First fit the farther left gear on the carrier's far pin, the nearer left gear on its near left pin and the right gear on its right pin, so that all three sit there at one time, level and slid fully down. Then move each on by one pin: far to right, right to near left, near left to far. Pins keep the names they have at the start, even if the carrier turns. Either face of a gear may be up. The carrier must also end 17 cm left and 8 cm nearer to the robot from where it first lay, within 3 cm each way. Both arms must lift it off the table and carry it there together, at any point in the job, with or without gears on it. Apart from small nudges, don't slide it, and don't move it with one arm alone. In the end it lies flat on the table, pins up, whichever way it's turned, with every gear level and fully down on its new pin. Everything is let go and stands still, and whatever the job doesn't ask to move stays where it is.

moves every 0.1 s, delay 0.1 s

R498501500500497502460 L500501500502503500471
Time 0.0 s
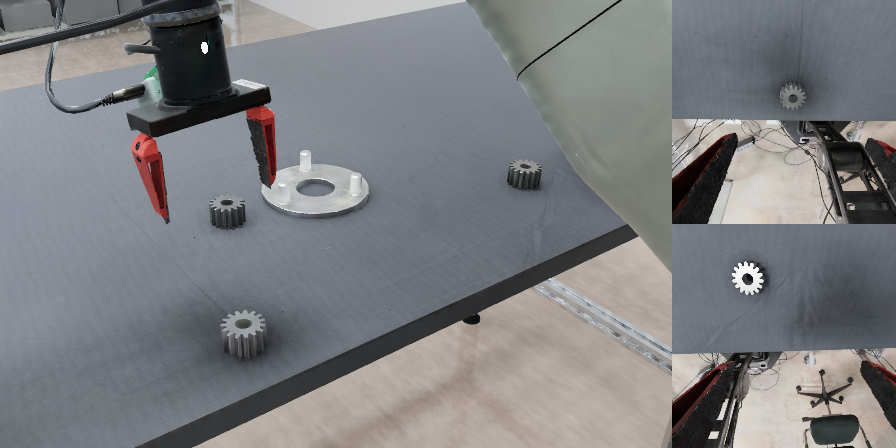C531 R580581476508599489582500557086 L475581396513599491581495558088

R494502501500494504460 L500503500503506500471
R492503501501492506461 L501504499505508499483
R490503501501490508480 L501505498506510499500
R489503500501487510492 L500507496507512499500
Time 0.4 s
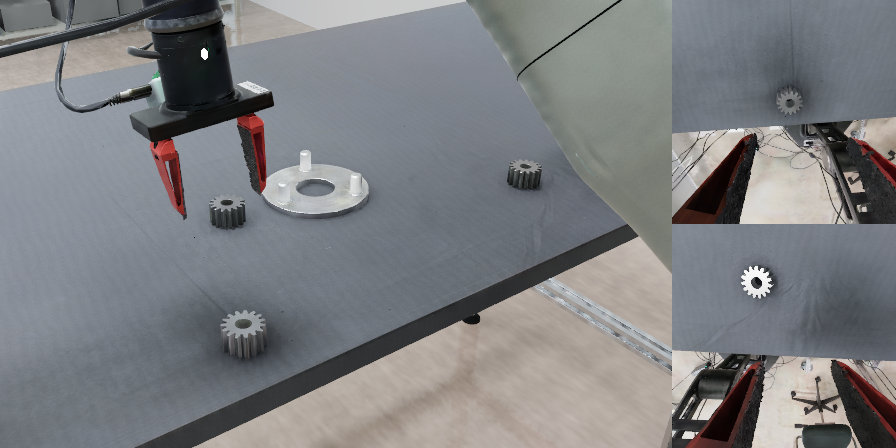C531 R577582476502599490575505566041 L475583396513599496587491548065

R488504501501486510500 L501508496508514498500
R488504501501486510500 L501508495508514498500
R487504501500486511500 L500508494508513498500
R487504501500486511500 L500509494508513498500
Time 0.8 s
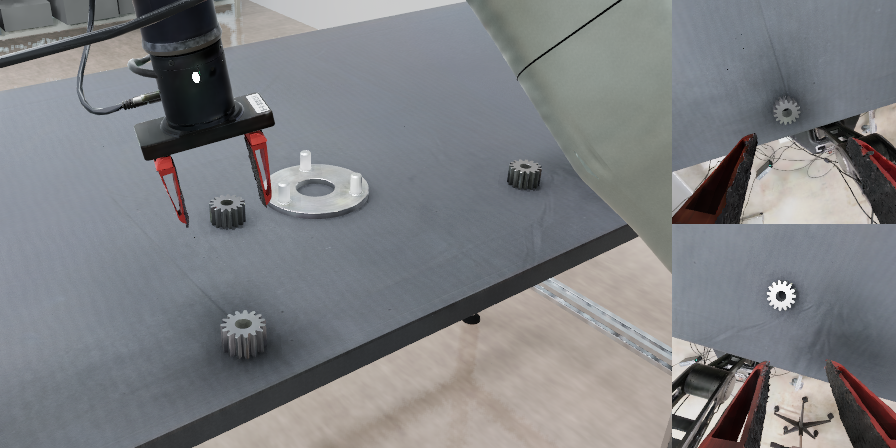C531 R571583476488599490554515583041 L476586396516598508596483523065

R488505502501486510500 L500509493508513498500
R487505502501486510500 L501509493508514498500
R487505503501486511500 L500509493507513498500
R487505504501487511500 L500509493507513499500
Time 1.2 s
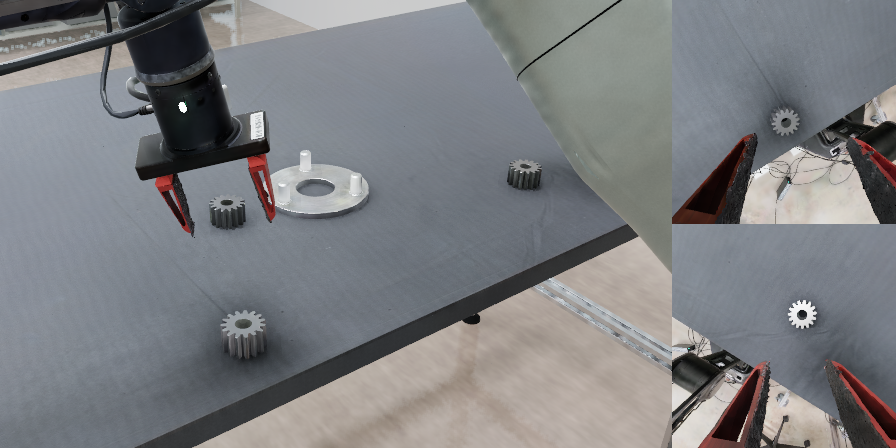C531 R566585475476596486531521593041 L477589396521596517598479498065

R488505504501487510500 L500509494508513499500
R487505504501486510500 L500509494508513498500
R487505504501486511500 L499510493507513498500
R488505504501487511500 L497510493507513499500
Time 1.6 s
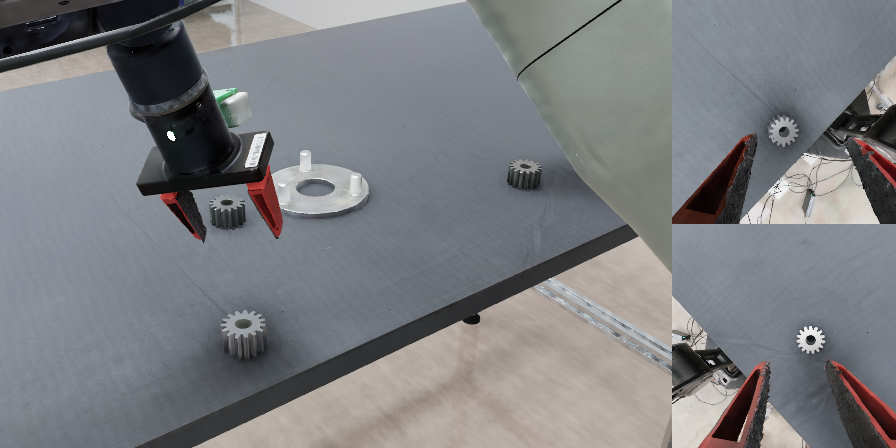C531 R561586475466592481509523597041 L478591395528593523594478476065

R488505504501487510500 L498510493507513499500
R488505504501487510500 L498510493507512498500
R487505503501486510500 L498510494507513498500
R488505503500486510500 L498511494507513499500
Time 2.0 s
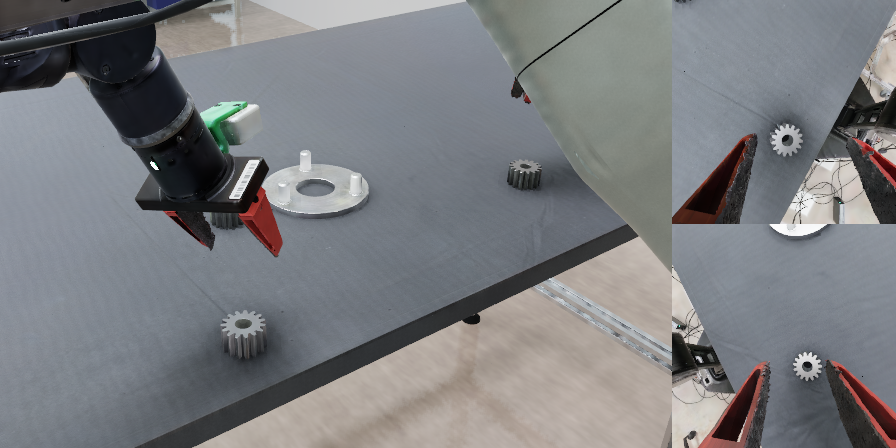C531 R557587476457587475484521597041 L479594395536589529586481452065

R487505503500486510500 L499510494507513499500
R487505503500486510500 L500510494507513498500
R486505501500487509500 L499509494506512498500
R491504502500493506500 L498507495503507499500
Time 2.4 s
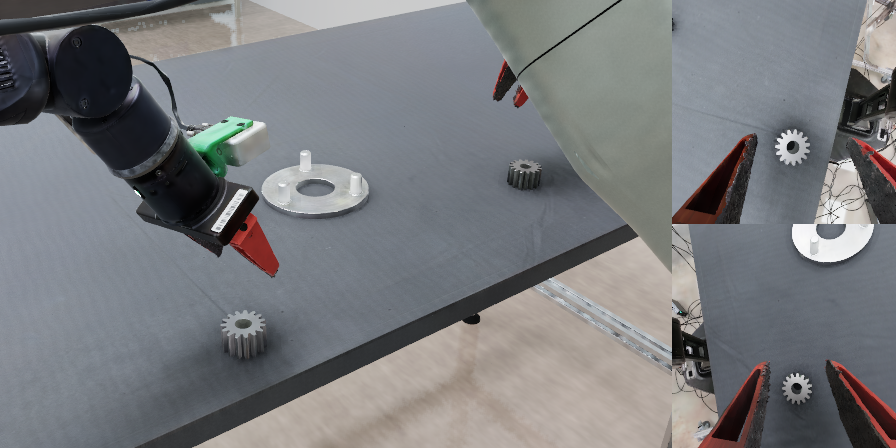C531 R552589476452581466462516591041 L479597394544584531574487434065

R491503501500493506500 L499506496503507499500
R491503501500490507500 L500506497505509499500
R490504502500491506500 L499506497505508499500
R491504502500492506500 L499506496504508499500
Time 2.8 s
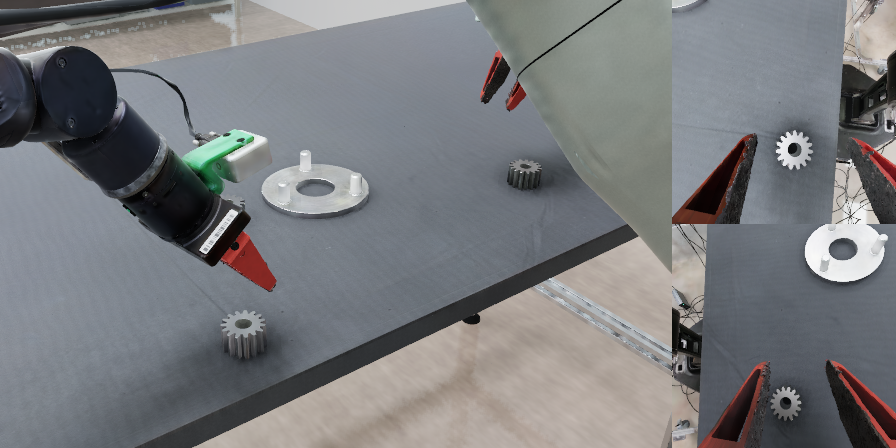C531 R549590476450577460449512585041 L480599393549581532565491424065

R491503502500492506500 L499506497504508499500
R492503502500493505500 L499505498504507499500
R492502502500494504500 L500505498503506499500
R493502501500495504500 L500505498503506499500
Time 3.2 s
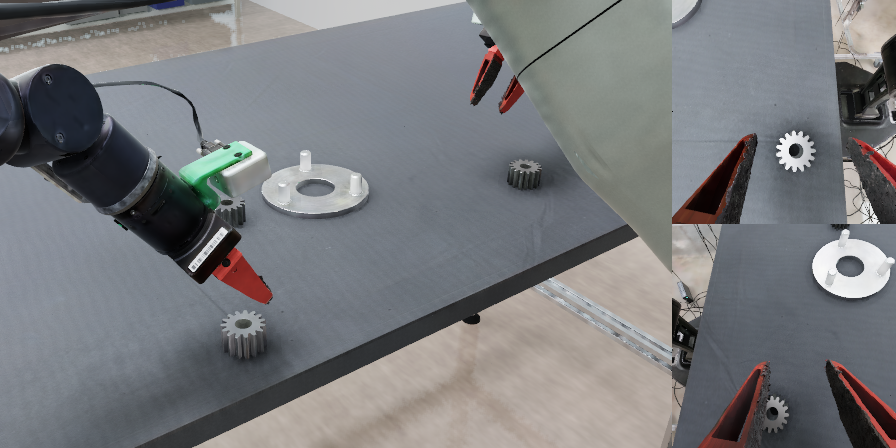C531 R547590476450573454439507579041 L480601392553579531556495417065

R493502502500496504500 L500505499503506499500
R494503502500496504500 L500505499503505499500
R495502501500496503500 L500505500502505499500
R496502501500497502500 L501504500502504500500
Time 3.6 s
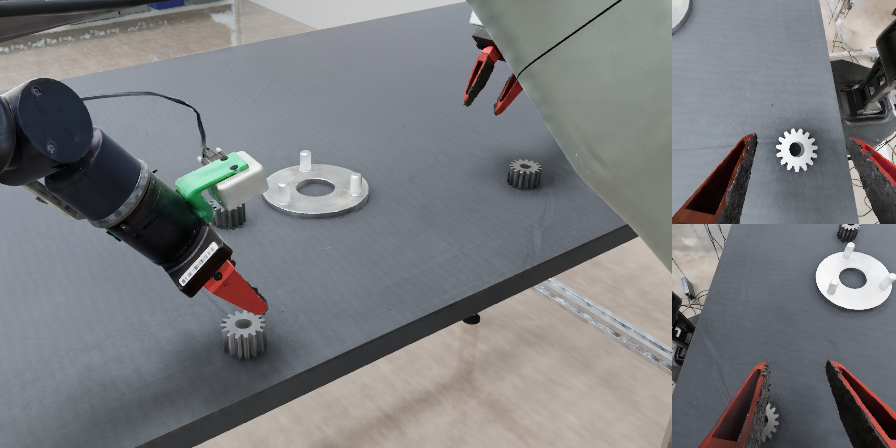C531 R545591476449570450433503574041 L479603392556577530548499413065

R496502502 L501503501
R497502502500499501500 L501503500
R497501501 L500503500
R498501502500499501500 L500504501
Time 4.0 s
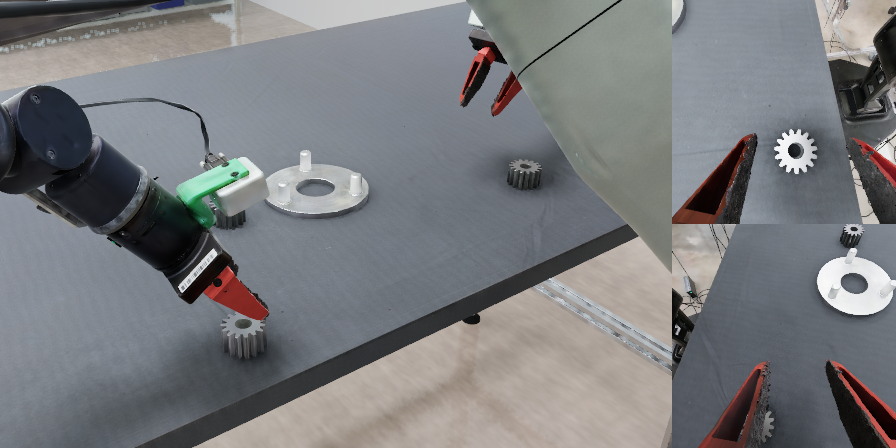C531 R544591476449570450431503573041 L480604392556577530548499412065

R498501502 L500503501
R498501502500499501500 L500503501
R497501501 L500503501
R498501501500499501500 L500503501501501500500
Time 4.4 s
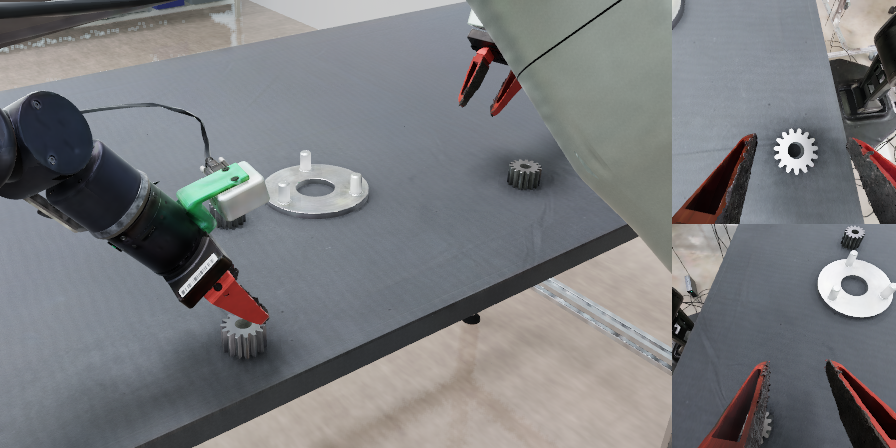C531 R544591477449569449430502572041 L480605392556577530548499412065

R498501501 L500503501
R499501501500499501500 L500503500
R498501500500498502500 L500503501
L501503501
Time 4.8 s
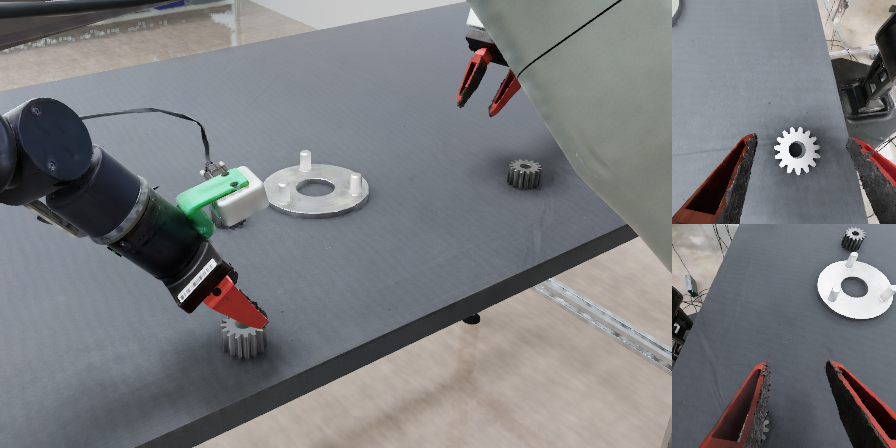C531 R543591477449569448429501570041 L480606392557577530547500412065

L501502501
hold
hold
hold
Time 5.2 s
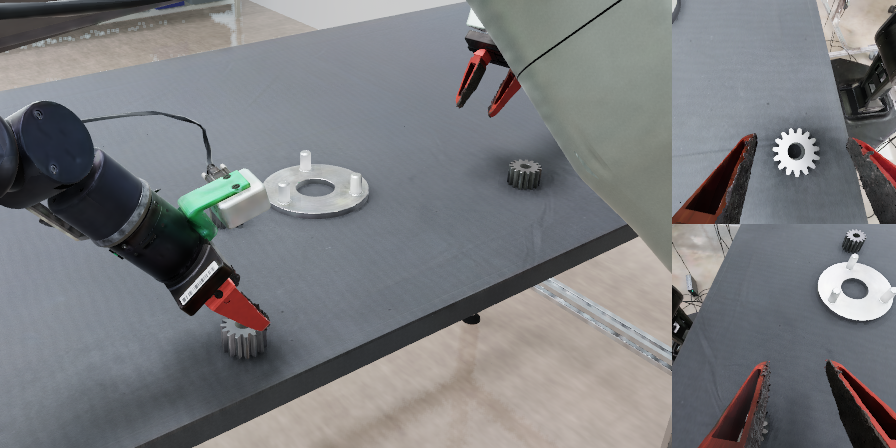C531 R543592477449568448429500570041 L480606392557577530547500412065

hold
L499505501
L498510502
L499514502
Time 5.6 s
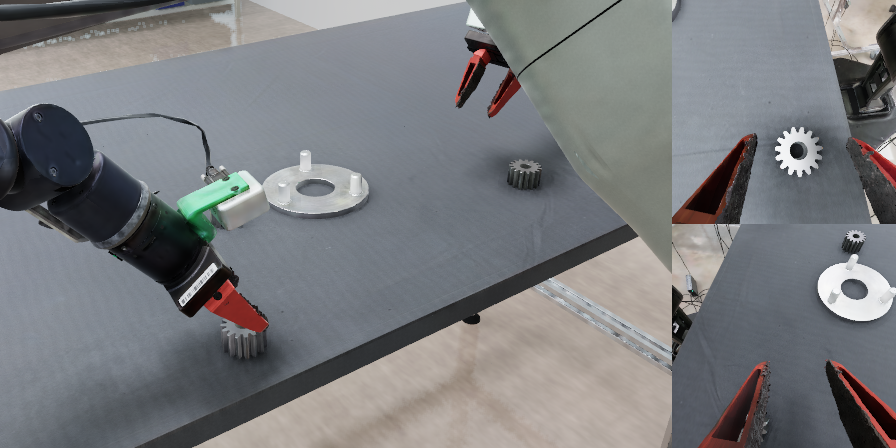C531 R543592477449568448429500570041 L479608392556577530547500412065

L501515501
L502514500
L503513499
L503510499
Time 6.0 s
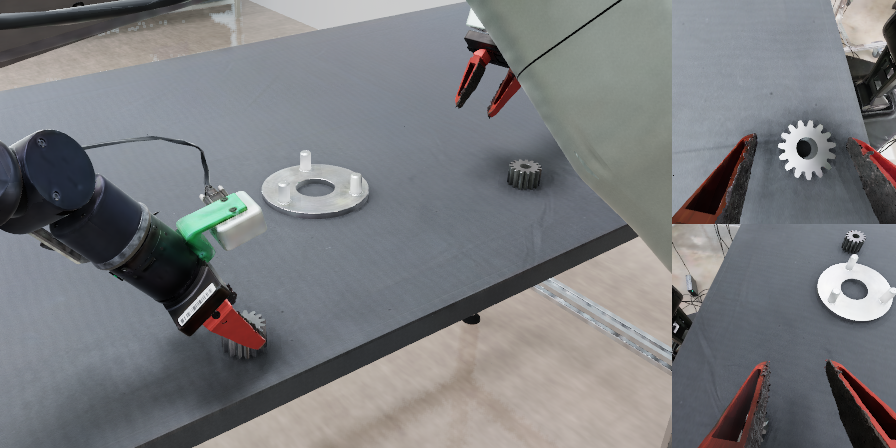C531 R543592477449568448429500570041 L479613393556577531547500412065

L502507499
L501503499500501499464
L501501500500501499464
L501500500500500499477
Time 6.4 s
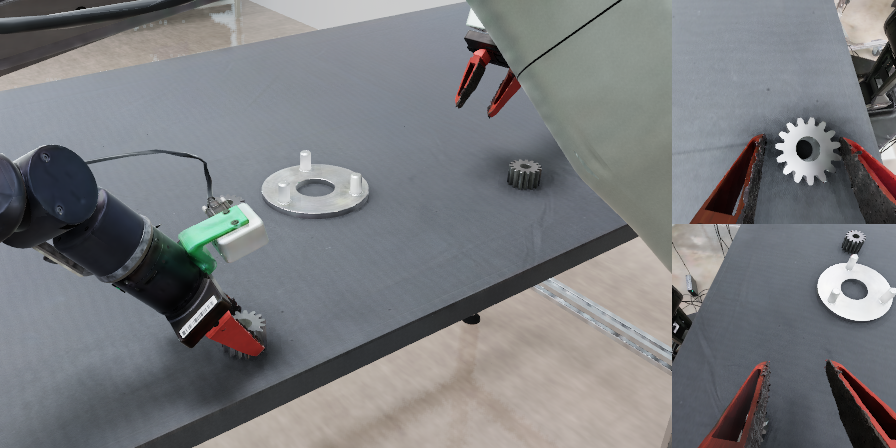C531 R543592477449568448429500570041 L479615392557576530546500411042

L500500500500500500487
L500500500500500500487
L501500500500500500487
R498500501 L501494500
R497501501 L501488500
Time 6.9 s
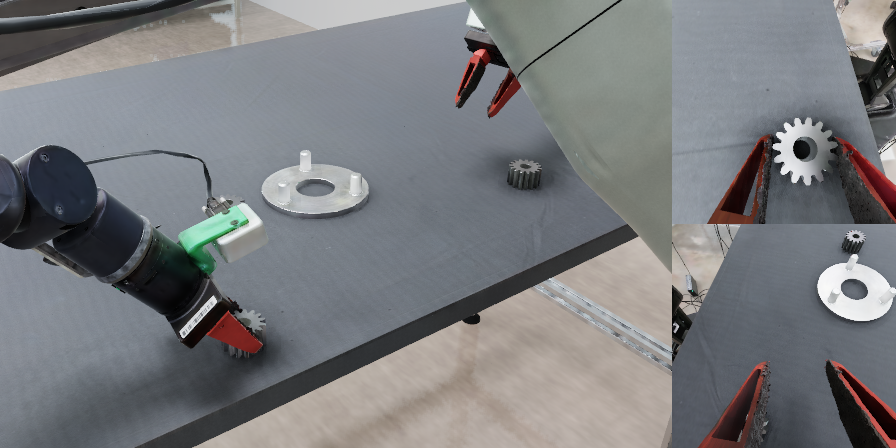C531 R543592477449568448429500570041 L479615392557576530546500411042

R495502501 L500484500
R495502501 L498481501
R495501501 L497484501
R495501501 L497484501
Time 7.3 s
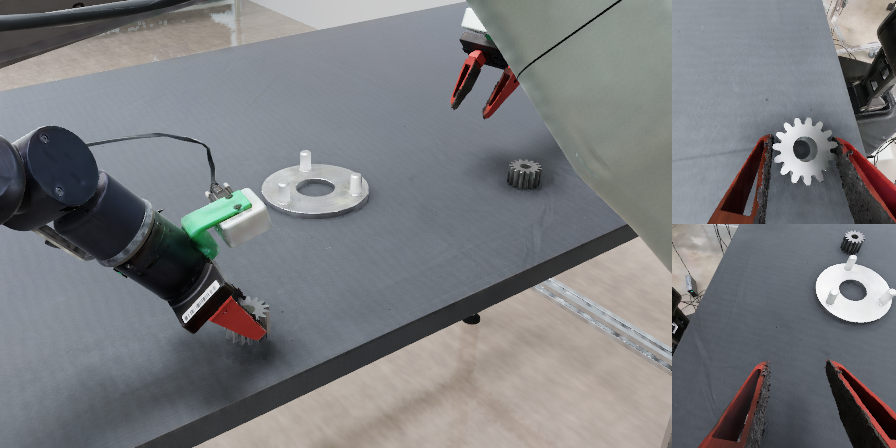C531 R541592477449568447428500570041 L480610392558576529546500411042

R495502501 L498483502
R495502502 L498482503
R494502502501499500500 L497481503
R495501501 L497484502
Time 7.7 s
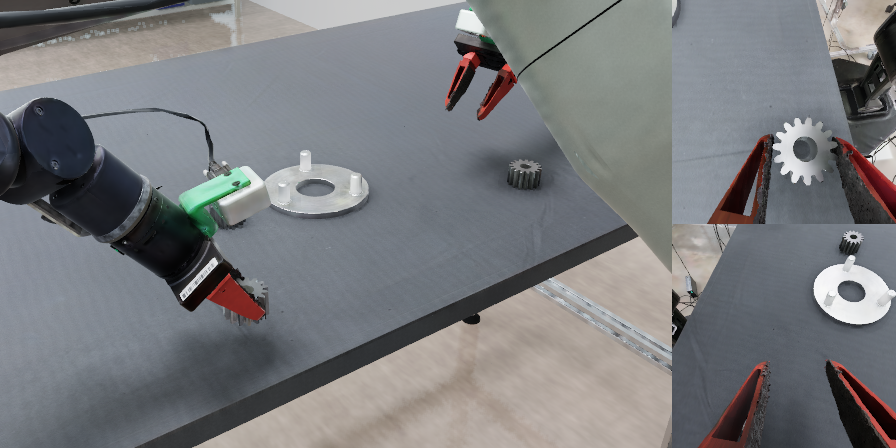C531 R539593477449568447428501570041 L480604393558576529545500411042

R495501501 L498490507
R496501502 L499494513
R496502503 L501495517
R495501502 L502496519
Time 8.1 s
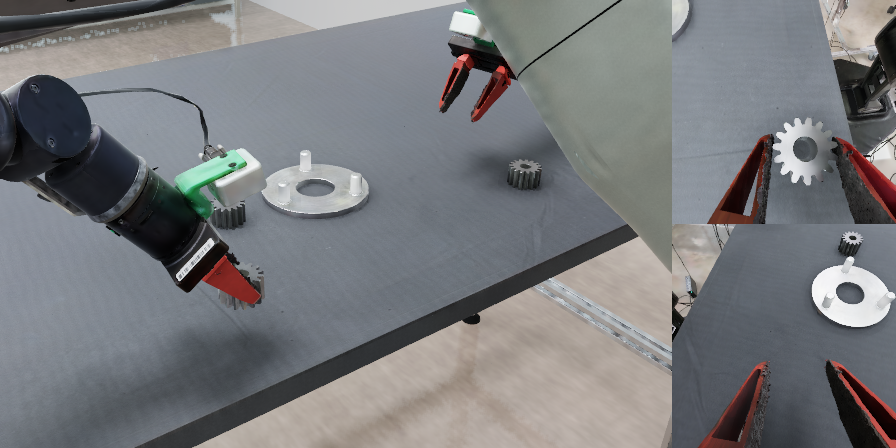C531 R538594477449568447428501569041 L479602396557577529547499412042

R495501502 L502496519
R495501502 L502496519
R495501503 L502496519
R496501502 L501496515
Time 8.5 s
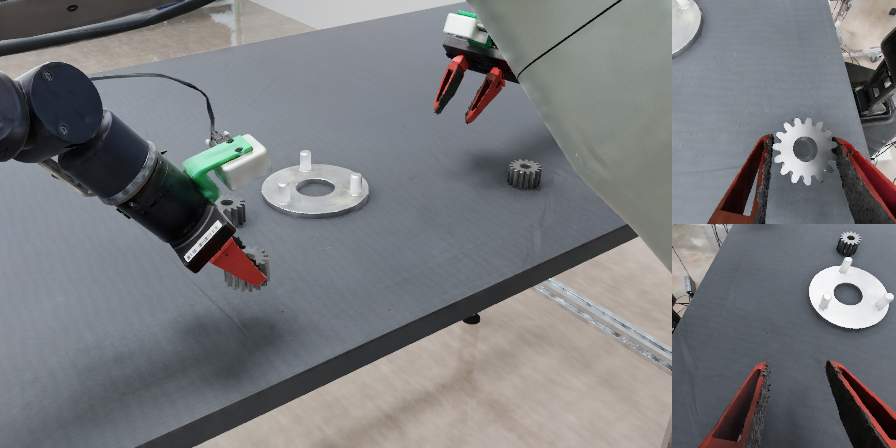C531 R536594477449568447428501569041 L480602402557577529547499412042

R496501502 L501497515
R495502502 L501498516
R495502503 L502498518
R495502502500499500500 L502497519
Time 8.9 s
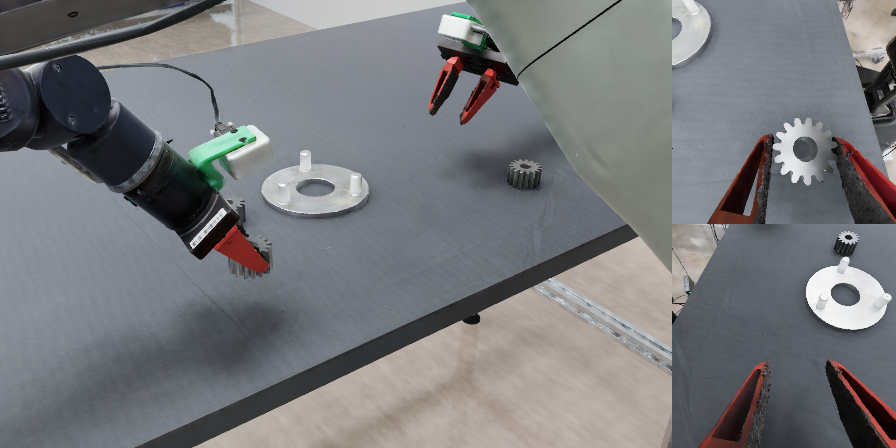C531 R534595478449568447428501569041 L480602407557577530547499412042

R494501502 L503497519
R494501502 L502497519
R494501501 L502497519
R496501501 L502497517
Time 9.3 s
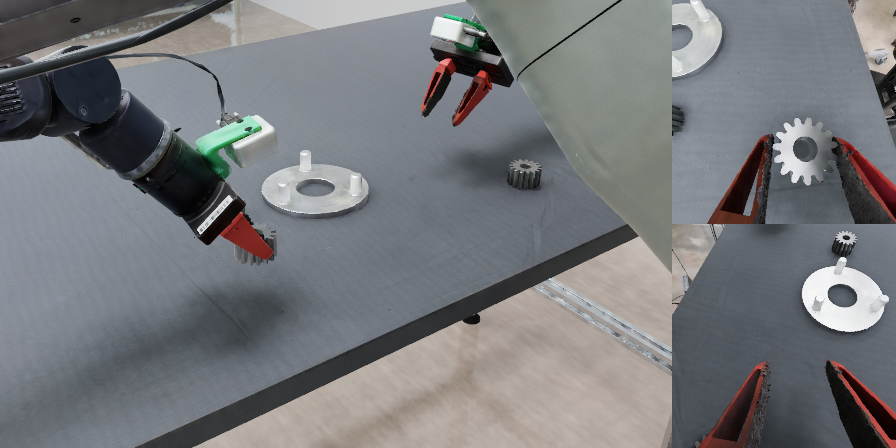C531 R532596478449568446428500569041 L481602413557577530547500412042

R496501501 L502497516
R495502502 L502497517
R495502502 L502497518
R495501501 L503496519
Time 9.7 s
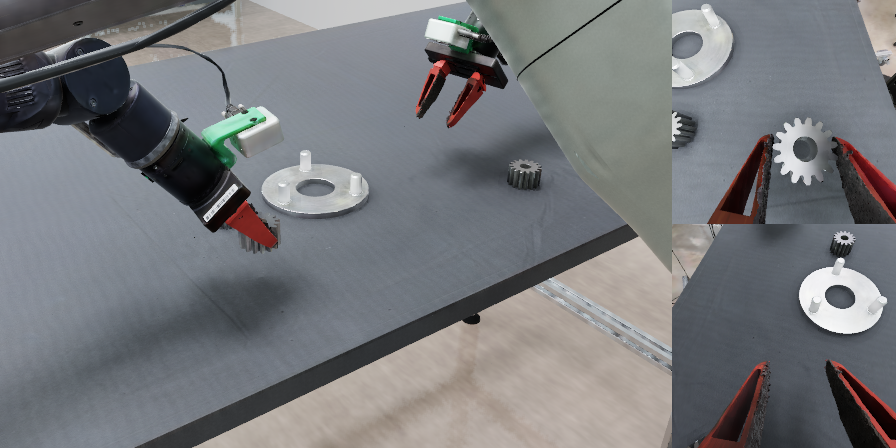C531 R530596479449568446427501569041 L481602419557577530547500412042

R495501502 L503497519
R494502502501499500500 L503496519
R494502502 L503496518
R495501501 L503496515
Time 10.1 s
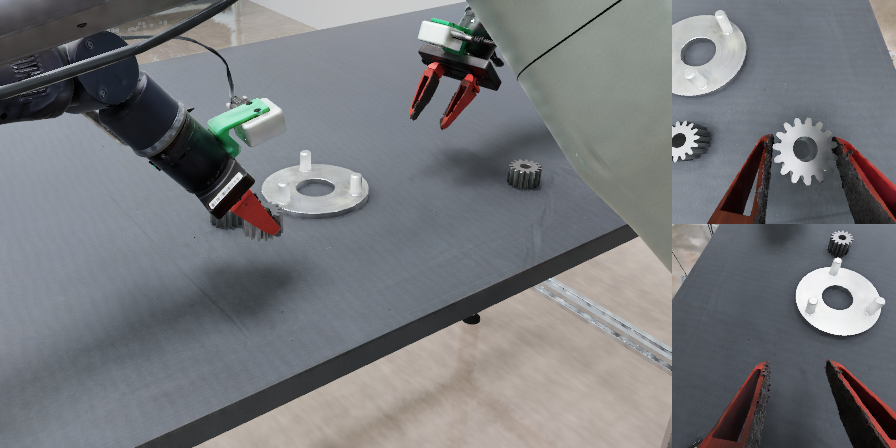C531 R528597479450568446427501569041 L482602425557577530547500412042

R496501502 L502497516
R496501502 L502497517
R496501502 L503497518
R495501502 L503496518
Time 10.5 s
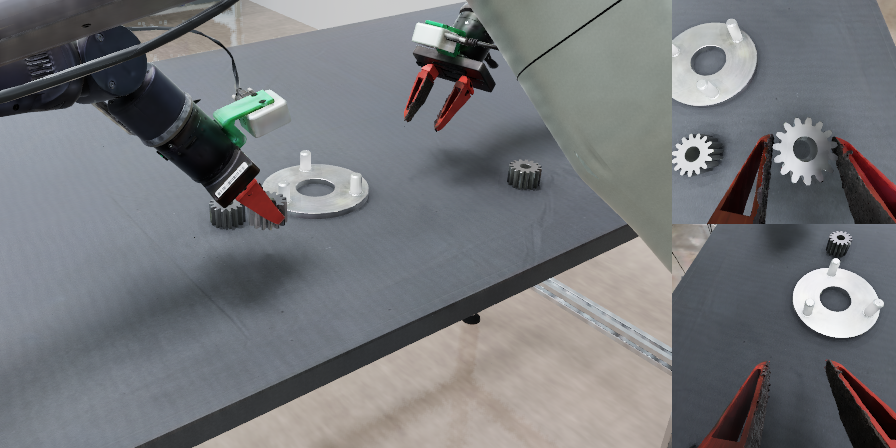C531 R527598479450568446427501569041 L482602430557577530547500412042

R495501502 L503496518
R495501502 L503496519
R496501502 L503496518
R497500502 L503496516
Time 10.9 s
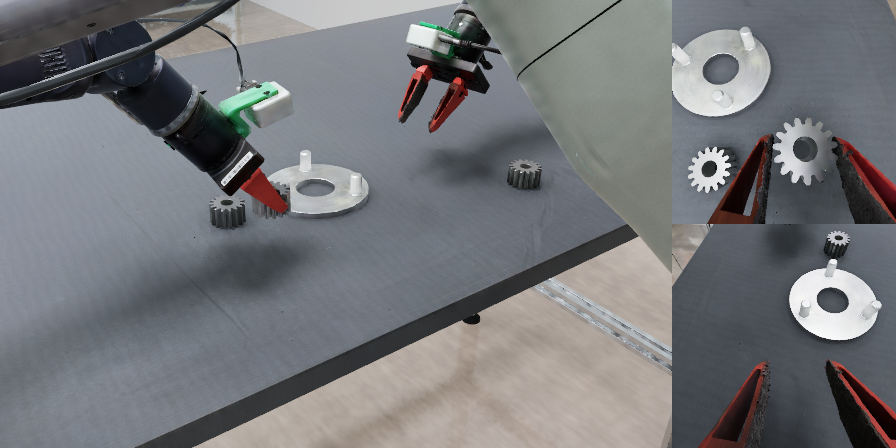C531 R525598479450568446427501569041 L483602435557577530546500411042

R497500501 L502497515
R497500501 L502497516
R497501502500499500500 L502496518
R497501502 L503496519
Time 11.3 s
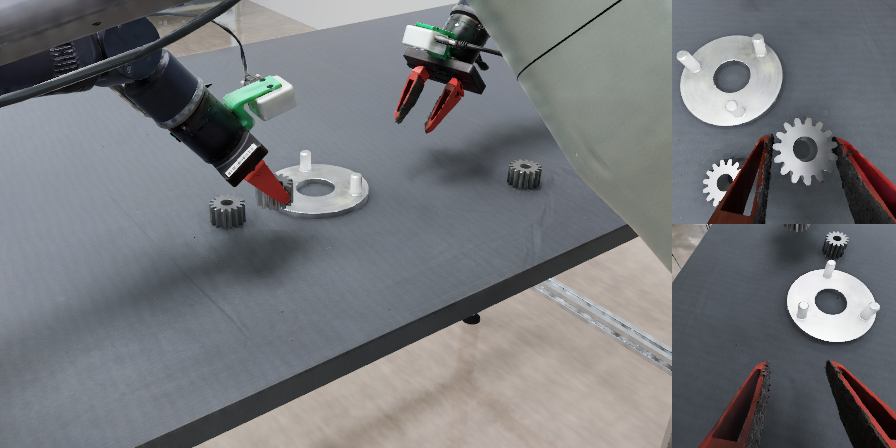C531 R524599480450568446427500568041 L483602441557577530546500411042

R496501502 L503496519
R496500501 L503496518
R497500501 L503496518
R498500501 L503496515
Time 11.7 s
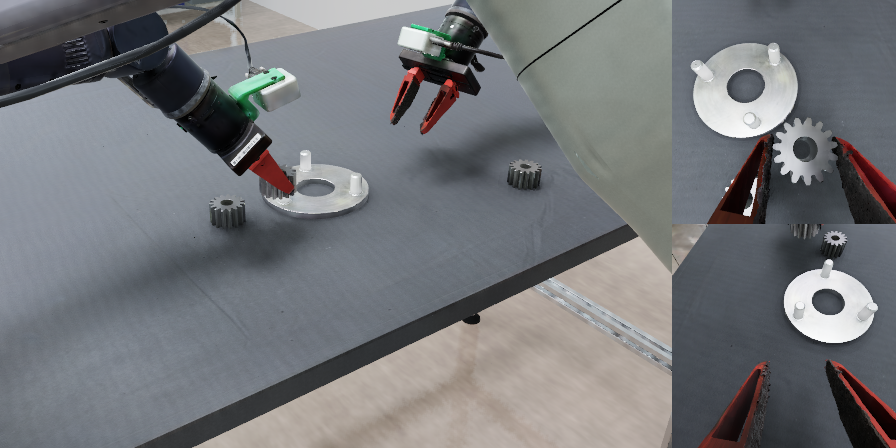C531 R523599480450567446427500568041 L484602447557577530547500411042

R498500501 L503496515
R498500501 L502496514
L502496514
R499500501 L502496513
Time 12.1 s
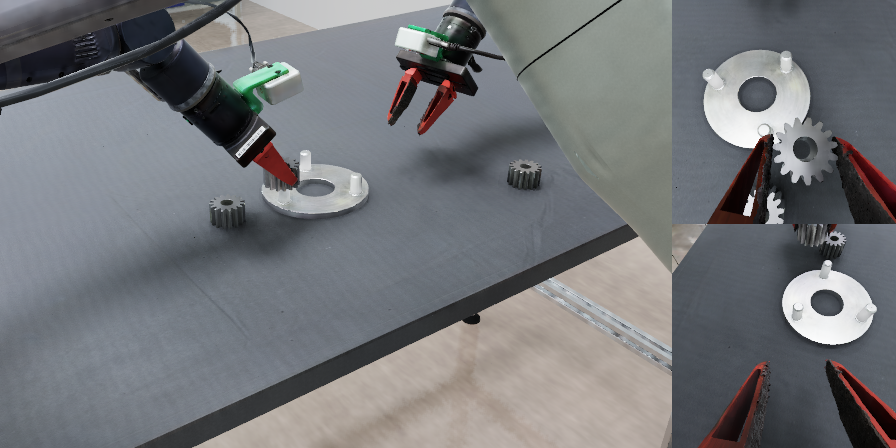C531 R522599480450567446427500568041 L485602451557577530547500412042

R499500501 L501496512
R499500502 L501496511
R499500501 L501496510
R498500501 L501496509
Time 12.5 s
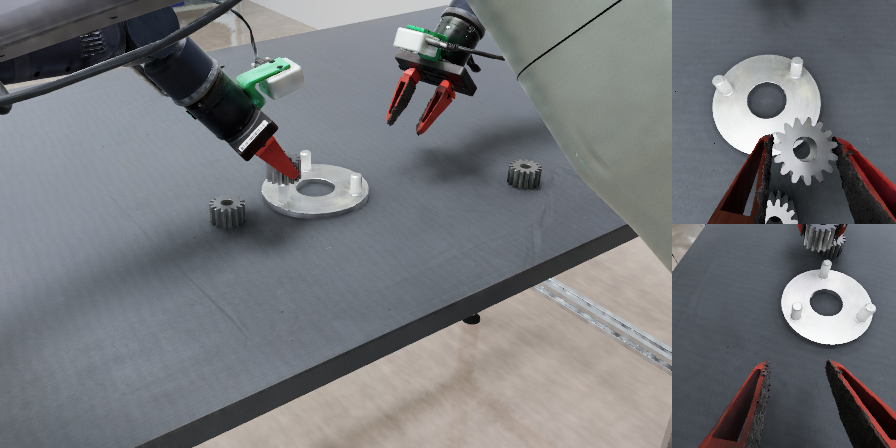C531 R522599480450568446427500568041 L485602455557577530547499412042

L501496508
L501496508
L501496507
L501496507
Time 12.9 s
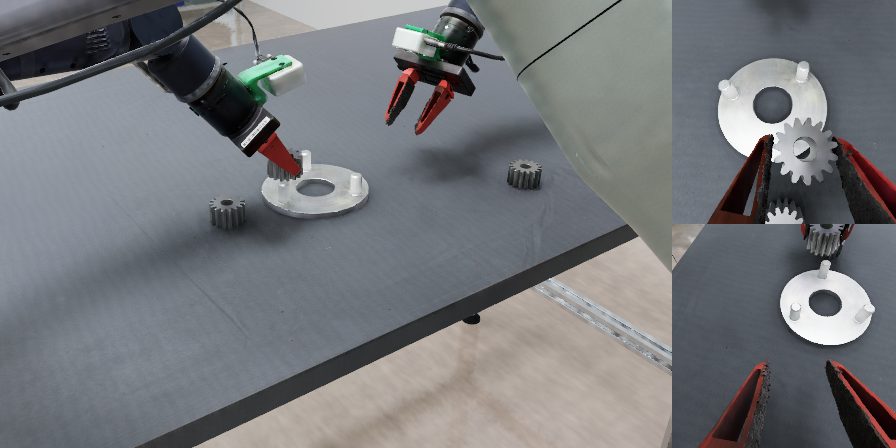C531 R521599480450568446427500568041 L485602457557577530547499412042

R499500500 L500496506
L500496505
R499501500 L500498504
L500499504
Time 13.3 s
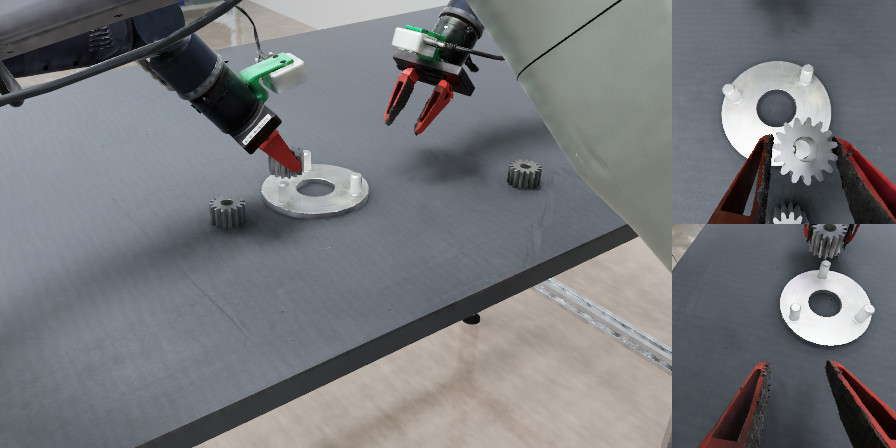C531 R521599480450568446427500568041 L485602458557577530547500412042

L500499503
R499500500 L500500502
L500500502
L500501502
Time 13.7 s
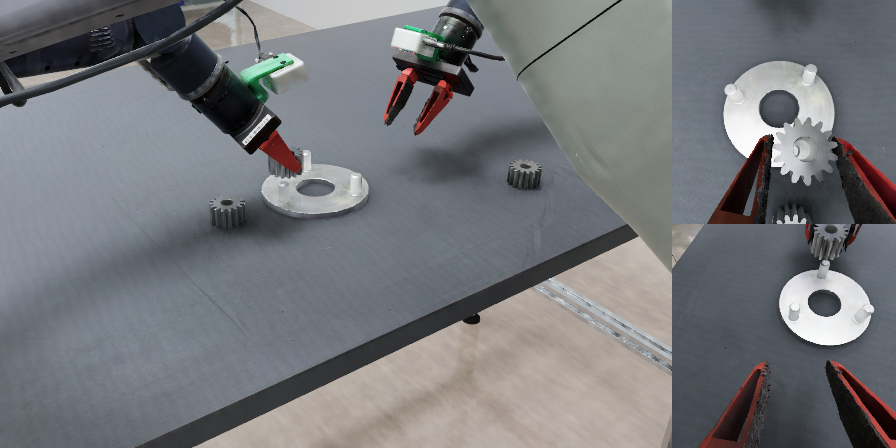C531 R521599480450568446427500568041 L485602459557577530547500411042

R499501501 L501500502
L501500502
L501500502
L501500502
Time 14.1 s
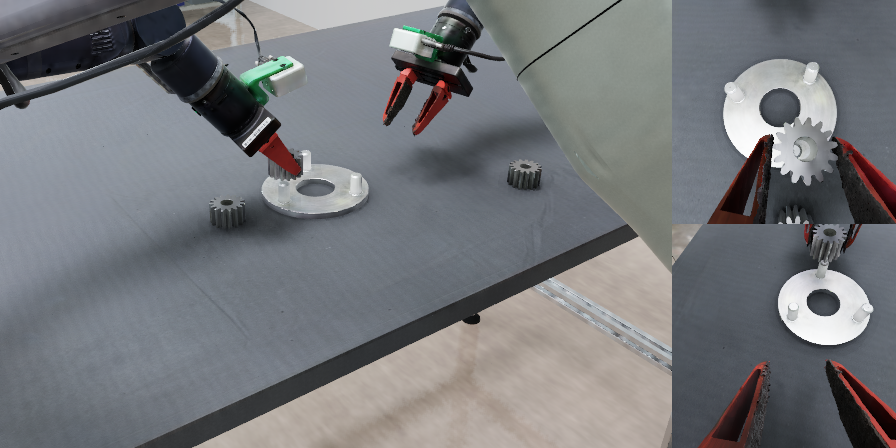C531 R520600481450568446427500568041 L485603459557577530547500411042

R499500500 L502500502
R499500500500499500500 L501500503
L501500503
L500499502
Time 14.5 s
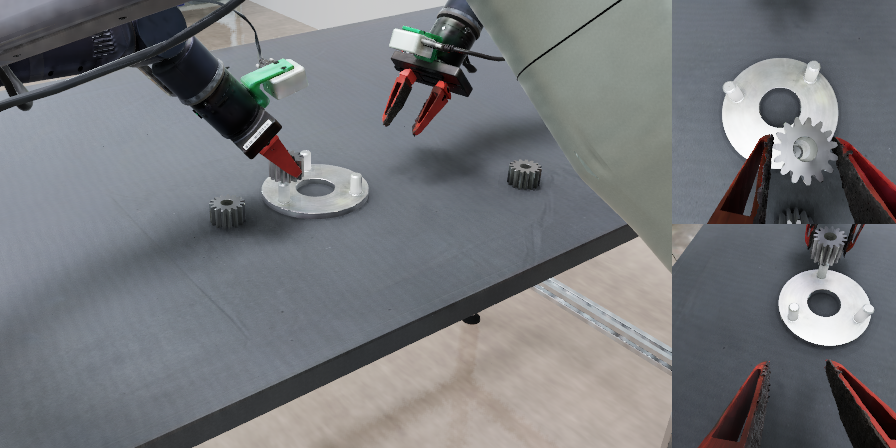C531 R520600481451568446426500567041 L485604460557577529547500411042

L501498502
L500497502
L500497502
L500497502
L500498501
L500498501
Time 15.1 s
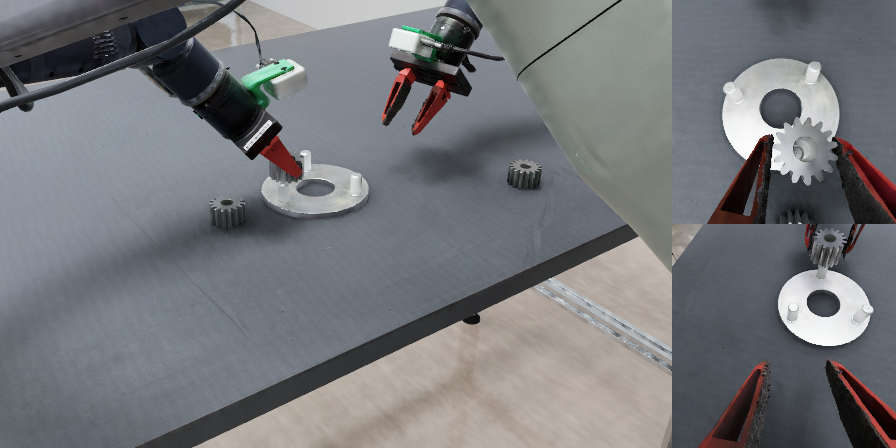C531 R520600481451568446426500567041 L485604460557577530546500411042

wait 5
L499501500
L499502500
L499503499
L499503499
L499504498
L500504498
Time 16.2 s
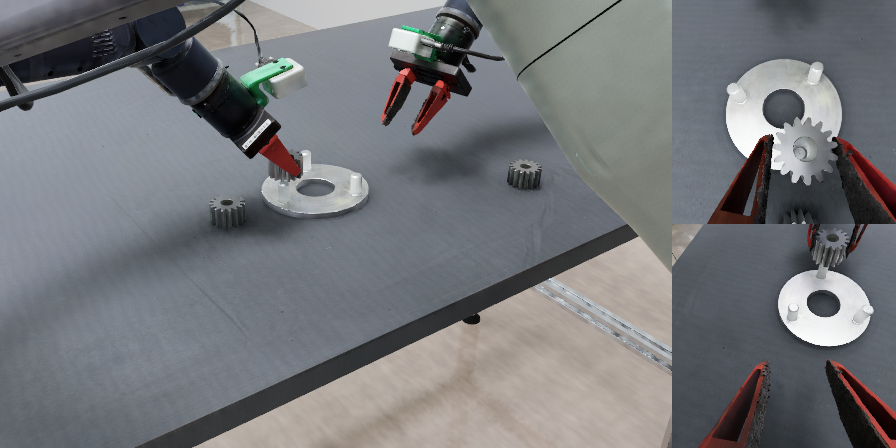C531 R520600481451568446426500567041 L485604460557577530546501411042

L500505498
L499505498
L500503498
L501502498
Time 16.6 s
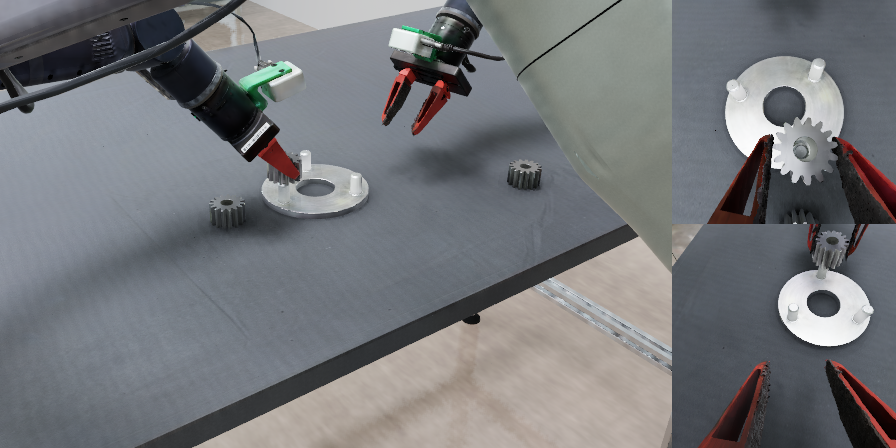C531 R520600481451568446426500567041 L485605460557577530546501411042

L500502498
L500502498
L500502498
L500501498
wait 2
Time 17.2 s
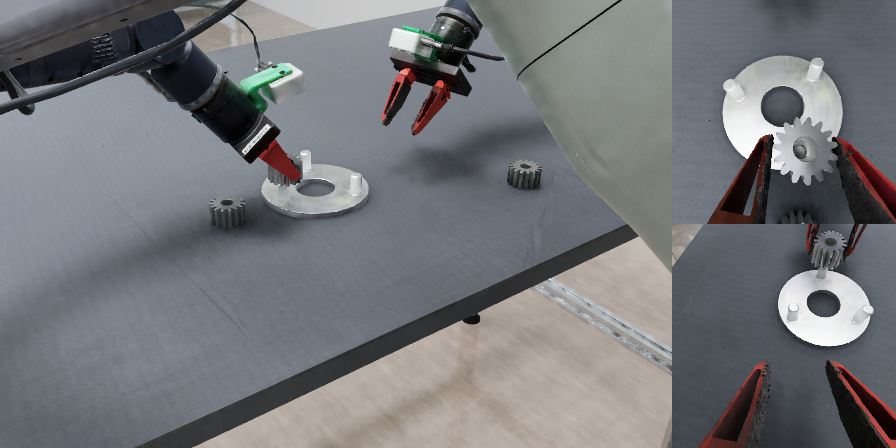C531 R520600481451568446426500567041 L485605460557576530546500411042

hold
L500501500
L499501500
L498501500
L498501500
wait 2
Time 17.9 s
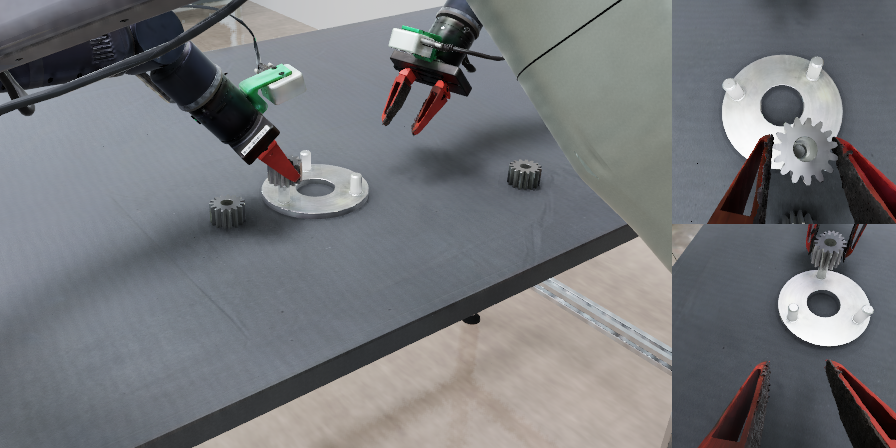C531 R520600481451568446426500567041 L485606460557576530546500411042

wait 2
L499501500
L498502500
L498503499
L499502499
L499502499
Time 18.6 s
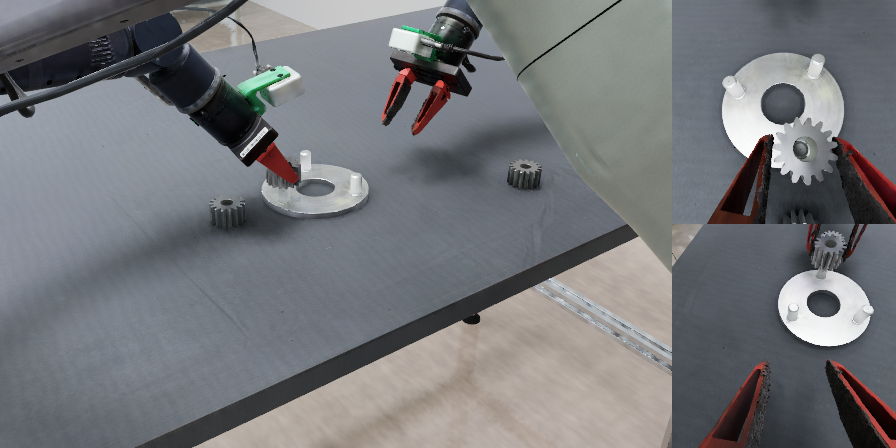C531 R520600481451568446426500567041 L484606460557576530546500411042

L499503500
L499503500
L500502500
L500502500
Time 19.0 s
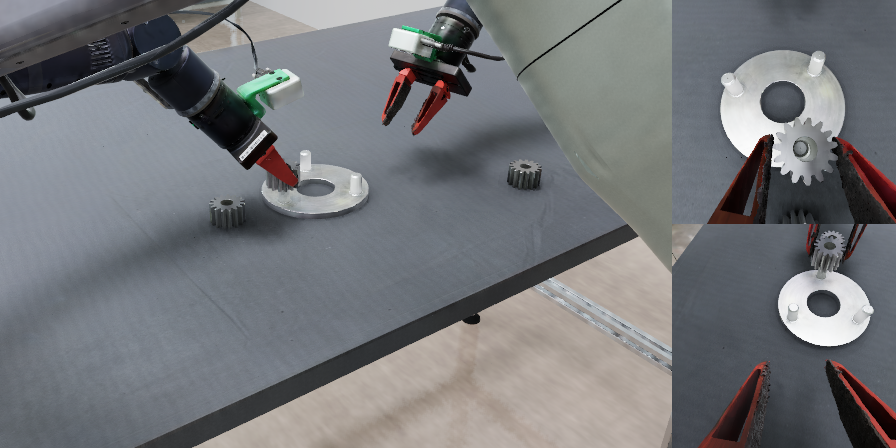C531 R520600481451568446426500567041 L484607460557576530546500411042

L500503500
L500504500
L500504500
L500504500
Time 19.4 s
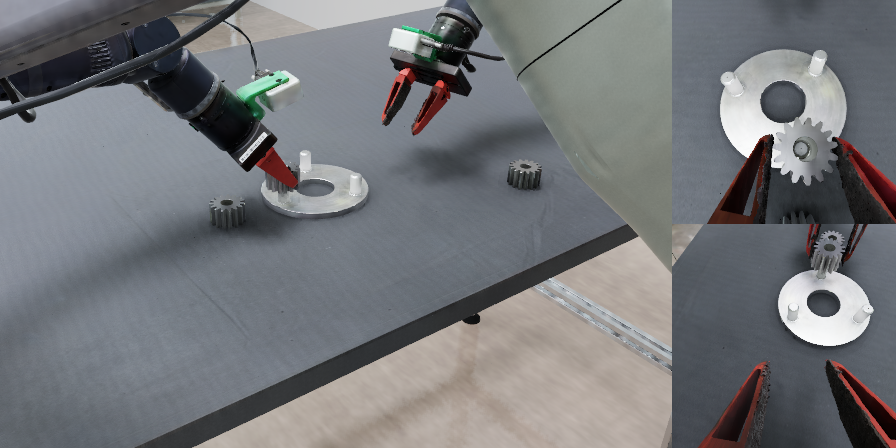C531 R520600481451568446426500567041 L484608460558576530547500412042

L500504500
L499504499
L499503499
L500503500
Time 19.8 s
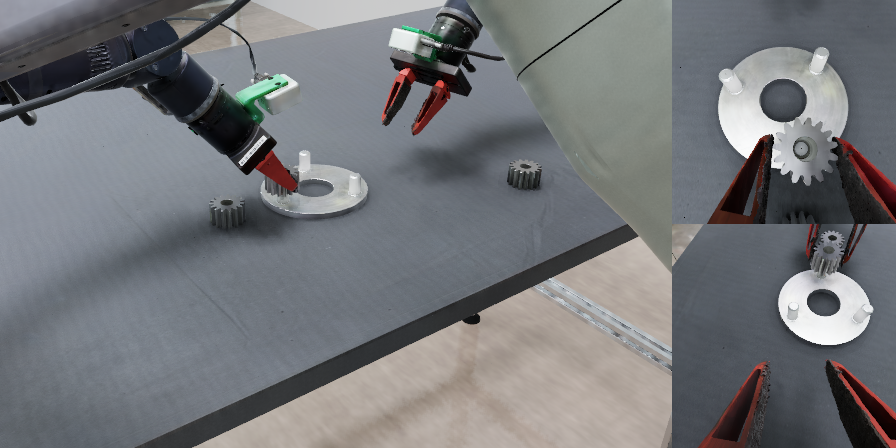C531 R520600481451568446426500567041 L484609459558576530547500412042

L500504500
L500504500
L500504500
L500504500
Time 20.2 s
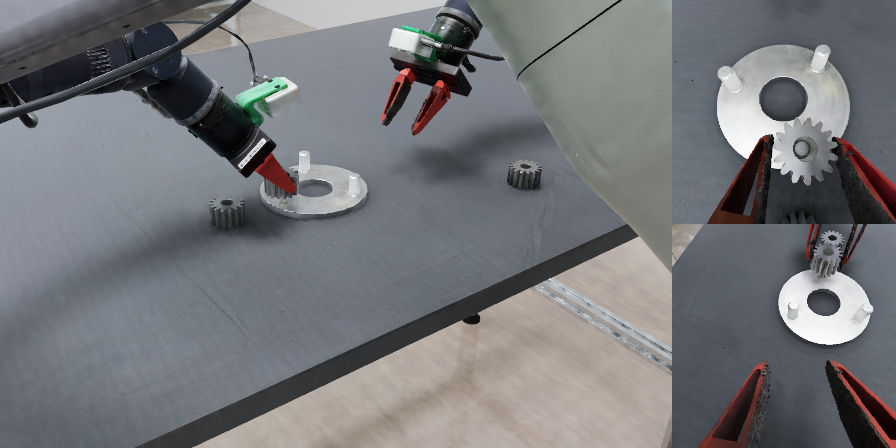C531 R520600481451568446426500567041 L484610459558576530547500412042

L501504500
L501504500
L501504500
L501503500
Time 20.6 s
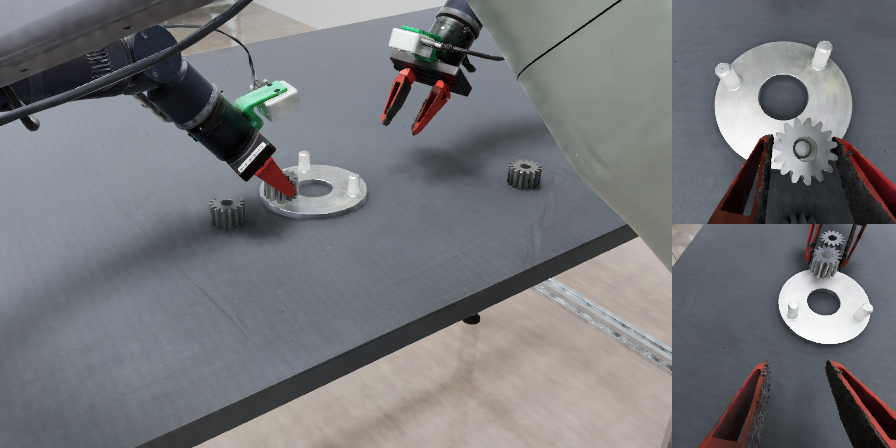C531 R520600481451568446426500567041 L484611459557576530547500412042

L501503500
L501503500
L501504500
L501504500
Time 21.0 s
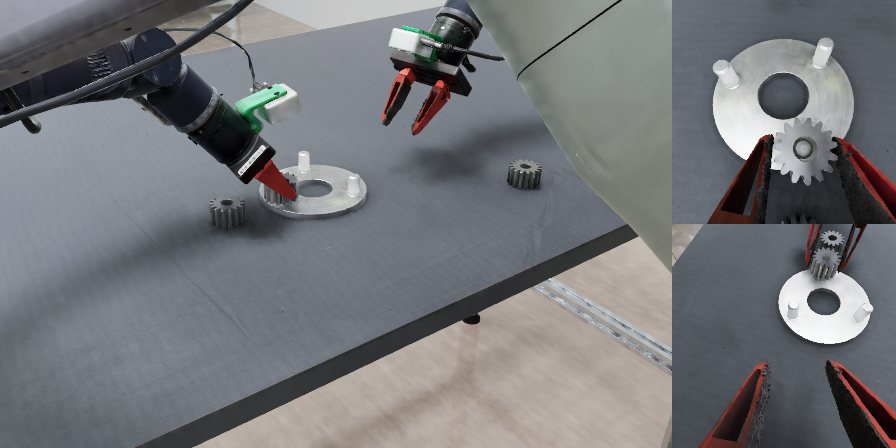C531 R520600481451568446426500567041 L483612459557576530547500412042

L501504500
L502503500
L502503500
L502503501
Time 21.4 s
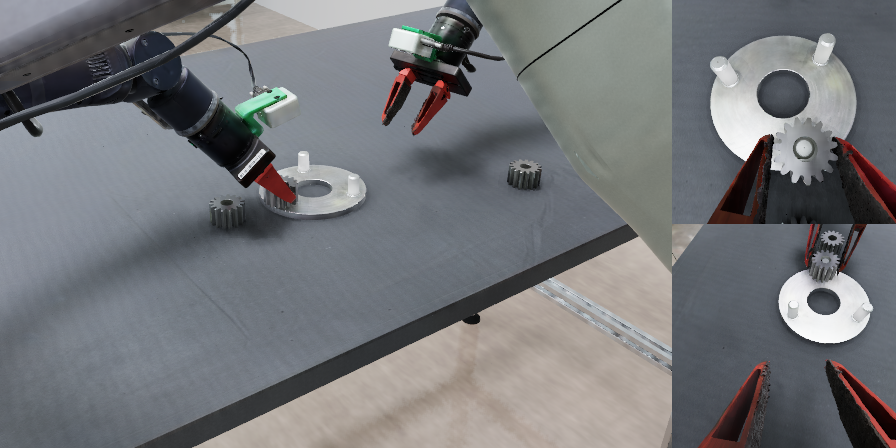C531 R520600481451568446426500567041 L483613459557576530547500412042

L501504501
L501503501
L501503500
L502502500
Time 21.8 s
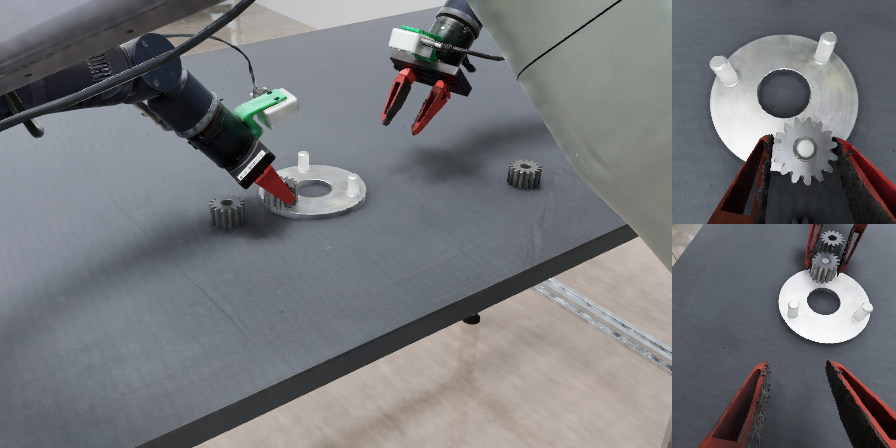C531 R520600481451568446426500567041 L483613459557576530547500412042

L501502500
L502502500
L501502500
L501502500
L500500500
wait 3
L500500500500500500518
L500500500500500500518
L500500500500500500514
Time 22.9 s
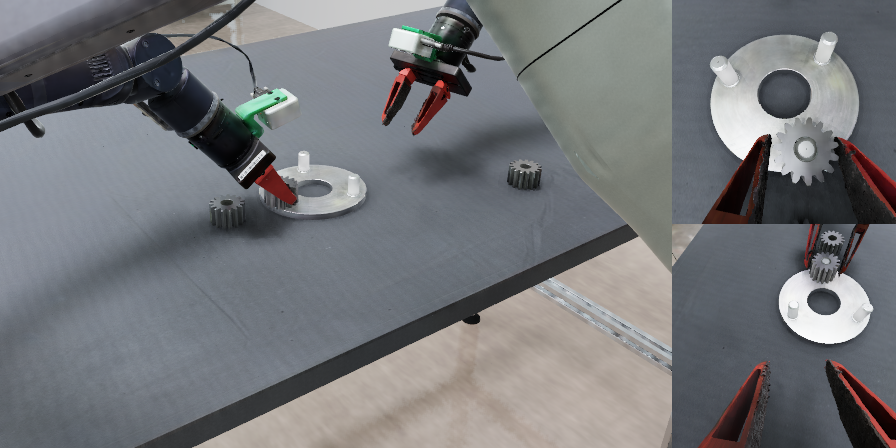C531 R520600481451568446426500567041 L484613460557576530546500411057

hold
hold
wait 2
R499501498 L500494499
R497501497 L499488499
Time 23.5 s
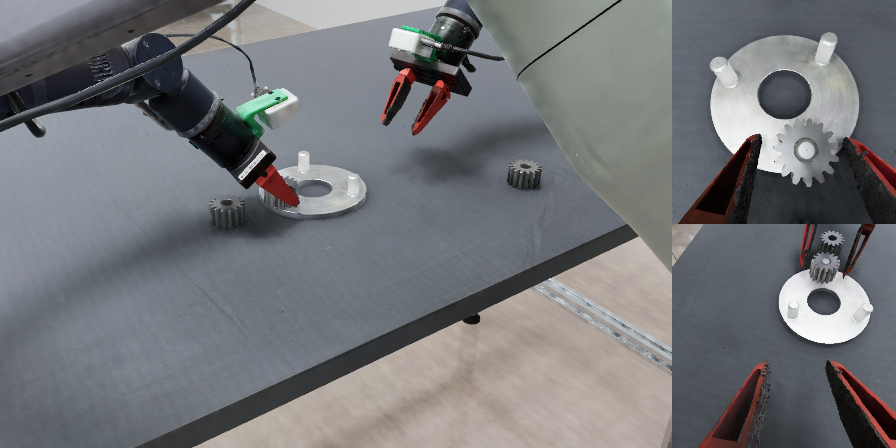C531 R520600481451568446426500567041 L484612460558576530546500411059

R497501496 L499488500
R495500494 L498486503
R494501493 L498485503500502500500
R493501491 L499482504
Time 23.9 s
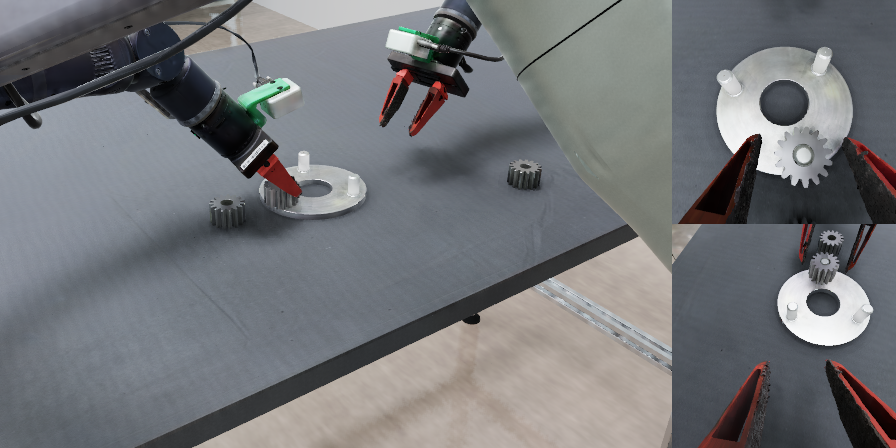C531 R519600480451568446426500568041 L484608460558576529546500411059

R494501491 L498483505501502501500
R492501489 L501488509501506501500
R490502487 L503493513500509500500
R489502484 L505495517500509500500
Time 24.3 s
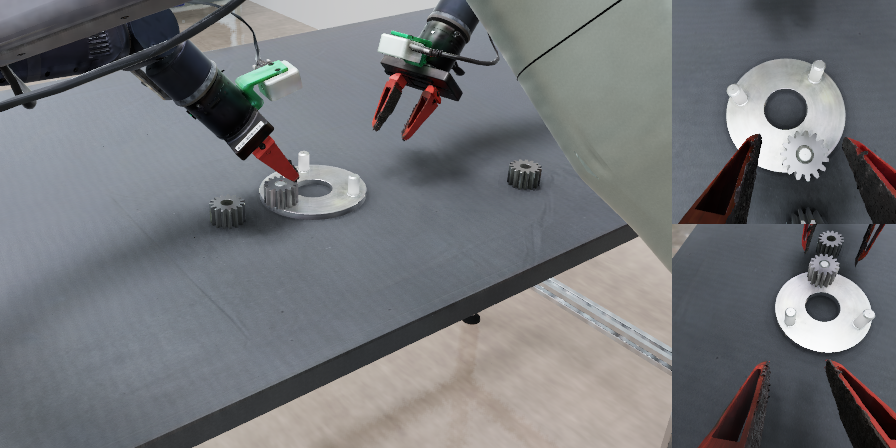C531 R515601477451569447427500568041 L484605463560576525538500407059

R491501486 L507495515500508500500
R491500486500500501500 L507495515500508500500
R490501486 L506496515500508500500
R489501483 L507496516501509500500
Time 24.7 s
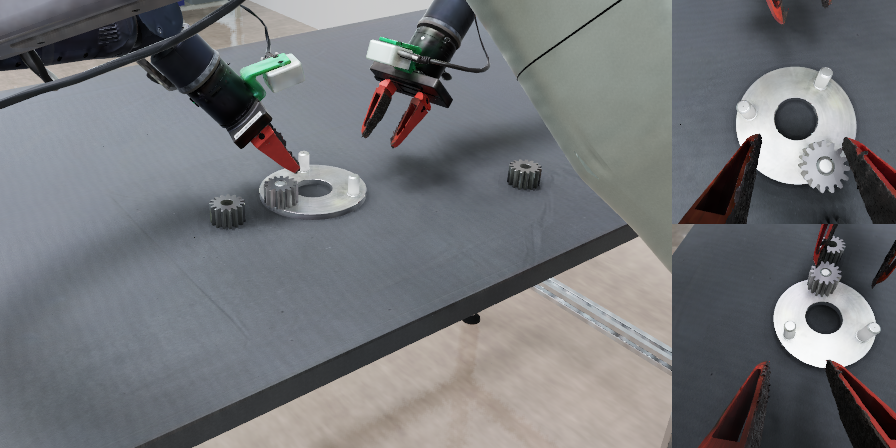C531 R513602474450569447427500569041 L485604467562576519529500404059

R489501483 L508497516501509500500
R492500487 L506497513500506500500
R493500488 L507496513500507500500
R493501489 L506496513500508500500
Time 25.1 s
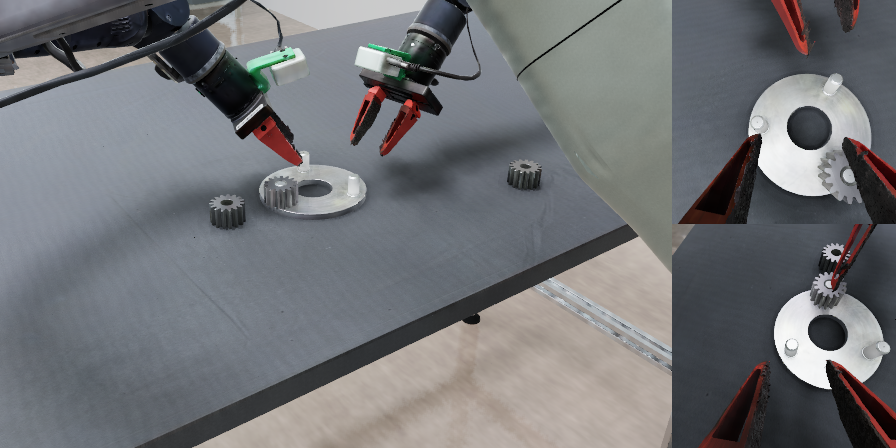C531 R509602470450569447427500569041 L486604471563576512519500402059

R492501487 L507496514500508500500
R492500487 L507496513501508500500
R493500489 L507497512501507500500
R496500491 L505497509500504500500
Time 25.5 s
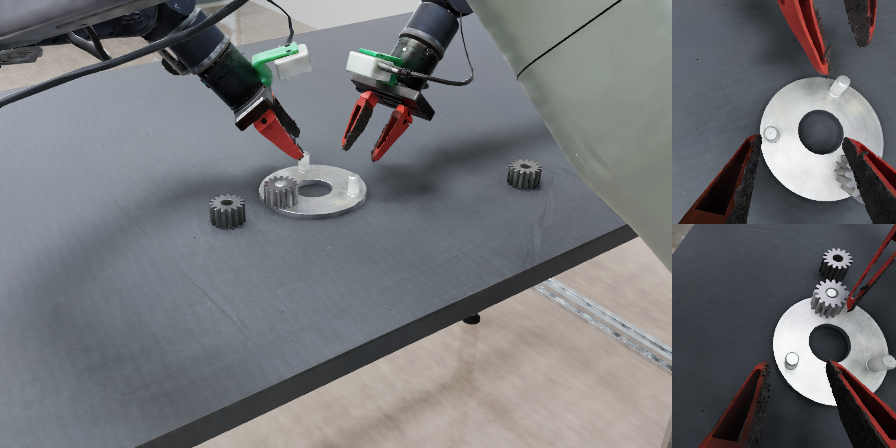C531 R506603467450569447427500569041 L487604475564577506510500400059

R498502494 L506497508500504500500
R498503495 L505497508500505500500
R498503495 L504497508500505500500
R498503495 L505497508500504500500
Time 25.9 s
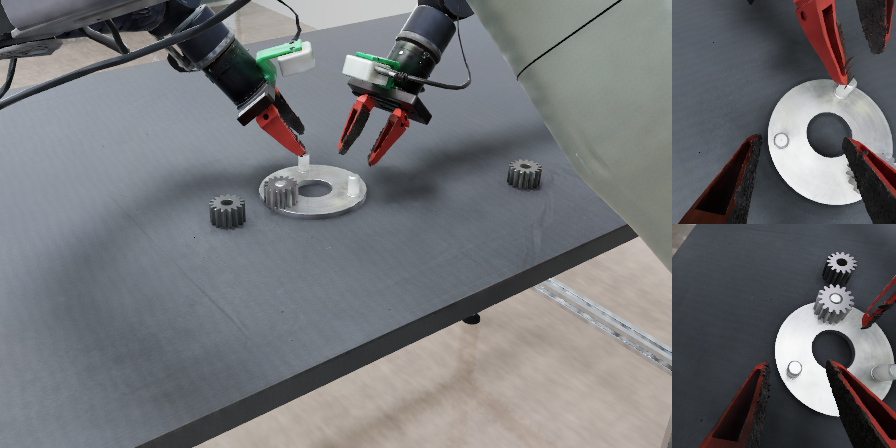C531 R506603465450568447427500568041 L488604478564577503504500400059

R499503497 L504498507500504500500
R499503497 L504498507501504500500
R498503498 L504497507500504500500
R498503498 L504497505500503500500
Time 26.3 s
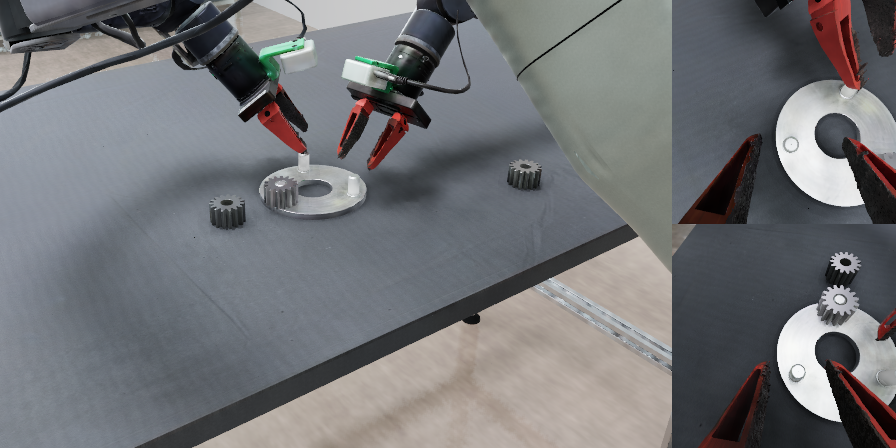C531 R506604464451568446426500568041 L489604480564577500499500400059

R498502498 L504497505500503500500
R499502498 L503499503500502499482
R499502499 L502500503500501500482
R499502499 L502501501501501500489
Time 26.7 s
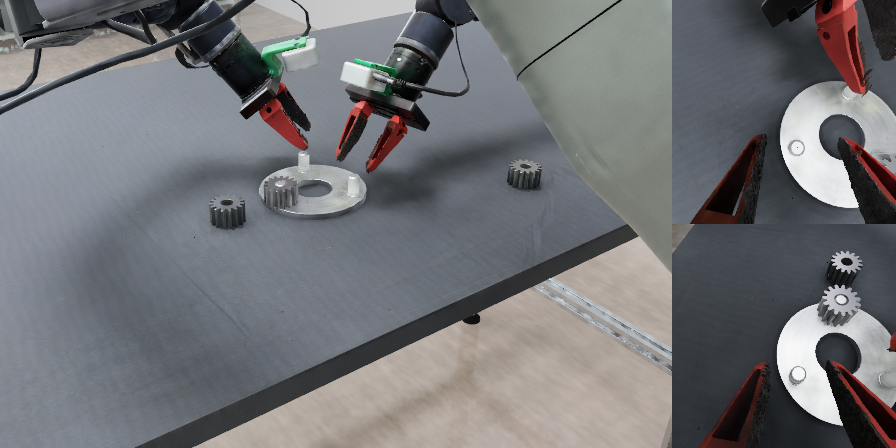C531 R505605464451568446427500568041 L489604481564577498497500400042

L502502500
R499501499 L501502501
R499502499 L501502500
R499502499 L501503500
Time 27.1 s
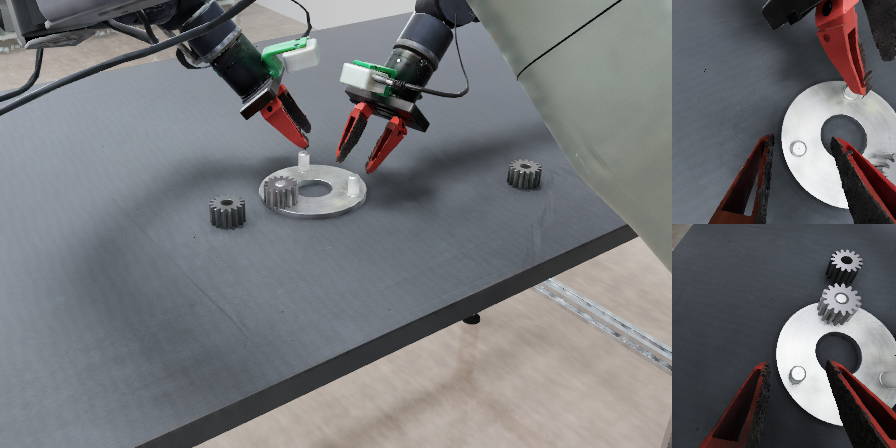C531 R505605464450568446427500568041 L489605481564576498497500400041

L502503500
L502503500
R500501500 L502503501
L501503501
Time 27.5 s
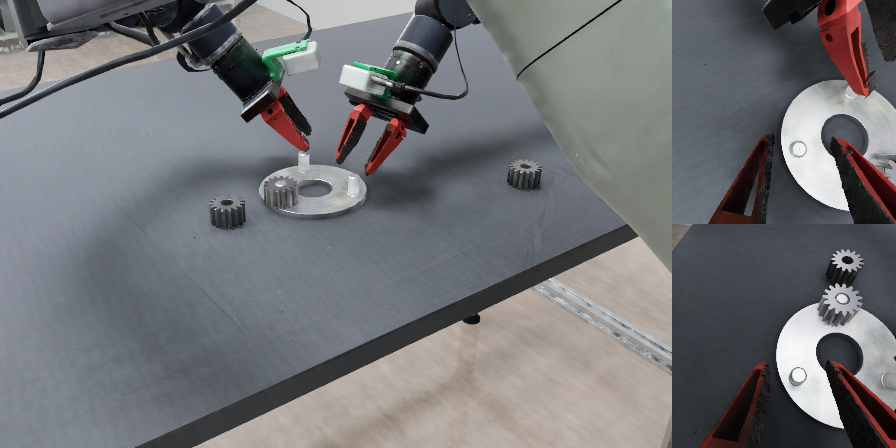C531 R505606464450568446427500568041 L489606481564576498497500400041

R500502500 L501503500
L501502500
L501502500
hold
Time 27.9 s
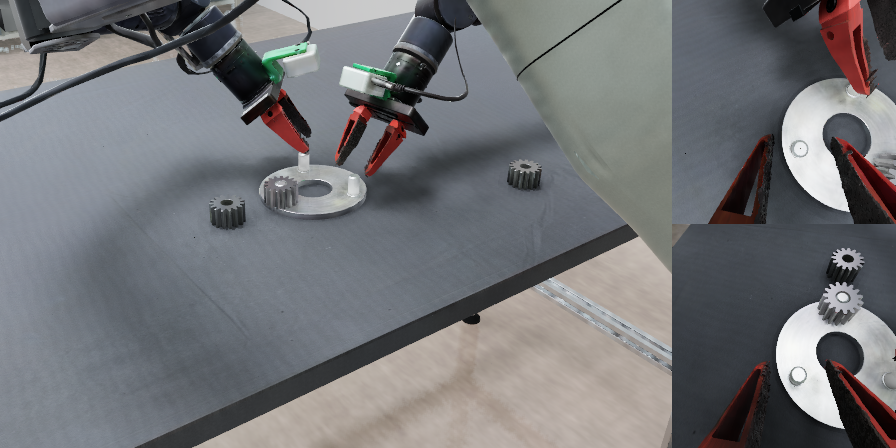C531 R505606464450568446427500568041 L489606481564576498497500400041

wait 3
R499504499 L502504500
R498507498500501499500 L502507501500501500500
R498511498 L502511500
R498512498 L503512500
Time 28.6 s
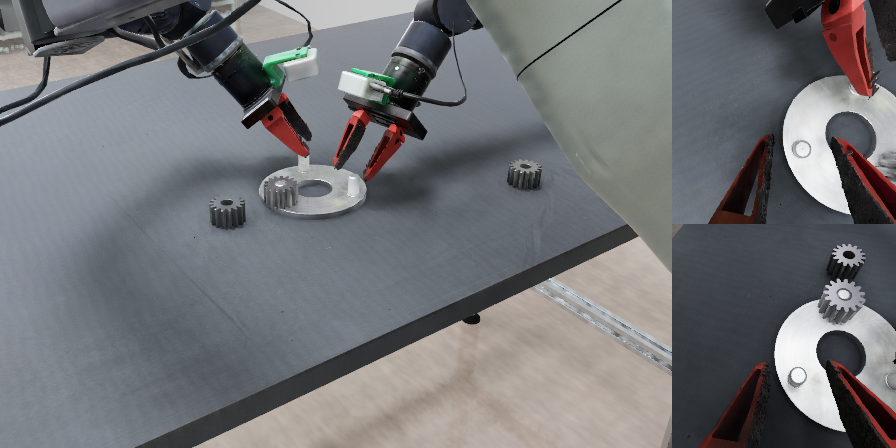C531 R504609464450569447427500569041 L490609482564577498496501400041

R500512499 L503512499
R500510499 L502510500
R500507500 L501507500
R500505500 L501505500
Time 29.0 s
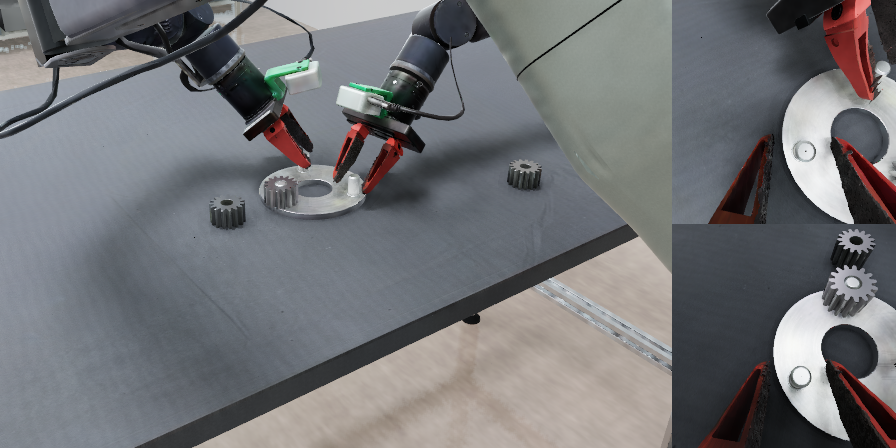C531 R504613464450569447427501569041 L490612482564576498496500400041

R500503500500500500460 L501503499499500500460
R500501499500500500460 L501502499499500500460
R500500500500500500474 L501500500500500500474
R500500499500500500486 L500500501500500500487
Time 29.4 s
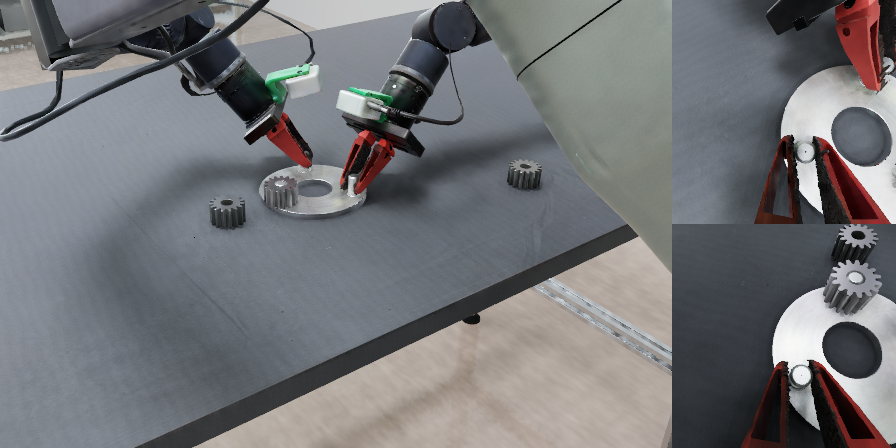C531 R504613464450569447427500569014 L490613481564576497496500400014

R500500499500500500486 L500500501500500500487
R500500500500500500486 L500500500500500500487
R500493500 L500494500
R500487500 L500487500
R500480500 L499479500
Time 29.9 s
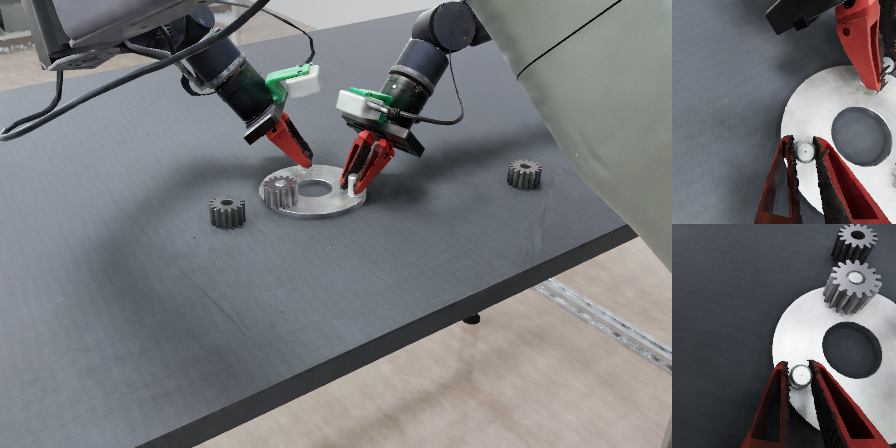C531 R505613463451569447427501569014 L490613481564577497495500400014

R498472501 L498472501
R497472501 L497471503
R497475501 L497474502
R497484500 L498482501
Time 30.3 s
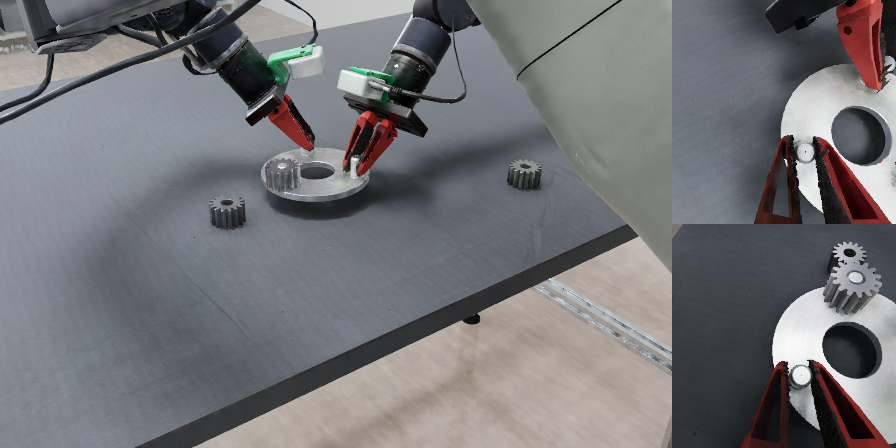C531 R505606464451570448428501569014 L491605482564577497495500400014

R498490500 L498489501
R498493499 L499493500
R498494499 L499493500
R498494499 L499493500
R498494499 L499493500
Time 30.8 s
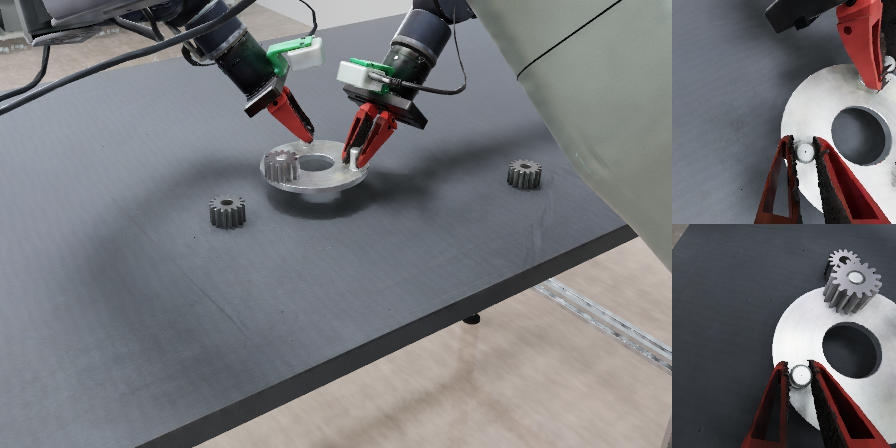C531 R505604464451570448427501569014 L491604482564577497495500400014

R498495500 L499494500
R499497500 L500496500
L500498500
hold
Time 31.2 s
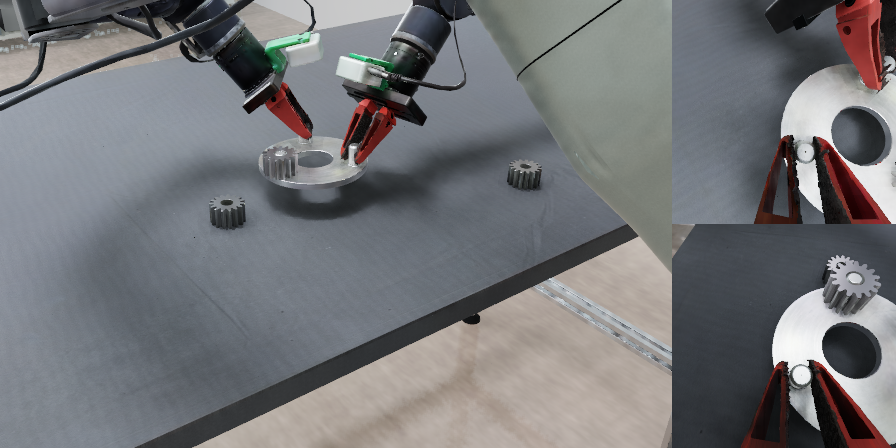C531 R504603464450569447428501569014 L490603482564577497495500400014

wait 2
R498500496 L499499497
R496500492 L497499493
R494501487500501500490 L495500488500501500490
R493502485 L494501486
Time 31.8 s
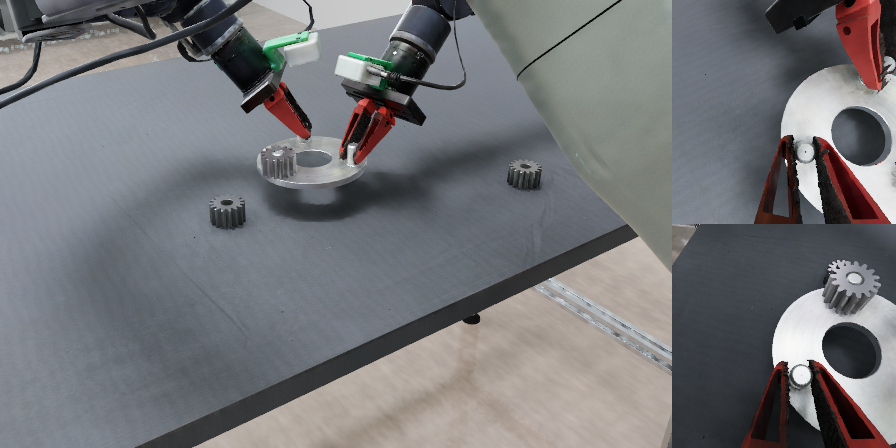C531 R503602461450569448428501570014 L489602480564577497495500400014

R493502485 L493502486500502500490
R494502486500501500490 L493502486
R495503485 L494502486
R495503484 L494503485
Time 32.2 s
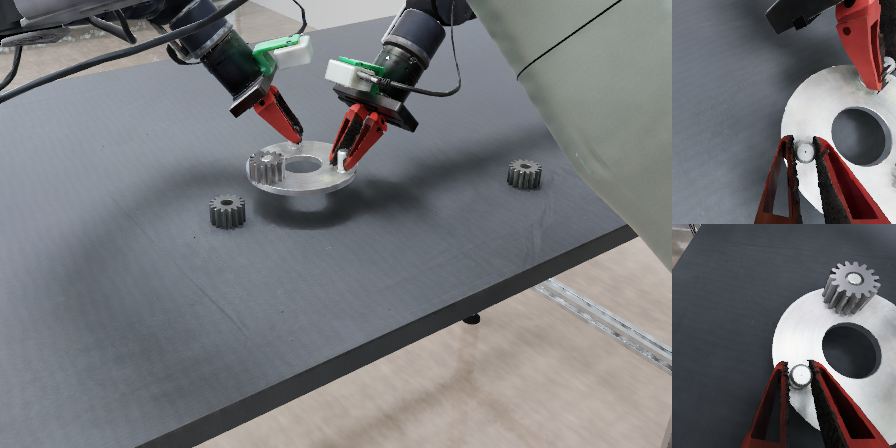C531 R500602456448568448430500571014 L486602474564577496493500400014

R494503484500501499490 L494503485500501500490
R494503484 L493503485
R494503484 L493503485500502500490
R495503486500501499490 L494503486
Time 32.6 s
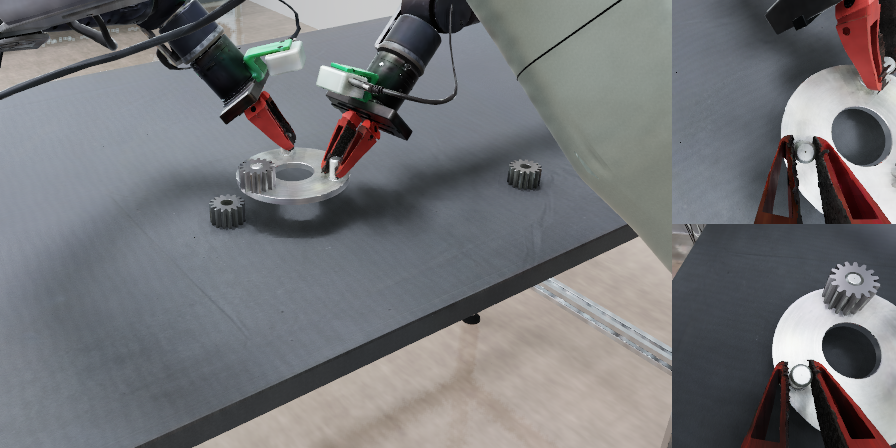C531 R498602451447568449431500572014 L484602469564577495492500400014

R495502485 L494502486
R495502484 L494502485500502500490
R494503484500501499490 L494502485
R494503484 L494503485
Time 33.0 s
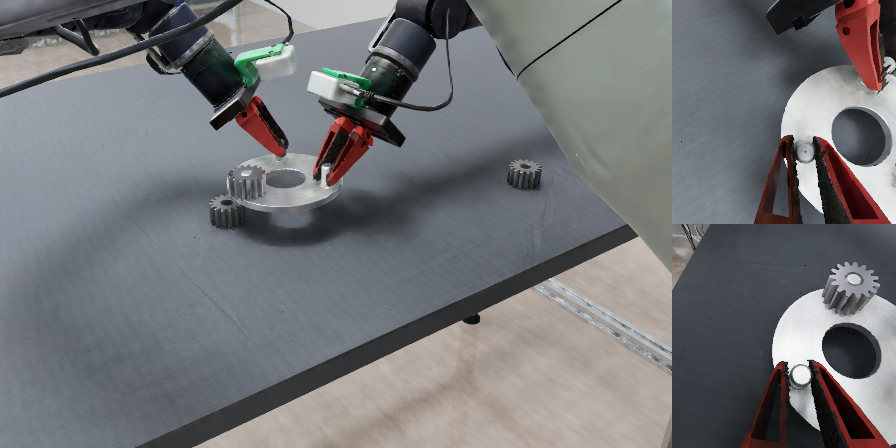C531 R495602446447568450432500573014 L482602465564577494490501400014

R494503484500501500490 L494503484500502500490
R494503484 L494503484
R496503489 L496502489
R496502489501501499490 L496502489500501500490
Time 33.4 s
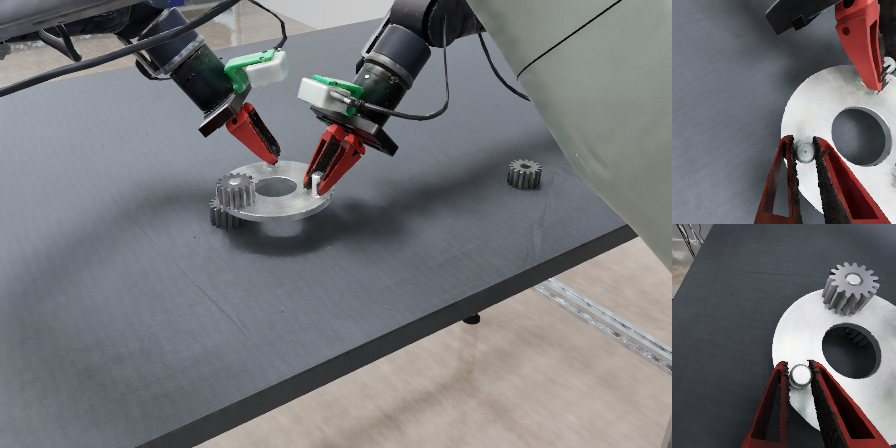C531 R493602441446568450433501574014 L480602460564576493489500401014

R495503487 L495502488500502500490
R494503484 L495502485
R494503483500501499490 L494502484499502500490
R493503484 L494503484
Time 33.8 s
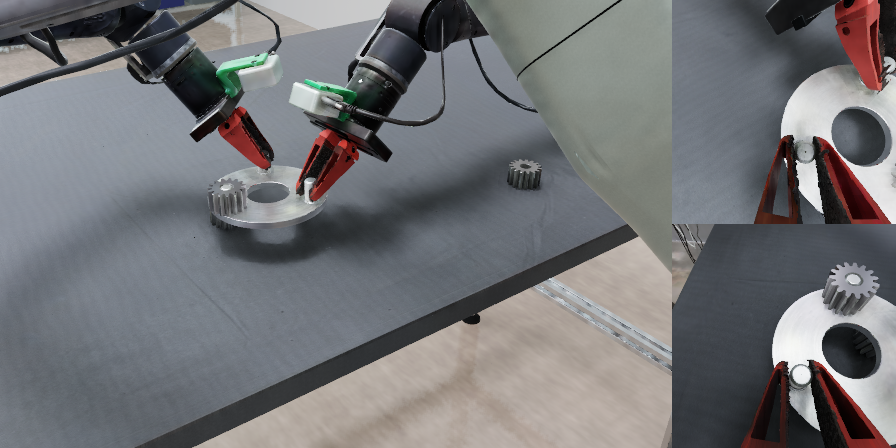C531 R491602437445568452434500575014 L478602456564576492487501401014

R493503484 L494503484
R496503489501501500490 L496502489
R496502488 L496502489500502501490
R495503488 L495502488
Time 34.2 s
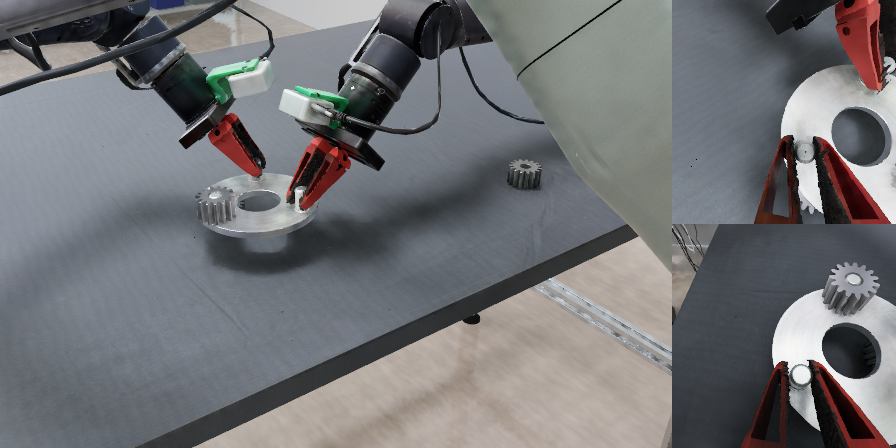C531 R489602433444568452435500576014 L477602452564577491486501401014

R494502484501501499490 L494502484
R493502483 L494502483500502500490
R493502483500501499490 L494503483
R493503484 L494503484499502500490
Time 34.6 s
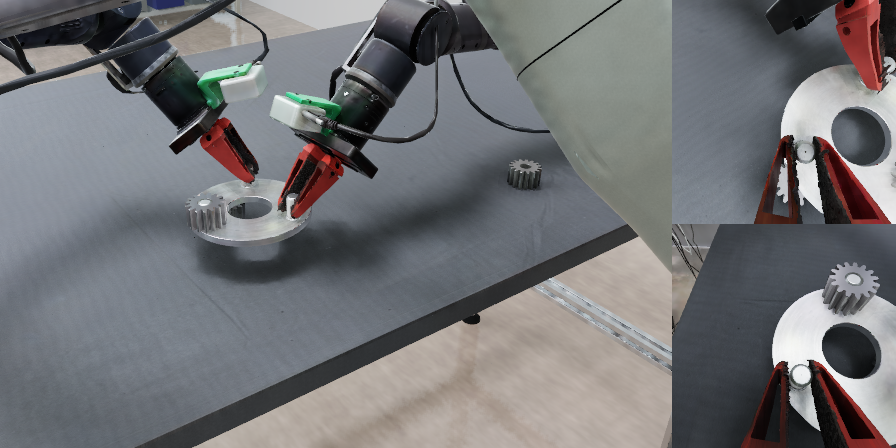C531 R487602428444568453436500577014 L475602447564577490484501401014

R495503488 L495503489
R495503488500501500490 L495503489
R494504487 L495503487500502500490
R493504483501501500490 L495503484
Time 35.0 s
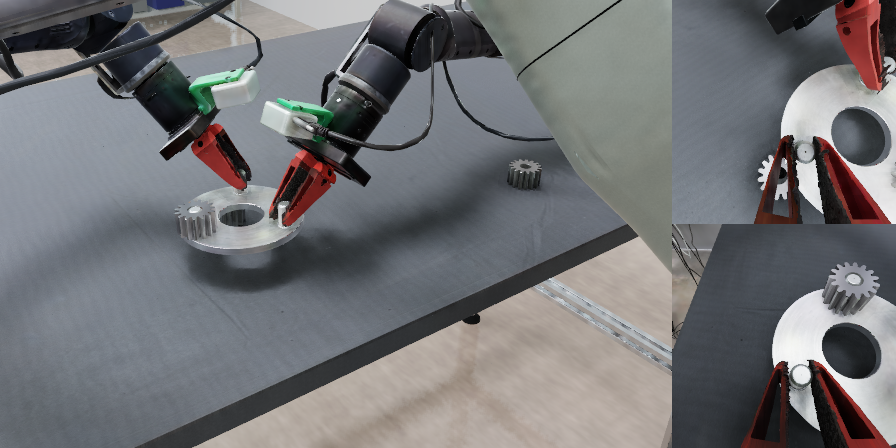C531 R485602424443568454437501578014 L473602443563577489483500402014

R493503483 L495503484
R493502483500501500490 L495503485500502500490
R495502488 L496503489
R497506491 L497506492
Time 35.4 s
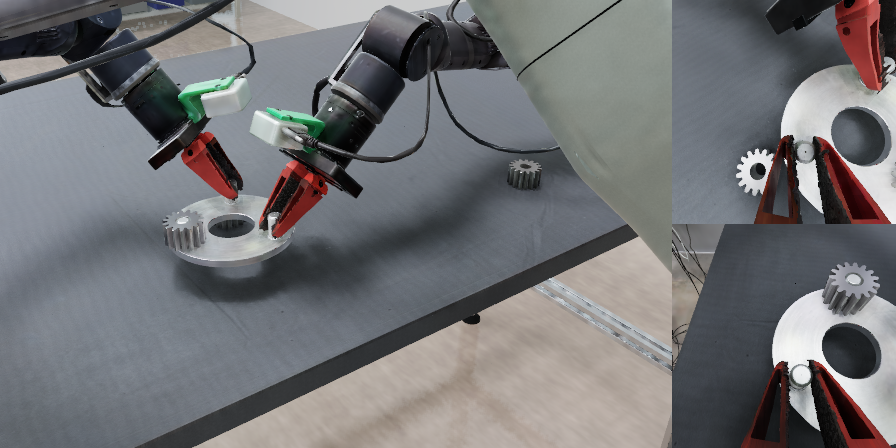C531 R483603419442568455439500579014 L471602439563577488481500402014

R497510493 L498509493
R497511492 L499511493
R497510492 L499511494
R498509494 L499510495
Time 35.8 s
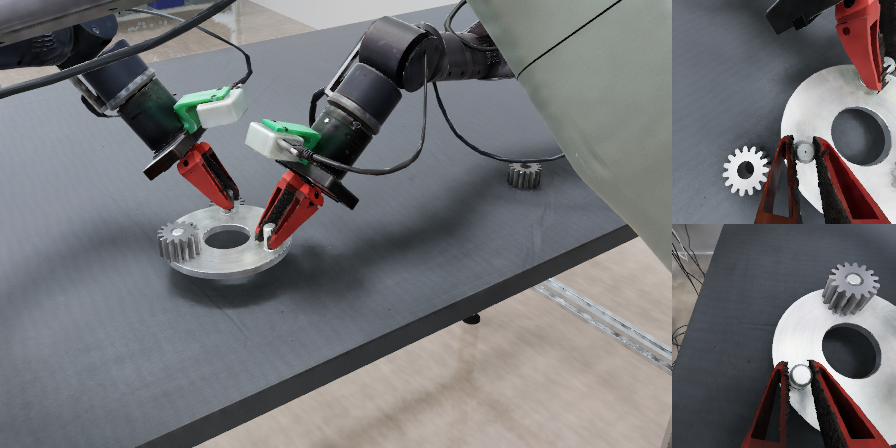C531 R482605417442568455439501579014 L470605437563577488481500402014

R499509496 L499509496
R499509497 L499509498
R499508497 L500509498
R500508497 L500509499
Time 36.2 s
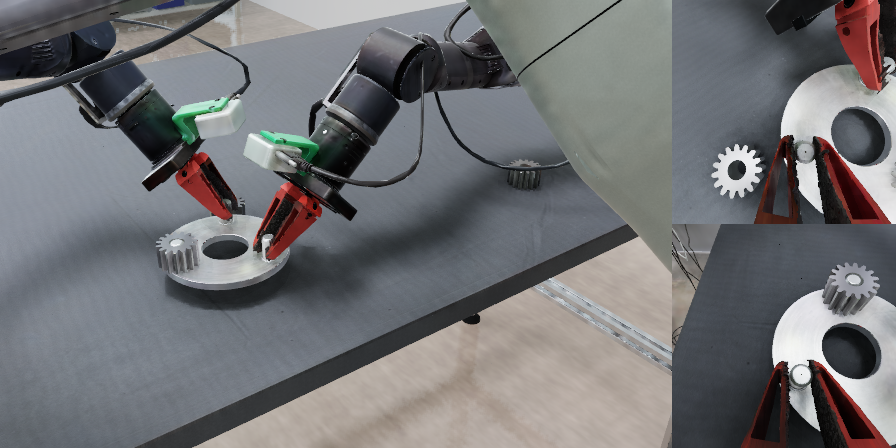C531 R481608416442568455438500579014 L470608436563576488481500402014

R500508498 L500508499
R500507499 L500508499
R500507499 L501507499
R500507499 L501507499
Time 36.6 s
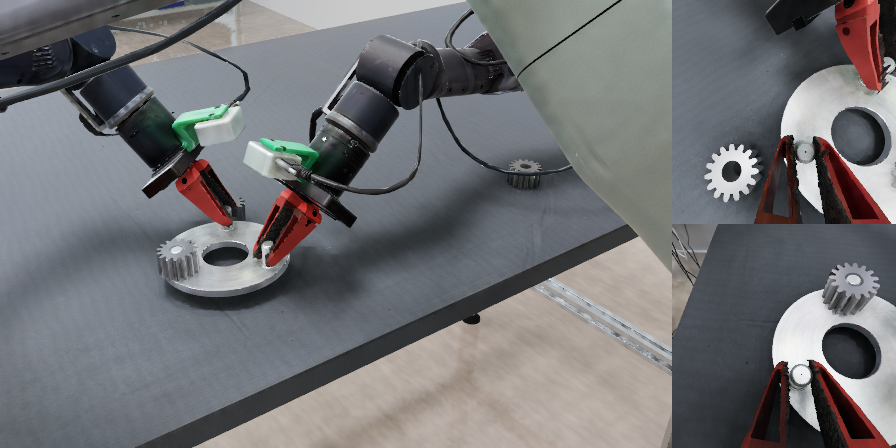C531 R482610416442568454438501579014 L470609436563576488481500402014

R500506499 L501506500
R500506500 L500506500
R500506500 L500506500
R500506499 L501506499
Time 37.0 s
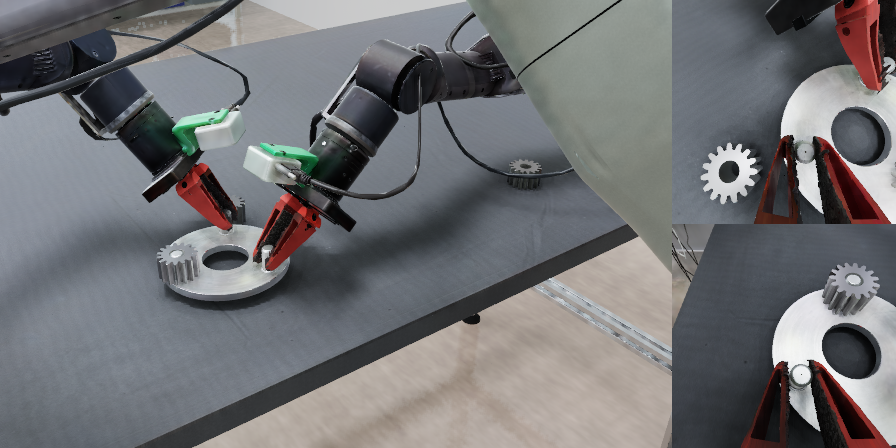C531 R481611416442568455438501579014 L470610436563576488481500402014

R500506500 L501505499
R500506500 L500506499
R500506499 L500506500
R501506499 L501506500
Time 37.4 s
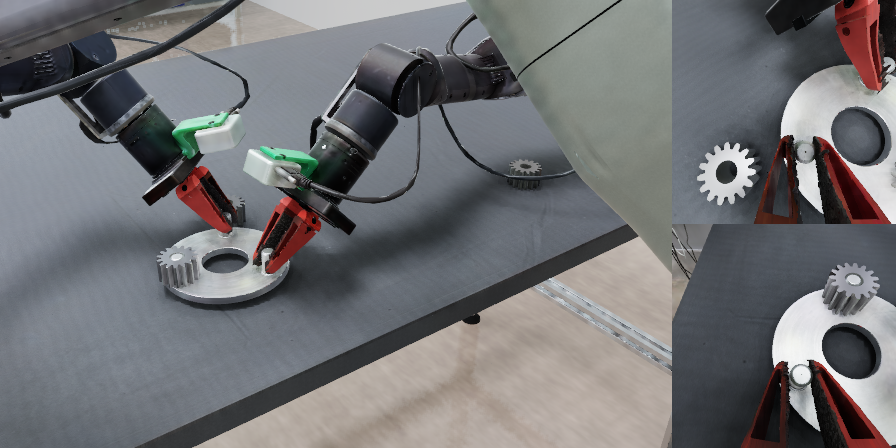C531 R481612416442568454438501579014 L470611436563576488481500402014

R500506499 L501506500
R500506500 L501506500
R500506500 L501506500
R501505500 L501505500
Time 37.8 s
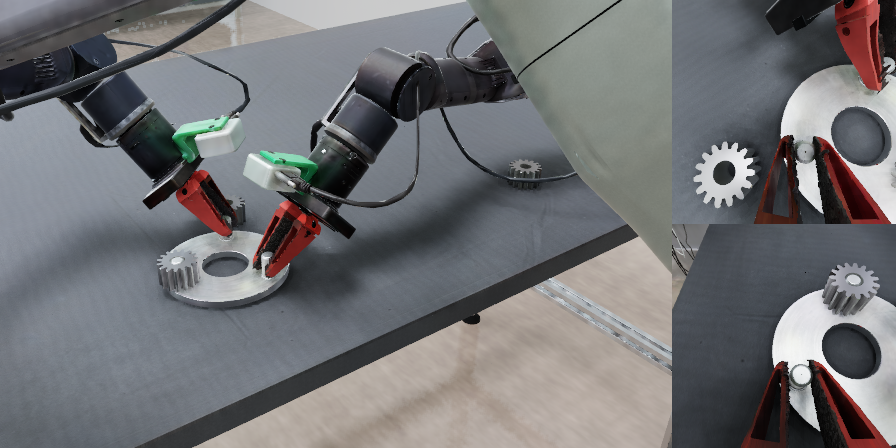C531 R481613416442568455438501579014 L470612436563576488481500402014

R501504499 L501504499
R501504499 L501504499
R501505500 L501504500
R501504500 L501504500
R501503499 L501503499
R501503499 L501503499
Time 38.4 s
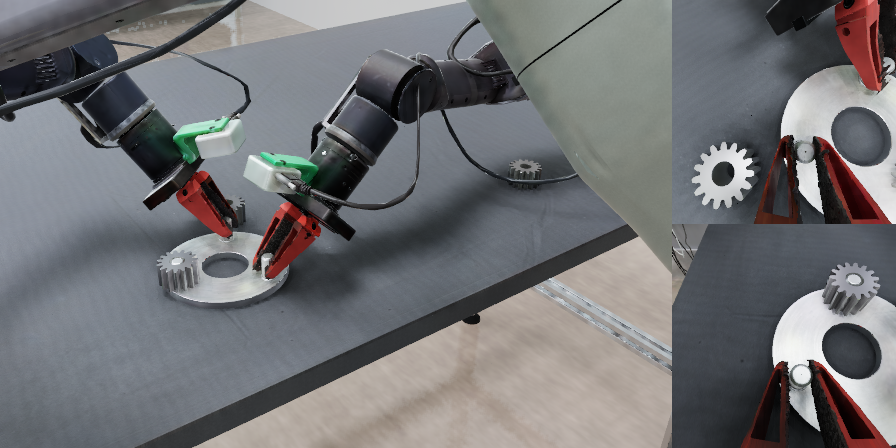C531 R481613416442568455439500579014 L470613436563577488481500402014

R500502500 L501502499
hold
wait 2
R500501500500501500518 L500501500500501500518
R500500500500501500518 L500501500500501500518
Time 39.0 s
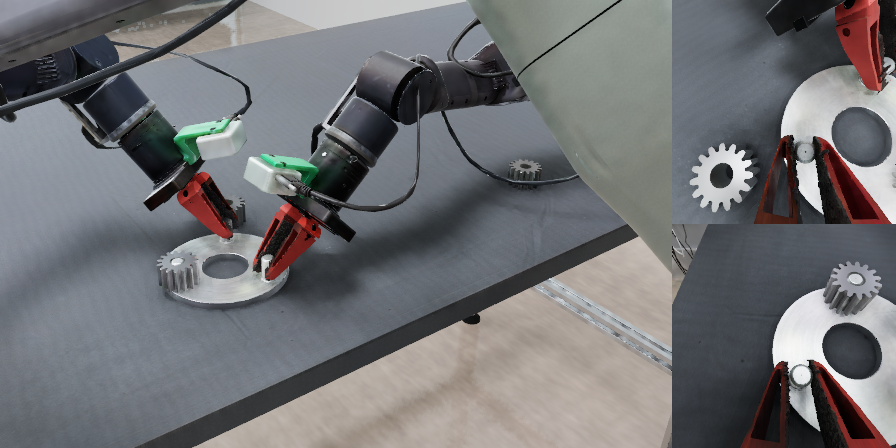C531 R481613416442568455438500579016 L470613436563577487480500402016

R500500500500501499515 L500501500500500500515
R500500503 L498500500
R500500502 L497499500
R500500502 L498499500
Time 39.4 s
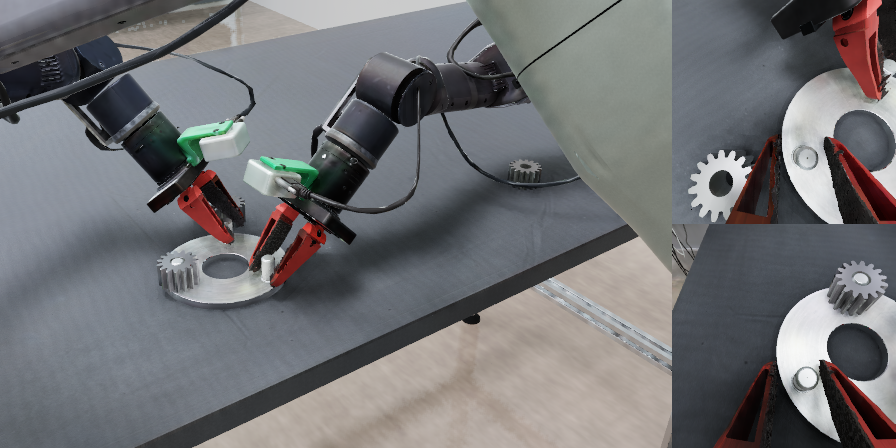C531 R481613415443568455439501579031 L471613436563576487479500402031

hold
R500494502 L499498500
R500488501 L499497500
R500488500 L499497500
R502487499500499501533 L498497500
R504486500500499500533 L499496500
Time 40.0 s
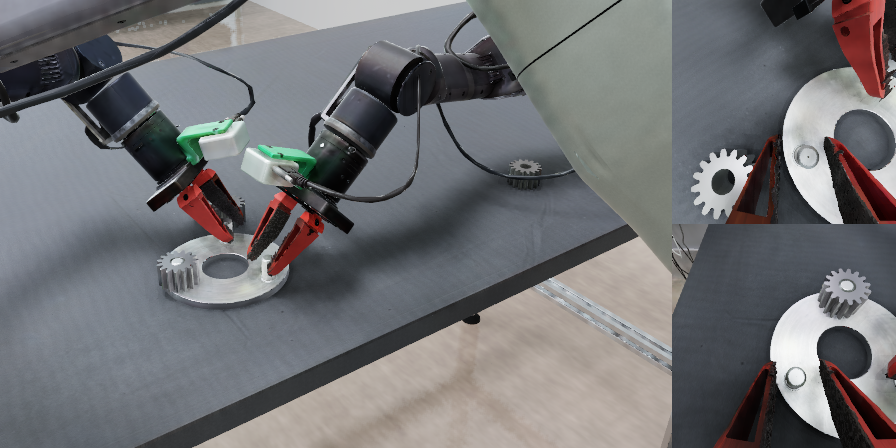C531 R481610416442568456439500580044 L471613436563576487479501402031

R504484501500499500520 L499494500
R504485503 L499494500
R504491502 L498495500
R508496504 L499496499
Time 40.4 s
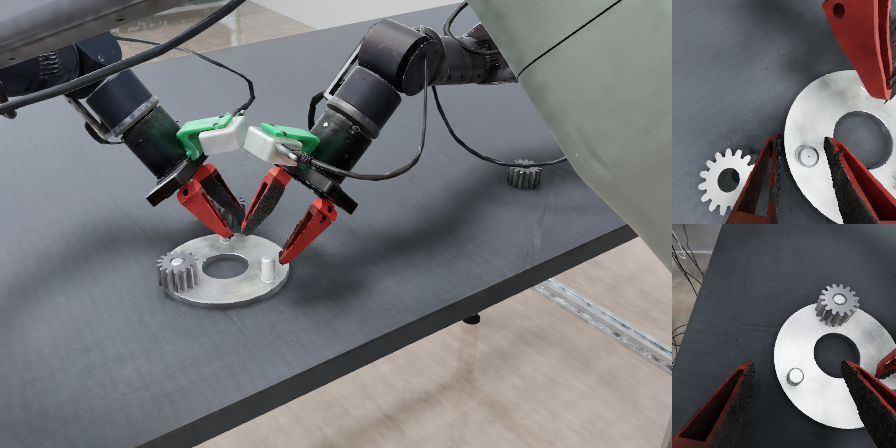C531 R482604417442568456439499579063 L471611436563577487479501402031

R512499507 L499495499
R515500510 L499495499
R514500511 L499495499
R514500510 L499494499
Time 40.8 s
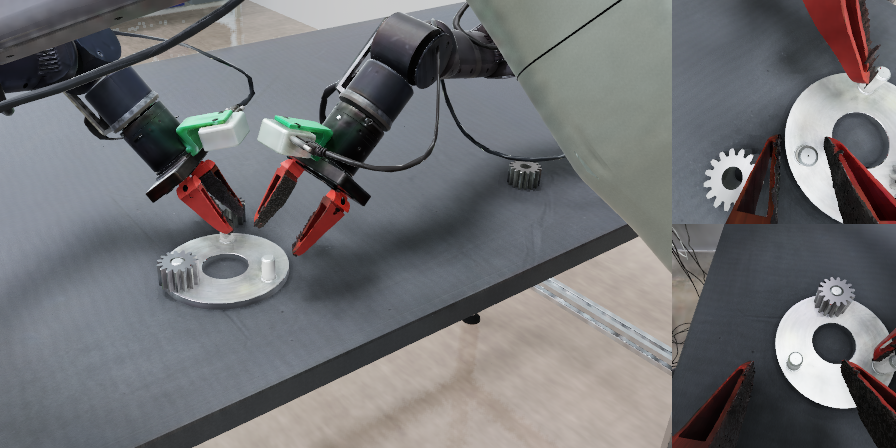C531 R486604420442569456439500579063 L471610436563577488480501402031

R514500509 L498494499
R512499507 L498495499
R512499507 L499496499
R513499508 L499495499
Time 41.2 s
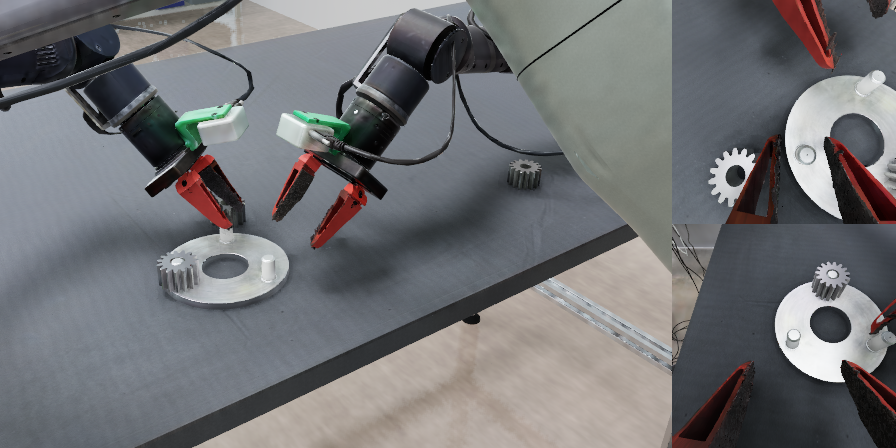C531 R490604423442569456439500579063 L471609436563577488480501402031

R514500510 L499495499
R515500510 L498495499
R515500510 L499495499
R514500509 L499494499
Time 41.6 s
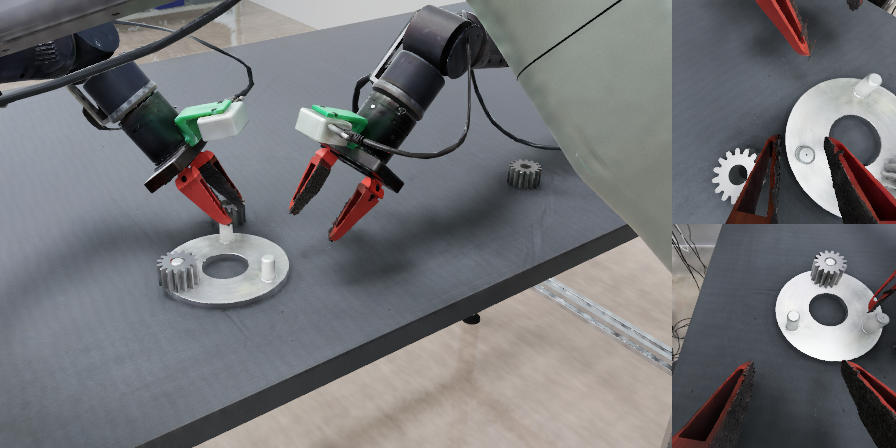C531 R495604426442569456439500579063 L471607436563576488480501402031

R514500509 L499494499
R512500507 L498496499
R512500507 L498496499499501500533
R513499507 L499496500499501500533
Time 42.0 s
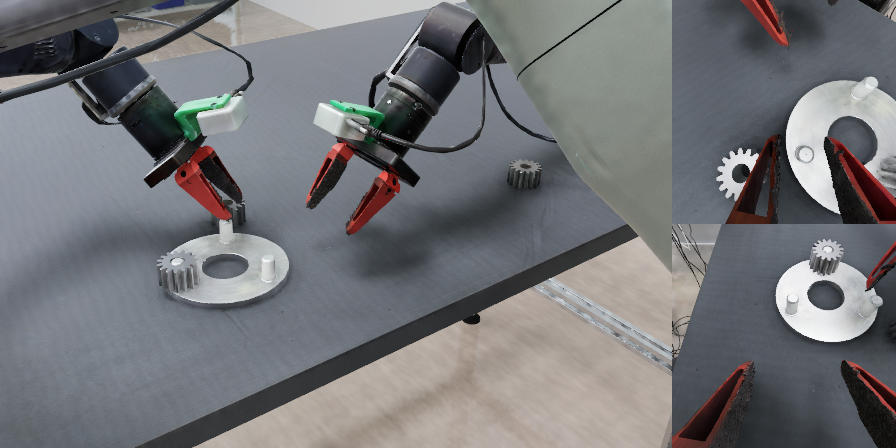C531 R500604430442569456439500579063 L471606436563576487479500402052

R514499508 L499496502500501500521
R515500509 L500496502
R515500510 L499496502
R515500510 L500496502
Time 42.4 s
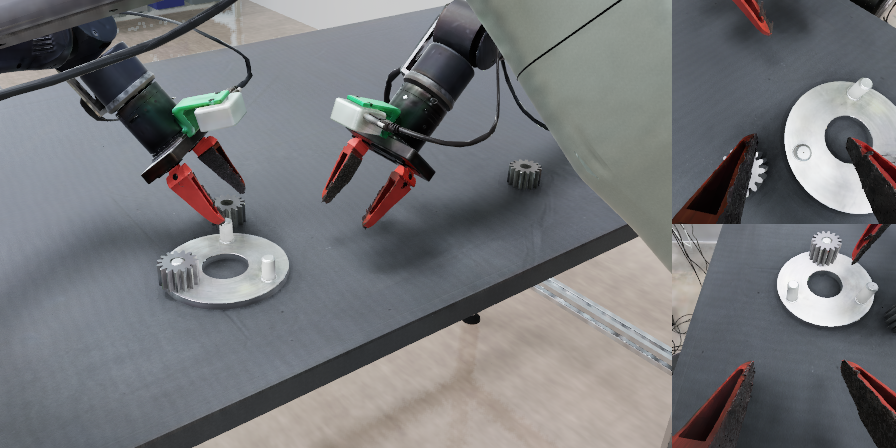C531 R504604433442569456439500579063 L470605436563576487479500402064

R514500509 L500496503500502500500
R511500507 L500496502
R512499506 L500497504
R513499507 L500498504500502500500
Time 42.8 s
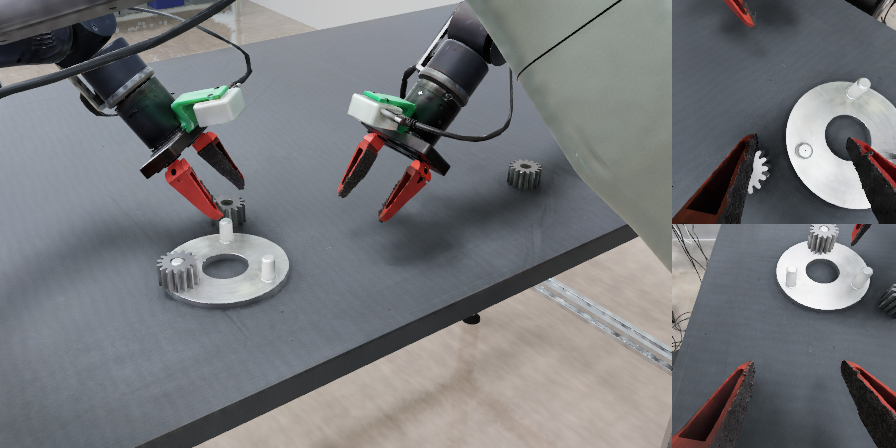C531 R508604436442569456439500579063 L470604437563576486478500402064

R514500509 L501498504
R515500510 L502498504500502500500
R515499509 L501498504
R515499509 L501498505500502500500
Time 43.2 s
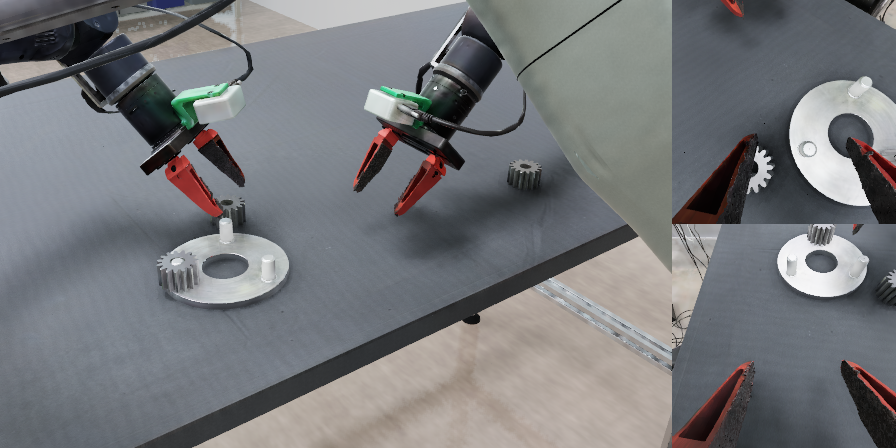C531 R513604440442569456439500579063 L470604438563576485476500403064

R514500509 L500498505500503500500
R511500507 L501498504
R511500507 L501498504
R513499506 L501498504500502500500
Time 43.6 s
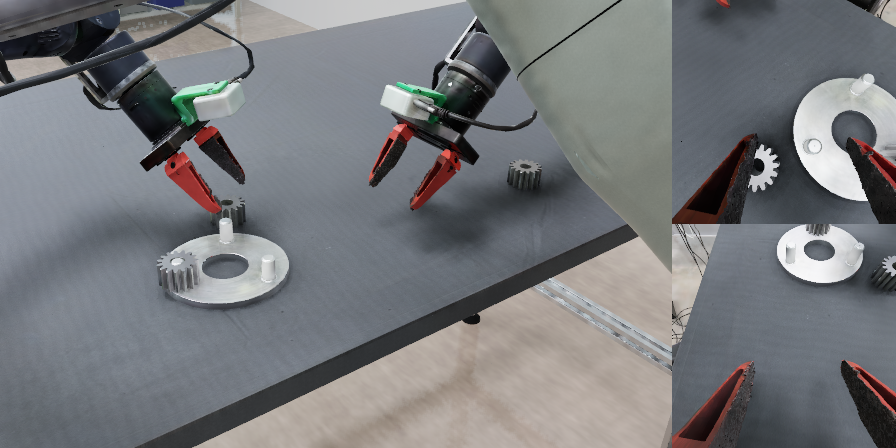C531 R517604443442569456439500579063 L470603440562576483474500404064

R515499508 L501498505500503500500
R515499509 L501498506500503500500
R515499509 L501498506
R514500509 L501498506500503500500
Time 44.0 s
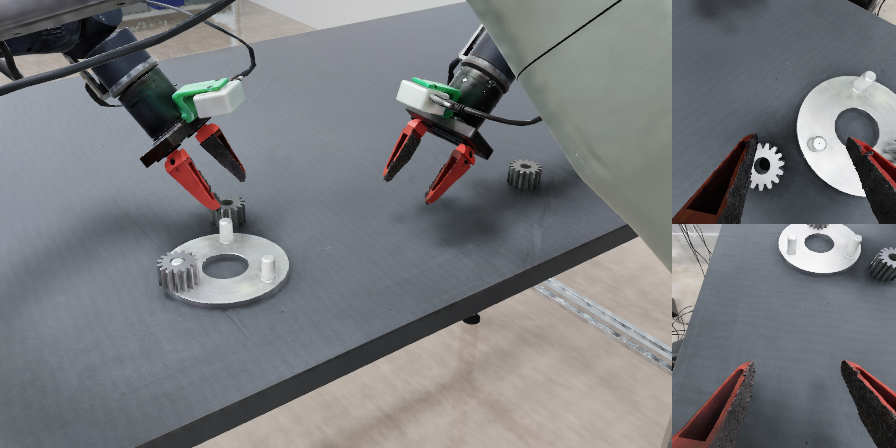C531 R522604447442569456439500579063 L469603441562577481471500404064

R514500509 L501499505500503500500
R511500506 L502499505
R512499506 L502498505500502500500
R513499507 L501498505500503500500
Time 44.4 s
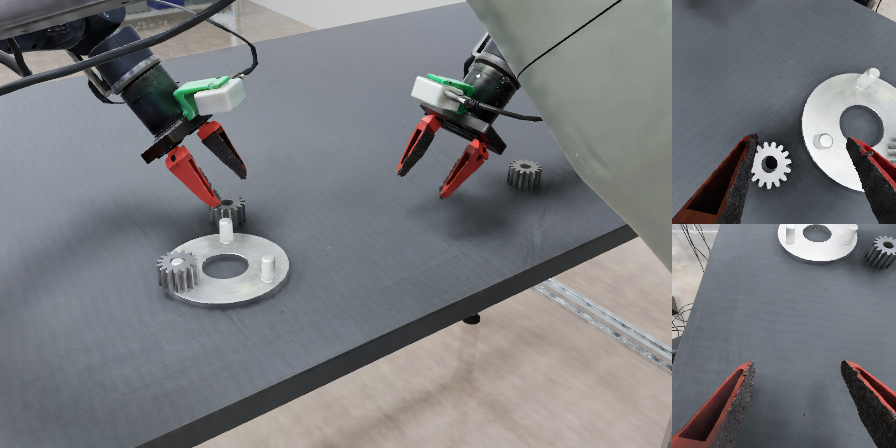C531 R526604450442569456439500579063 L469603443561577480469500405064

R515499509 L501498506500503500500
R515500509 L501499506
R514499509 L501498505500503500500
R514499509 L501498505500503500500
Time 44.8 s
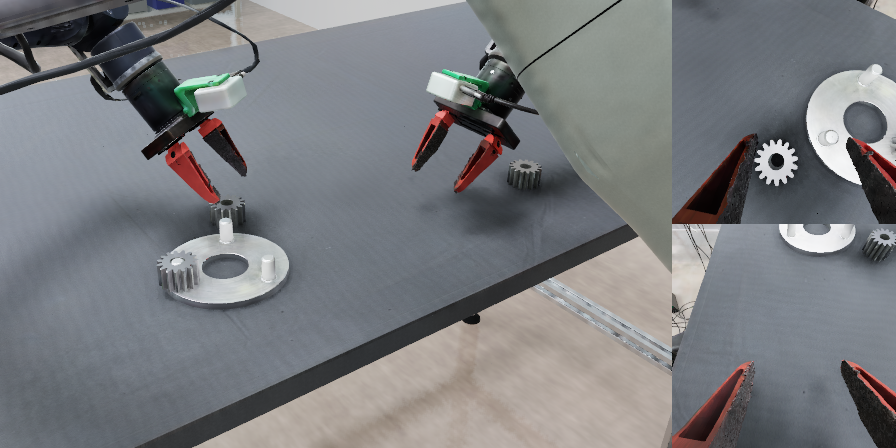C531 R531604453443569456439500579063 L469603444560577478466500406064

R514499509 L501498506500503500500
R511500507 L502498505
R511500507 L502498504
R512499507 L501499504500502499500
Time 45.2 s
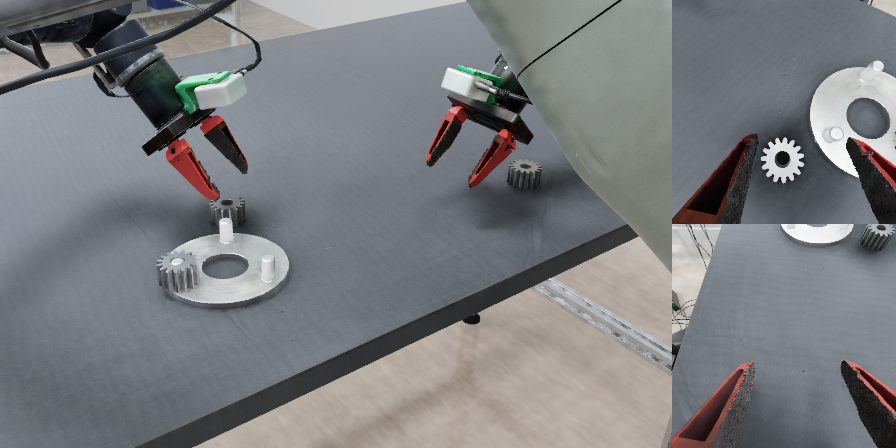C531 R535603456443569455438500579063 L469603446560577477464500407064

R514500509 L500499504500503500500
R515500510 L501499505
R514500510 L502498505500503500500
R514500510 L501498505
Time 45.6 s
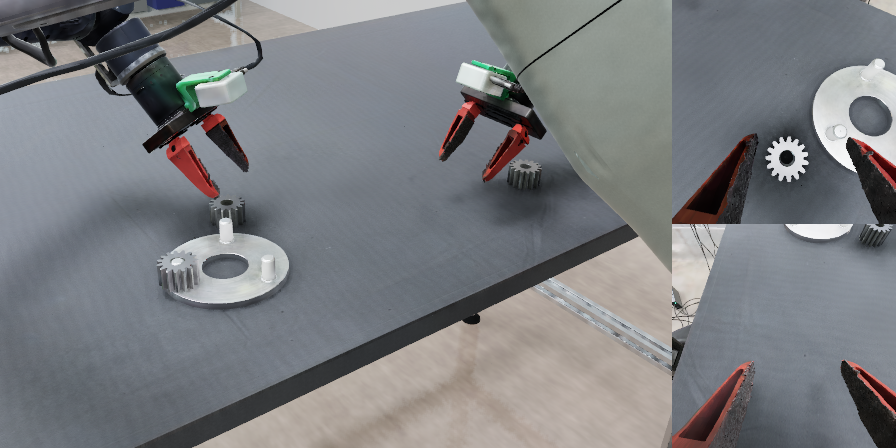C531 R540603459443568455438500578063 L469603447559577475462500408064

R514501511 L501498505500502500500
R511501509 L501498504
R511501510 L501499504
R512501509 L501500503500502500500
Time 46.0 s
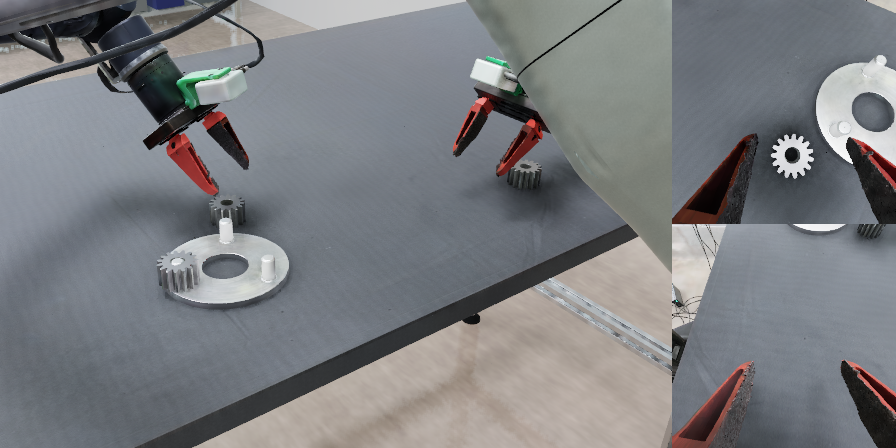C531 R544603462443568455438500578063 L469603448559577475461500408064

R514501511 L501500503
R514501512 L502500503500502500500
R514501512 L501501503
R514501511 L501501503500502500500
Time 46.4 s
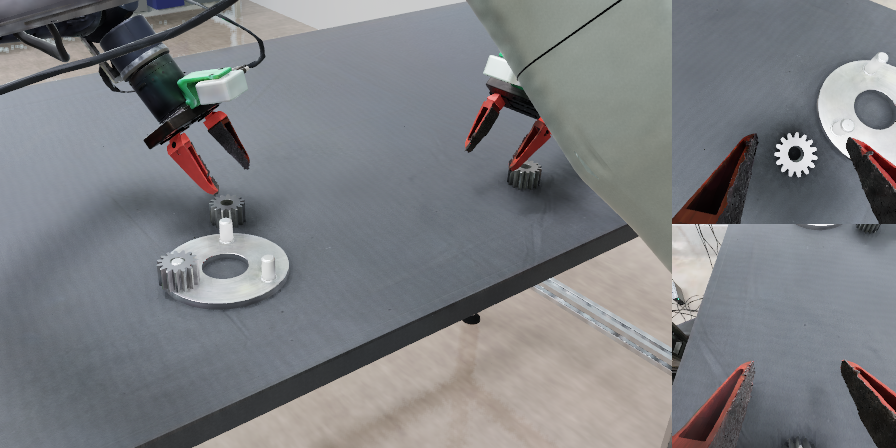C531 R548603465443568455438500578063 L469603449559577474459500409064

R514501511 L501501503
R511501509 L501500502
R510501509 L501501501
R510500508 L501502500
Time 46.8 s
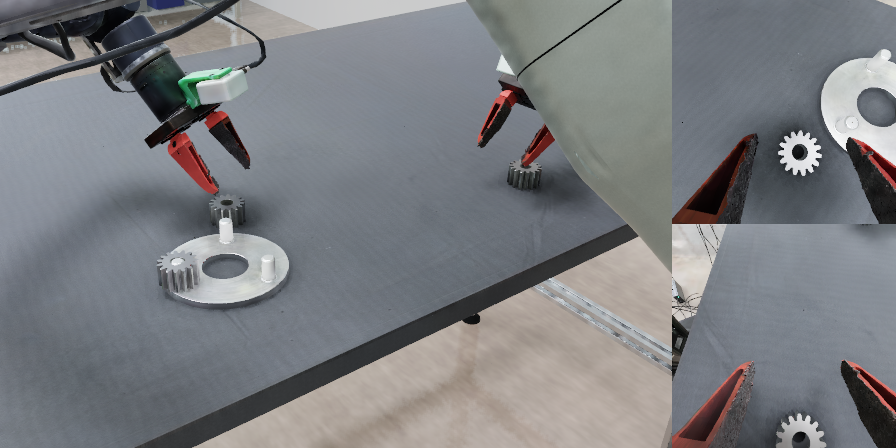C531 R552603468443568455438500578063 L469603450558577473458500409064

R510501509 L501502500
R509501508 L501502500
R508501507 L502502500
R508501506 L502502500
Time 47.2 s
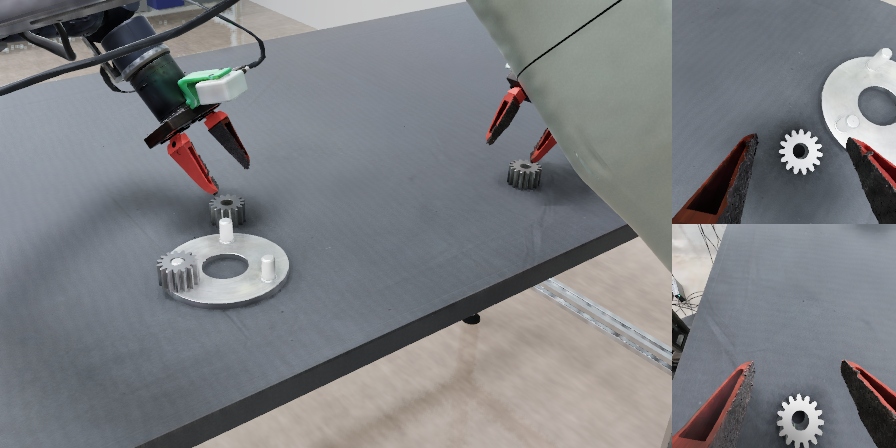C531 R555603471443568455438500578063 L469604450558577473458500409064

R508501506 L502503500
R507501505 L501503500
R506501505 L501503499
R506501504 L501502499
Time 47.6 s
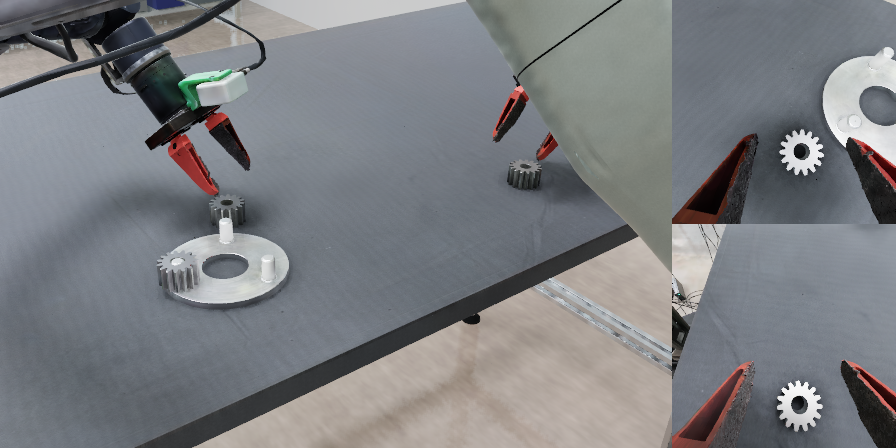C531 R558603473443568455438500578063 L469604450558577473458500409064

R505501504 L501502499
R505501504 L501502500
R504501503 L501502500
R503502502 L501502500
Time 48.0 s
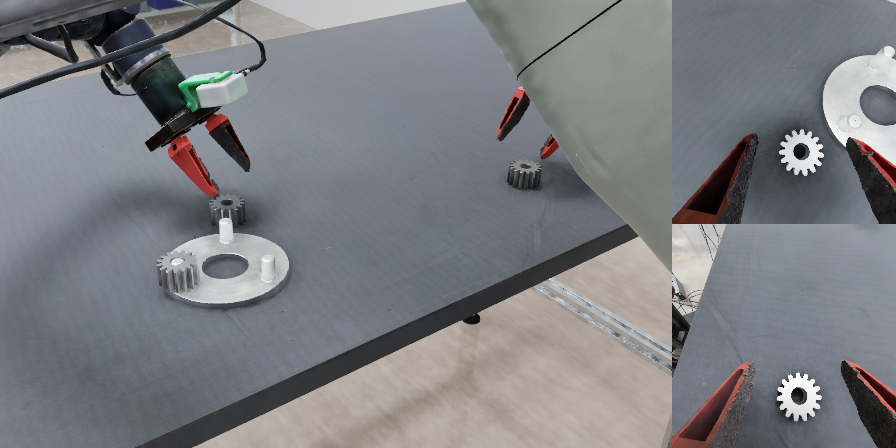C531 R559603474443568455438500578063 L469605450558577473458500409064

R502503501
R502504501
R501504500
R501503500
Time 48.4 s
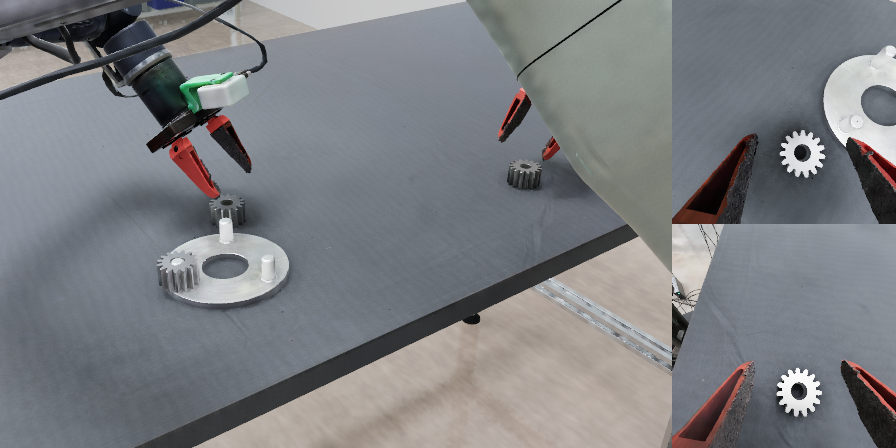C531 R560604474443569455438500579063 L469605450558577473458500409064

R501503500 L500501500
R501503501
R501504500
R500503500
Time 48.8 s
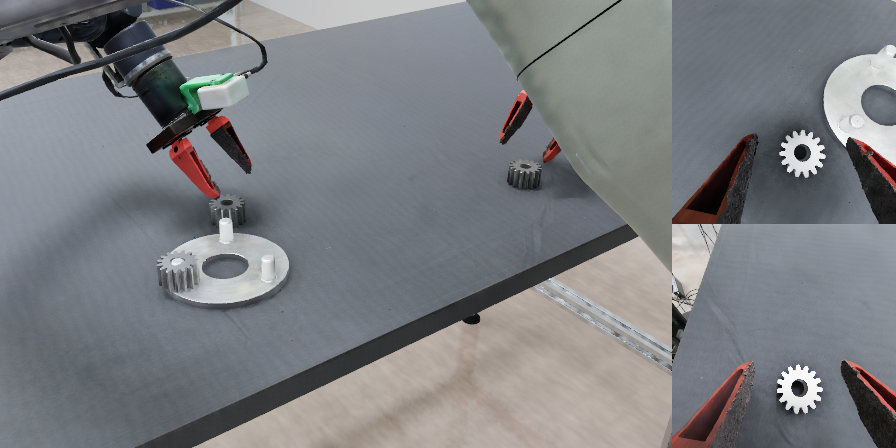C531 R560605475443569456439500579063 L469605450558577473458500409064

R500503499 L500501500
R500503499
R500504499
R500503499
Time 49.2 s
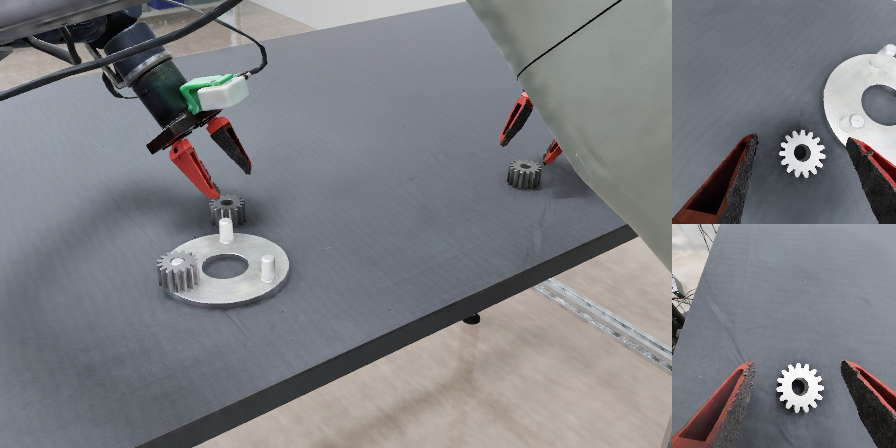C531 R560606475443569456439500579063 L469605450558577473458500409064

R499502499
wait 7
R501505502 L499505499
R501510504 L498510499
R501513503 L499514498
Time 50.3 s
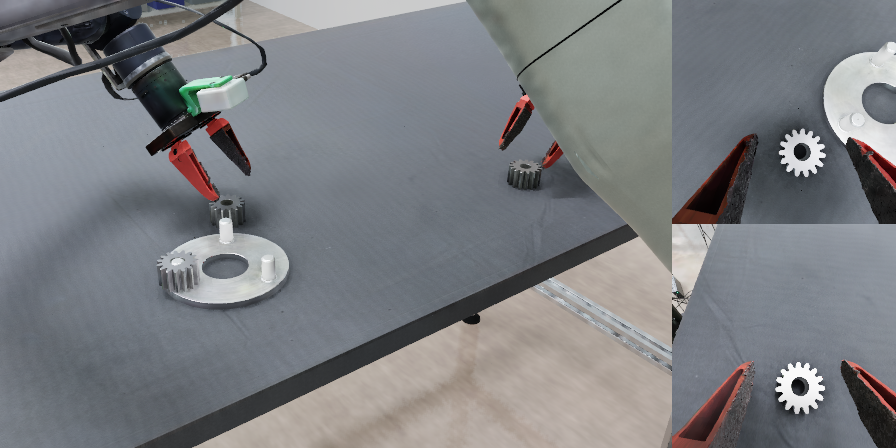C531 R560608475443569455439500579063 L468607450558577473458500409064

R500514501 L501516498
R500510500 L502511499
R499510500 L502510500
R499511500 L501511501
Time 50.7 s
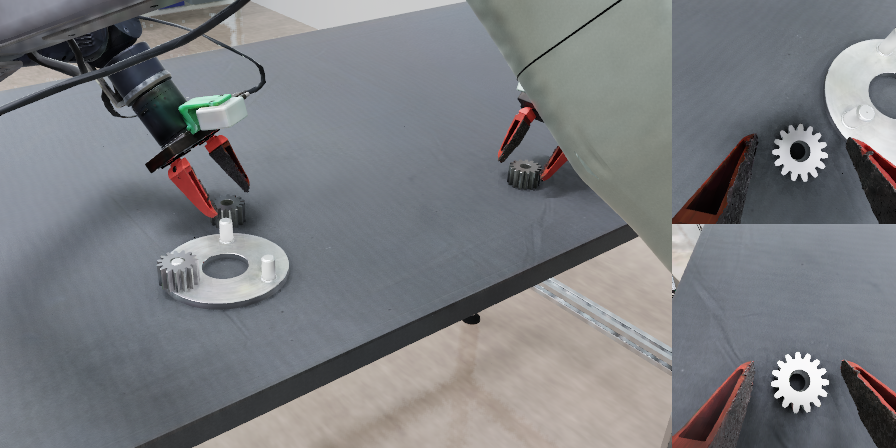C531 R560612476442569455439500579063 L468612449558577472457500410064

R500511499 L501511501
R500508499 L502508500
R500503499499500500464 L502504500500501499464
R500501500499500500465 L501501501501501499464
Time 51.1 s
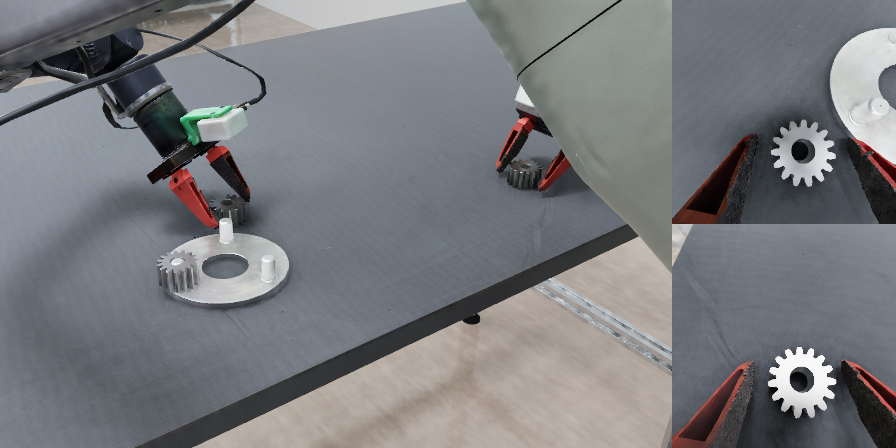C531 R560616476442568455439500579051 L468615449558576472457500410052

R500500500500500500477 L501500501500500500477
R500500501500500500486 L501500500500500500487
R500500500500500500486 L501500500500500500487
R500501500500500500486 L500500500500500500487
R500495500 L500498500
R500489500 L500496500
R500484500 L500494500
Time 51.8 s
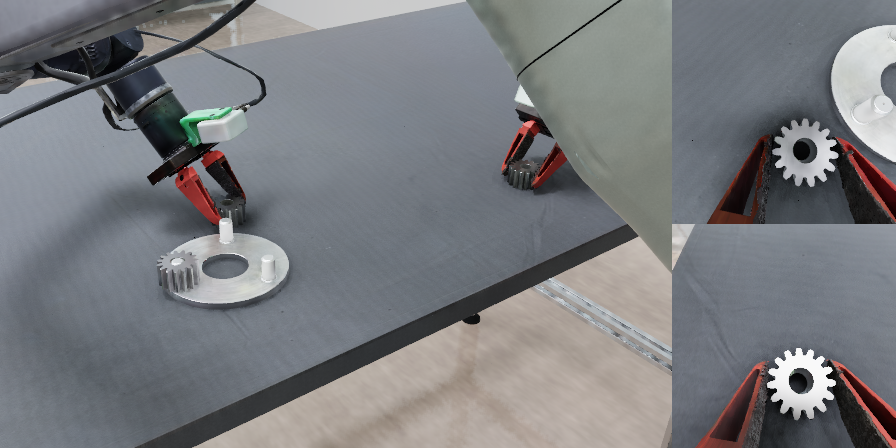C531 R560615476443568454439502579042 L468615449558576472457500410042

R499481501 L499492500
R500484501 L499492501
R500484501 L498491502
R499482499 L498491502
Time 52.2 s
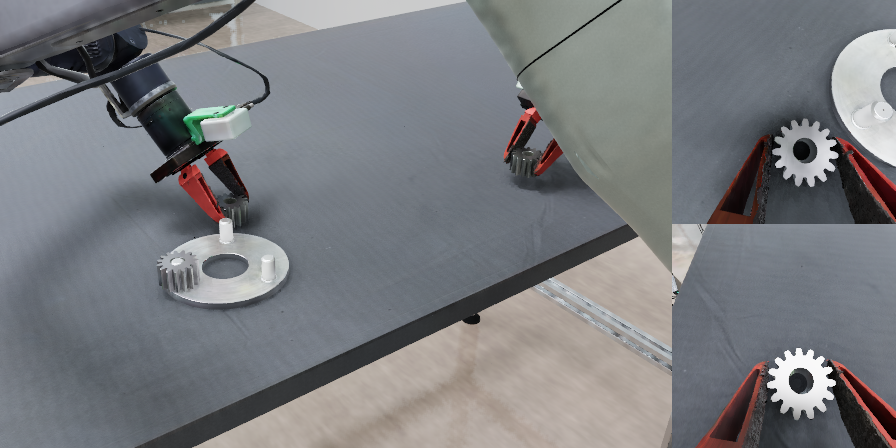C531 R561610476443568455439501579042 L469614450558577472456500410042

R499480499 L497491501
R499481499 L497491501
R499485500 L497492501
R494490497 L497492501
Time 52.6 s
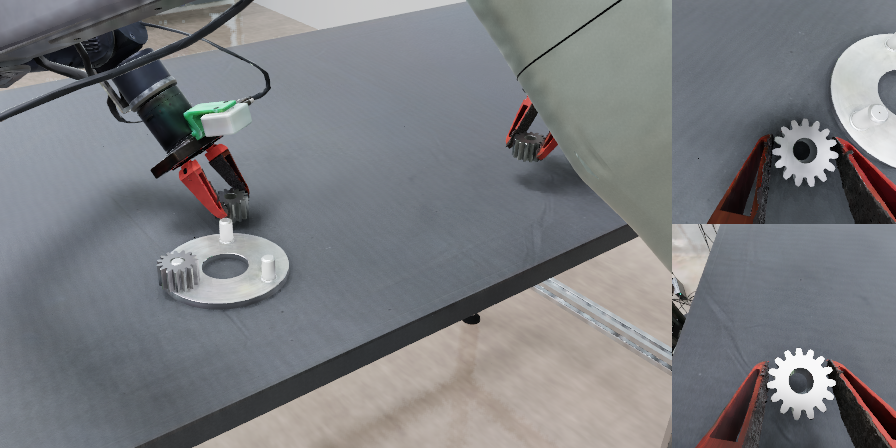C531 R560604476443568455439501579042 L469613450558577472456500410042

R490492492 L497492500
R487493489 L497492500
R485492488 L497492500
R485492488 L497492500
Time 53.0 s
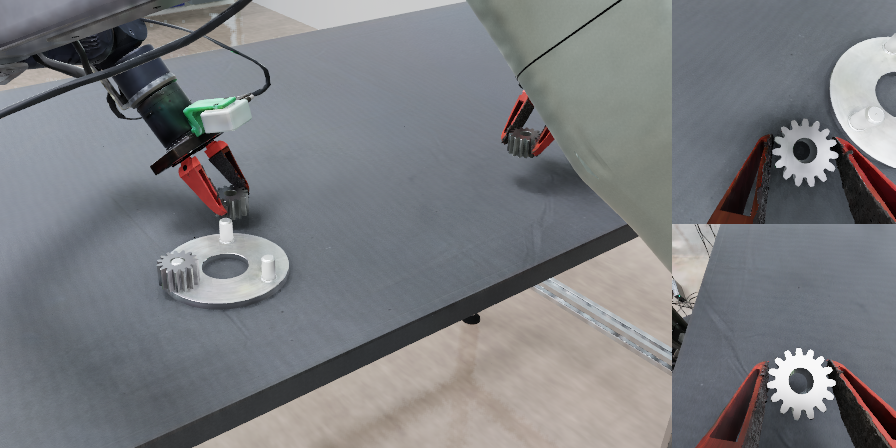C531 R557603474443569456440502580042 L469612450558577472456500410042

R485492488 L497492500
R486493488 L497492501
R485494488 L497492501
R485495488 L497492501
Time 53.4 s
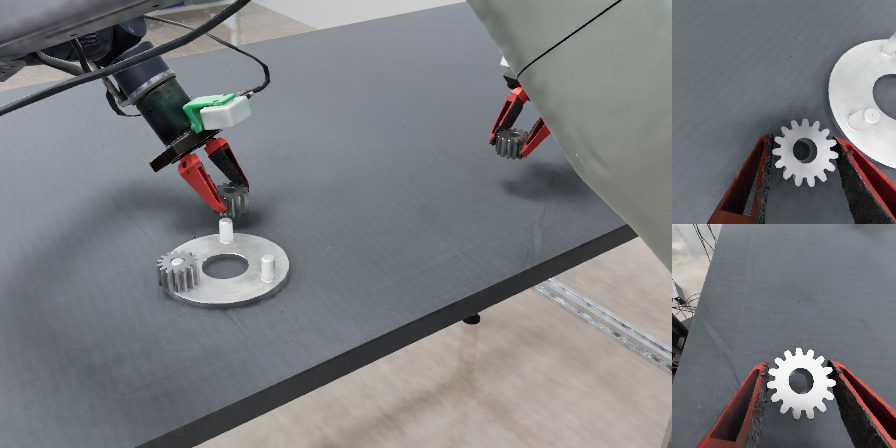C531 R553602470443569456440502580042 L469611450558577472456500410042

R484495487 L497492500
R485495487 L497492500
R485495487 L498492500
R485495487 L497492500
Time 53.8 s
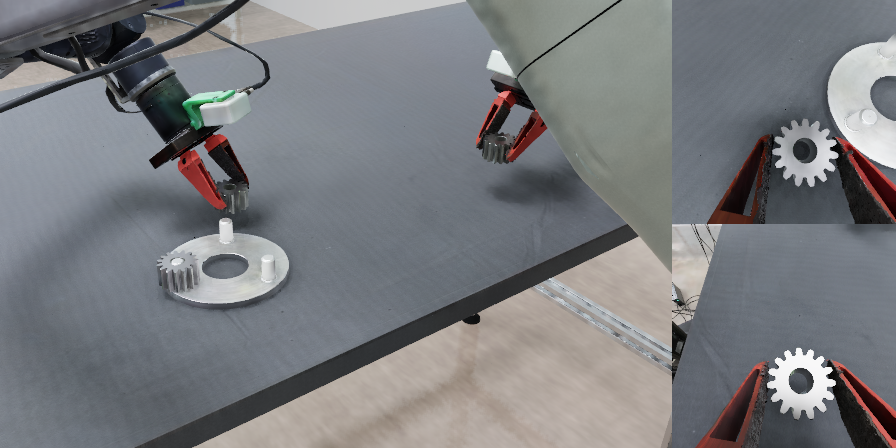C531 R548602467443569456440502580042 L469610450558577472456500410042

R484495487 L497492500
R487495489 L497493500
R487495489 L497493500
R487495488 L497491500
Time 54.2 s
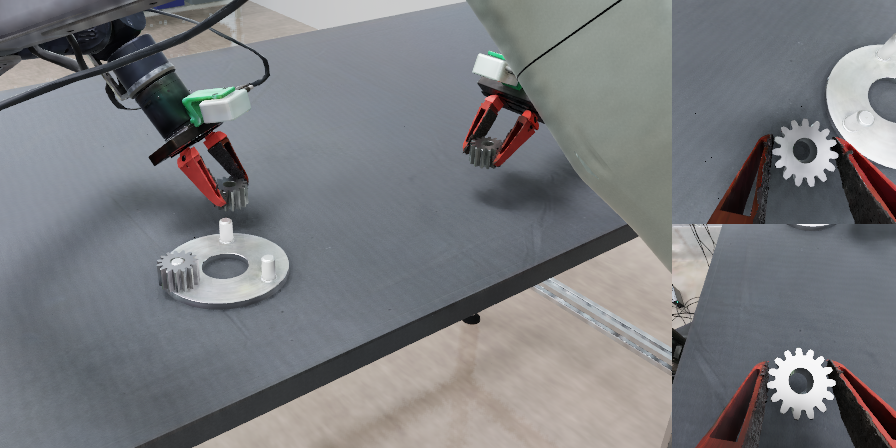C531 R544602464443569456440502580042 L469609450558577472456500410042

R485494487 L497490500
R485494486 L497490501
R485495487 L497491501
R485495486 L497491500
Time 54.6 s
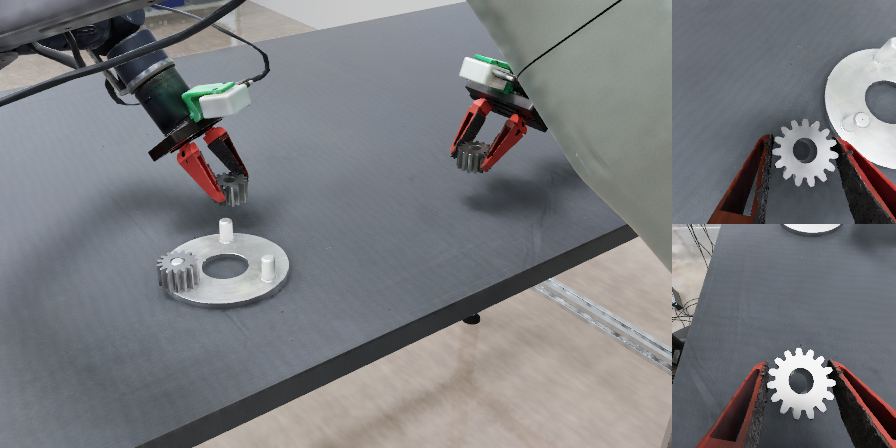C531 R539602460443569456440502580042 L469607450558577472456500410042

R485495486 L497491500
R487494488 L497491500
R488494488 L497491500
R487495488 L497490499
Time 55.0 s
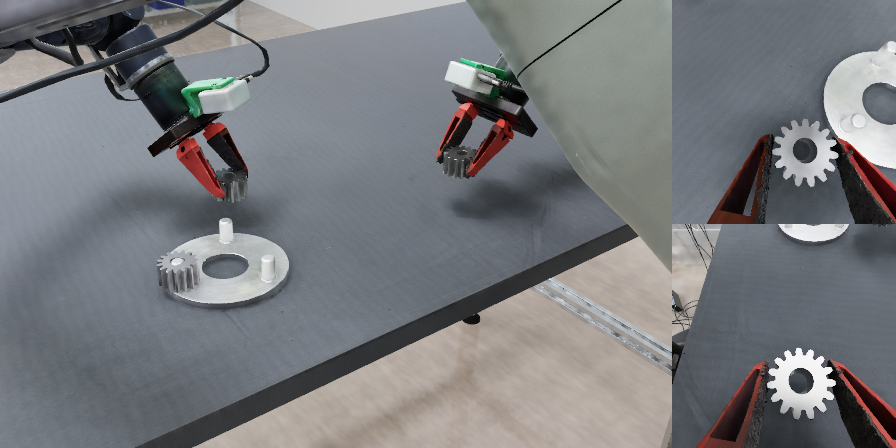C531 R534602457443570456440502580042 L469606450558577472456500410042

R485495487 L497489498500498500490
R485494486 L497489498
R485494486 L497490499
R485494486 L497490499
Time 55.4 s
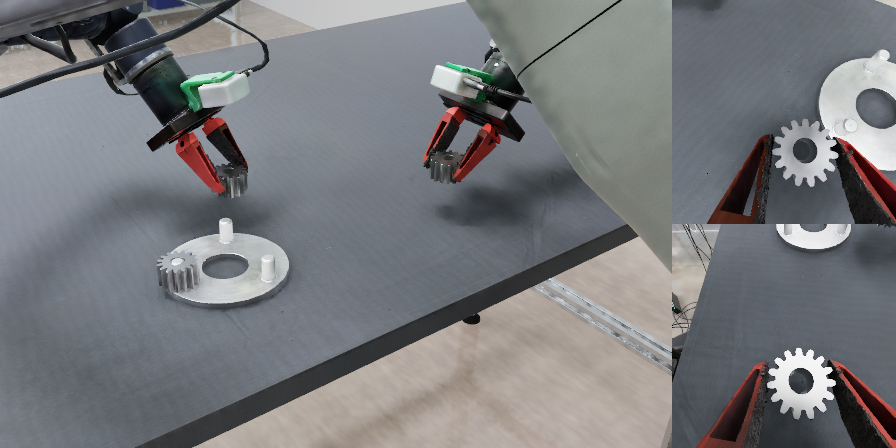C531 R530602454443570456440502580042 L469604449558577472457500410042

R485494486 L498490499500498500490
R488494488 L497491500
R488494489 L497492499501498499490
R487495489 L498493497501497499490
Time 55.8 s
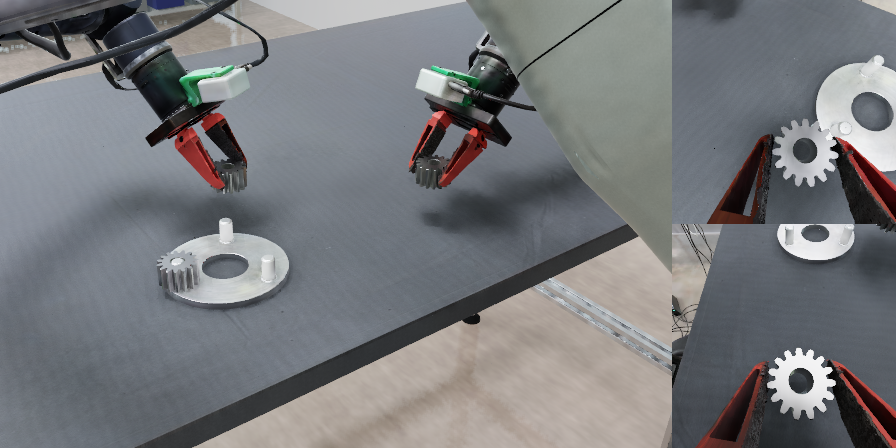C531 R525602450443569456440502580042 L470602448559576473458500409042

R485495487 L498494496500496500490
R485495487 L497495495500497500490
R485496488 L497495495501497500490
R485496489 L497496495500497500490
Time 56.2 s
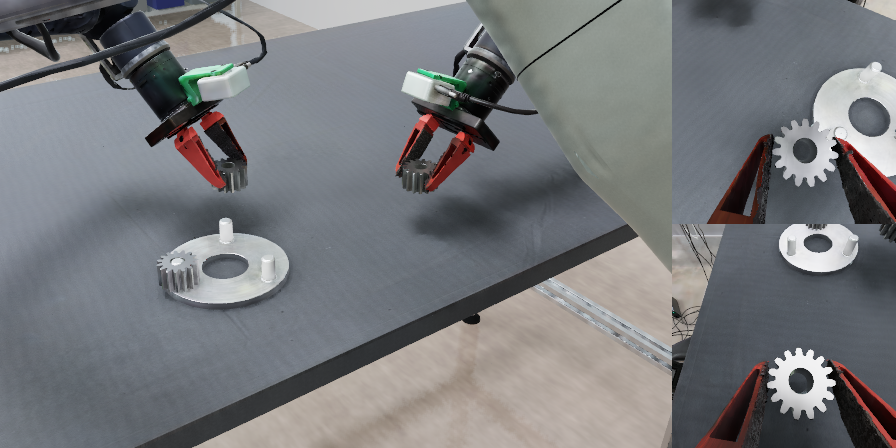C531 R521602446443569455439502580042 L470601447559576475461500408042

R485496489 L497496495500497500490
R488496491 L497496496500497500490
R487496490 L498497496
R486496490 L498498496500497500490
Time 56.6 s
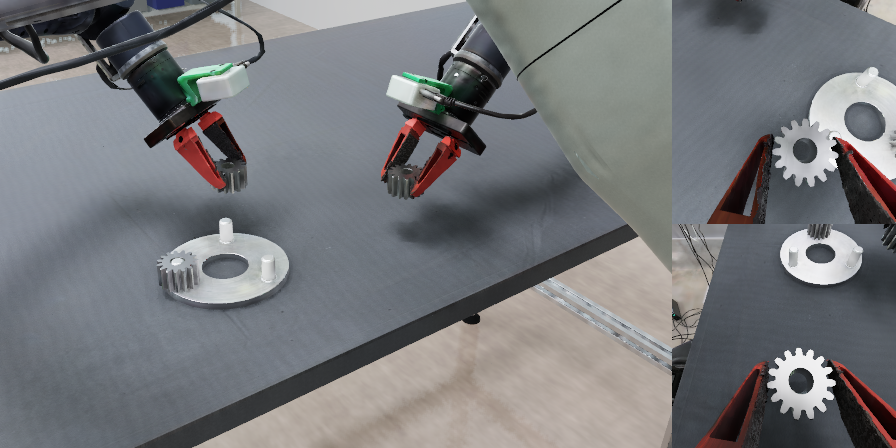C531 R517602442443569455439502580042 L470601445560577476463500407042

R485496489 L498498495500496500490
R485496489 L498498494500496500490
R485496489 L497498494500497500490
R485496488 L498498494500497500490
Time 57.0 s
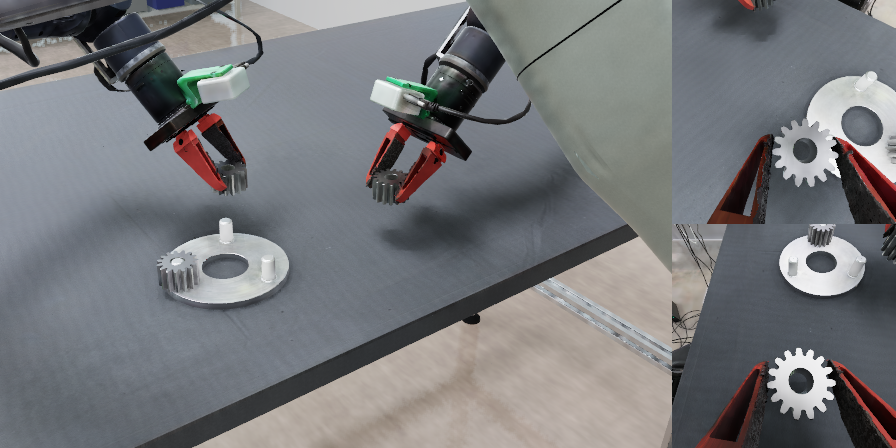C531 R512602439443569455439502580042 L470601443561577478466500406042

R485495488 L498498494500497500490
R488495490 L498498495
R488496490 L498498496500497500490
R487496491 L499498496500497500490
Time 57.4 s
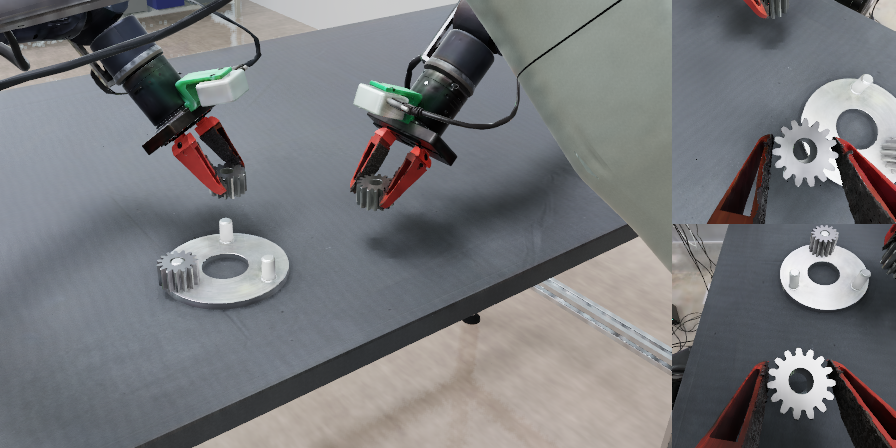C531 R508602435443569455439501580042 L470601442561577480469500405042

R485496489 L499498495500497499490
R485496488 L498498495500497499490
R485495488 L498498495500497500490
R485496488 L499497494500497500490
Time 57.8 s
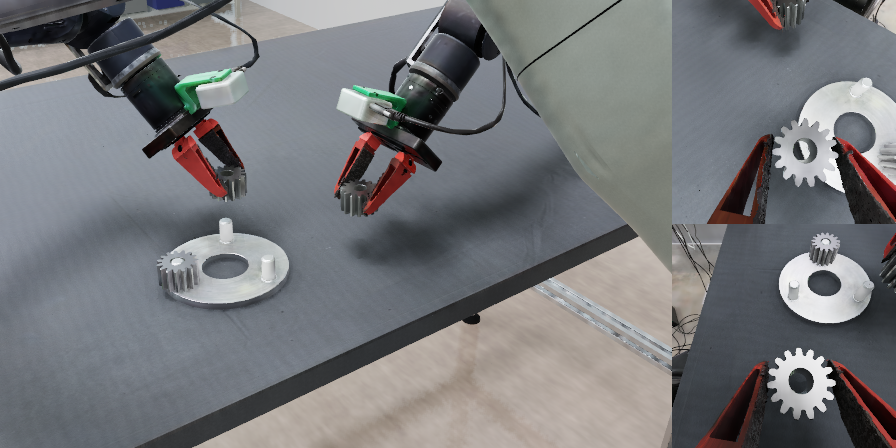C531 R503602432443569455439501579042 L470601440562577482472500404042

R485496488 L499497495500497500490
R488496490 L498498496
R488495490 L498498496500497500490
R487496490 L498498496
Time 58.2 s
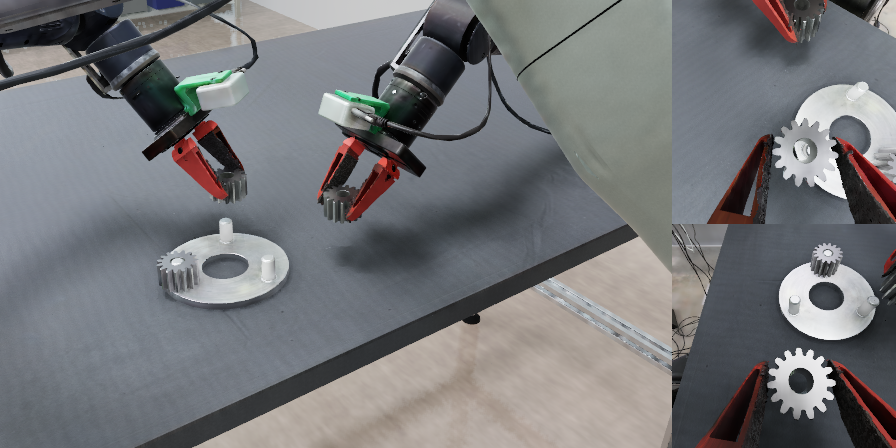C531 R499602429443569455439502579042 L471601439562577483474500403042

R485496489 L498498496
R485495488 L498499497500497500490
R485495488 L499498497500497500490
R485495488 L499498496
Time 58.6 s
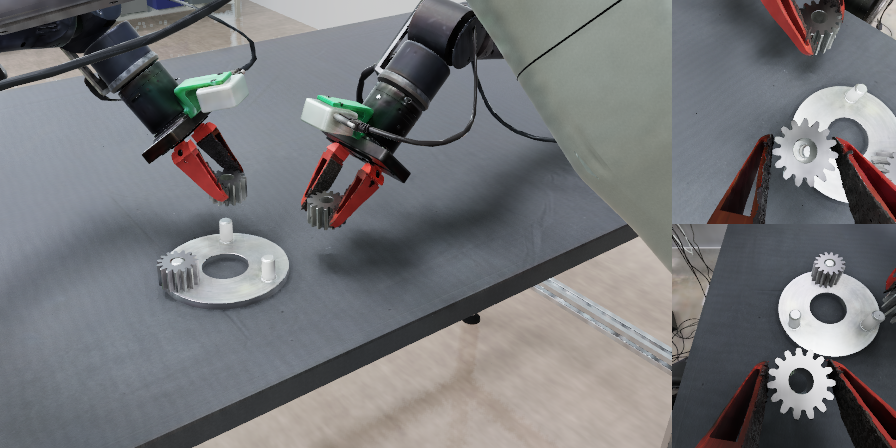C531 R494602425443569455439502579042 L471601438562577485476500403042

R485495489 L498498496501498499490
R488495491 L499498497
R489496491 L498499497
R489496492 L499500498500498500490
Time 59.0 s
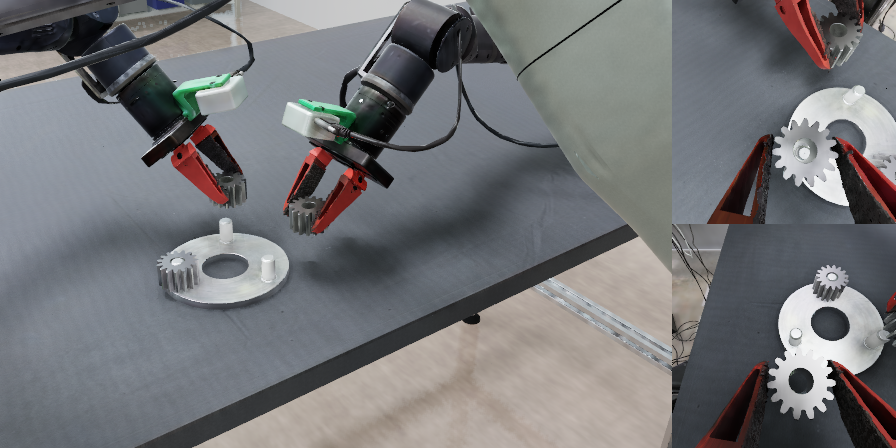C531 R490602422443569455439501579042 L471601437563577486478500403042

R489496491
R490496491 L499500498
R491496492 L498500499
R492496493
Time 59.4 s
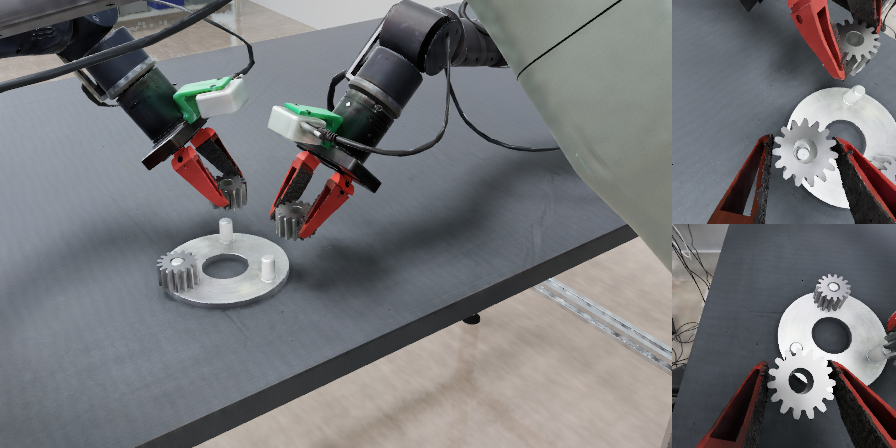C531 R487602420443569455439501579042 L471602436563577486478500402042

R492496493 L498499499
R492496494 L498499500
R493496494 L498499500
R494496495 L499500500
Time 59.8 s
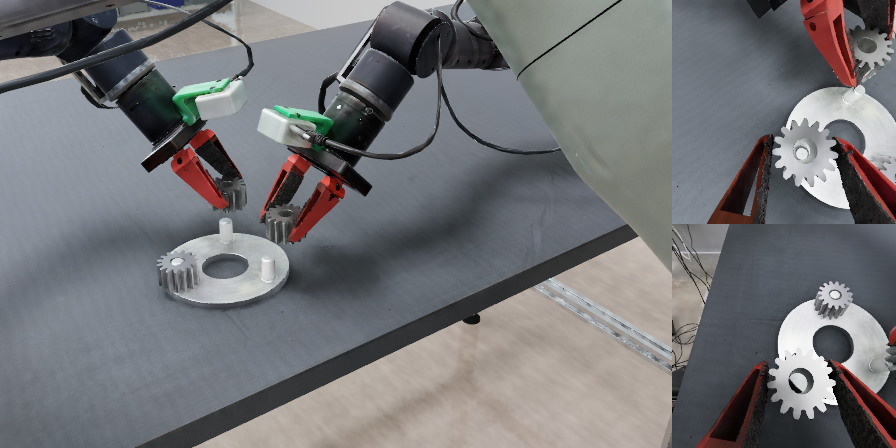C531 R485602418443569455439501579042 L471602436563577487479500402042

R494496495
R495496496 L500500499
R495496496 L500501499
R496496497
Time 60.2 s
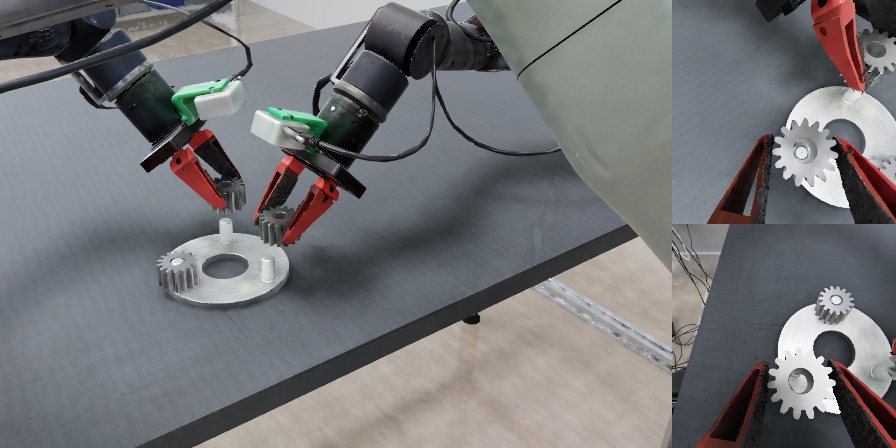C531 R484602417443569455439501579042 L470602436563577487479500402042

R496497497
R497498498
R497499498 L500501500
R498500497
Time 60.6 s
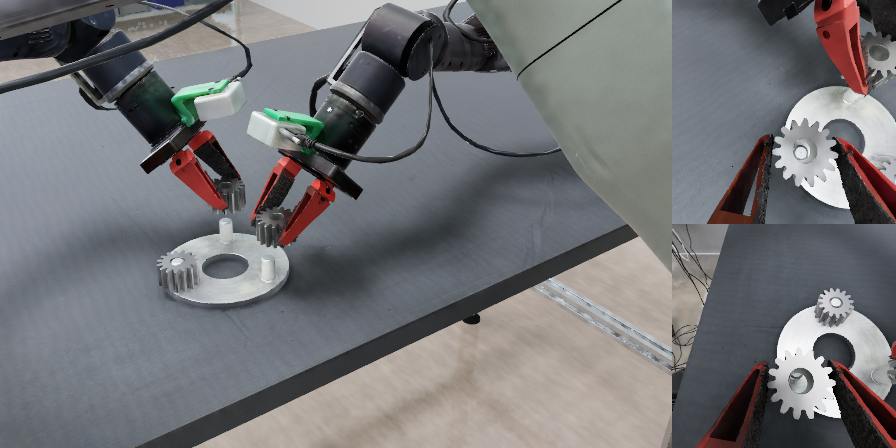C531 R483602417443569455439501580042 L470602436563577487479500402042

R498499496
R498498496
R497498497 L500501500
R497499497
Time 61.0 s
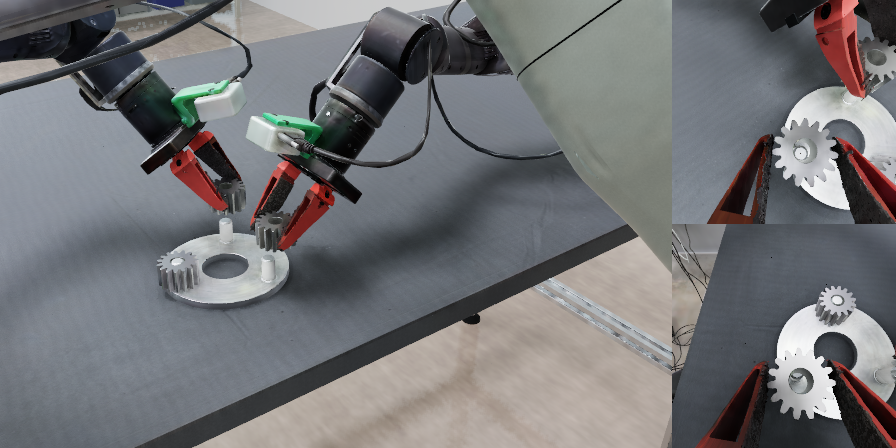C531 R483603417443569456439501580042 L470602436563577487479500402042

R498499496 L500502500
R498498496
R498498496
R497498496
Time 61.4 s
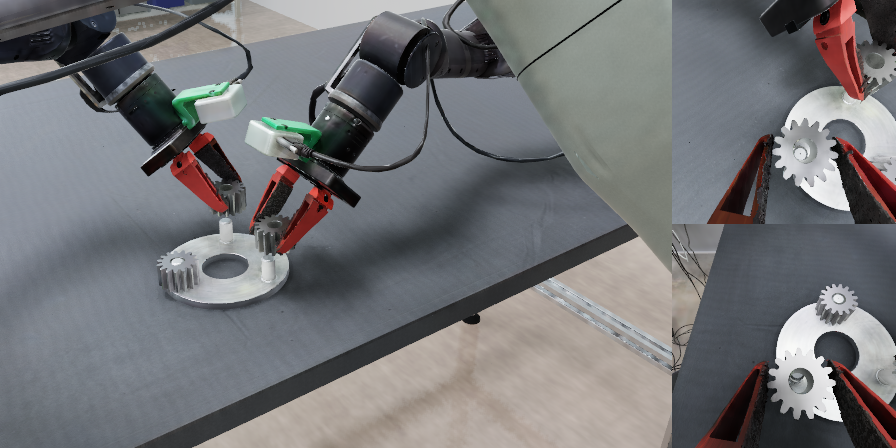C531 R482604417443569456440501580042 L471603436563576487479500402042

R498498497
R498497497
R498496497
R498496497
R498496497
R499497498
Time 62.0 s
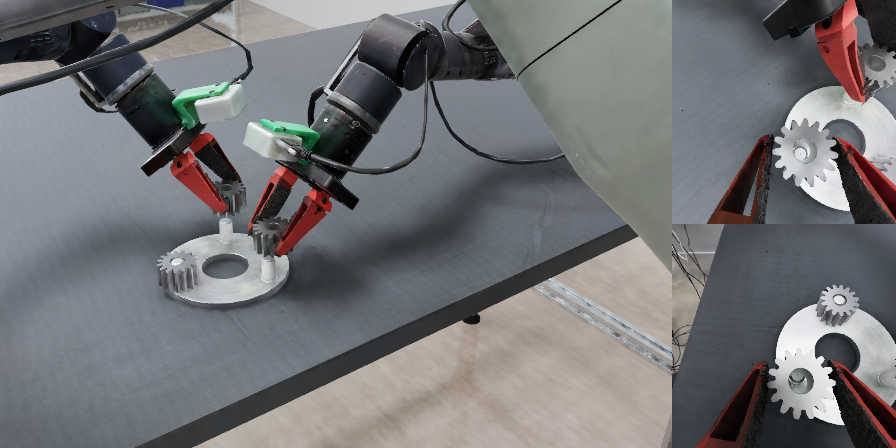C531 R482604416443569455439501579042 L471603436563577487479500402042

R499498499
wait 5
L499501500
R499501500 L499502500
R498501500 L499503500
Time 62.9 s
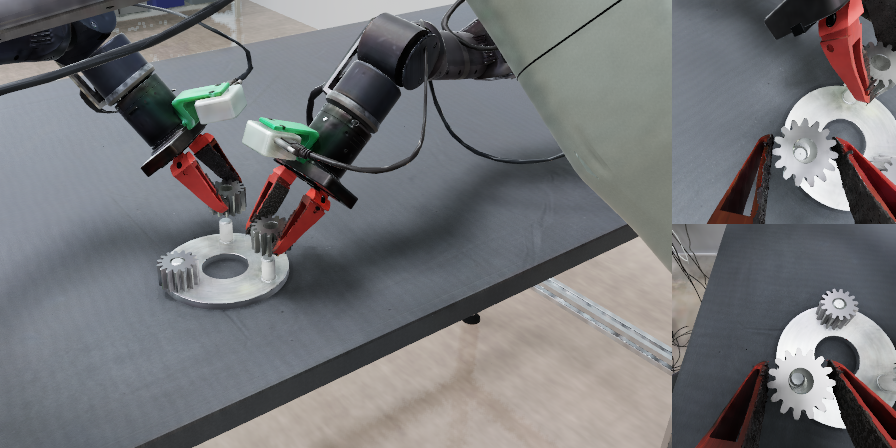C531 R482604416442568455439501579042 L470603436563577487479500402042

R498501499 L498502499
L498502499
L498502500
R500501499 L499502500
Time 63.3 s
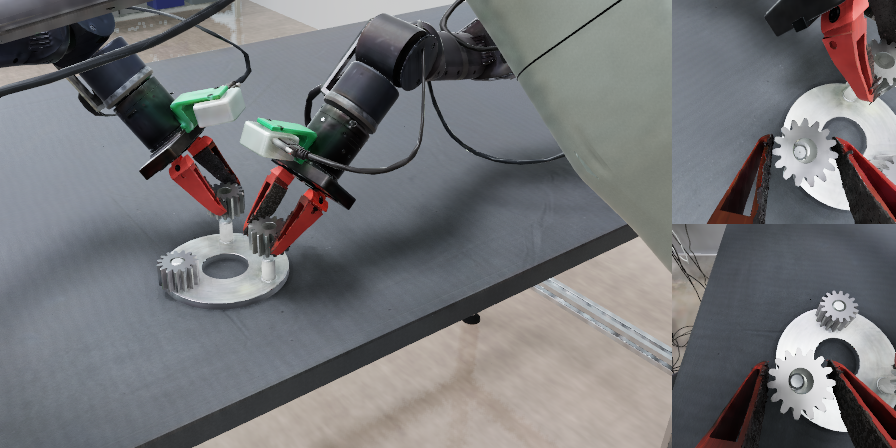C531 R481604415442568455439501579042 L470604436563577487479501402042

R500502499 L500502500
R500503499 L500502500
R500503499 L500503500
R500502499 L500503500
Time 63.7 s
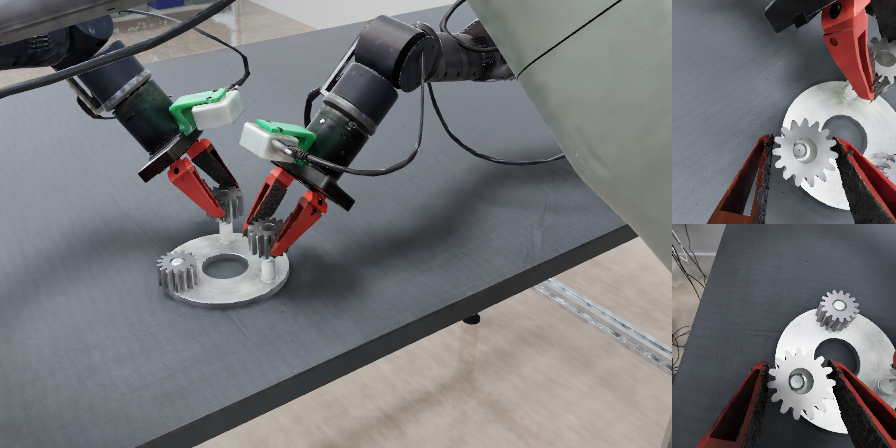C531 R481604415442568455439501579042 L470605436563577487479500402042

R500502499 L500503499
hold
hold
hold
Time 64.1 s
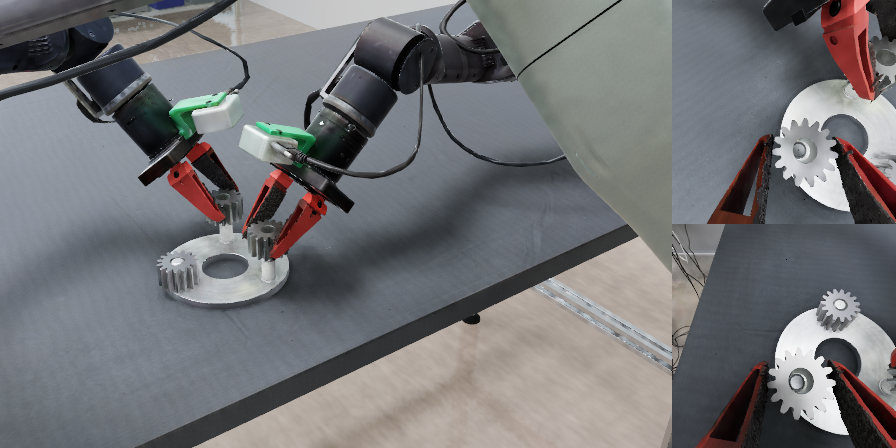C531 R481605415442568455439501579042 L469605435563577487479500402042

hold
R500501500 L500501501
R500502501 L500502501
R500503501 L501502501
R500502501 L502502500
R500502501 L502502500
R500503501 L502502500
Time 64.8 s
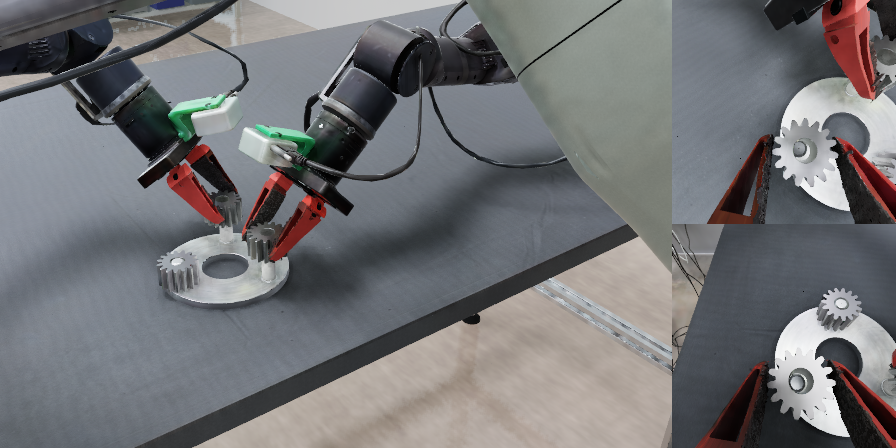C531 R481605415442568455439501579042 L469606435563577487480500402042

R501504501 L501502501
R501503501 L501502501
R501503501 L502503501
R500503501 L502503501
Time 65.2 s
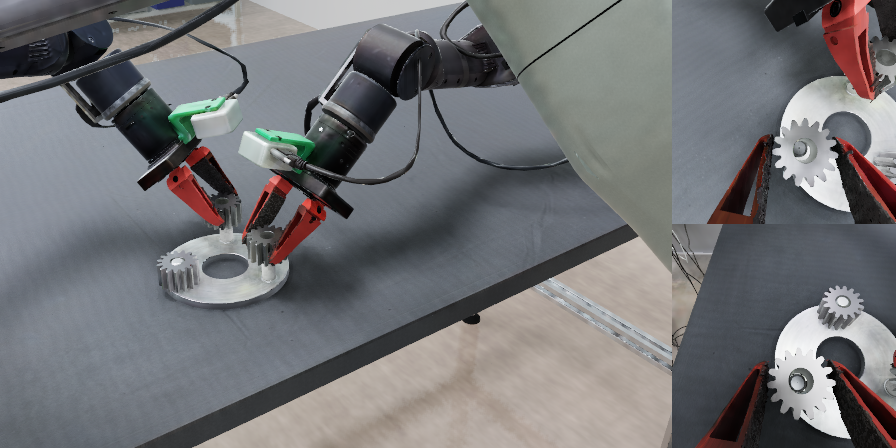C531 R481606415442568455439501579042 L469607435563577487480500402042

R500503501 L501503501
R501503502 L501503500
R501503501 L501504500
R501504501 L500504500
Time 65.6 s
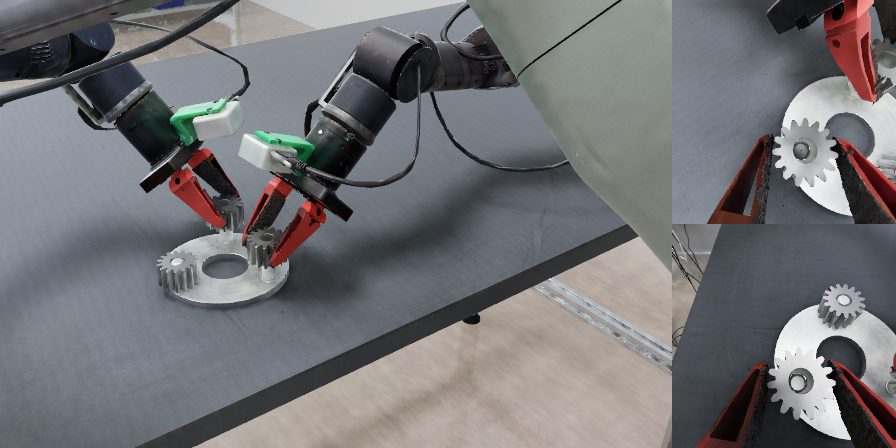C531 R481607415442568455439501579042 L470608436563576487480500402042

R501504502 L500503500
R501504502 L500503500
R500504502 L500503500
R501505502 L501503500
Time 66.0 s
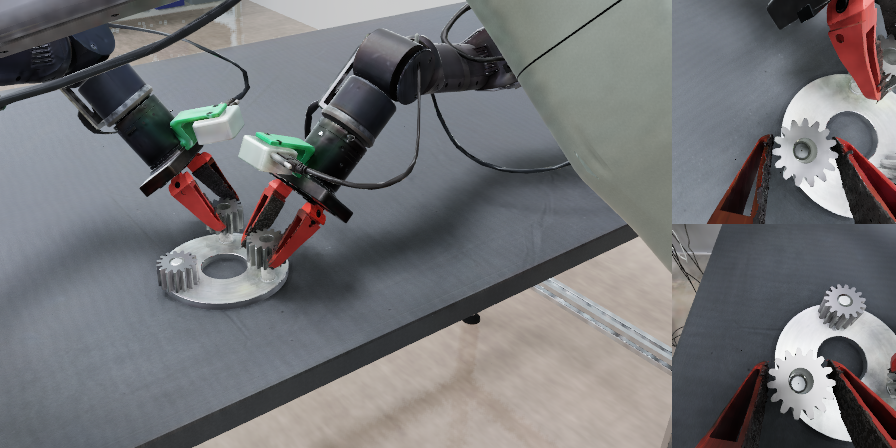C531 R480607415442568454438500579042 L470609436563577487480500402042

R501506503 L501503500
R501504502 L501502500
R501503502 L501502500
R501504502 L501503500
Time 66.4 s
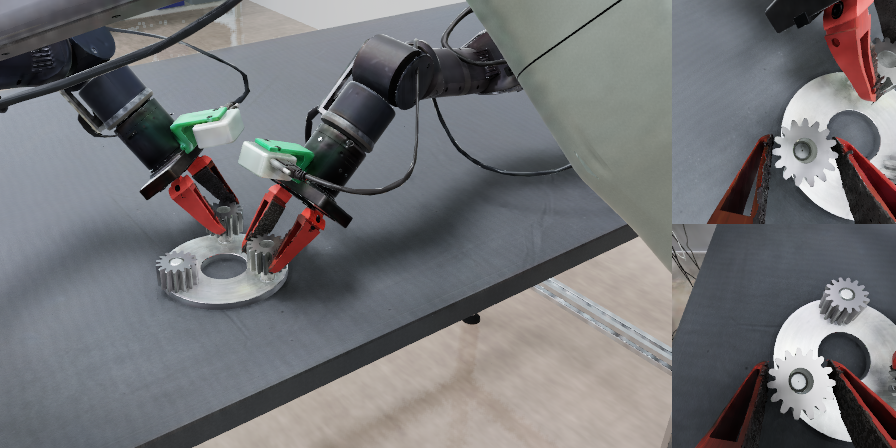C531 R480609415442568455439501579042 L469609435563577487480500402042

R501504502 L501503500
R501504502 L501503500
R501504502 L501503500
R501504502 L501503500
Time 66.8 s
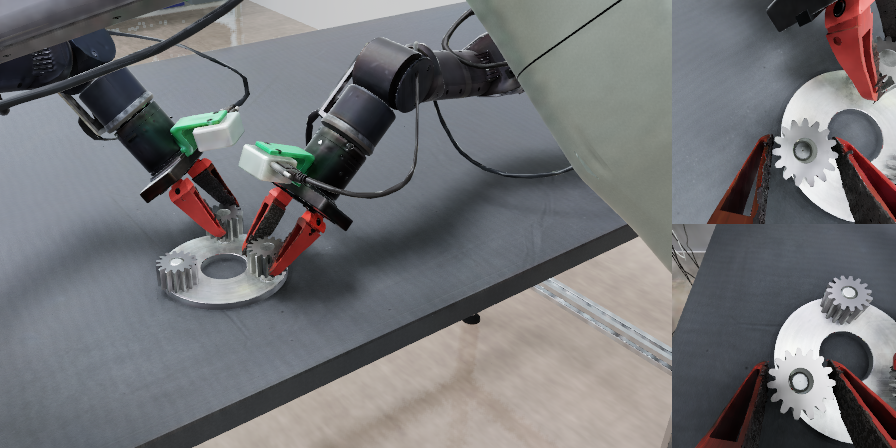C531 R481610415442568455439501579042 L469610435563577487480500402042

R501504502 L501503500
R501504503 L501503500
R501504503 L501503500
R501504502 L501502500
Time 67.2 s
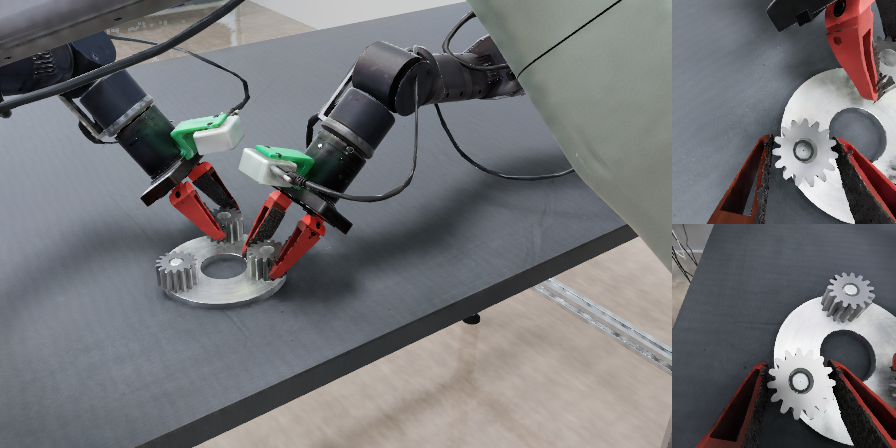C531 R480611415442568455439501579042 L469611435563577487480500402042

R501504502 L501502500
R501504502 L501503500
R501504502 L501503500
R501505502 L501503500
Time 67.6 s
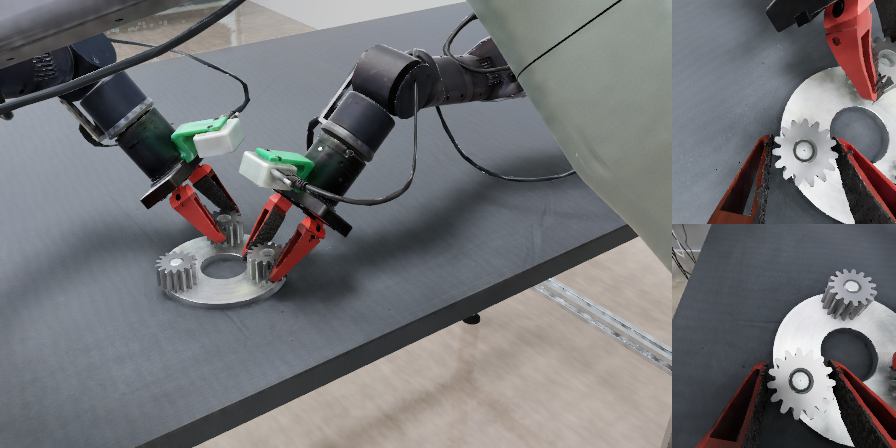C531 R481612415442568455439501579042 L469612435563577487480500402042

R501504502 L501503500
R501504502 L501503500
R501504502 L501502500
R501503502 L501502500
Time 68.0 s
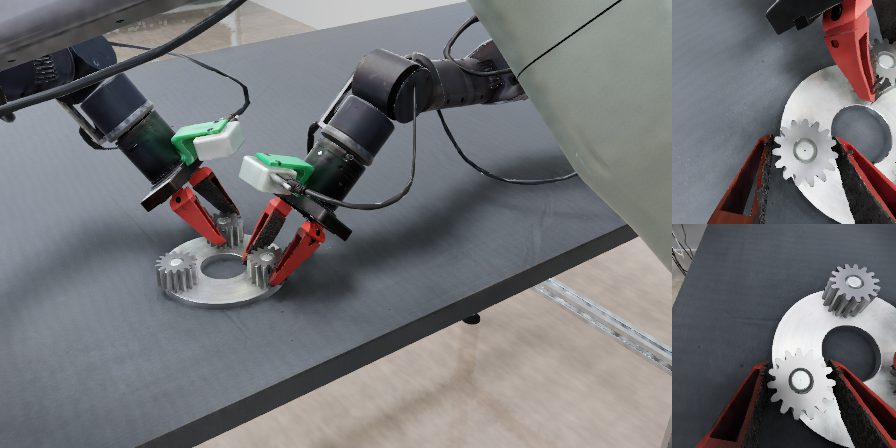C531 R480613415442568455439501579042 L469613435563577487480500402042

R501502502 L501502500
R501502502
R501502502
R501501502
R501501502
hold
hold
R500500500 L500500500
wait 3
R500500500500500500518 L500500500500500500518
R500500500500500500518 L500500500500500500518
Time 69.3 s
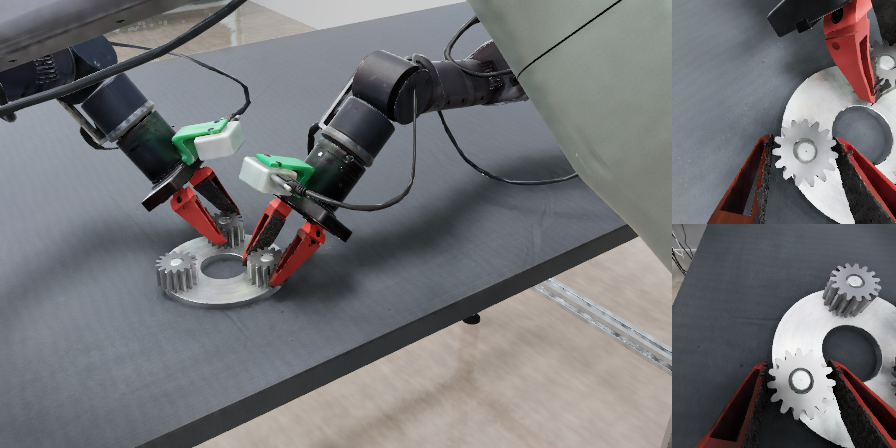C531 R480613415442568455439501579045 L470613436563576487479500402045

R500500500500500500514 L500500500500500500514
L498499501
L498499501
L498499500
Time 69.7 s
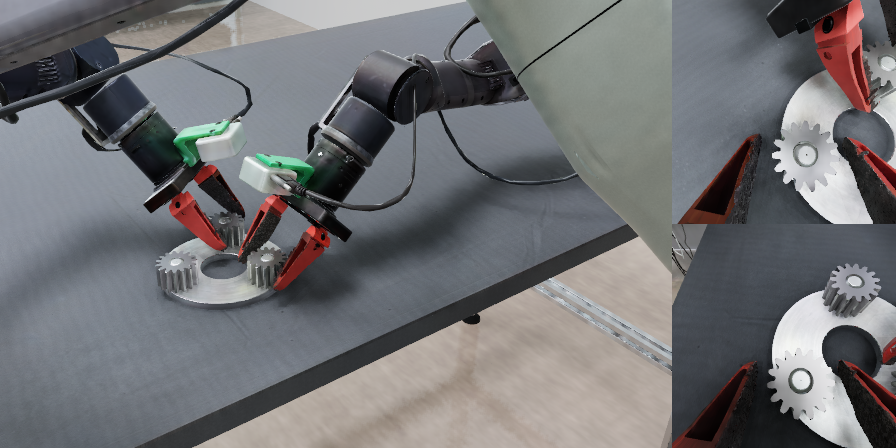C531 R480613415442568455439501579059 L470613436563576487479500402059

hold
R500498500 L499493500
R500495500 L499487500
R500495500 L499486500
R500489499 L497480498500497500505
R501484499 L495474495500495500505
R499482501500499500505 L492480490500491501500
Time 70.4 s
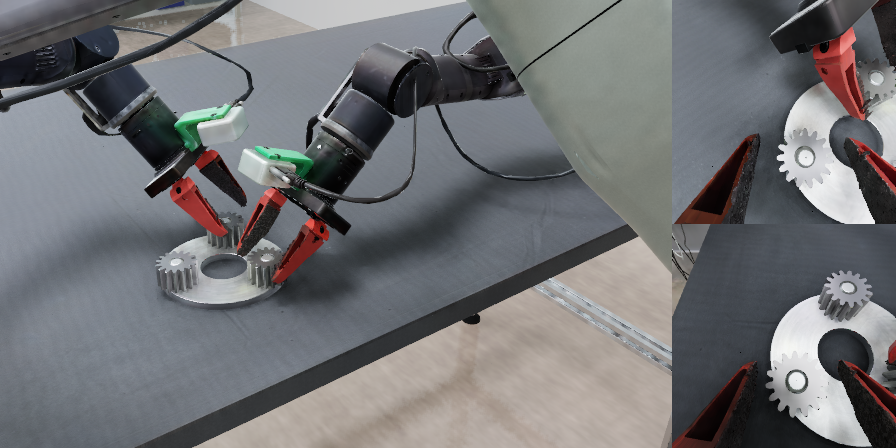C531 R480608416442568455439501579060 L471605435564576489483501401063

R499484503500499500505 L489490488500488501500
R498487503 L488496485500488500500
R496491506500499500500 L489499485499489500500
R494496509500498500500 L491501484499489501500
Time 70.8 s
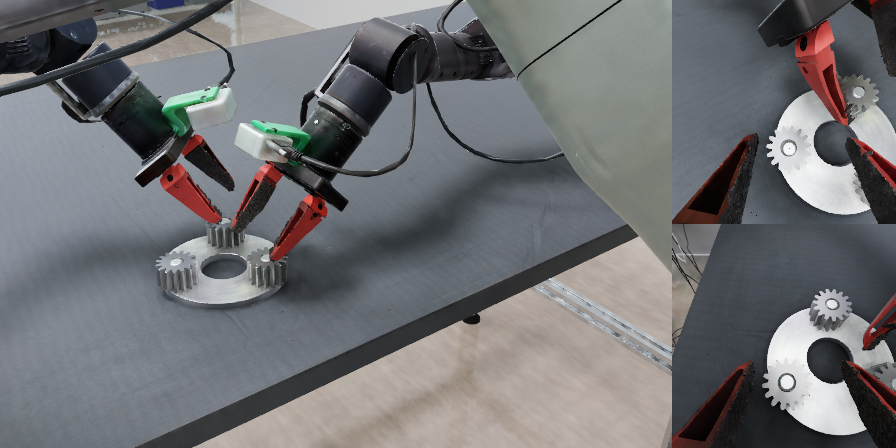C531 R479604417443568454438501579063 L468603432565576498496501400064

R492498512 L492501485499489501500
R492500514501499500500 L492500485499490500500
R492500514501498500500 L492501486499491500500
R492501515 L493501487499491500500
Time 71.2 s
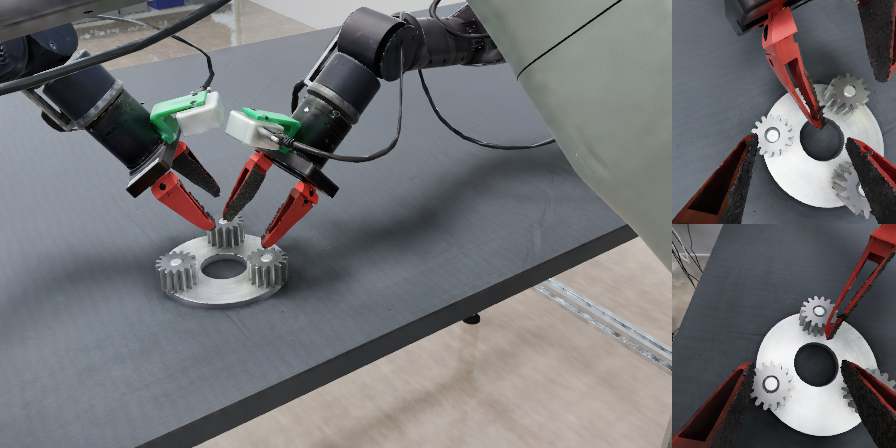C531 R476603421444567452435500576063 L466603428564576506509501400064

R491501516500499499500 L494501487499491500500
R492501515 L494501487499491500500
R492501515501499499500 L494501487499492500500
R492501513 L495500487499492500500
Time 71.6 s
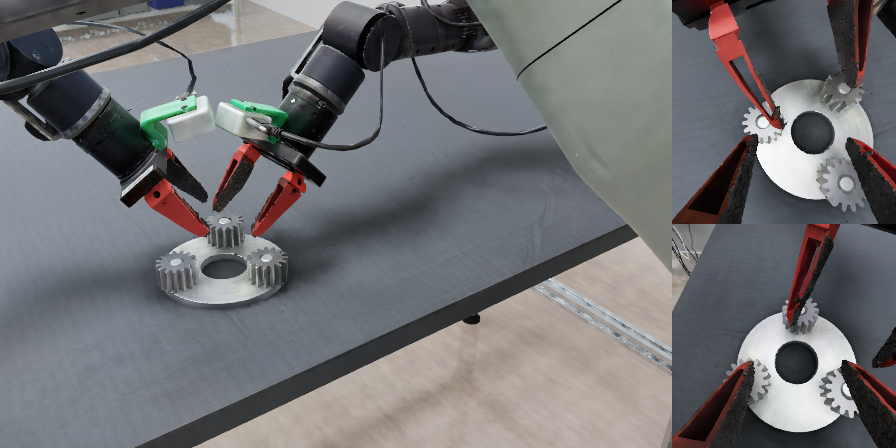C531 R473603426445568451434500575063 L464603425563576513520501402064

R492500513500499500500 L495500488499492500500
R493500511 L494500488500492500500
R494500511500499500500 L494501489499493500500
R495501510 L495501489499493500500
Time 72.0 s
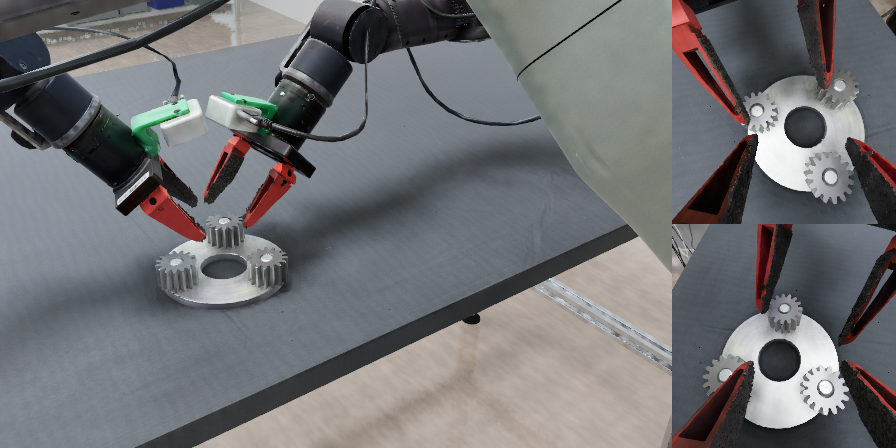C531 R470602429446568450432500573063 L463602422562576519529501404064

R495501510 L496501491499494500500
R497501507 L498501492499496500500
R497502505500500499500 L497501492499496500500
R498504504 L498500492500495500500
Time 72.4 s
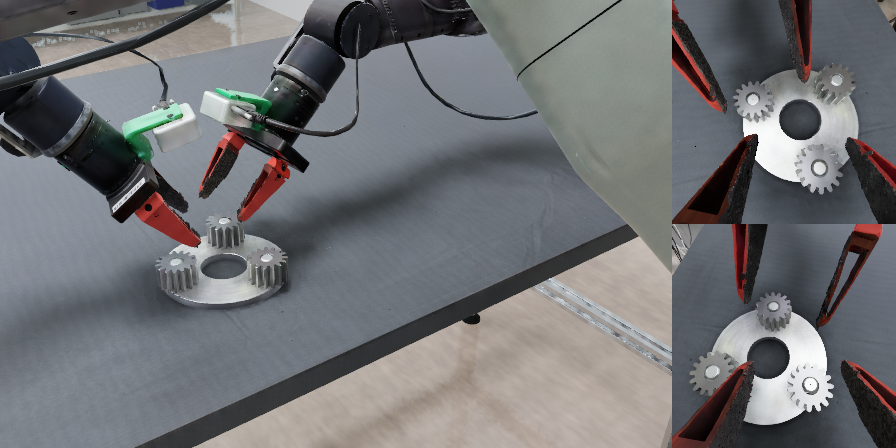C531 R469602432446568450432500573063 L462602420560576523535501406064

R497504505 L497500491500494500500
R498504504500499500500 L497501491499494500500
R498504504 L496501491499495500500
R498503503 L497501492499496500500
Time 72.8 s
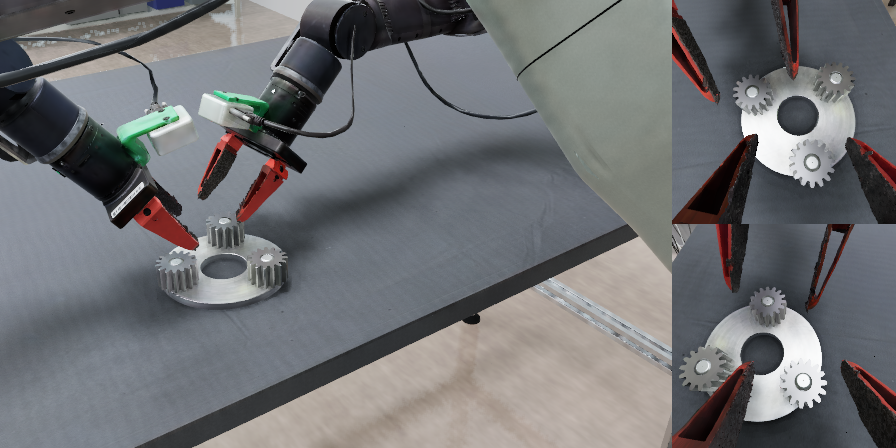C531 R468604434447568450431500572063 L461602418558576527541501409064

R498503503 L497501493499496500500
R498502502 L498501494499497500500
R499502501 L499502496
L500503497
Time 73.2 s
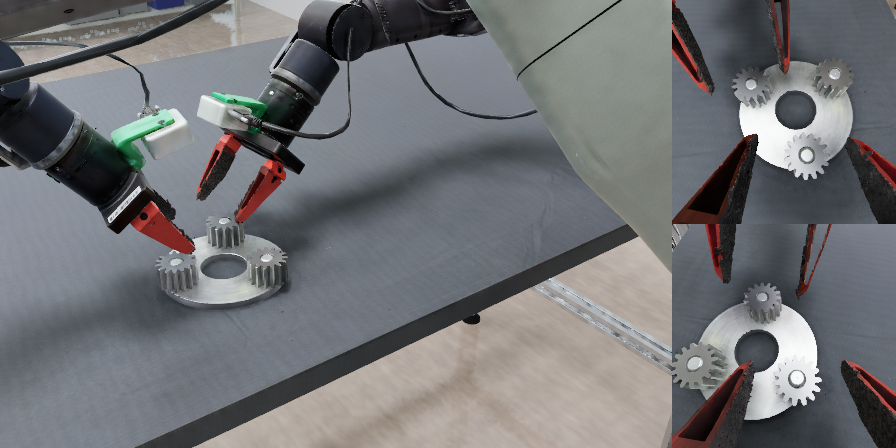C531 R468605435447568450431500573063 L460603417557577529544501410064

R500502499 L500503497
R500502499 L500503498500499499500
R499502499 L500503498
R499502499 L500503497
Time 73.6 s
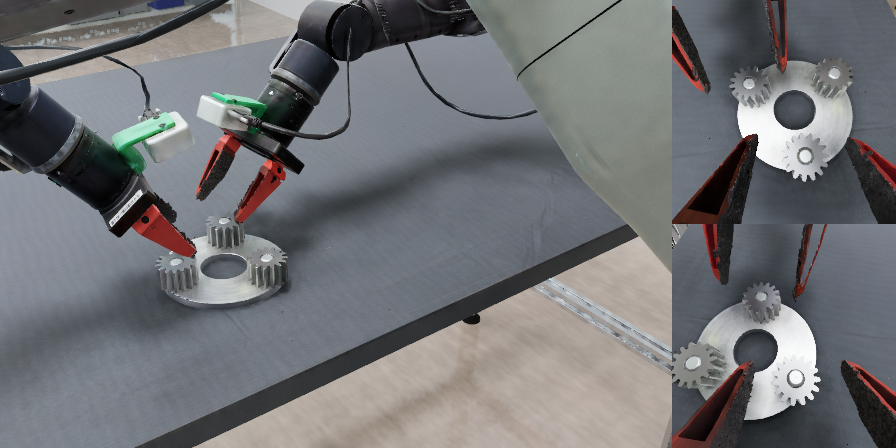C531 R468605435447568450431500573063 L460604417558576529544501410064

R500502498 L500503497
R500502498 L499504498499498500500
R500502498 L499504498
R500502499 L499504498
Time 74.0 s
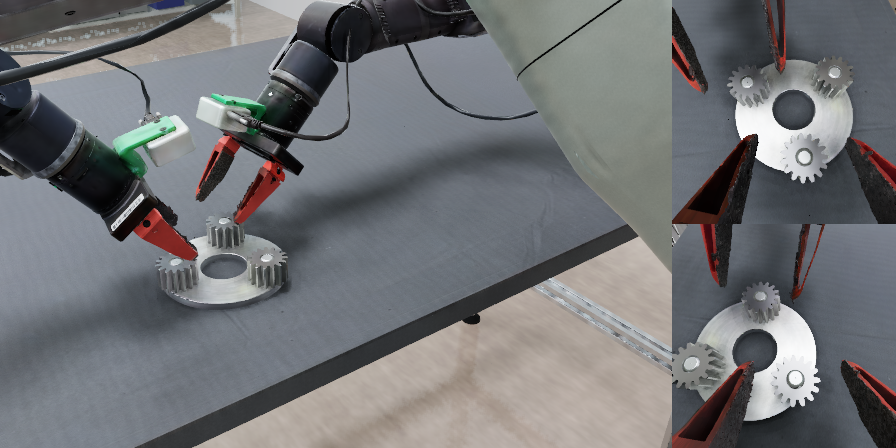C531 R467605435447568450431500573063 L460604417558576530545500411064

R500502500 L499503498
R500502500 L499504498
R500502500 L499503498
L499502498
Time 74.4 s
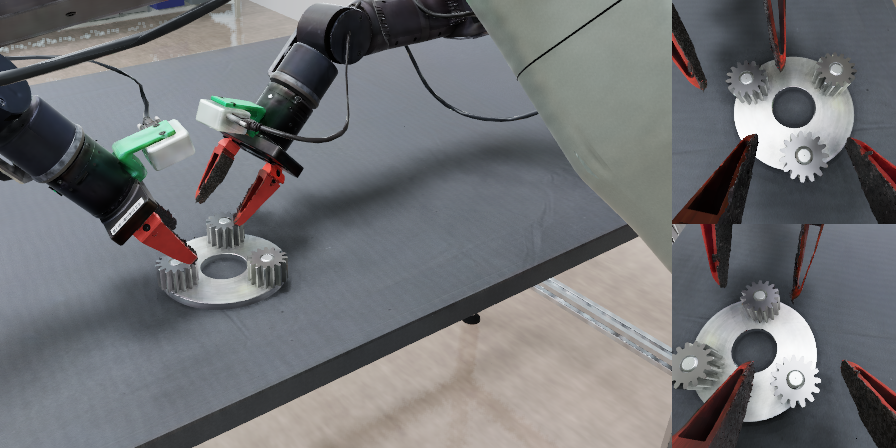C531 R467606435447568450431500573063 L460605416557576530546500411064

hold
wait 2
R500504499 L499505498
R501508498 L499508497
R501512498 L499512497
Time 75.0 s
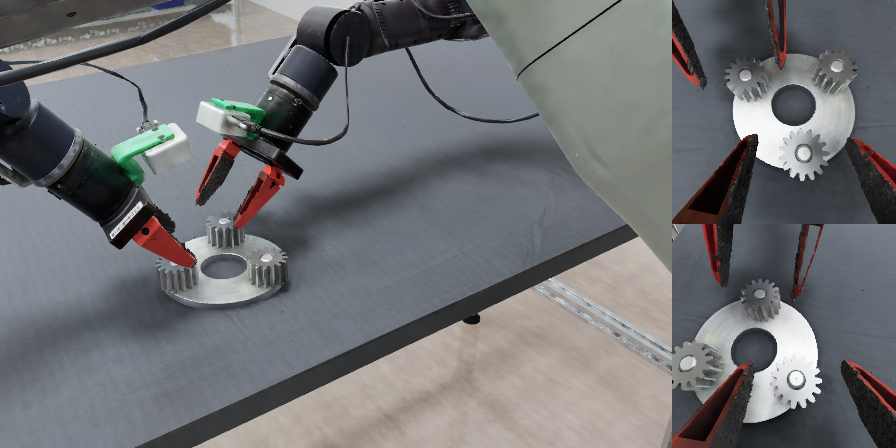C531 R468607434447568449431500572063 L460607416557576530546500411064

R500513500 L500514498
R499512501 L501513498
R499510501 L503511499
R500507500 L503508500
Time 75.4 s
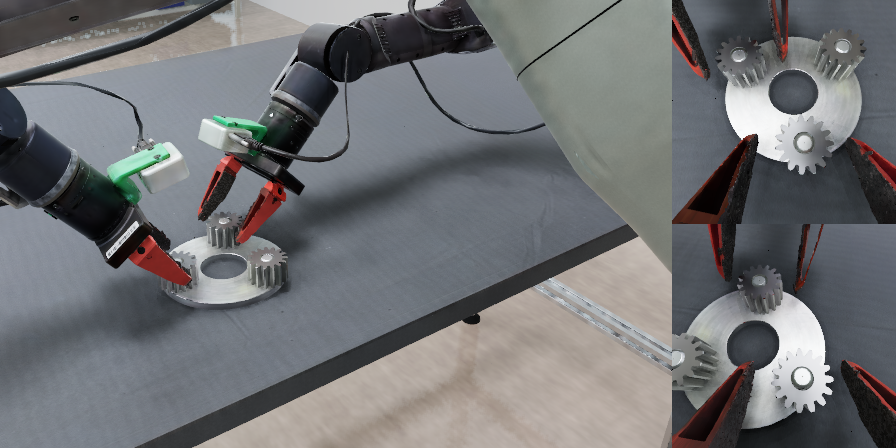C531 R468612434447568449431501572063 L459612414557577530547500412064

R500506500 L503507501
R499503501501500500464 L503504501500500500465
R499501501501500500464 L502502501500500500465
R499500500500500500477 L502500501500501500477
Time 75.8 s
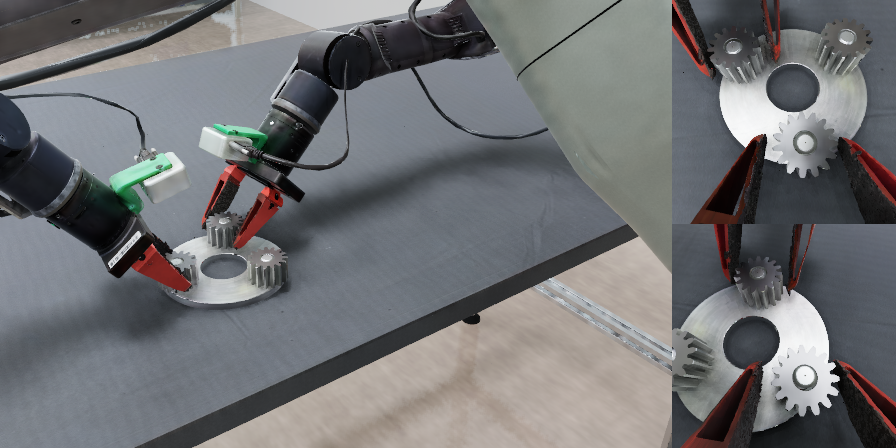C531 R467613434447568450431500573042 L459613414557577530547500412042

R500499500500500500487 L502499501500501499488
R500500500500500500486 L502499501500500499488
R500500500500500500486 L502500502501500500488
R500497500 L502494501
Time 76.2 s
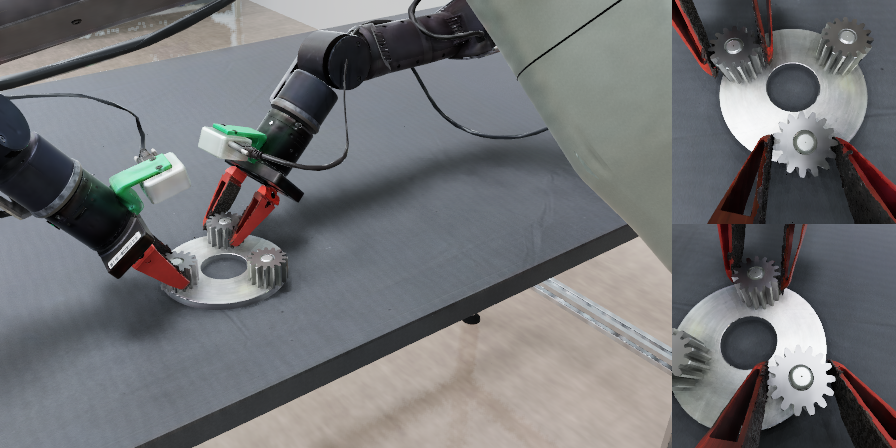C531 R467613434447568450431500573042 L459613415557577530547500412042

R500494500 L501488501
R500490500 L501482500
R500486500 L501477502
R499485500 L500477503500501499490
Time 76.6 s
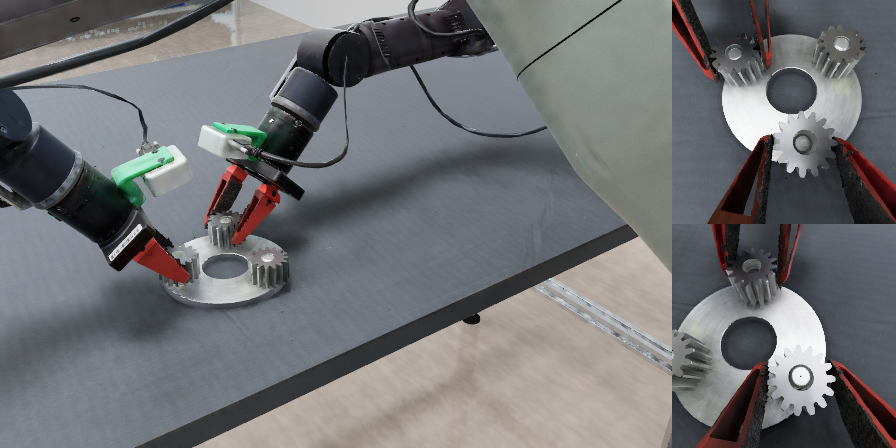C531 R468612434448569450432501573042 L459609415557577529546500411042

R499487500 L500478504
R499489500 L500479505501502500490
R499490500 L500481504
R499488500 L501487508501506500490
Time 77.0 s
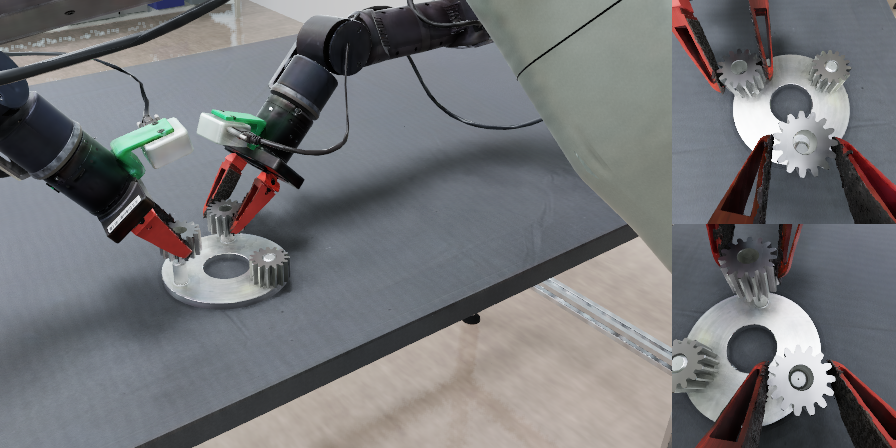C531 R468609434448569450432501573042 L460603416558577527543500410042

R499486500 L504492512501510500490
R499484500 L506494516501512500490
R504485501 L508494518501512499490
R509486502 L508495518501512499490
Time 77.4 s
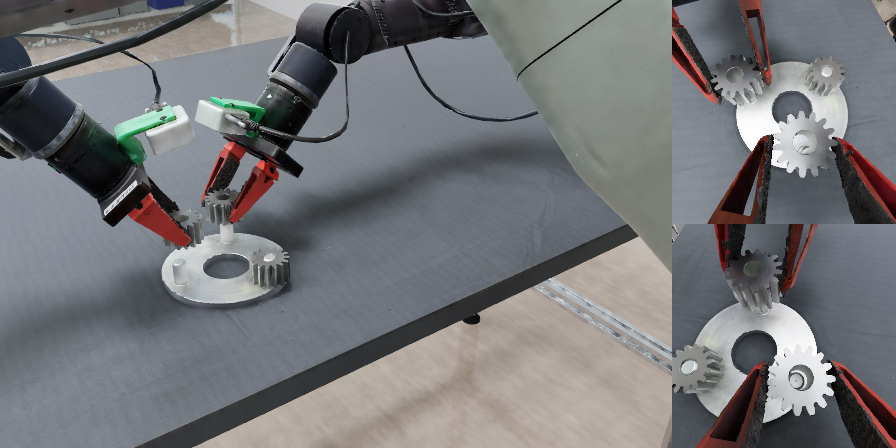C531 R468604434448569450431501573042 L461602419561577518529499404042

R511486503 L508496518501512500490
R508490505 L508496514501509499490
R509493504 L507495513501507499490
R513496504 L505496511501507499490
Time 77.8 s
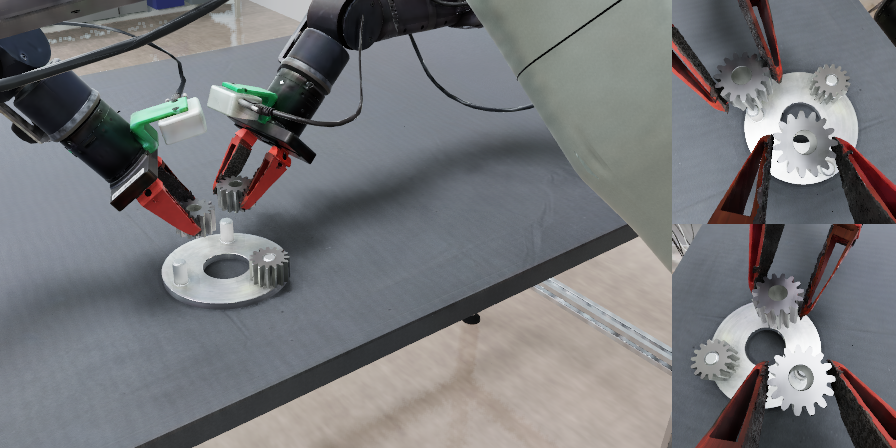C531 R472602435448569450432501573042 L463602423563577511519499402042

R515497503 L505496511501508499490
R516498504 L506496512500508499490
R515498505 L506496511500508500490
R514498504 L507496512501508500490
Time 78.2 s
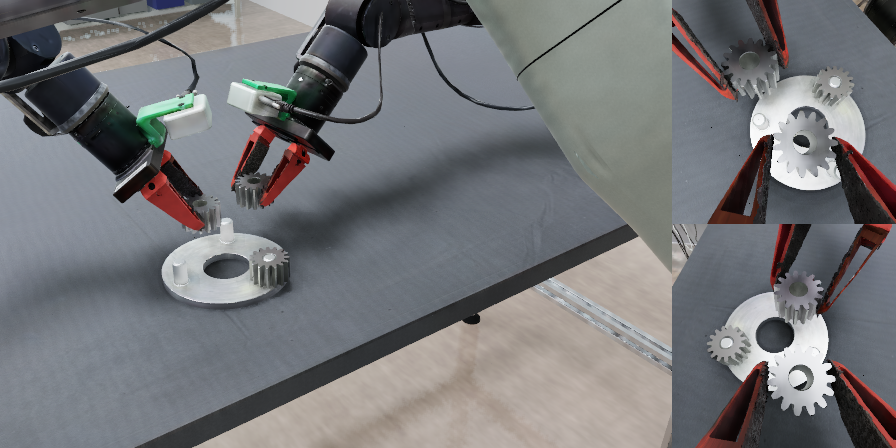C531 R478601436448569450431501573042 L464602426563577505509499400042

R513498504 L506495511501508499490
R512498503 L506495510501508499490
R511498503 L505496510501507499490
R510498502 L505496509500506499490
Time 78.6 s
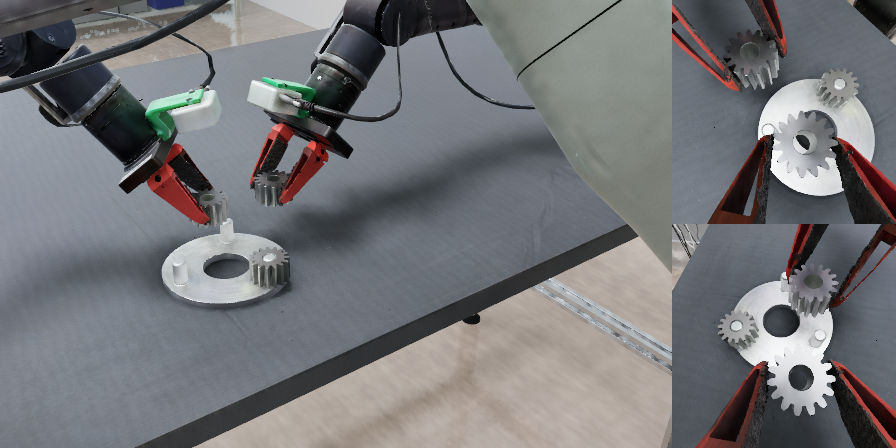C531 R482601438448569450431501573042 L466602429564577499498500400042

R510497502 L504496508500505499490
R507497501 L504495506501504499490
R506498501 L504496506501504500490
R506498501 L503496506500505500490
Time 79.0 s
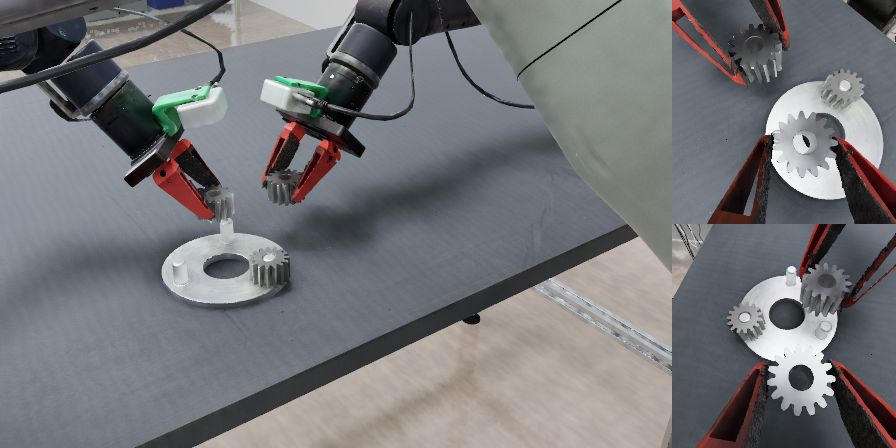C531 R485601438448569450431501573042 L467602431564577496493500400042

R507497500 L503496507500505499490
R506497501 L504496508500505499490
R505498501 L504496507500504499490
R505498501 L504496506501504499490
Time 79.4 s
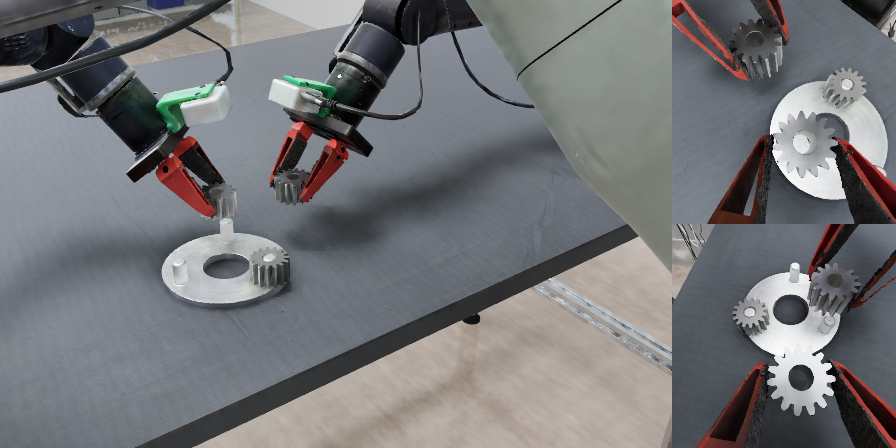C531 R487601439448569450431501573042 L468602433563577492487500401042

R505498500 L503496505501504499490
R504497500 L502496504500503500490
R503497500 L502496504500503500490
R502497500 L502497503
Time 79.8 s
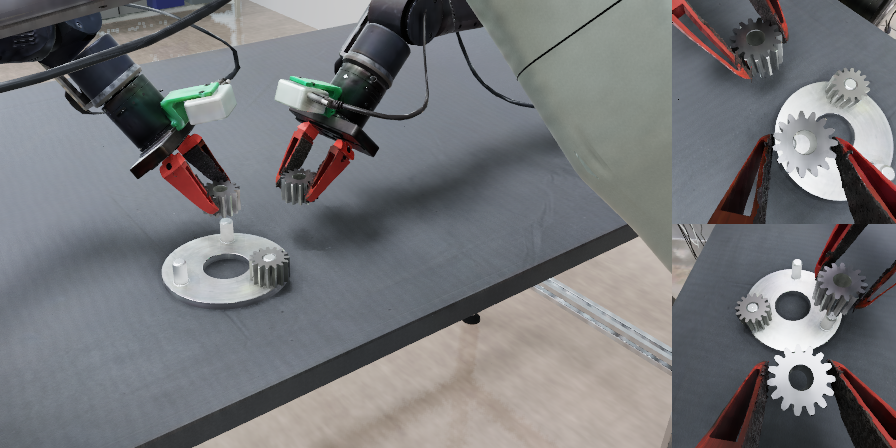C531 R489601439448569450431501573042 L468602434563577489483500401042

R502497500 L501498503
R502497500 L500499502
R502497499 L500500501
R502498500 L501500501
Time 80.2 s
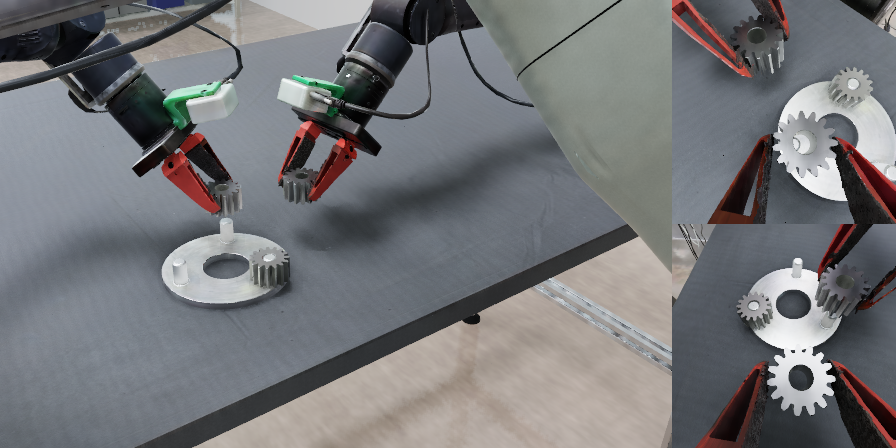C531 R489601439448569450431501573042 L468602435563577489483500402042

R502498500 L501501500
R502497500 L501501500500501499490
R502497499 L501501500
R502497499 L502500501
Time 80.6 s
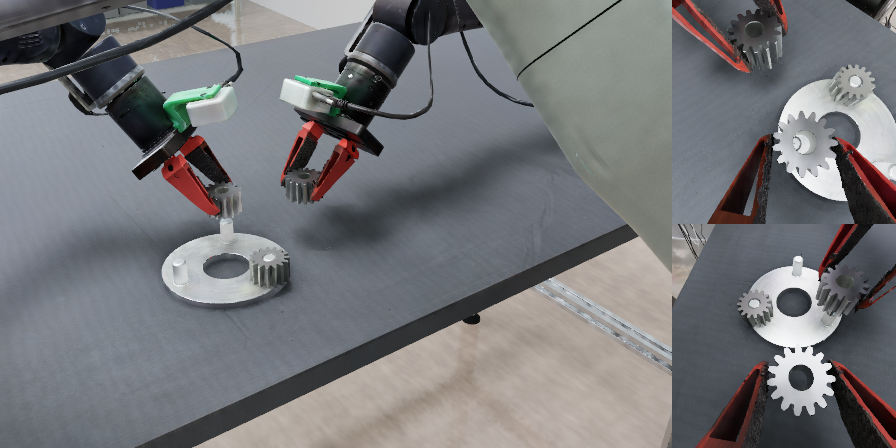C531 R490601439448569450431501573042 L468603435563577489482500402042

R502497499 L502500501500502499490
R502497500 L501501500
R501497499
R500497499 L502499499
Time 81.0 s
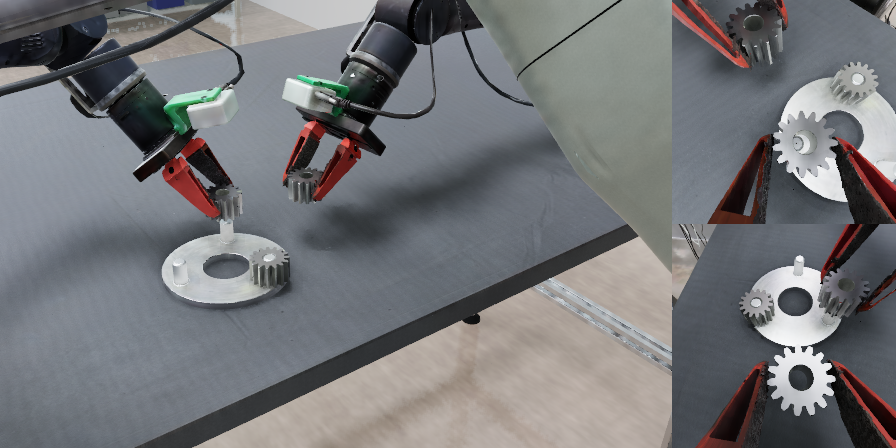C531 R490601439448569450431501573042 L468604435563577488481501402042

R500497499 L501498500
R500497499 L501498500
R500498499 L501498500
L501498500
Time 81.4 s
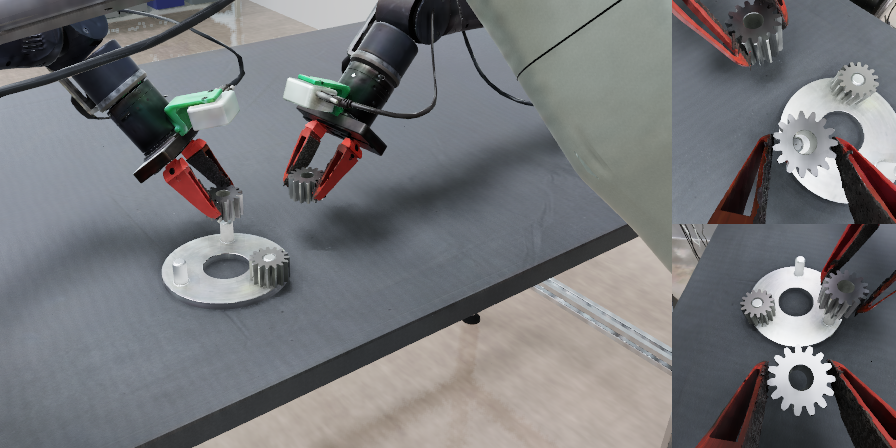C531 R490601439448569450431501573042 L469604435563577488481501402042

L501498500
L500498500
hold
hold
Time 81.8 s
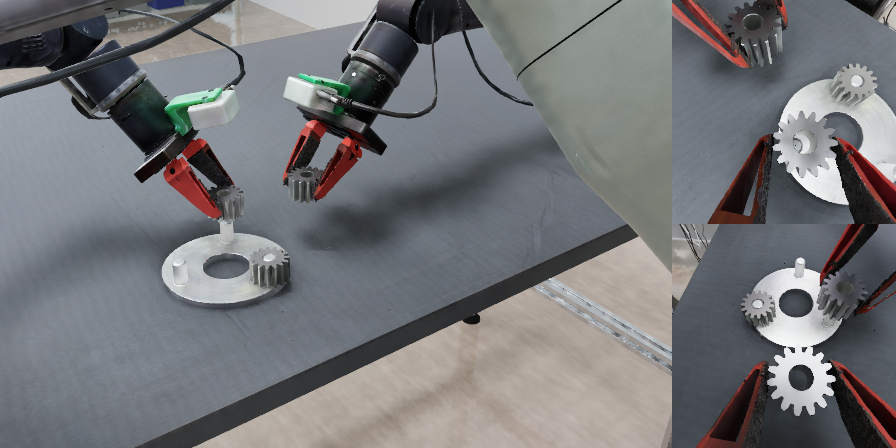C531 R490601439447568450431501573042 L469604435563577488480501402042

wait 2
L500500501
L500501501
L500502502
L500503502
L501502501
L501503500
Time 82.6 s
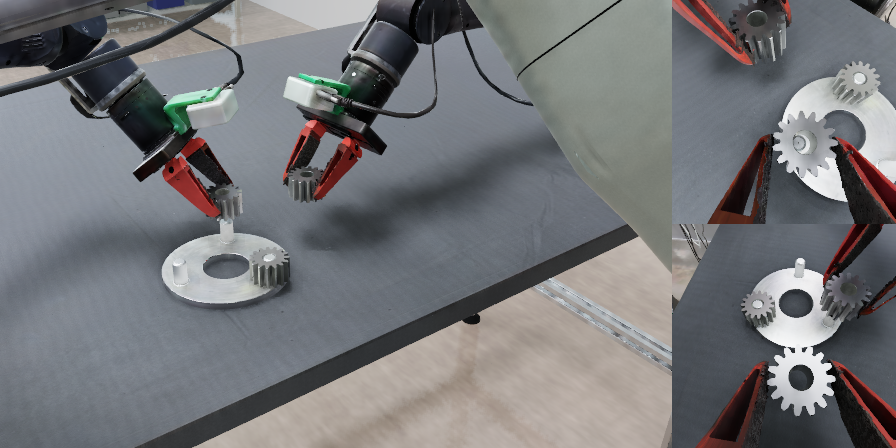C531 R490601439447568450431501573042 L468604436563577488481501402042

L501504500
L501505499
L501505499
L501504499
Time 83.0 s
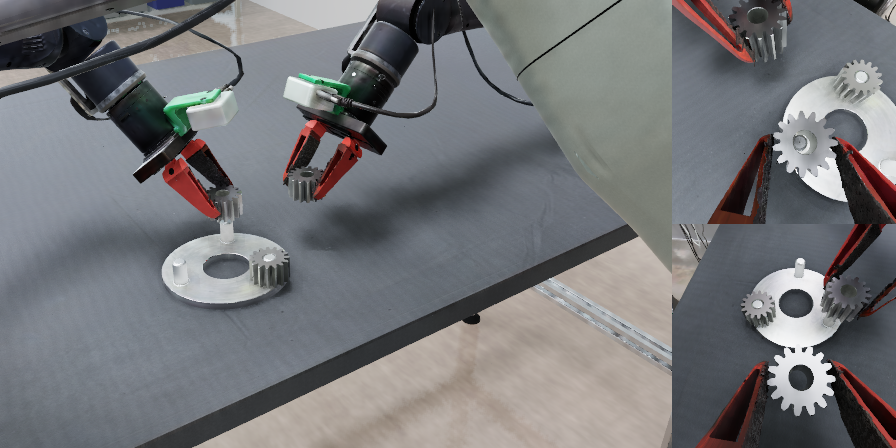C531 R490601439447568450431501573042 L468605436563577488480501402042

L501503499
L501502499
L501502500
L501502500
hold
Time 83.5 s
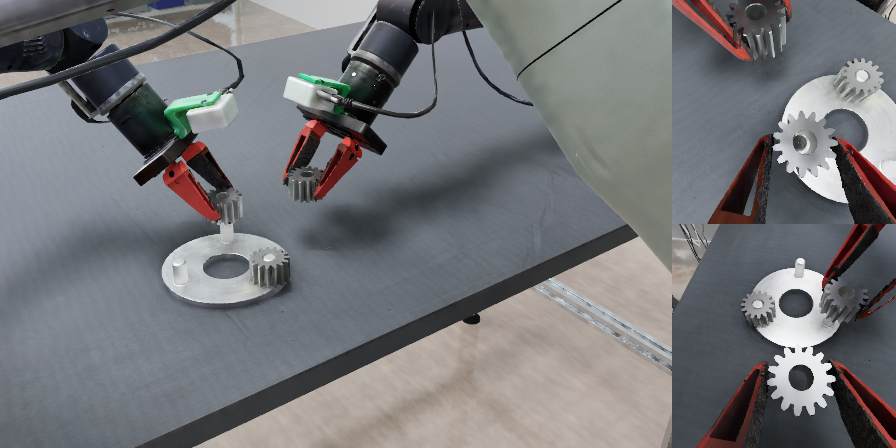C531 R490601439447568450431501573042 L468605436563577488480501402042

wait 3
L500501500
L500502500
L500503500
L501502500
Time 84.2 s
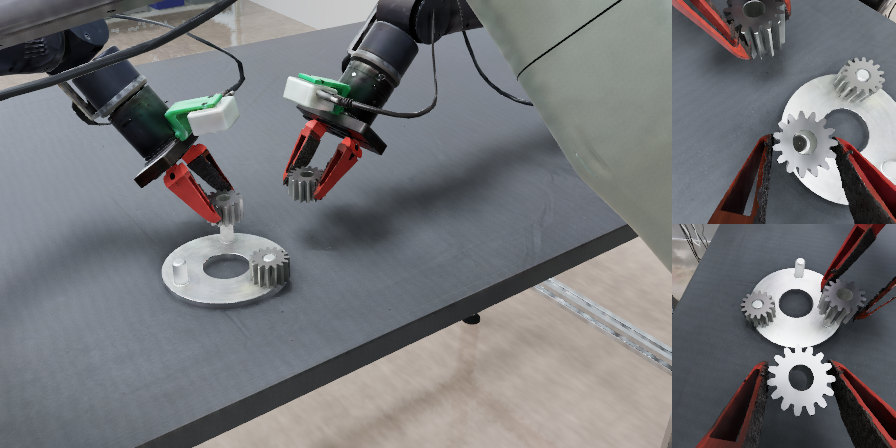C531 R490601439447568450431501573042 L468606436563577488480500402042

L501502500
L500502500
L500503500
L500502500
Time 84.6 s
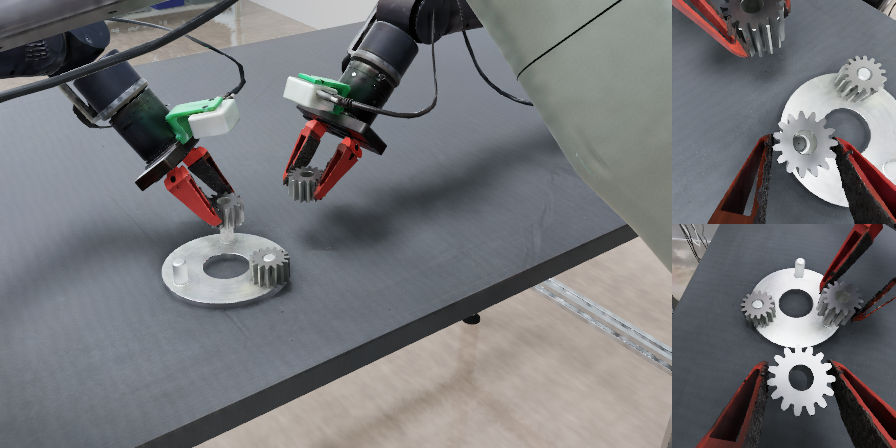C531 R490601439447568450431501573042 L468607435563577487480500402042

L500502500
L500503500
L500503500
L500504500
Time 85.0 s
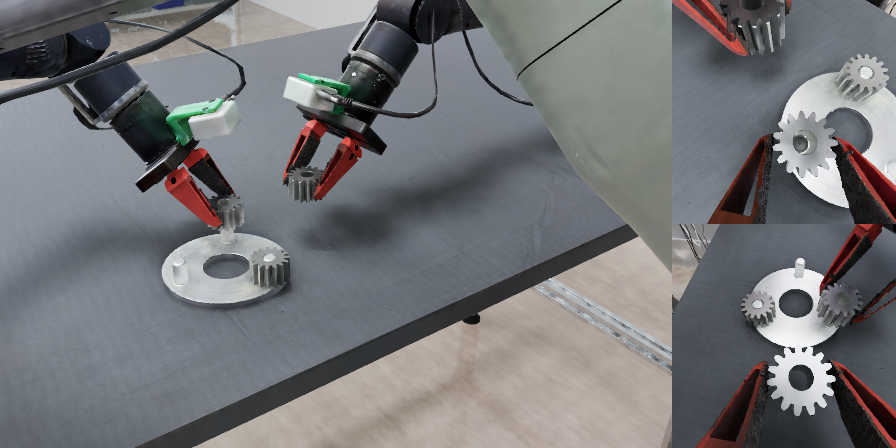C531 R490601439447568450431501573042 L469607436563577488480501402042

L499504500
L499504499
L499503499
L499502500
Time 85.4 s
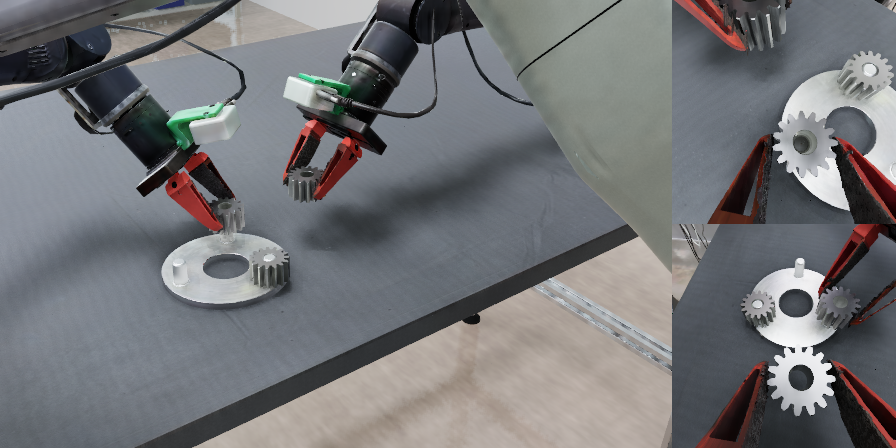C531 R490601439447568450431501573042 L469609436563577488480501402042

L500502500
L500503500
L500503499
L500503499
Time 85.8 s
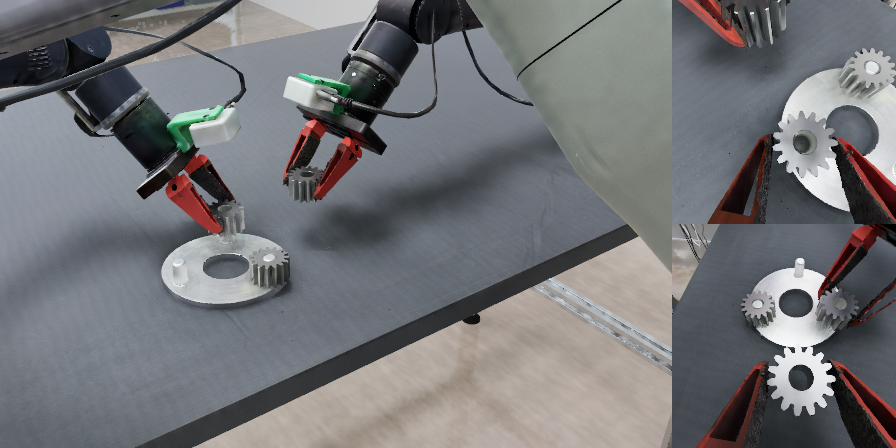C531 R490601439447568450431501573042 L469609436563577488480500402042

L500503500
L500503500
L500503500
L500503500
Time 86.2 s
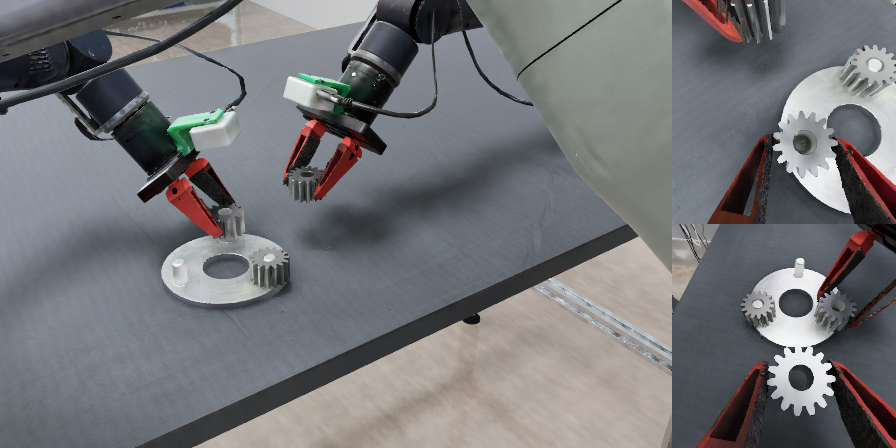C531 R490601439447568450431501573042 L469610436563577488480500402042

L500503500
L500503500
L500503499
L500503499
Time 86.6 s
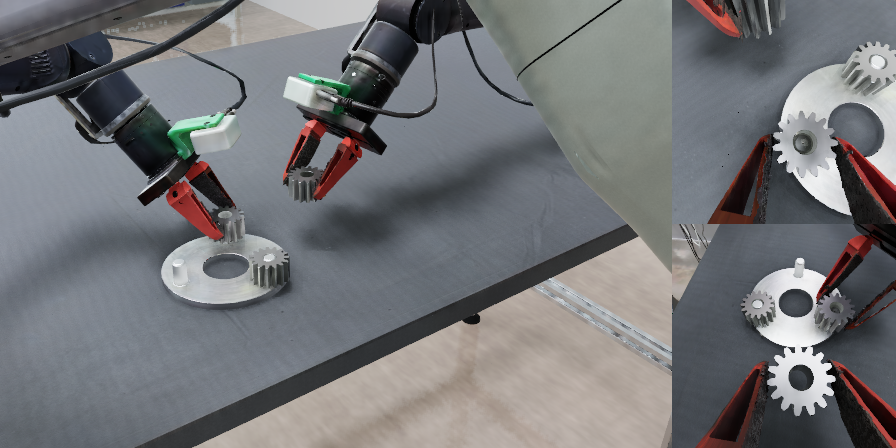C531 R490601439447568450431501573042 L469611436563577488480500402042

L500503500
L499503500
L500503500
L500503500
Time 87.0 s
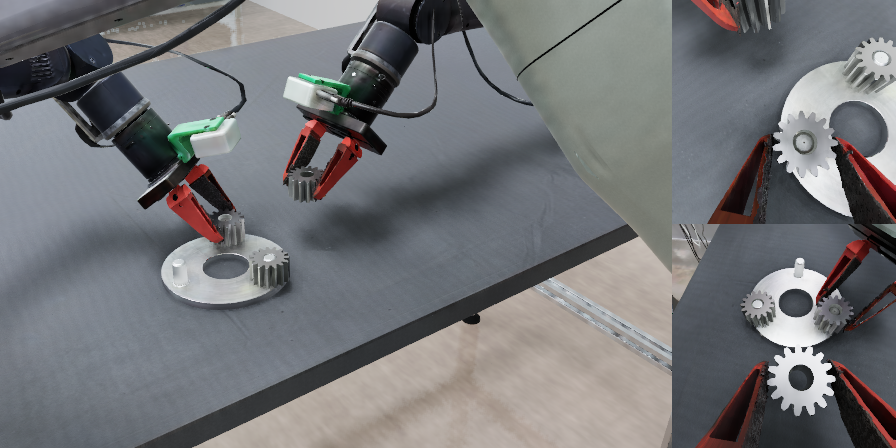C531 R490601439447568450431501573042 L469612436563577488480500402042

L500503499
L500503499
L500503500
L500502500
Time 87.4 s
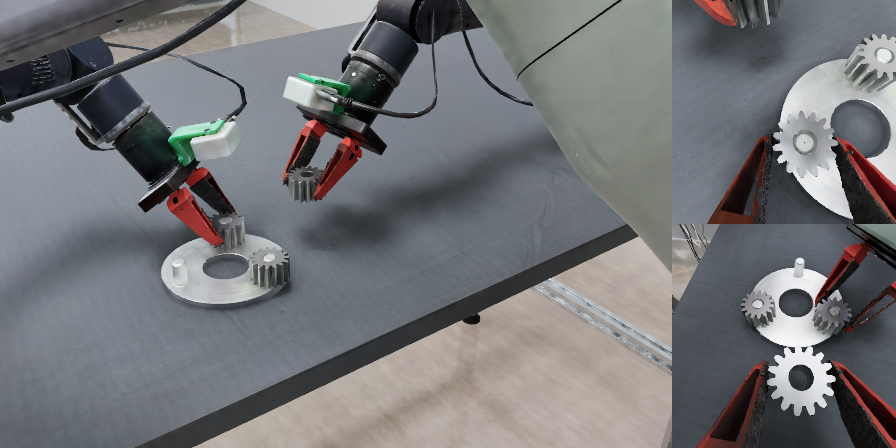C531 R490601439447568450431501573042 L469613436563576487480500402042

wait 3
L500501500500500500518
L500501500500500500518
L500501500500500500514
hold
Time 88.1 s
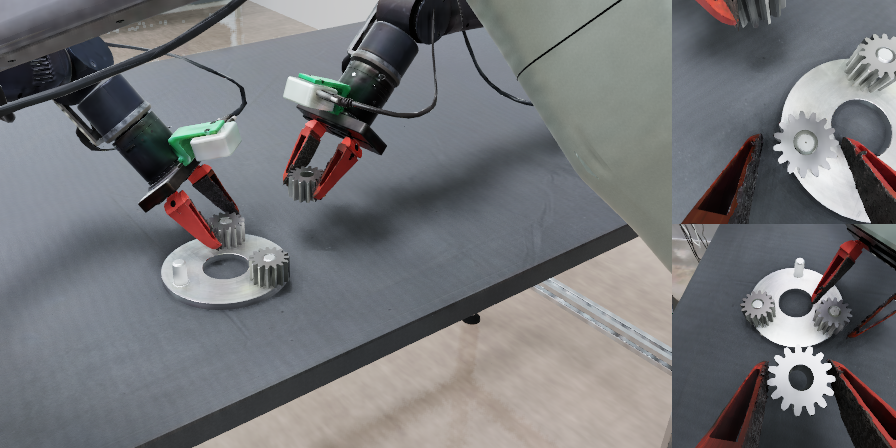C531 R490601439447568450431501573042 L469613436563576488480500402059

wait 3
L500493500
L500485500
L500476498500498501506
L500469497500496501506
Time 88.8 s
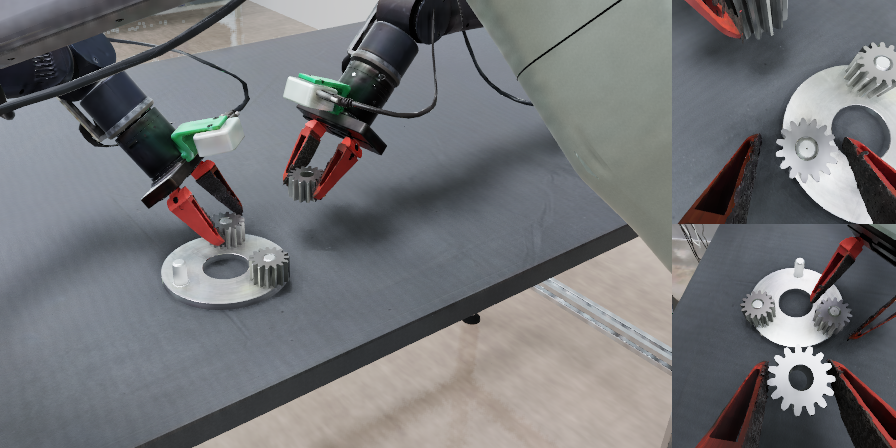C531 R490601439447568450431501573042 L470610436564576487481500402061

L500477493500492501500
L501488491501489501500
L503495487501489501500
L503498485500488500500
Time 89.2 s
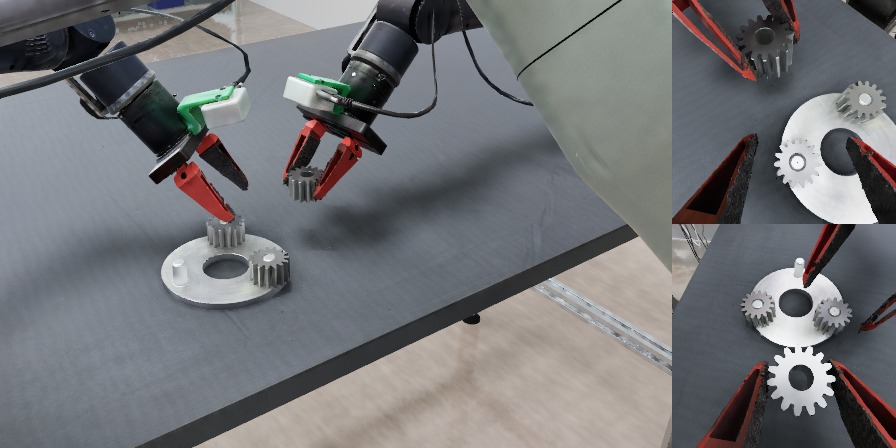C531 R490601439447568450431501573042 L473603434564576496493501400064

L505499484499488500500
L505500483499488500500
L503500487499492500500
L503501487499491501500
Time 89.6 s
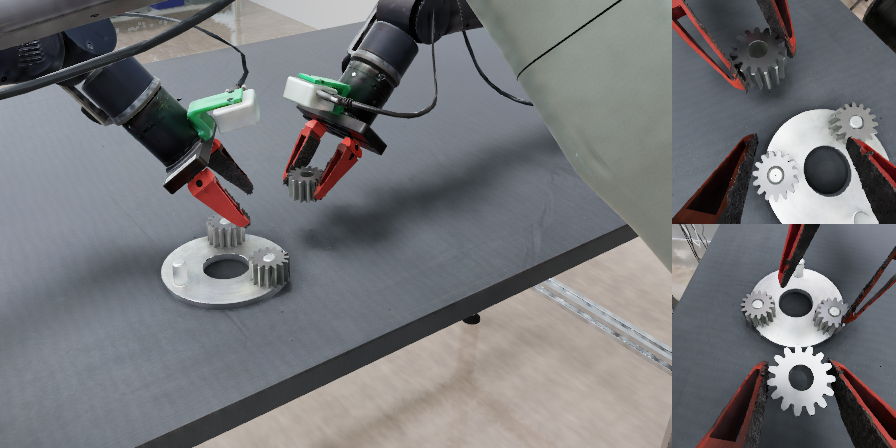C531 R490601439447568450431501573042 L476603430565576505507500400064

L505500487500489501500
L507500484500489500500
L503501486499491500500
L503501488499492500500
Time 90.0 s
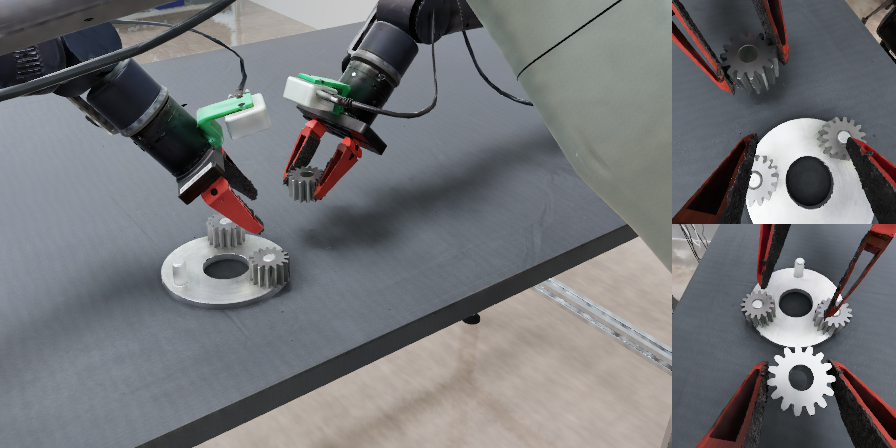C531 R490601439447568450431501573042 L479602426563576514521500402064

L504500489500491500500
L505500488500492500500
L504500487499492500500
L503500489499493500500
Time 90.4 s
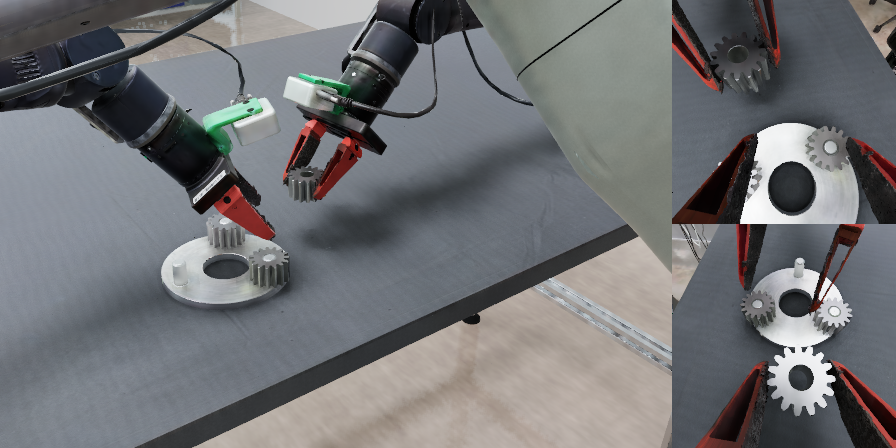C531 R490601439447568450431501573042 L481602423561576521532500405064

L503500490500494500500
L503500491500494500500
L503500491499495500500
L502501492499495500500
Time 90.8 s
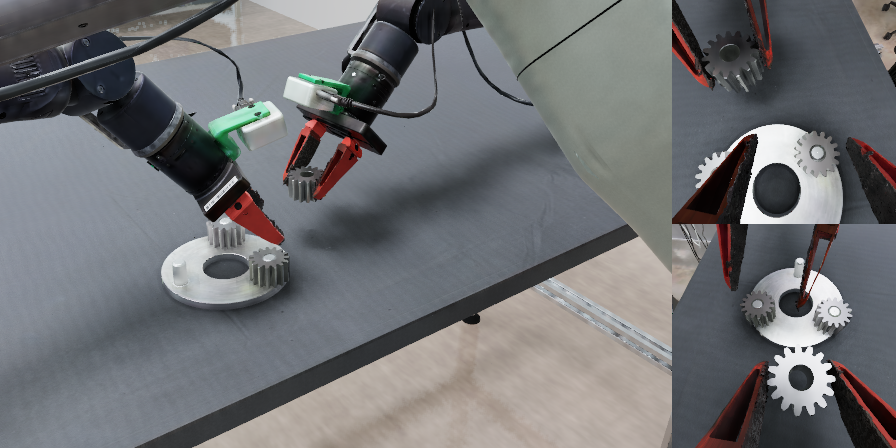C531 R490601439447568450431501573042 L483602421560576525539500408064

L502500494500495500500
L502500493500496500500
L501500493499497500500
L501500495499497500500
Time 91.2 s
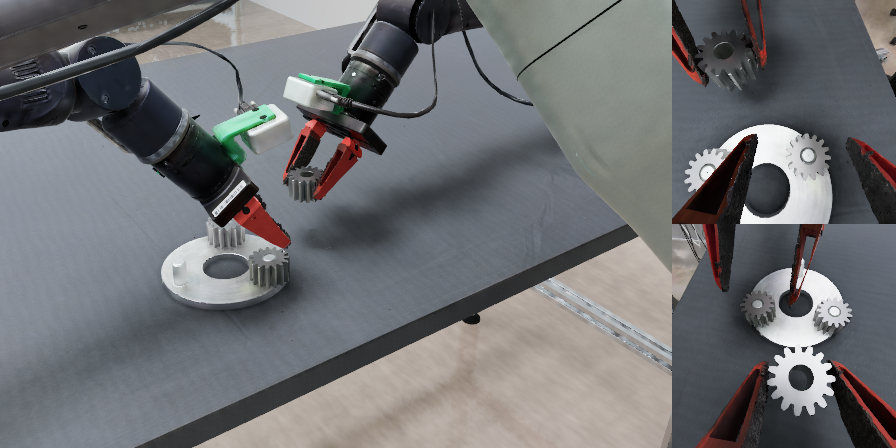C531 R490601439447568450431501573042 L484602419558576528543500410064

L500501497
L500502497
L499503497
L499503498
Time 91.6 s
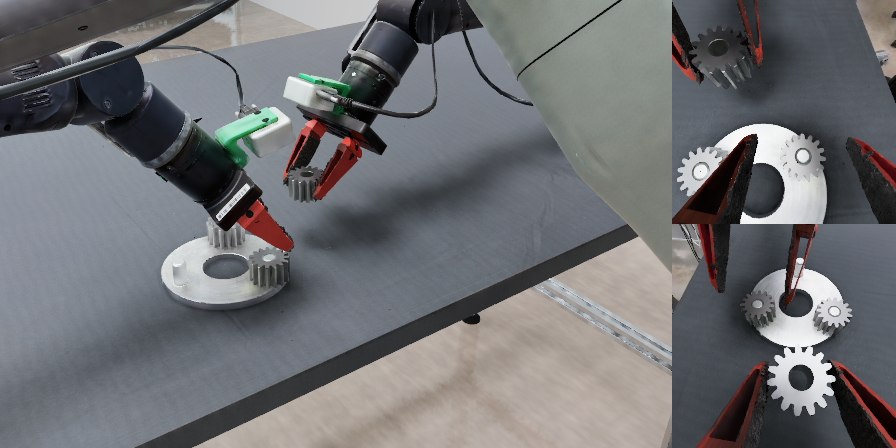C531 R490601439447568450431501573042 L484603419558576529545500410064

L499503498
L499503498500499501500
L499503499
L499503498
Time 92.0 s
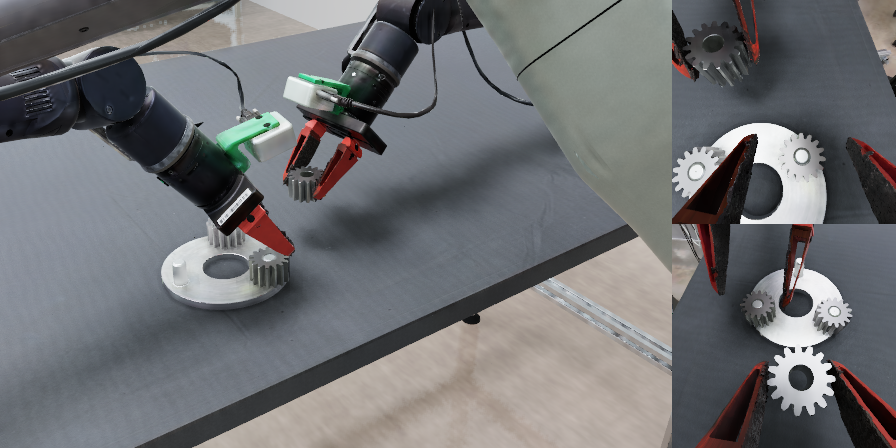C531 R490601439447568450431501573042 L484604419557577529545500411064

L500502499
L500502499
L499503499500499500500
L499503499
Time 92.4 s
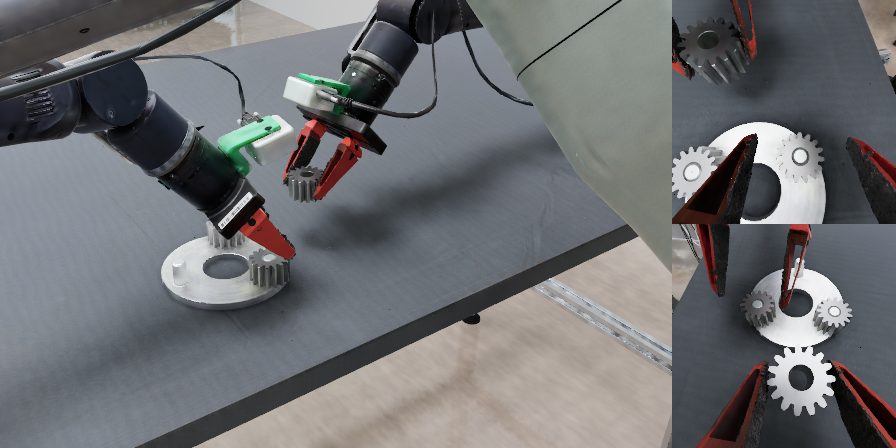C531 R490601439447568450431501573042 L485605418558576529545500411064

L499503499
L499502499
hold
hold
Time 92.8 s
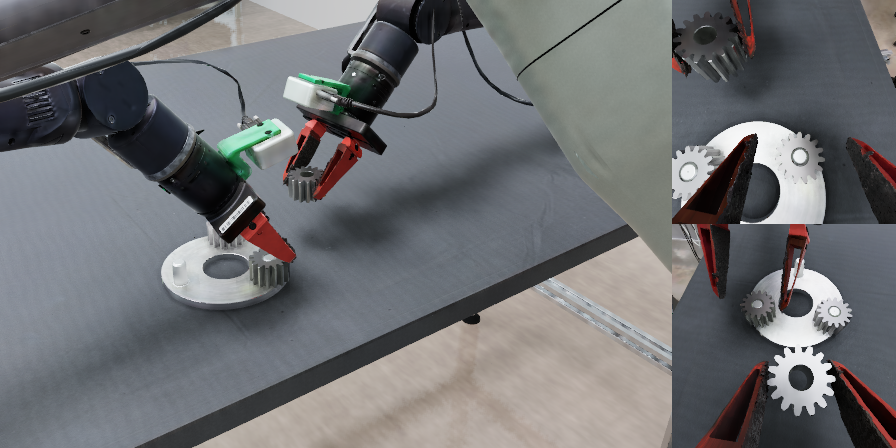C531 R490601439447568450431501573042 L485605418558576529545500411064

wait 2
L498504499
L497507499
L497511498
L499513498
L500513499
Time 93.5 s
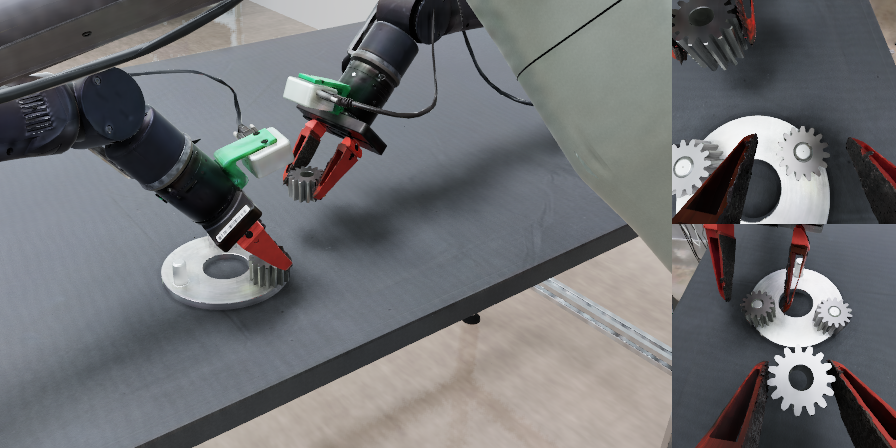C531 R490601439447568450431501573042 L483609418557577530546500411064

L501511499
L502508500
L503506500
L502503500500500500464
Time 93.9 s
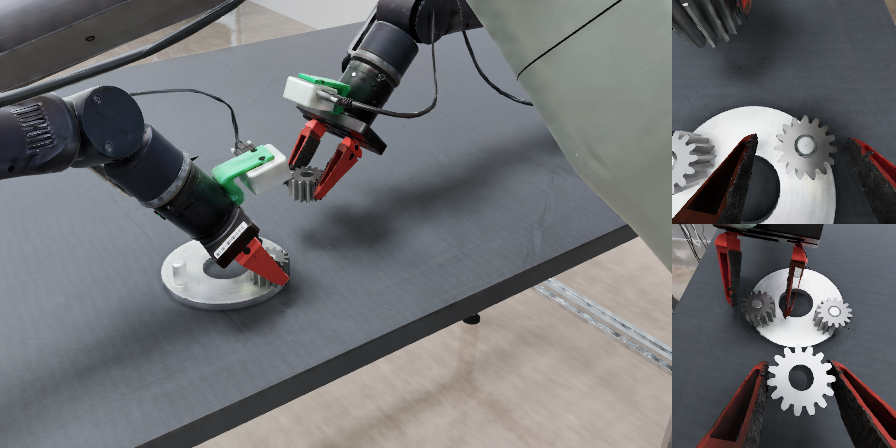C531 R490601439447568450431501573042 L483612417557577530547500412064

L502501500500500500464
L502500500500500499477
L501500500500500499487
L501500500500500500487
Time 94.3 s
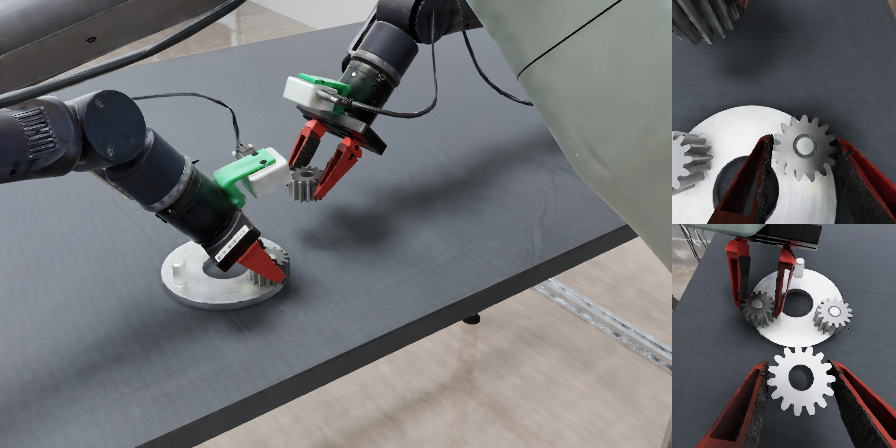C531 R490601439447568450431501573042 L483613417557577530547500412042

L501500501500500500487
R499500497 L501494500
R497500494 L501488500
R496500489500501500490 L500485501
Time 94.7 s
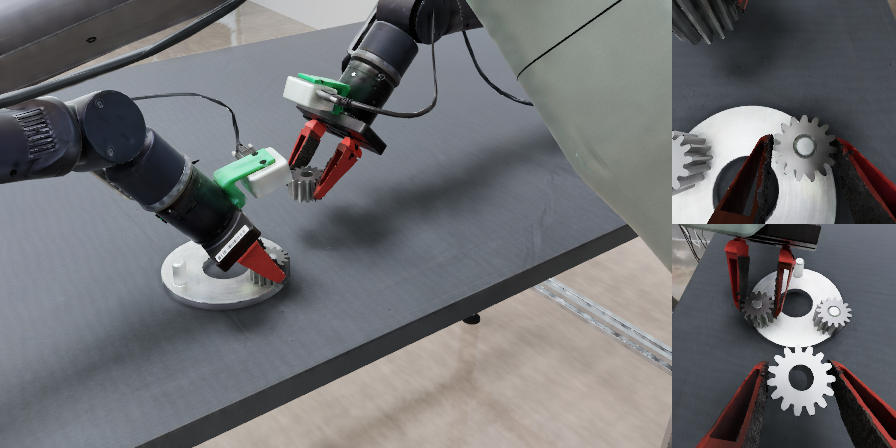C531 R490601439447569450432500573042 L483612417557577529547499412042

R495500483500501500490 L500482502
R495499480500501500490 L500482502
R496499485 L499487501
R496499486 L498487501
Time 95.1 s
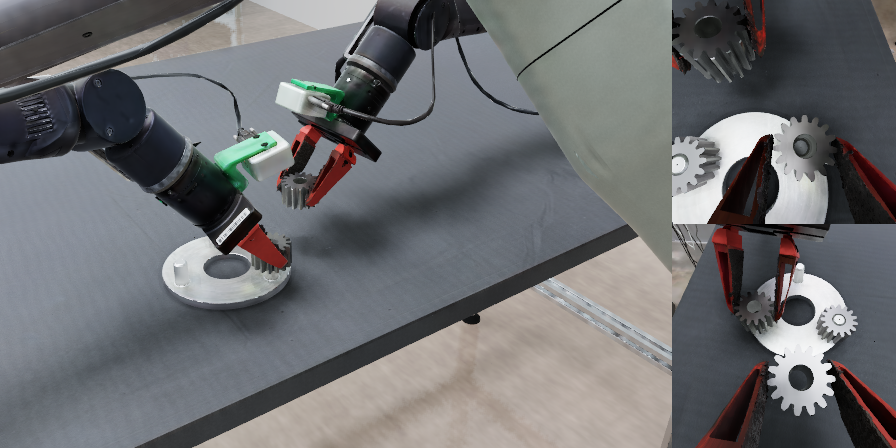C531 R488601434446569452434501575042 L483608418557577529546500411042

R496500486500501500490 L497486500
R495500483 L495483501
R495499480500501500490 L494483501
R494499482 L494484501
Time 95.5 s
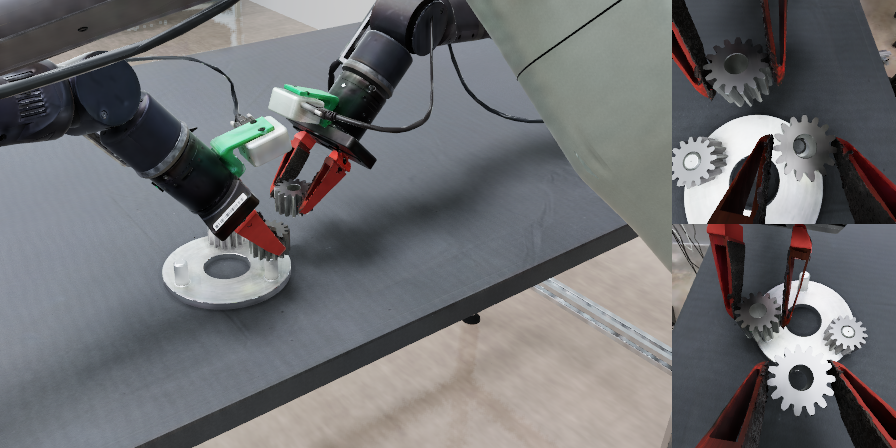C531 R487601430445569453436500577042 L483603417557577529546499411042

R495498483 L490489500
R496499486499500501490 L486493500
R496500487 L482496499
R497500487500501500490 L480497500
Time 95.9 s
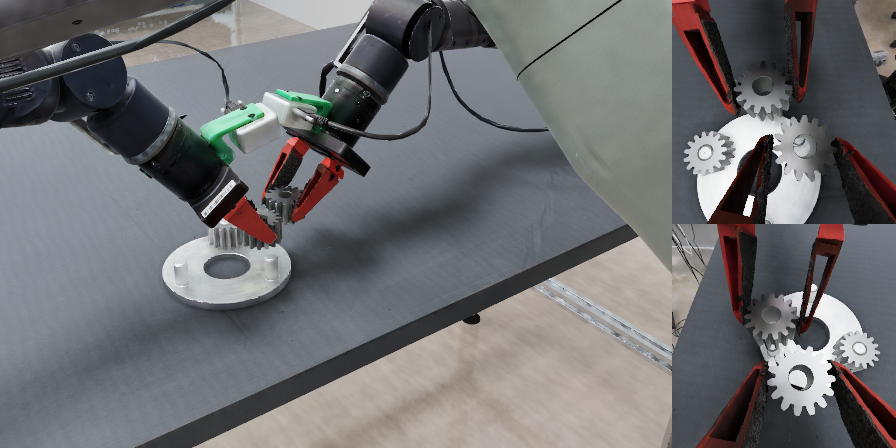C531 R485601426444569453436500577042 L480601417558576529545499411042

R496500487 L480497500
R496499487500501500490 L481496500
R496499487 L481496500
R497499489 L485496500
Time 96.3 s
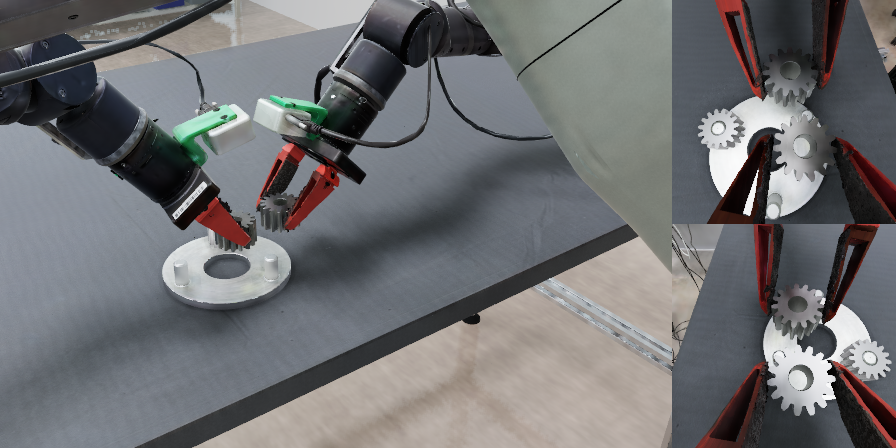C531 R484601422444569455438500578042 L473601416558577529545499411042

R497500490 L486496500
R497501492 L486497500
R497502493500501500490 L486497500
R497502494 L486497500
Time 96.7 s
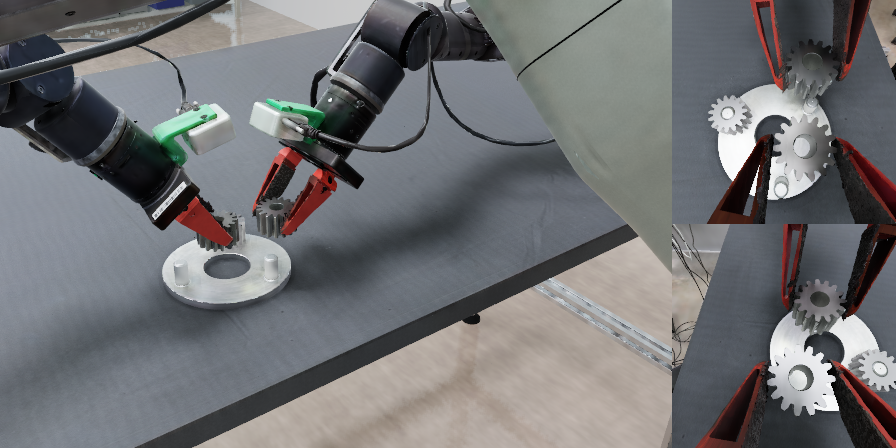C531 R483600419443569455438500578042 L468601415557577529546499411042

R498502495 L488497500
R498502495 L489497500
R498502496 L490497500
R498502495 L490497500
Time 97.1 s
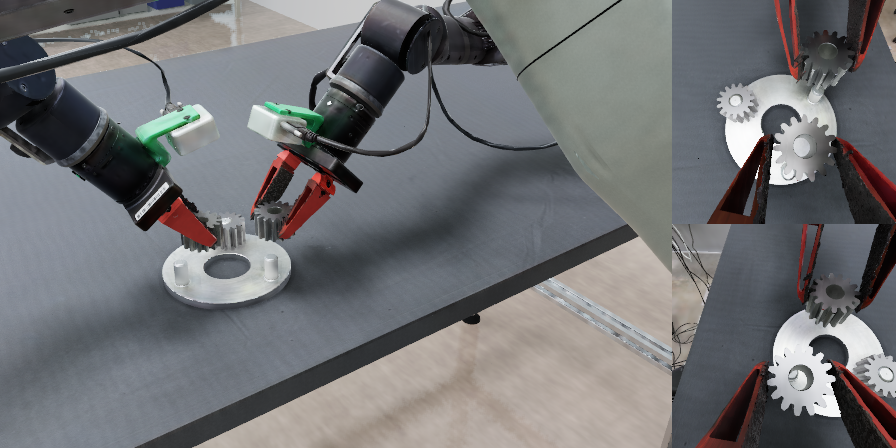C531 R483601418443569454437500578042 L466601415558576529546499411042

R498502496500501500490 L491497500
R498502496 L492497500
R498502497 L493497500
R498501497 L493497500
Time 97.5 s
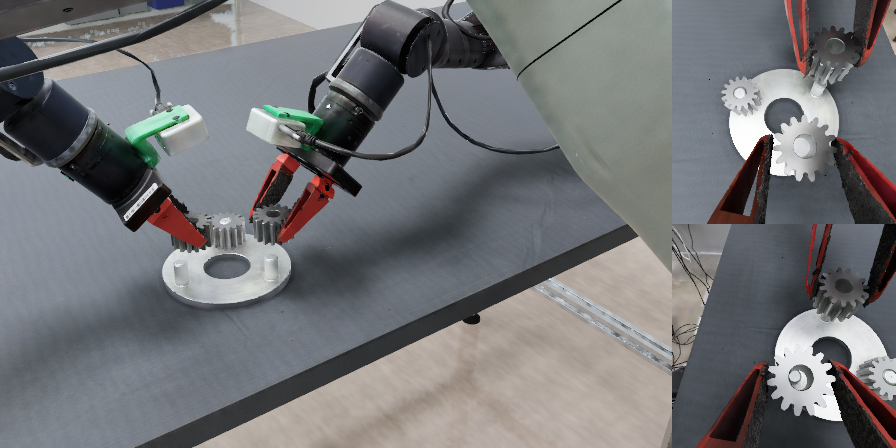C531 R483601417443569455438500578042 L463601415557577529546499411042

R498501497 L493497500
R498501497 L494497500
R498502498 L496498500
R498503499 L496498500
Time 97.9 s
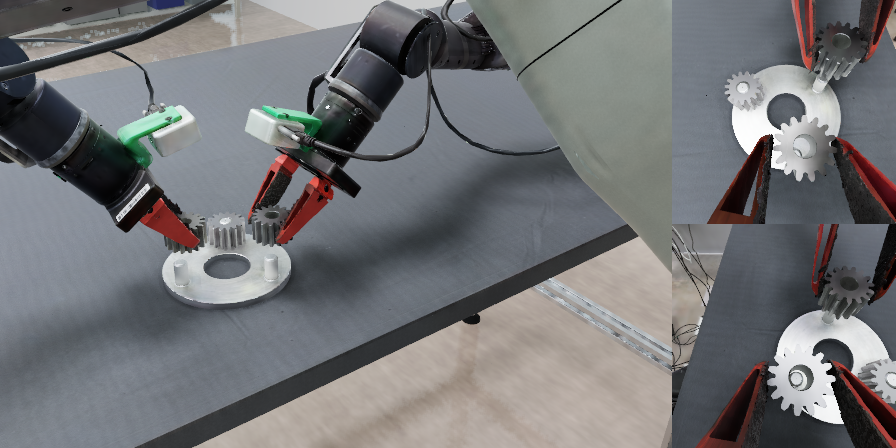C531 R482601416443569455438500578042 L462601415557577529546499411042

R499503499 L497499500
R499502499 L497500500
R499502499 L498500500
R499502499 L499500499
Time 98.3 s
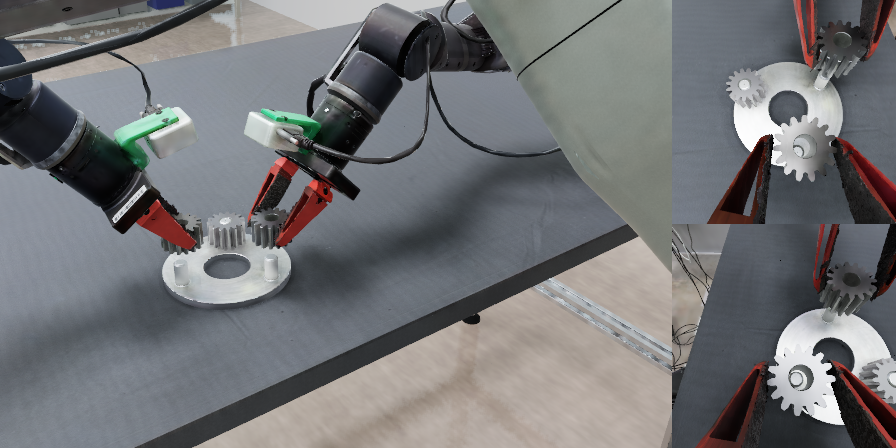C531 R482602416443569455438501579042 L461602415557577529546500411042

R499502499 L499500500
R499502499 L498501500
R499502499
R499502499 L499500500
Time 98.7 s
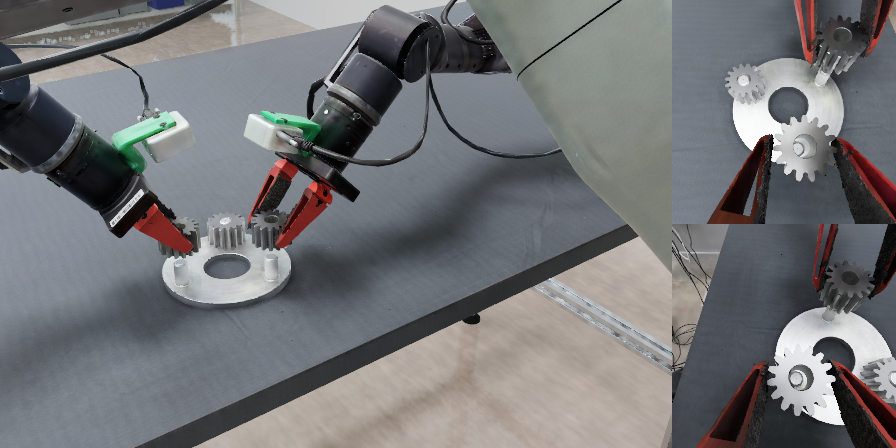C531 R482602416443569455438501579042 L460603414557577529546500411042

R499502499 L499500501
R499502499 L499501501
R499502499
hold
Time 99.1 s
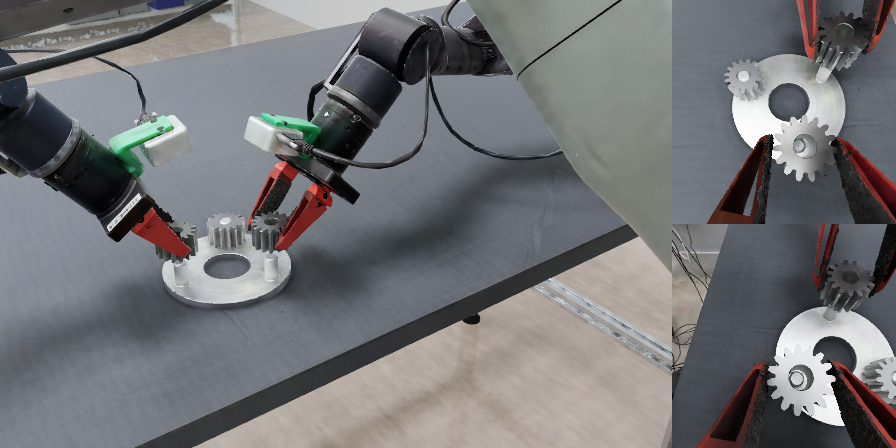C531 R482603416443569455438501579042 L460603414557577529546499411042

L500497501
L500497501
L500498501
L499498501
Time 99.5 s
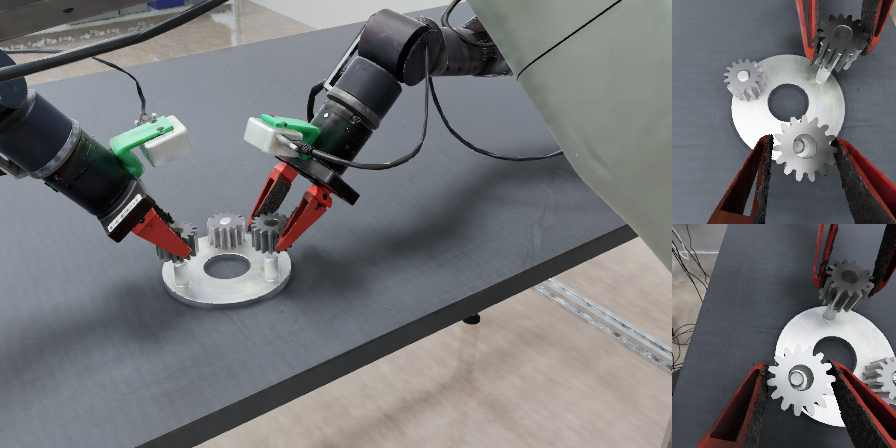C531 R482603416443569455438501579042 L460603414557577529547499412042

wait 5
R500501500 L500501500
R500502500 L500502500
R500502500 L501503499
R500502501 L501503498
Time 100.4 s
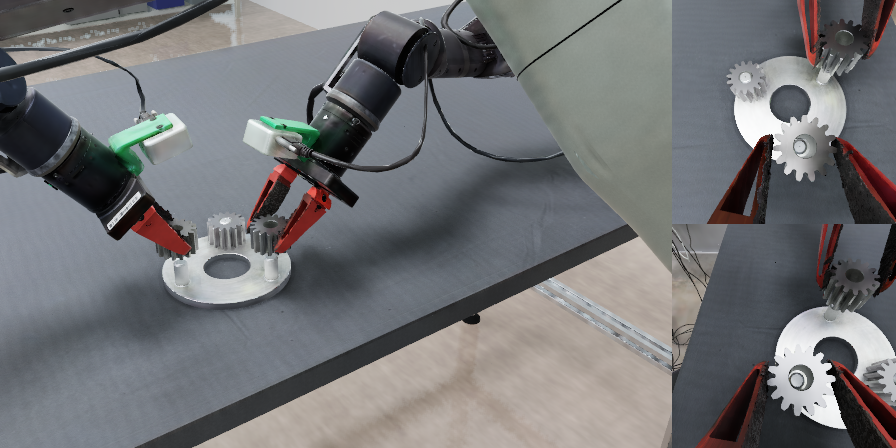C531 R482604416443569455438501579042 L460603415557577530547500412042

R500503501 L501504498
R501503501 L501504498
R501503501 L501504499
R500503502 L501504499
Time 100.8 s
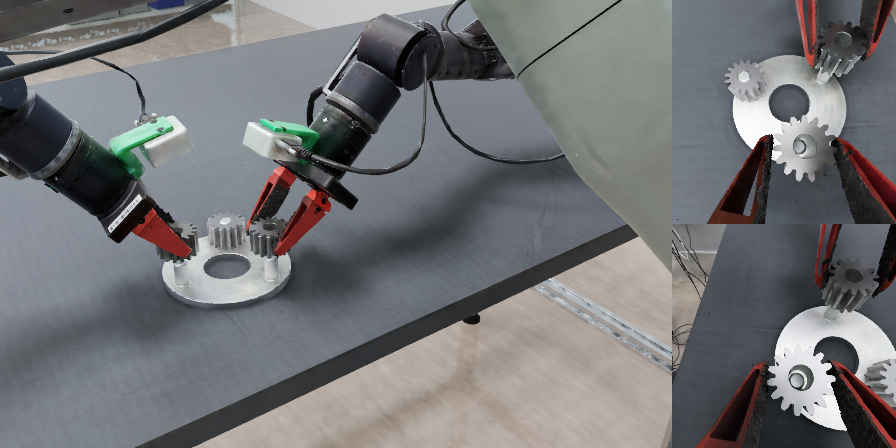C531 R482604416443569455438501579042 L460604414557577530547500412042

R500503502 L501504499
R501504502 L501504499
R501504501 L501504499
R501503502 L501504499
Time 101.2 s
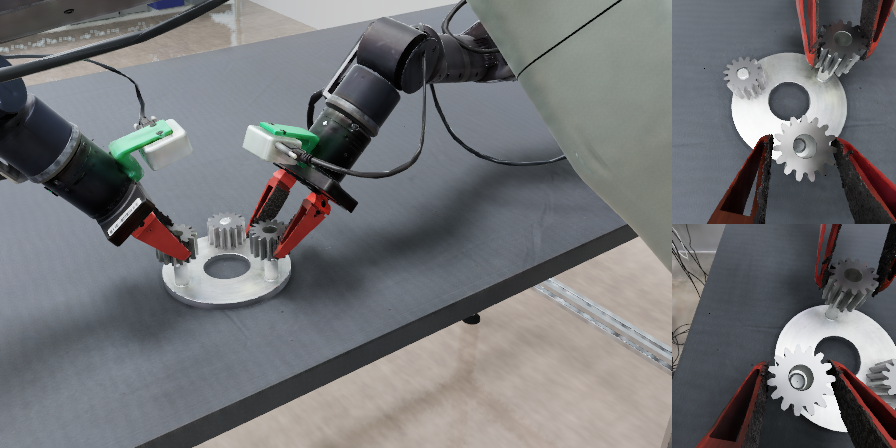C531 R482605416443568455438500579042 L460604414557577530547500412042

R501502502 L501503499
R500501503 L501502499
R500501503 L502502500
R501501502 L502502500
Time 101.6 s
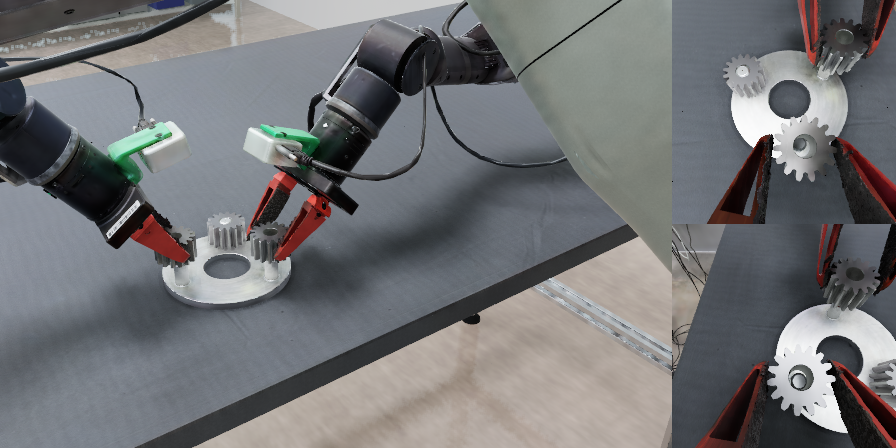C531 R482605416443568455438501579042 L460605414557577530547500412042

R501501502 L502501500
R500501502
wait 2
R500501500 L500501500
R500502501 L500502501
R500502500 L500503501
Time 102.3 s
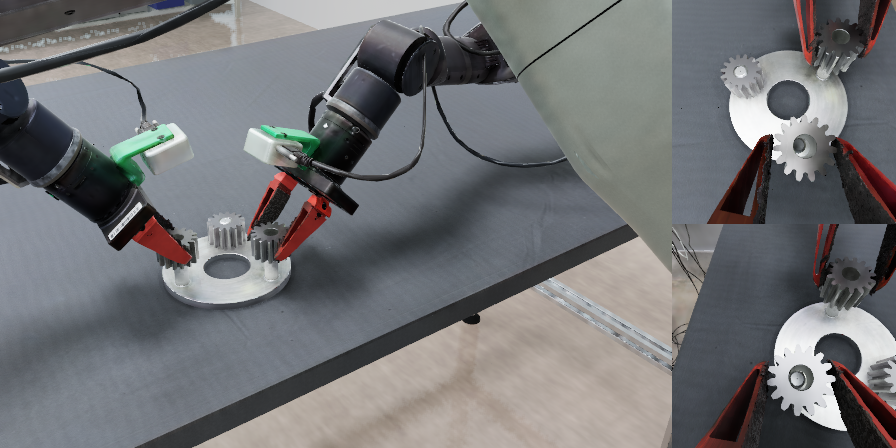C531 R482606416443569455438500579042 L460605414557577530547500412042

R500503500 L500503501
R501503499 L501503500
R501503499 L501502500
R501503499 L500502500
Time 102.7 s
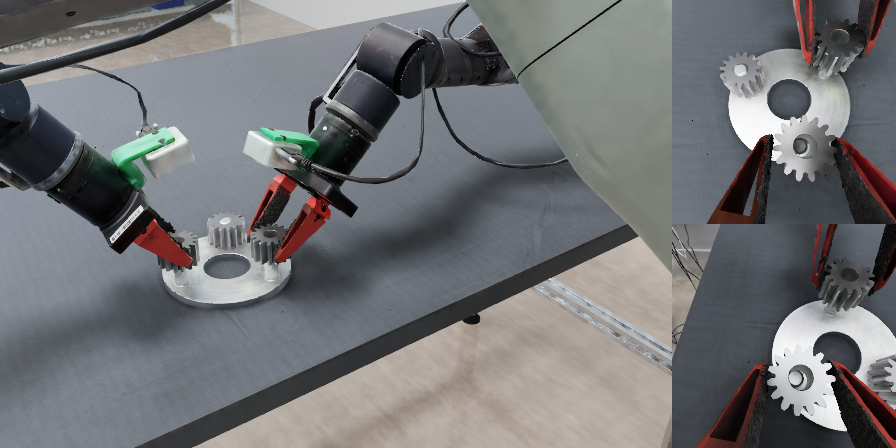C531 R482607417443569455438500579042 L460606414557577530547500412042

R500503499 L500502500
R500503499 L500503500
R500503500 L500502500
R500503500 L500502500
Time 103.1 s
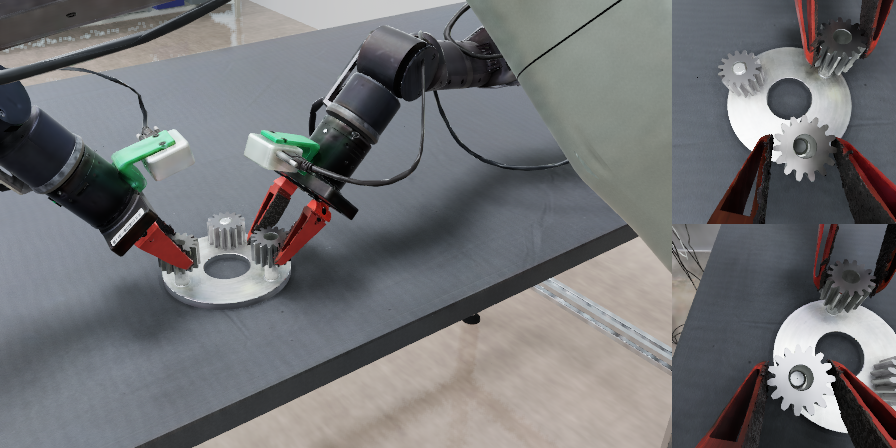C531 R482607416443568455438500579042 L460607414557577530547500412042

R500504501 L500503499
R501505501 L500503499
R501505501 L500503499
R501504500 L500503499
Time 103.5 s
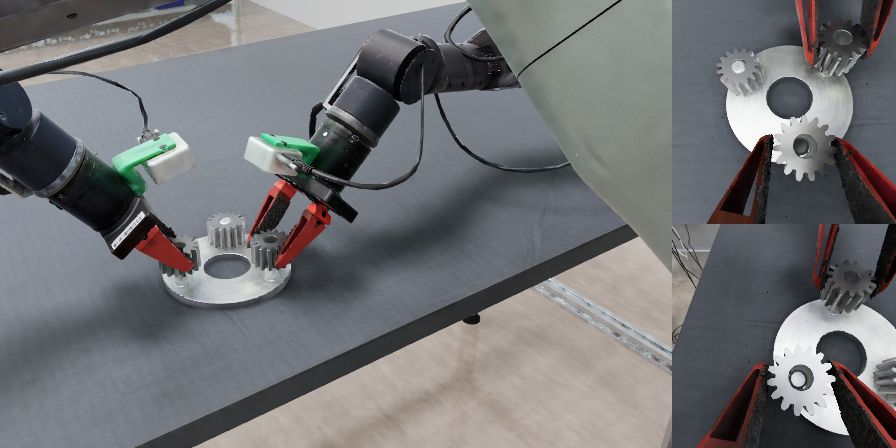C531 R482608416443568455438501579042 L460608414557577530547500412042

R500504500 L500503499
R500504501 L500503499
R500504501 L500503499
R501503500 L500503499
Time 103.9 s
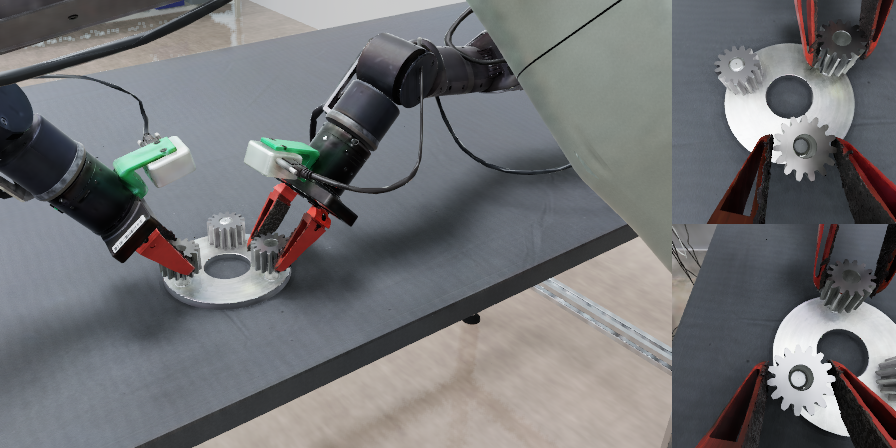C531 R482609416443569455438501579042 L460609414557577530547500412042

R501503500 L500503499
R501504500 L500503499
R501504500 L500503500
R500504500 L500503499
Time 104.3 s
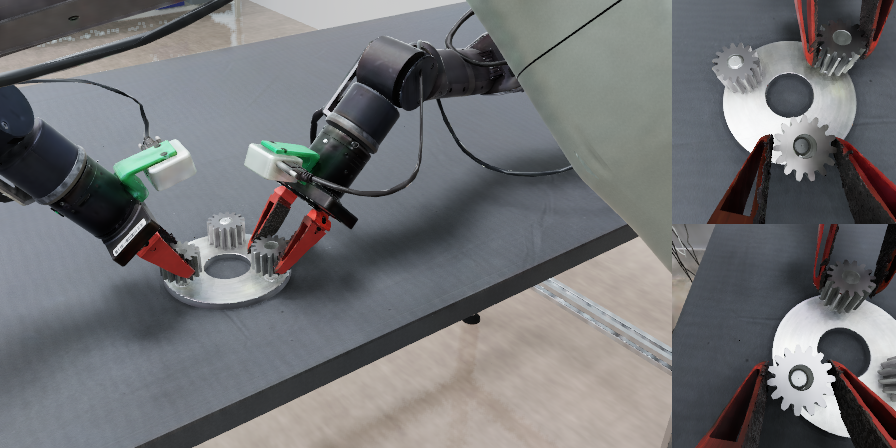C531 R482610416443569455438500579042 L460610414557577530547500412042

R500503500 L500503499
R501504500 L500503499
R501503500 L499503499
R500504500 L499503500
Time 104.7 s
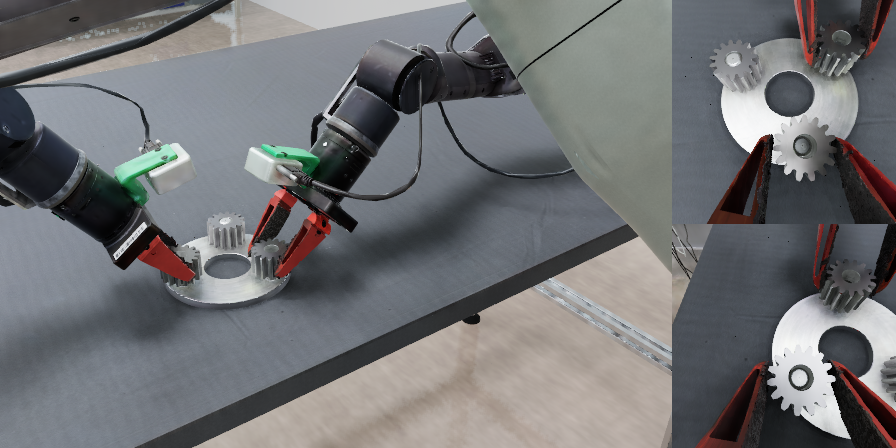C531 R482611416443569455438501579042 L460611414557577530547500412042

R500503500 L500503500
R501503500 L500503499
R501503500 L500503499
R501504500 L500503499
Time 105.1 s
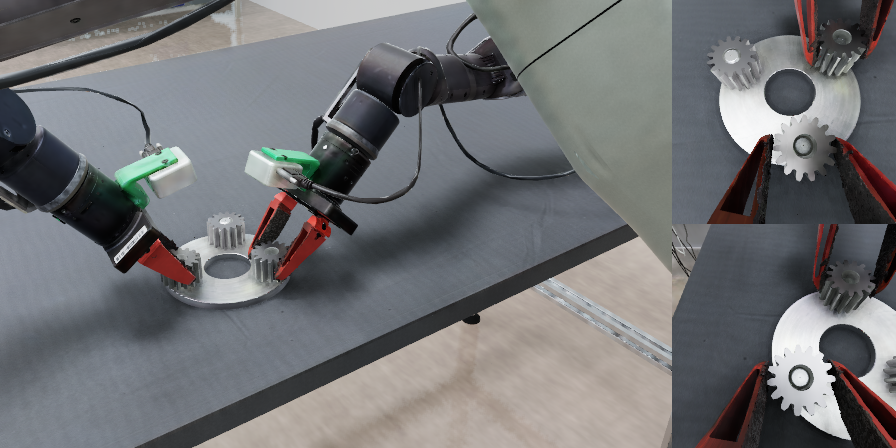C531 R482612416443569455438500579042 L460612414557577530547500412042

R500504500 L499503499
R500504500 L499503500
R500503500 L499503500
R500503500 L500503499
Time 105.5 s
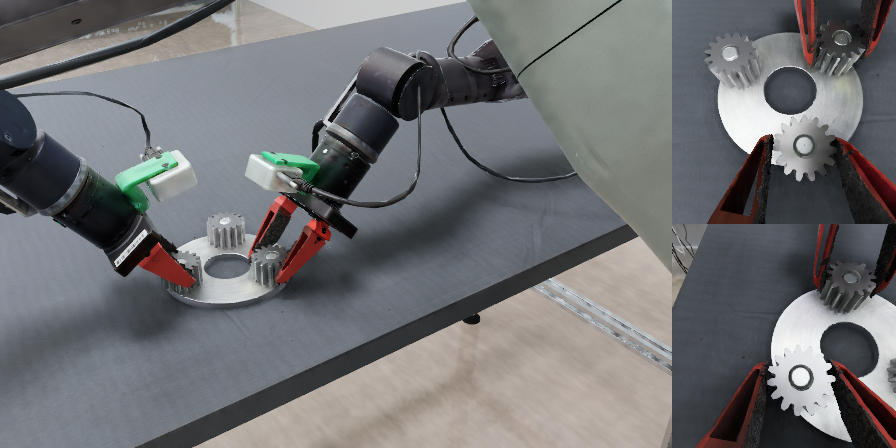C531 R482613416443569455438501579042 L460613414557577530547500412042

R501503500 L500502499
R501502500
hold
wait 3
R500501500500501500518 L500501499500500500518
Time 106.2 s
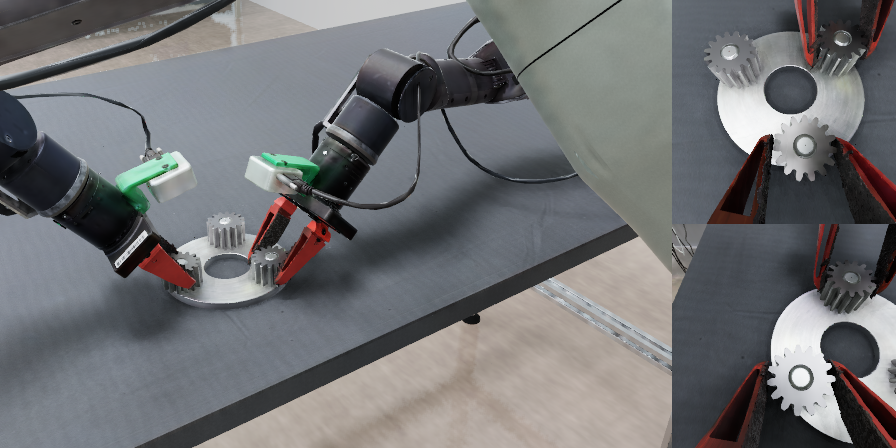C531 R482613416443568455438500579042 L460613414557577530547500412042

R500501500500501500518 L500501499500500500518
R501501500500500499514 L500501499500500500514
hold
hold
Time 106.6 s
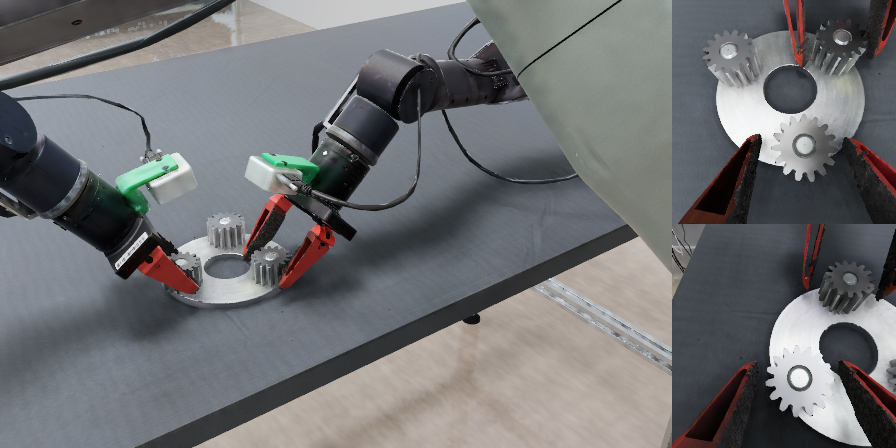C531 R482613416442568455438500579059 L460613414557577530547500412059

hold
hold
R500494500 L500493500
R500487500 L499487500
R503473503 L495472498
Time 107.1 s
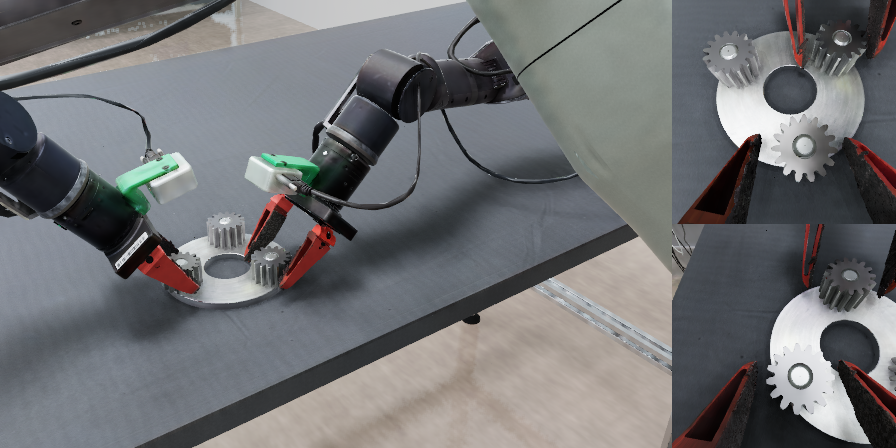C531 R482612417443569456439501579059 L461612415557576530546500411059

R506460504 L490461495
R511456508 L483456492
R515459512 L478456491
R513470511 L480465492
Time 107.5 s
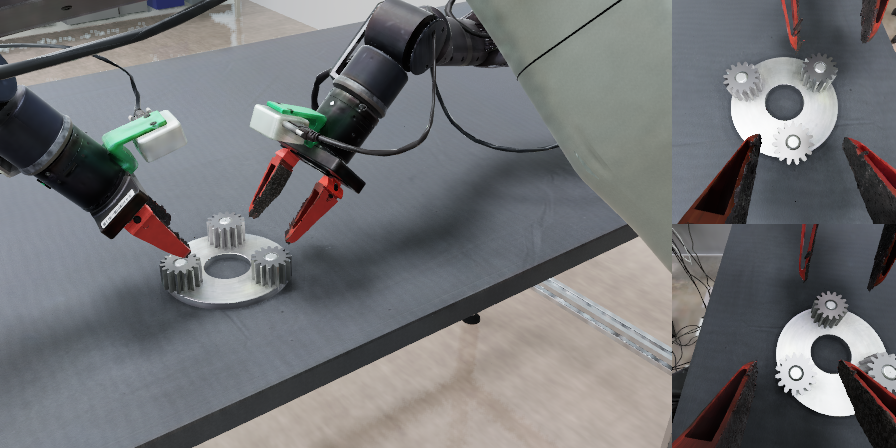C531 R485596418443568455439501579059 L458598412558576529546498411059

R509479508 L484475495
R505491505 L492487497
R503497501 L496493499
L499497499
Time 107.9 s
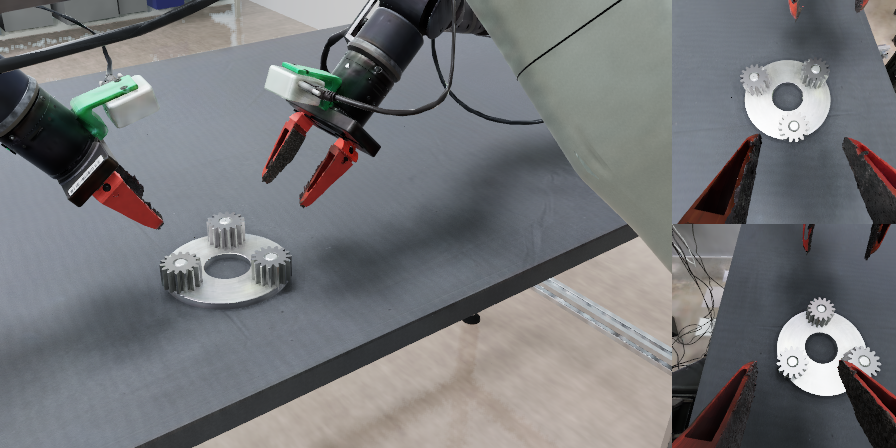C531 R487592421443569455439500579059 L454592411557576530547500412059

L499498499
L500498499
L500498499
hold
hold
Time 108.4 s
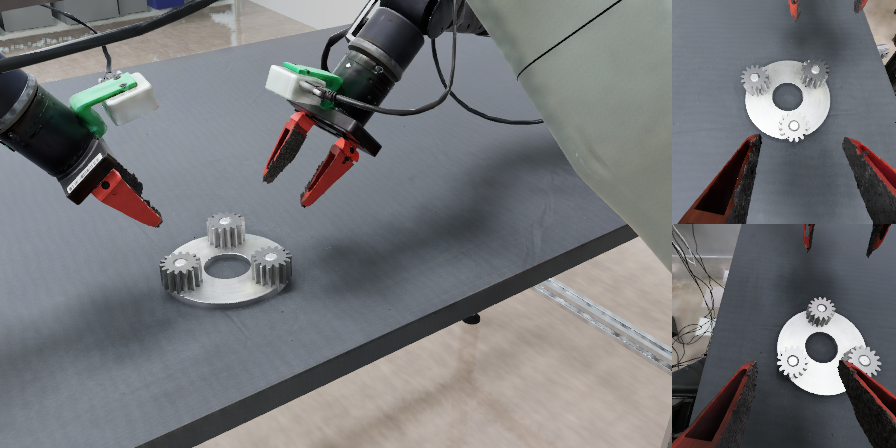C531 R487591420443569455439500579059 L454591411557577530547500412059

hold
hold
hold
hold
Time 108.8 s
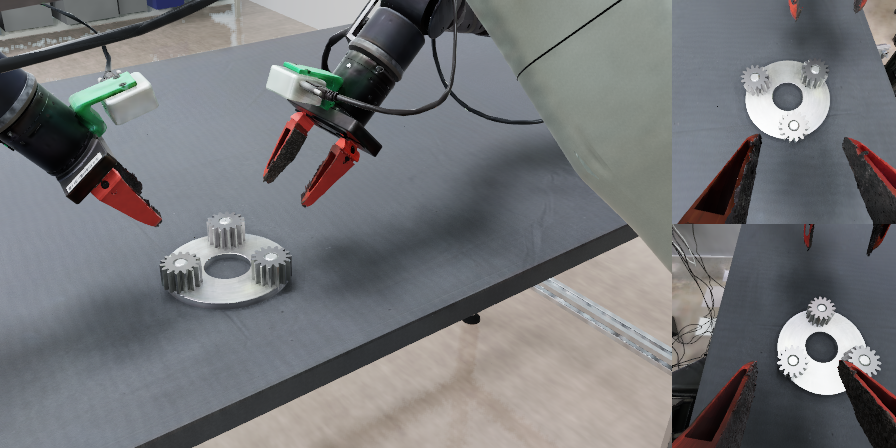C531 R488591420443569455439500579059 L454591410557577530547500412059

hold
hold
hold
hold
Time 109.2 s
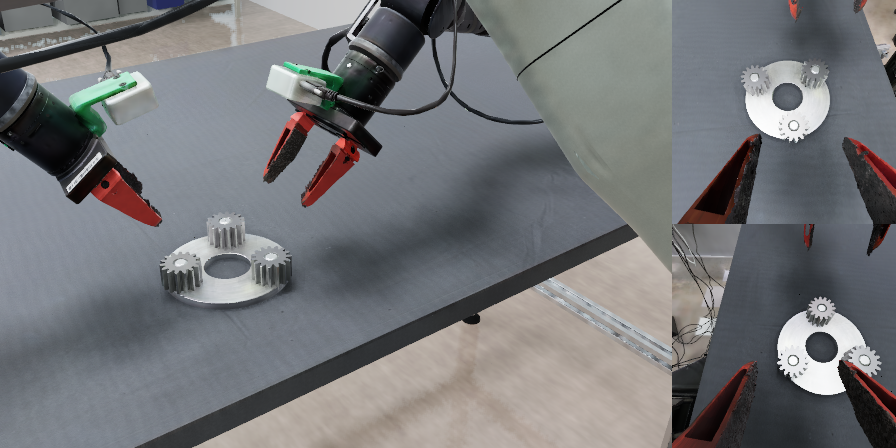C531 R488591420443569455439500579059 L454591410557577530547500412059

hold
hold
hold
hold
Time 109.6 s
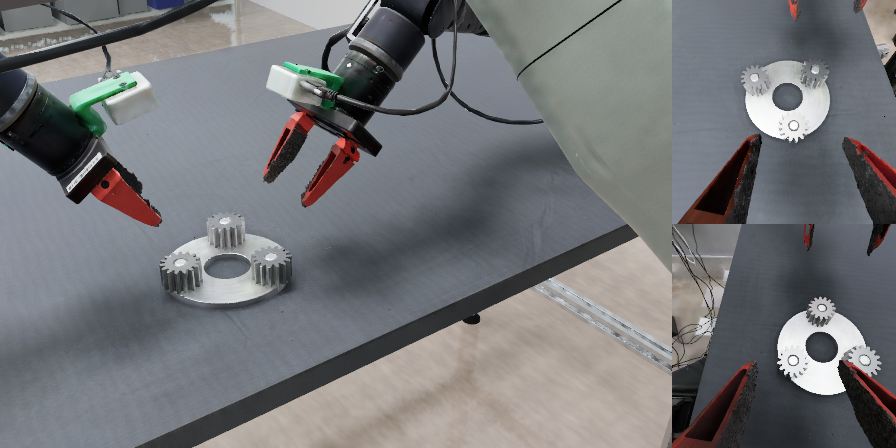C531 R488591420443569455439500579059 L454591410557577530547500412059

done
